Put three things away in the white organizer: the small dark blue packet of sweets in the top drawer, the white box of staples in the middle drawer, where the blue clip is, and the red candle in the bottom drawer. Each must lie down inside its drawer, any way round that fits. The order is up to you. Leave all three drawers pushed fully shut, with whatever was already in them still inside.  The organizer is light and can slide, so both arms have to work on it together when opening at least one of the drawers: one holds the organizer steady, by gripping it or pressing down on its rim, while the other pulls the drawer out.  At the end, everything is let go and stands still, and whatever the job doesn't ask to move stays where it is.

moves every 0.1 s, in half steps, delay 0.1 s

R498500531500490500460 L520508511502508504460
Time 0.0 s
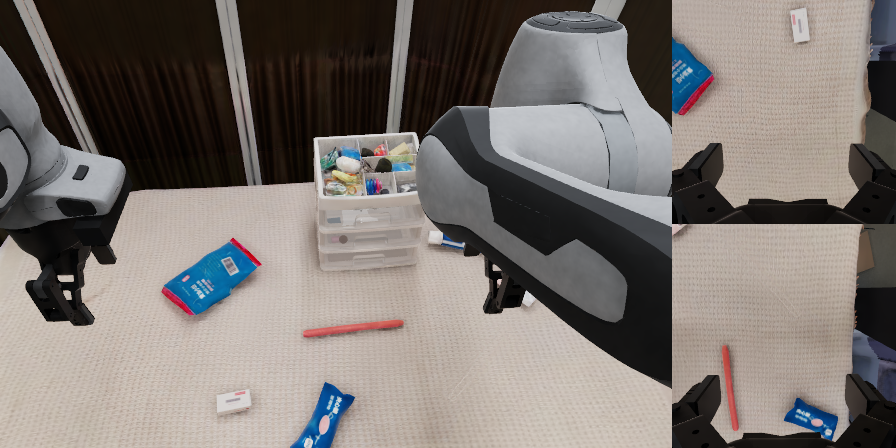C546 R545619339502600499506499400085e551532222 L422618334501600500505500400085e425533216

R497502560500480500460 L540516522503518507460
R496504587498472501460 L557524532505526511460
R497510580496474500460 L555526531502526510476
R497516590494472501460 L555534533500528511492
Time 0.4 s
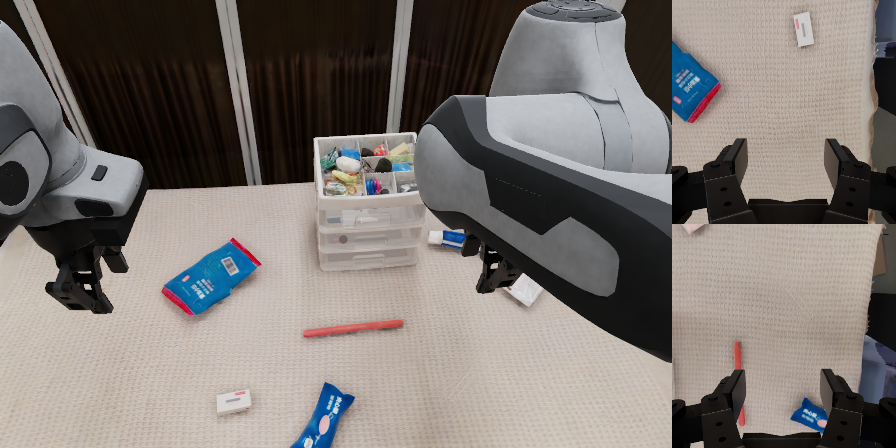C546 R545618343502600502512502401052e551531224 L426618336500600502500502400053e425532216

R496518597493470499460 L554536535501528513500
R498516607495466498474 L557538541502532514500
R499514590495472498489 L546532537501526513500
R500514591495470498500 L549530538501528513500
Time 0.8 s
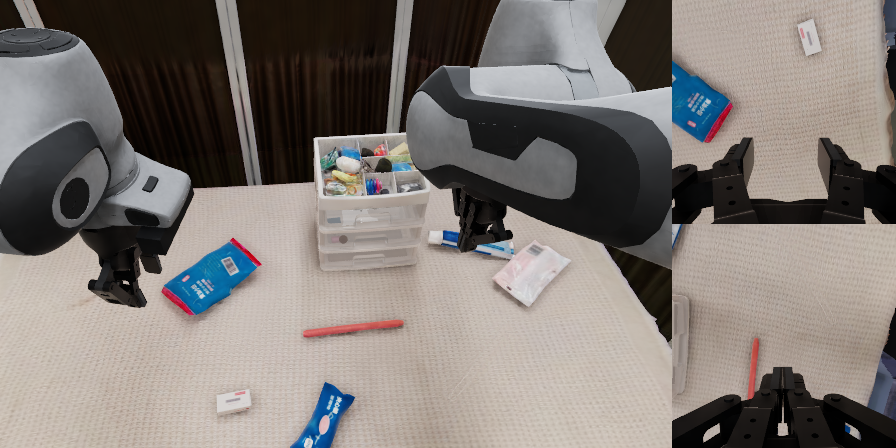C546 R544619357501600502527501404001e551526239 L435622340495600505486504401045e425530221

R499514594495468498500 L552528541501530513500
R498512603497464497500 L558530545502532514500
R500512587497472497499 L550526540501528513500
R500512591497472497499 L554528540501528513500
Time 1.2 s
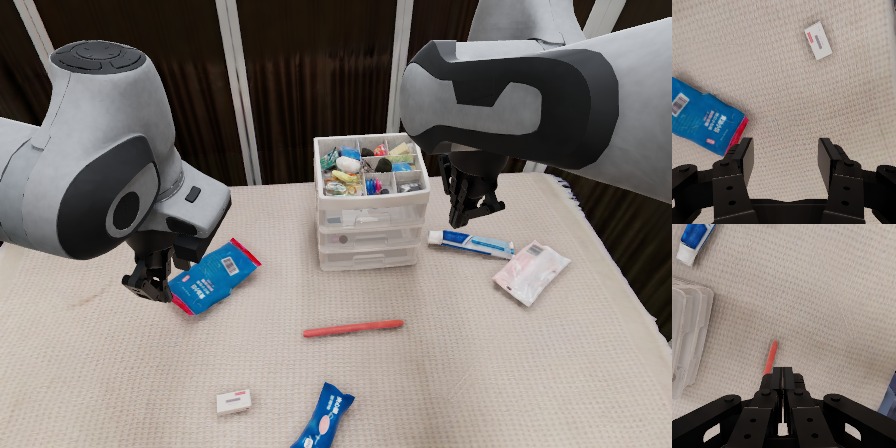C546 R543619369500600501540501408001e551525252 L443625344490599507474504404045e425528227

R500514596497468497499 L556530544501530513500
R499512605497464497499 L561532546502532514500
R499512590497472497499 L551528539500526511500
R498516592496472500499 L556530539500528511500
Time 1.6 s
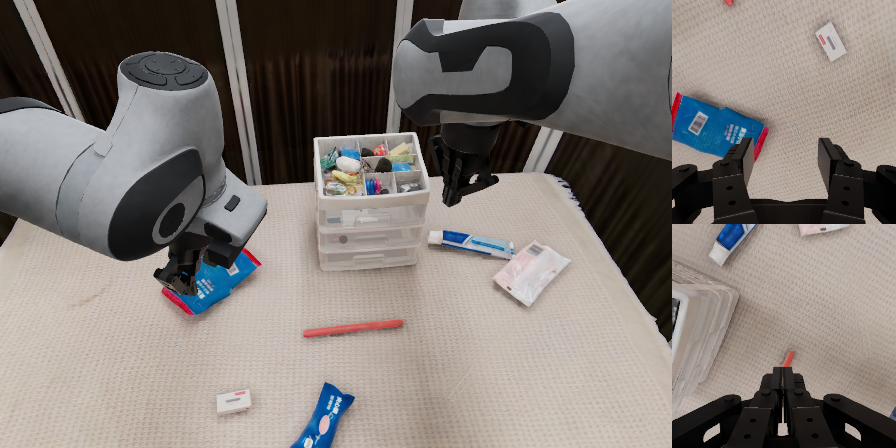C546 R543619381501600502552501415001e550525264 L450628349485598511461504408045e427526234

R497516595496470500499 L558530543501528513500
R497514604496466500499 L565532546503532512500
R495512585496472500499 L556528539502526510500
R492514588494472501499 L560532539502526510500
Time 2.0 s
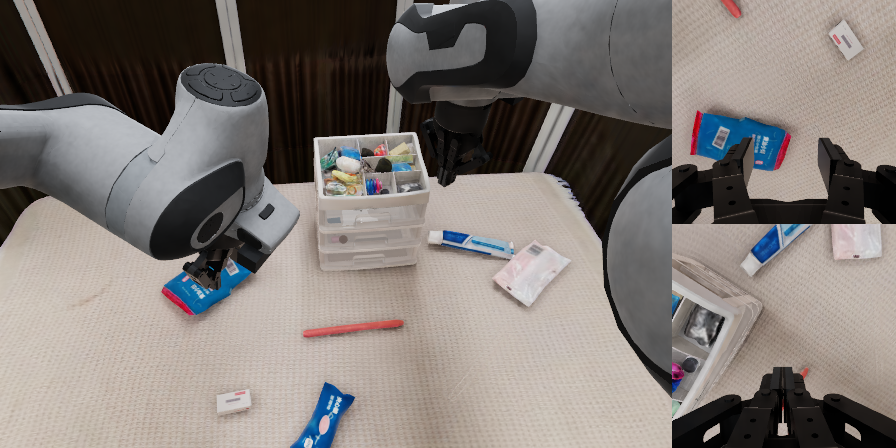C546 R543620394501600502564501423001e548527276 L458631353481597515450503414045e429525241

R491514591494470501499 L559532542502528510500
R491512600494466502499 L567534545505530511500
R492512584494474502499 L557530536503524507500
R491512586493474503499 L561532537505524507500
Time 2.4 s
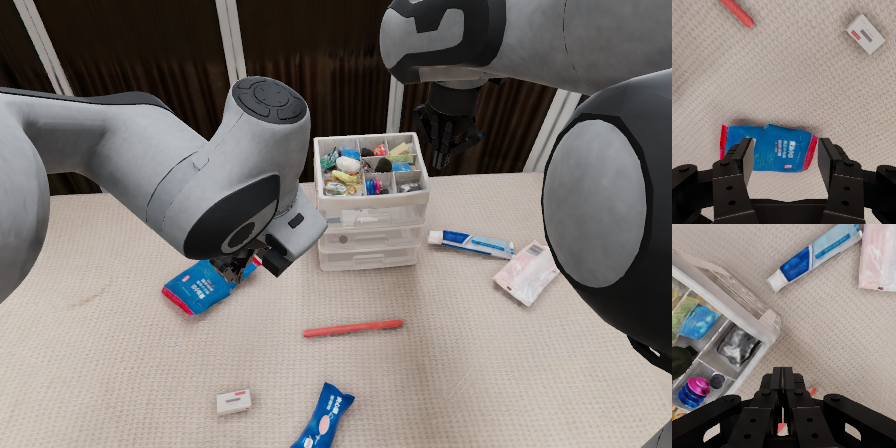C546 R543620406502600503574500433001e547530287 L466634358479596519438502421045e431525248

R491514591493472503499 L563532540506524508500
R491512600493468505499 L569534544508528509500
R493512586493474505499 L561530535507522506500
R496514561493454505499 L571536539507524506500
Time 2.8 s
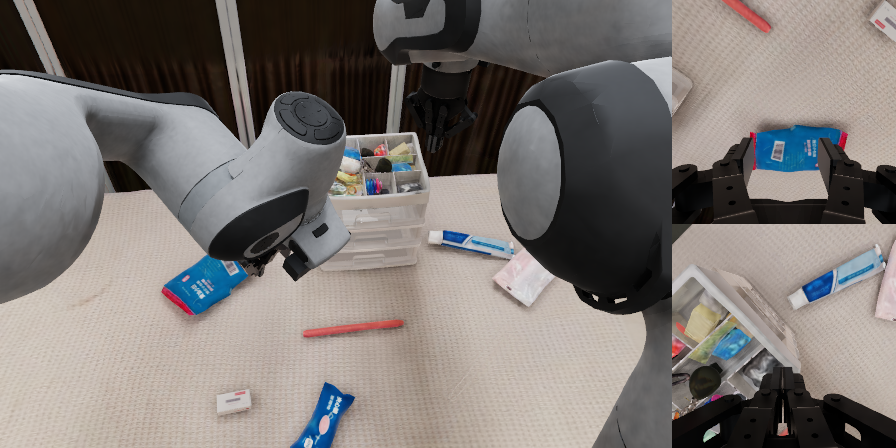C546 R542621417502600502582499443001e546535297 L473637363477594526428502431045e433525256

R497512534493434505499 L575538544509528505500
R496510515495428504499 L575536544511528504500
R493504505495422504499 L585542546511530504500
R494502502495416504499 L590544548511532504500
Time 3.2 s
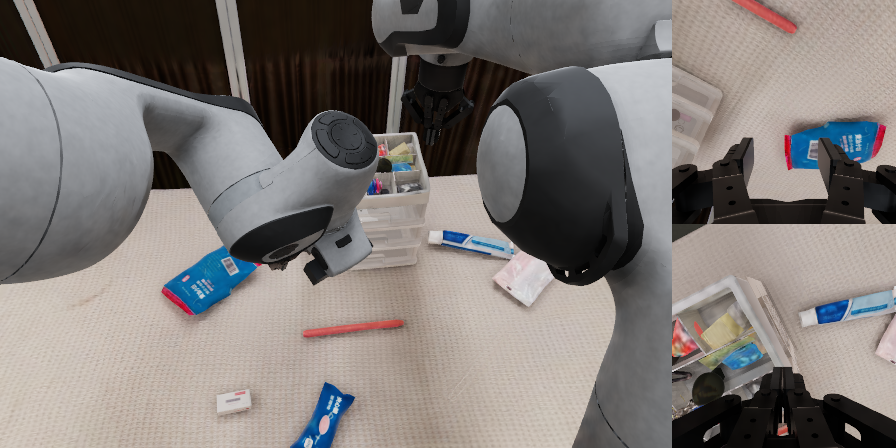C546 R542622423502600501594498466001e546539303 L481640367478592532420502440045e435526262

R496504502495420504499 L584542544511528504500
R498504501494446502499 L588542547511530504500
R500506500496470502499 L591544550511532504500
R500506500496486502499 L585540546510530502500
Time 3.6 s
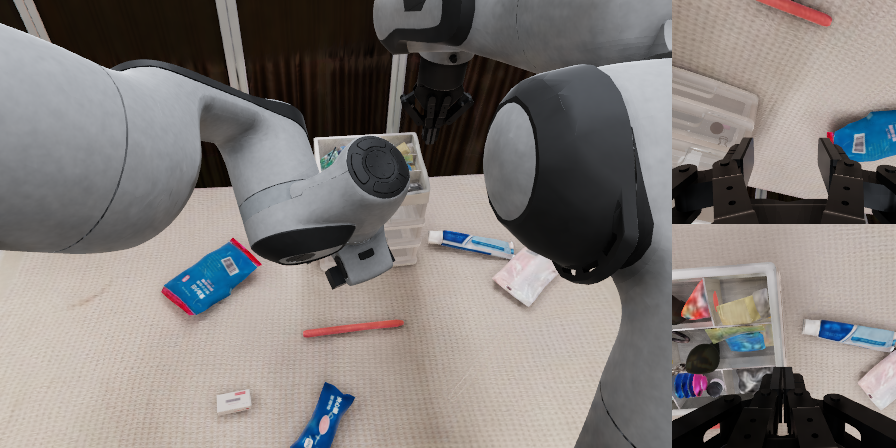C546 R541622423501600501600499504001e547539304 L493644374481588543410502456045e437528273

R500506500496492502499 L588542547510530502500
R500506500496494502499 L586542548511530504500
R500506500496496502499 L581540546511528504500
R501506502 L563534534507520501500
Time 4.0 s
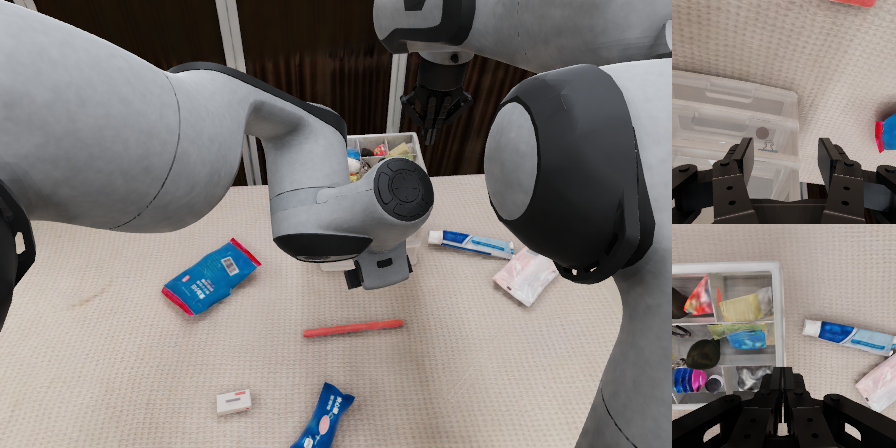C546 R541622423500600501600500508001e547539304 L504648380486585550404501472045e440532282

R502506504 L553530532506518499500
R500504504 L546526530506516499500
R500504504 L540522528506514499500
L537520525506512499500
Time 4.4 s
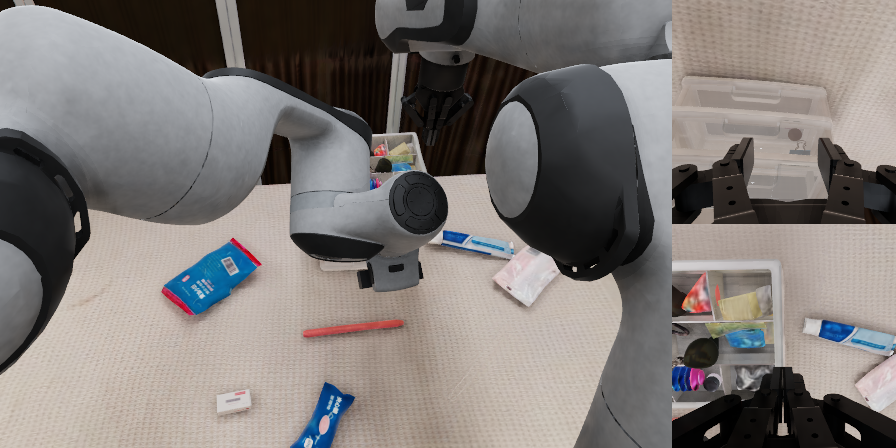C546 R542622423500600500600500509001e548539304 L511651383490583554402500481045e442535288

L535520522504510500500
L532520519504510498500
L529520518504508498500
L528520519504508498500
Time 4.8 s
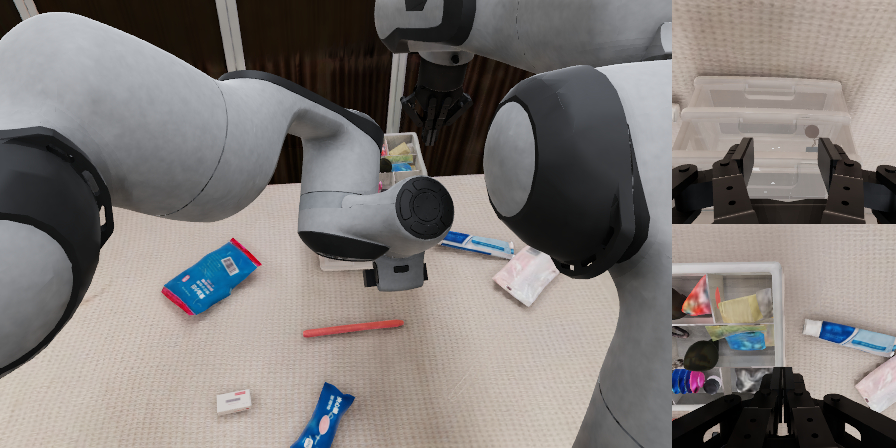C546 R541623424500600500600500509001e548540305 L515652386492582556401499486045e444537291

L527520517504508498500
L524518516504506498500
L518516512
L515514509
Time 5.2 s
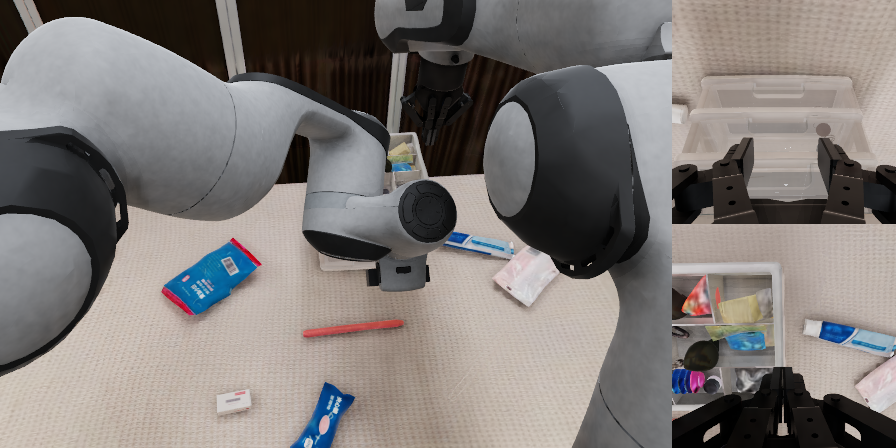C546 R541623424500600500600500509001e548540305 L517653387493582558401499490045e445538293

L512512508
L509510507
L509510507
L509510505
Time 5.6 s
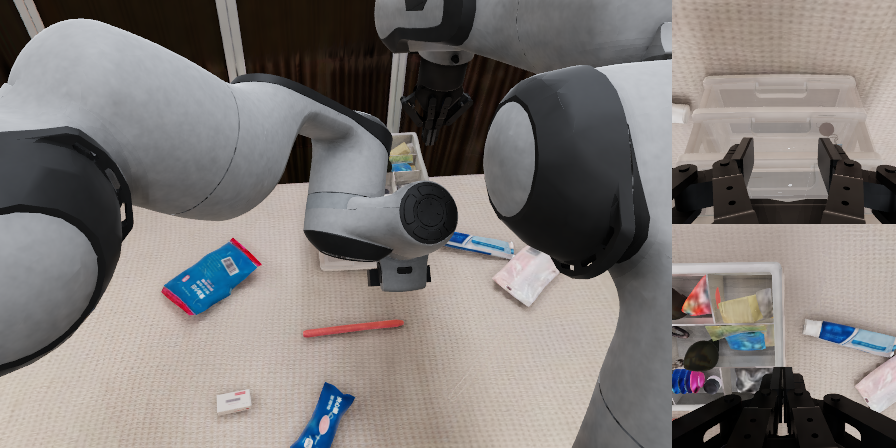C546 R541623424500600500600500509001e548540305 L518654387493581558400499490045e445539293

L506510504
L503506503
hold
hold
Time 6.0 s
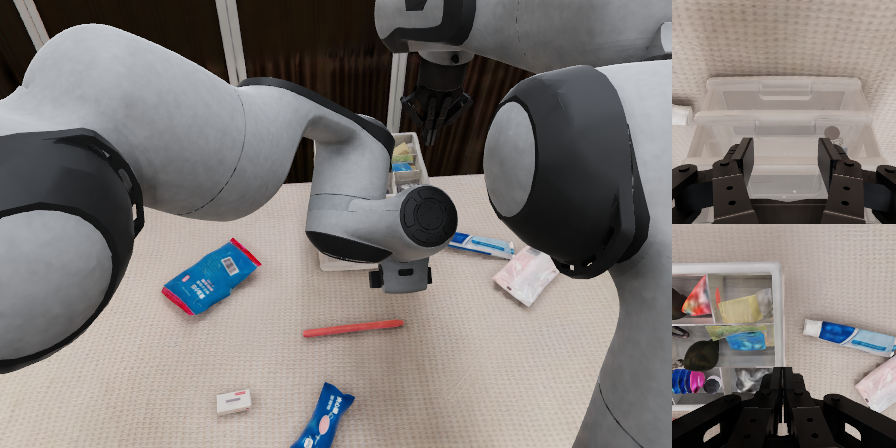C546 R541623424500600500600500509001e548540305 L519655388494581558400500490045e446540294

L500496500
L499496498
L499496498
L499496498
L499496498
L499496498
L499498498
L497498499
R497508499500502500499 L497498508
R496516502500506500499 L494498518
R495520504500508500499 L494500522
R494524507500508500499 L494502527
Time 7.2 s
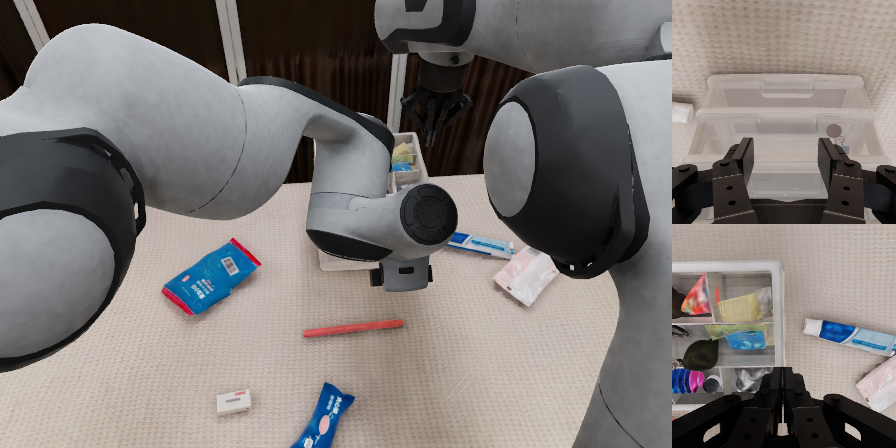C546 R541623423500600499600500508001e548540305 L519655389494581559400500490045e446540295

R494524511502510499499 L494506527
R494526516502510499499 L497508528
R493528518504510498499 L497512528
R492528521504508498499 L498514525
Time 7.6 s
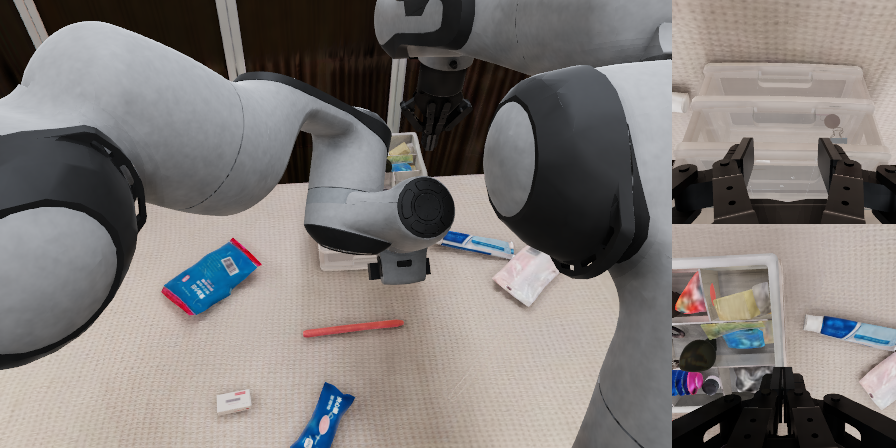C546 R541625422500600498600500505001e548540305 L518654392494580559401501489045e446540295

R492524521504542498499 L500514520496504502500
R493520518502576499499 L500514515496504502500
R494516518502602499499 L500512511496504502500
R496512517504614498499 L499510509496504502500
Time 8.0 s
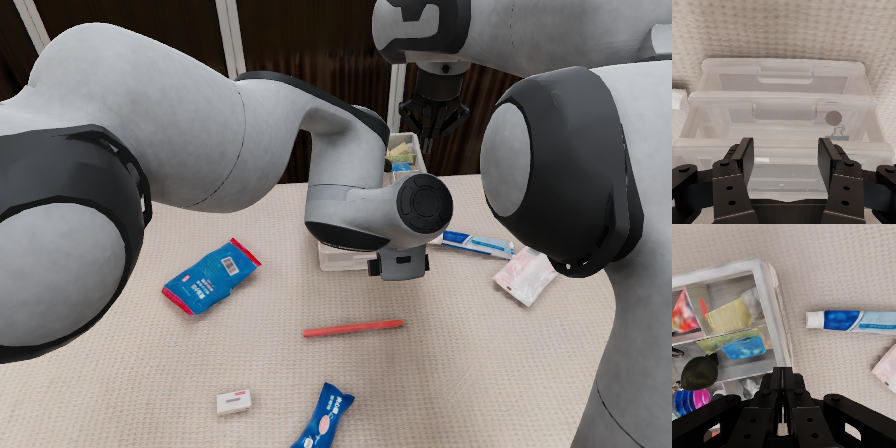C546 R541627423500600498598500482001e547540306 L518654393494580559401501488045e446541296

R497512519504582498499 L499510507496506502500
R496512517504548498499 L499510507496506502500
R494512518503522501499 L499510507
R496512517503512501499 L499508507
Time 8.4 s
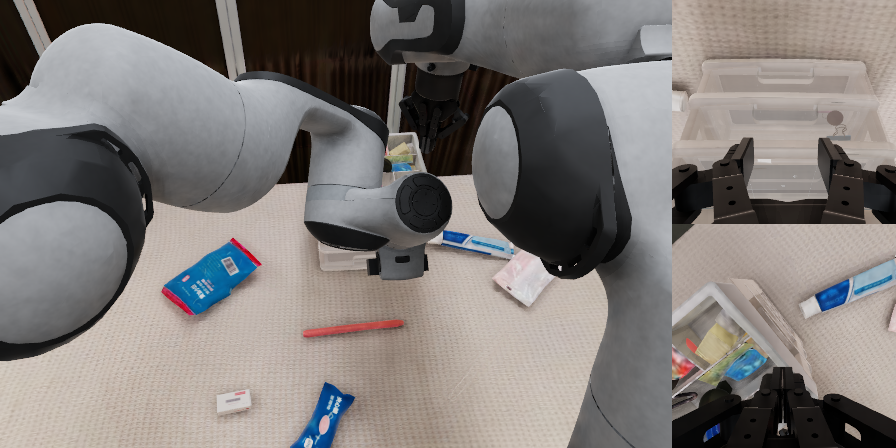C546 R541627423501600498584499446001e546540306 L518655394494581559400500490045e446541297

R496512517503508501499 L500504504
R496512517503506501499 L502502499
R496512517 L503498497
R497508512 L504498494
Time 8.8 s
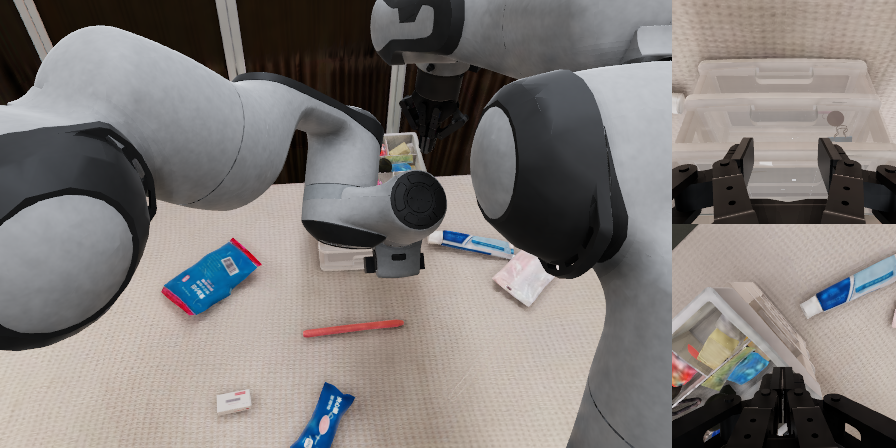C546 R541627423500600499582499443001e546540306 L517656395495581558400500491045e446542298

R498504510 L502496495
R499498507 L500498496
R500494504 L498498496
R501494502 L497498497
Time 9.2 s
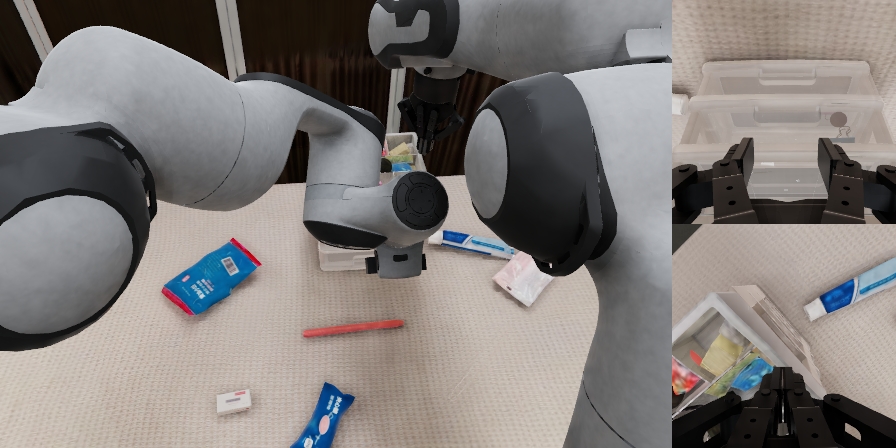C546 R540629425500600500582500443001e545541307 L518656395495581558400500492045e446542298

L495498498
L495498498
L497498497
R500502496 L497498497
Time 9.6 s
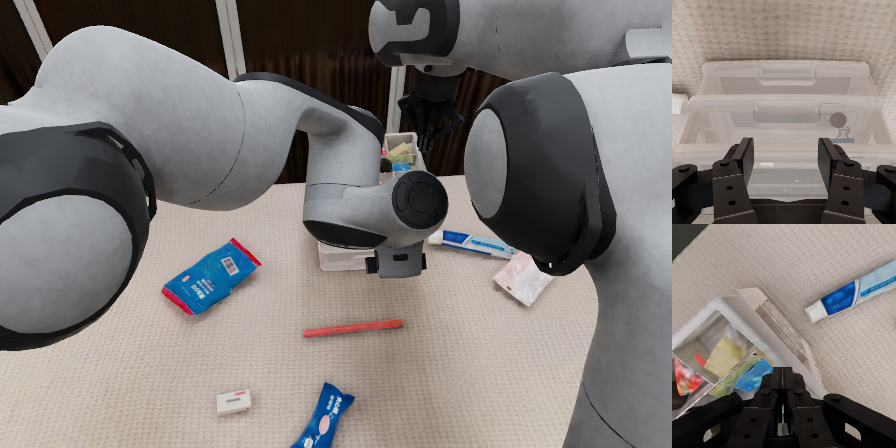C546 R540628425500600500582500443001e545541307 L518656395495581558400501491045e446542298

R500502496
hold
L497498499
L497498499
L497498499
L497498499
R502526499 L497498499
R504552500500498500499 L497498499
R504556500 L497498499
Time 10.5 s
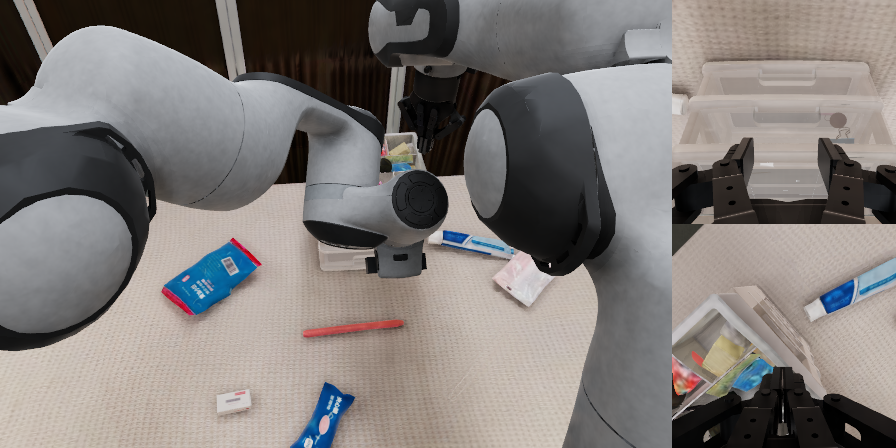C546 R540629425500600499582499443001e545542307 L518656395495581558400501491045e446542298

R503550503 L497498499
R503536503 L496500511501498502492
R503524503 L496504521501498502492
R500500500500500500499 L500500500500500500492
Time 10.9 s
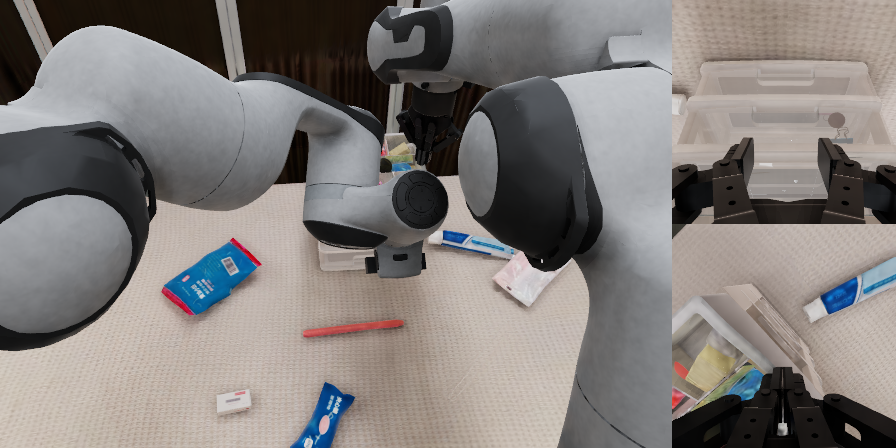C546 R541636425500600498582498443001e545543309 L517656395494581558400500491041e446542298

L500500500
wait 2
R500504500
R500506500
R500510500 L501504508
R500512500 L502506519
R500516500 L502508530
R500518500 L504512540
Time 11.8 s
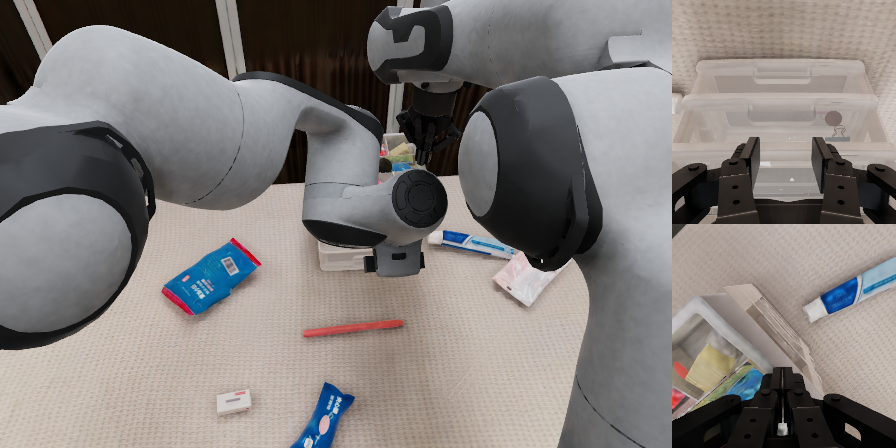C546 R541636425500600498582498443001e545543309 L517656395494581558400499490037e445542298

R500520500 L505514548
R500524500 L509520553
R500524500 L513524545
R500524500 L515524535
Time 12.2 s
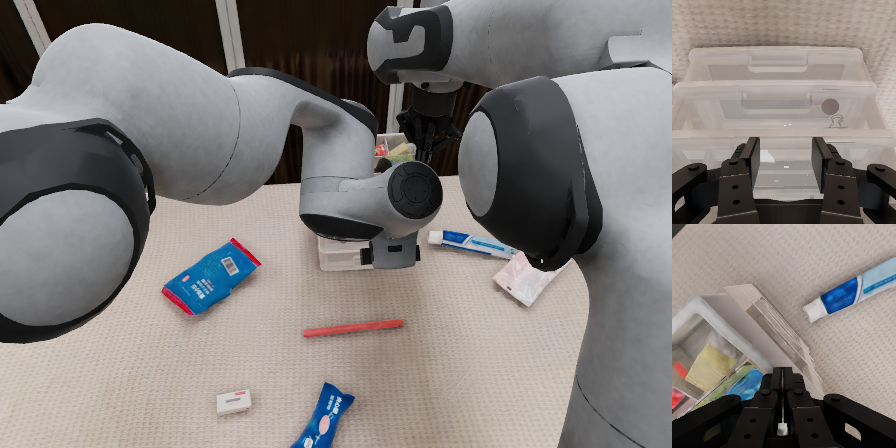C546 R541636425500600498582498443001e545543309 L515655399493581559400499490037e445543299

R500524500 L515522524
R500524500 L515520520
R500524500 L515518520
R500524500 L515516520
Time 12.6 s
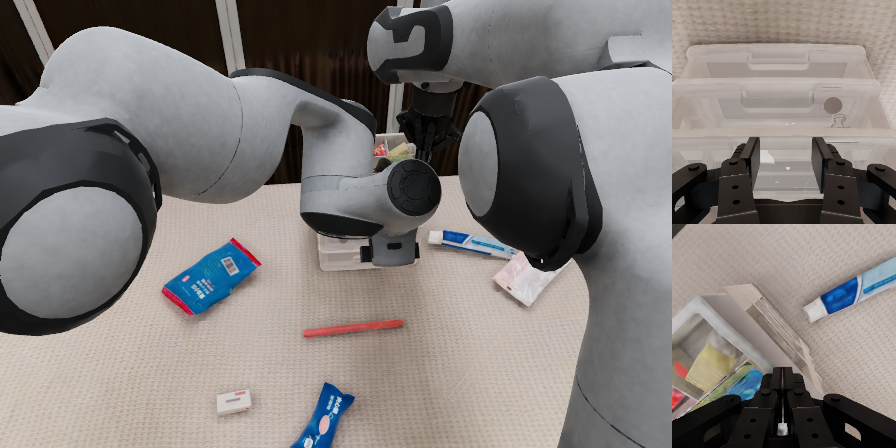C546 R541636425500600498582498443001e545543309 L515656401493581558400499490037e445544301

R500524500 L514516518
R500524500 L510516513
R500524500 L507514506500500500517
R500524500 L504508500502500499517
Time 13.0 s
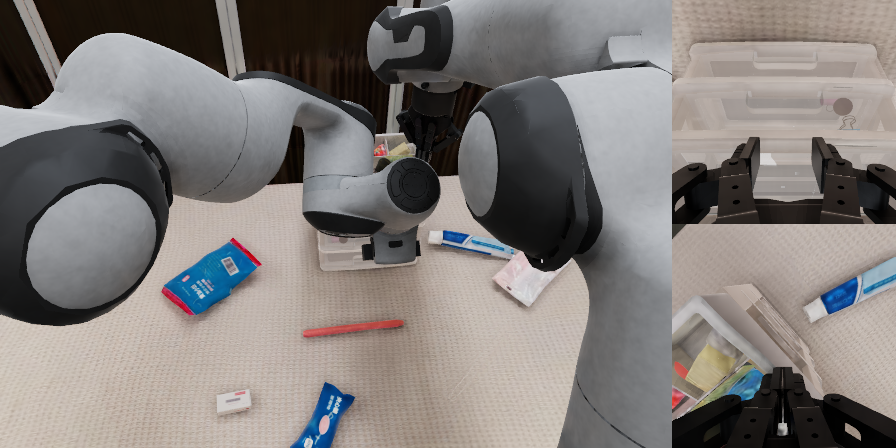C546 R541636425500600498582498443001e545543309 L517658403495582558400500490037e446546303

R500524500 L499498492503500501516
R500522500 L490492487
R500522500 L490488472
R500522500 L489486455
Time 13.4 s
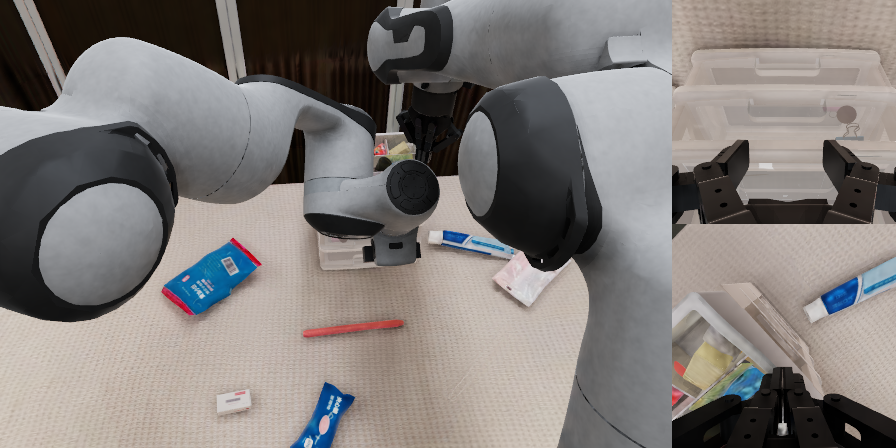C546 R541636425500600498582499442001e545543309 L517659403495582557400501491053e446547303

R500522500 L492488430
R500522500 L495488407
R500522500 L496488389
R500522500 L496488380
R500522500 L497488377
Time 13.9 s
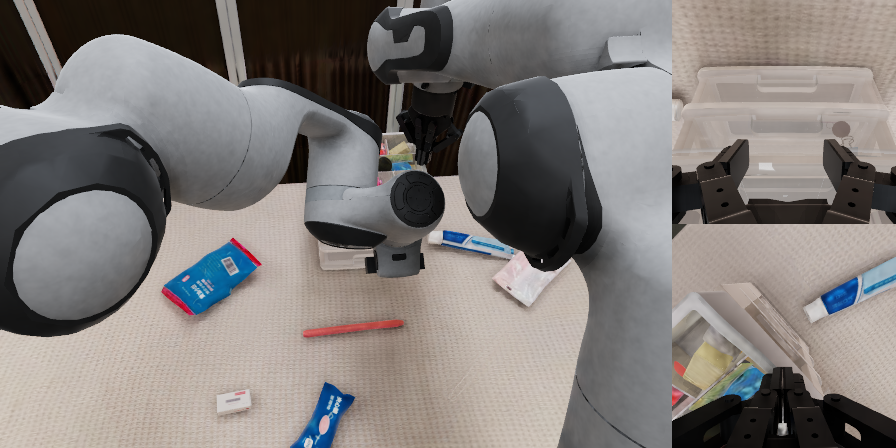C546 R541636425500600498582499442001e545543309 L518659395495582557400500491053e447544300

R500522500 L496488384
R500522500 L495488407
R500522500 L493488418
R500522500 L493488429
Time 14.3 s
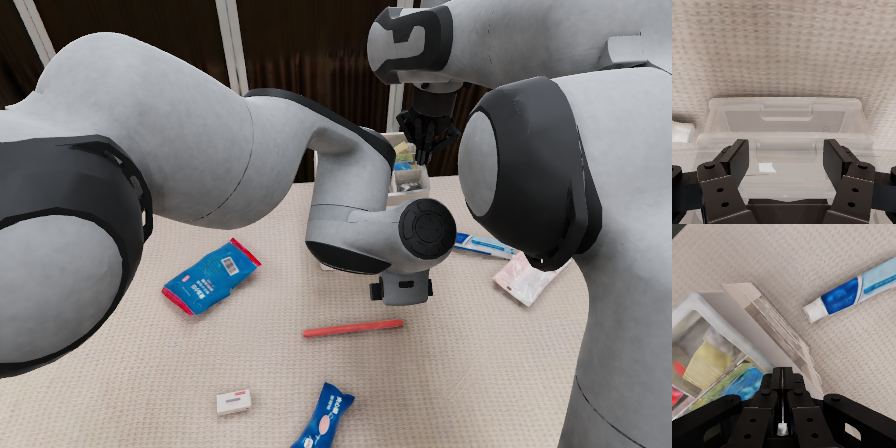C546 R541636425500600498582499442001e545543309 L519659383495583556400500491053e447540294

R500522500 L491488434505498502500
R500522500 L491486439507498501500
R500522500 L491486443507498501500
R500522500 L490486452507498501500
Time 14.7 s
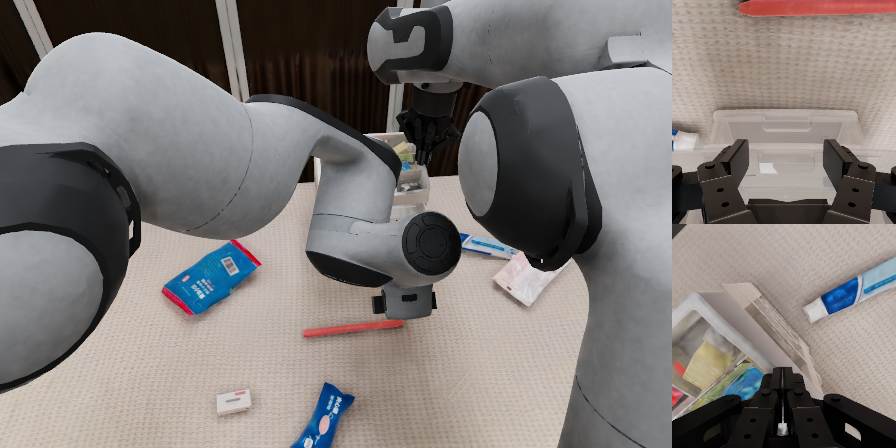C546 R541636425500600498582499442001e545543309 L520659378495583556400501491053e447538291

R500522500 L493488457507498501500
R500522500 L495490459507498501500
R500522500 L498490460507498501500
R500522500 L502492458507498501500
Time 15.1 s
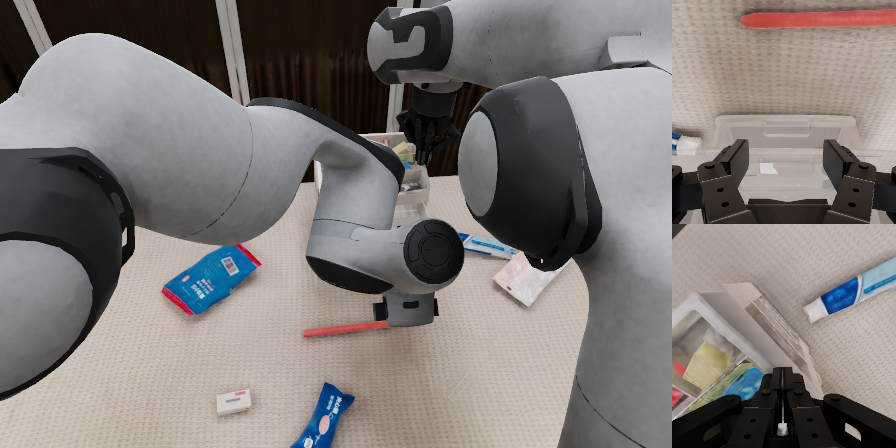C546 R541636425500600498582499442001e545543309 L520659375496583556400501491053e447537290

R500522500 L501492461507498501500
R500522500 L498492464508500503500
R500522500 L497492467506500504500
R499522498 L496492469505500502500
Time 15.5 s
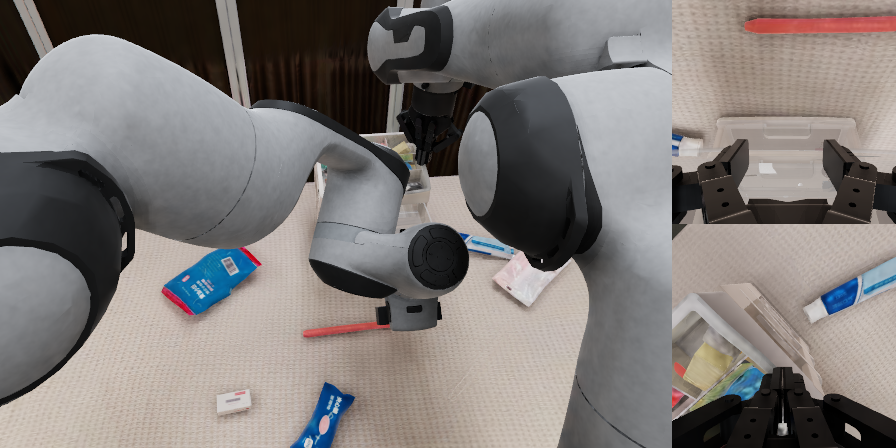C546 R541636425500600498582499442001e545543309 L521659374495583556400501490053e447537289

R499522498 L494492470505500502500
R499522498 L494492470505500502500
R499522498 L494492472505500502500
R499522498 L494492481
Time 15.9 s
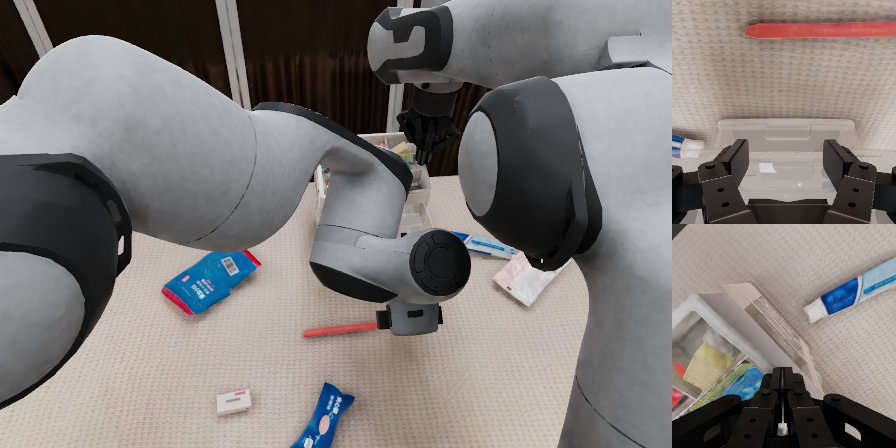C546 R541636425500600498582499442001e545543309 L521659372495582557400501491053e447537289

R499522498 L492492492
R500522500 L491494499
R500522500 L491494499
R500522500 L491494499
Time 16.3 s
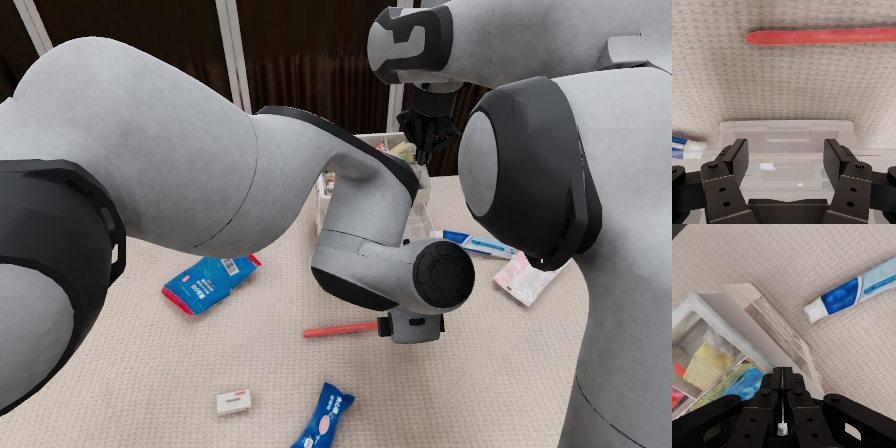C546 R541636425500600498582499442001e545543309 L521659370495582558400500491053e447536287

R500522500 L491494499
R500522500 L491494499
R500522500 L491494499
R500522500 L491494499
R500522500 L491494499
R500522500 L491494499
R500522500 L491494499
R500522500 L487488480503498501495
R500522500 L484484459503498501495
R500522500 L486478443
R500522500 L487472440502498499506
R500522500 L489458459502496499506
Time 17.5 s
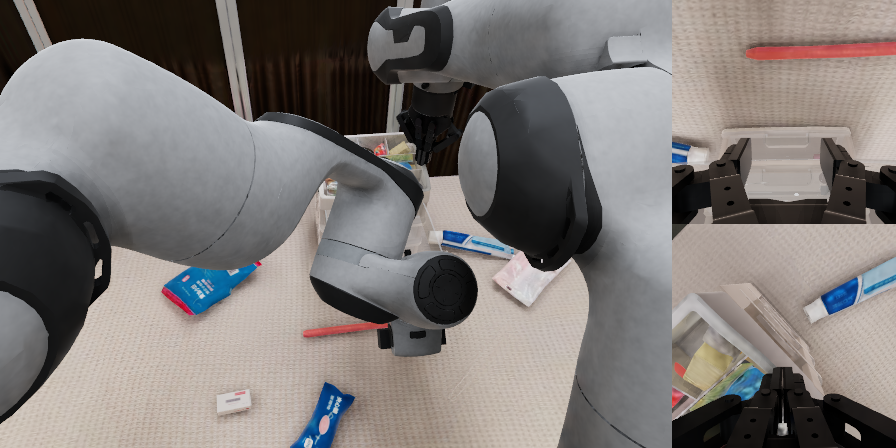C546 R541636425500600498582499442001e545543309 L521659364496581558400500492048e446534284

R500522500 L488450477500494500506
R500502500 L459462490496492500500
R500482500 L429476498491492499500
R500462500 L404492500487492501500
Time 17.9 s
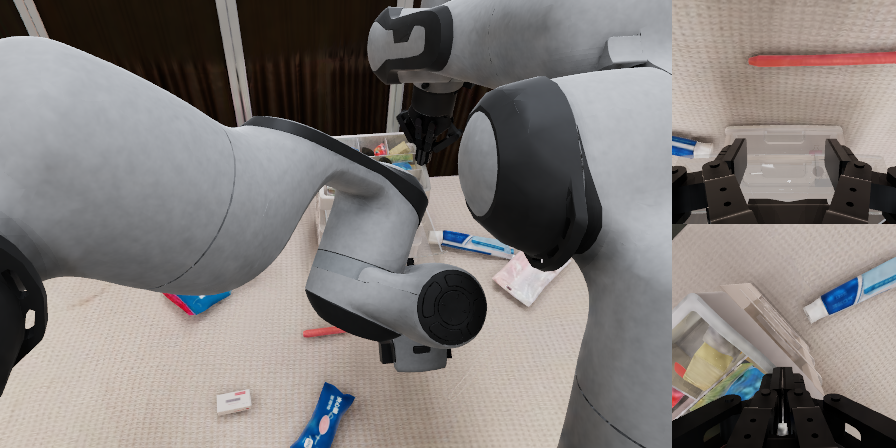C546 R541636425500600498582499442001e545543309 L520654358495581559400501491054e444531276

R494446487 L390500503484492498500
R487430475 L388500507481492497500
R482420462 L390498508482494494500
R472428436 L399494513484494494500
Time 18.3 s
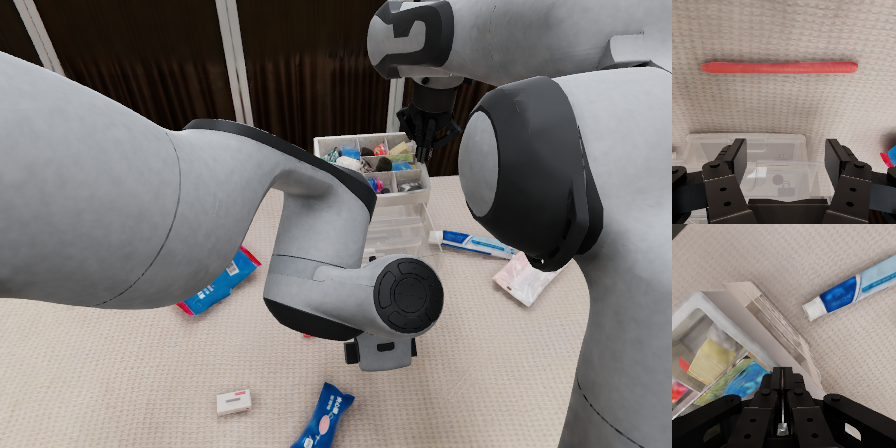C546 R540633424500600497582498443001e545542308 L505655356491584553401498486054e440528271

R463442414502498499499 L405492517484496494500
R459458394 L409492522484496494500
R467470403 L433492522488498492500
R469474402 L435492530490496491500
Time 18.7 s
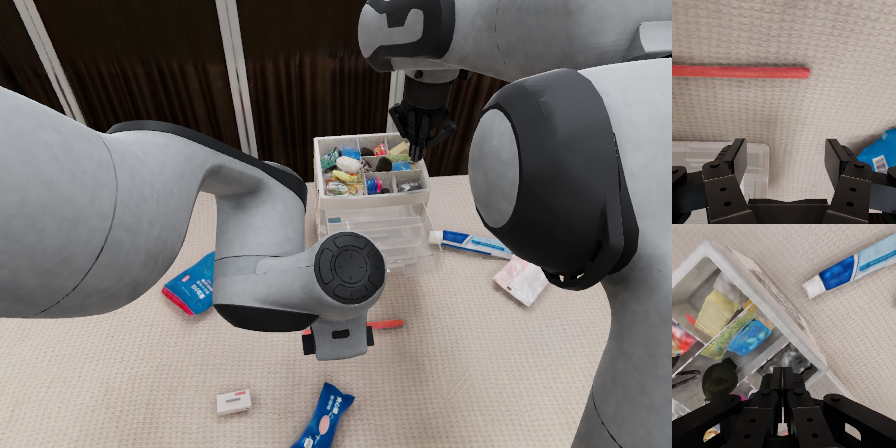C546 R535628416499600496582498443001e544538302 L491655356490588546401498483054e436526266

R471476402506498498499 L433494535490496491500
R468476394506496498499 L422494542488496492500
R477476410506496498499 L437492540491498493500
R475474406507498497540 L433492546491496493500
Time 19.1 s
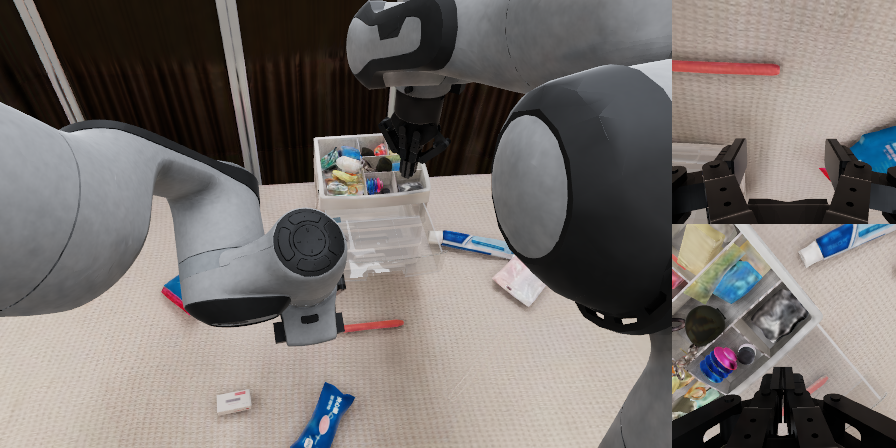C546 R529628405499600495583499444001e544533293 L481656359490591541402498481054e434526265

R474474404507498497540 L433492551492496491500
R468476396507498495540 L426494556490496491500
R475476411507498495540 L437494551492498492500
R474478409507496495540 L431496553492498492500
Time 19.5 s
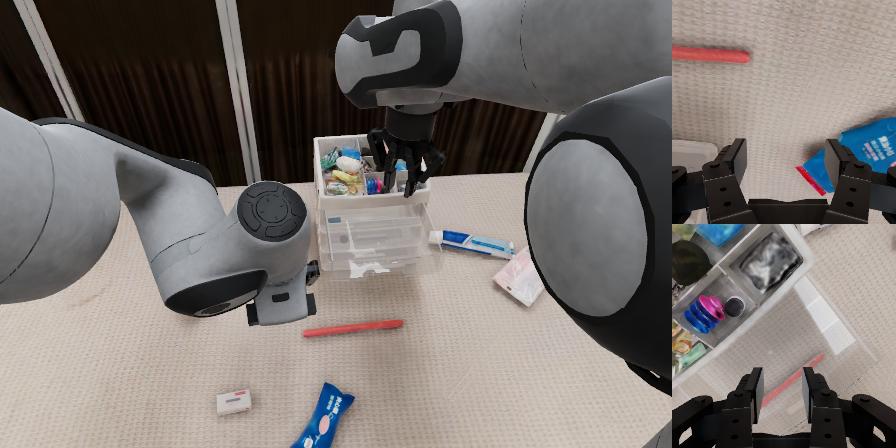C546 R525628394498600495583499445034e545529284 L471656363489593536403497478054e432526266

R475482406507496497540 L430498556492496491500
R472486399509496496528 L424498561490496491500
R480486417509498496515 L438498557494498492500
R477494416509498496500 L460498550497500493500
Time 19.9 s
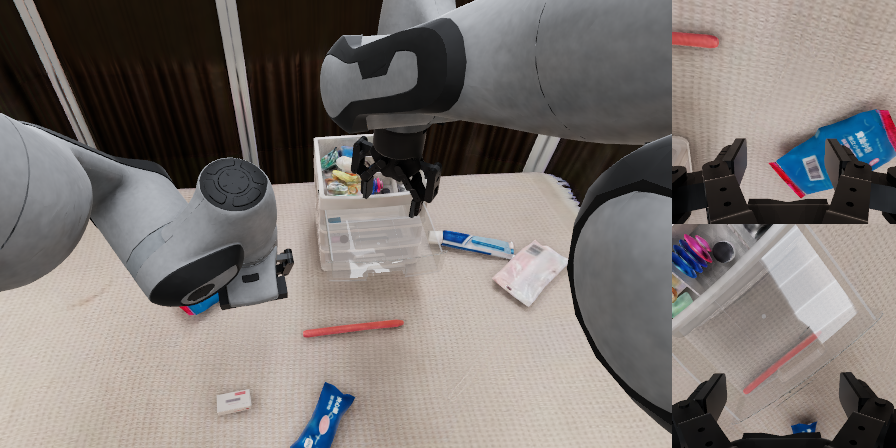C546 R519628383499600495584499446079e545526275 L461656367490595530403498476054e430526266

R476504414507498497500 L483500542
R474512409507498497500 L499500538
R472526405507496497500 L501500537
R471534406507496497500 L501500537
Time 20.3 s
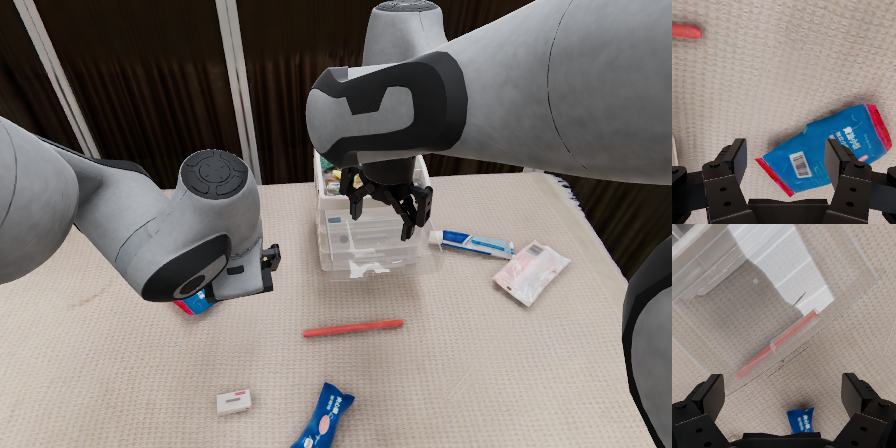C546 R516631374499600496584498446080e546525269 L457656368490595529403498475054e429526266

R471538408508496499500 L501500537
R480524428508498499500 L499502533
R481526430508498499500 L496506526
R481528430507498501500 L496510517
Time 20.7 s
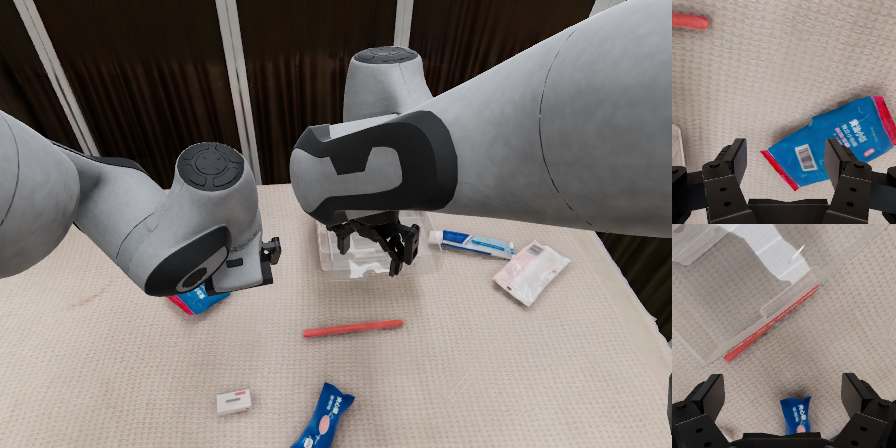C546 R511639362501600496585497448080e546525263 L458655371492595530403500475054e430526268

R477538425507498501500 L499508507
R481528436507498501500
R480530433506498499500 L503498497
R477532431508498499500 L502494495
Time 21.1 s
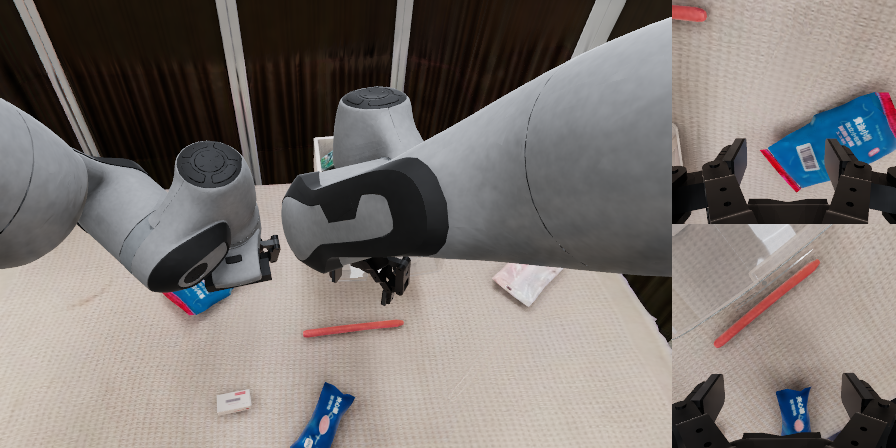C546 R507647354500600496586498449080e546524261 L457657373493595529403500476054e430527271

R473538427509498501500 L500492496
R478528438509498501500 L500492496
R479530435507498501500 L500492496
R479532435507498501500 L500492496
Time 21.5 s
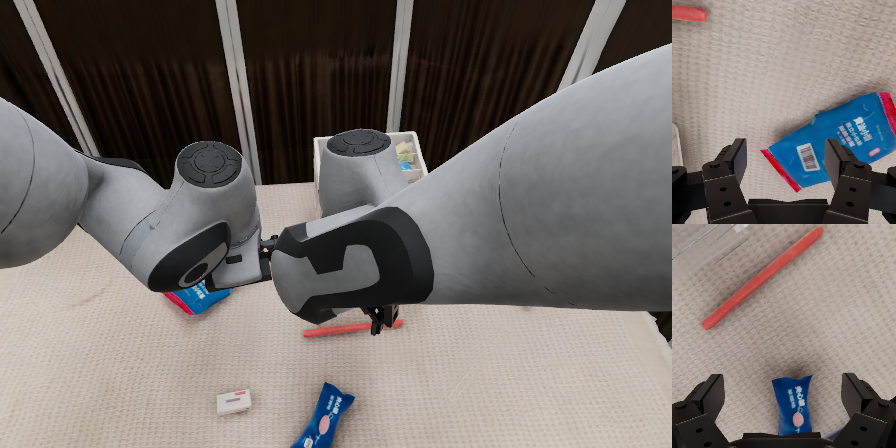C546 R503655346500600496586498449080e545524260 L457657373493595529403501476054e430527271

R476538430507498501500 L500492496
R479530441506498499500 L500492496
R478534438506498499500 L499494494
R476540439506496499500 L499496494
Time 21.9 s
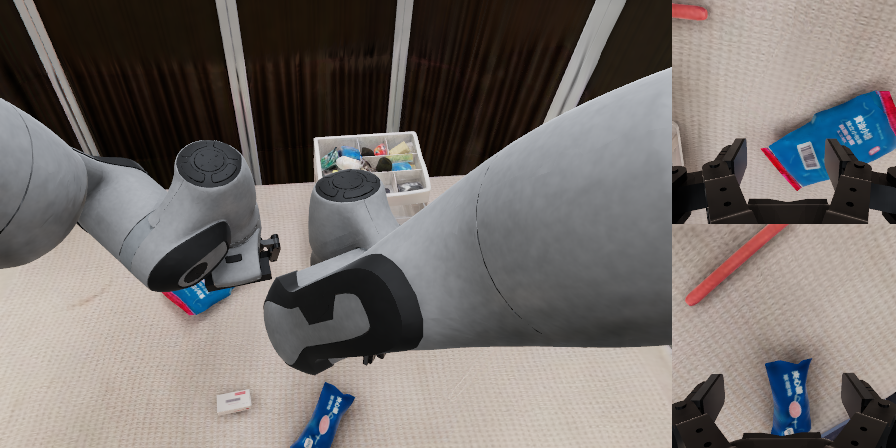C546 R500662337500600497587498450080e544525260 L457656373493595530403501476054e430527271

R472546436504496500500 L501500491
R475542446 L501502491
R475542452 L501504491
R476538460 L499502492
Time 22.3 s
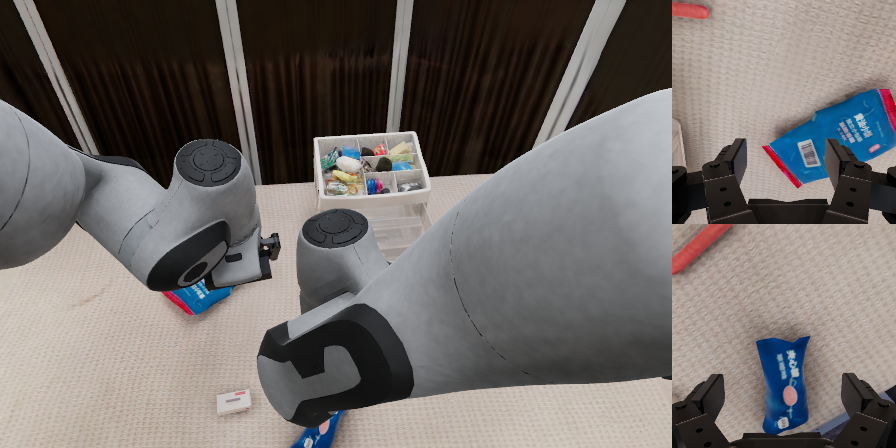C546 R498668329501600498587499451080e543525260 L457656373493595530403501476054e430527270

R478534464 L498502494
R480530467 L499500498
R483524470
R485520476503498501500
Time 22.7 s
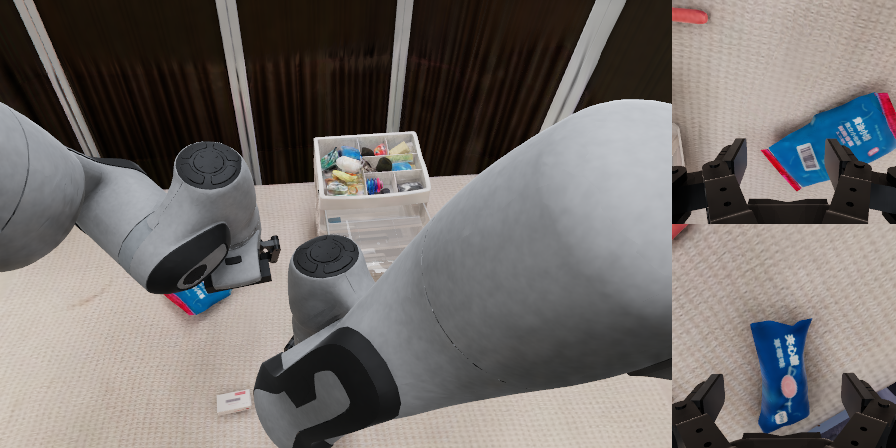C546 R495673324501600498587498451080e540525263 L457656372493595530403501476054e430527270

R486516478
R485514480
R485512480
R485512480
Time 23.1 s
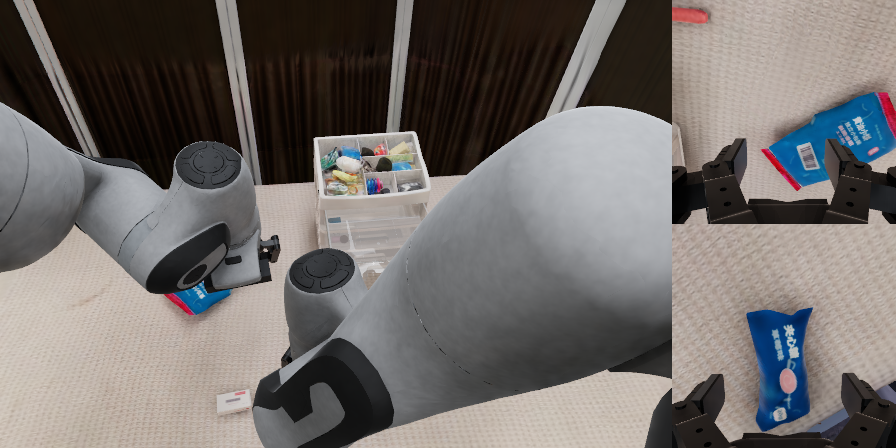C546 R494676322501600498587498451080e539525265 L457656372493595530403501476054e430527270

R488510483
R490506487
R492504491
R493502494
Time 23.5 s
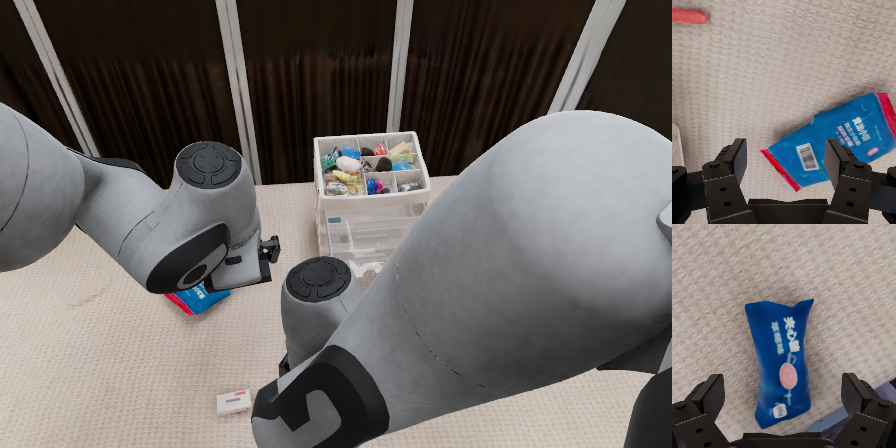C546 R493677320501600498587498451080e538526266 L457656372493595529403500476054e430527270

R493500494
R493500494
R495500493
R498500494
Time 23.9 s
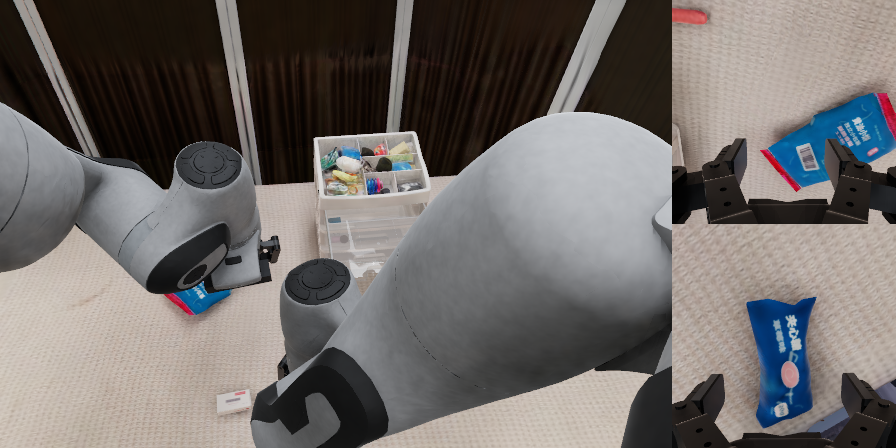C546 R493677320500600499587499451080e538526266 L457656372493595529403500476054e430527270

hold
hold
hold
R502498504
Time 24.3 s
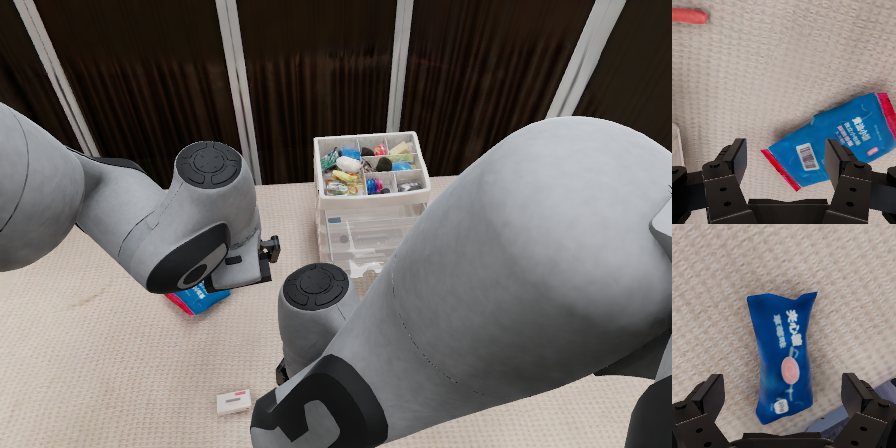C546 R492678319500600499587499451080e538526266 L457656372493595529403500476054e430527270

R502498504
hold
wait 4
R502526504503498501500
R502554504503496501500
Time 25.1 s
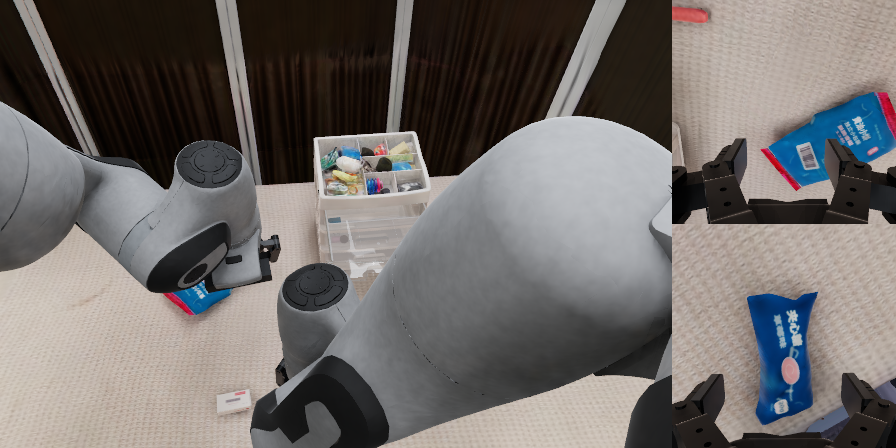C546 R492678319500600499588499452080e538526266 L457656373493595529403500476054e430527270

R503576501
R506592498
R504588498492500501500
R501576502492502501500
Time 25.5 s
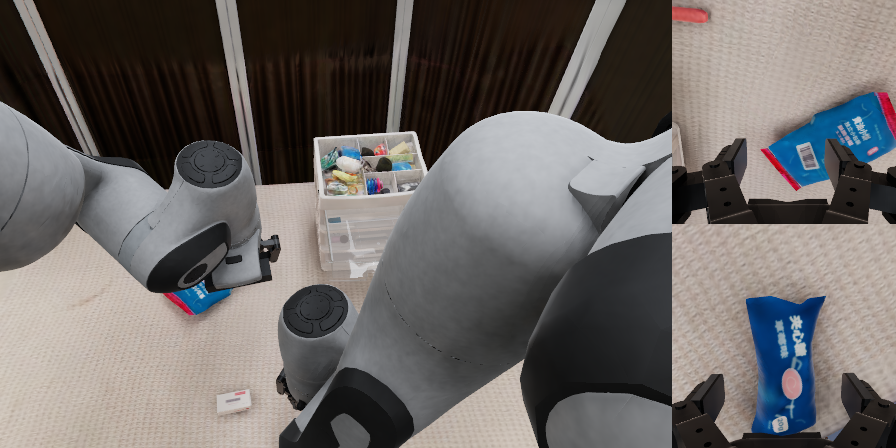C546 R492683319500600504589501454080e535527274 L457656373493595529403500476054e430527270

R494552507494500501500
R490530507
R488516507
R490506507
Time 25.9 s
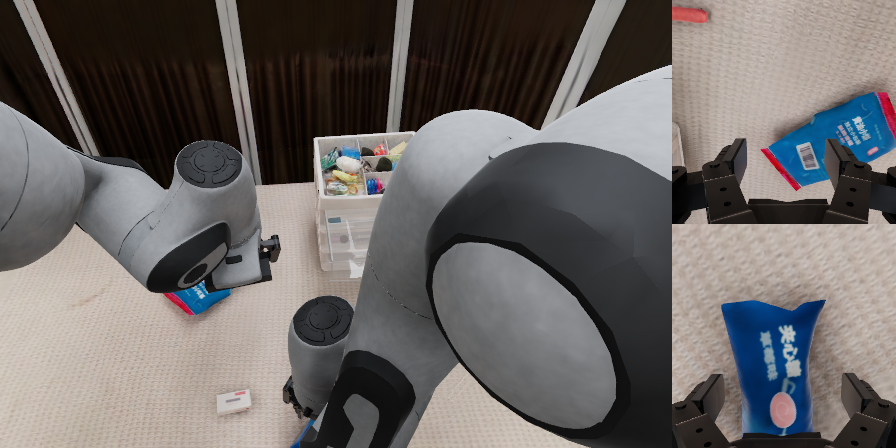C546 R494692318500600500589500454080e531531285 L457656373493595529403500476054e430527270

R492504508
R496506506
R496506506499500498460
R499506503499500498460
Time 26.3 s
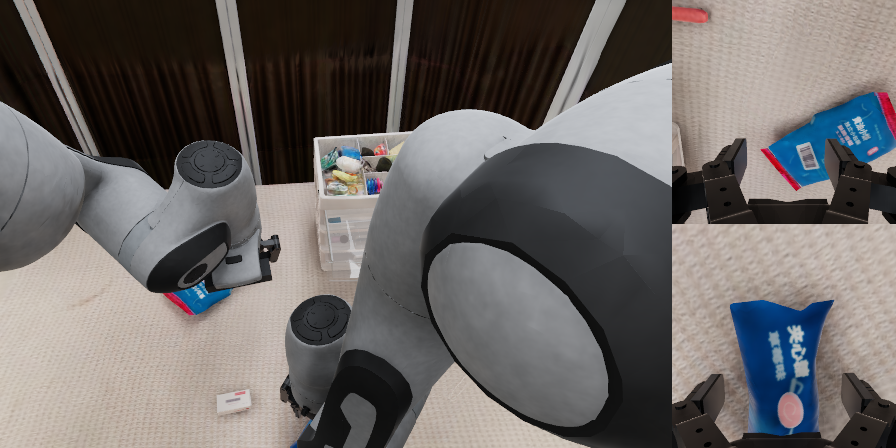C546 R493692319499600501589501454079e531532286 L457656373493595529403500476054e430527270

R498506501499500498460
R499506498499500498460
R501504497497500499460
R501504497497500499460
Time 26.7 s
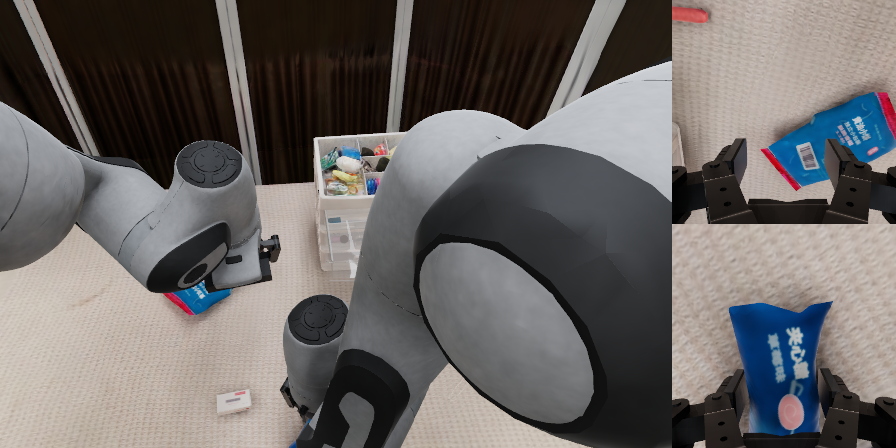C546 R492692320500600501589501454048e530532286 L457656373493595529403500476054e430527270

R501498497497502499460
R501492497
R502448499
R504404498
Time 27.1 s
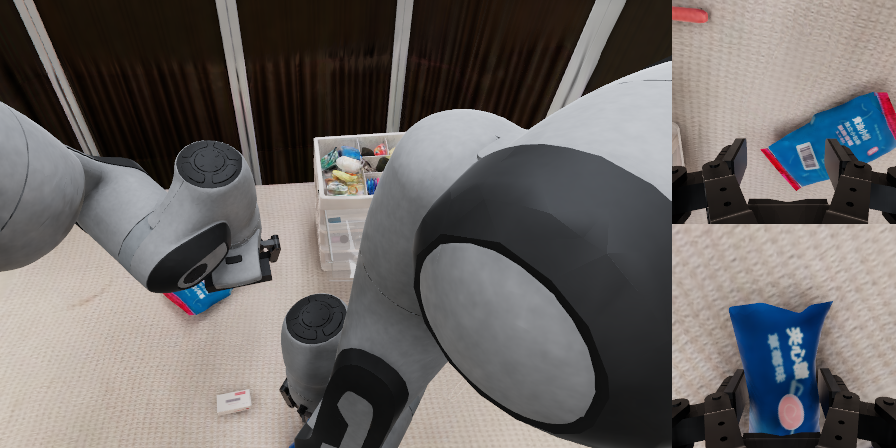C546 R492692319500600500589500454048e531531285 L457656373493595529403500476054e430527270

R514368518503508501490
R532342543510514502490
R540368544513512501490
R551376559514522503490
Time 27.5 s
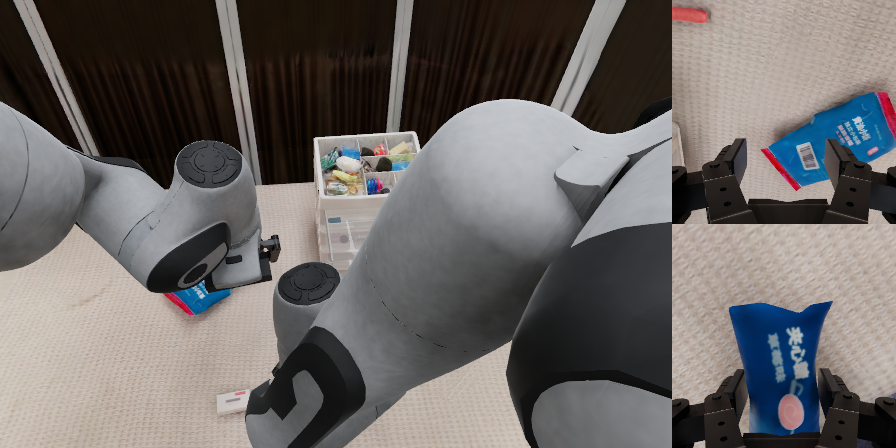C546 R490680322499600496586499448048e535527273 L457656373493595529403500476054e430527270

R556386570512532503490
R564388583511542504490
R563380595511548506490
R558376599510552509490
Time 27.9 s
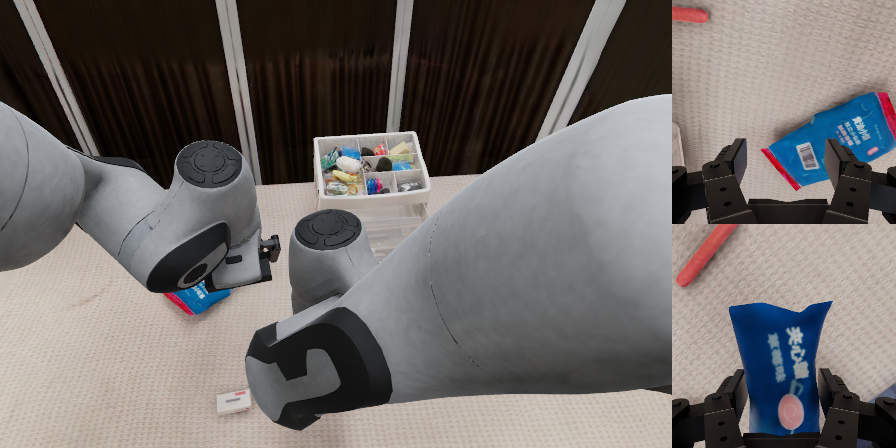C546 R495665332498600501577502436048e541525258 L457656373493595529403500476054e430527270

R554376596510552509490
R550394587509548507490
R547412580509544505490
R544430566508538503490
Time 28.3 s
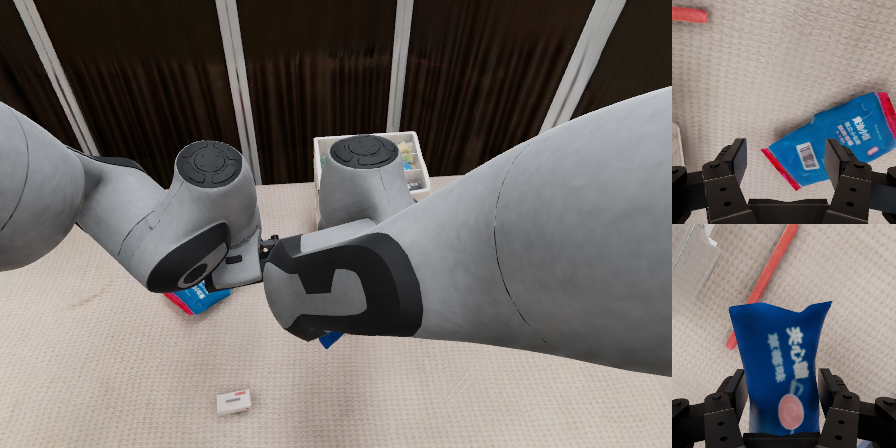C546 R501650348495600506559507419048e543525254 L457656373493595529403500476054e430527270

R544446568508536503490
R547458574507536501490
R546468576507534501490
R546480582506534499490
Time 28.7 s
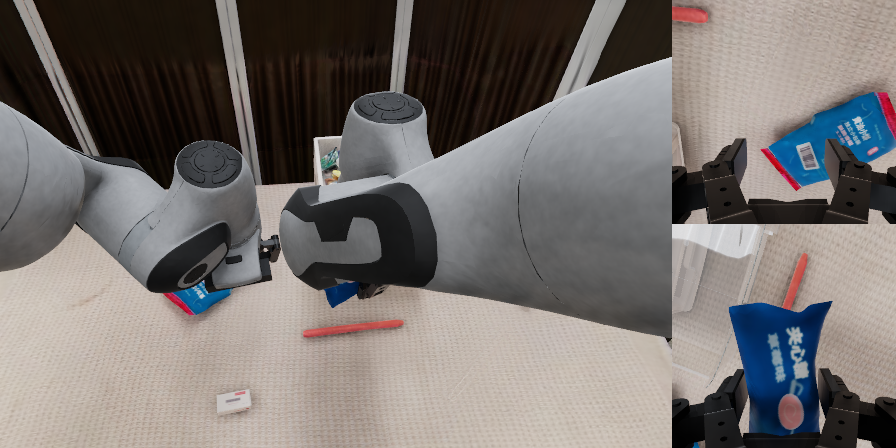C546 R506643359495599510542512410048e543525255 L457656373493595529403500476054e430527270

R545490590504532500490
R540496589504530500490
R531500572504524500490
R525500563505520502490
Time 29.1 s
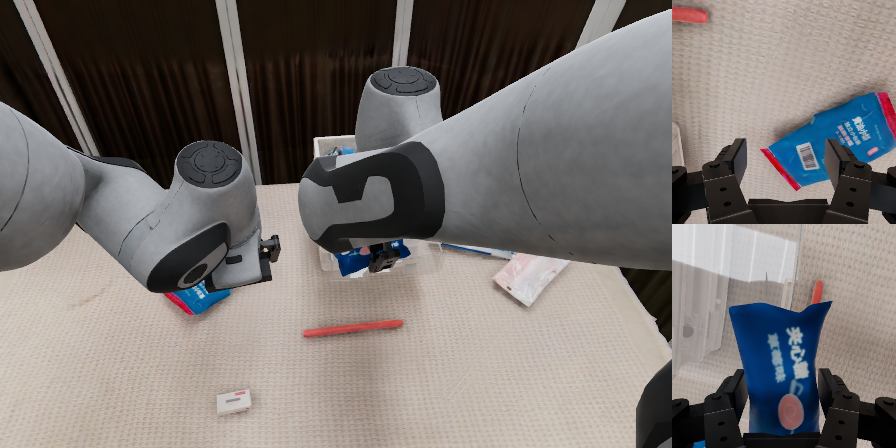C546 R512641370496599513528513405048e543525261 L457656373493595529403500476054e430527270

R521496554507518501490
R521492550506516499490
R521490543506514499490
R518488538506510499490
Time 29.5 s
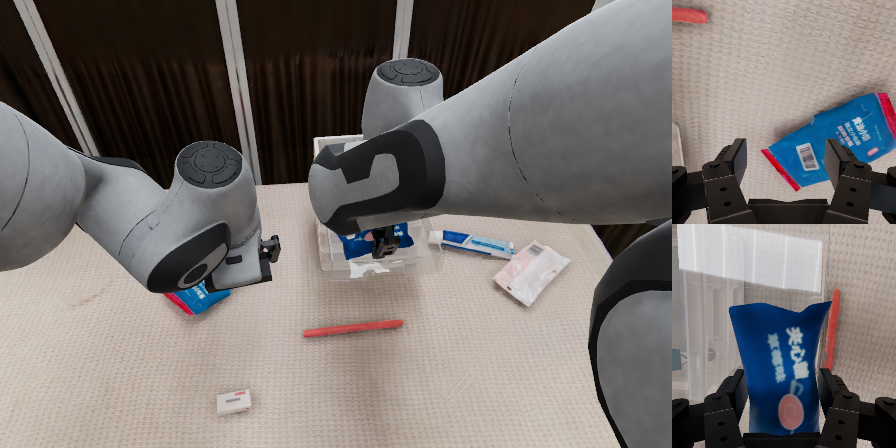C546 R515642379497599514517514403048e543525269 L457656372493595529403500476054e430527270

R518488532506508499490
R516488528506508499490
R516488526506508499490
R515490524506508499490
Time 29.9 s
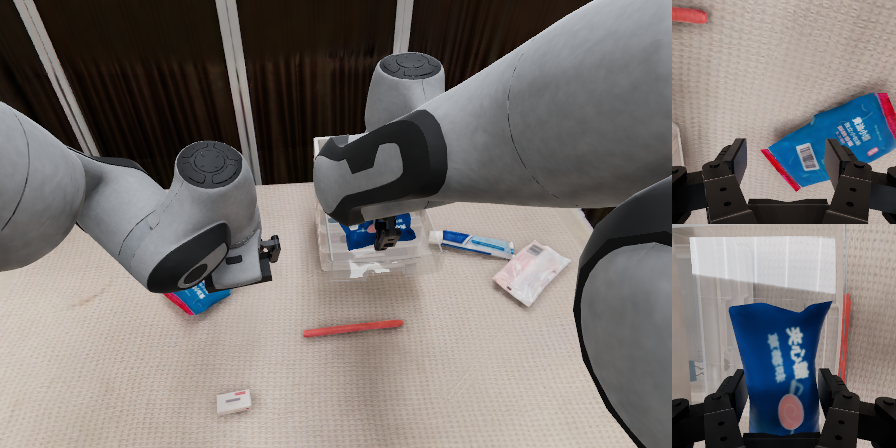C546 R516642383497599515513515402048e544526272 L457656372493595529403500476054e430527270

R515490524506506499490
R514490518506504499490
R513488514
R510488509
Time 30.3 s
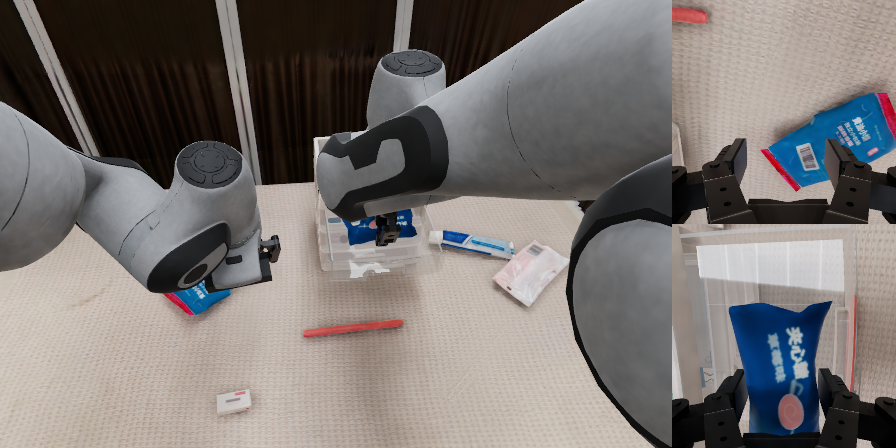C546 R517642385498599515510515402048e544526274 L457656372493595529403500476054e430527270

R509486507
R509486505
R509486505
R508488503
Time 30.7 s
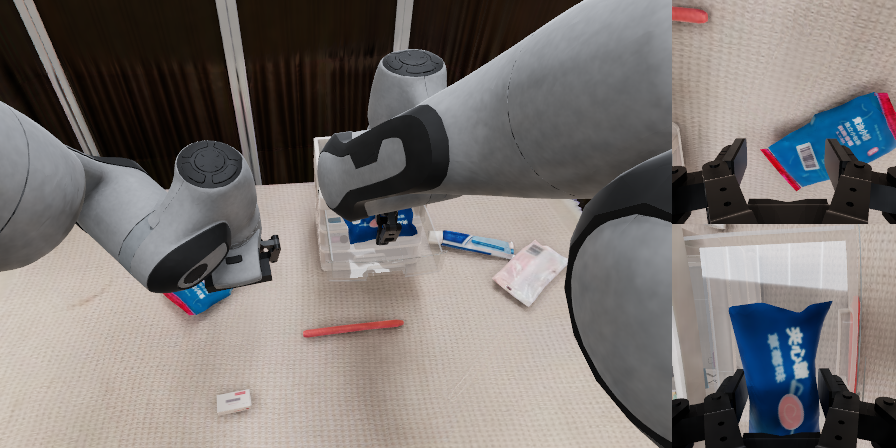C546 R517642386498599516509516402048e544526275 L457656373493595529403500476054e430527270

R506490499
R503492497
R499492494
R499492494
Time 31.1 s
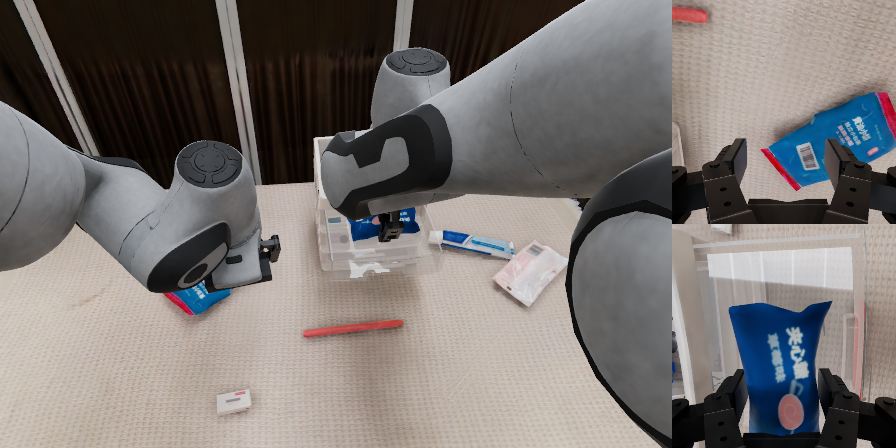C546 R518642387498598517509517402048e544526274 L457656373493595529403500476054e430527270

R499492494
R501494493
R503496492
R503500492
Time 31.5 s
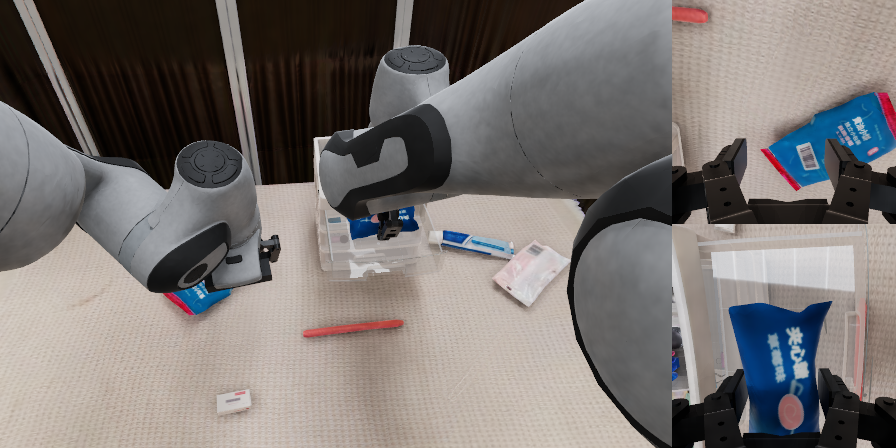C546 R518641387498598518509518402048e544526274 L457656373493595529403500476054e430527270

R503502492
R501504493
R500502496
hold
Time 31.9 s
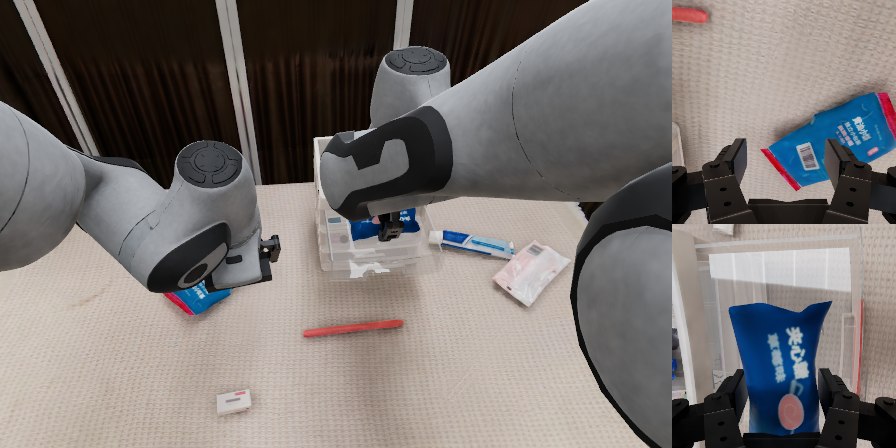C546 R518641386498598518509518402048e544526273 L457656373493595529403500476054e430527270

hold
hold
R494498502 L482500514488504498500
R489498505 L466500528477510497500
R489528509 L451500538468516496500
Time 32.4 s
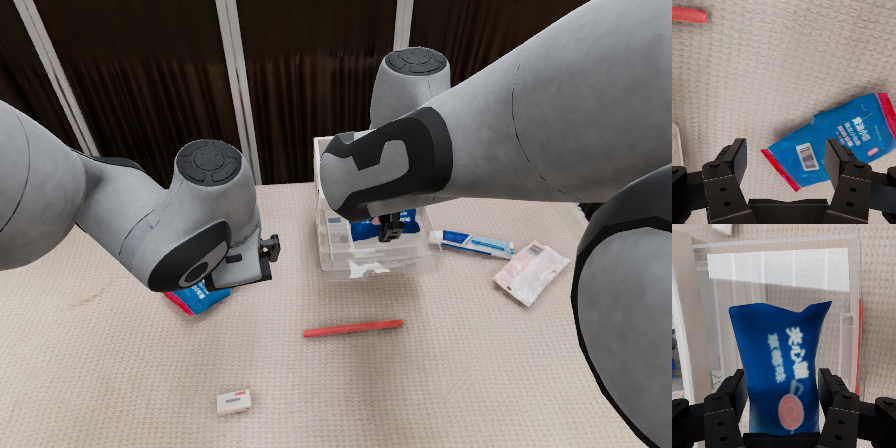C546 R518641386498598518509518402048e544526273 L457656373493596527403500476054e430527271

R490556513 L445500545465518495500
R494568516 L456502540472516495500
R492582523 L457504542469516494500
R490588528 L456506540466518491500
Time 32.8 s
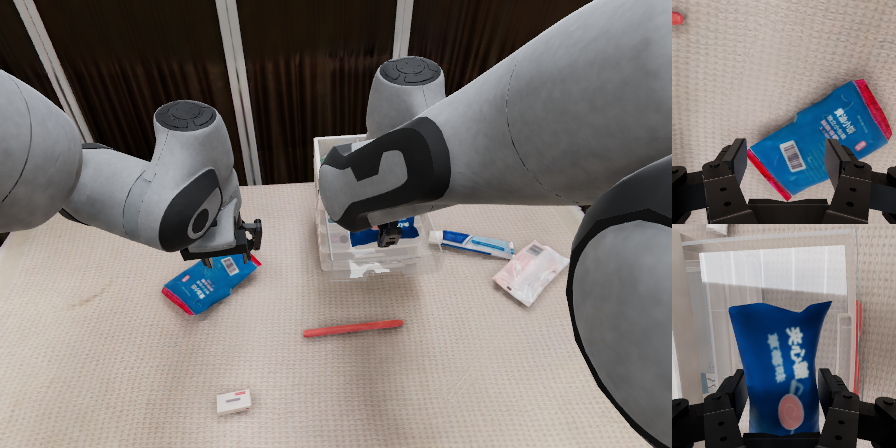C546 R518643385499598518509518402048e544526274 L450655378495599514402498482054e429528275

R490570528 L468504531473514492500
R493550525 L481502526483510492500
R495530524 L495502513492506492500
R497518523 L504500500495504493500
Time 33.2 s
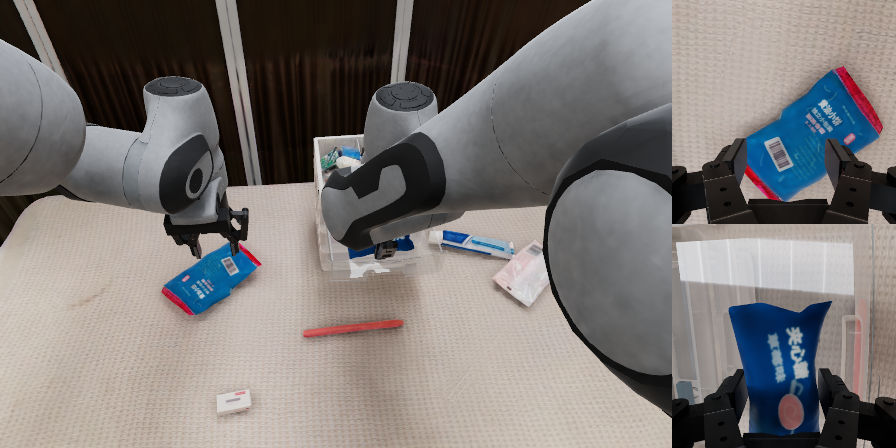C546 R517652386499599517509517402048e544528281 L444656383497600502401497488054e428531283

R497514523 L506496493496504495500
R497514523 L505494491498504494500
R496514521 L504492494498504494500
R496514517 L502492495
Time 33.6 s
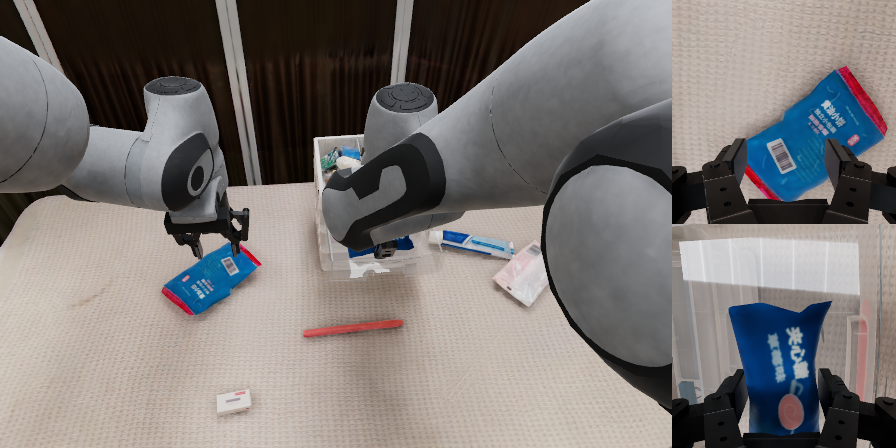C546 R517653387499598518509518402048e545528282 L444657383499600500401499489054e429531284

R497510512498500501514 L500494496
R496506506498498501510 L498494496
R497492499498498501510 L498494496
R498480494 L498496496
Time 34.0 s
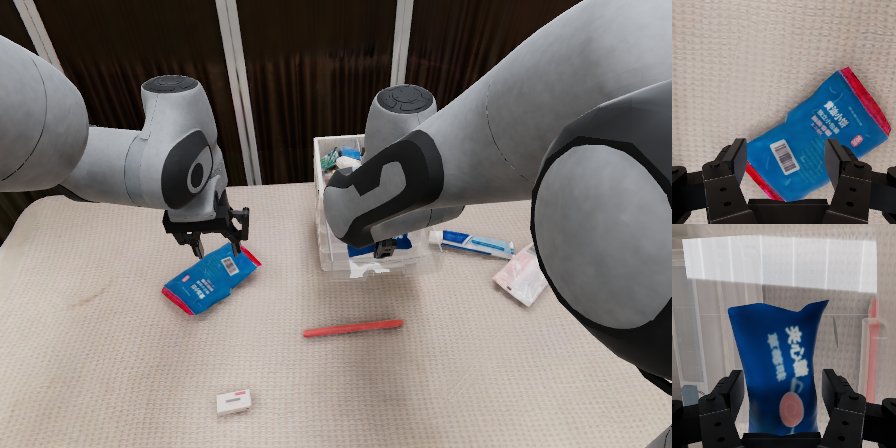C546 R517655389498598517509517402054e545529285 L445657383500600499401500490054e428531284

R501450487 L498496496
R501424478 L498496496
R503410471 L500498496
R490394456
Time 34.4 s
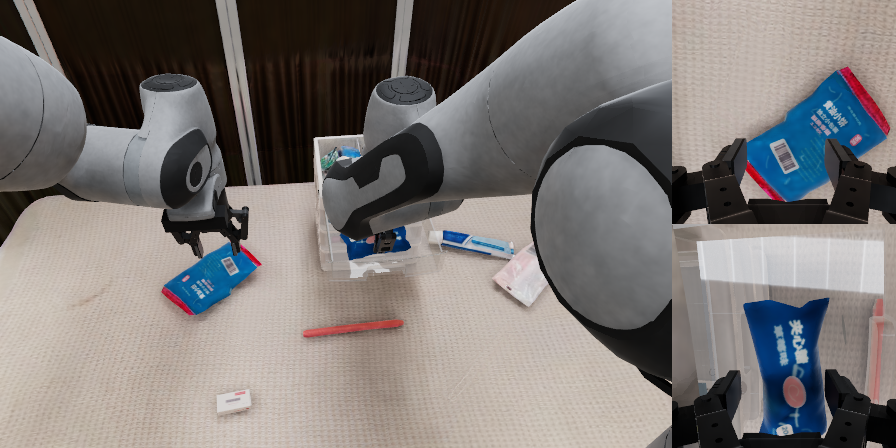C546 R517651391498598518509518402058e545529284 L444656383500600499401500490054e428531284

R476390443
R473412442 L500502496
R449440433495494504500 L498502496
R434466426493494505500
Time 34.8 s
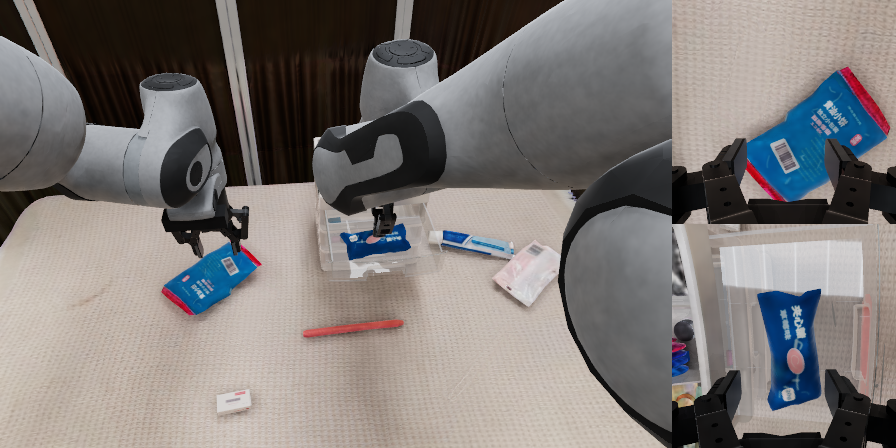C546 R515639389499598518509518402058e544527275 L445656383500600499401500490054e428531283

R418486420490494507500
R434492426492496506500
R433494424492496506500
R432492423492498506500
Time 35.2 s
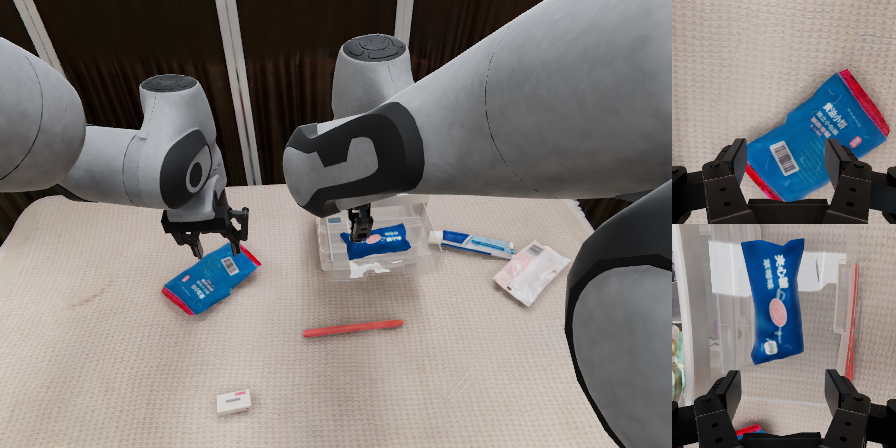C546 R504637383497599515512516402058e542526272 L444656383500600499401500490054e428531283

R425490417492498506500
R440488426493500505500
R440496421493500505500
R443504418493500505500
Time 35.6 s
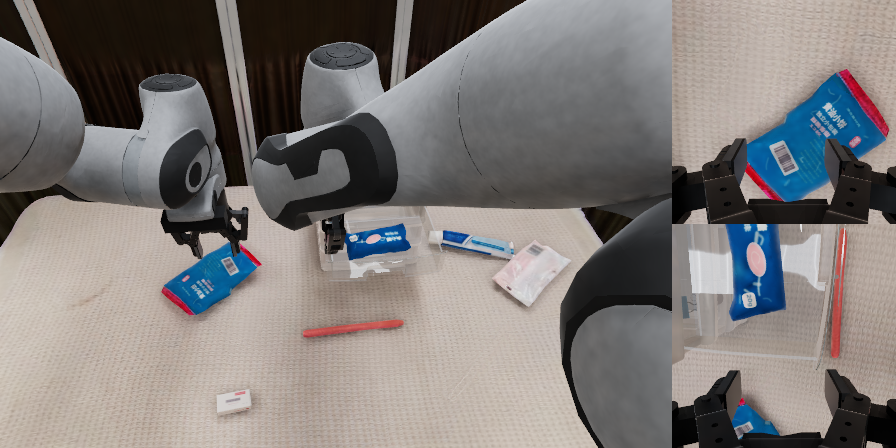C546 R495638378495599513513513402058e541526272 L444656382500600499401500490054e428531283

R440510410492498506500
R440522406492498506500
R442532405493498505500
R445542408494498507500
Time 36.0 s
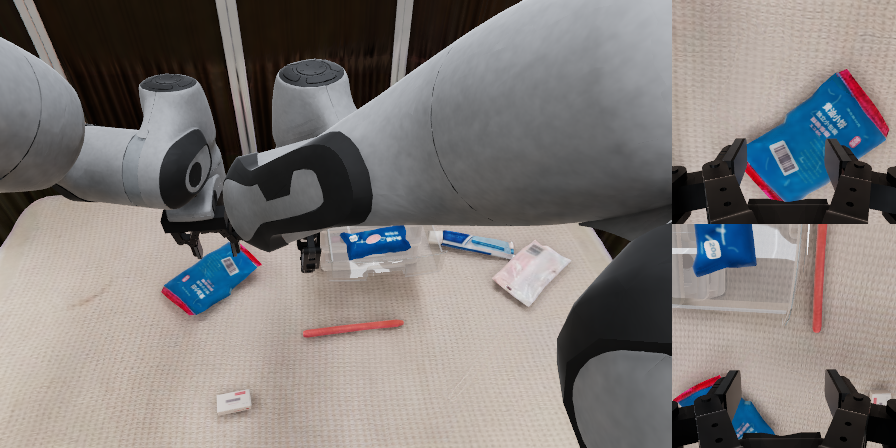C546 R484641369493599509515510402058e539526271 L444656382500600499401500490054e428531283

R465532428496500506500
R468540431496500506500
R468546431493500505500
R460556426492500508500
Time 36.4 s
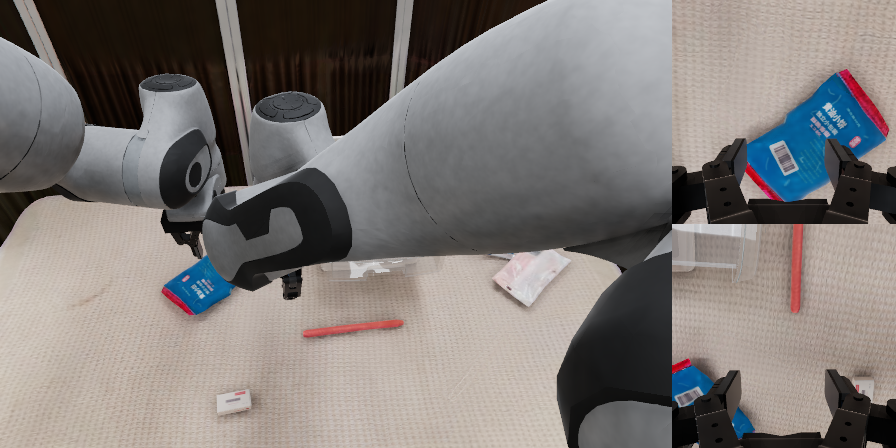C546 R478646361492599507517509402058e538526270 L444656382500600499401500490054e428531283

R463550435492500506500
R461554434492500506500
R460558432492500506500
R458564427492500508500
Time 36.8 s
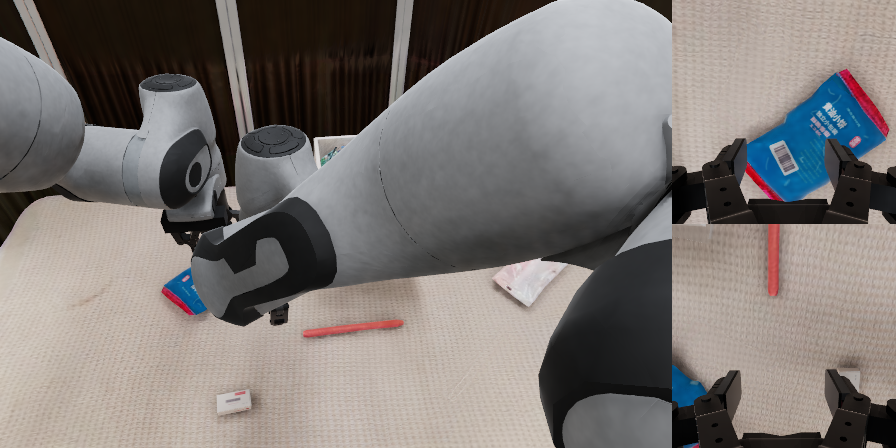C546 R472654353491599505518506402058e537527272 L444656383500600499401500490054e428531283

R465552434494500507500
R465554433493500505500
R465556433493500505500
R462558431493498505500
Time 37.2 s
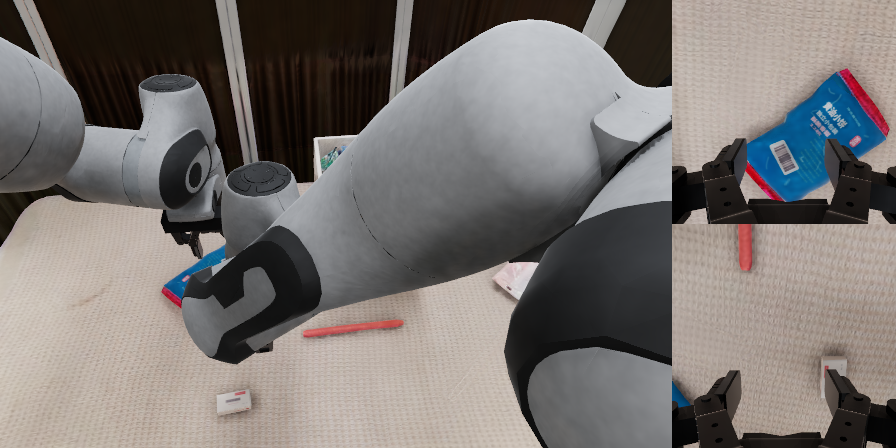C546 R467662346489599503519505402058e535528276 L444656383500600500401500490054e428531283

R470552439493498505500
R475548446494498502500
R481540451
R484536457496500502500
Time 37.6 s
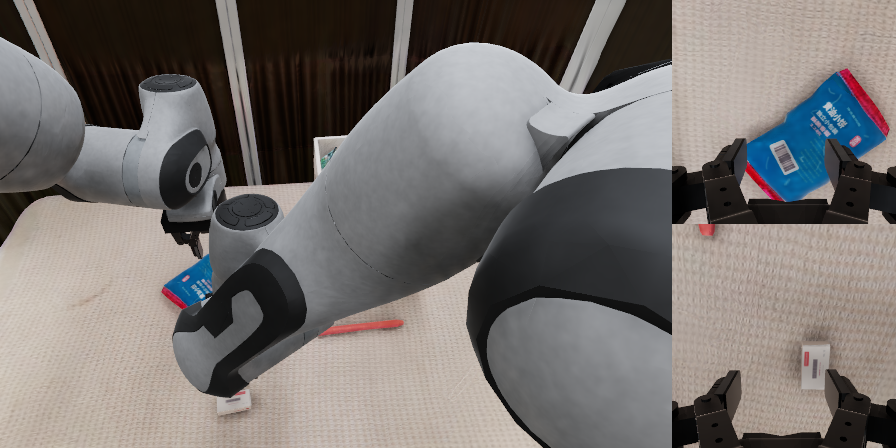C546 R460670338486599499520502402058e532530282 L444656383500600500401500490054e428531283

R487530460
R492526466
R496520469498498501500
R497518473
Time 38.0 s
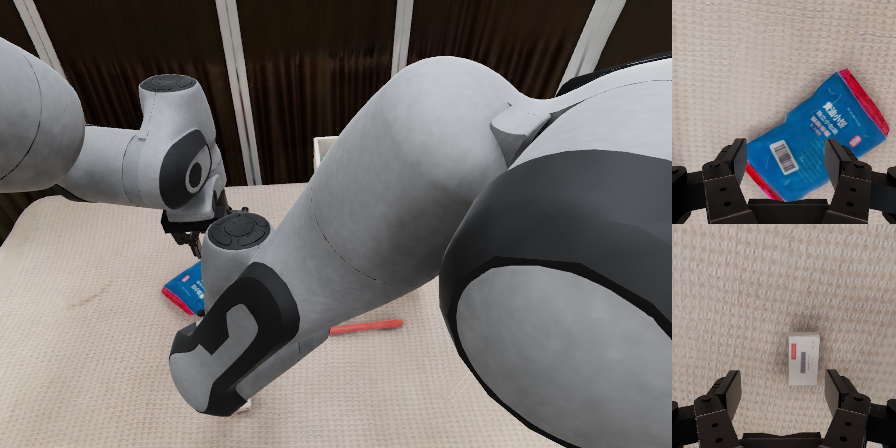C546 R457674334485599497520501402058e530532286 L444656383500600500401500490054e428531283

R500516474
R500514474
R500514474
R501512478
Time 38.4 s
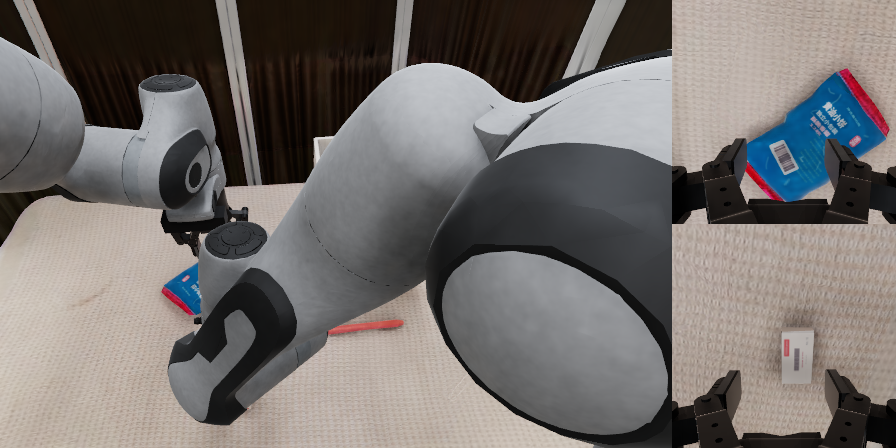C546 R456676332484599497521500402058e529533287 L444656383500600500401500490054e428531283

R506508482
R510506487
R511504491
R511502491
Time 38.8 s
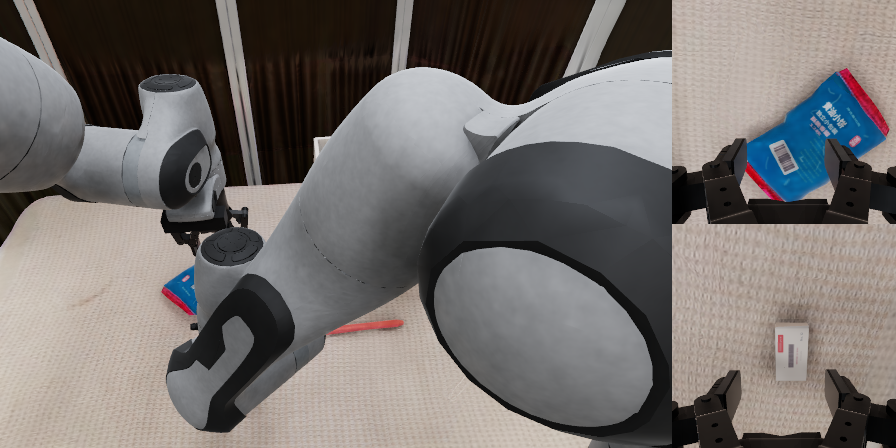C546 R455677331484599496521500402058e529533288 L444656383500600500401500490054e428531283

R511502491
R511502491
R509500492
R507498497
R504494500
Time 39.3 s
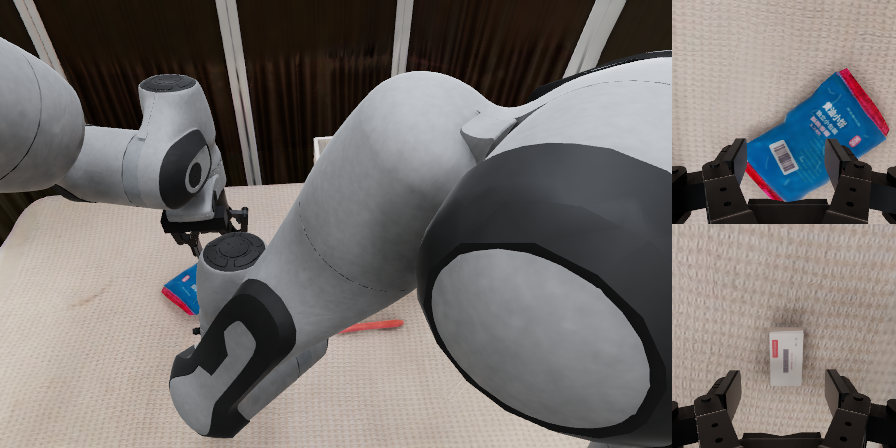C546 R456678330484599496521500402058e528533288 L444656383500600500401500490054e428531283

R503492501
R503492501
R503492501
R503492501
R503492501
R503494501
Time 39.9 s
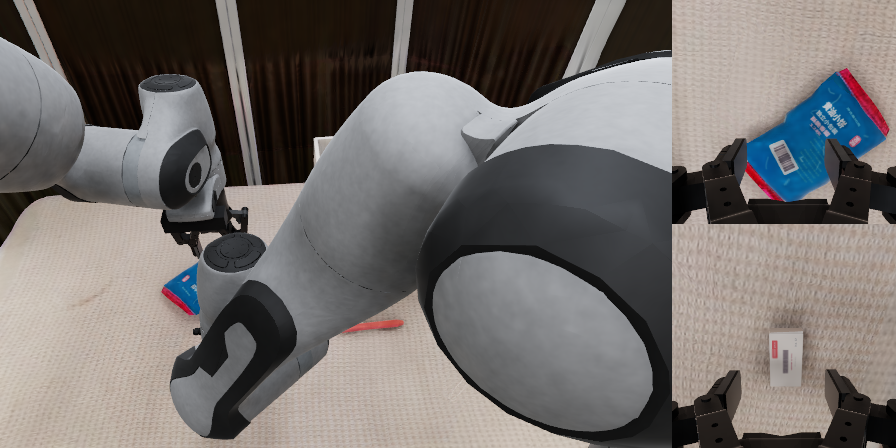C546 R456678330484599497521500402058e528533288 L444656383500600500401500490054e428531283

R504498498
R503500497
R503502497
hold
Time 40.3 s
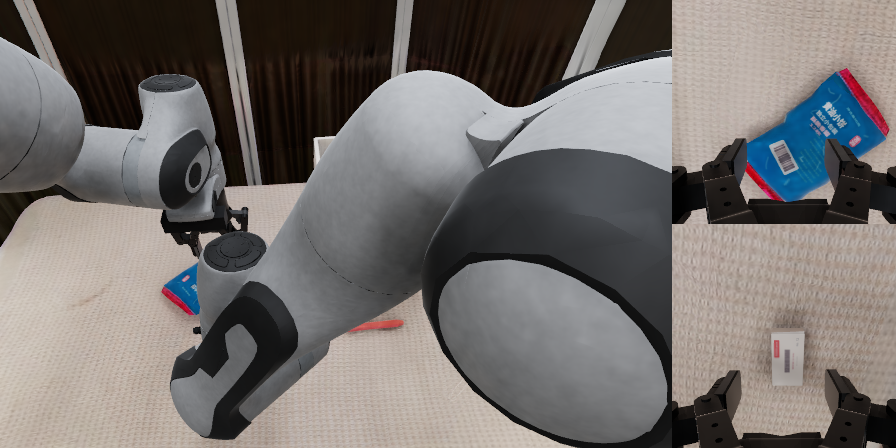C546 R456677330484599498521501402058e529533287 L444656383500600500401500490054e428531283

hold
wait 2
R497530497
R493560494497500499500
R491576493
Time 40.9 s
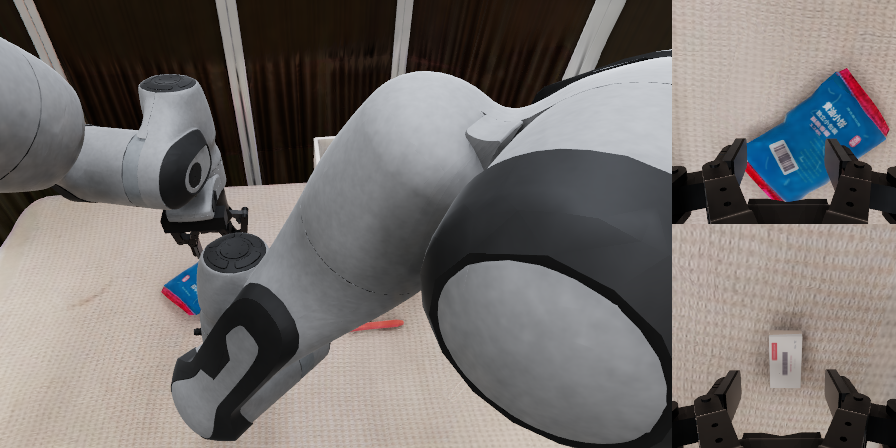C546 R457678329486599498521501402058e528533287 L444656383500600500401500490054e428531283

R482588494
R479590496495502504500
R477572501496502506500
R476550506496502506500
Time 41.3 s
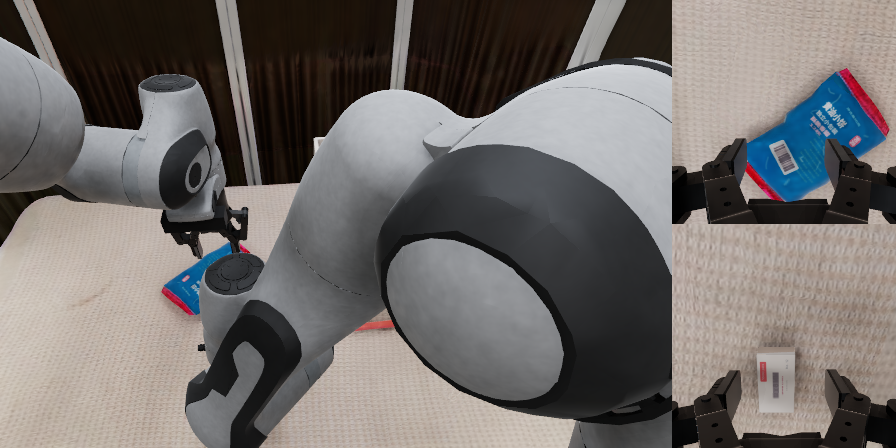C546 R458685328487599498521500402058e525536291 L444656383500600500401500490054e428531283

R478534509
R481522511
R481518511
R482520510
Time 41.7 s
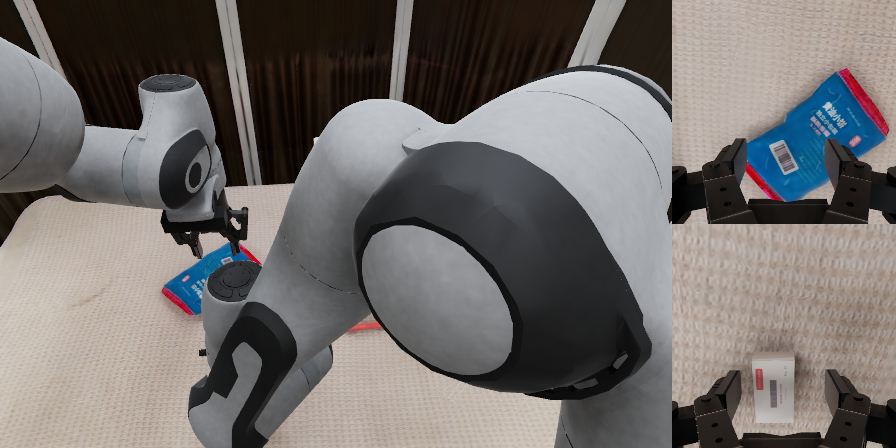C546 R457689327486599497520499402058e523538294 L444656383500600500401500490054e428531283

R485520506499500503460
R489518505499500503460
R494514502498500501460
R496506502500500500460
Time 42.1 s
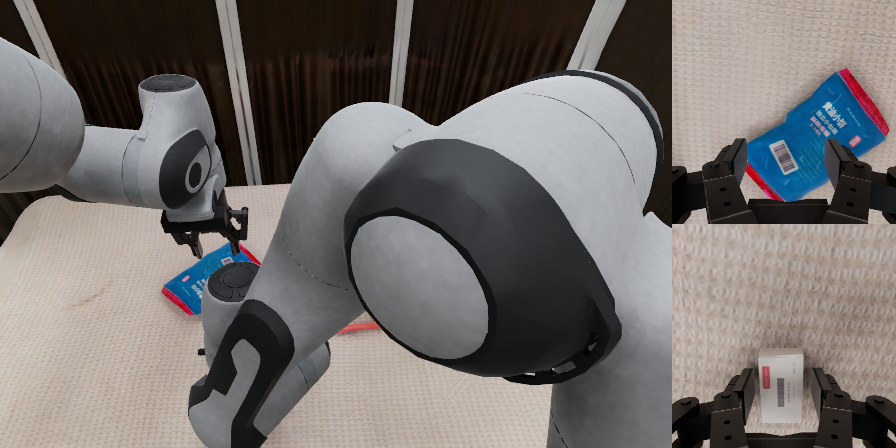C546 R455691329485599497520500402034e522540297 L444656383500600500401500490054e428531283

R498502496499498498472
R500502496499498498472
R500502496499498498472
R500502496
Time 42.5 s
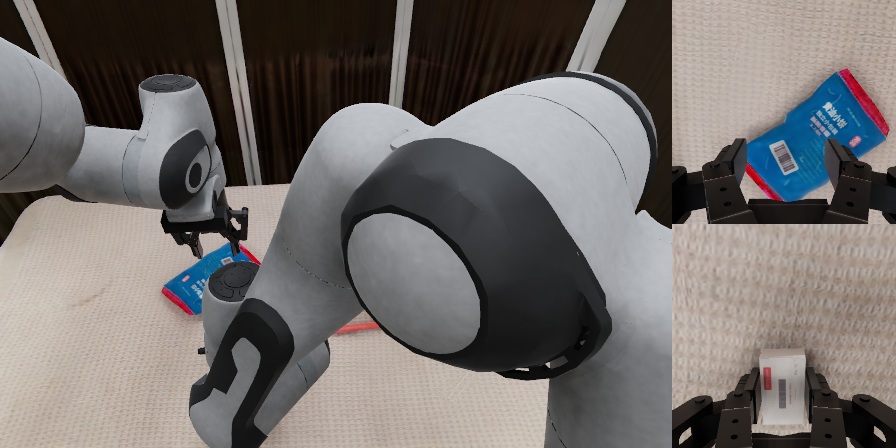C546 R455691329485599497520500402028e522540297 L444656383500600499401500490054e428531283

R500502496
R500502496
R500502496
R500502496
R500502496
R500502496
R500502496
R500496496
R500490496
R507460497
R513430499
R520402502
R526408504
R554406514504504498490
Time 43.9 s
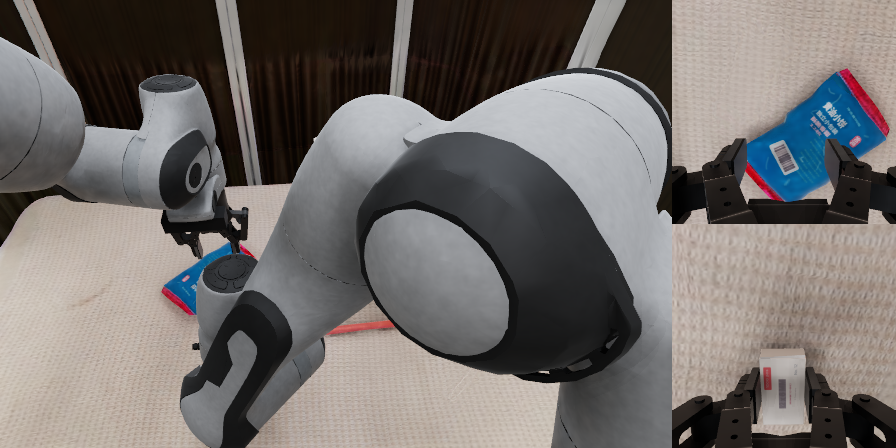C546 R453687329484599495520498402028e524538296 L444656383500600500401500490054e428531283

R578414519504508498490
R594420516503510497490
R609426521503512497490
R616430522502512495490
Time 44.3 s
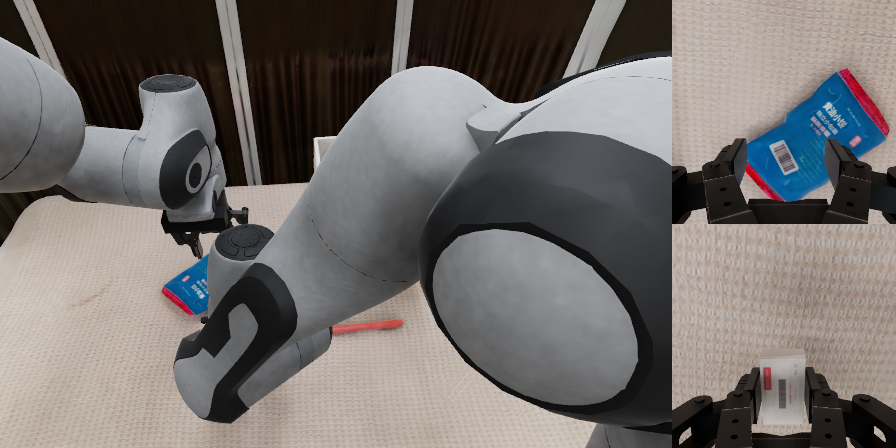C546 R458678333483598496515498401028e530533288 L444656383500600500401500490054e428531283

R619434523505514496490
R597446513505510496490
R596448511505510496490
R598448510503512497490
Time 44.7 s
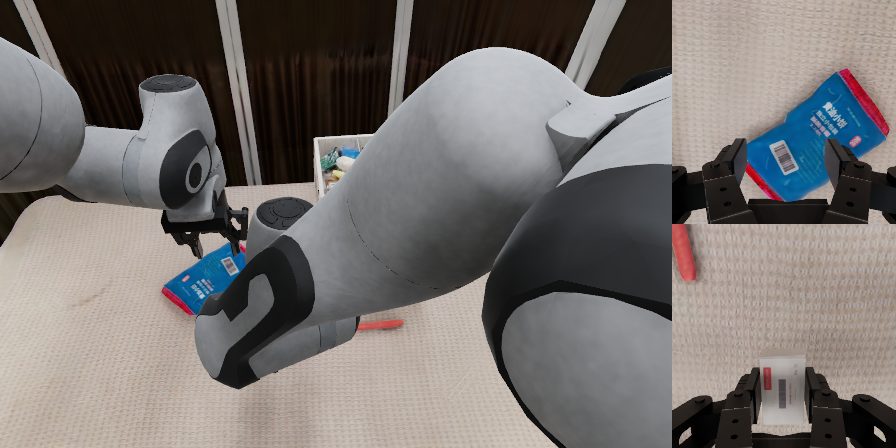C546 R470671339483599497507498400028e534529280 L444656383500600500401500490054e428531283

R607446517501514497490
R595452514503510497490
R596450515503510497490
R597448513504512498490
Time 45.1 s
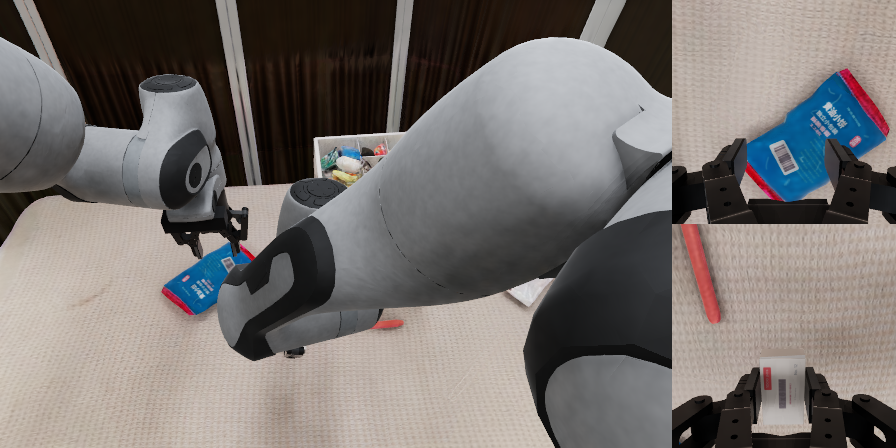C546 R479667343484599498501498400028e537527274 L444656383500600500401500490054e428531283

R601446513502514499490
R587452506502512499490
R590450507502512499490
R590448507503512501490
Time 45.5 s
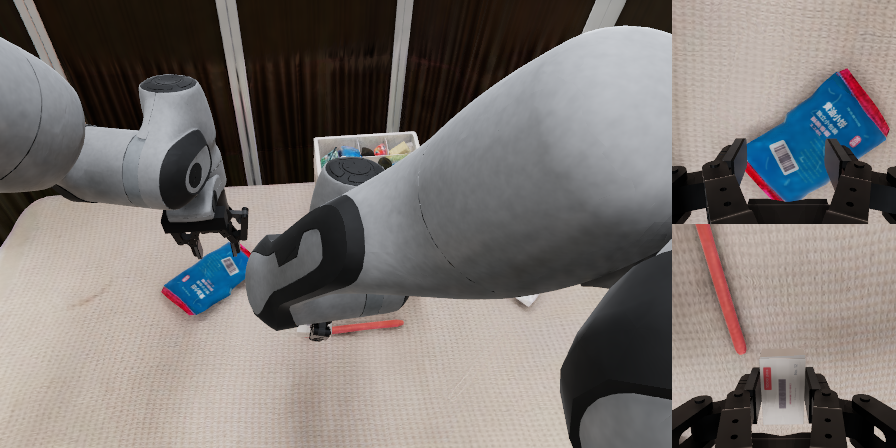C546 R491662349485599499494498400028e539526269 L444656383500600500401500490054e428531283

R598446510503514501490
R584452503503510501490
R585452505503512501490 L523500483507500501491
R585450505503512501490 L546498465512500502491
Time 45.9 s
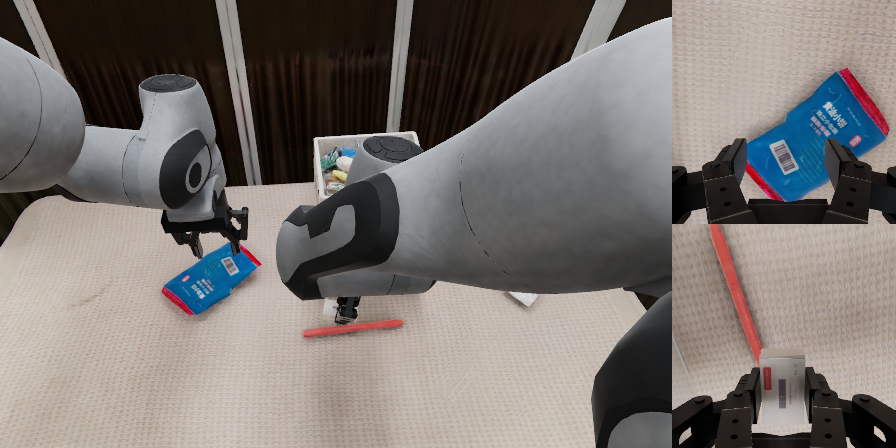C546 R502658354485599501486499401028e541525265 L445656383500600500401500490054e428531283

R593446508503514501490 L568498445517498504491
R578452504503510501490 L557496441514498503500
R580450505502510499490 L554486429515500504500
R582448508502510499490 L551480426518500506500
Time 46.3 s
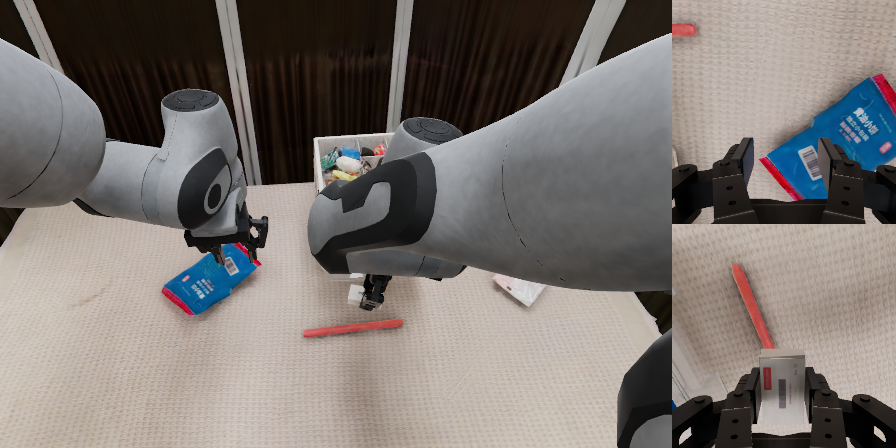C546 R512653358484599502478499402028e542525262 L454658380501600506401502490045e430530281

R589444514502510499490 L553478421520498507500
R575452507502508499490 L540480431518498506500
R577450508502508499490 L545480426518500506500
R579450507499508498490 L545482428519500505500
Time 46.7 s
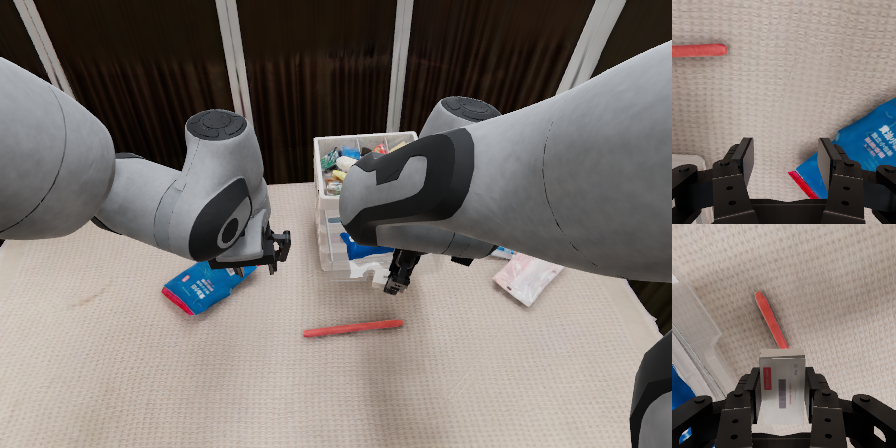C546 R522649362484599504471499404028e544525260 L464657373500599513401501490045e432528275

R588446512499510498490 L553482425522500506500
R572450506502508499490 L541484434518500506500
R573450508502510499490 L543484434518500506500
R573448508502510499490 L545484437519498505500
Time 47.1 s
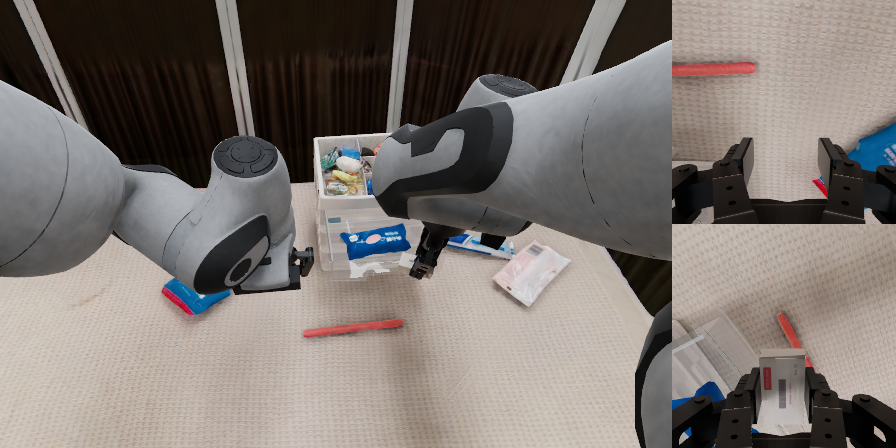C546 R532645366485599504466499406028e545525261 L472656366499598521400501490045e432527270

R581446511499510498490 L553484436521498504500
R567452504500508500490 L542486445517498504500
R569452508500510500490 L547486452519500505500
R568454512500512500490 L551484461521500504500
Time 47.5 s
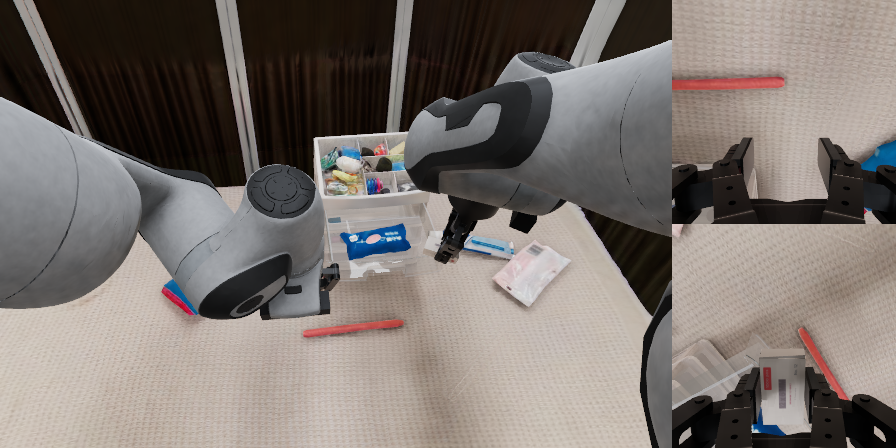C546 R544639371485599506459500409028e546524261 L483656359498596529401501490045e434526266

R576454520500512500490 L560484463524498505500
R558462512498510501490 L542486471517498504500
R549472523498510501490 L549486483518498506500
R542482532496512500490 L555484501520498507500
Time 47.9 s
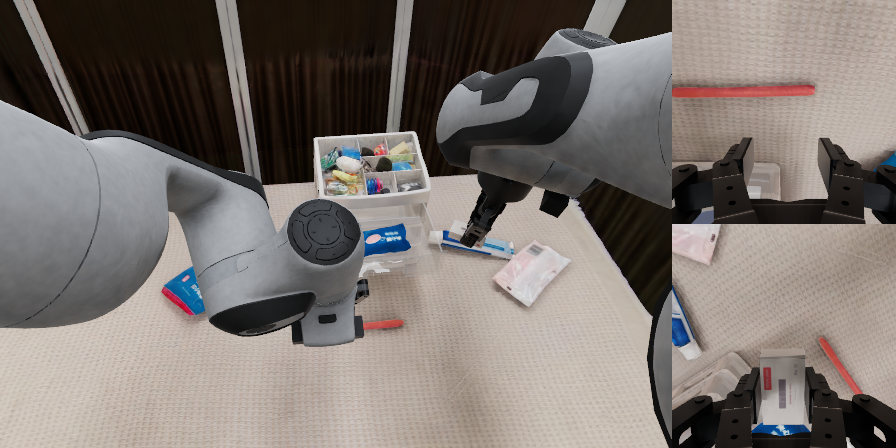C546 R553634374486599508454501411028e547524261 L493655354498593536400501490045e435526264

R543486545496514500490 L569486508523498508500
R532490534496512502490 L553492508516498506500
R522496545496512502490 L561500511516498506500
R514502553496514502490 L568502517516496506500
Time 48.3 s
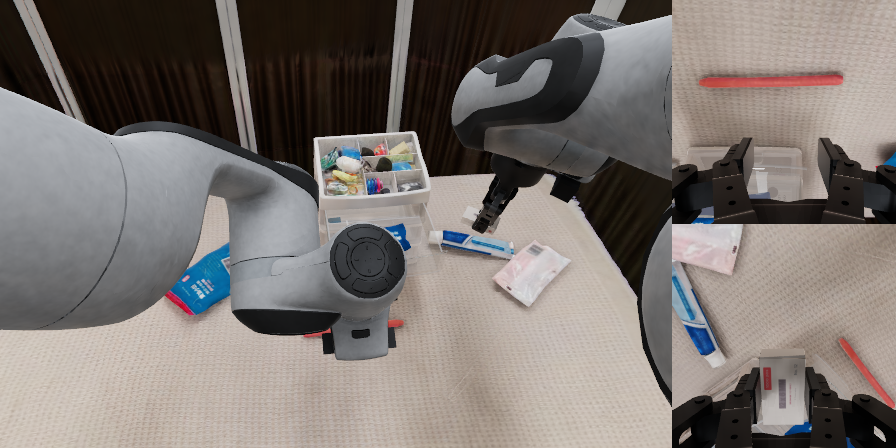C546 R559633381487599509448501415028e549525266 L502652353498589545400502491045e437526265

R509506566496516502490 L580502518518496507500
R506504554498512501490 L565502515516496506500
R499510564498512501490 L562502523515498504500
R494514572501512502490 L552502534515498504500
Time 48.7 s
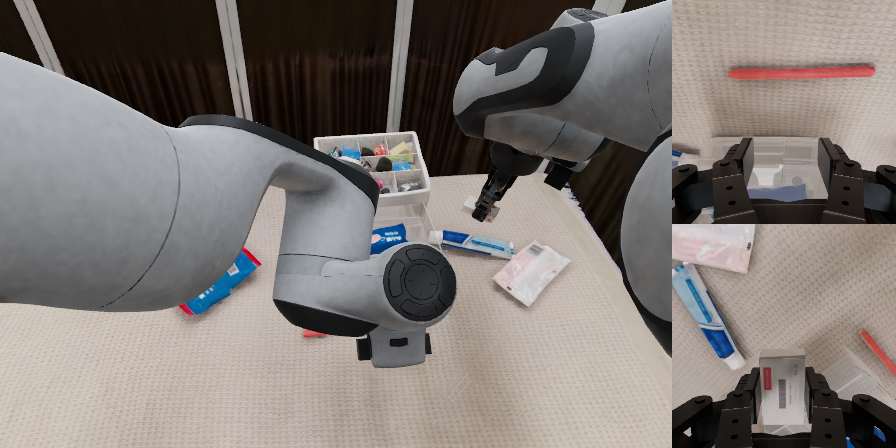C546 R562635390488599508441499419028e552527276 L514652354496585552400501491045e441528271

R486518584501514502490 L551500543515496504500
R484512570501510502490 L538500538513496505500
R482514575501512502490 L523504544511498504500
R482514580501512502490 L508506553508498503500
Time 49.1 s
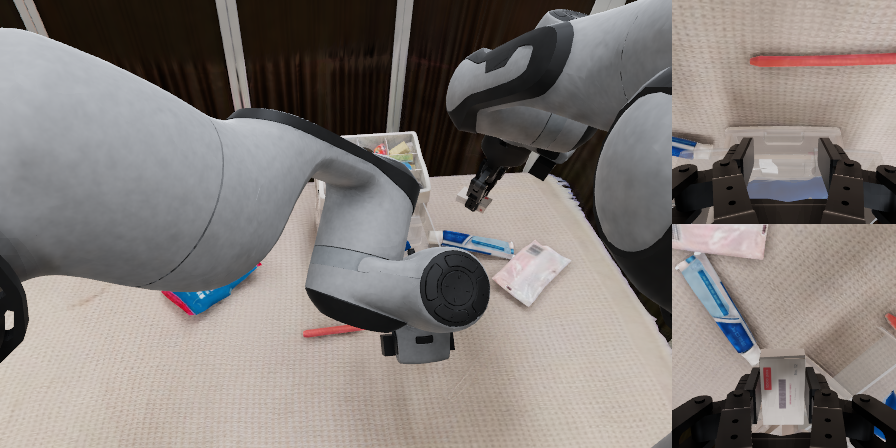C546 R562639399488599509436499423028e554529285 L521652358496583556400501490045e443531276

R481512589502514499490 L493506566506498504500
R483506572503512501490 L488504559505496502500
R486498548503508501490 L485502576506498504500
R491488524 L483500588504498505500
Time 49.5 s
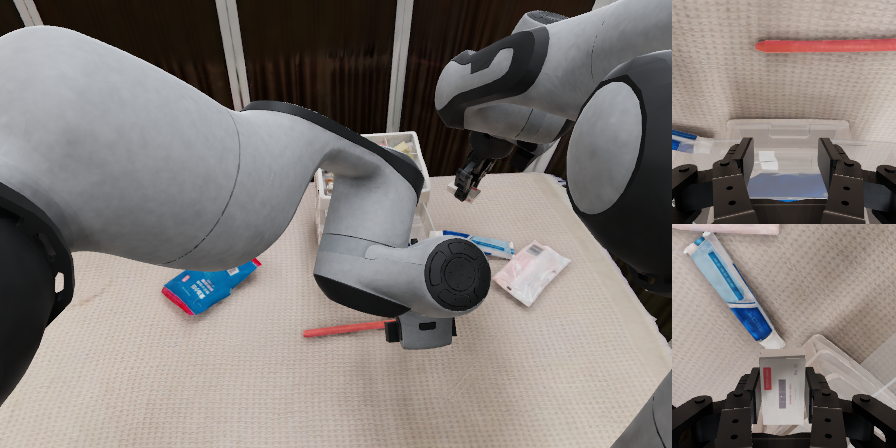C546 R560644411489599509431499428028e556534296 L522653365495582557401501490045e445533282

R494480507 L486498578
R496474500 L485498587
R495474498 L485498596504502505500
R494474496 L487498582504502505500
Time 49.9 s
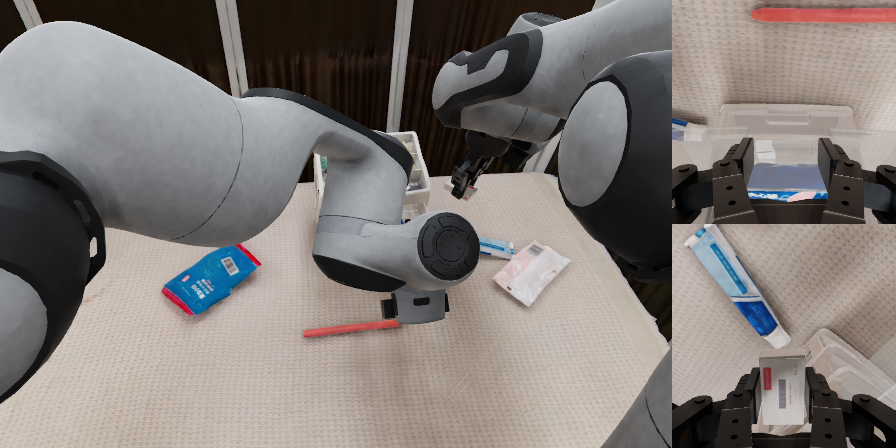C546 R560645414489599509430499429028e556536299 L521653373494582557401501488045e445535286

R495476493 L486498589503504503500
R494480492 L484498590
R495484489 L487498582
R496490486 L487498577
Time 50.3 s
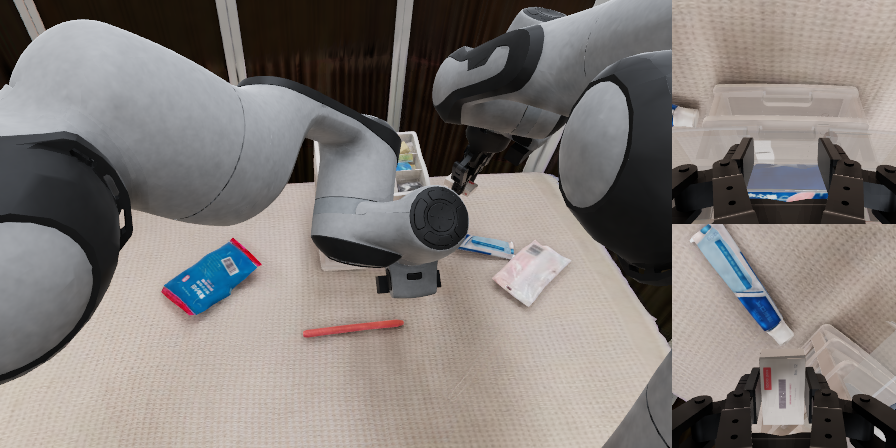C546 R560643415489599511430500429028e556536298 L520653384494582557401501488045e446538292

R498496486 L489498570
R499502487 L492496562
R501504491 L492496553
R500504496 L494496546
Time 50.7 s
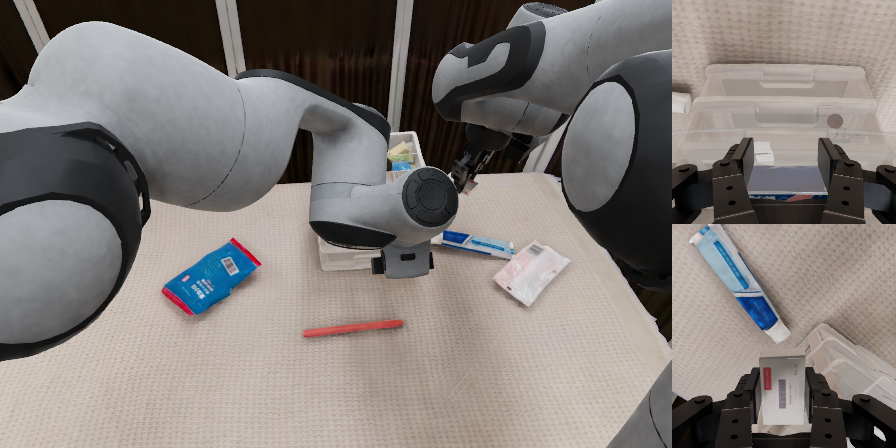C546 R559641413489599511430500429028e556535297 L519654393494582557401501488045e446541297

L493496535
L494494531
L494494531
L492492532
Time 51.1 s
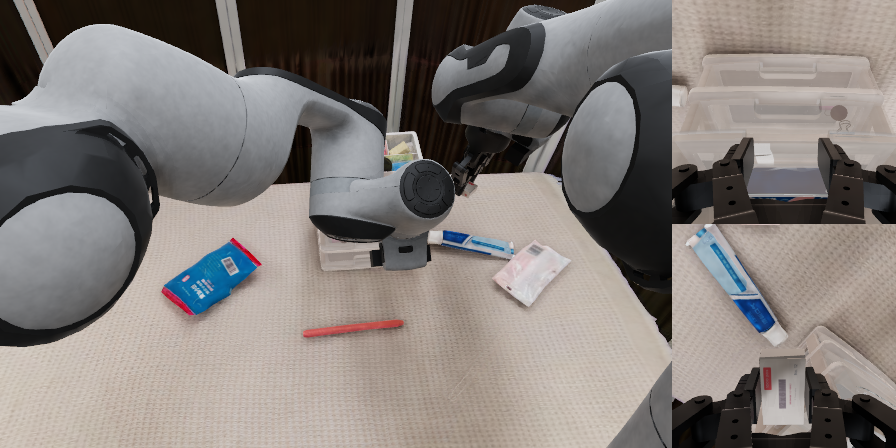C546 R559642413489599510430499429028e556535296 L519654397494582557401500488045e446543299

L493492534
L492492532
L494492527
L494492522
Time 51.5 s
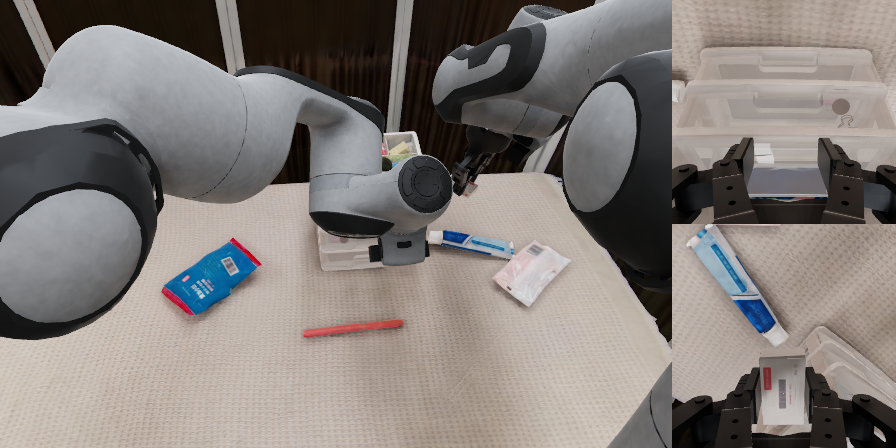C546 R559642413489599510430499429028e556535296 L518654399494581558401500488045e446544300

L494492518
L496492515
L495492513
L494492511
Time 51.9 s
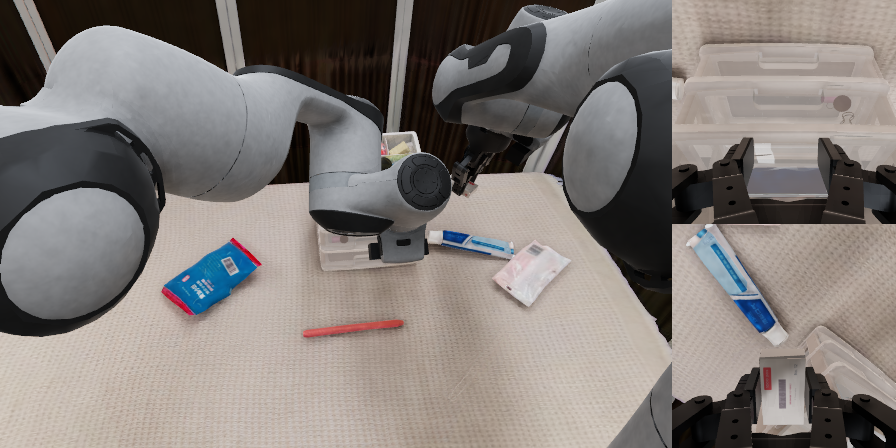C546 R559642413489599510430499429028e556535296 L518654401494581558401500489045e446544301

L495494509
L498496505
L499496503
L499496503
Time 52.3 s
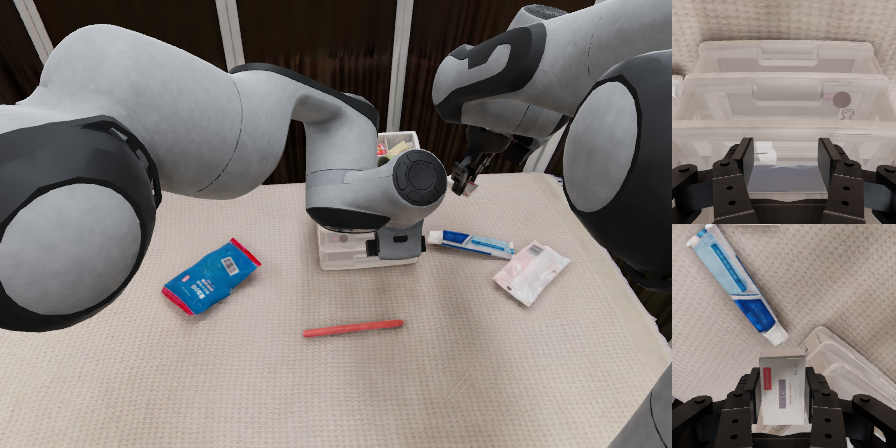C546 R559642413489599510430500429028e556535296 L518654402494582558401501490045e445544301

L499496503
L499496503
hold
hold
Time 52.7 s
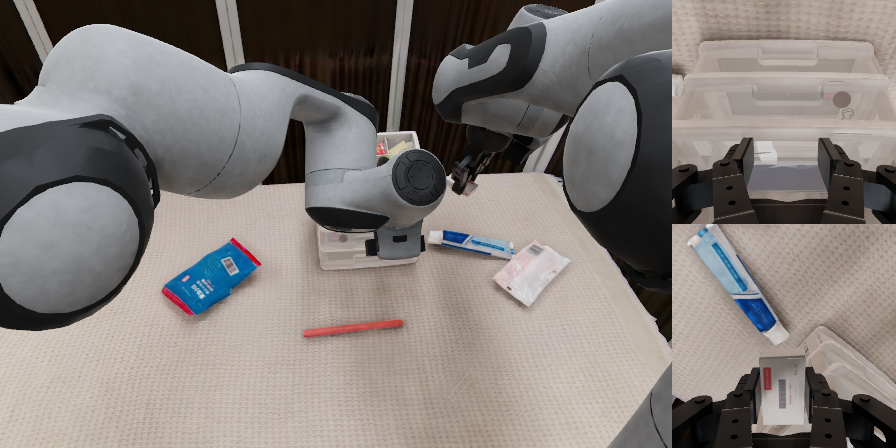C546 R559642413489599510430500429028e556535296 L518653402495581558400500490045e445544301

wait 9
L503500471
L505500441501498502500
L504530437
L498554440
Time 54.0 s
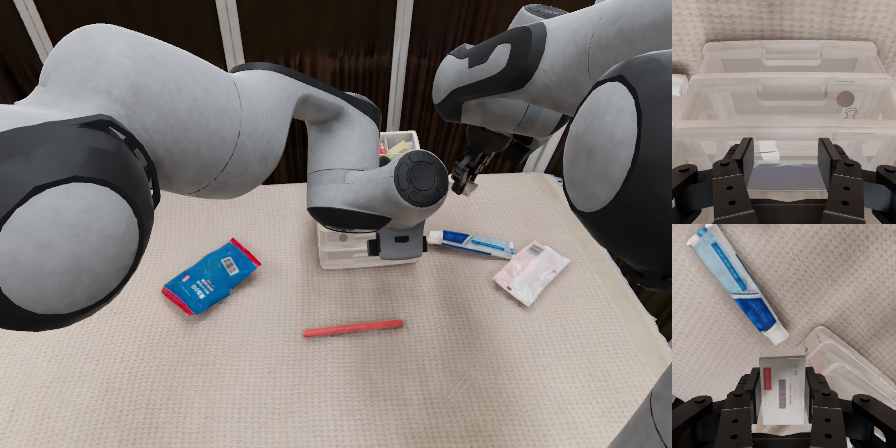C546 R559642413489599510430500429028e556535296 L519653401495581559400500491045e445544301

L490562452
L488566466498494501500
L488564481498494501500
L490560487
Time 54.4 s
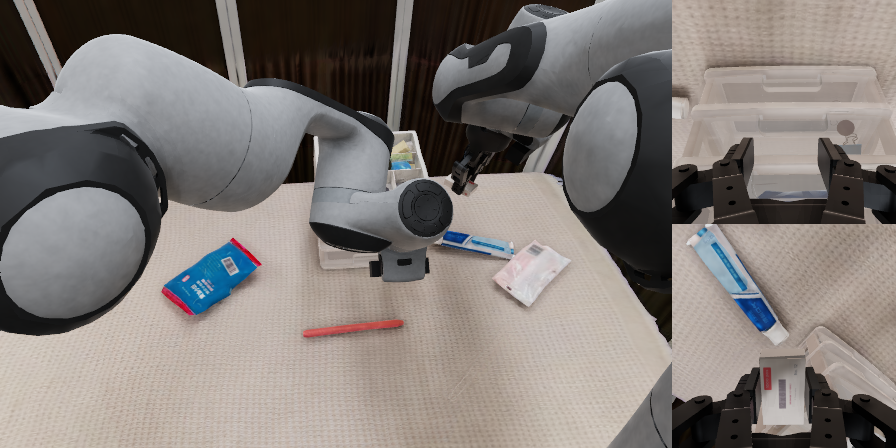C546 R559642413489599510430500429028e556535296 L519659396494580559400500491045e446545301

L495554489
L500546489
L503538492
L506534493
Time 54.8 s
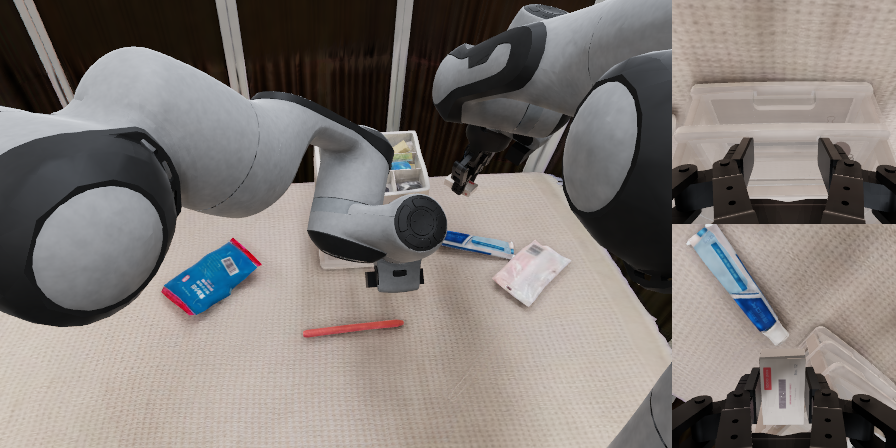C546 R559642413489599510430500429028e556535296 L518665395493581559400498490045e447547303

L507534495
L507534495
L504532494
L506528493
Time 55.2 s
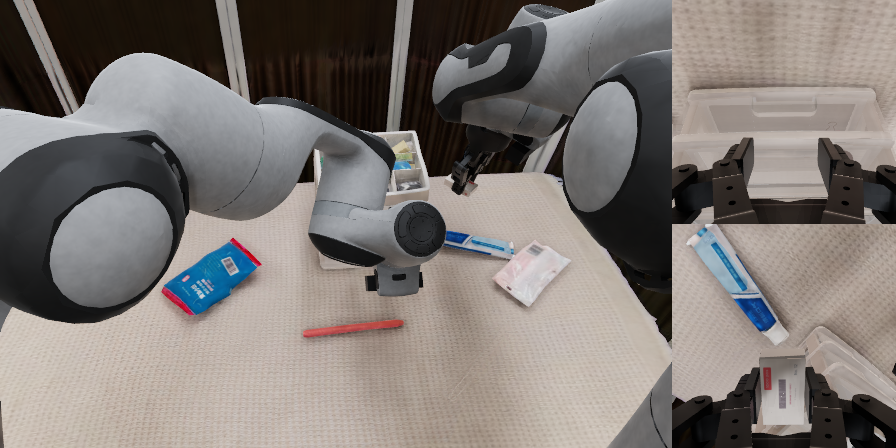C546 R559642413489599510430500429028e556535296 L518668396493581559400498490045e448548305

L506522493
L506518493
L505516491
L505516491
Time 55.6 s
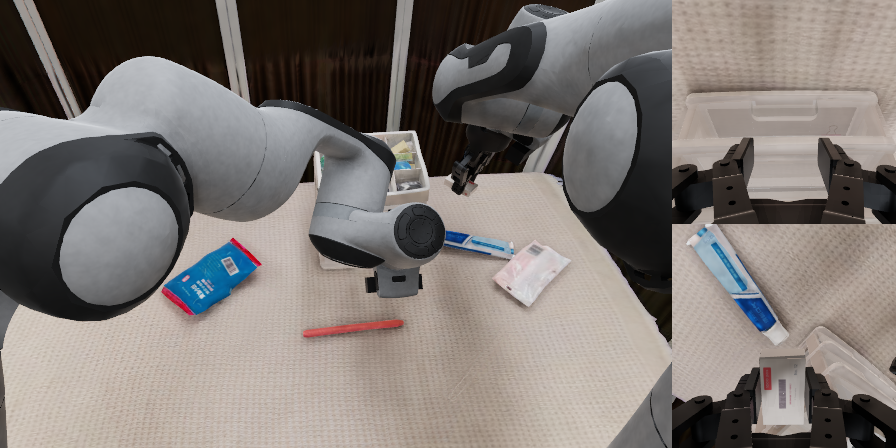C546 R559642413489599510430500429028e556535296 L518669396493581559401498490045e448549305

L505514491
L505510491
L502506495
hold
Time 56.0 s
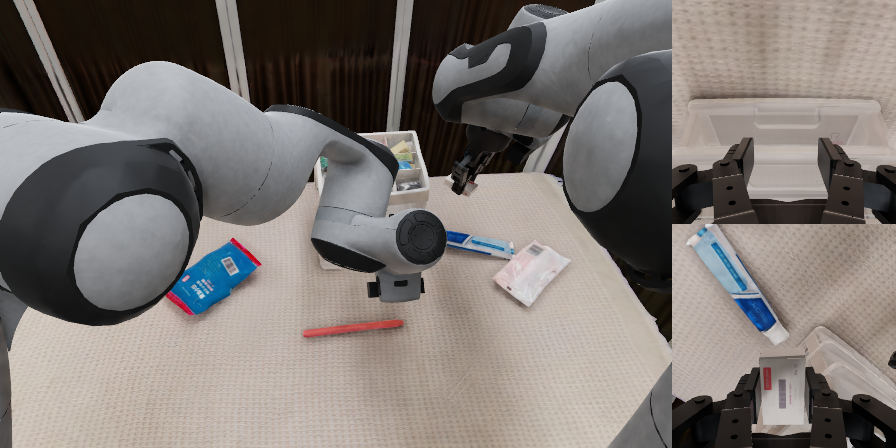C546 R559642413489599510430500429028e556535296 L519671395493581559401499489045e450550305

hold
L496498502
hold
hold
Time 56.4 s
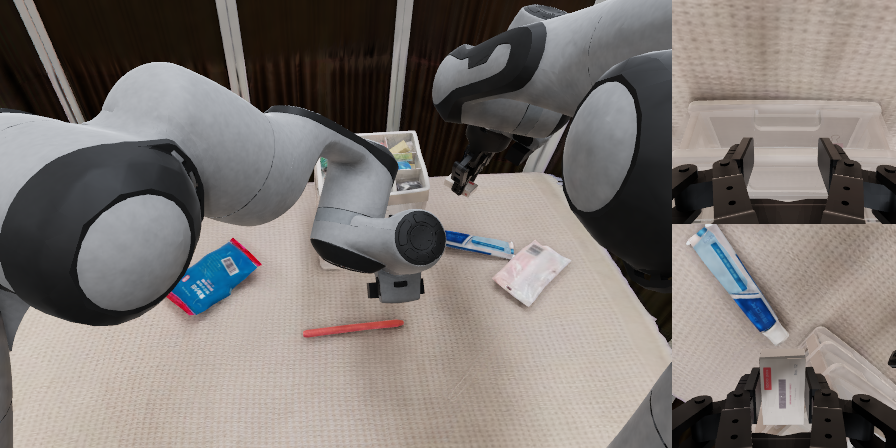C546 R559642413489599510430500429028e556535297 L518672395493581558401500489045e450550305

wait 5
L497500512500500500492
L496502526500500500492
L494506537500500500492
L494510546
L495518550
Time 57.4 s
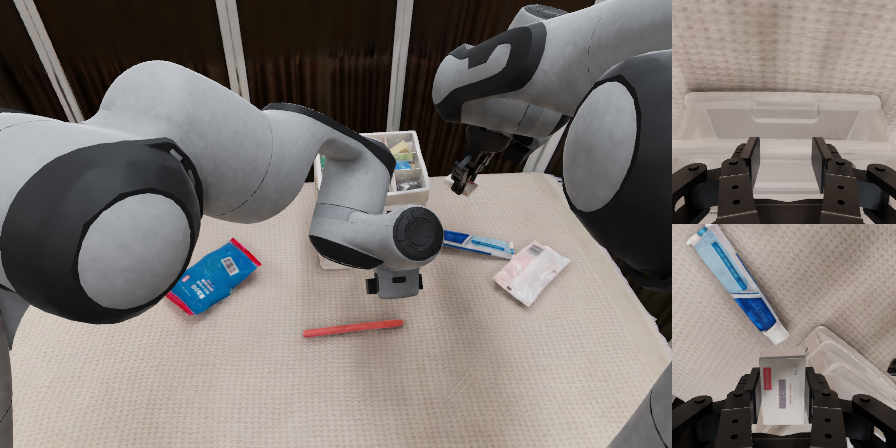C546 R559642413489599510430500429028e556535297 L518671397493580559401500488036e449550306

L498522551
L501520539496506502500
L504518524496506502500
L506514513496504502500
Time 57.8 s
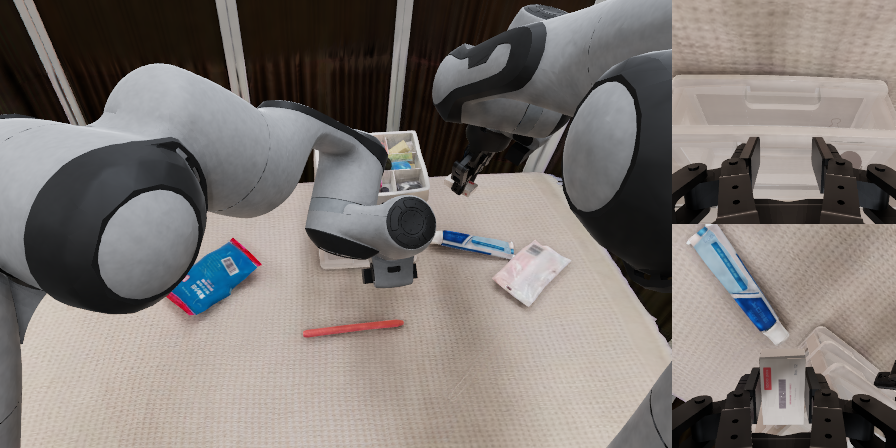C546 R559642413489599510430500429028e556535297 L516672403493580559401501487037e449553308

L504508509
L505506507
L505506507
L505506507
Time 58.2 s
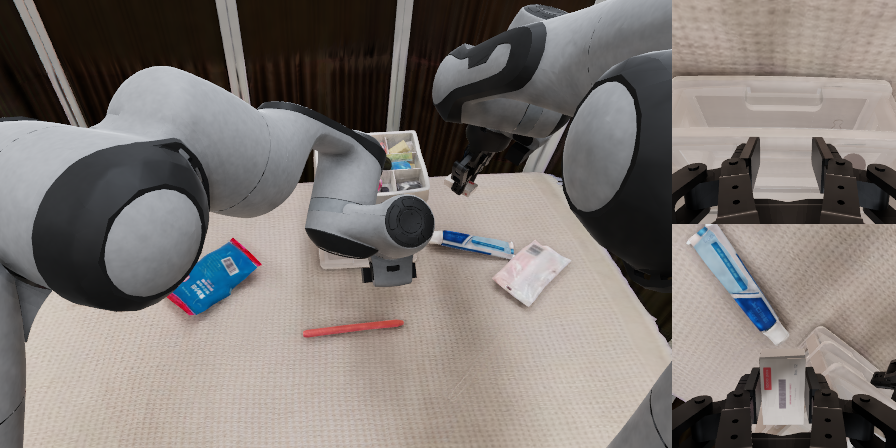C546 R559642413489599510430500429028e556535297 L516673404493580559401500488037e449554309

L504508505
L502508504497500499517
L500508500497500499517
L494502492497500499516
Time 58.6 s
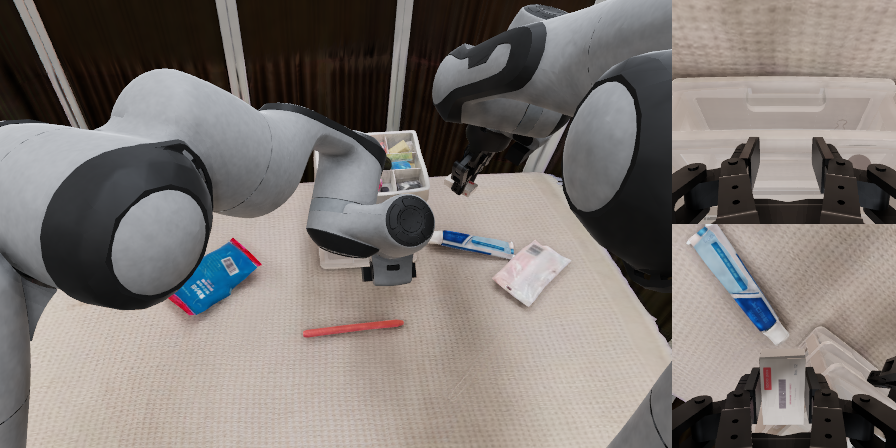C546 R559642413489599510430500429028e556535297 L517674405494581559401500490043e450555310

L487496486
L487492469
L486490452
L489492429
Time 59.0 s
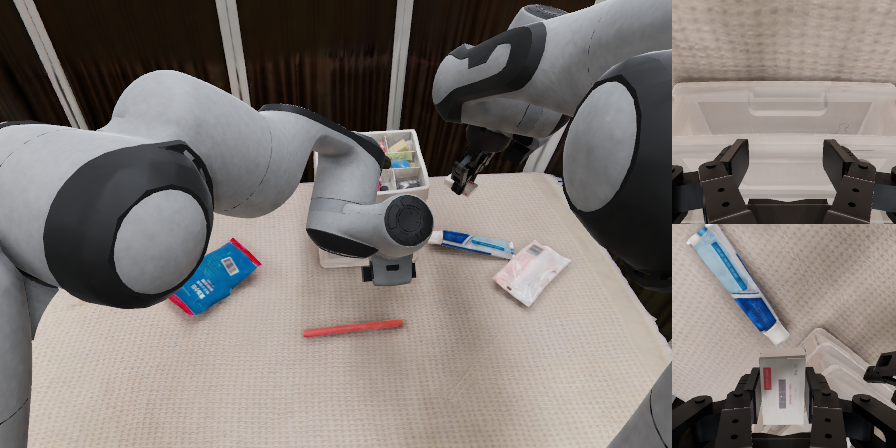C546 R559642413489599510430500429028e556535297 L517674405494581558401500490053e449555310

L491492408
L492492395
L492492386
L492492386
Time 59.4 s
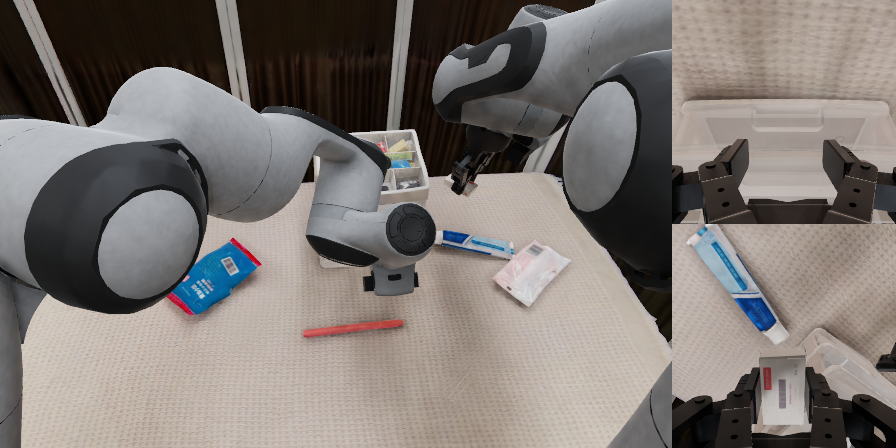C546 R559642413489599510430500429028e556535297 L518674398495582557400500490053e449552308

L492492386
L493492388
L492490390
L493490392505498502500
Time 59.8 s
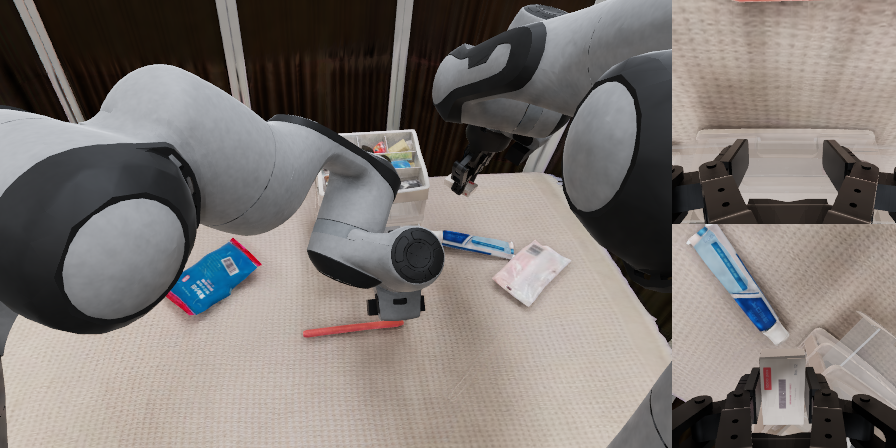C546 R559642413489599510430500429028e556535297 L519674386495582556400501491053e450548303

L493490392506498504500
L491490404506496504500
L492490414506498504500
L488490438505498502500
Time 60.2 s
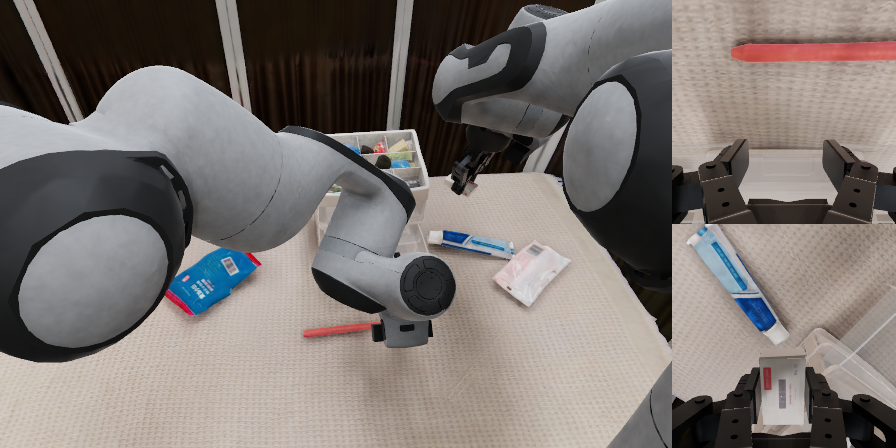C546 R559642413489599510430500429028e556535297 L520674374495582556400500490053e451544298

L487490455505498502500
L486490467505498502500
L485492470505498502500
L486490452505498502495
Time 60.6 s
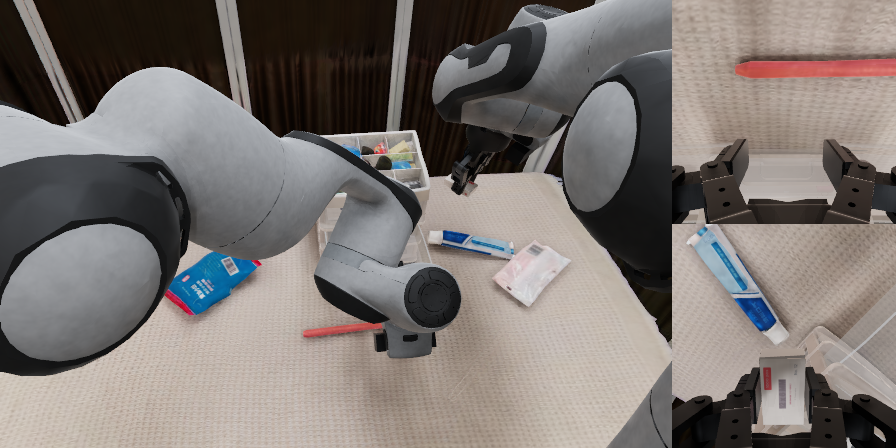C546 R559642413489599510430500429028e556535297 L521674371495582556400500490053e451543297

L488488436505498502495
L490482421
L488472422505496502506
L484454442508494503506
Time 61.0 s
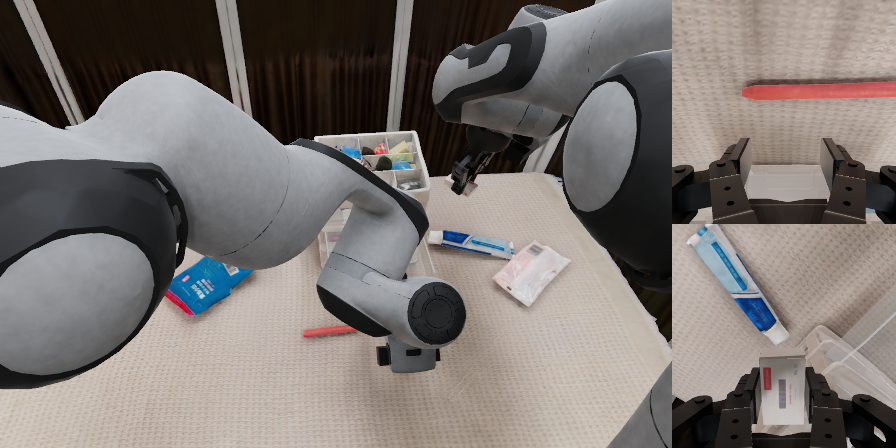C546 R559642413489599510430500429028e556535297 L522675364496583556400500492048e451542294

L477442457508494503506
R486506473 L458434464507492501500
R473512446 L442430462505492502500
R460518421 L429430456503492503500
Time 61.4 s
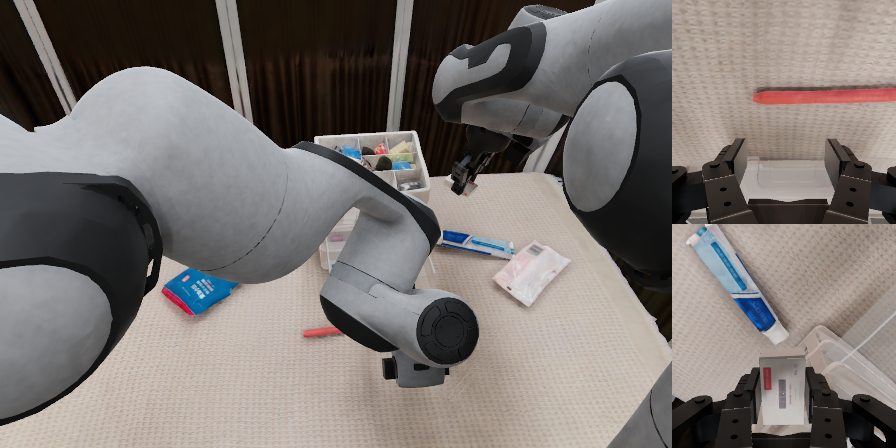C546 R559642413488599510430499429028e556534296 L523669359496582557400501492054e450538288

R463512424 L435444460502494504500
R460506411 L436444458
R461500404 L435444456
R456500393 L432442453
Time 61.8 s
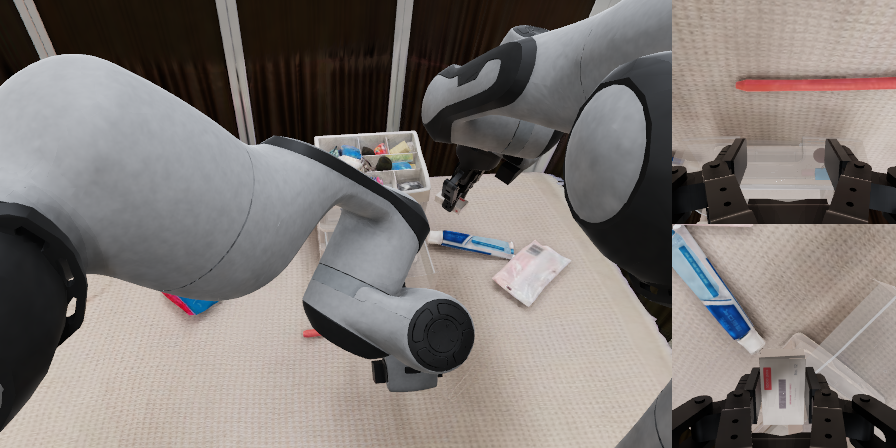C546 R553647405487599509430498428028e554533293 L517662355494581558401500490054e446532279

R465498408 L438452461
R457502410 L432444459
R451506412 L428440455
R447508418 L430440454
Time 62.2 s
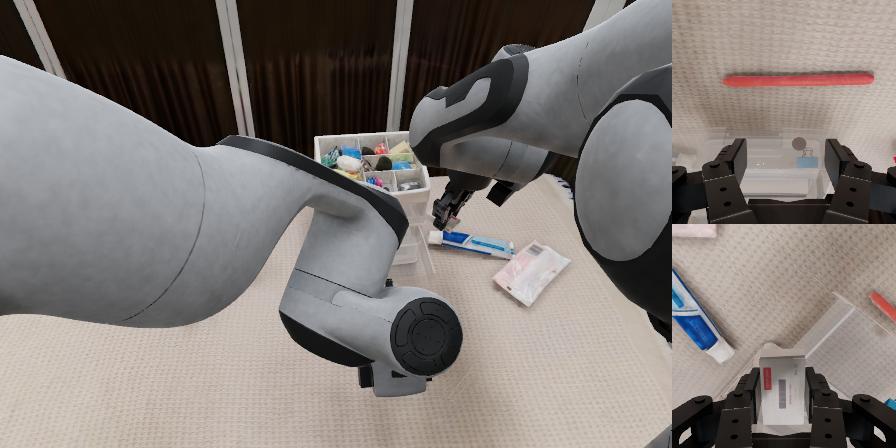C546 R549648396487599509431498428028e552530286 L513656351494581558401500490054e442529271

R433514435 L424432450
R424518454503504497490 L421430449
R424518470503504497490 L422434451
R430516484503506497490 L438452461
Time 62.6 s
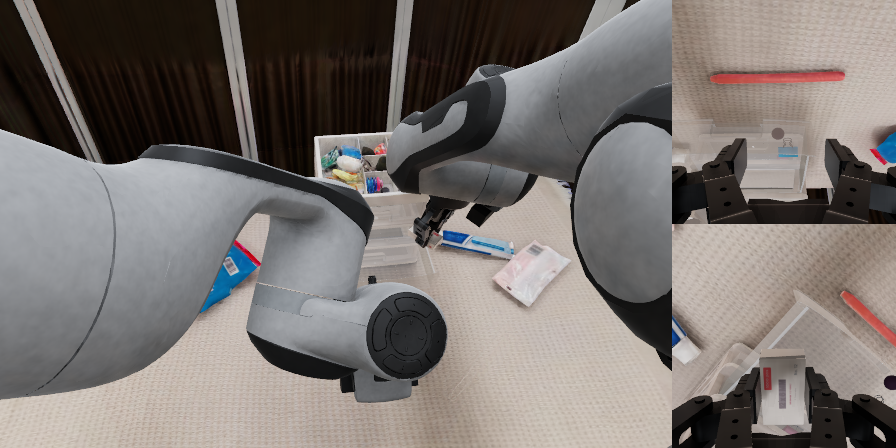C546 R538652388487599509432498427028e549528282 L505647345494582557401499490054e436525257

R441516495501506497490 L453470472
R455516502501506497490 L469486478
R466520506 L478498483
R472520510 L483502486
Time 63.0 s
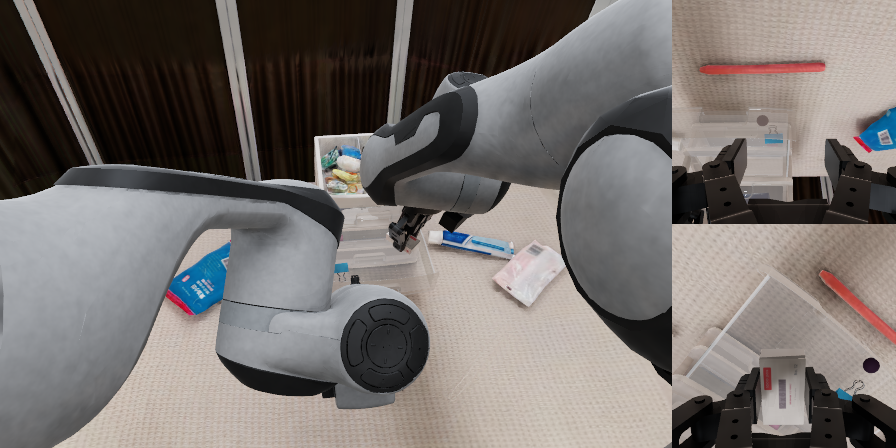C546 R529653387487599510431498427028e547528283 L501642342493581559401499490054e432525247

R477518512 L485500489
R479514511 L489496494
R479512511502502495490 L494492496
R481512511502502495490 L497492499
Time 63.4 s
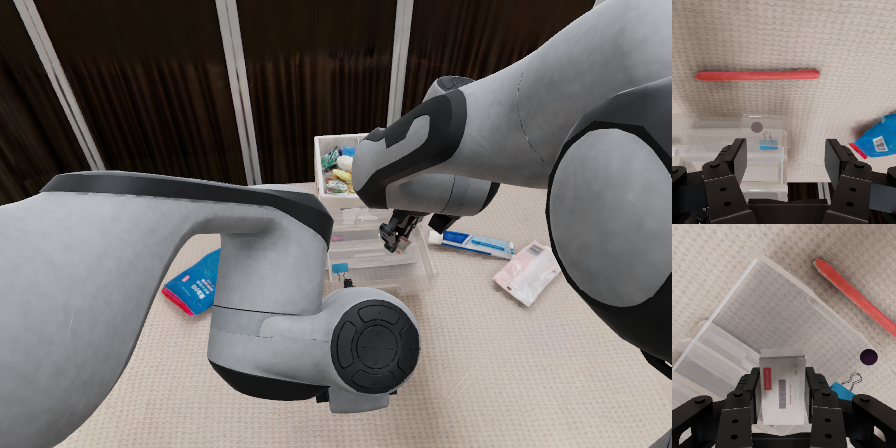C546 R526655388486599509431497428028e547529285 L499643341493582557401500489054e431525246

R480512509502502495490 L500496500
R485512506501502493490
R492510506501502493490
R495508504501502493490
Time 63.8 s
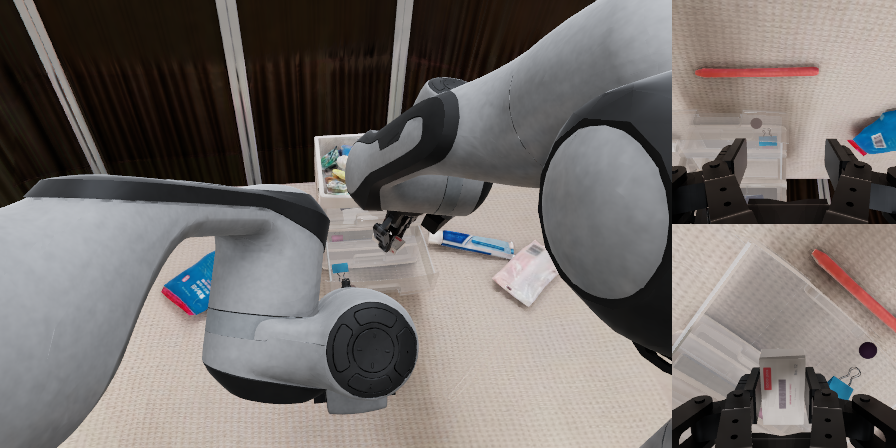C546 R523656389486599510431497428028e547530287 L498642341494581558401500489054e430525245

R497506503502502495490
R497504503502502495490
R498504501502502495490
R498504501
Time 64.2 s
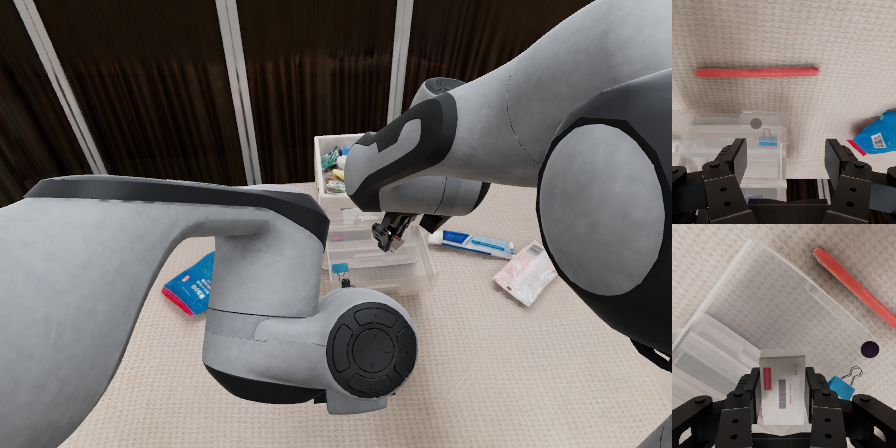C546 R523656390487599510431498428028e547530287 L498642341494581558401500489054e430525245

R497504499
hold
hold
hold
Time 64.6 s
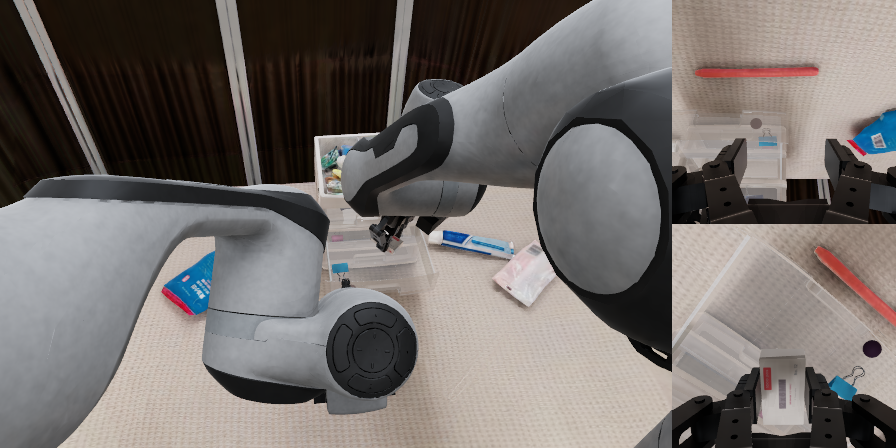C546 R522656390488599511431499428028e547530288 L498642341494581558401500489054e430525245

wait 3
R508500492
R514500487
R515528489
R515556494
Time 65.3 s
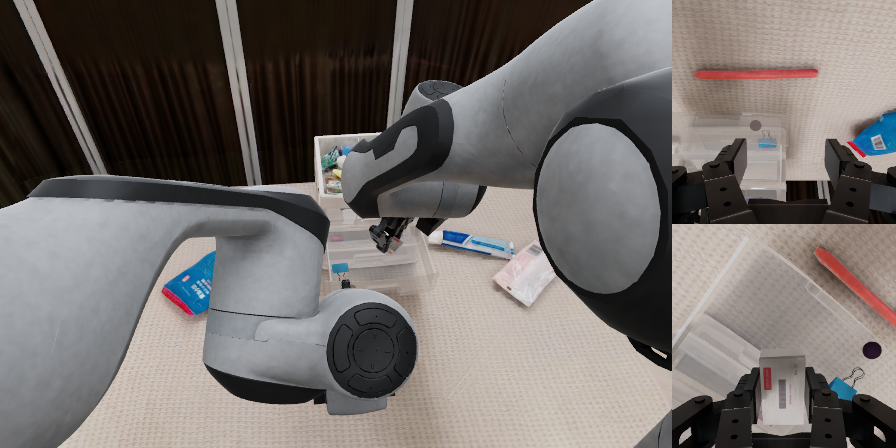C546 R522657390488599510431499428028e547530288 L498642341493581558401500489054e430525245

R513576499 L503496503
R512588502 L503496503
R509582505 L503496503
R508570508 L502498504
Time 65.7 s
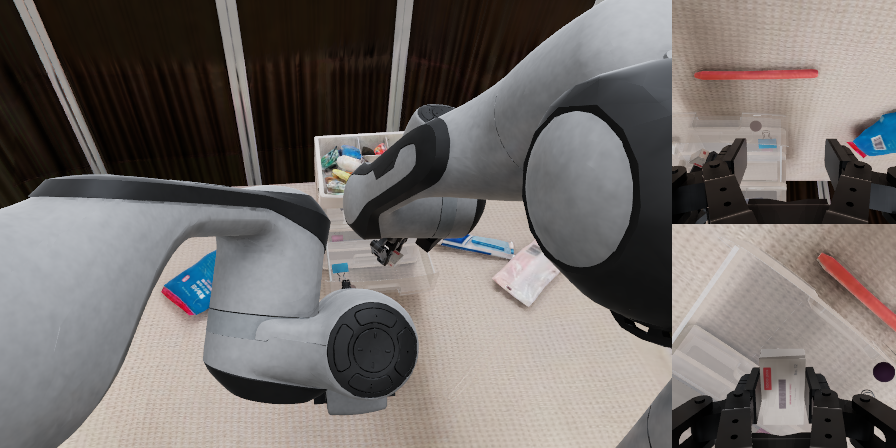C546 R523666389488599511430500428028e547532293 L498642341493581558401500489054e430525245

R506544508 L501498502
R504520509
R504502509
R503498507
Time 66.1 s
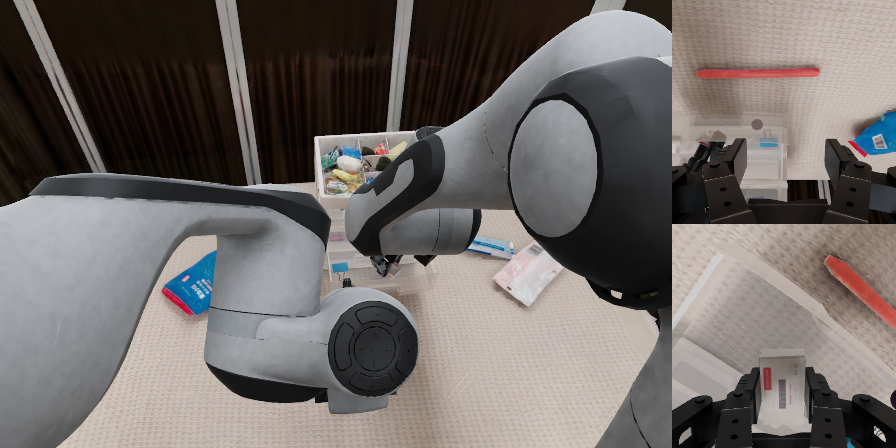C546 R524674389488599511431500428028e548535298 L499642341494581558401500489054e430525245

R504500505
R503500503
hold
hold
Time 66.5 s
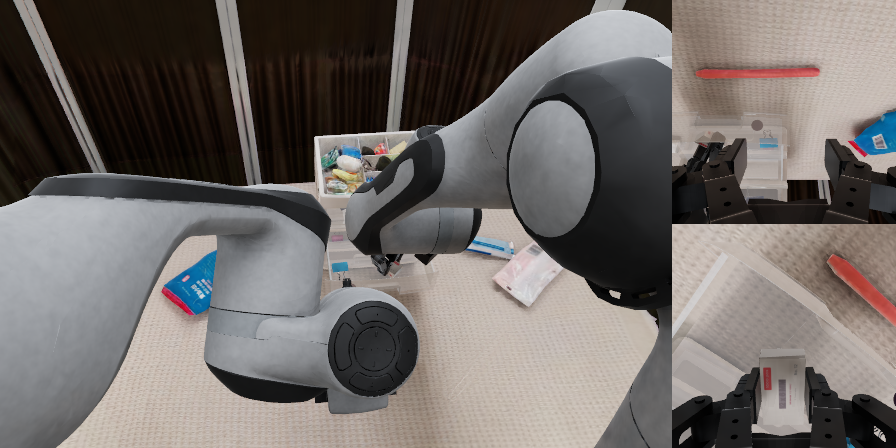C546 R524674389488599511430500428028e548535298 L499642341494581558401500489054e430525245

R500500500497500499516
R500500500497500499516
R500492500498500501516
R502484499500500500509
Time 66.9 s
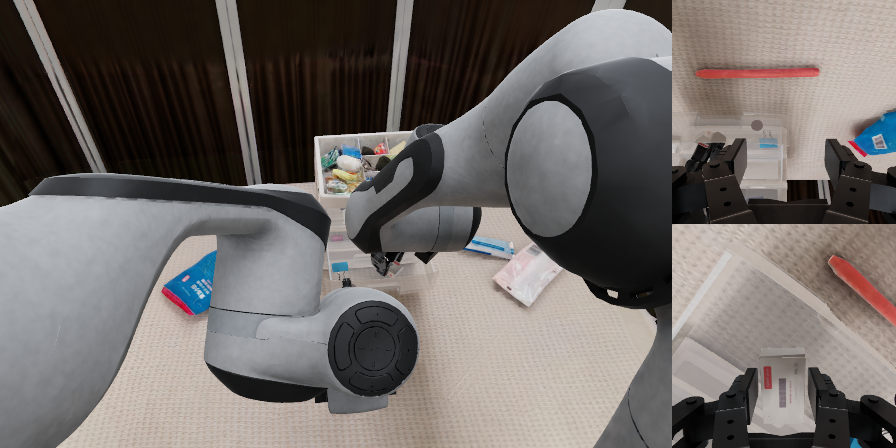C546 R524673389489599510431500428040e548535299 L499642341494581558401500489054e430525245

R505456496
R509428490
R511418485
R517398480
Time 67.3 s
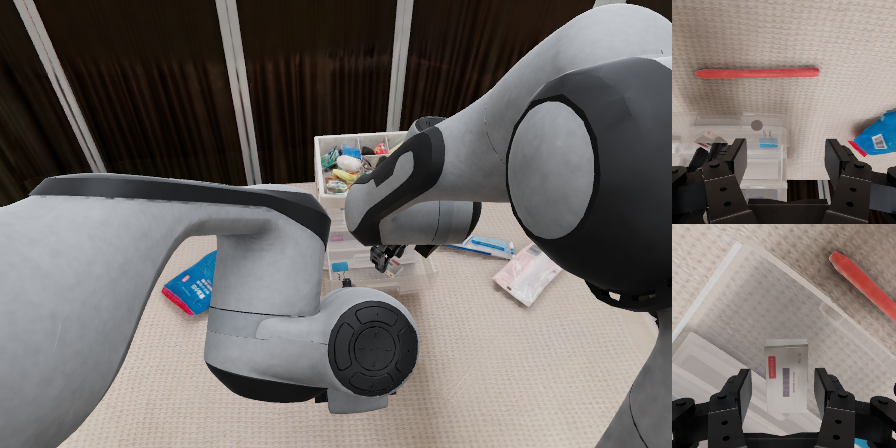C546 R524670391489599510431499428044e548535297 L499642341494581558401500489054e430525245

R521390473
R521402473
R540412476499492503500
R559424479497482503500
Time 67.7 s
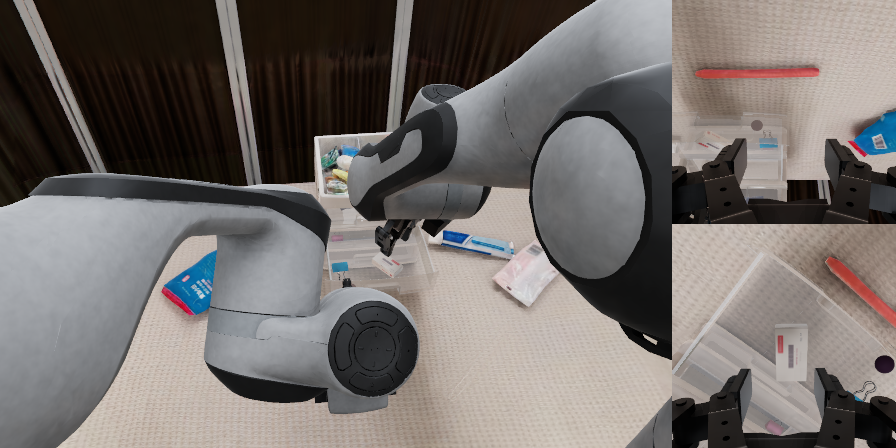C546 R526657390491599510431501428044e547531289 L499642341494581558401500489054e430525245

R571436483495476504500
R580440489495472504500 L519520514500500500491
R582442493495468504500 L536538528500500500491
R581442496495466504500 L554556540500500500491
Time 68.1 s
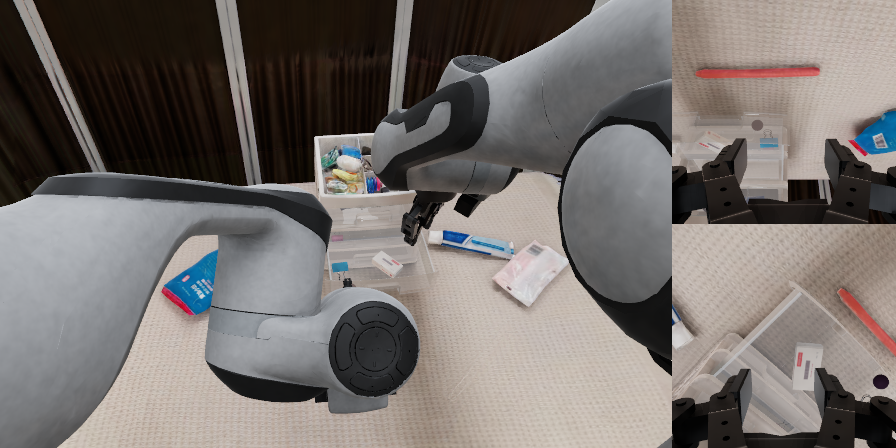C546 R535650390491599506438499422044e548529284 L499642341494581558401500489054e430525245

R579440497493466505500 L565572546
R579440497493466505500 L573580549
R579440497495464504500 L574582551497496497500
R552456495499454503500 L575578553498494496500
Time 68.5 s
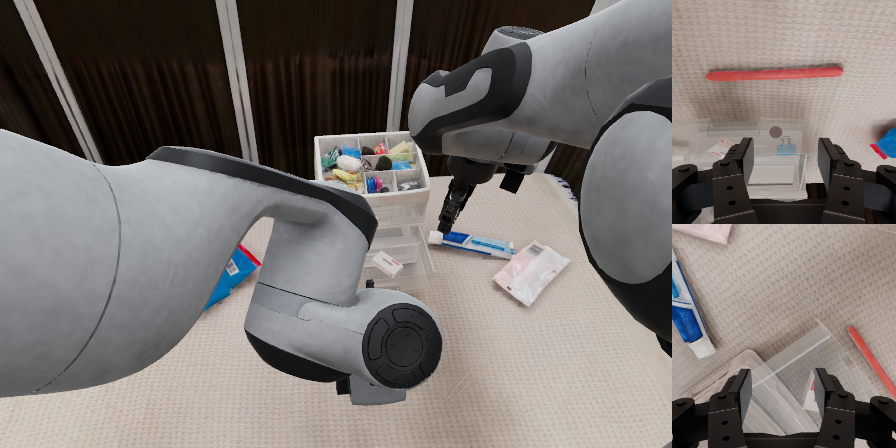C546 R549643391491600500451496413044e551529283 L505649346494580559400499491045e437526259

R527472493503442503500 L573576554499494498500
R505486491506434504500 L572572552
R495492489508422503500 L564564562
R495494489508414503500 L556556570
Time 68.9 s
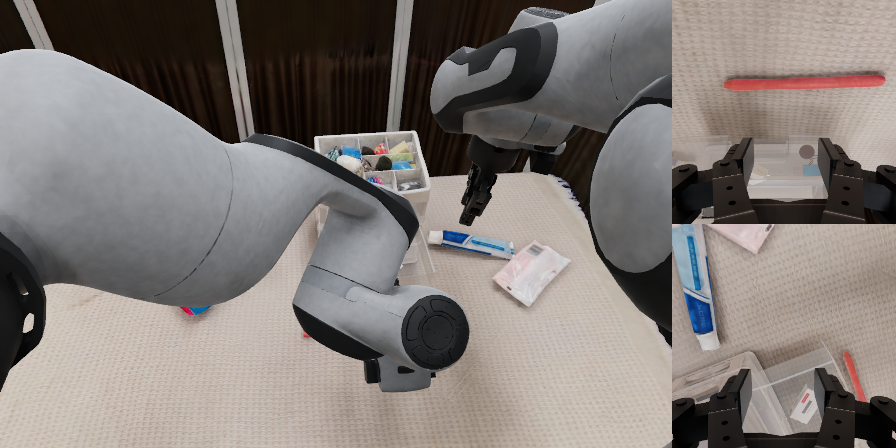C546 R556638391490600498478496403044e552529283 L516661355493582557401498490045e445532279

R495494489508430503500 L540540559
R495494489505456502500 L523526569
R495494489503476503500 L506516580
R495494489501488502500 L496506593
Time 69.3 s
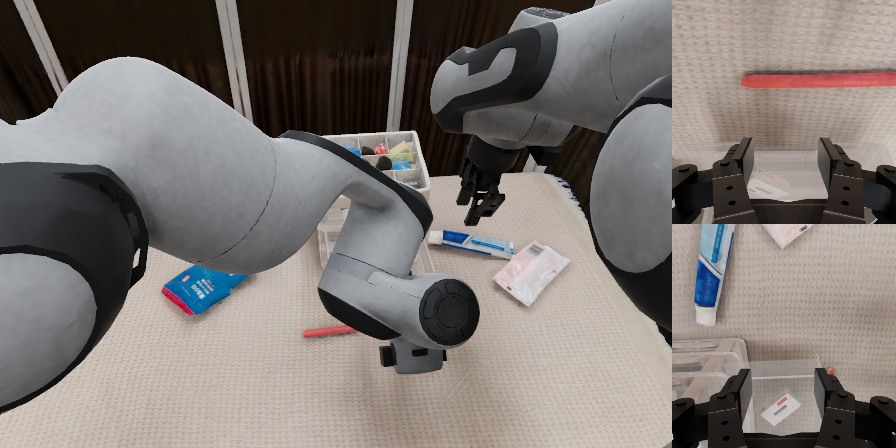C546 R556638391490600498507499400044e552529283 L521668364493582556401499489045e449539291

R495494489501490502500 L493502601
R495494489501492502500 L496500576
R496494491501492502500 L498502577
R496494491 L497502580
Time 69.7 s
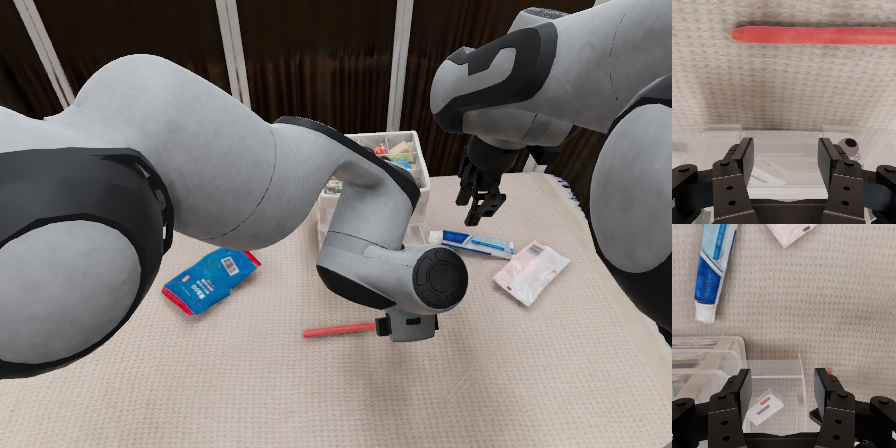C546 R556638391490599498511499401044e552529283 L519668377491581558401499486045e449542296

R499492492 L501502563
R501492491 L499502574
R501494493 L500502581
R499494494 L502500565
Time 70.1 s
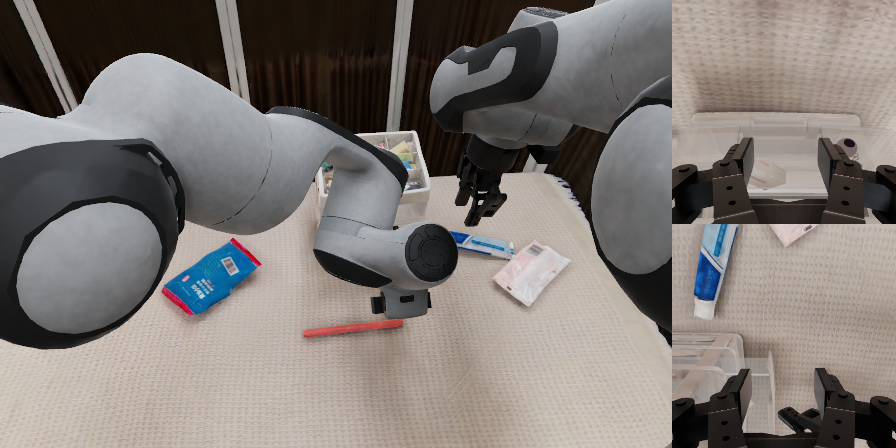C546 R555638391490599497513499401044e552528283 L518668387491581558401498487045e449545300

R498498494 L501502569
R496500495 L500502572
R496502495 L504502555
R497502499 L503502549
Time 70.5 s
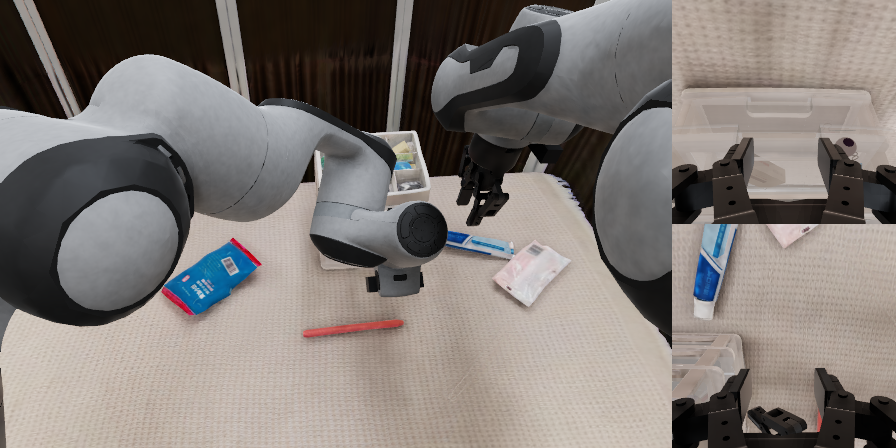C546 R556637390490599498513499401044e552528282 L517668396491581559401498487045e449548304

L505502541
R497500503 L507500527
R497500503 L509498516
L508498508
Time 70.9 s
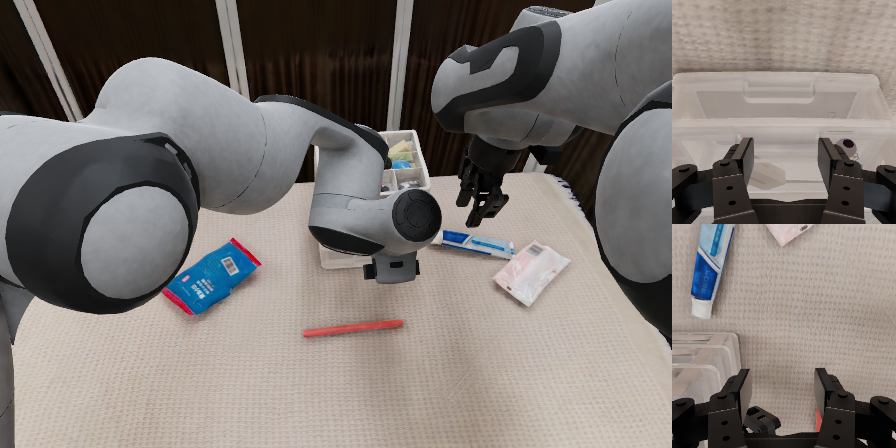C546 R555638390490599497513499401044e552528281 L516669402491581559401498487045e448551307

L507498506
L507498506
L507498506
L508498492
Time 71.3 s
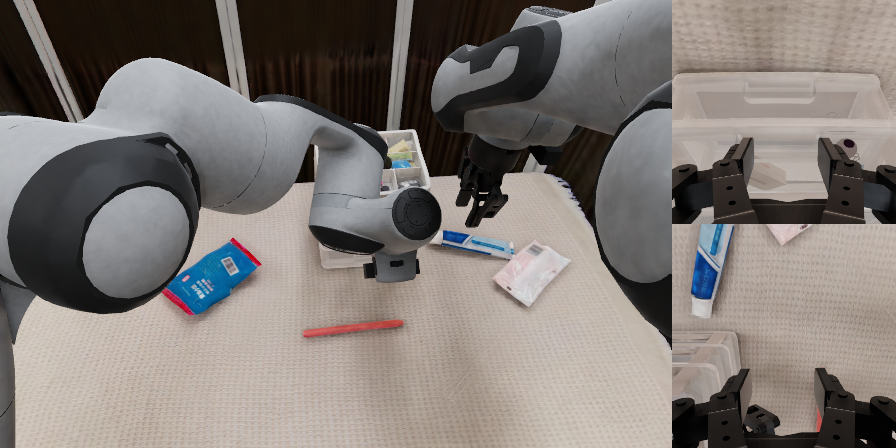C546 R555637390489599497512499401044e552528281 L517669403492581558401498488045e448551307

L509498481
L509498470
L508498464
L505498461
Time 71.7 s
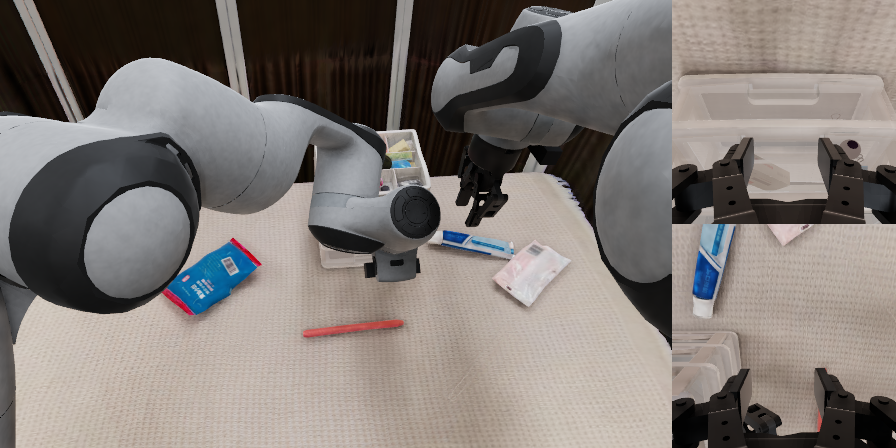C546 R555637390490599498512499401044e552528281 L518669402493581558401499489045e449552307

L499504463
L496506465
L493510468
L494512470
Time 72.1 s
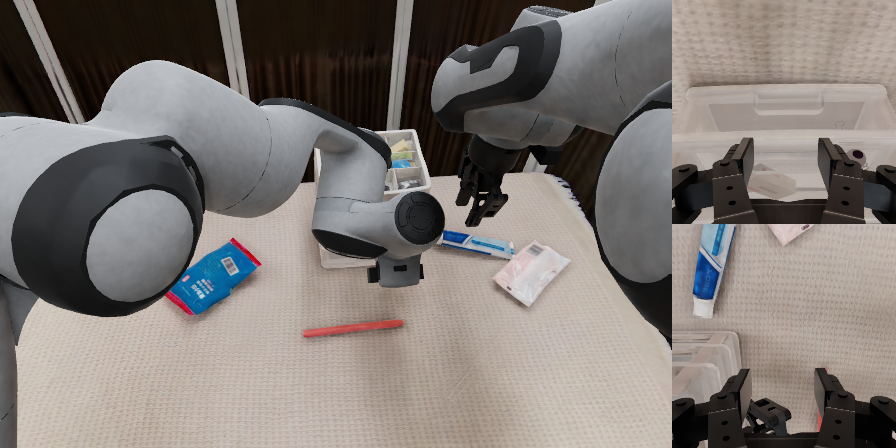C546 R555637390490599498512499401044e552528281 L519670400493582557401499490045e449552307

L493508473
L494504476
L496500480
L497498482
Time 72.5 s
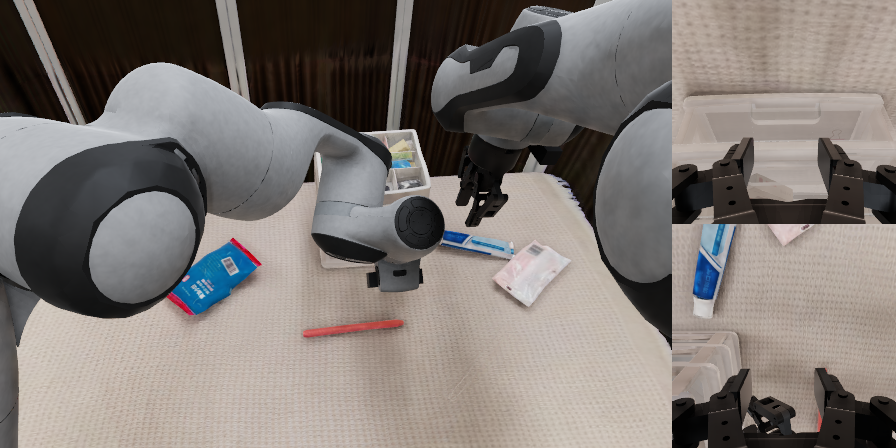C546 R555637390490599498512499401044e552528281 L518671399493582557401498489045e450552307

L497498482
L497496484
L496494486
L494490492
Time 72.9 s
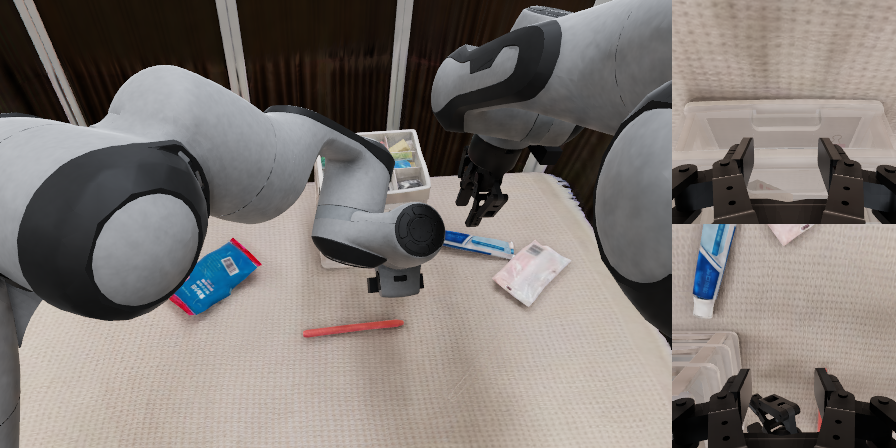C546 R555637390490599498512499401044e552528281 L519673397493582557401499489045e450551307

L492486497
L494486501
L496490502
hold
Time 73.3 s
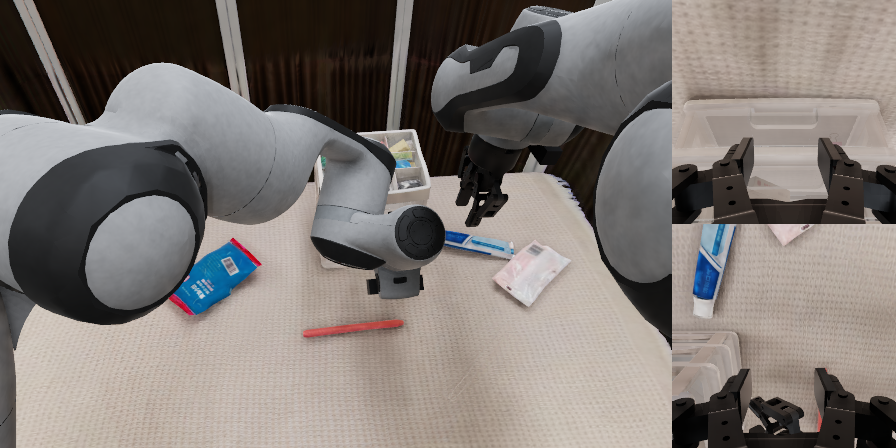C546 R555637390490599498512499401044e552528281 L518672396493581558401499488045e450550306

hold
L502506499
L502506499
L503506501
L503504501
L503504501
L503504501
L503504501
L503504501
L476502489490500498500
L449498476479500496500
L428496468472500495500
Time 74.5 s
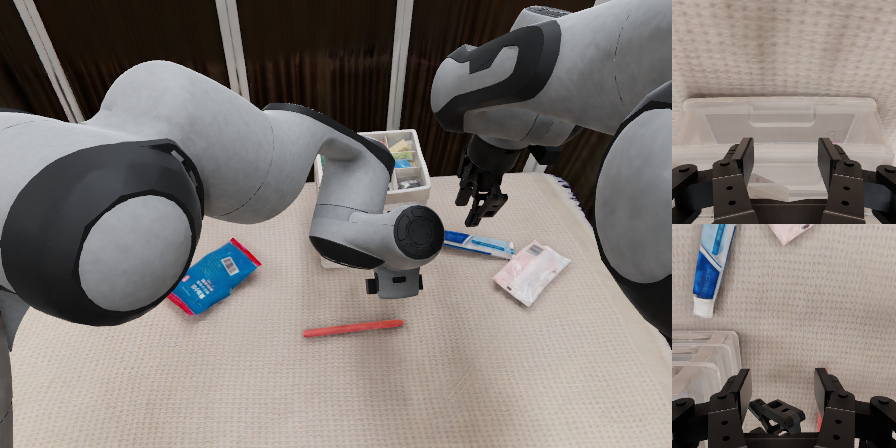C546 R555637390490599498513499401044e552528281 L517671396493582557401500488045e449549305

L405484462466502497500
L399474456466502497500
L403470452469504498500
R484522487 L409470445469504498500
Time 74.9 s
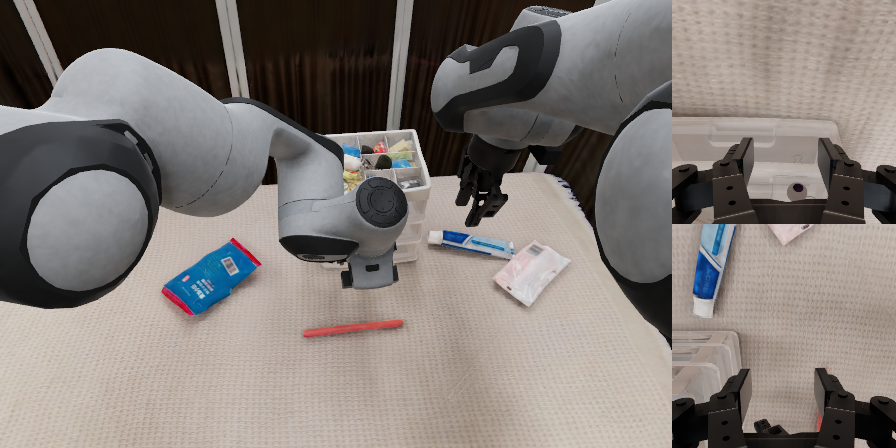C546 R555637390490599498513499401044e552528281 L506672392495590543401500487045e442546304

R466544476 L412474442469504498500
R449562463 L414476441468504496500
R442570455 L410478443468504496500
R439570454 L408478444469504498500
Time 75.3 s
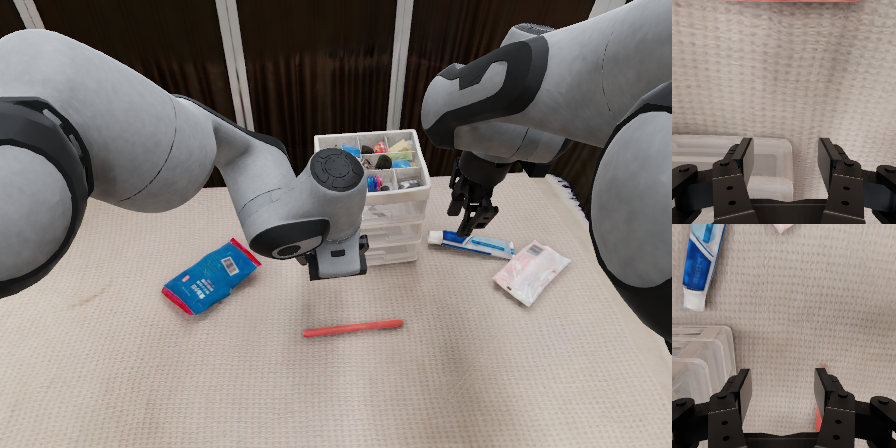C546 R551643387489599498514499401044e551528282 L494670387497596528401501486045e434541300

R439568454 L406480444467506499500
R438566457 L406478444468506501500
R438566457 L410478443466506502500
R439566459 L410478443467504499500
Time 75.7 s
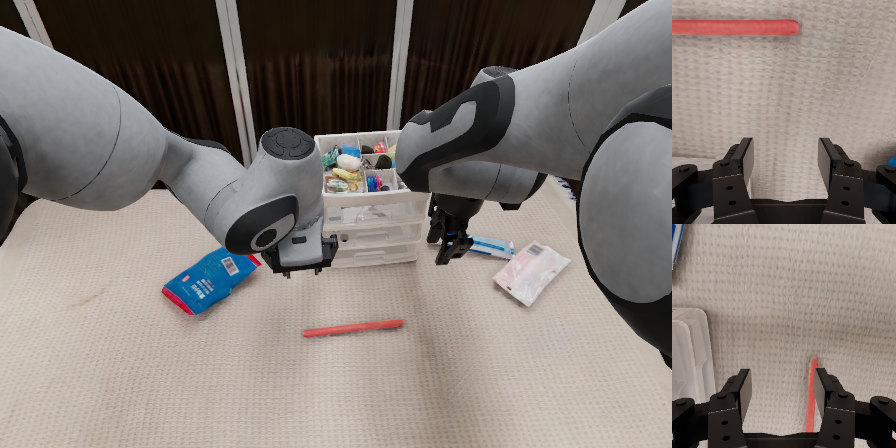C546 R543653381489599498514499401044e550528282 L482668382500599514401502486045e427538297

R437568460 L439480454476506499500
R438570461 L463484466485506500500
R439568463 L486488473492506501500
R452554475 L501490476494506502500
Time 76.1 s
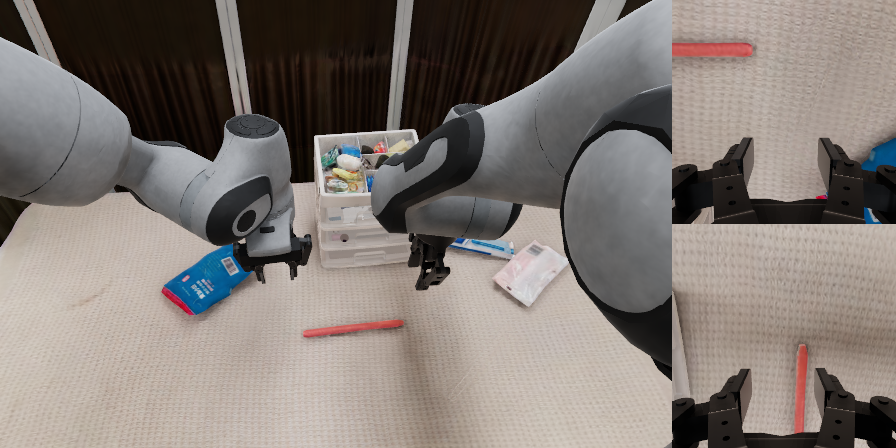C546 R535662375490599498514500401044e548528283 L471667377501600502401501486045e423536293

R458546479 L502488480496506502500
R463538485 L500488480496504502500
R466534486 L496488485
R467532488 L492490491
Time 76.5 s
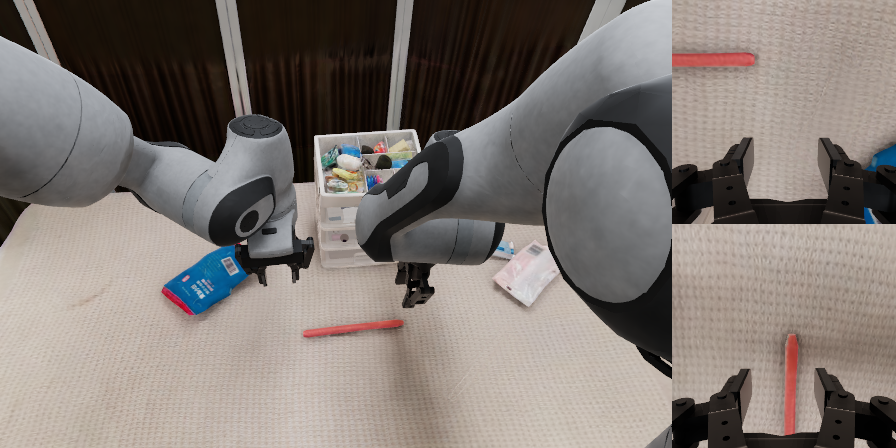C546 R530670370490599498514499401044e547529286 L472667376500600501401501487045e424535293

R469528489 L492494497
R470524491 L496498500
R473520494
R473520494 L503504501
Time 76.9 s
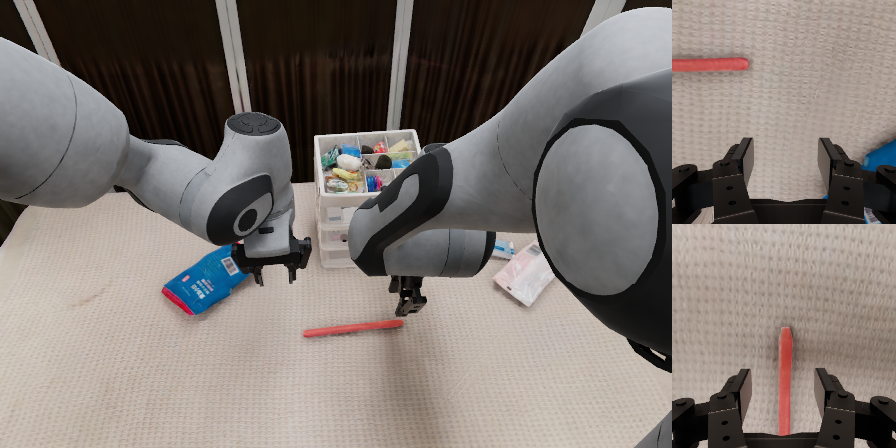C546 R526674368490599498514499401044e546530288 L471665374499600500401499488045e424534290

R476518495 L504504500
R475520493 L503502503
R479516496 L503502503
R482512499 L503502503
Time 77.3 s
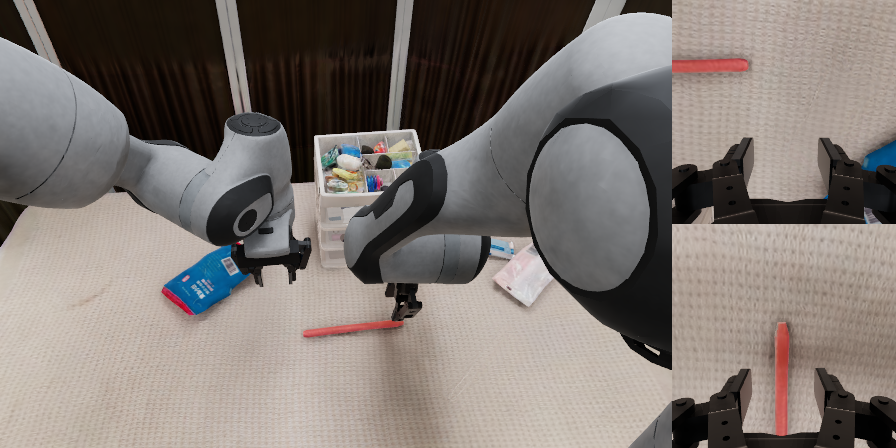C546 R525675367490599498514499401044e546531288 L471665374499600500401499488045e424534290

R483508501 L503502503
R486506502 L503502503
R488504503 L503502503
R493504503 L503502503
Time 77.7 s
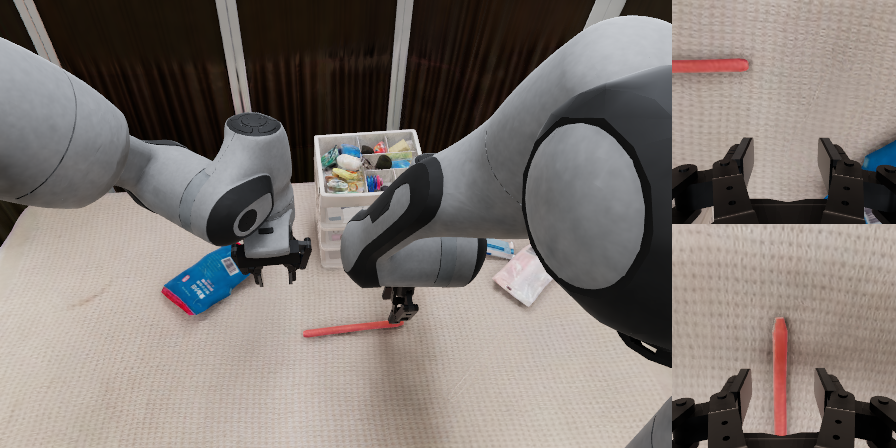C546 R523677366490599498513499401044e546531289 L471665374499600500401499488045e424534290

R498502505 L503502503
R502500506 L503502503
R503500507 L503502503
R504500505 L503502503
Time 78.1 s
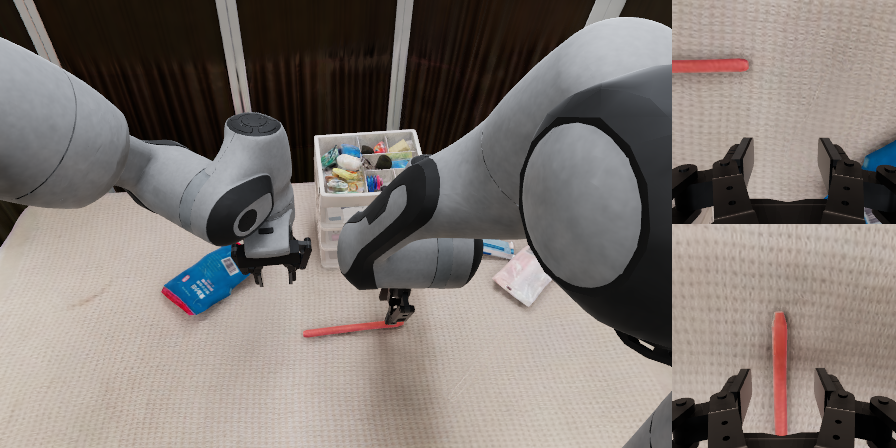C546 R522677366490599498512499401044e546531290 L471665374499600500401499488045e424534290

R503500503 L503502503
L503502503
L503502503
L503502503
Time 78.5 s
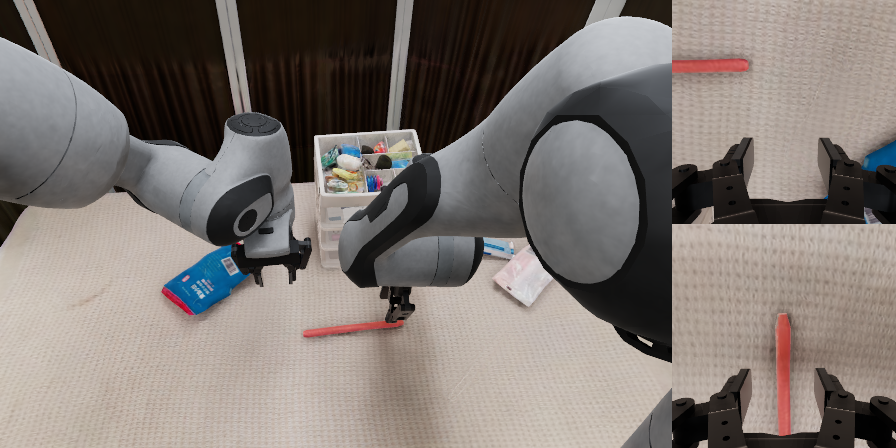C546 R522677367489599498512499401044e546531290 L471665374499600500401499488045e424534290

L503502503
R499528498 L503502503
R498556496 L502502504
R497576497502500499500
R497586497
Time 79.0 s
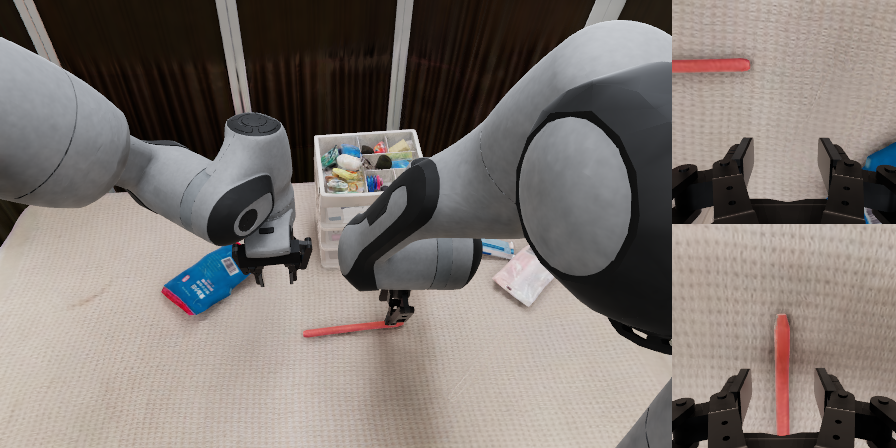C546 R522680366489599498512499401044e546533293 L471665374500600500401500488045e424534291

R497576499
R498562501
R501536506
R501516508
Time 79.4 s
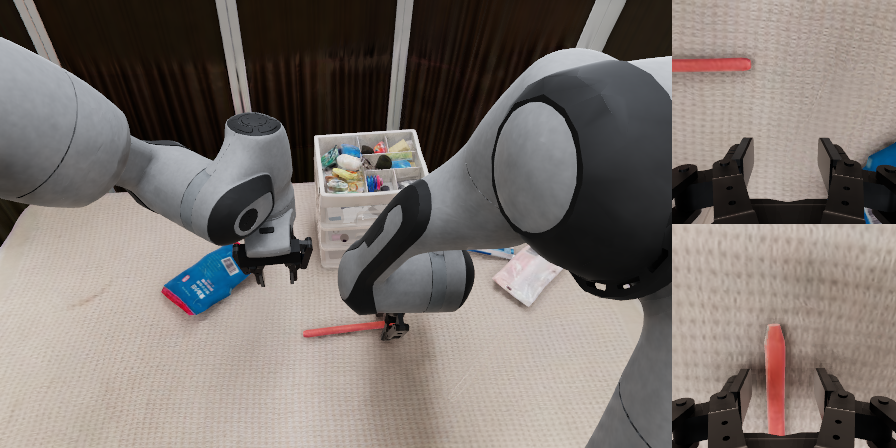C546 R521691365488599498512499401044e547537302 L471666374500600500401500488045e424534291

R503502507
R502502506
R502502506
R502502506
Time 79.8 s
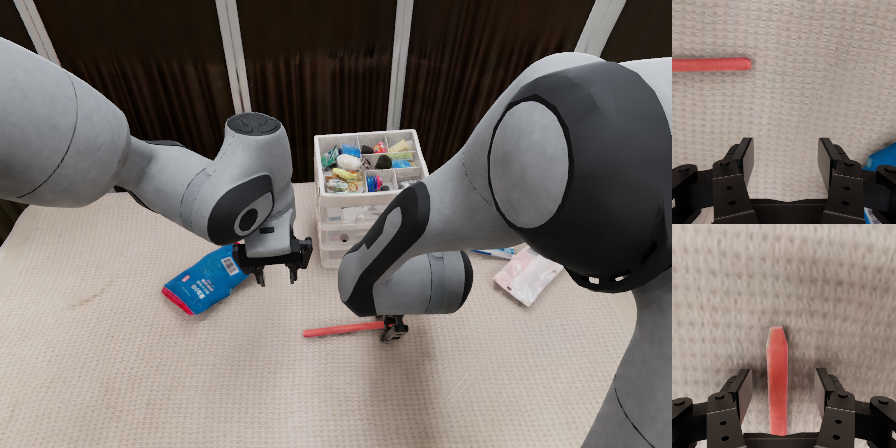C546 R521692366489599498512499401044e547538303 L471666375500600500401500488045e424534291

R502502504
R503502503
R503502503501500497460
R503502503501500497460
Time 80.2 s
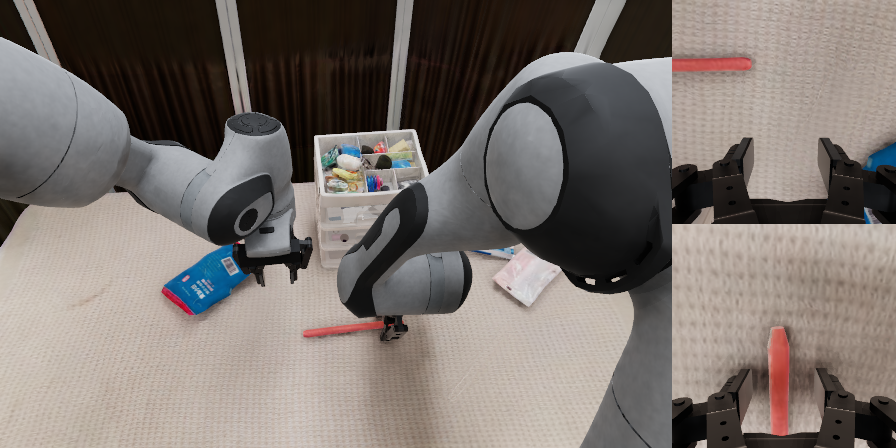C546 R521692366489599498512499401043e546538303 L471666375500600500401500488045e424534291

R500500500500500500460 L500500500
R500500500500500500473
R500502496500500500488
R500502496500500500488
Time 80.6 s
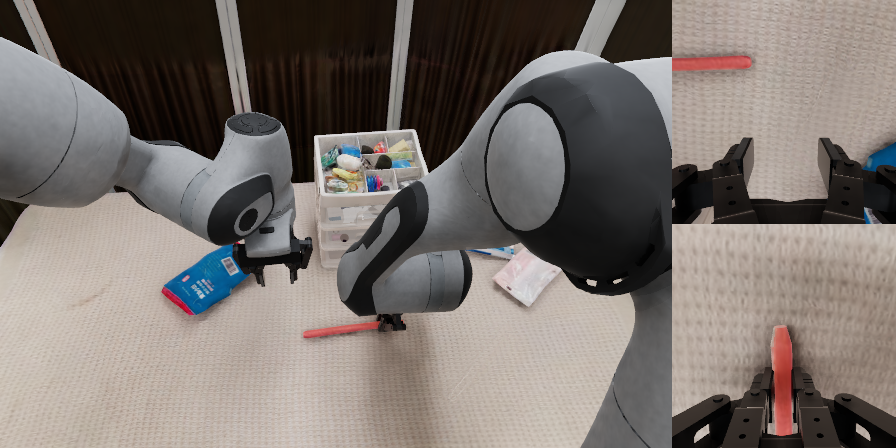C546 R521691367489599499512500401012e546538302 L471666375500600500401500488045e424534291

R500496496500500500488
R500490496
R506460498
R512430497
R515406496
R536390498498504496490
R553388501498508494490
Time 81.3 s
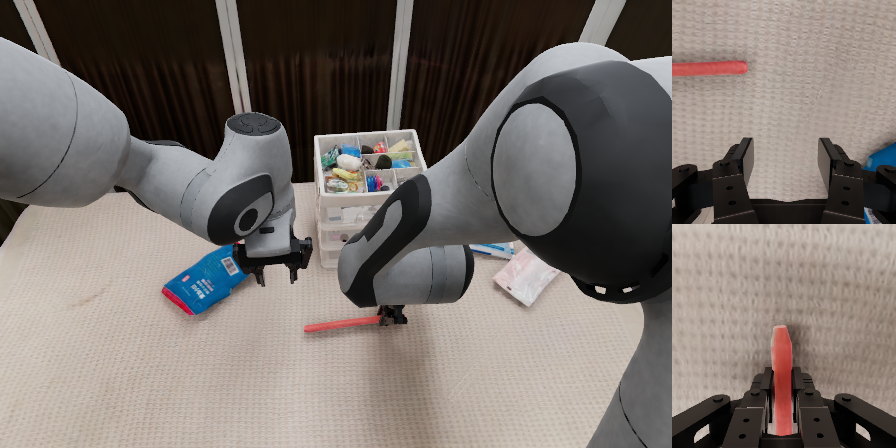C546 R522688368489599498512500401012e546537301 L471666375500600500401500488045e424534291

R556400500498510494490
R571418504497516493490
R579432507496518491490
R588442512493520490490
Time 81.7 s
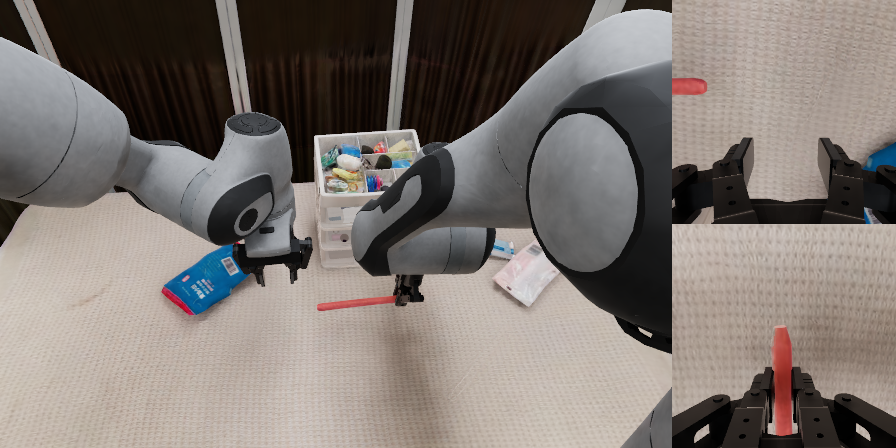C546 R530674371492600498506499400012e547531290 L471666375500600500401500488045e424534291

R591444515493520488490
R592444517493520488490
R589442519494520487490
R589440519495518489490 L524512511509500501500
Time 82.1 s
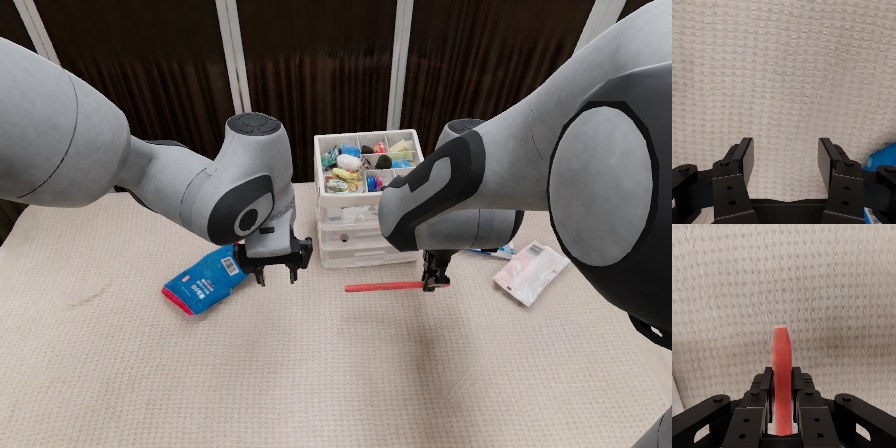C546 R541670375497600496497496400012e549531289 L471666375500600500401500488045e424534291

R586440518495518489490 L550522524519500503500
R585438516495520489490 L574534531525498502500
R585438516494520487490 L591544530527498502500
R583440517494520487490 L595548533526498500500
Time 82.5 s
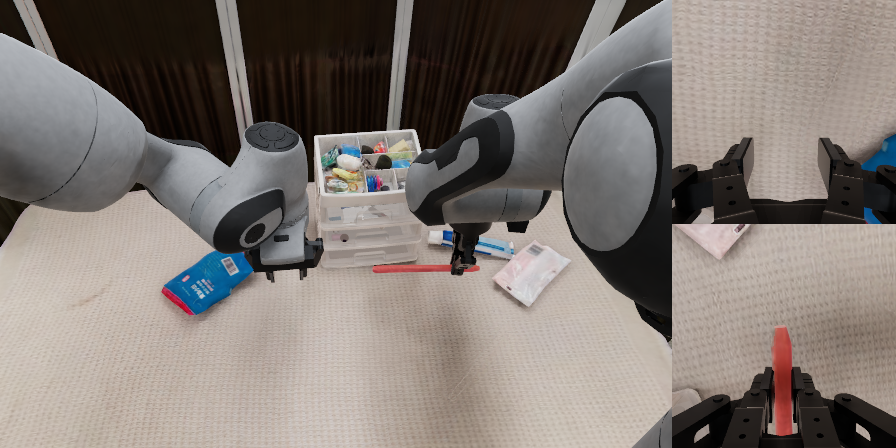C546 R556663381503600494486495401012e552531289 L477668378497599511401499489045e427536293

R583442517495520489490 L590546542526498500500
R582444519493520490490 L586544548529498501500
R583446521493520490490 L584542553529496501500
R584450523493520490490 L584542553529496501500
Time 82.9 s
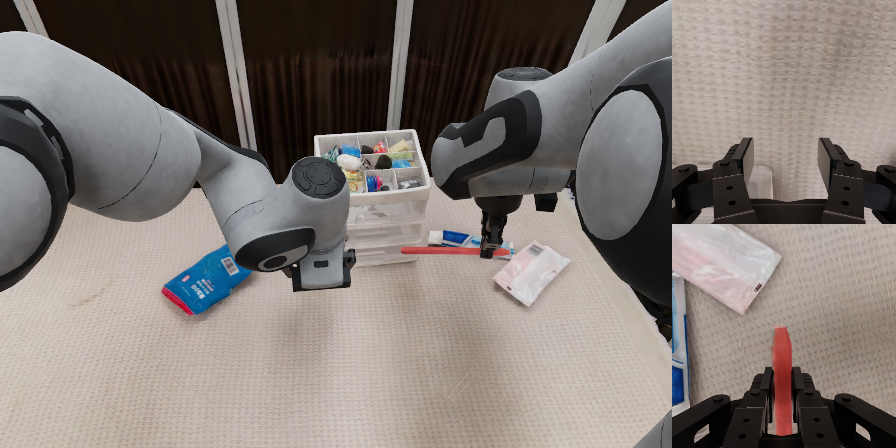C546 R567656384508599492477495403012e553531288 L489673381497597524401499490045e433540299

R584454527493518490490 L585540555529496501500
R582460528492518491490 L585540557529498503500
R577464528492518491490 L581538557529498503500
R555474522493514494490 L563528549522496501500
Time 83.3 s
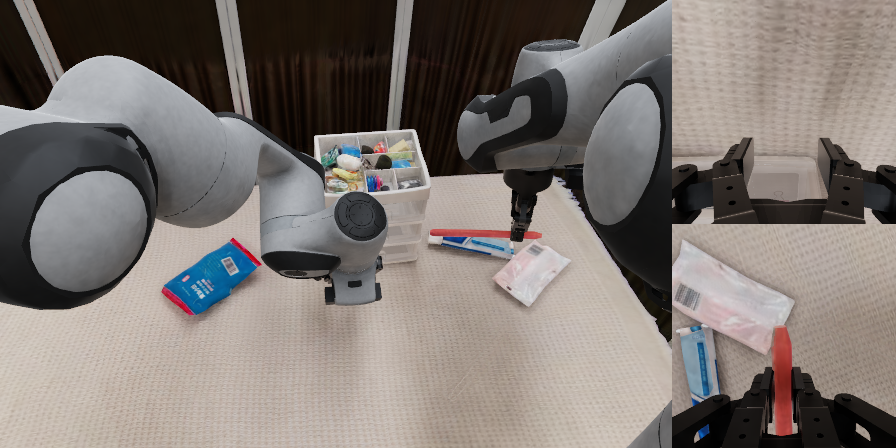C546 R582648388514598489466494406012e556531290 L503680387495591541401499490045e444547304

R530484513494508496490 L550524546518496501500
R511492504496504500490 L539518544518496501500
R498494496 L530514544517494504500
R497494493 L526510541517494504500
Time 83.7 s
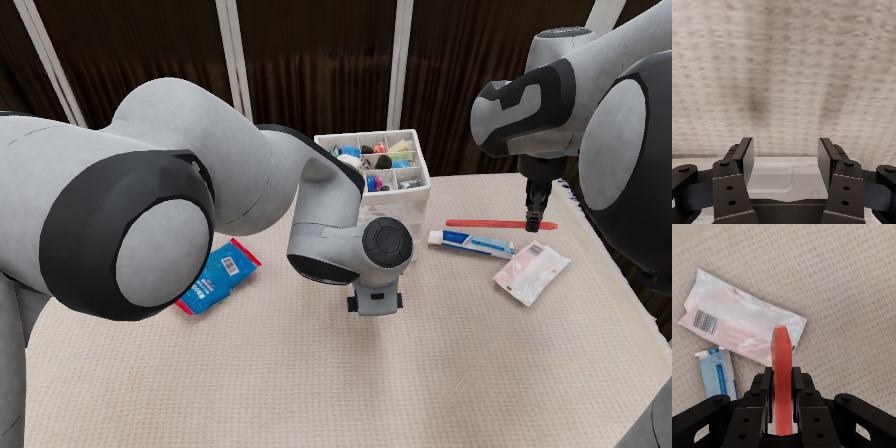C546 R588647391516598487462494408012e557533293 L512684390496587549400501491045e451552307

R497492493 L524508535514494503500
R497490493 L520506533512494503500
R496492495 L517504530510494502500
R496492495 L514504529510494502500
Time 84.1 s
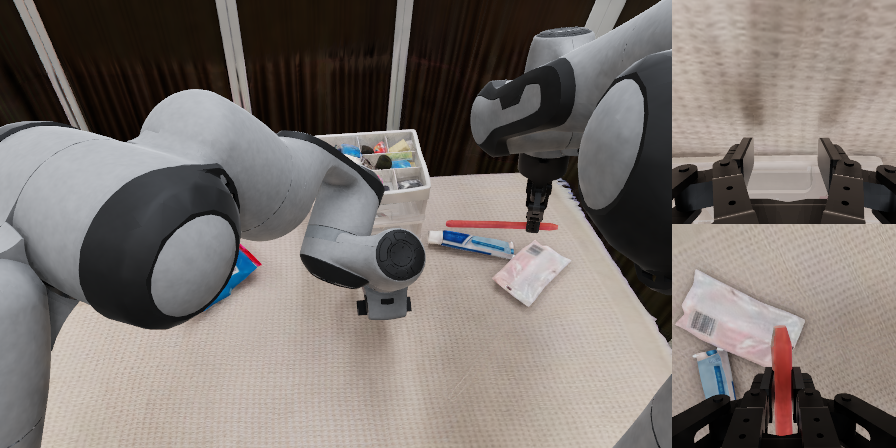C546 R588647391515598486461493408012e557533294 L516686392496585553400500491045e455555308

R495494498 L513504529512494502500
R495496498 L513504529512494502500
R497498497 L508502525510492502500
R498498496 L505498522507492501500
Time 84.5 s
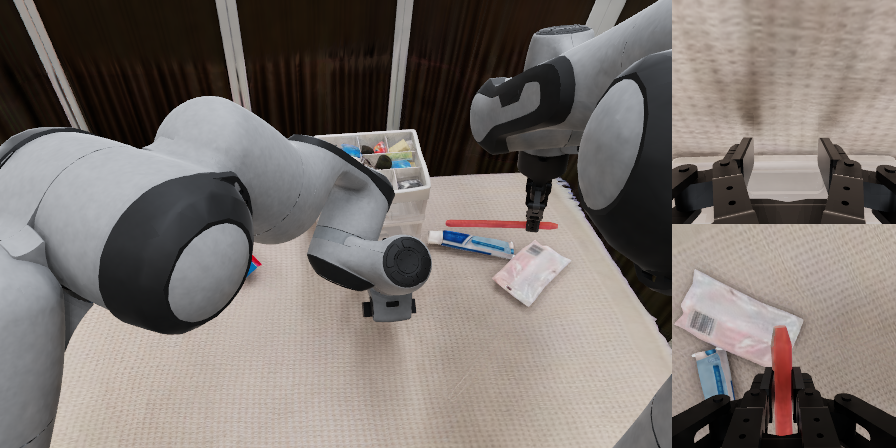C546 R588646391515598486462493408012e557533294 L518687394496583556400501491045e457557308

R498498496 L501496522505494502500
R498498496 L496494521505494502500
R498498496 L494494522505494502500
R498498496 L495494519505494502500
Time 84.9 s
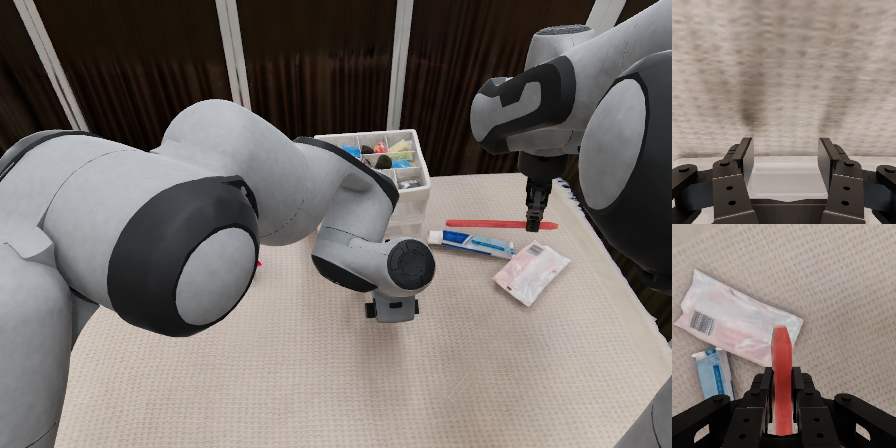C546 R588646391515598486461492408012e557533294 L519687394495582557400500491045e458558309

R498498496 L498496516503496501500
R498498496 L499498509
R498498496 L502500504
R497498497
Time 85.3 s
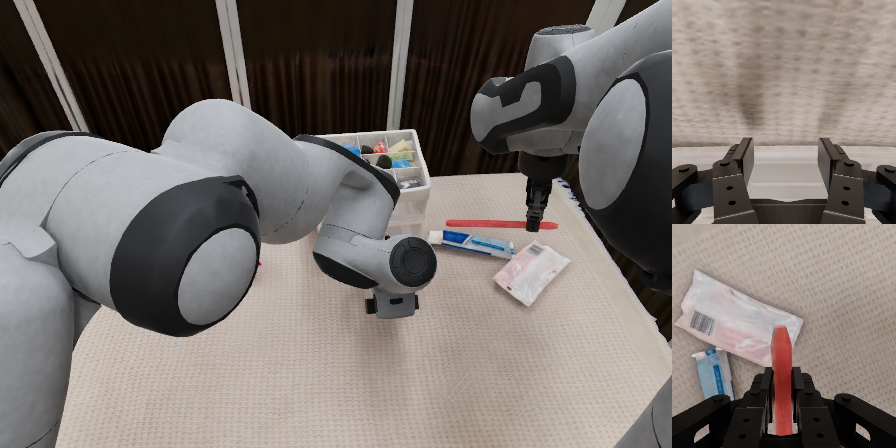C546 R588646391515598486461493408012e557533294 L519686397493581558401500489045e458558309

R498498496
R498500496
R498500496
hold
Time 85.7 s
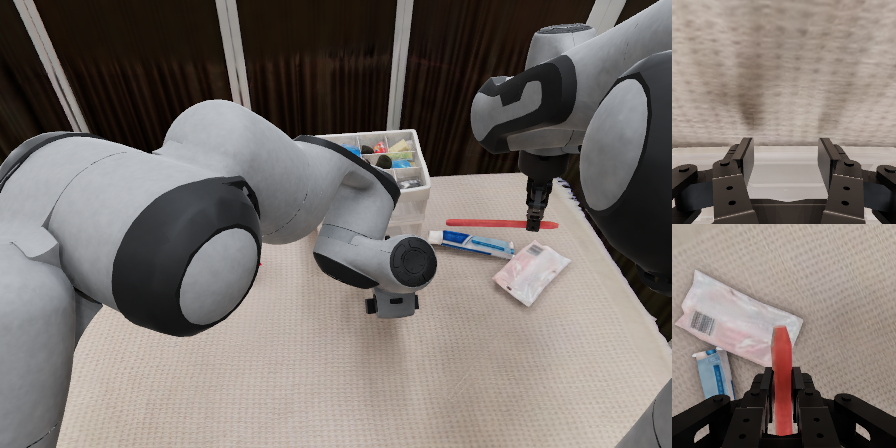C546 R588646391515598486461493408012e557533293 L519687397493581558401500489045e458559309

hold
hold
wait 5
L496502511500498500492
L496504521500498500492
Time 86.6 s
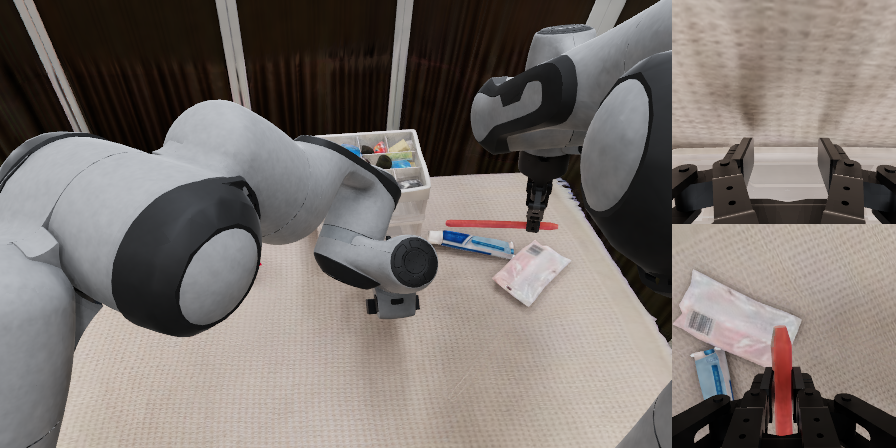C546 R587646390515598486461493408012e557533293 L519687397493581558401500489045e458559309

L494508533500498500492
L496512541
L496516545
L496518547
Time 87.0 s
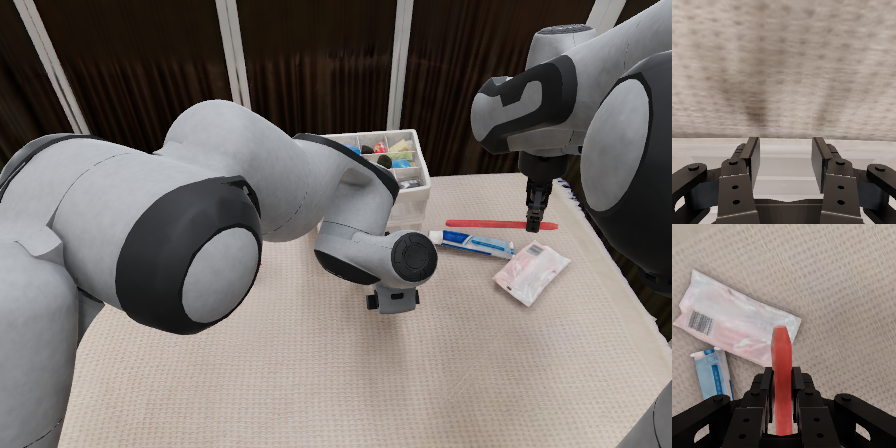C546 R587646390515598486461492408012e557533293 L518687400492581559401500486037e458560310

L498516536
L499512524
L502508514
L503506507
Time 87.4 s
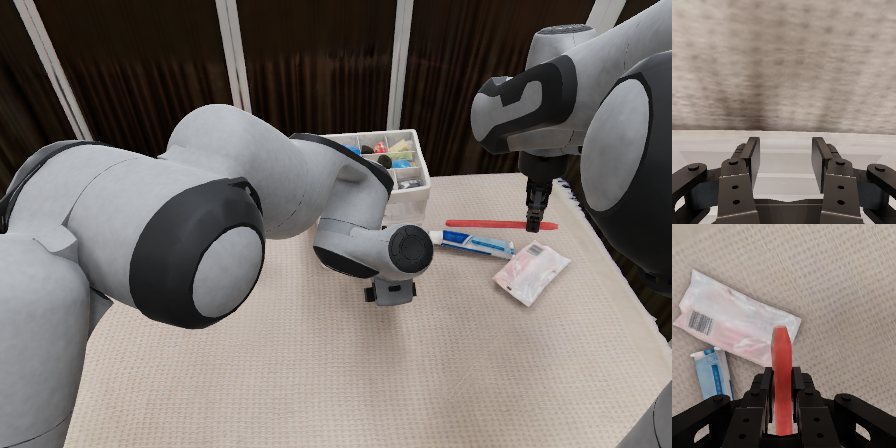C546 R587646390515598486461492408012e557533293 L518688404492581558401500486037e458563312

L502504506
L502502504
L501504502
L500504500
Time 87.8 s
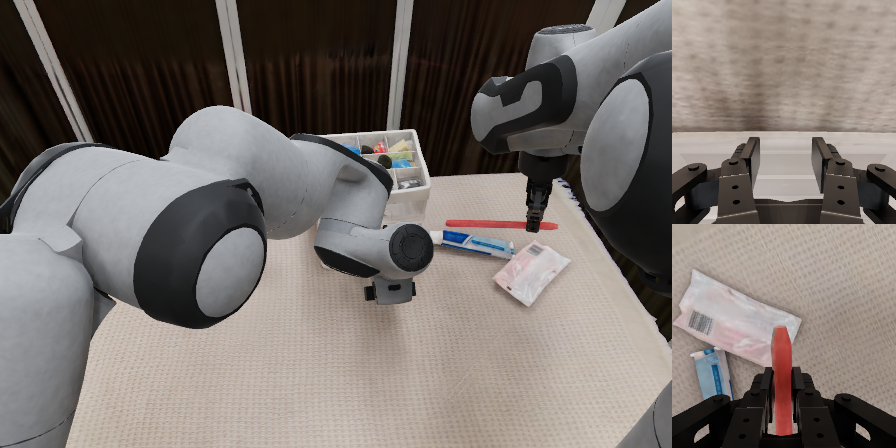C546 R587646390515598486461492408012e557533293 L518689405492581558401499487037e458563313

L500506500499502498517
L500508500499502498517
L495502493499500498517
L490496487
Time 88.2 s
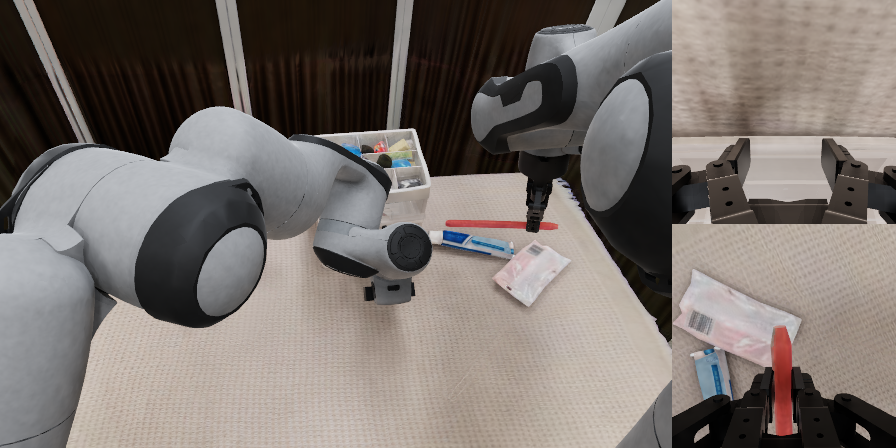C546 R587646390515598486462492408012e557533293 L518689405492581558401500488050e458564313

L490490472
L488488457
L491488434
L493488414
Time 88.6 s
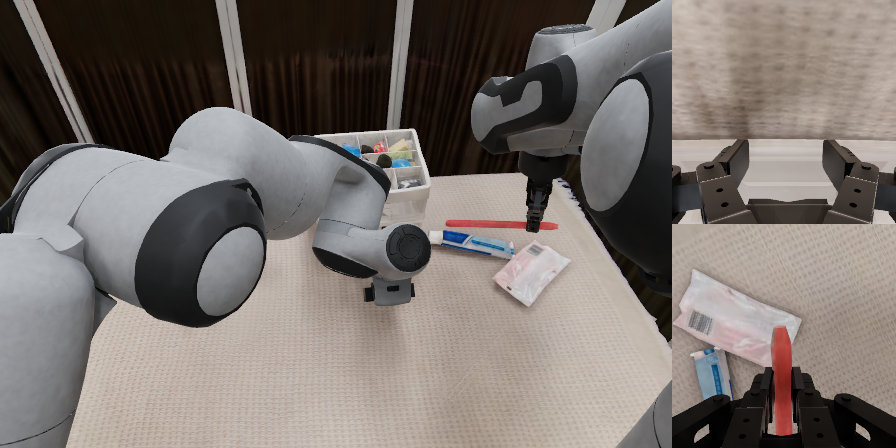C546 R587646390515598486462492408012e557533293 L518690404493582557401500488053e458563313

L495488398
L497488390
L497488390
L495488393
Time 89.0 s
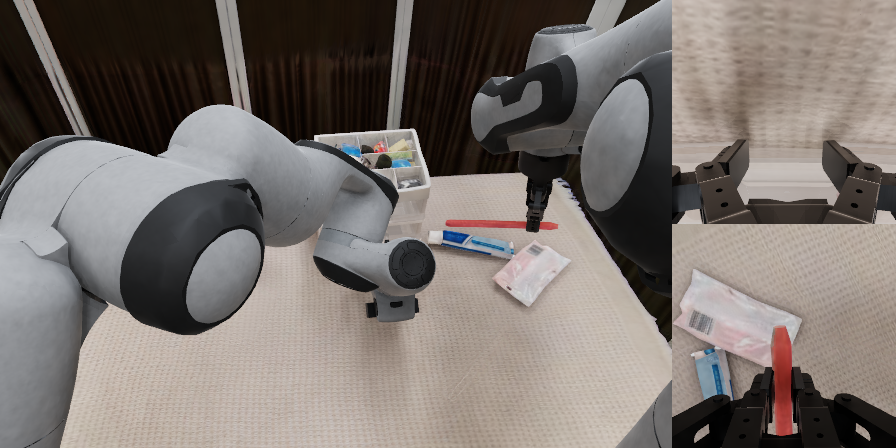C546 R587646391515598486462493408012e557533293 L519690396494582556401501488053e458560310

L496488395
L495488398505498502500
L495488398505498502500
L496486399505498502500
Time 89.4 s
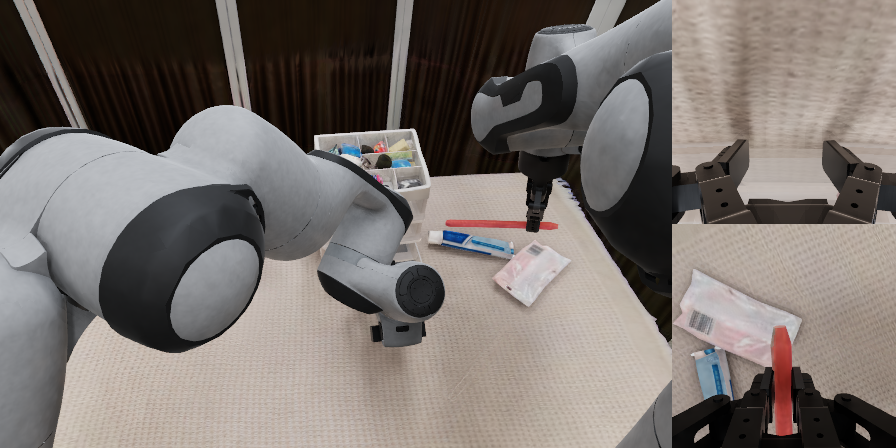C546 R587646391515598486462493408012e557533293 L521690383494583556401501488053e460555305

L496486410505498502500
L495486422507498501500
L491486443507500501500
L490486461507500501500
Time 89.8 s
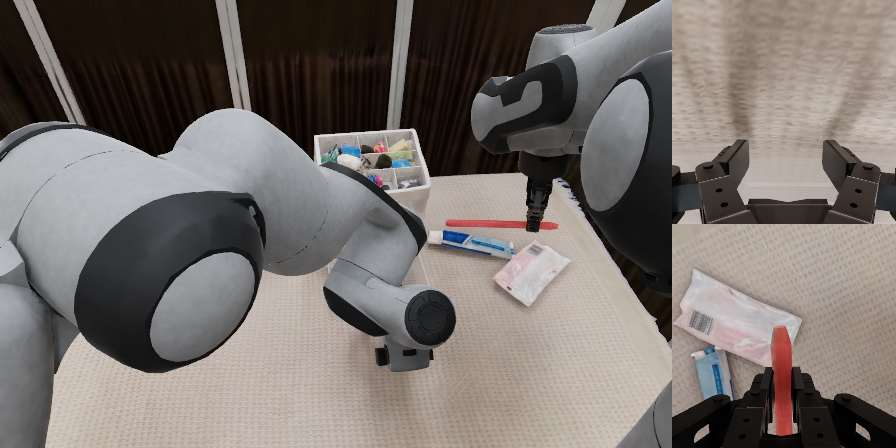C546 R587646391515598486462493408012e557533293 L522690373493583555401500488053e460552301

L487488471507500501500
L487488471507500501500
L491486454507500501495
L492484436505498502495
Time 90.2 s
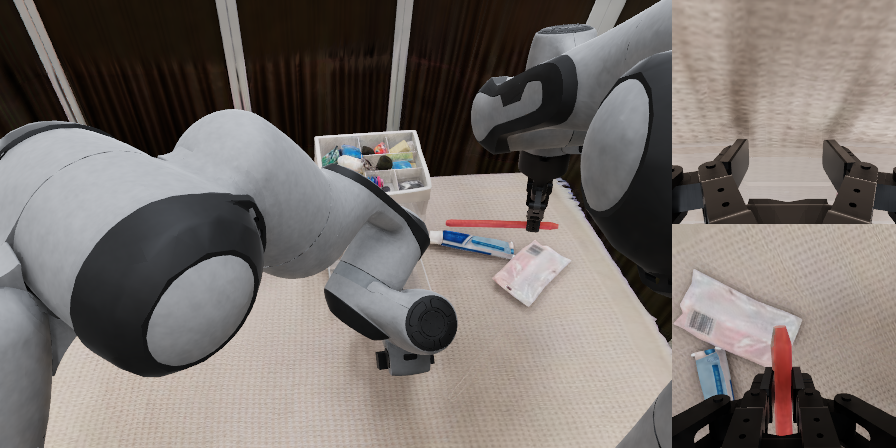C546 R588646391515598486461493408012e557533293 L522690372494583556401500488053e461552300

L496478424
L494470424504498500505
L489452444506496499505
L485440461506494499505
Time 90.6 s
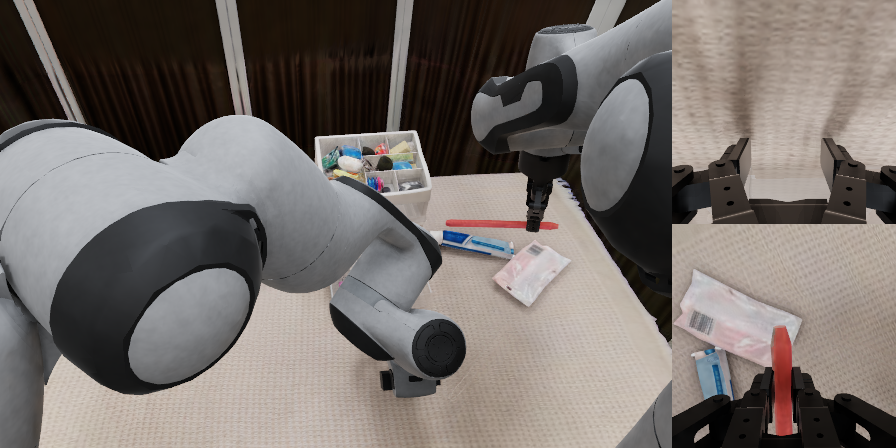C546 R588646391515598486461493408012e557533293 L524690363494583555400500490048e461550298

L477416477506492499500
L472400481503492501500
L470408487503494501500
R473508488 L455422476496496502500
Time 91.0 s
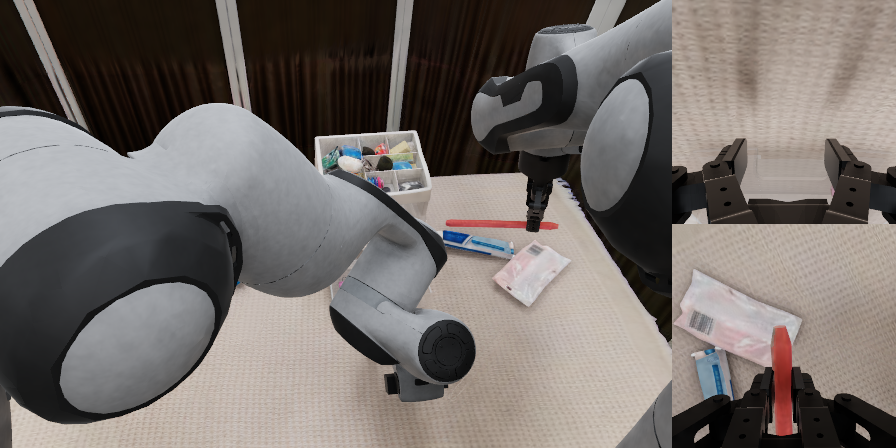C546 R588646391515598486462493408012e557533293 L524681359495583556401501489053e458544292

R446516475 L439442463490496502500
R421524462 L428456453481498502500
R424520461 L436468458483498501500
R418518455 L435468456481500497500
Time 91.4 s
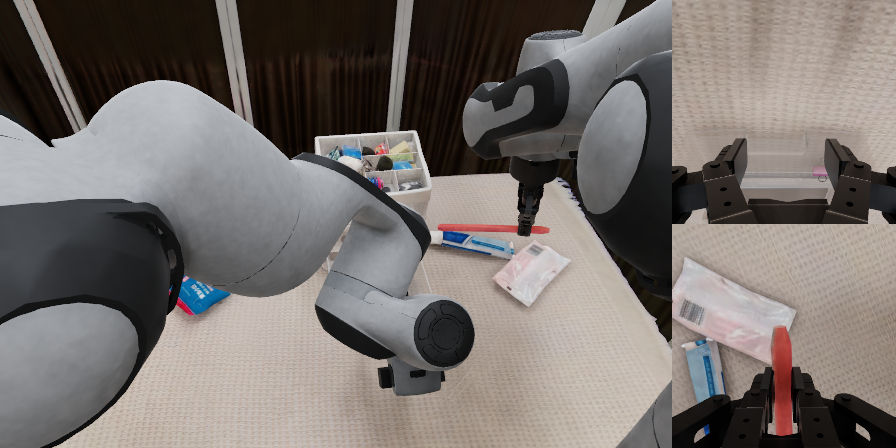C546 R584647390514598486463492408012e556533293 L520674356494585553401500488053e454538287

R415516454 L433466450481498497500
R409518450503506497490 L430464443477498497500
R425514458503506497490 L440468452483498496500
R421516464503504497490 L437464451483500496500
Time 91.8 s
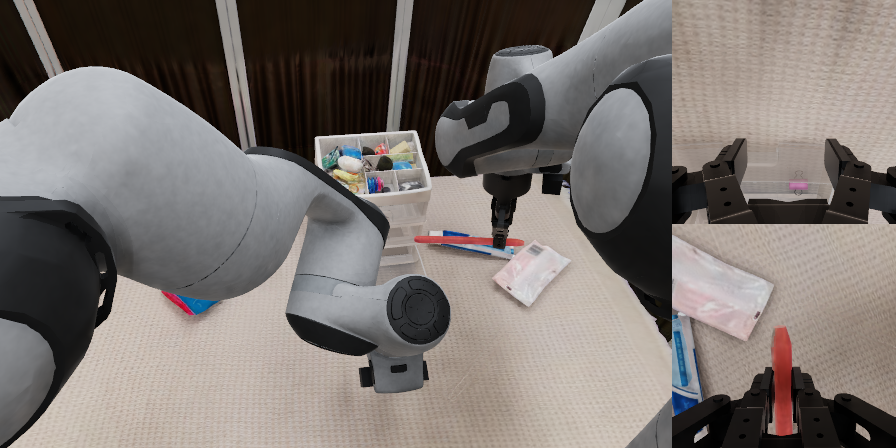C546 R571651385514598485463491407012e553531290 L512671350494590542401499488053e447534281

R418516472 L434464448481500495500
R409520476 L429464441479500496500
R428514479 L440468456485500496500
R423516487 L454474470495498498500
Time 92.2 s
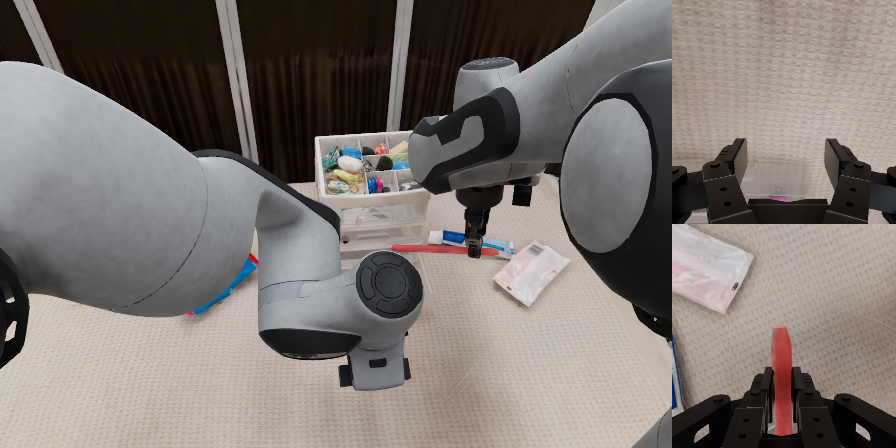C546 R559654382515598486464492407012e551530288 L506668344495595531401499488053e442530275

R420518497502506499490 L472482480
R414520502502506499490 L485488485
R425522504 L488494488
R430526508 L490494491
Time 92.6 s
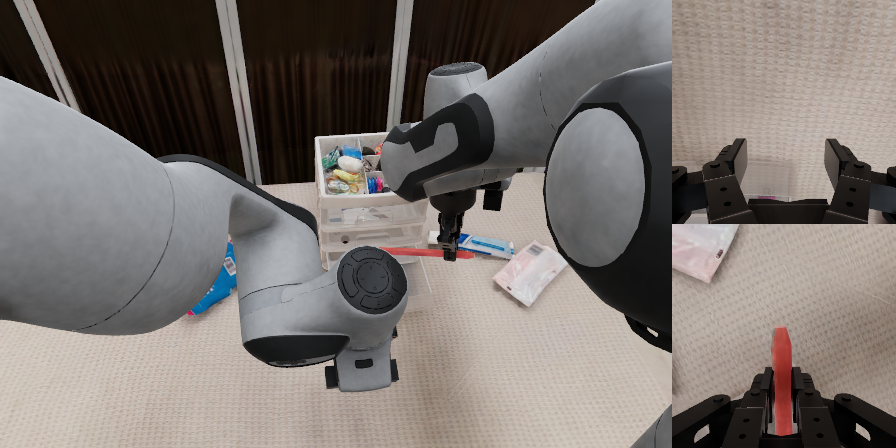C546 R549655381514598486463492407012e549531289 L502666342495595530401499488053e440528270

R439530511 L489494494
R445530515 L489492496
R451528517 L493492499
R456524519 L497494499
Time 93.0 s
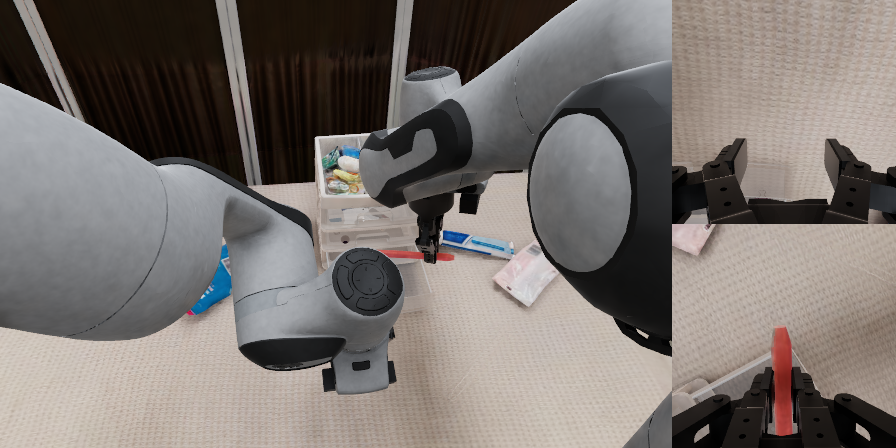C546 R542657381514598487463493407012e547531290 L501666341496595530401499487053e439528269

R461522517
R465520515
R466520512 L503504501
R468520512 L503504501
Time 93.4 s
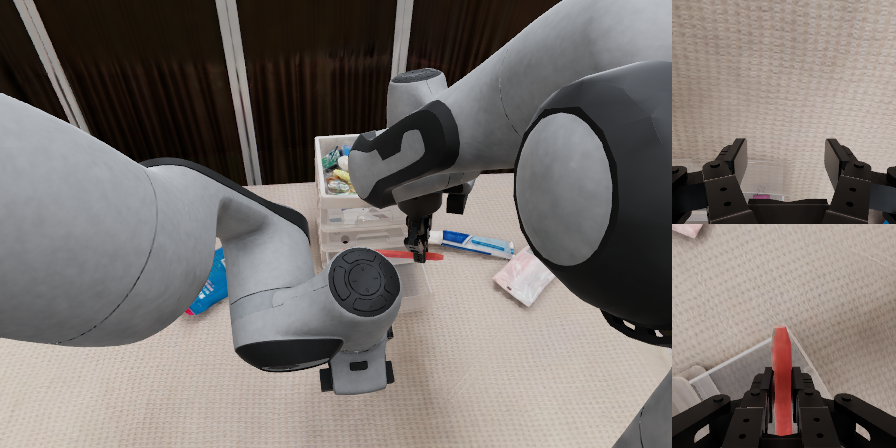C546 R537658383514598487463493407012e546532292 L501664340496595531401500487053e439527268

R468518512 L503504501
R472518510 L503504501
R478516509 L503504501
R483516507 L503504501
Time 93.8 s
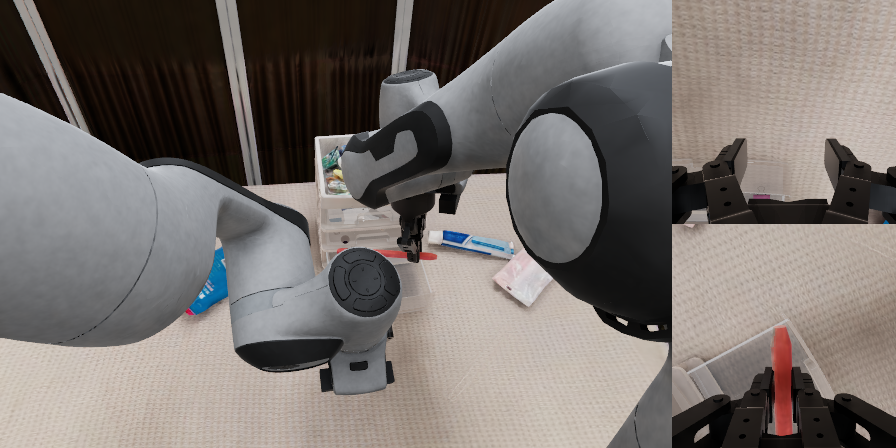C546 R535659384514598487463493407012e546533293 L501664340496595531401500487053e439527268

R485514506 L503504501
R487514506 L503504501
R487514506 L503504501
R487512506 L503504501
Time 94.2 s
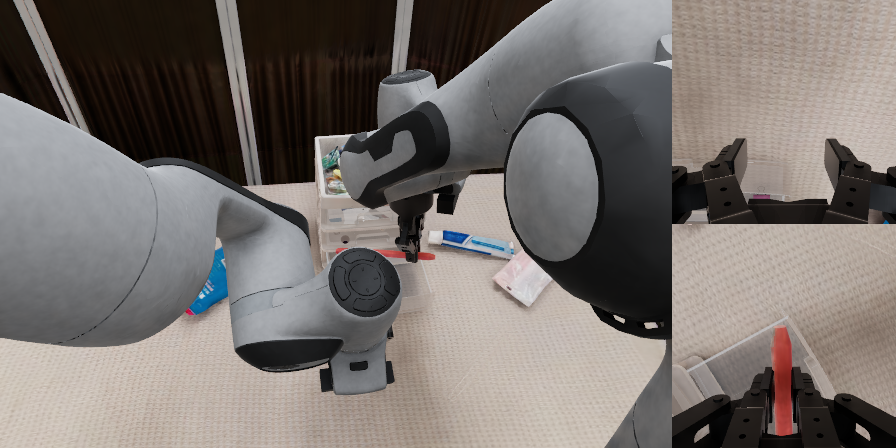C546 R534659384514598487463493408012e545533294 L501664340496595531401500487053e439527268

R491510504 L503504501
R497504503 L503504501
L503504501
R506496499 L503504501
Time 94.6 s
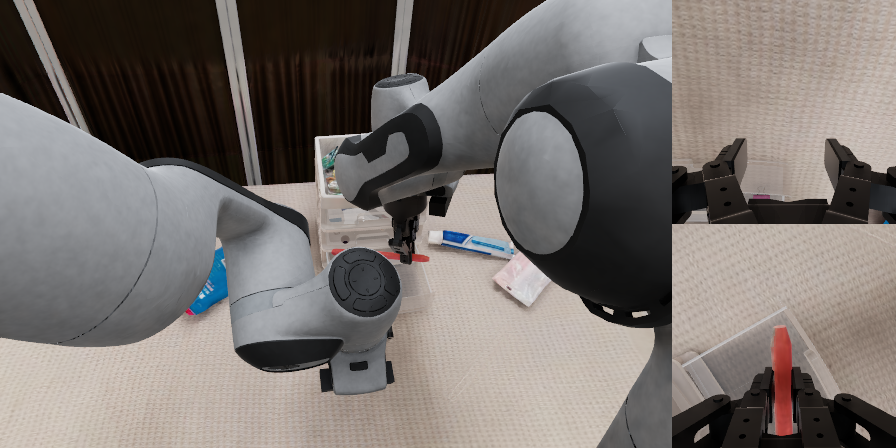C546 R532661385514598486461492408012e545534296 L501664340496595531401500487053e439527268

R507494497 L503502501
R507496497
R507496497 L503500503
R507496497 L503498503
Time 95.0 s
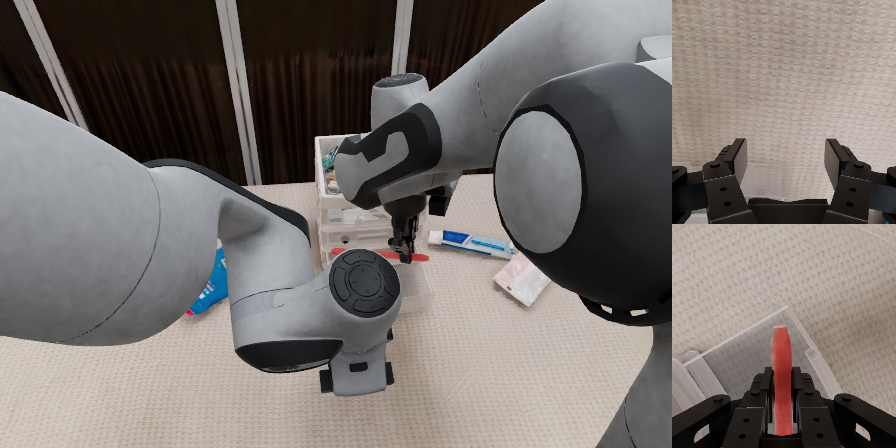C546 R532661385514598486461492408012e545534296 L501665340496595530401499487053e439527268

R507496497 L503498503
R506496498
R506496498
R504496498
R504496498
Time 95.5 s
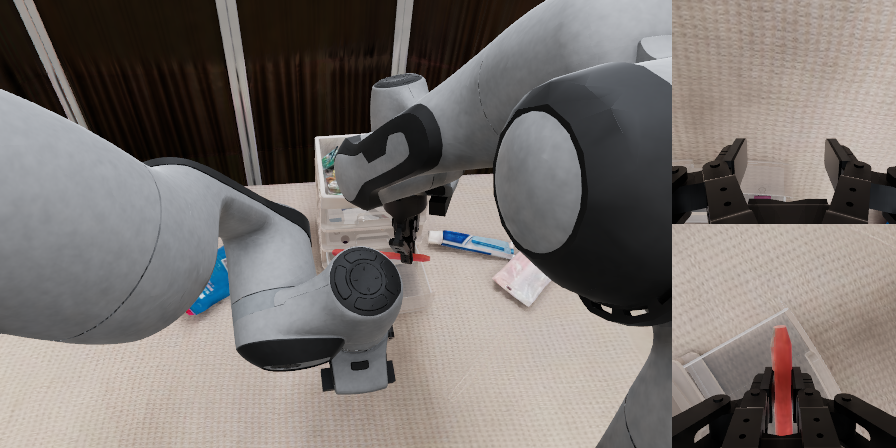C546 R532661385515598486461492408012e545534296 L501665341496595530401500487053e439527268

R503496497
R502494490
R504494483502502499490
R504524483
R502556484
R501560487
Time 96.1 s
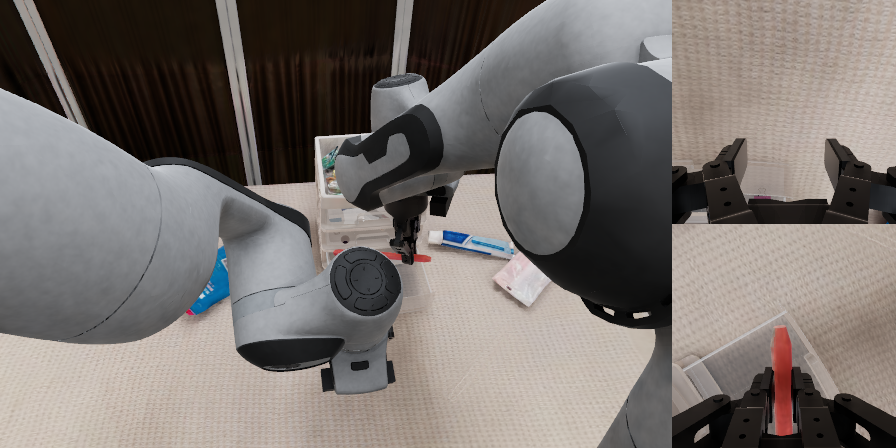C546 R533662384515598486461493408012e545534296 L501665341496595530401500487053e439527269

R498572494504502505490
R495578504504502509490
R496580511506504515490
R497580512508506518490
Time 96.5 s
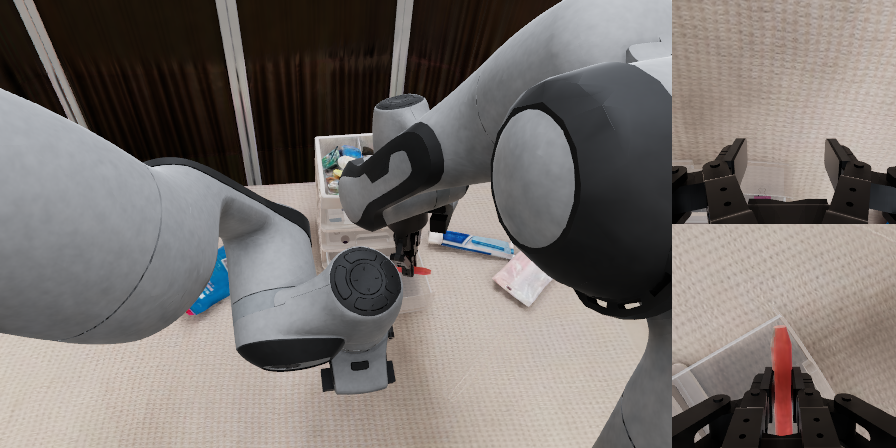C546 R533669382514598487460494409012e545535298 L501665341496595530401500487053e439527269

R496578511507506521490
R493574509508506523490
R491572508507506525490
R489570509507504527490
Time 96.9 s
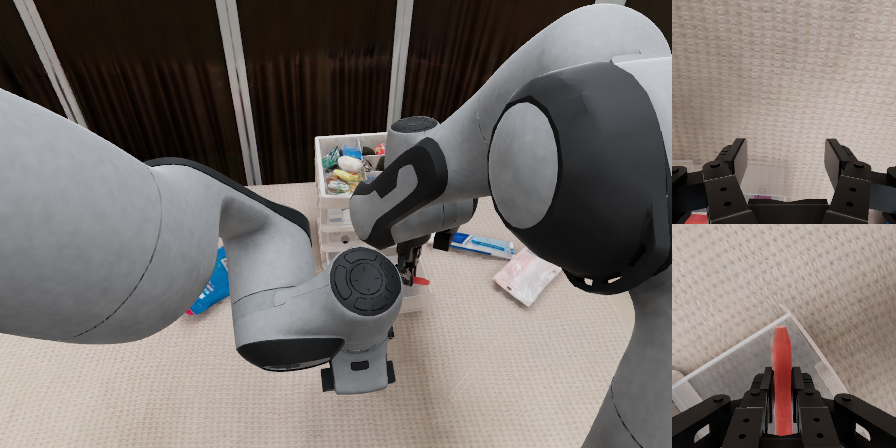C546 R534678384508599491457495410012e547538302 L501665341496595530401500487053e439527269

R487554506505502522490
R486538504504500515490
R486524504503500512490
R486518502502500510490
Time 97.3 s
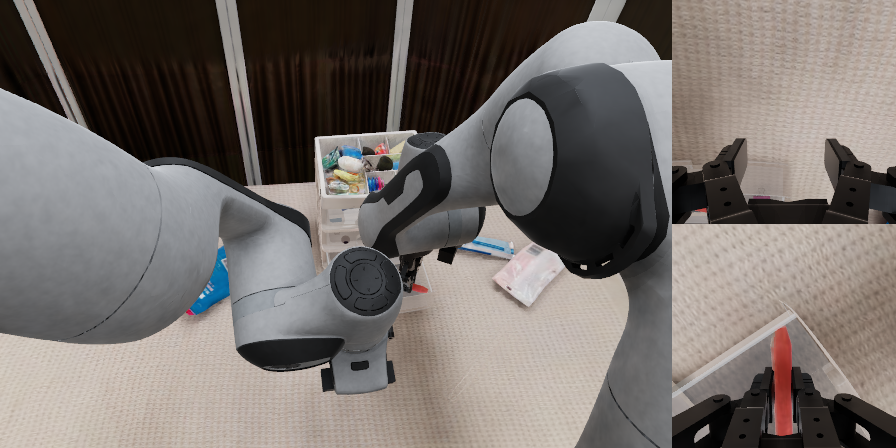C546 R534683384501600493456494410012e549540306 L501665341496595530401500487053e439527269

R486516502499500509490
R486516502499500509490
R487516501501498506490
R493514503
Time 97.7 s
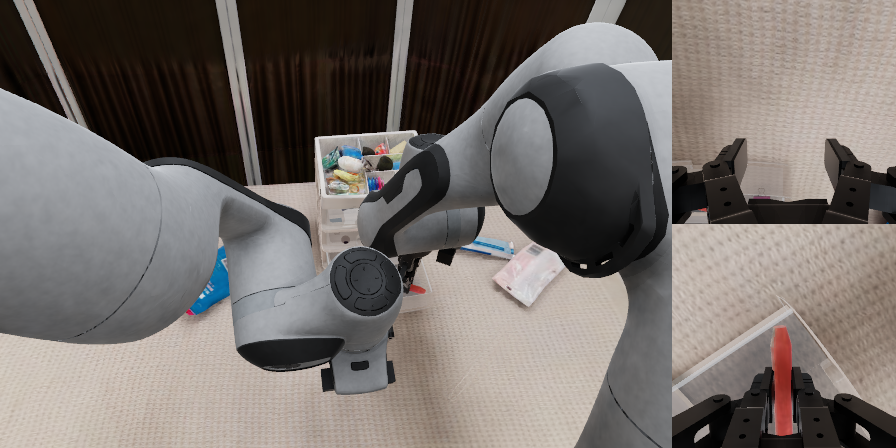C546 R533684384499600493456493410012e549540306 L501665341496595530401500487053e439527269

R496508502501500502515
R500504500499500503515
R500492500500500500515
R501484502500500500506
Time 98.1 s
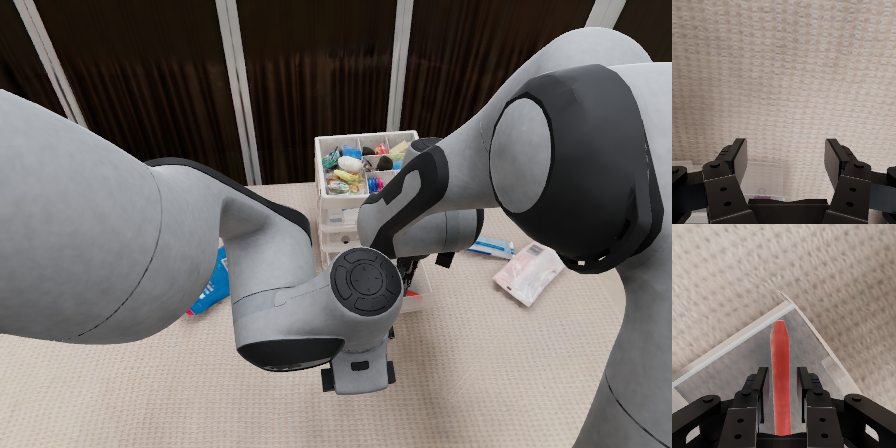C546 R532686384497600494456493410021e549541307 L501665340496595530401500488053e439527268

R501454502
R502424504
R503408503
R512388502
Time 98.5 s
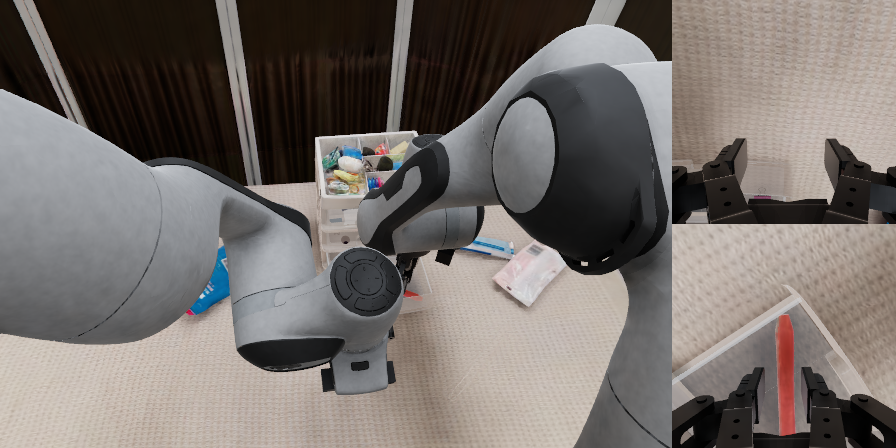C546 R532683386496600494456493410027e549540306 L501665340496595530401500488053e439527268

R516378497
R517394495
R539420494 L520512517509500501491
R560446494 L543526534518502501491
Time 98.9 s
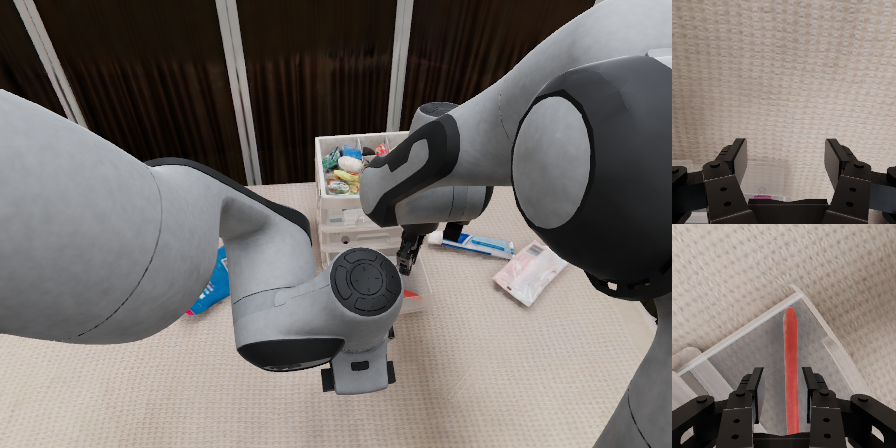C546 R533671387496600494456493410027e549536299 L501665340496595530401500487053e439527268

R580466494 L564538549525500502492
R571476493 L561540541520498500500
R576478496 L568548547520498502500
R580478498 L569548555523498503500
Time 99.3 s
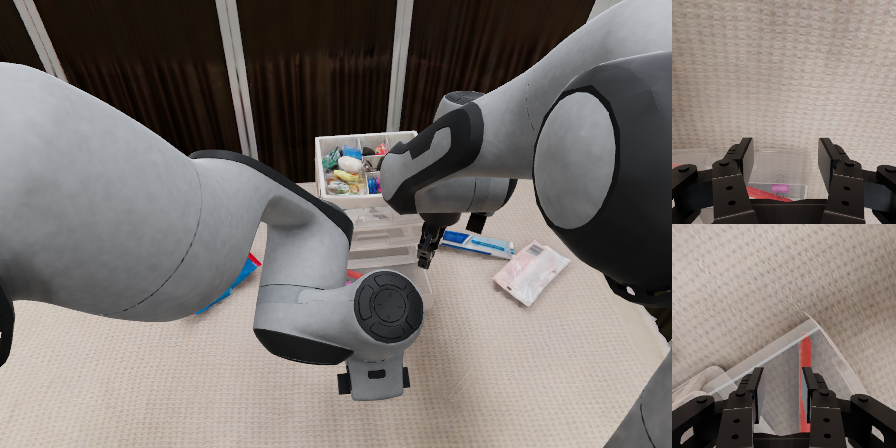C546 R542667388496600495457494410027e551534296 L507667344496592539401500489045e442530274

R589478499 L573546562529498503500
R572478500 L562536554524498501500
R577478502 L555544553522498499500
R580480503 L547550554520498500500
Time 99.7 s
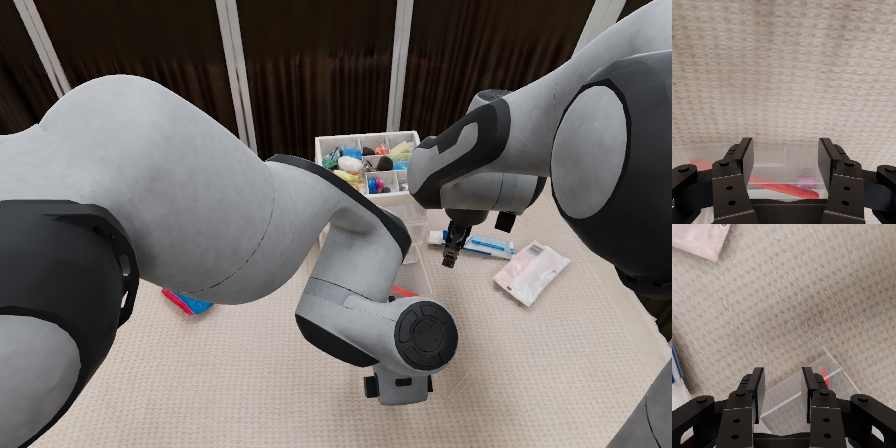C546 R555667389497600495457494410027e554534296 L516674351494587550400499490045e451536284

R589482505 L541556561522498499500
R571484504 L535546550517498499500
R575486507497500499540 L524534555512498497500
R577490508496500500540 L513520562507498497500
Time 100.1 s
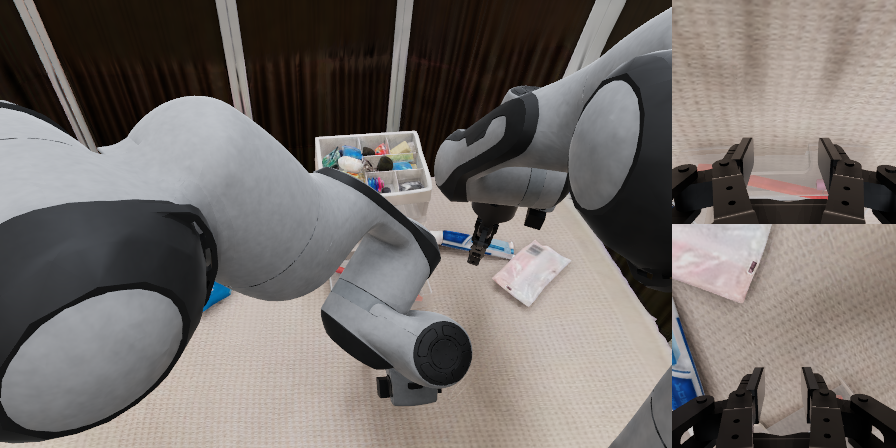C546 R567665389497600495457495410028e557534296 L521681357493583555401498490045e457542291

R587492510496500500540 L506510574507498495500
R572494510496502500540 L501502563507498495500
R547496508496502500531 L501502574505500496500
R520496507496502500519 L500504585505502496500
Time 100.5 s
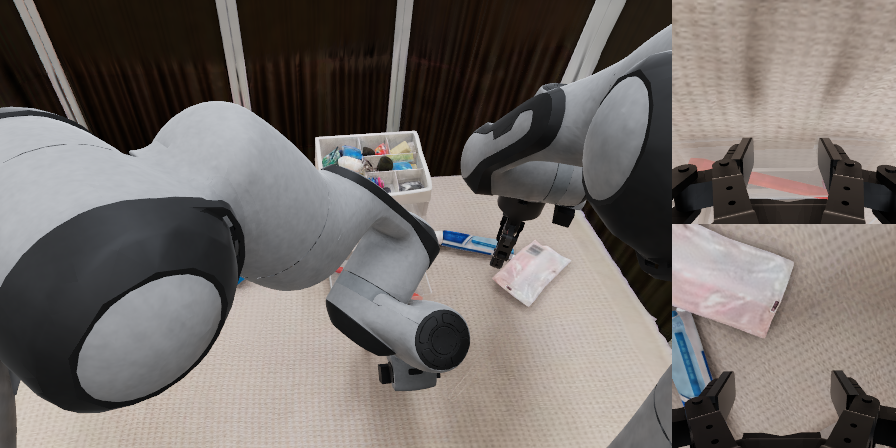C546 R578665390497600495457494410072e560535297 L521683364491582557401498488045e459546295

R502494506496500500507 L502504575503504497500
R499492503 L500504585502504495500
R499490503 L498504592500504496500
R499490503 L502504580500504496500
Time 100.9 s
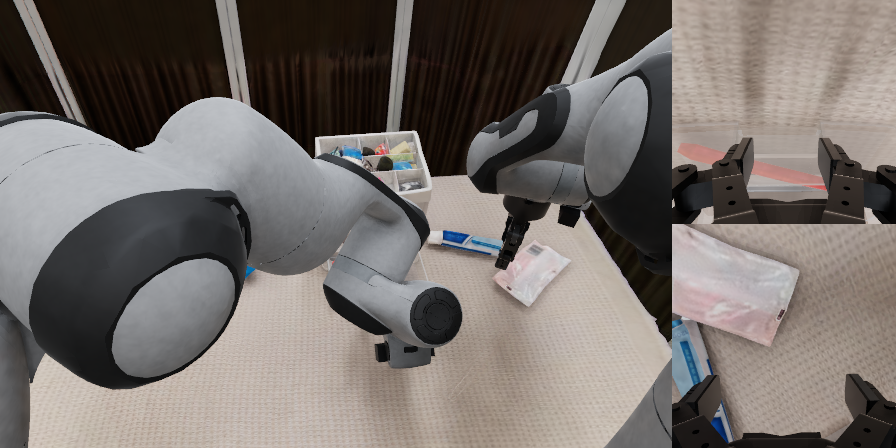C546 R580666390497600495456494410085e561536298 L520683373491581558401498487045e459548298

R499490503 L501504589500504496500
R499494503 L499504594
L501504578
L501504584498502494500
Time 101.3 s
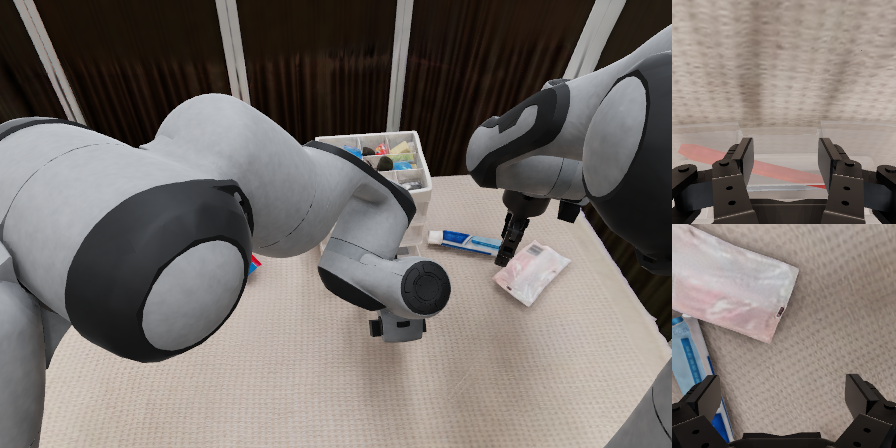C546 R579664391497600493457493410085e560536298 L519683386491581558401498488045e458552303

L500504591
L501504584
L501504578499502494500
L503504553499502494500
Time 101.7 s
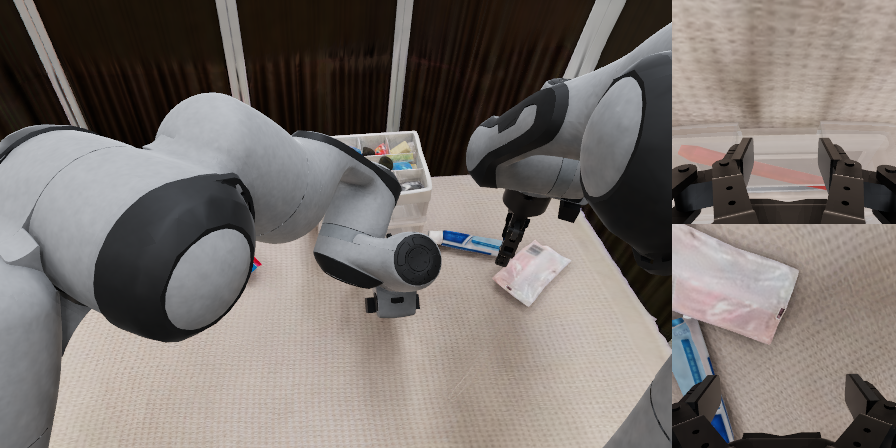C546 R579664391497600493457493410085e560536298 L518684396491581558401497489045e457556307

L507504532
L507502517
L507498512
L507496510
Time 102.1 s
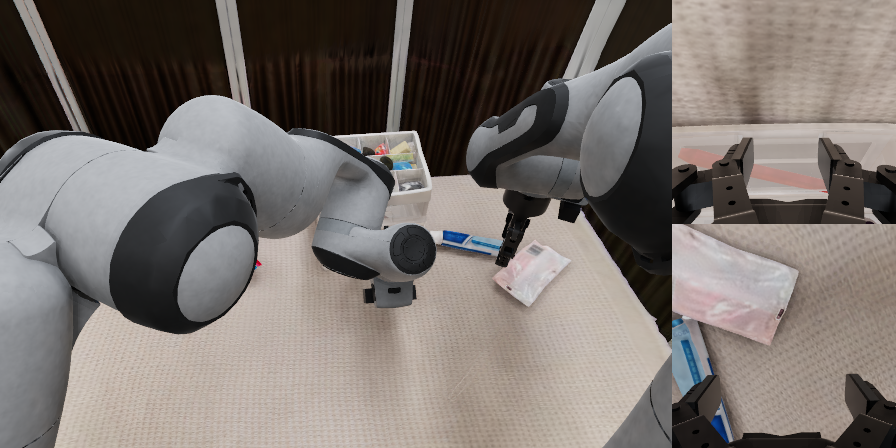C546 R579664391497600493457492410085e560536298 L517684401492581558401498489045e457558309

L507496510
L508494479
L508494447
L506494443
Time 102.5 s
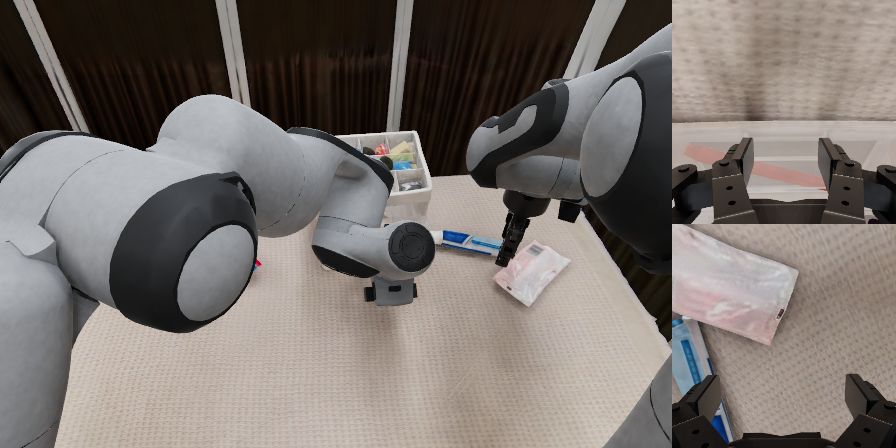C546 R579664390497600493457492410085e560536298 L519684401493581558401499490045e457558309

L502464443
L497426451
L489402459504496500500
L483384461504496500500
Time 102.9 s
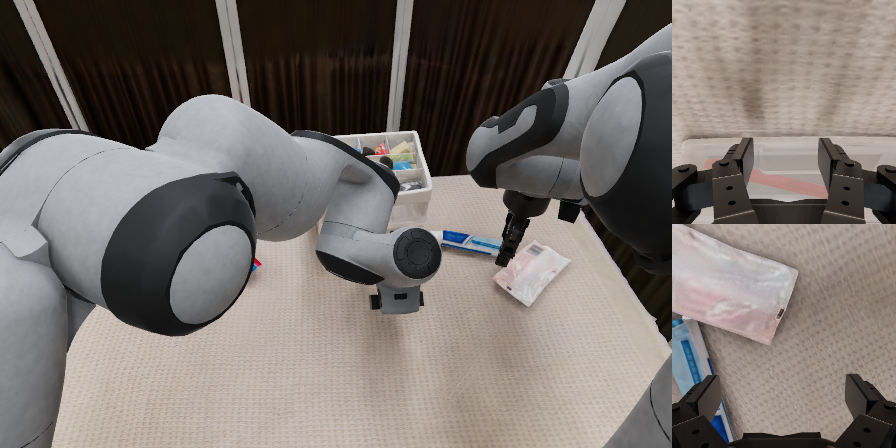C546 R579664391497600493457492410085e560536298 L522683396496582557400501491045e457556308

L477380462503496503500
L473386462502496506500
L470414465501496508500
L470428465501496508500
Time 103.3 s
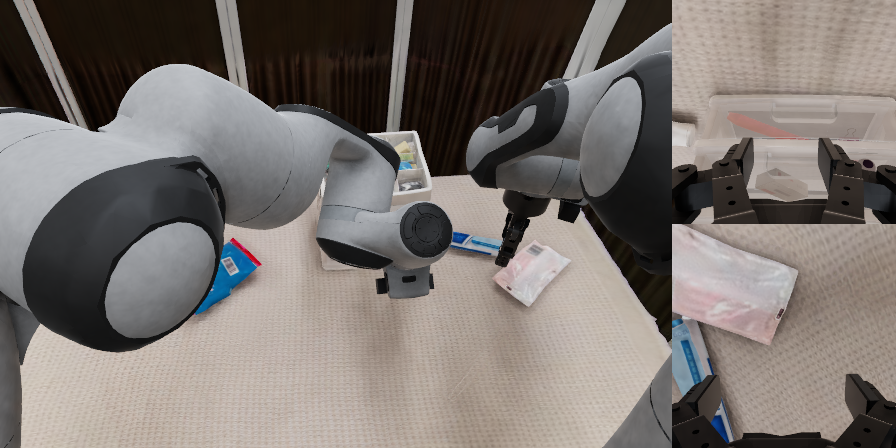C546 R579664391497600493456492410085e560536298 L523667394497581558400503491045e454548301

L471444467501496506500
L471450469499496507500
L472454471501498506500
L471458473501498506500
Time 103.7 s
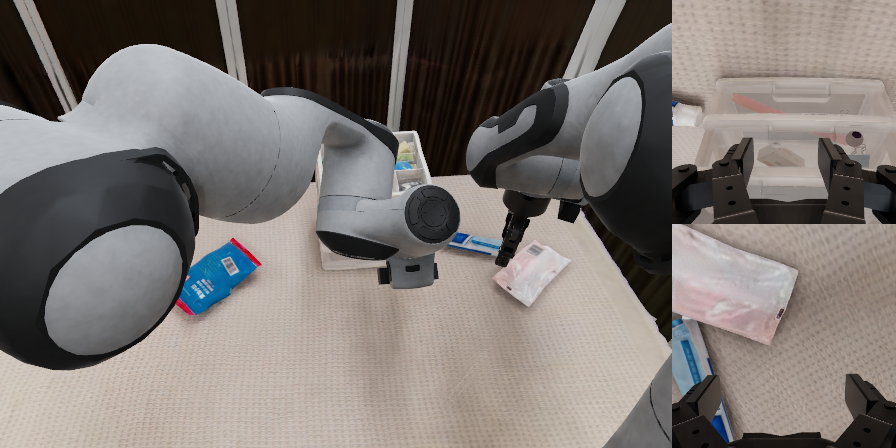C546 R579664391497600493456492410085e560536298 L523659393497581558400503490045e452544297

L471462473501496506500
L473466472501496506500
L474468474501496506500
L474470474501496506500
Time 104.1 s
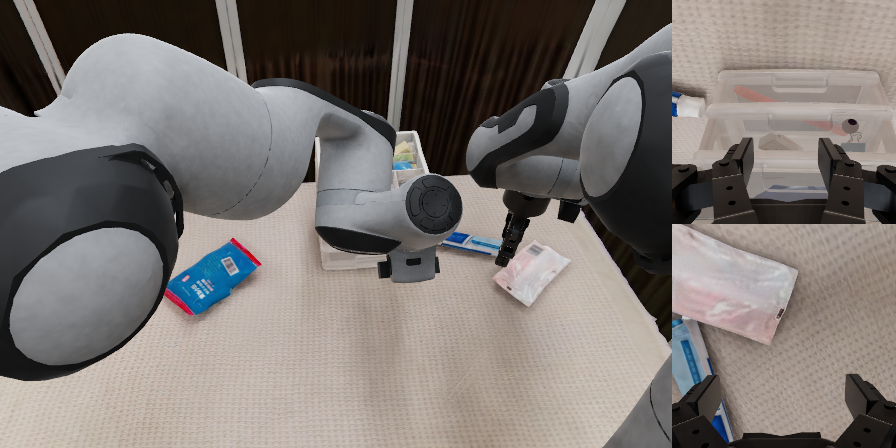C546 R579664390497600493456492410085e560536298 L523655393497581558400503491045e450542295

L474470474501496506500
L474476474501496506500
L472482475501498506500
L472486475501498506500
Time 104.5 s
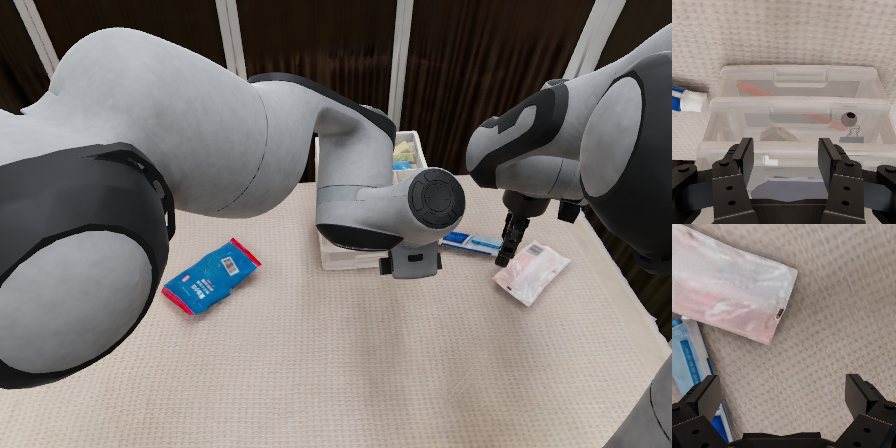C546 R579664390497600493456492410085e560536298 L523653392497581558401503490045e450541294

L473488477499496507500
L475488476501496506500
L475488478501496506500
L478488479
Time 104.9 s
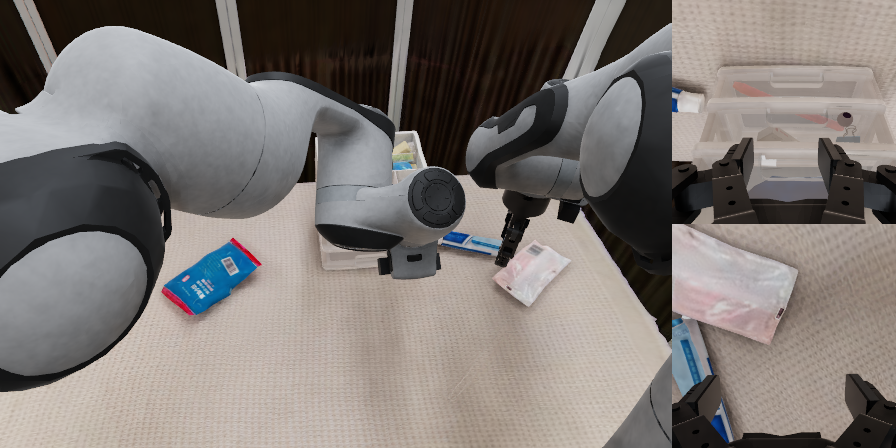C546 R579664391497600493457493410085e560536298 L522652391495581558401501490045e449540293

L485490485
L490494491
L497498497
hold
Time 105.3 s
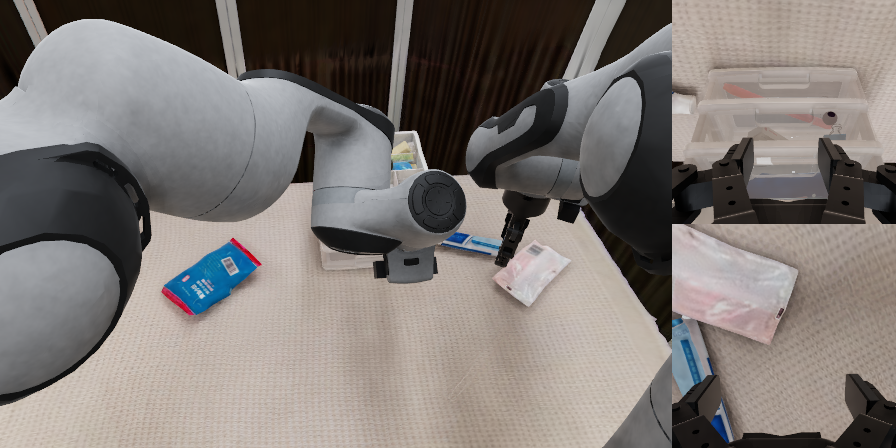C546 R579664391497600493456493410085e560536298 L519650389493581558401499490045e448538291

L504506505
L504506505
L506506504
L506506504
L506506504
L506506504
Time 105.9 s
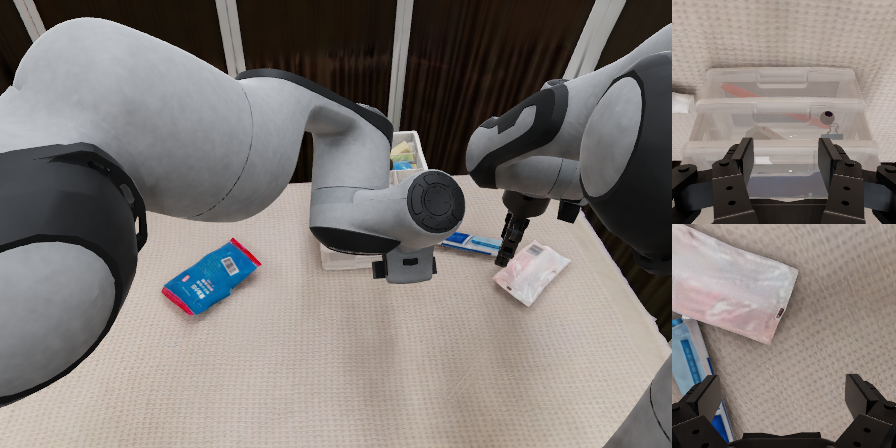C546 R579664391497600493456493410085e560536298 L519650389493581558401499489045e448538290

L506506504
L506504504
L506504504
L507502506
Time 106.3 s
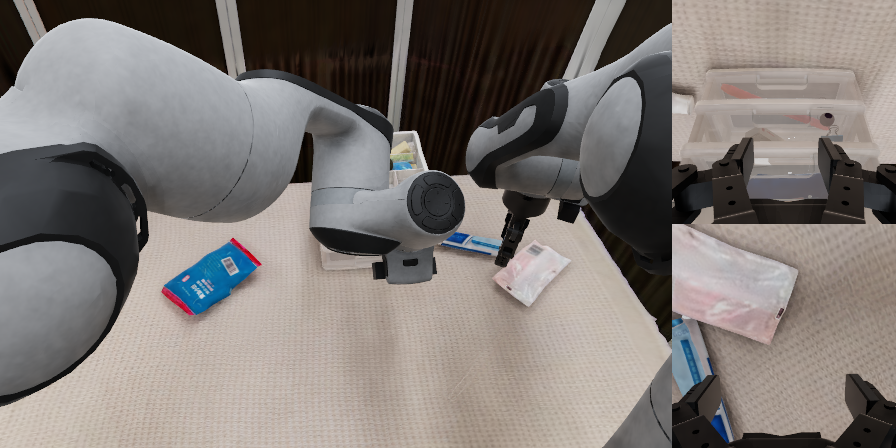C546 R579664391497600493456493410085e560536298 L519651389493581558401499489045e448538290

L507500506
L505498507
L503498503
hold
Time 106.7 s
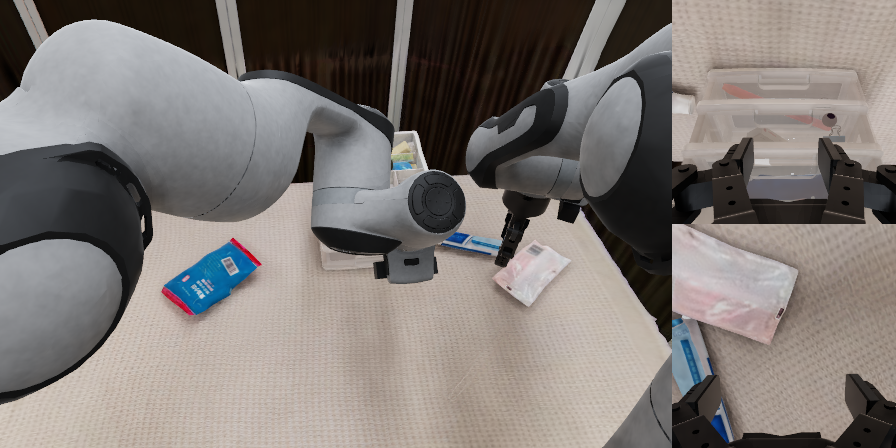C546 R579664391497600493456493410085e560536298 L519651389493581558401500488045e448538291

hold
hold
L500530504
L498558512
L499570513
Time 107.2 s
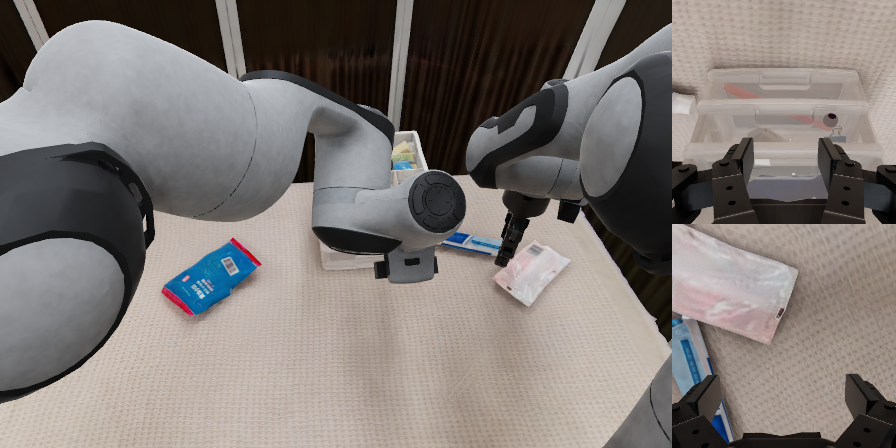C546 R579664391497600493456493410085e560536298 L520651389493581558401500488045e448539291

L500588520
L502594525
L507582525
L507584525
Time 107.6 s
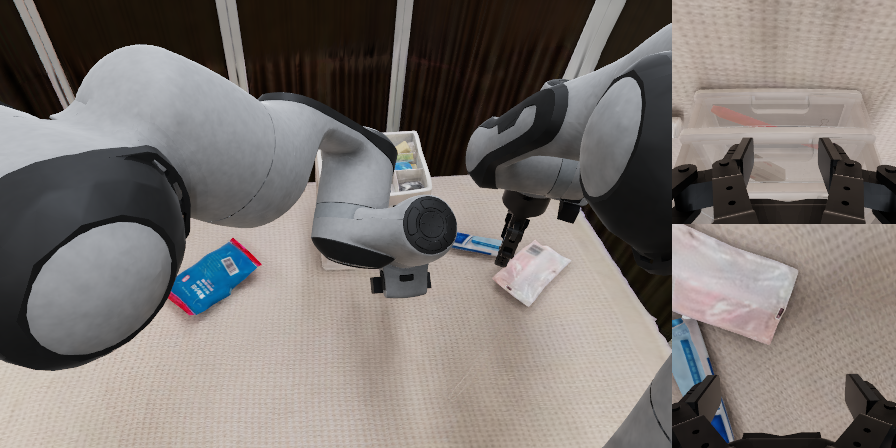C546 R579664391497600493456493410085e560536298 L518664391492582557401499488045e451544298

L507584527
L508572525
L506572530
L507570536
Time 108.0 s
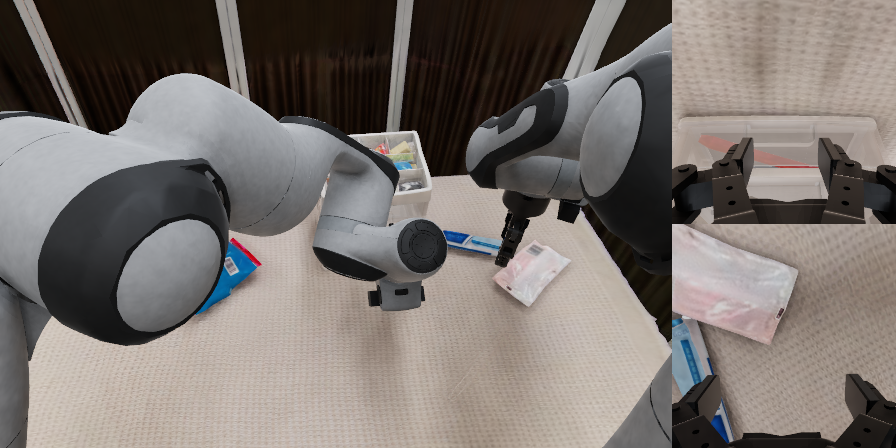C546 R579664391497600493456493410085e560536298 L518677393492582557401499487045e455551304

L504548546
L503528553
L502510551
L503498549504504498500
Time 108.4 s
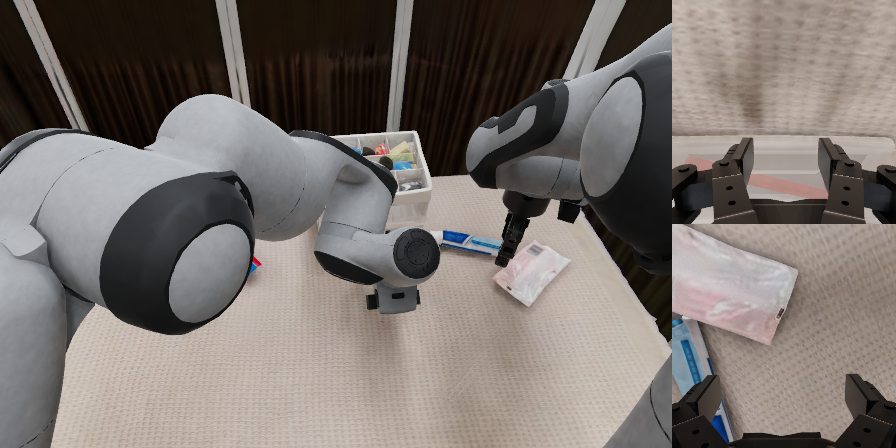C546 R579664391497600493456493410085e560536298 L518685397491582557401499487045e457557309

L502494534502506499500
L501494522502508499500
L498496512500508500500
L498496512500506500500
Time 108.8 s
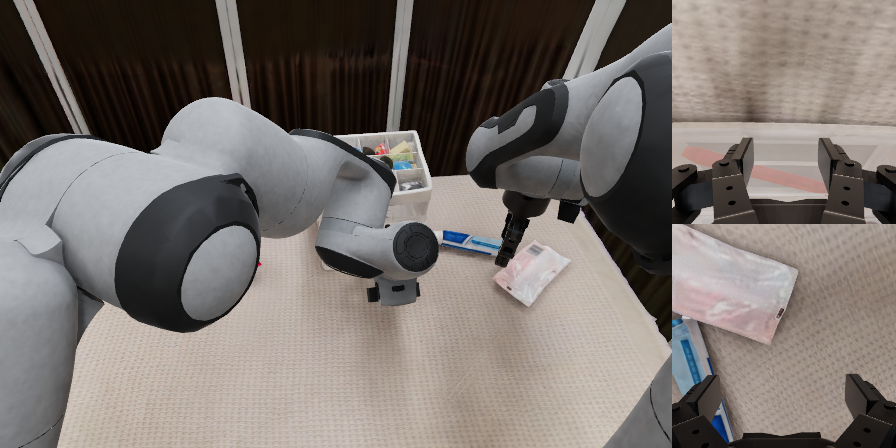C546 R579664391497600493456493410085e560536298 L519685402492581558401500486045e457560310

L498496510500506500500
L498496512500506500500
L500494480500506500500
L505494450
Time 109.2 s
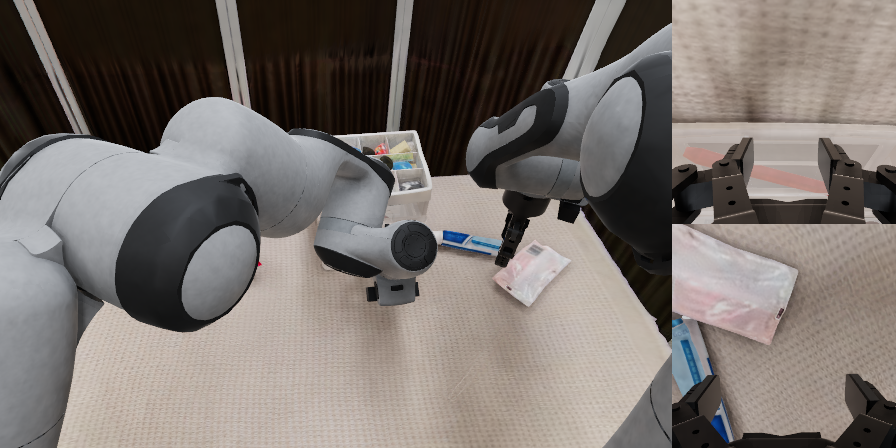C546 R579664391497600493456493410085e560536298 L519685402492581558401500487045e457560310

L504492444
L502452438
L497404442
L492358447
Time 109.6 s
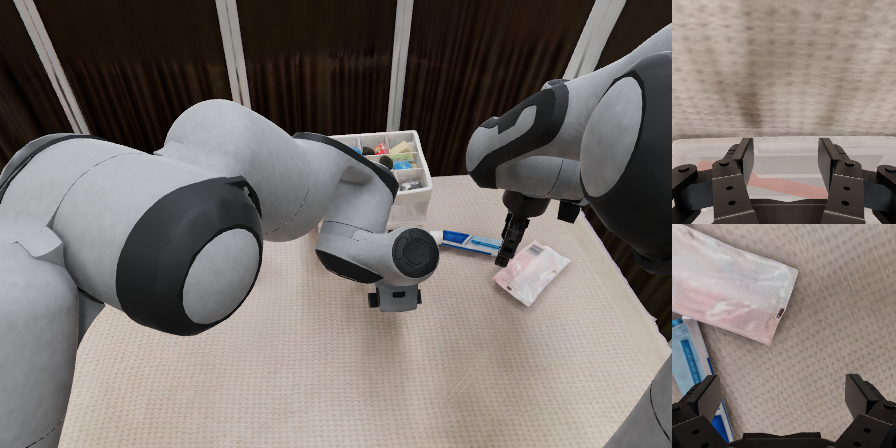C546 R579664391497600493456493410085e560536298 L521686399494582557400500490045e458559310

L484332448
L475368452
L469374448499496507500
L466380445496496506500
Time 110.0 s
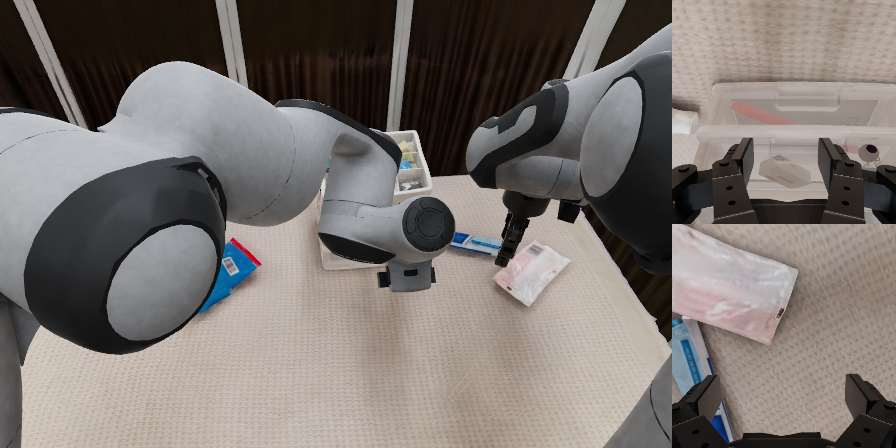C546 R579664391497600493456493410085e560536298 L524666397497580559400503491045e454549301

L468416451494496507500
L469446459496496506500
L470478461497496508500
L473502464496494506500
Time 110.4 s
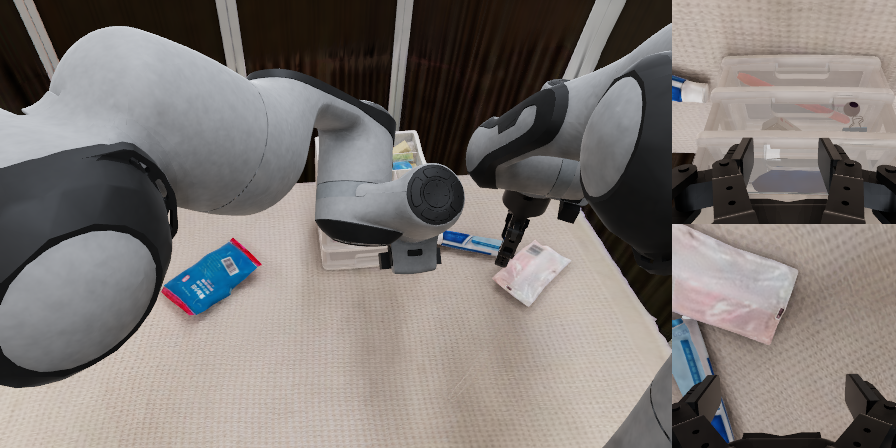C546 R579664391497600493456493410085e560536298 L523651395497580560400503491045e450541294

L476508465494496507500
L478506468496496506500
L483498475497496503500
L486492482
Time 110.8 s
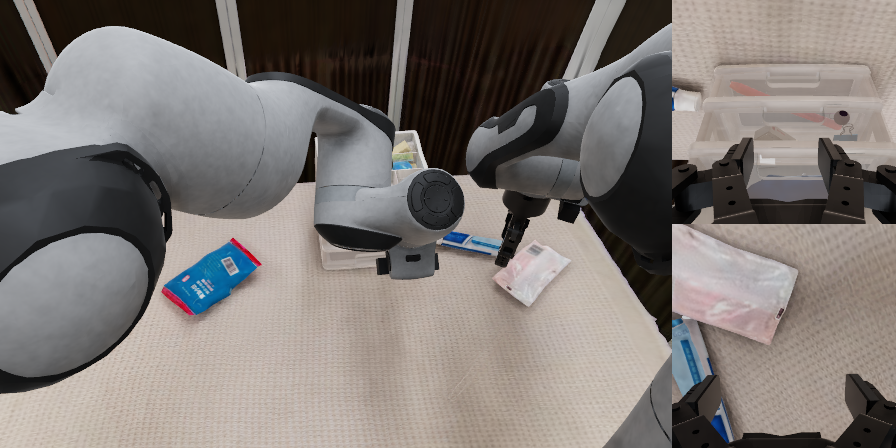C546 R579664391497600493456493410085e560536298 L521653392495581558401501490045e449540293

L490488491
L495490498
L498494501
hold
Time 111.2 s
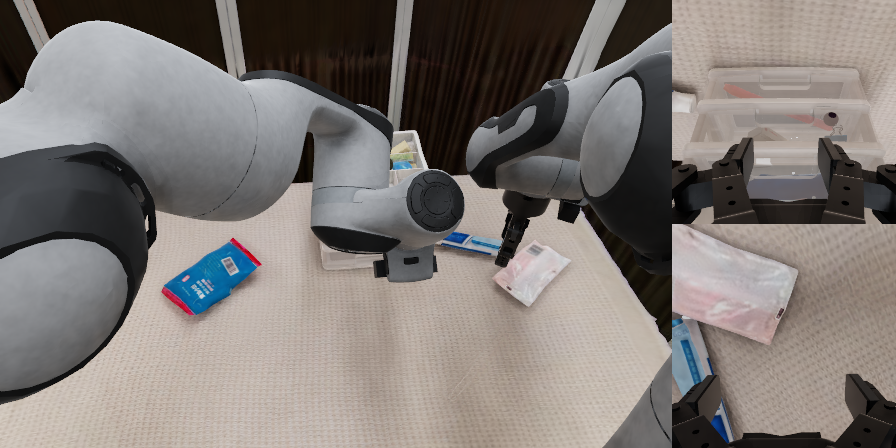C546 R579664391497600493456493410085e560536298 L520651390494581558401500489045e448539291

L503506503
L503506503
L503506503
L503506503
L503506503
L503506503
L503506503
L503506503
L503504503
L503504503
L504502505
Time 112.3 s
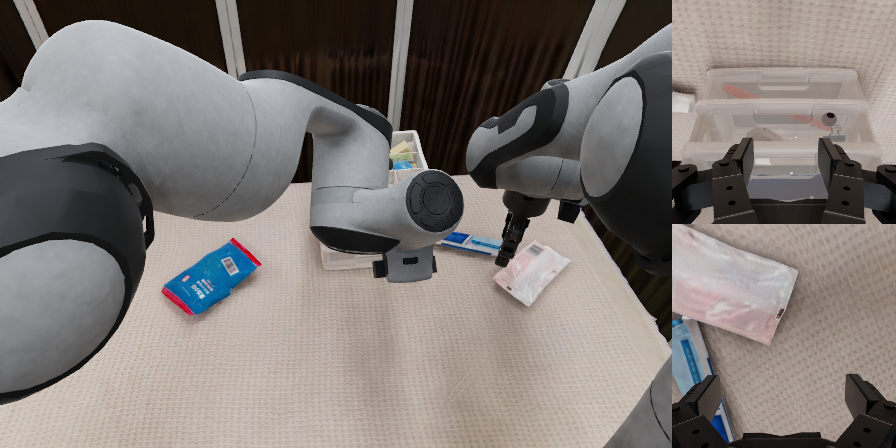C546 R579664390497600493457493410085e560536298 L519651390493581558401500489045e448539291

L504500505
L504498505
L504498505
L504498505
L504498505
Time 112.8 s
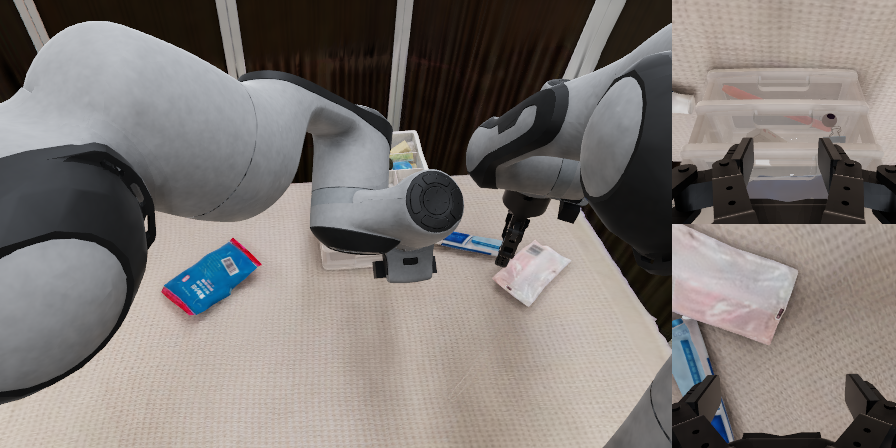C546 R579664390497600493457493410085e560536298 L519651390493581558401500489045e448539291

L503500503
hold
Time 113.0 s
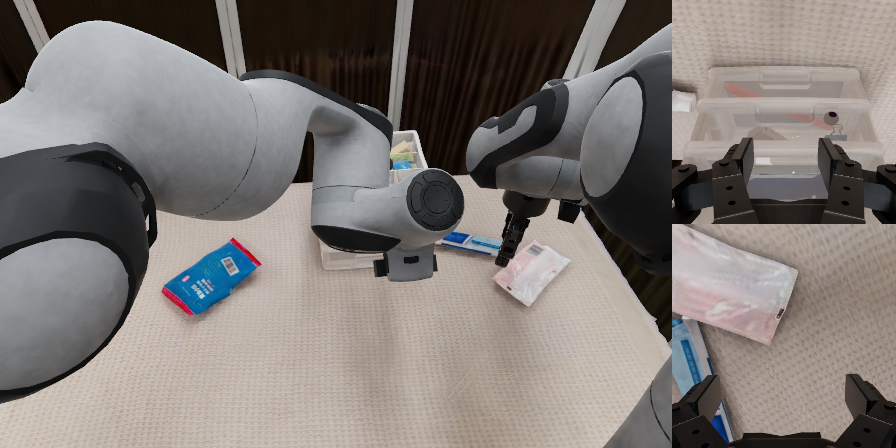C546 R579664390497600493457493410085e560536298 L520651390494581558401500489045e448539291

done
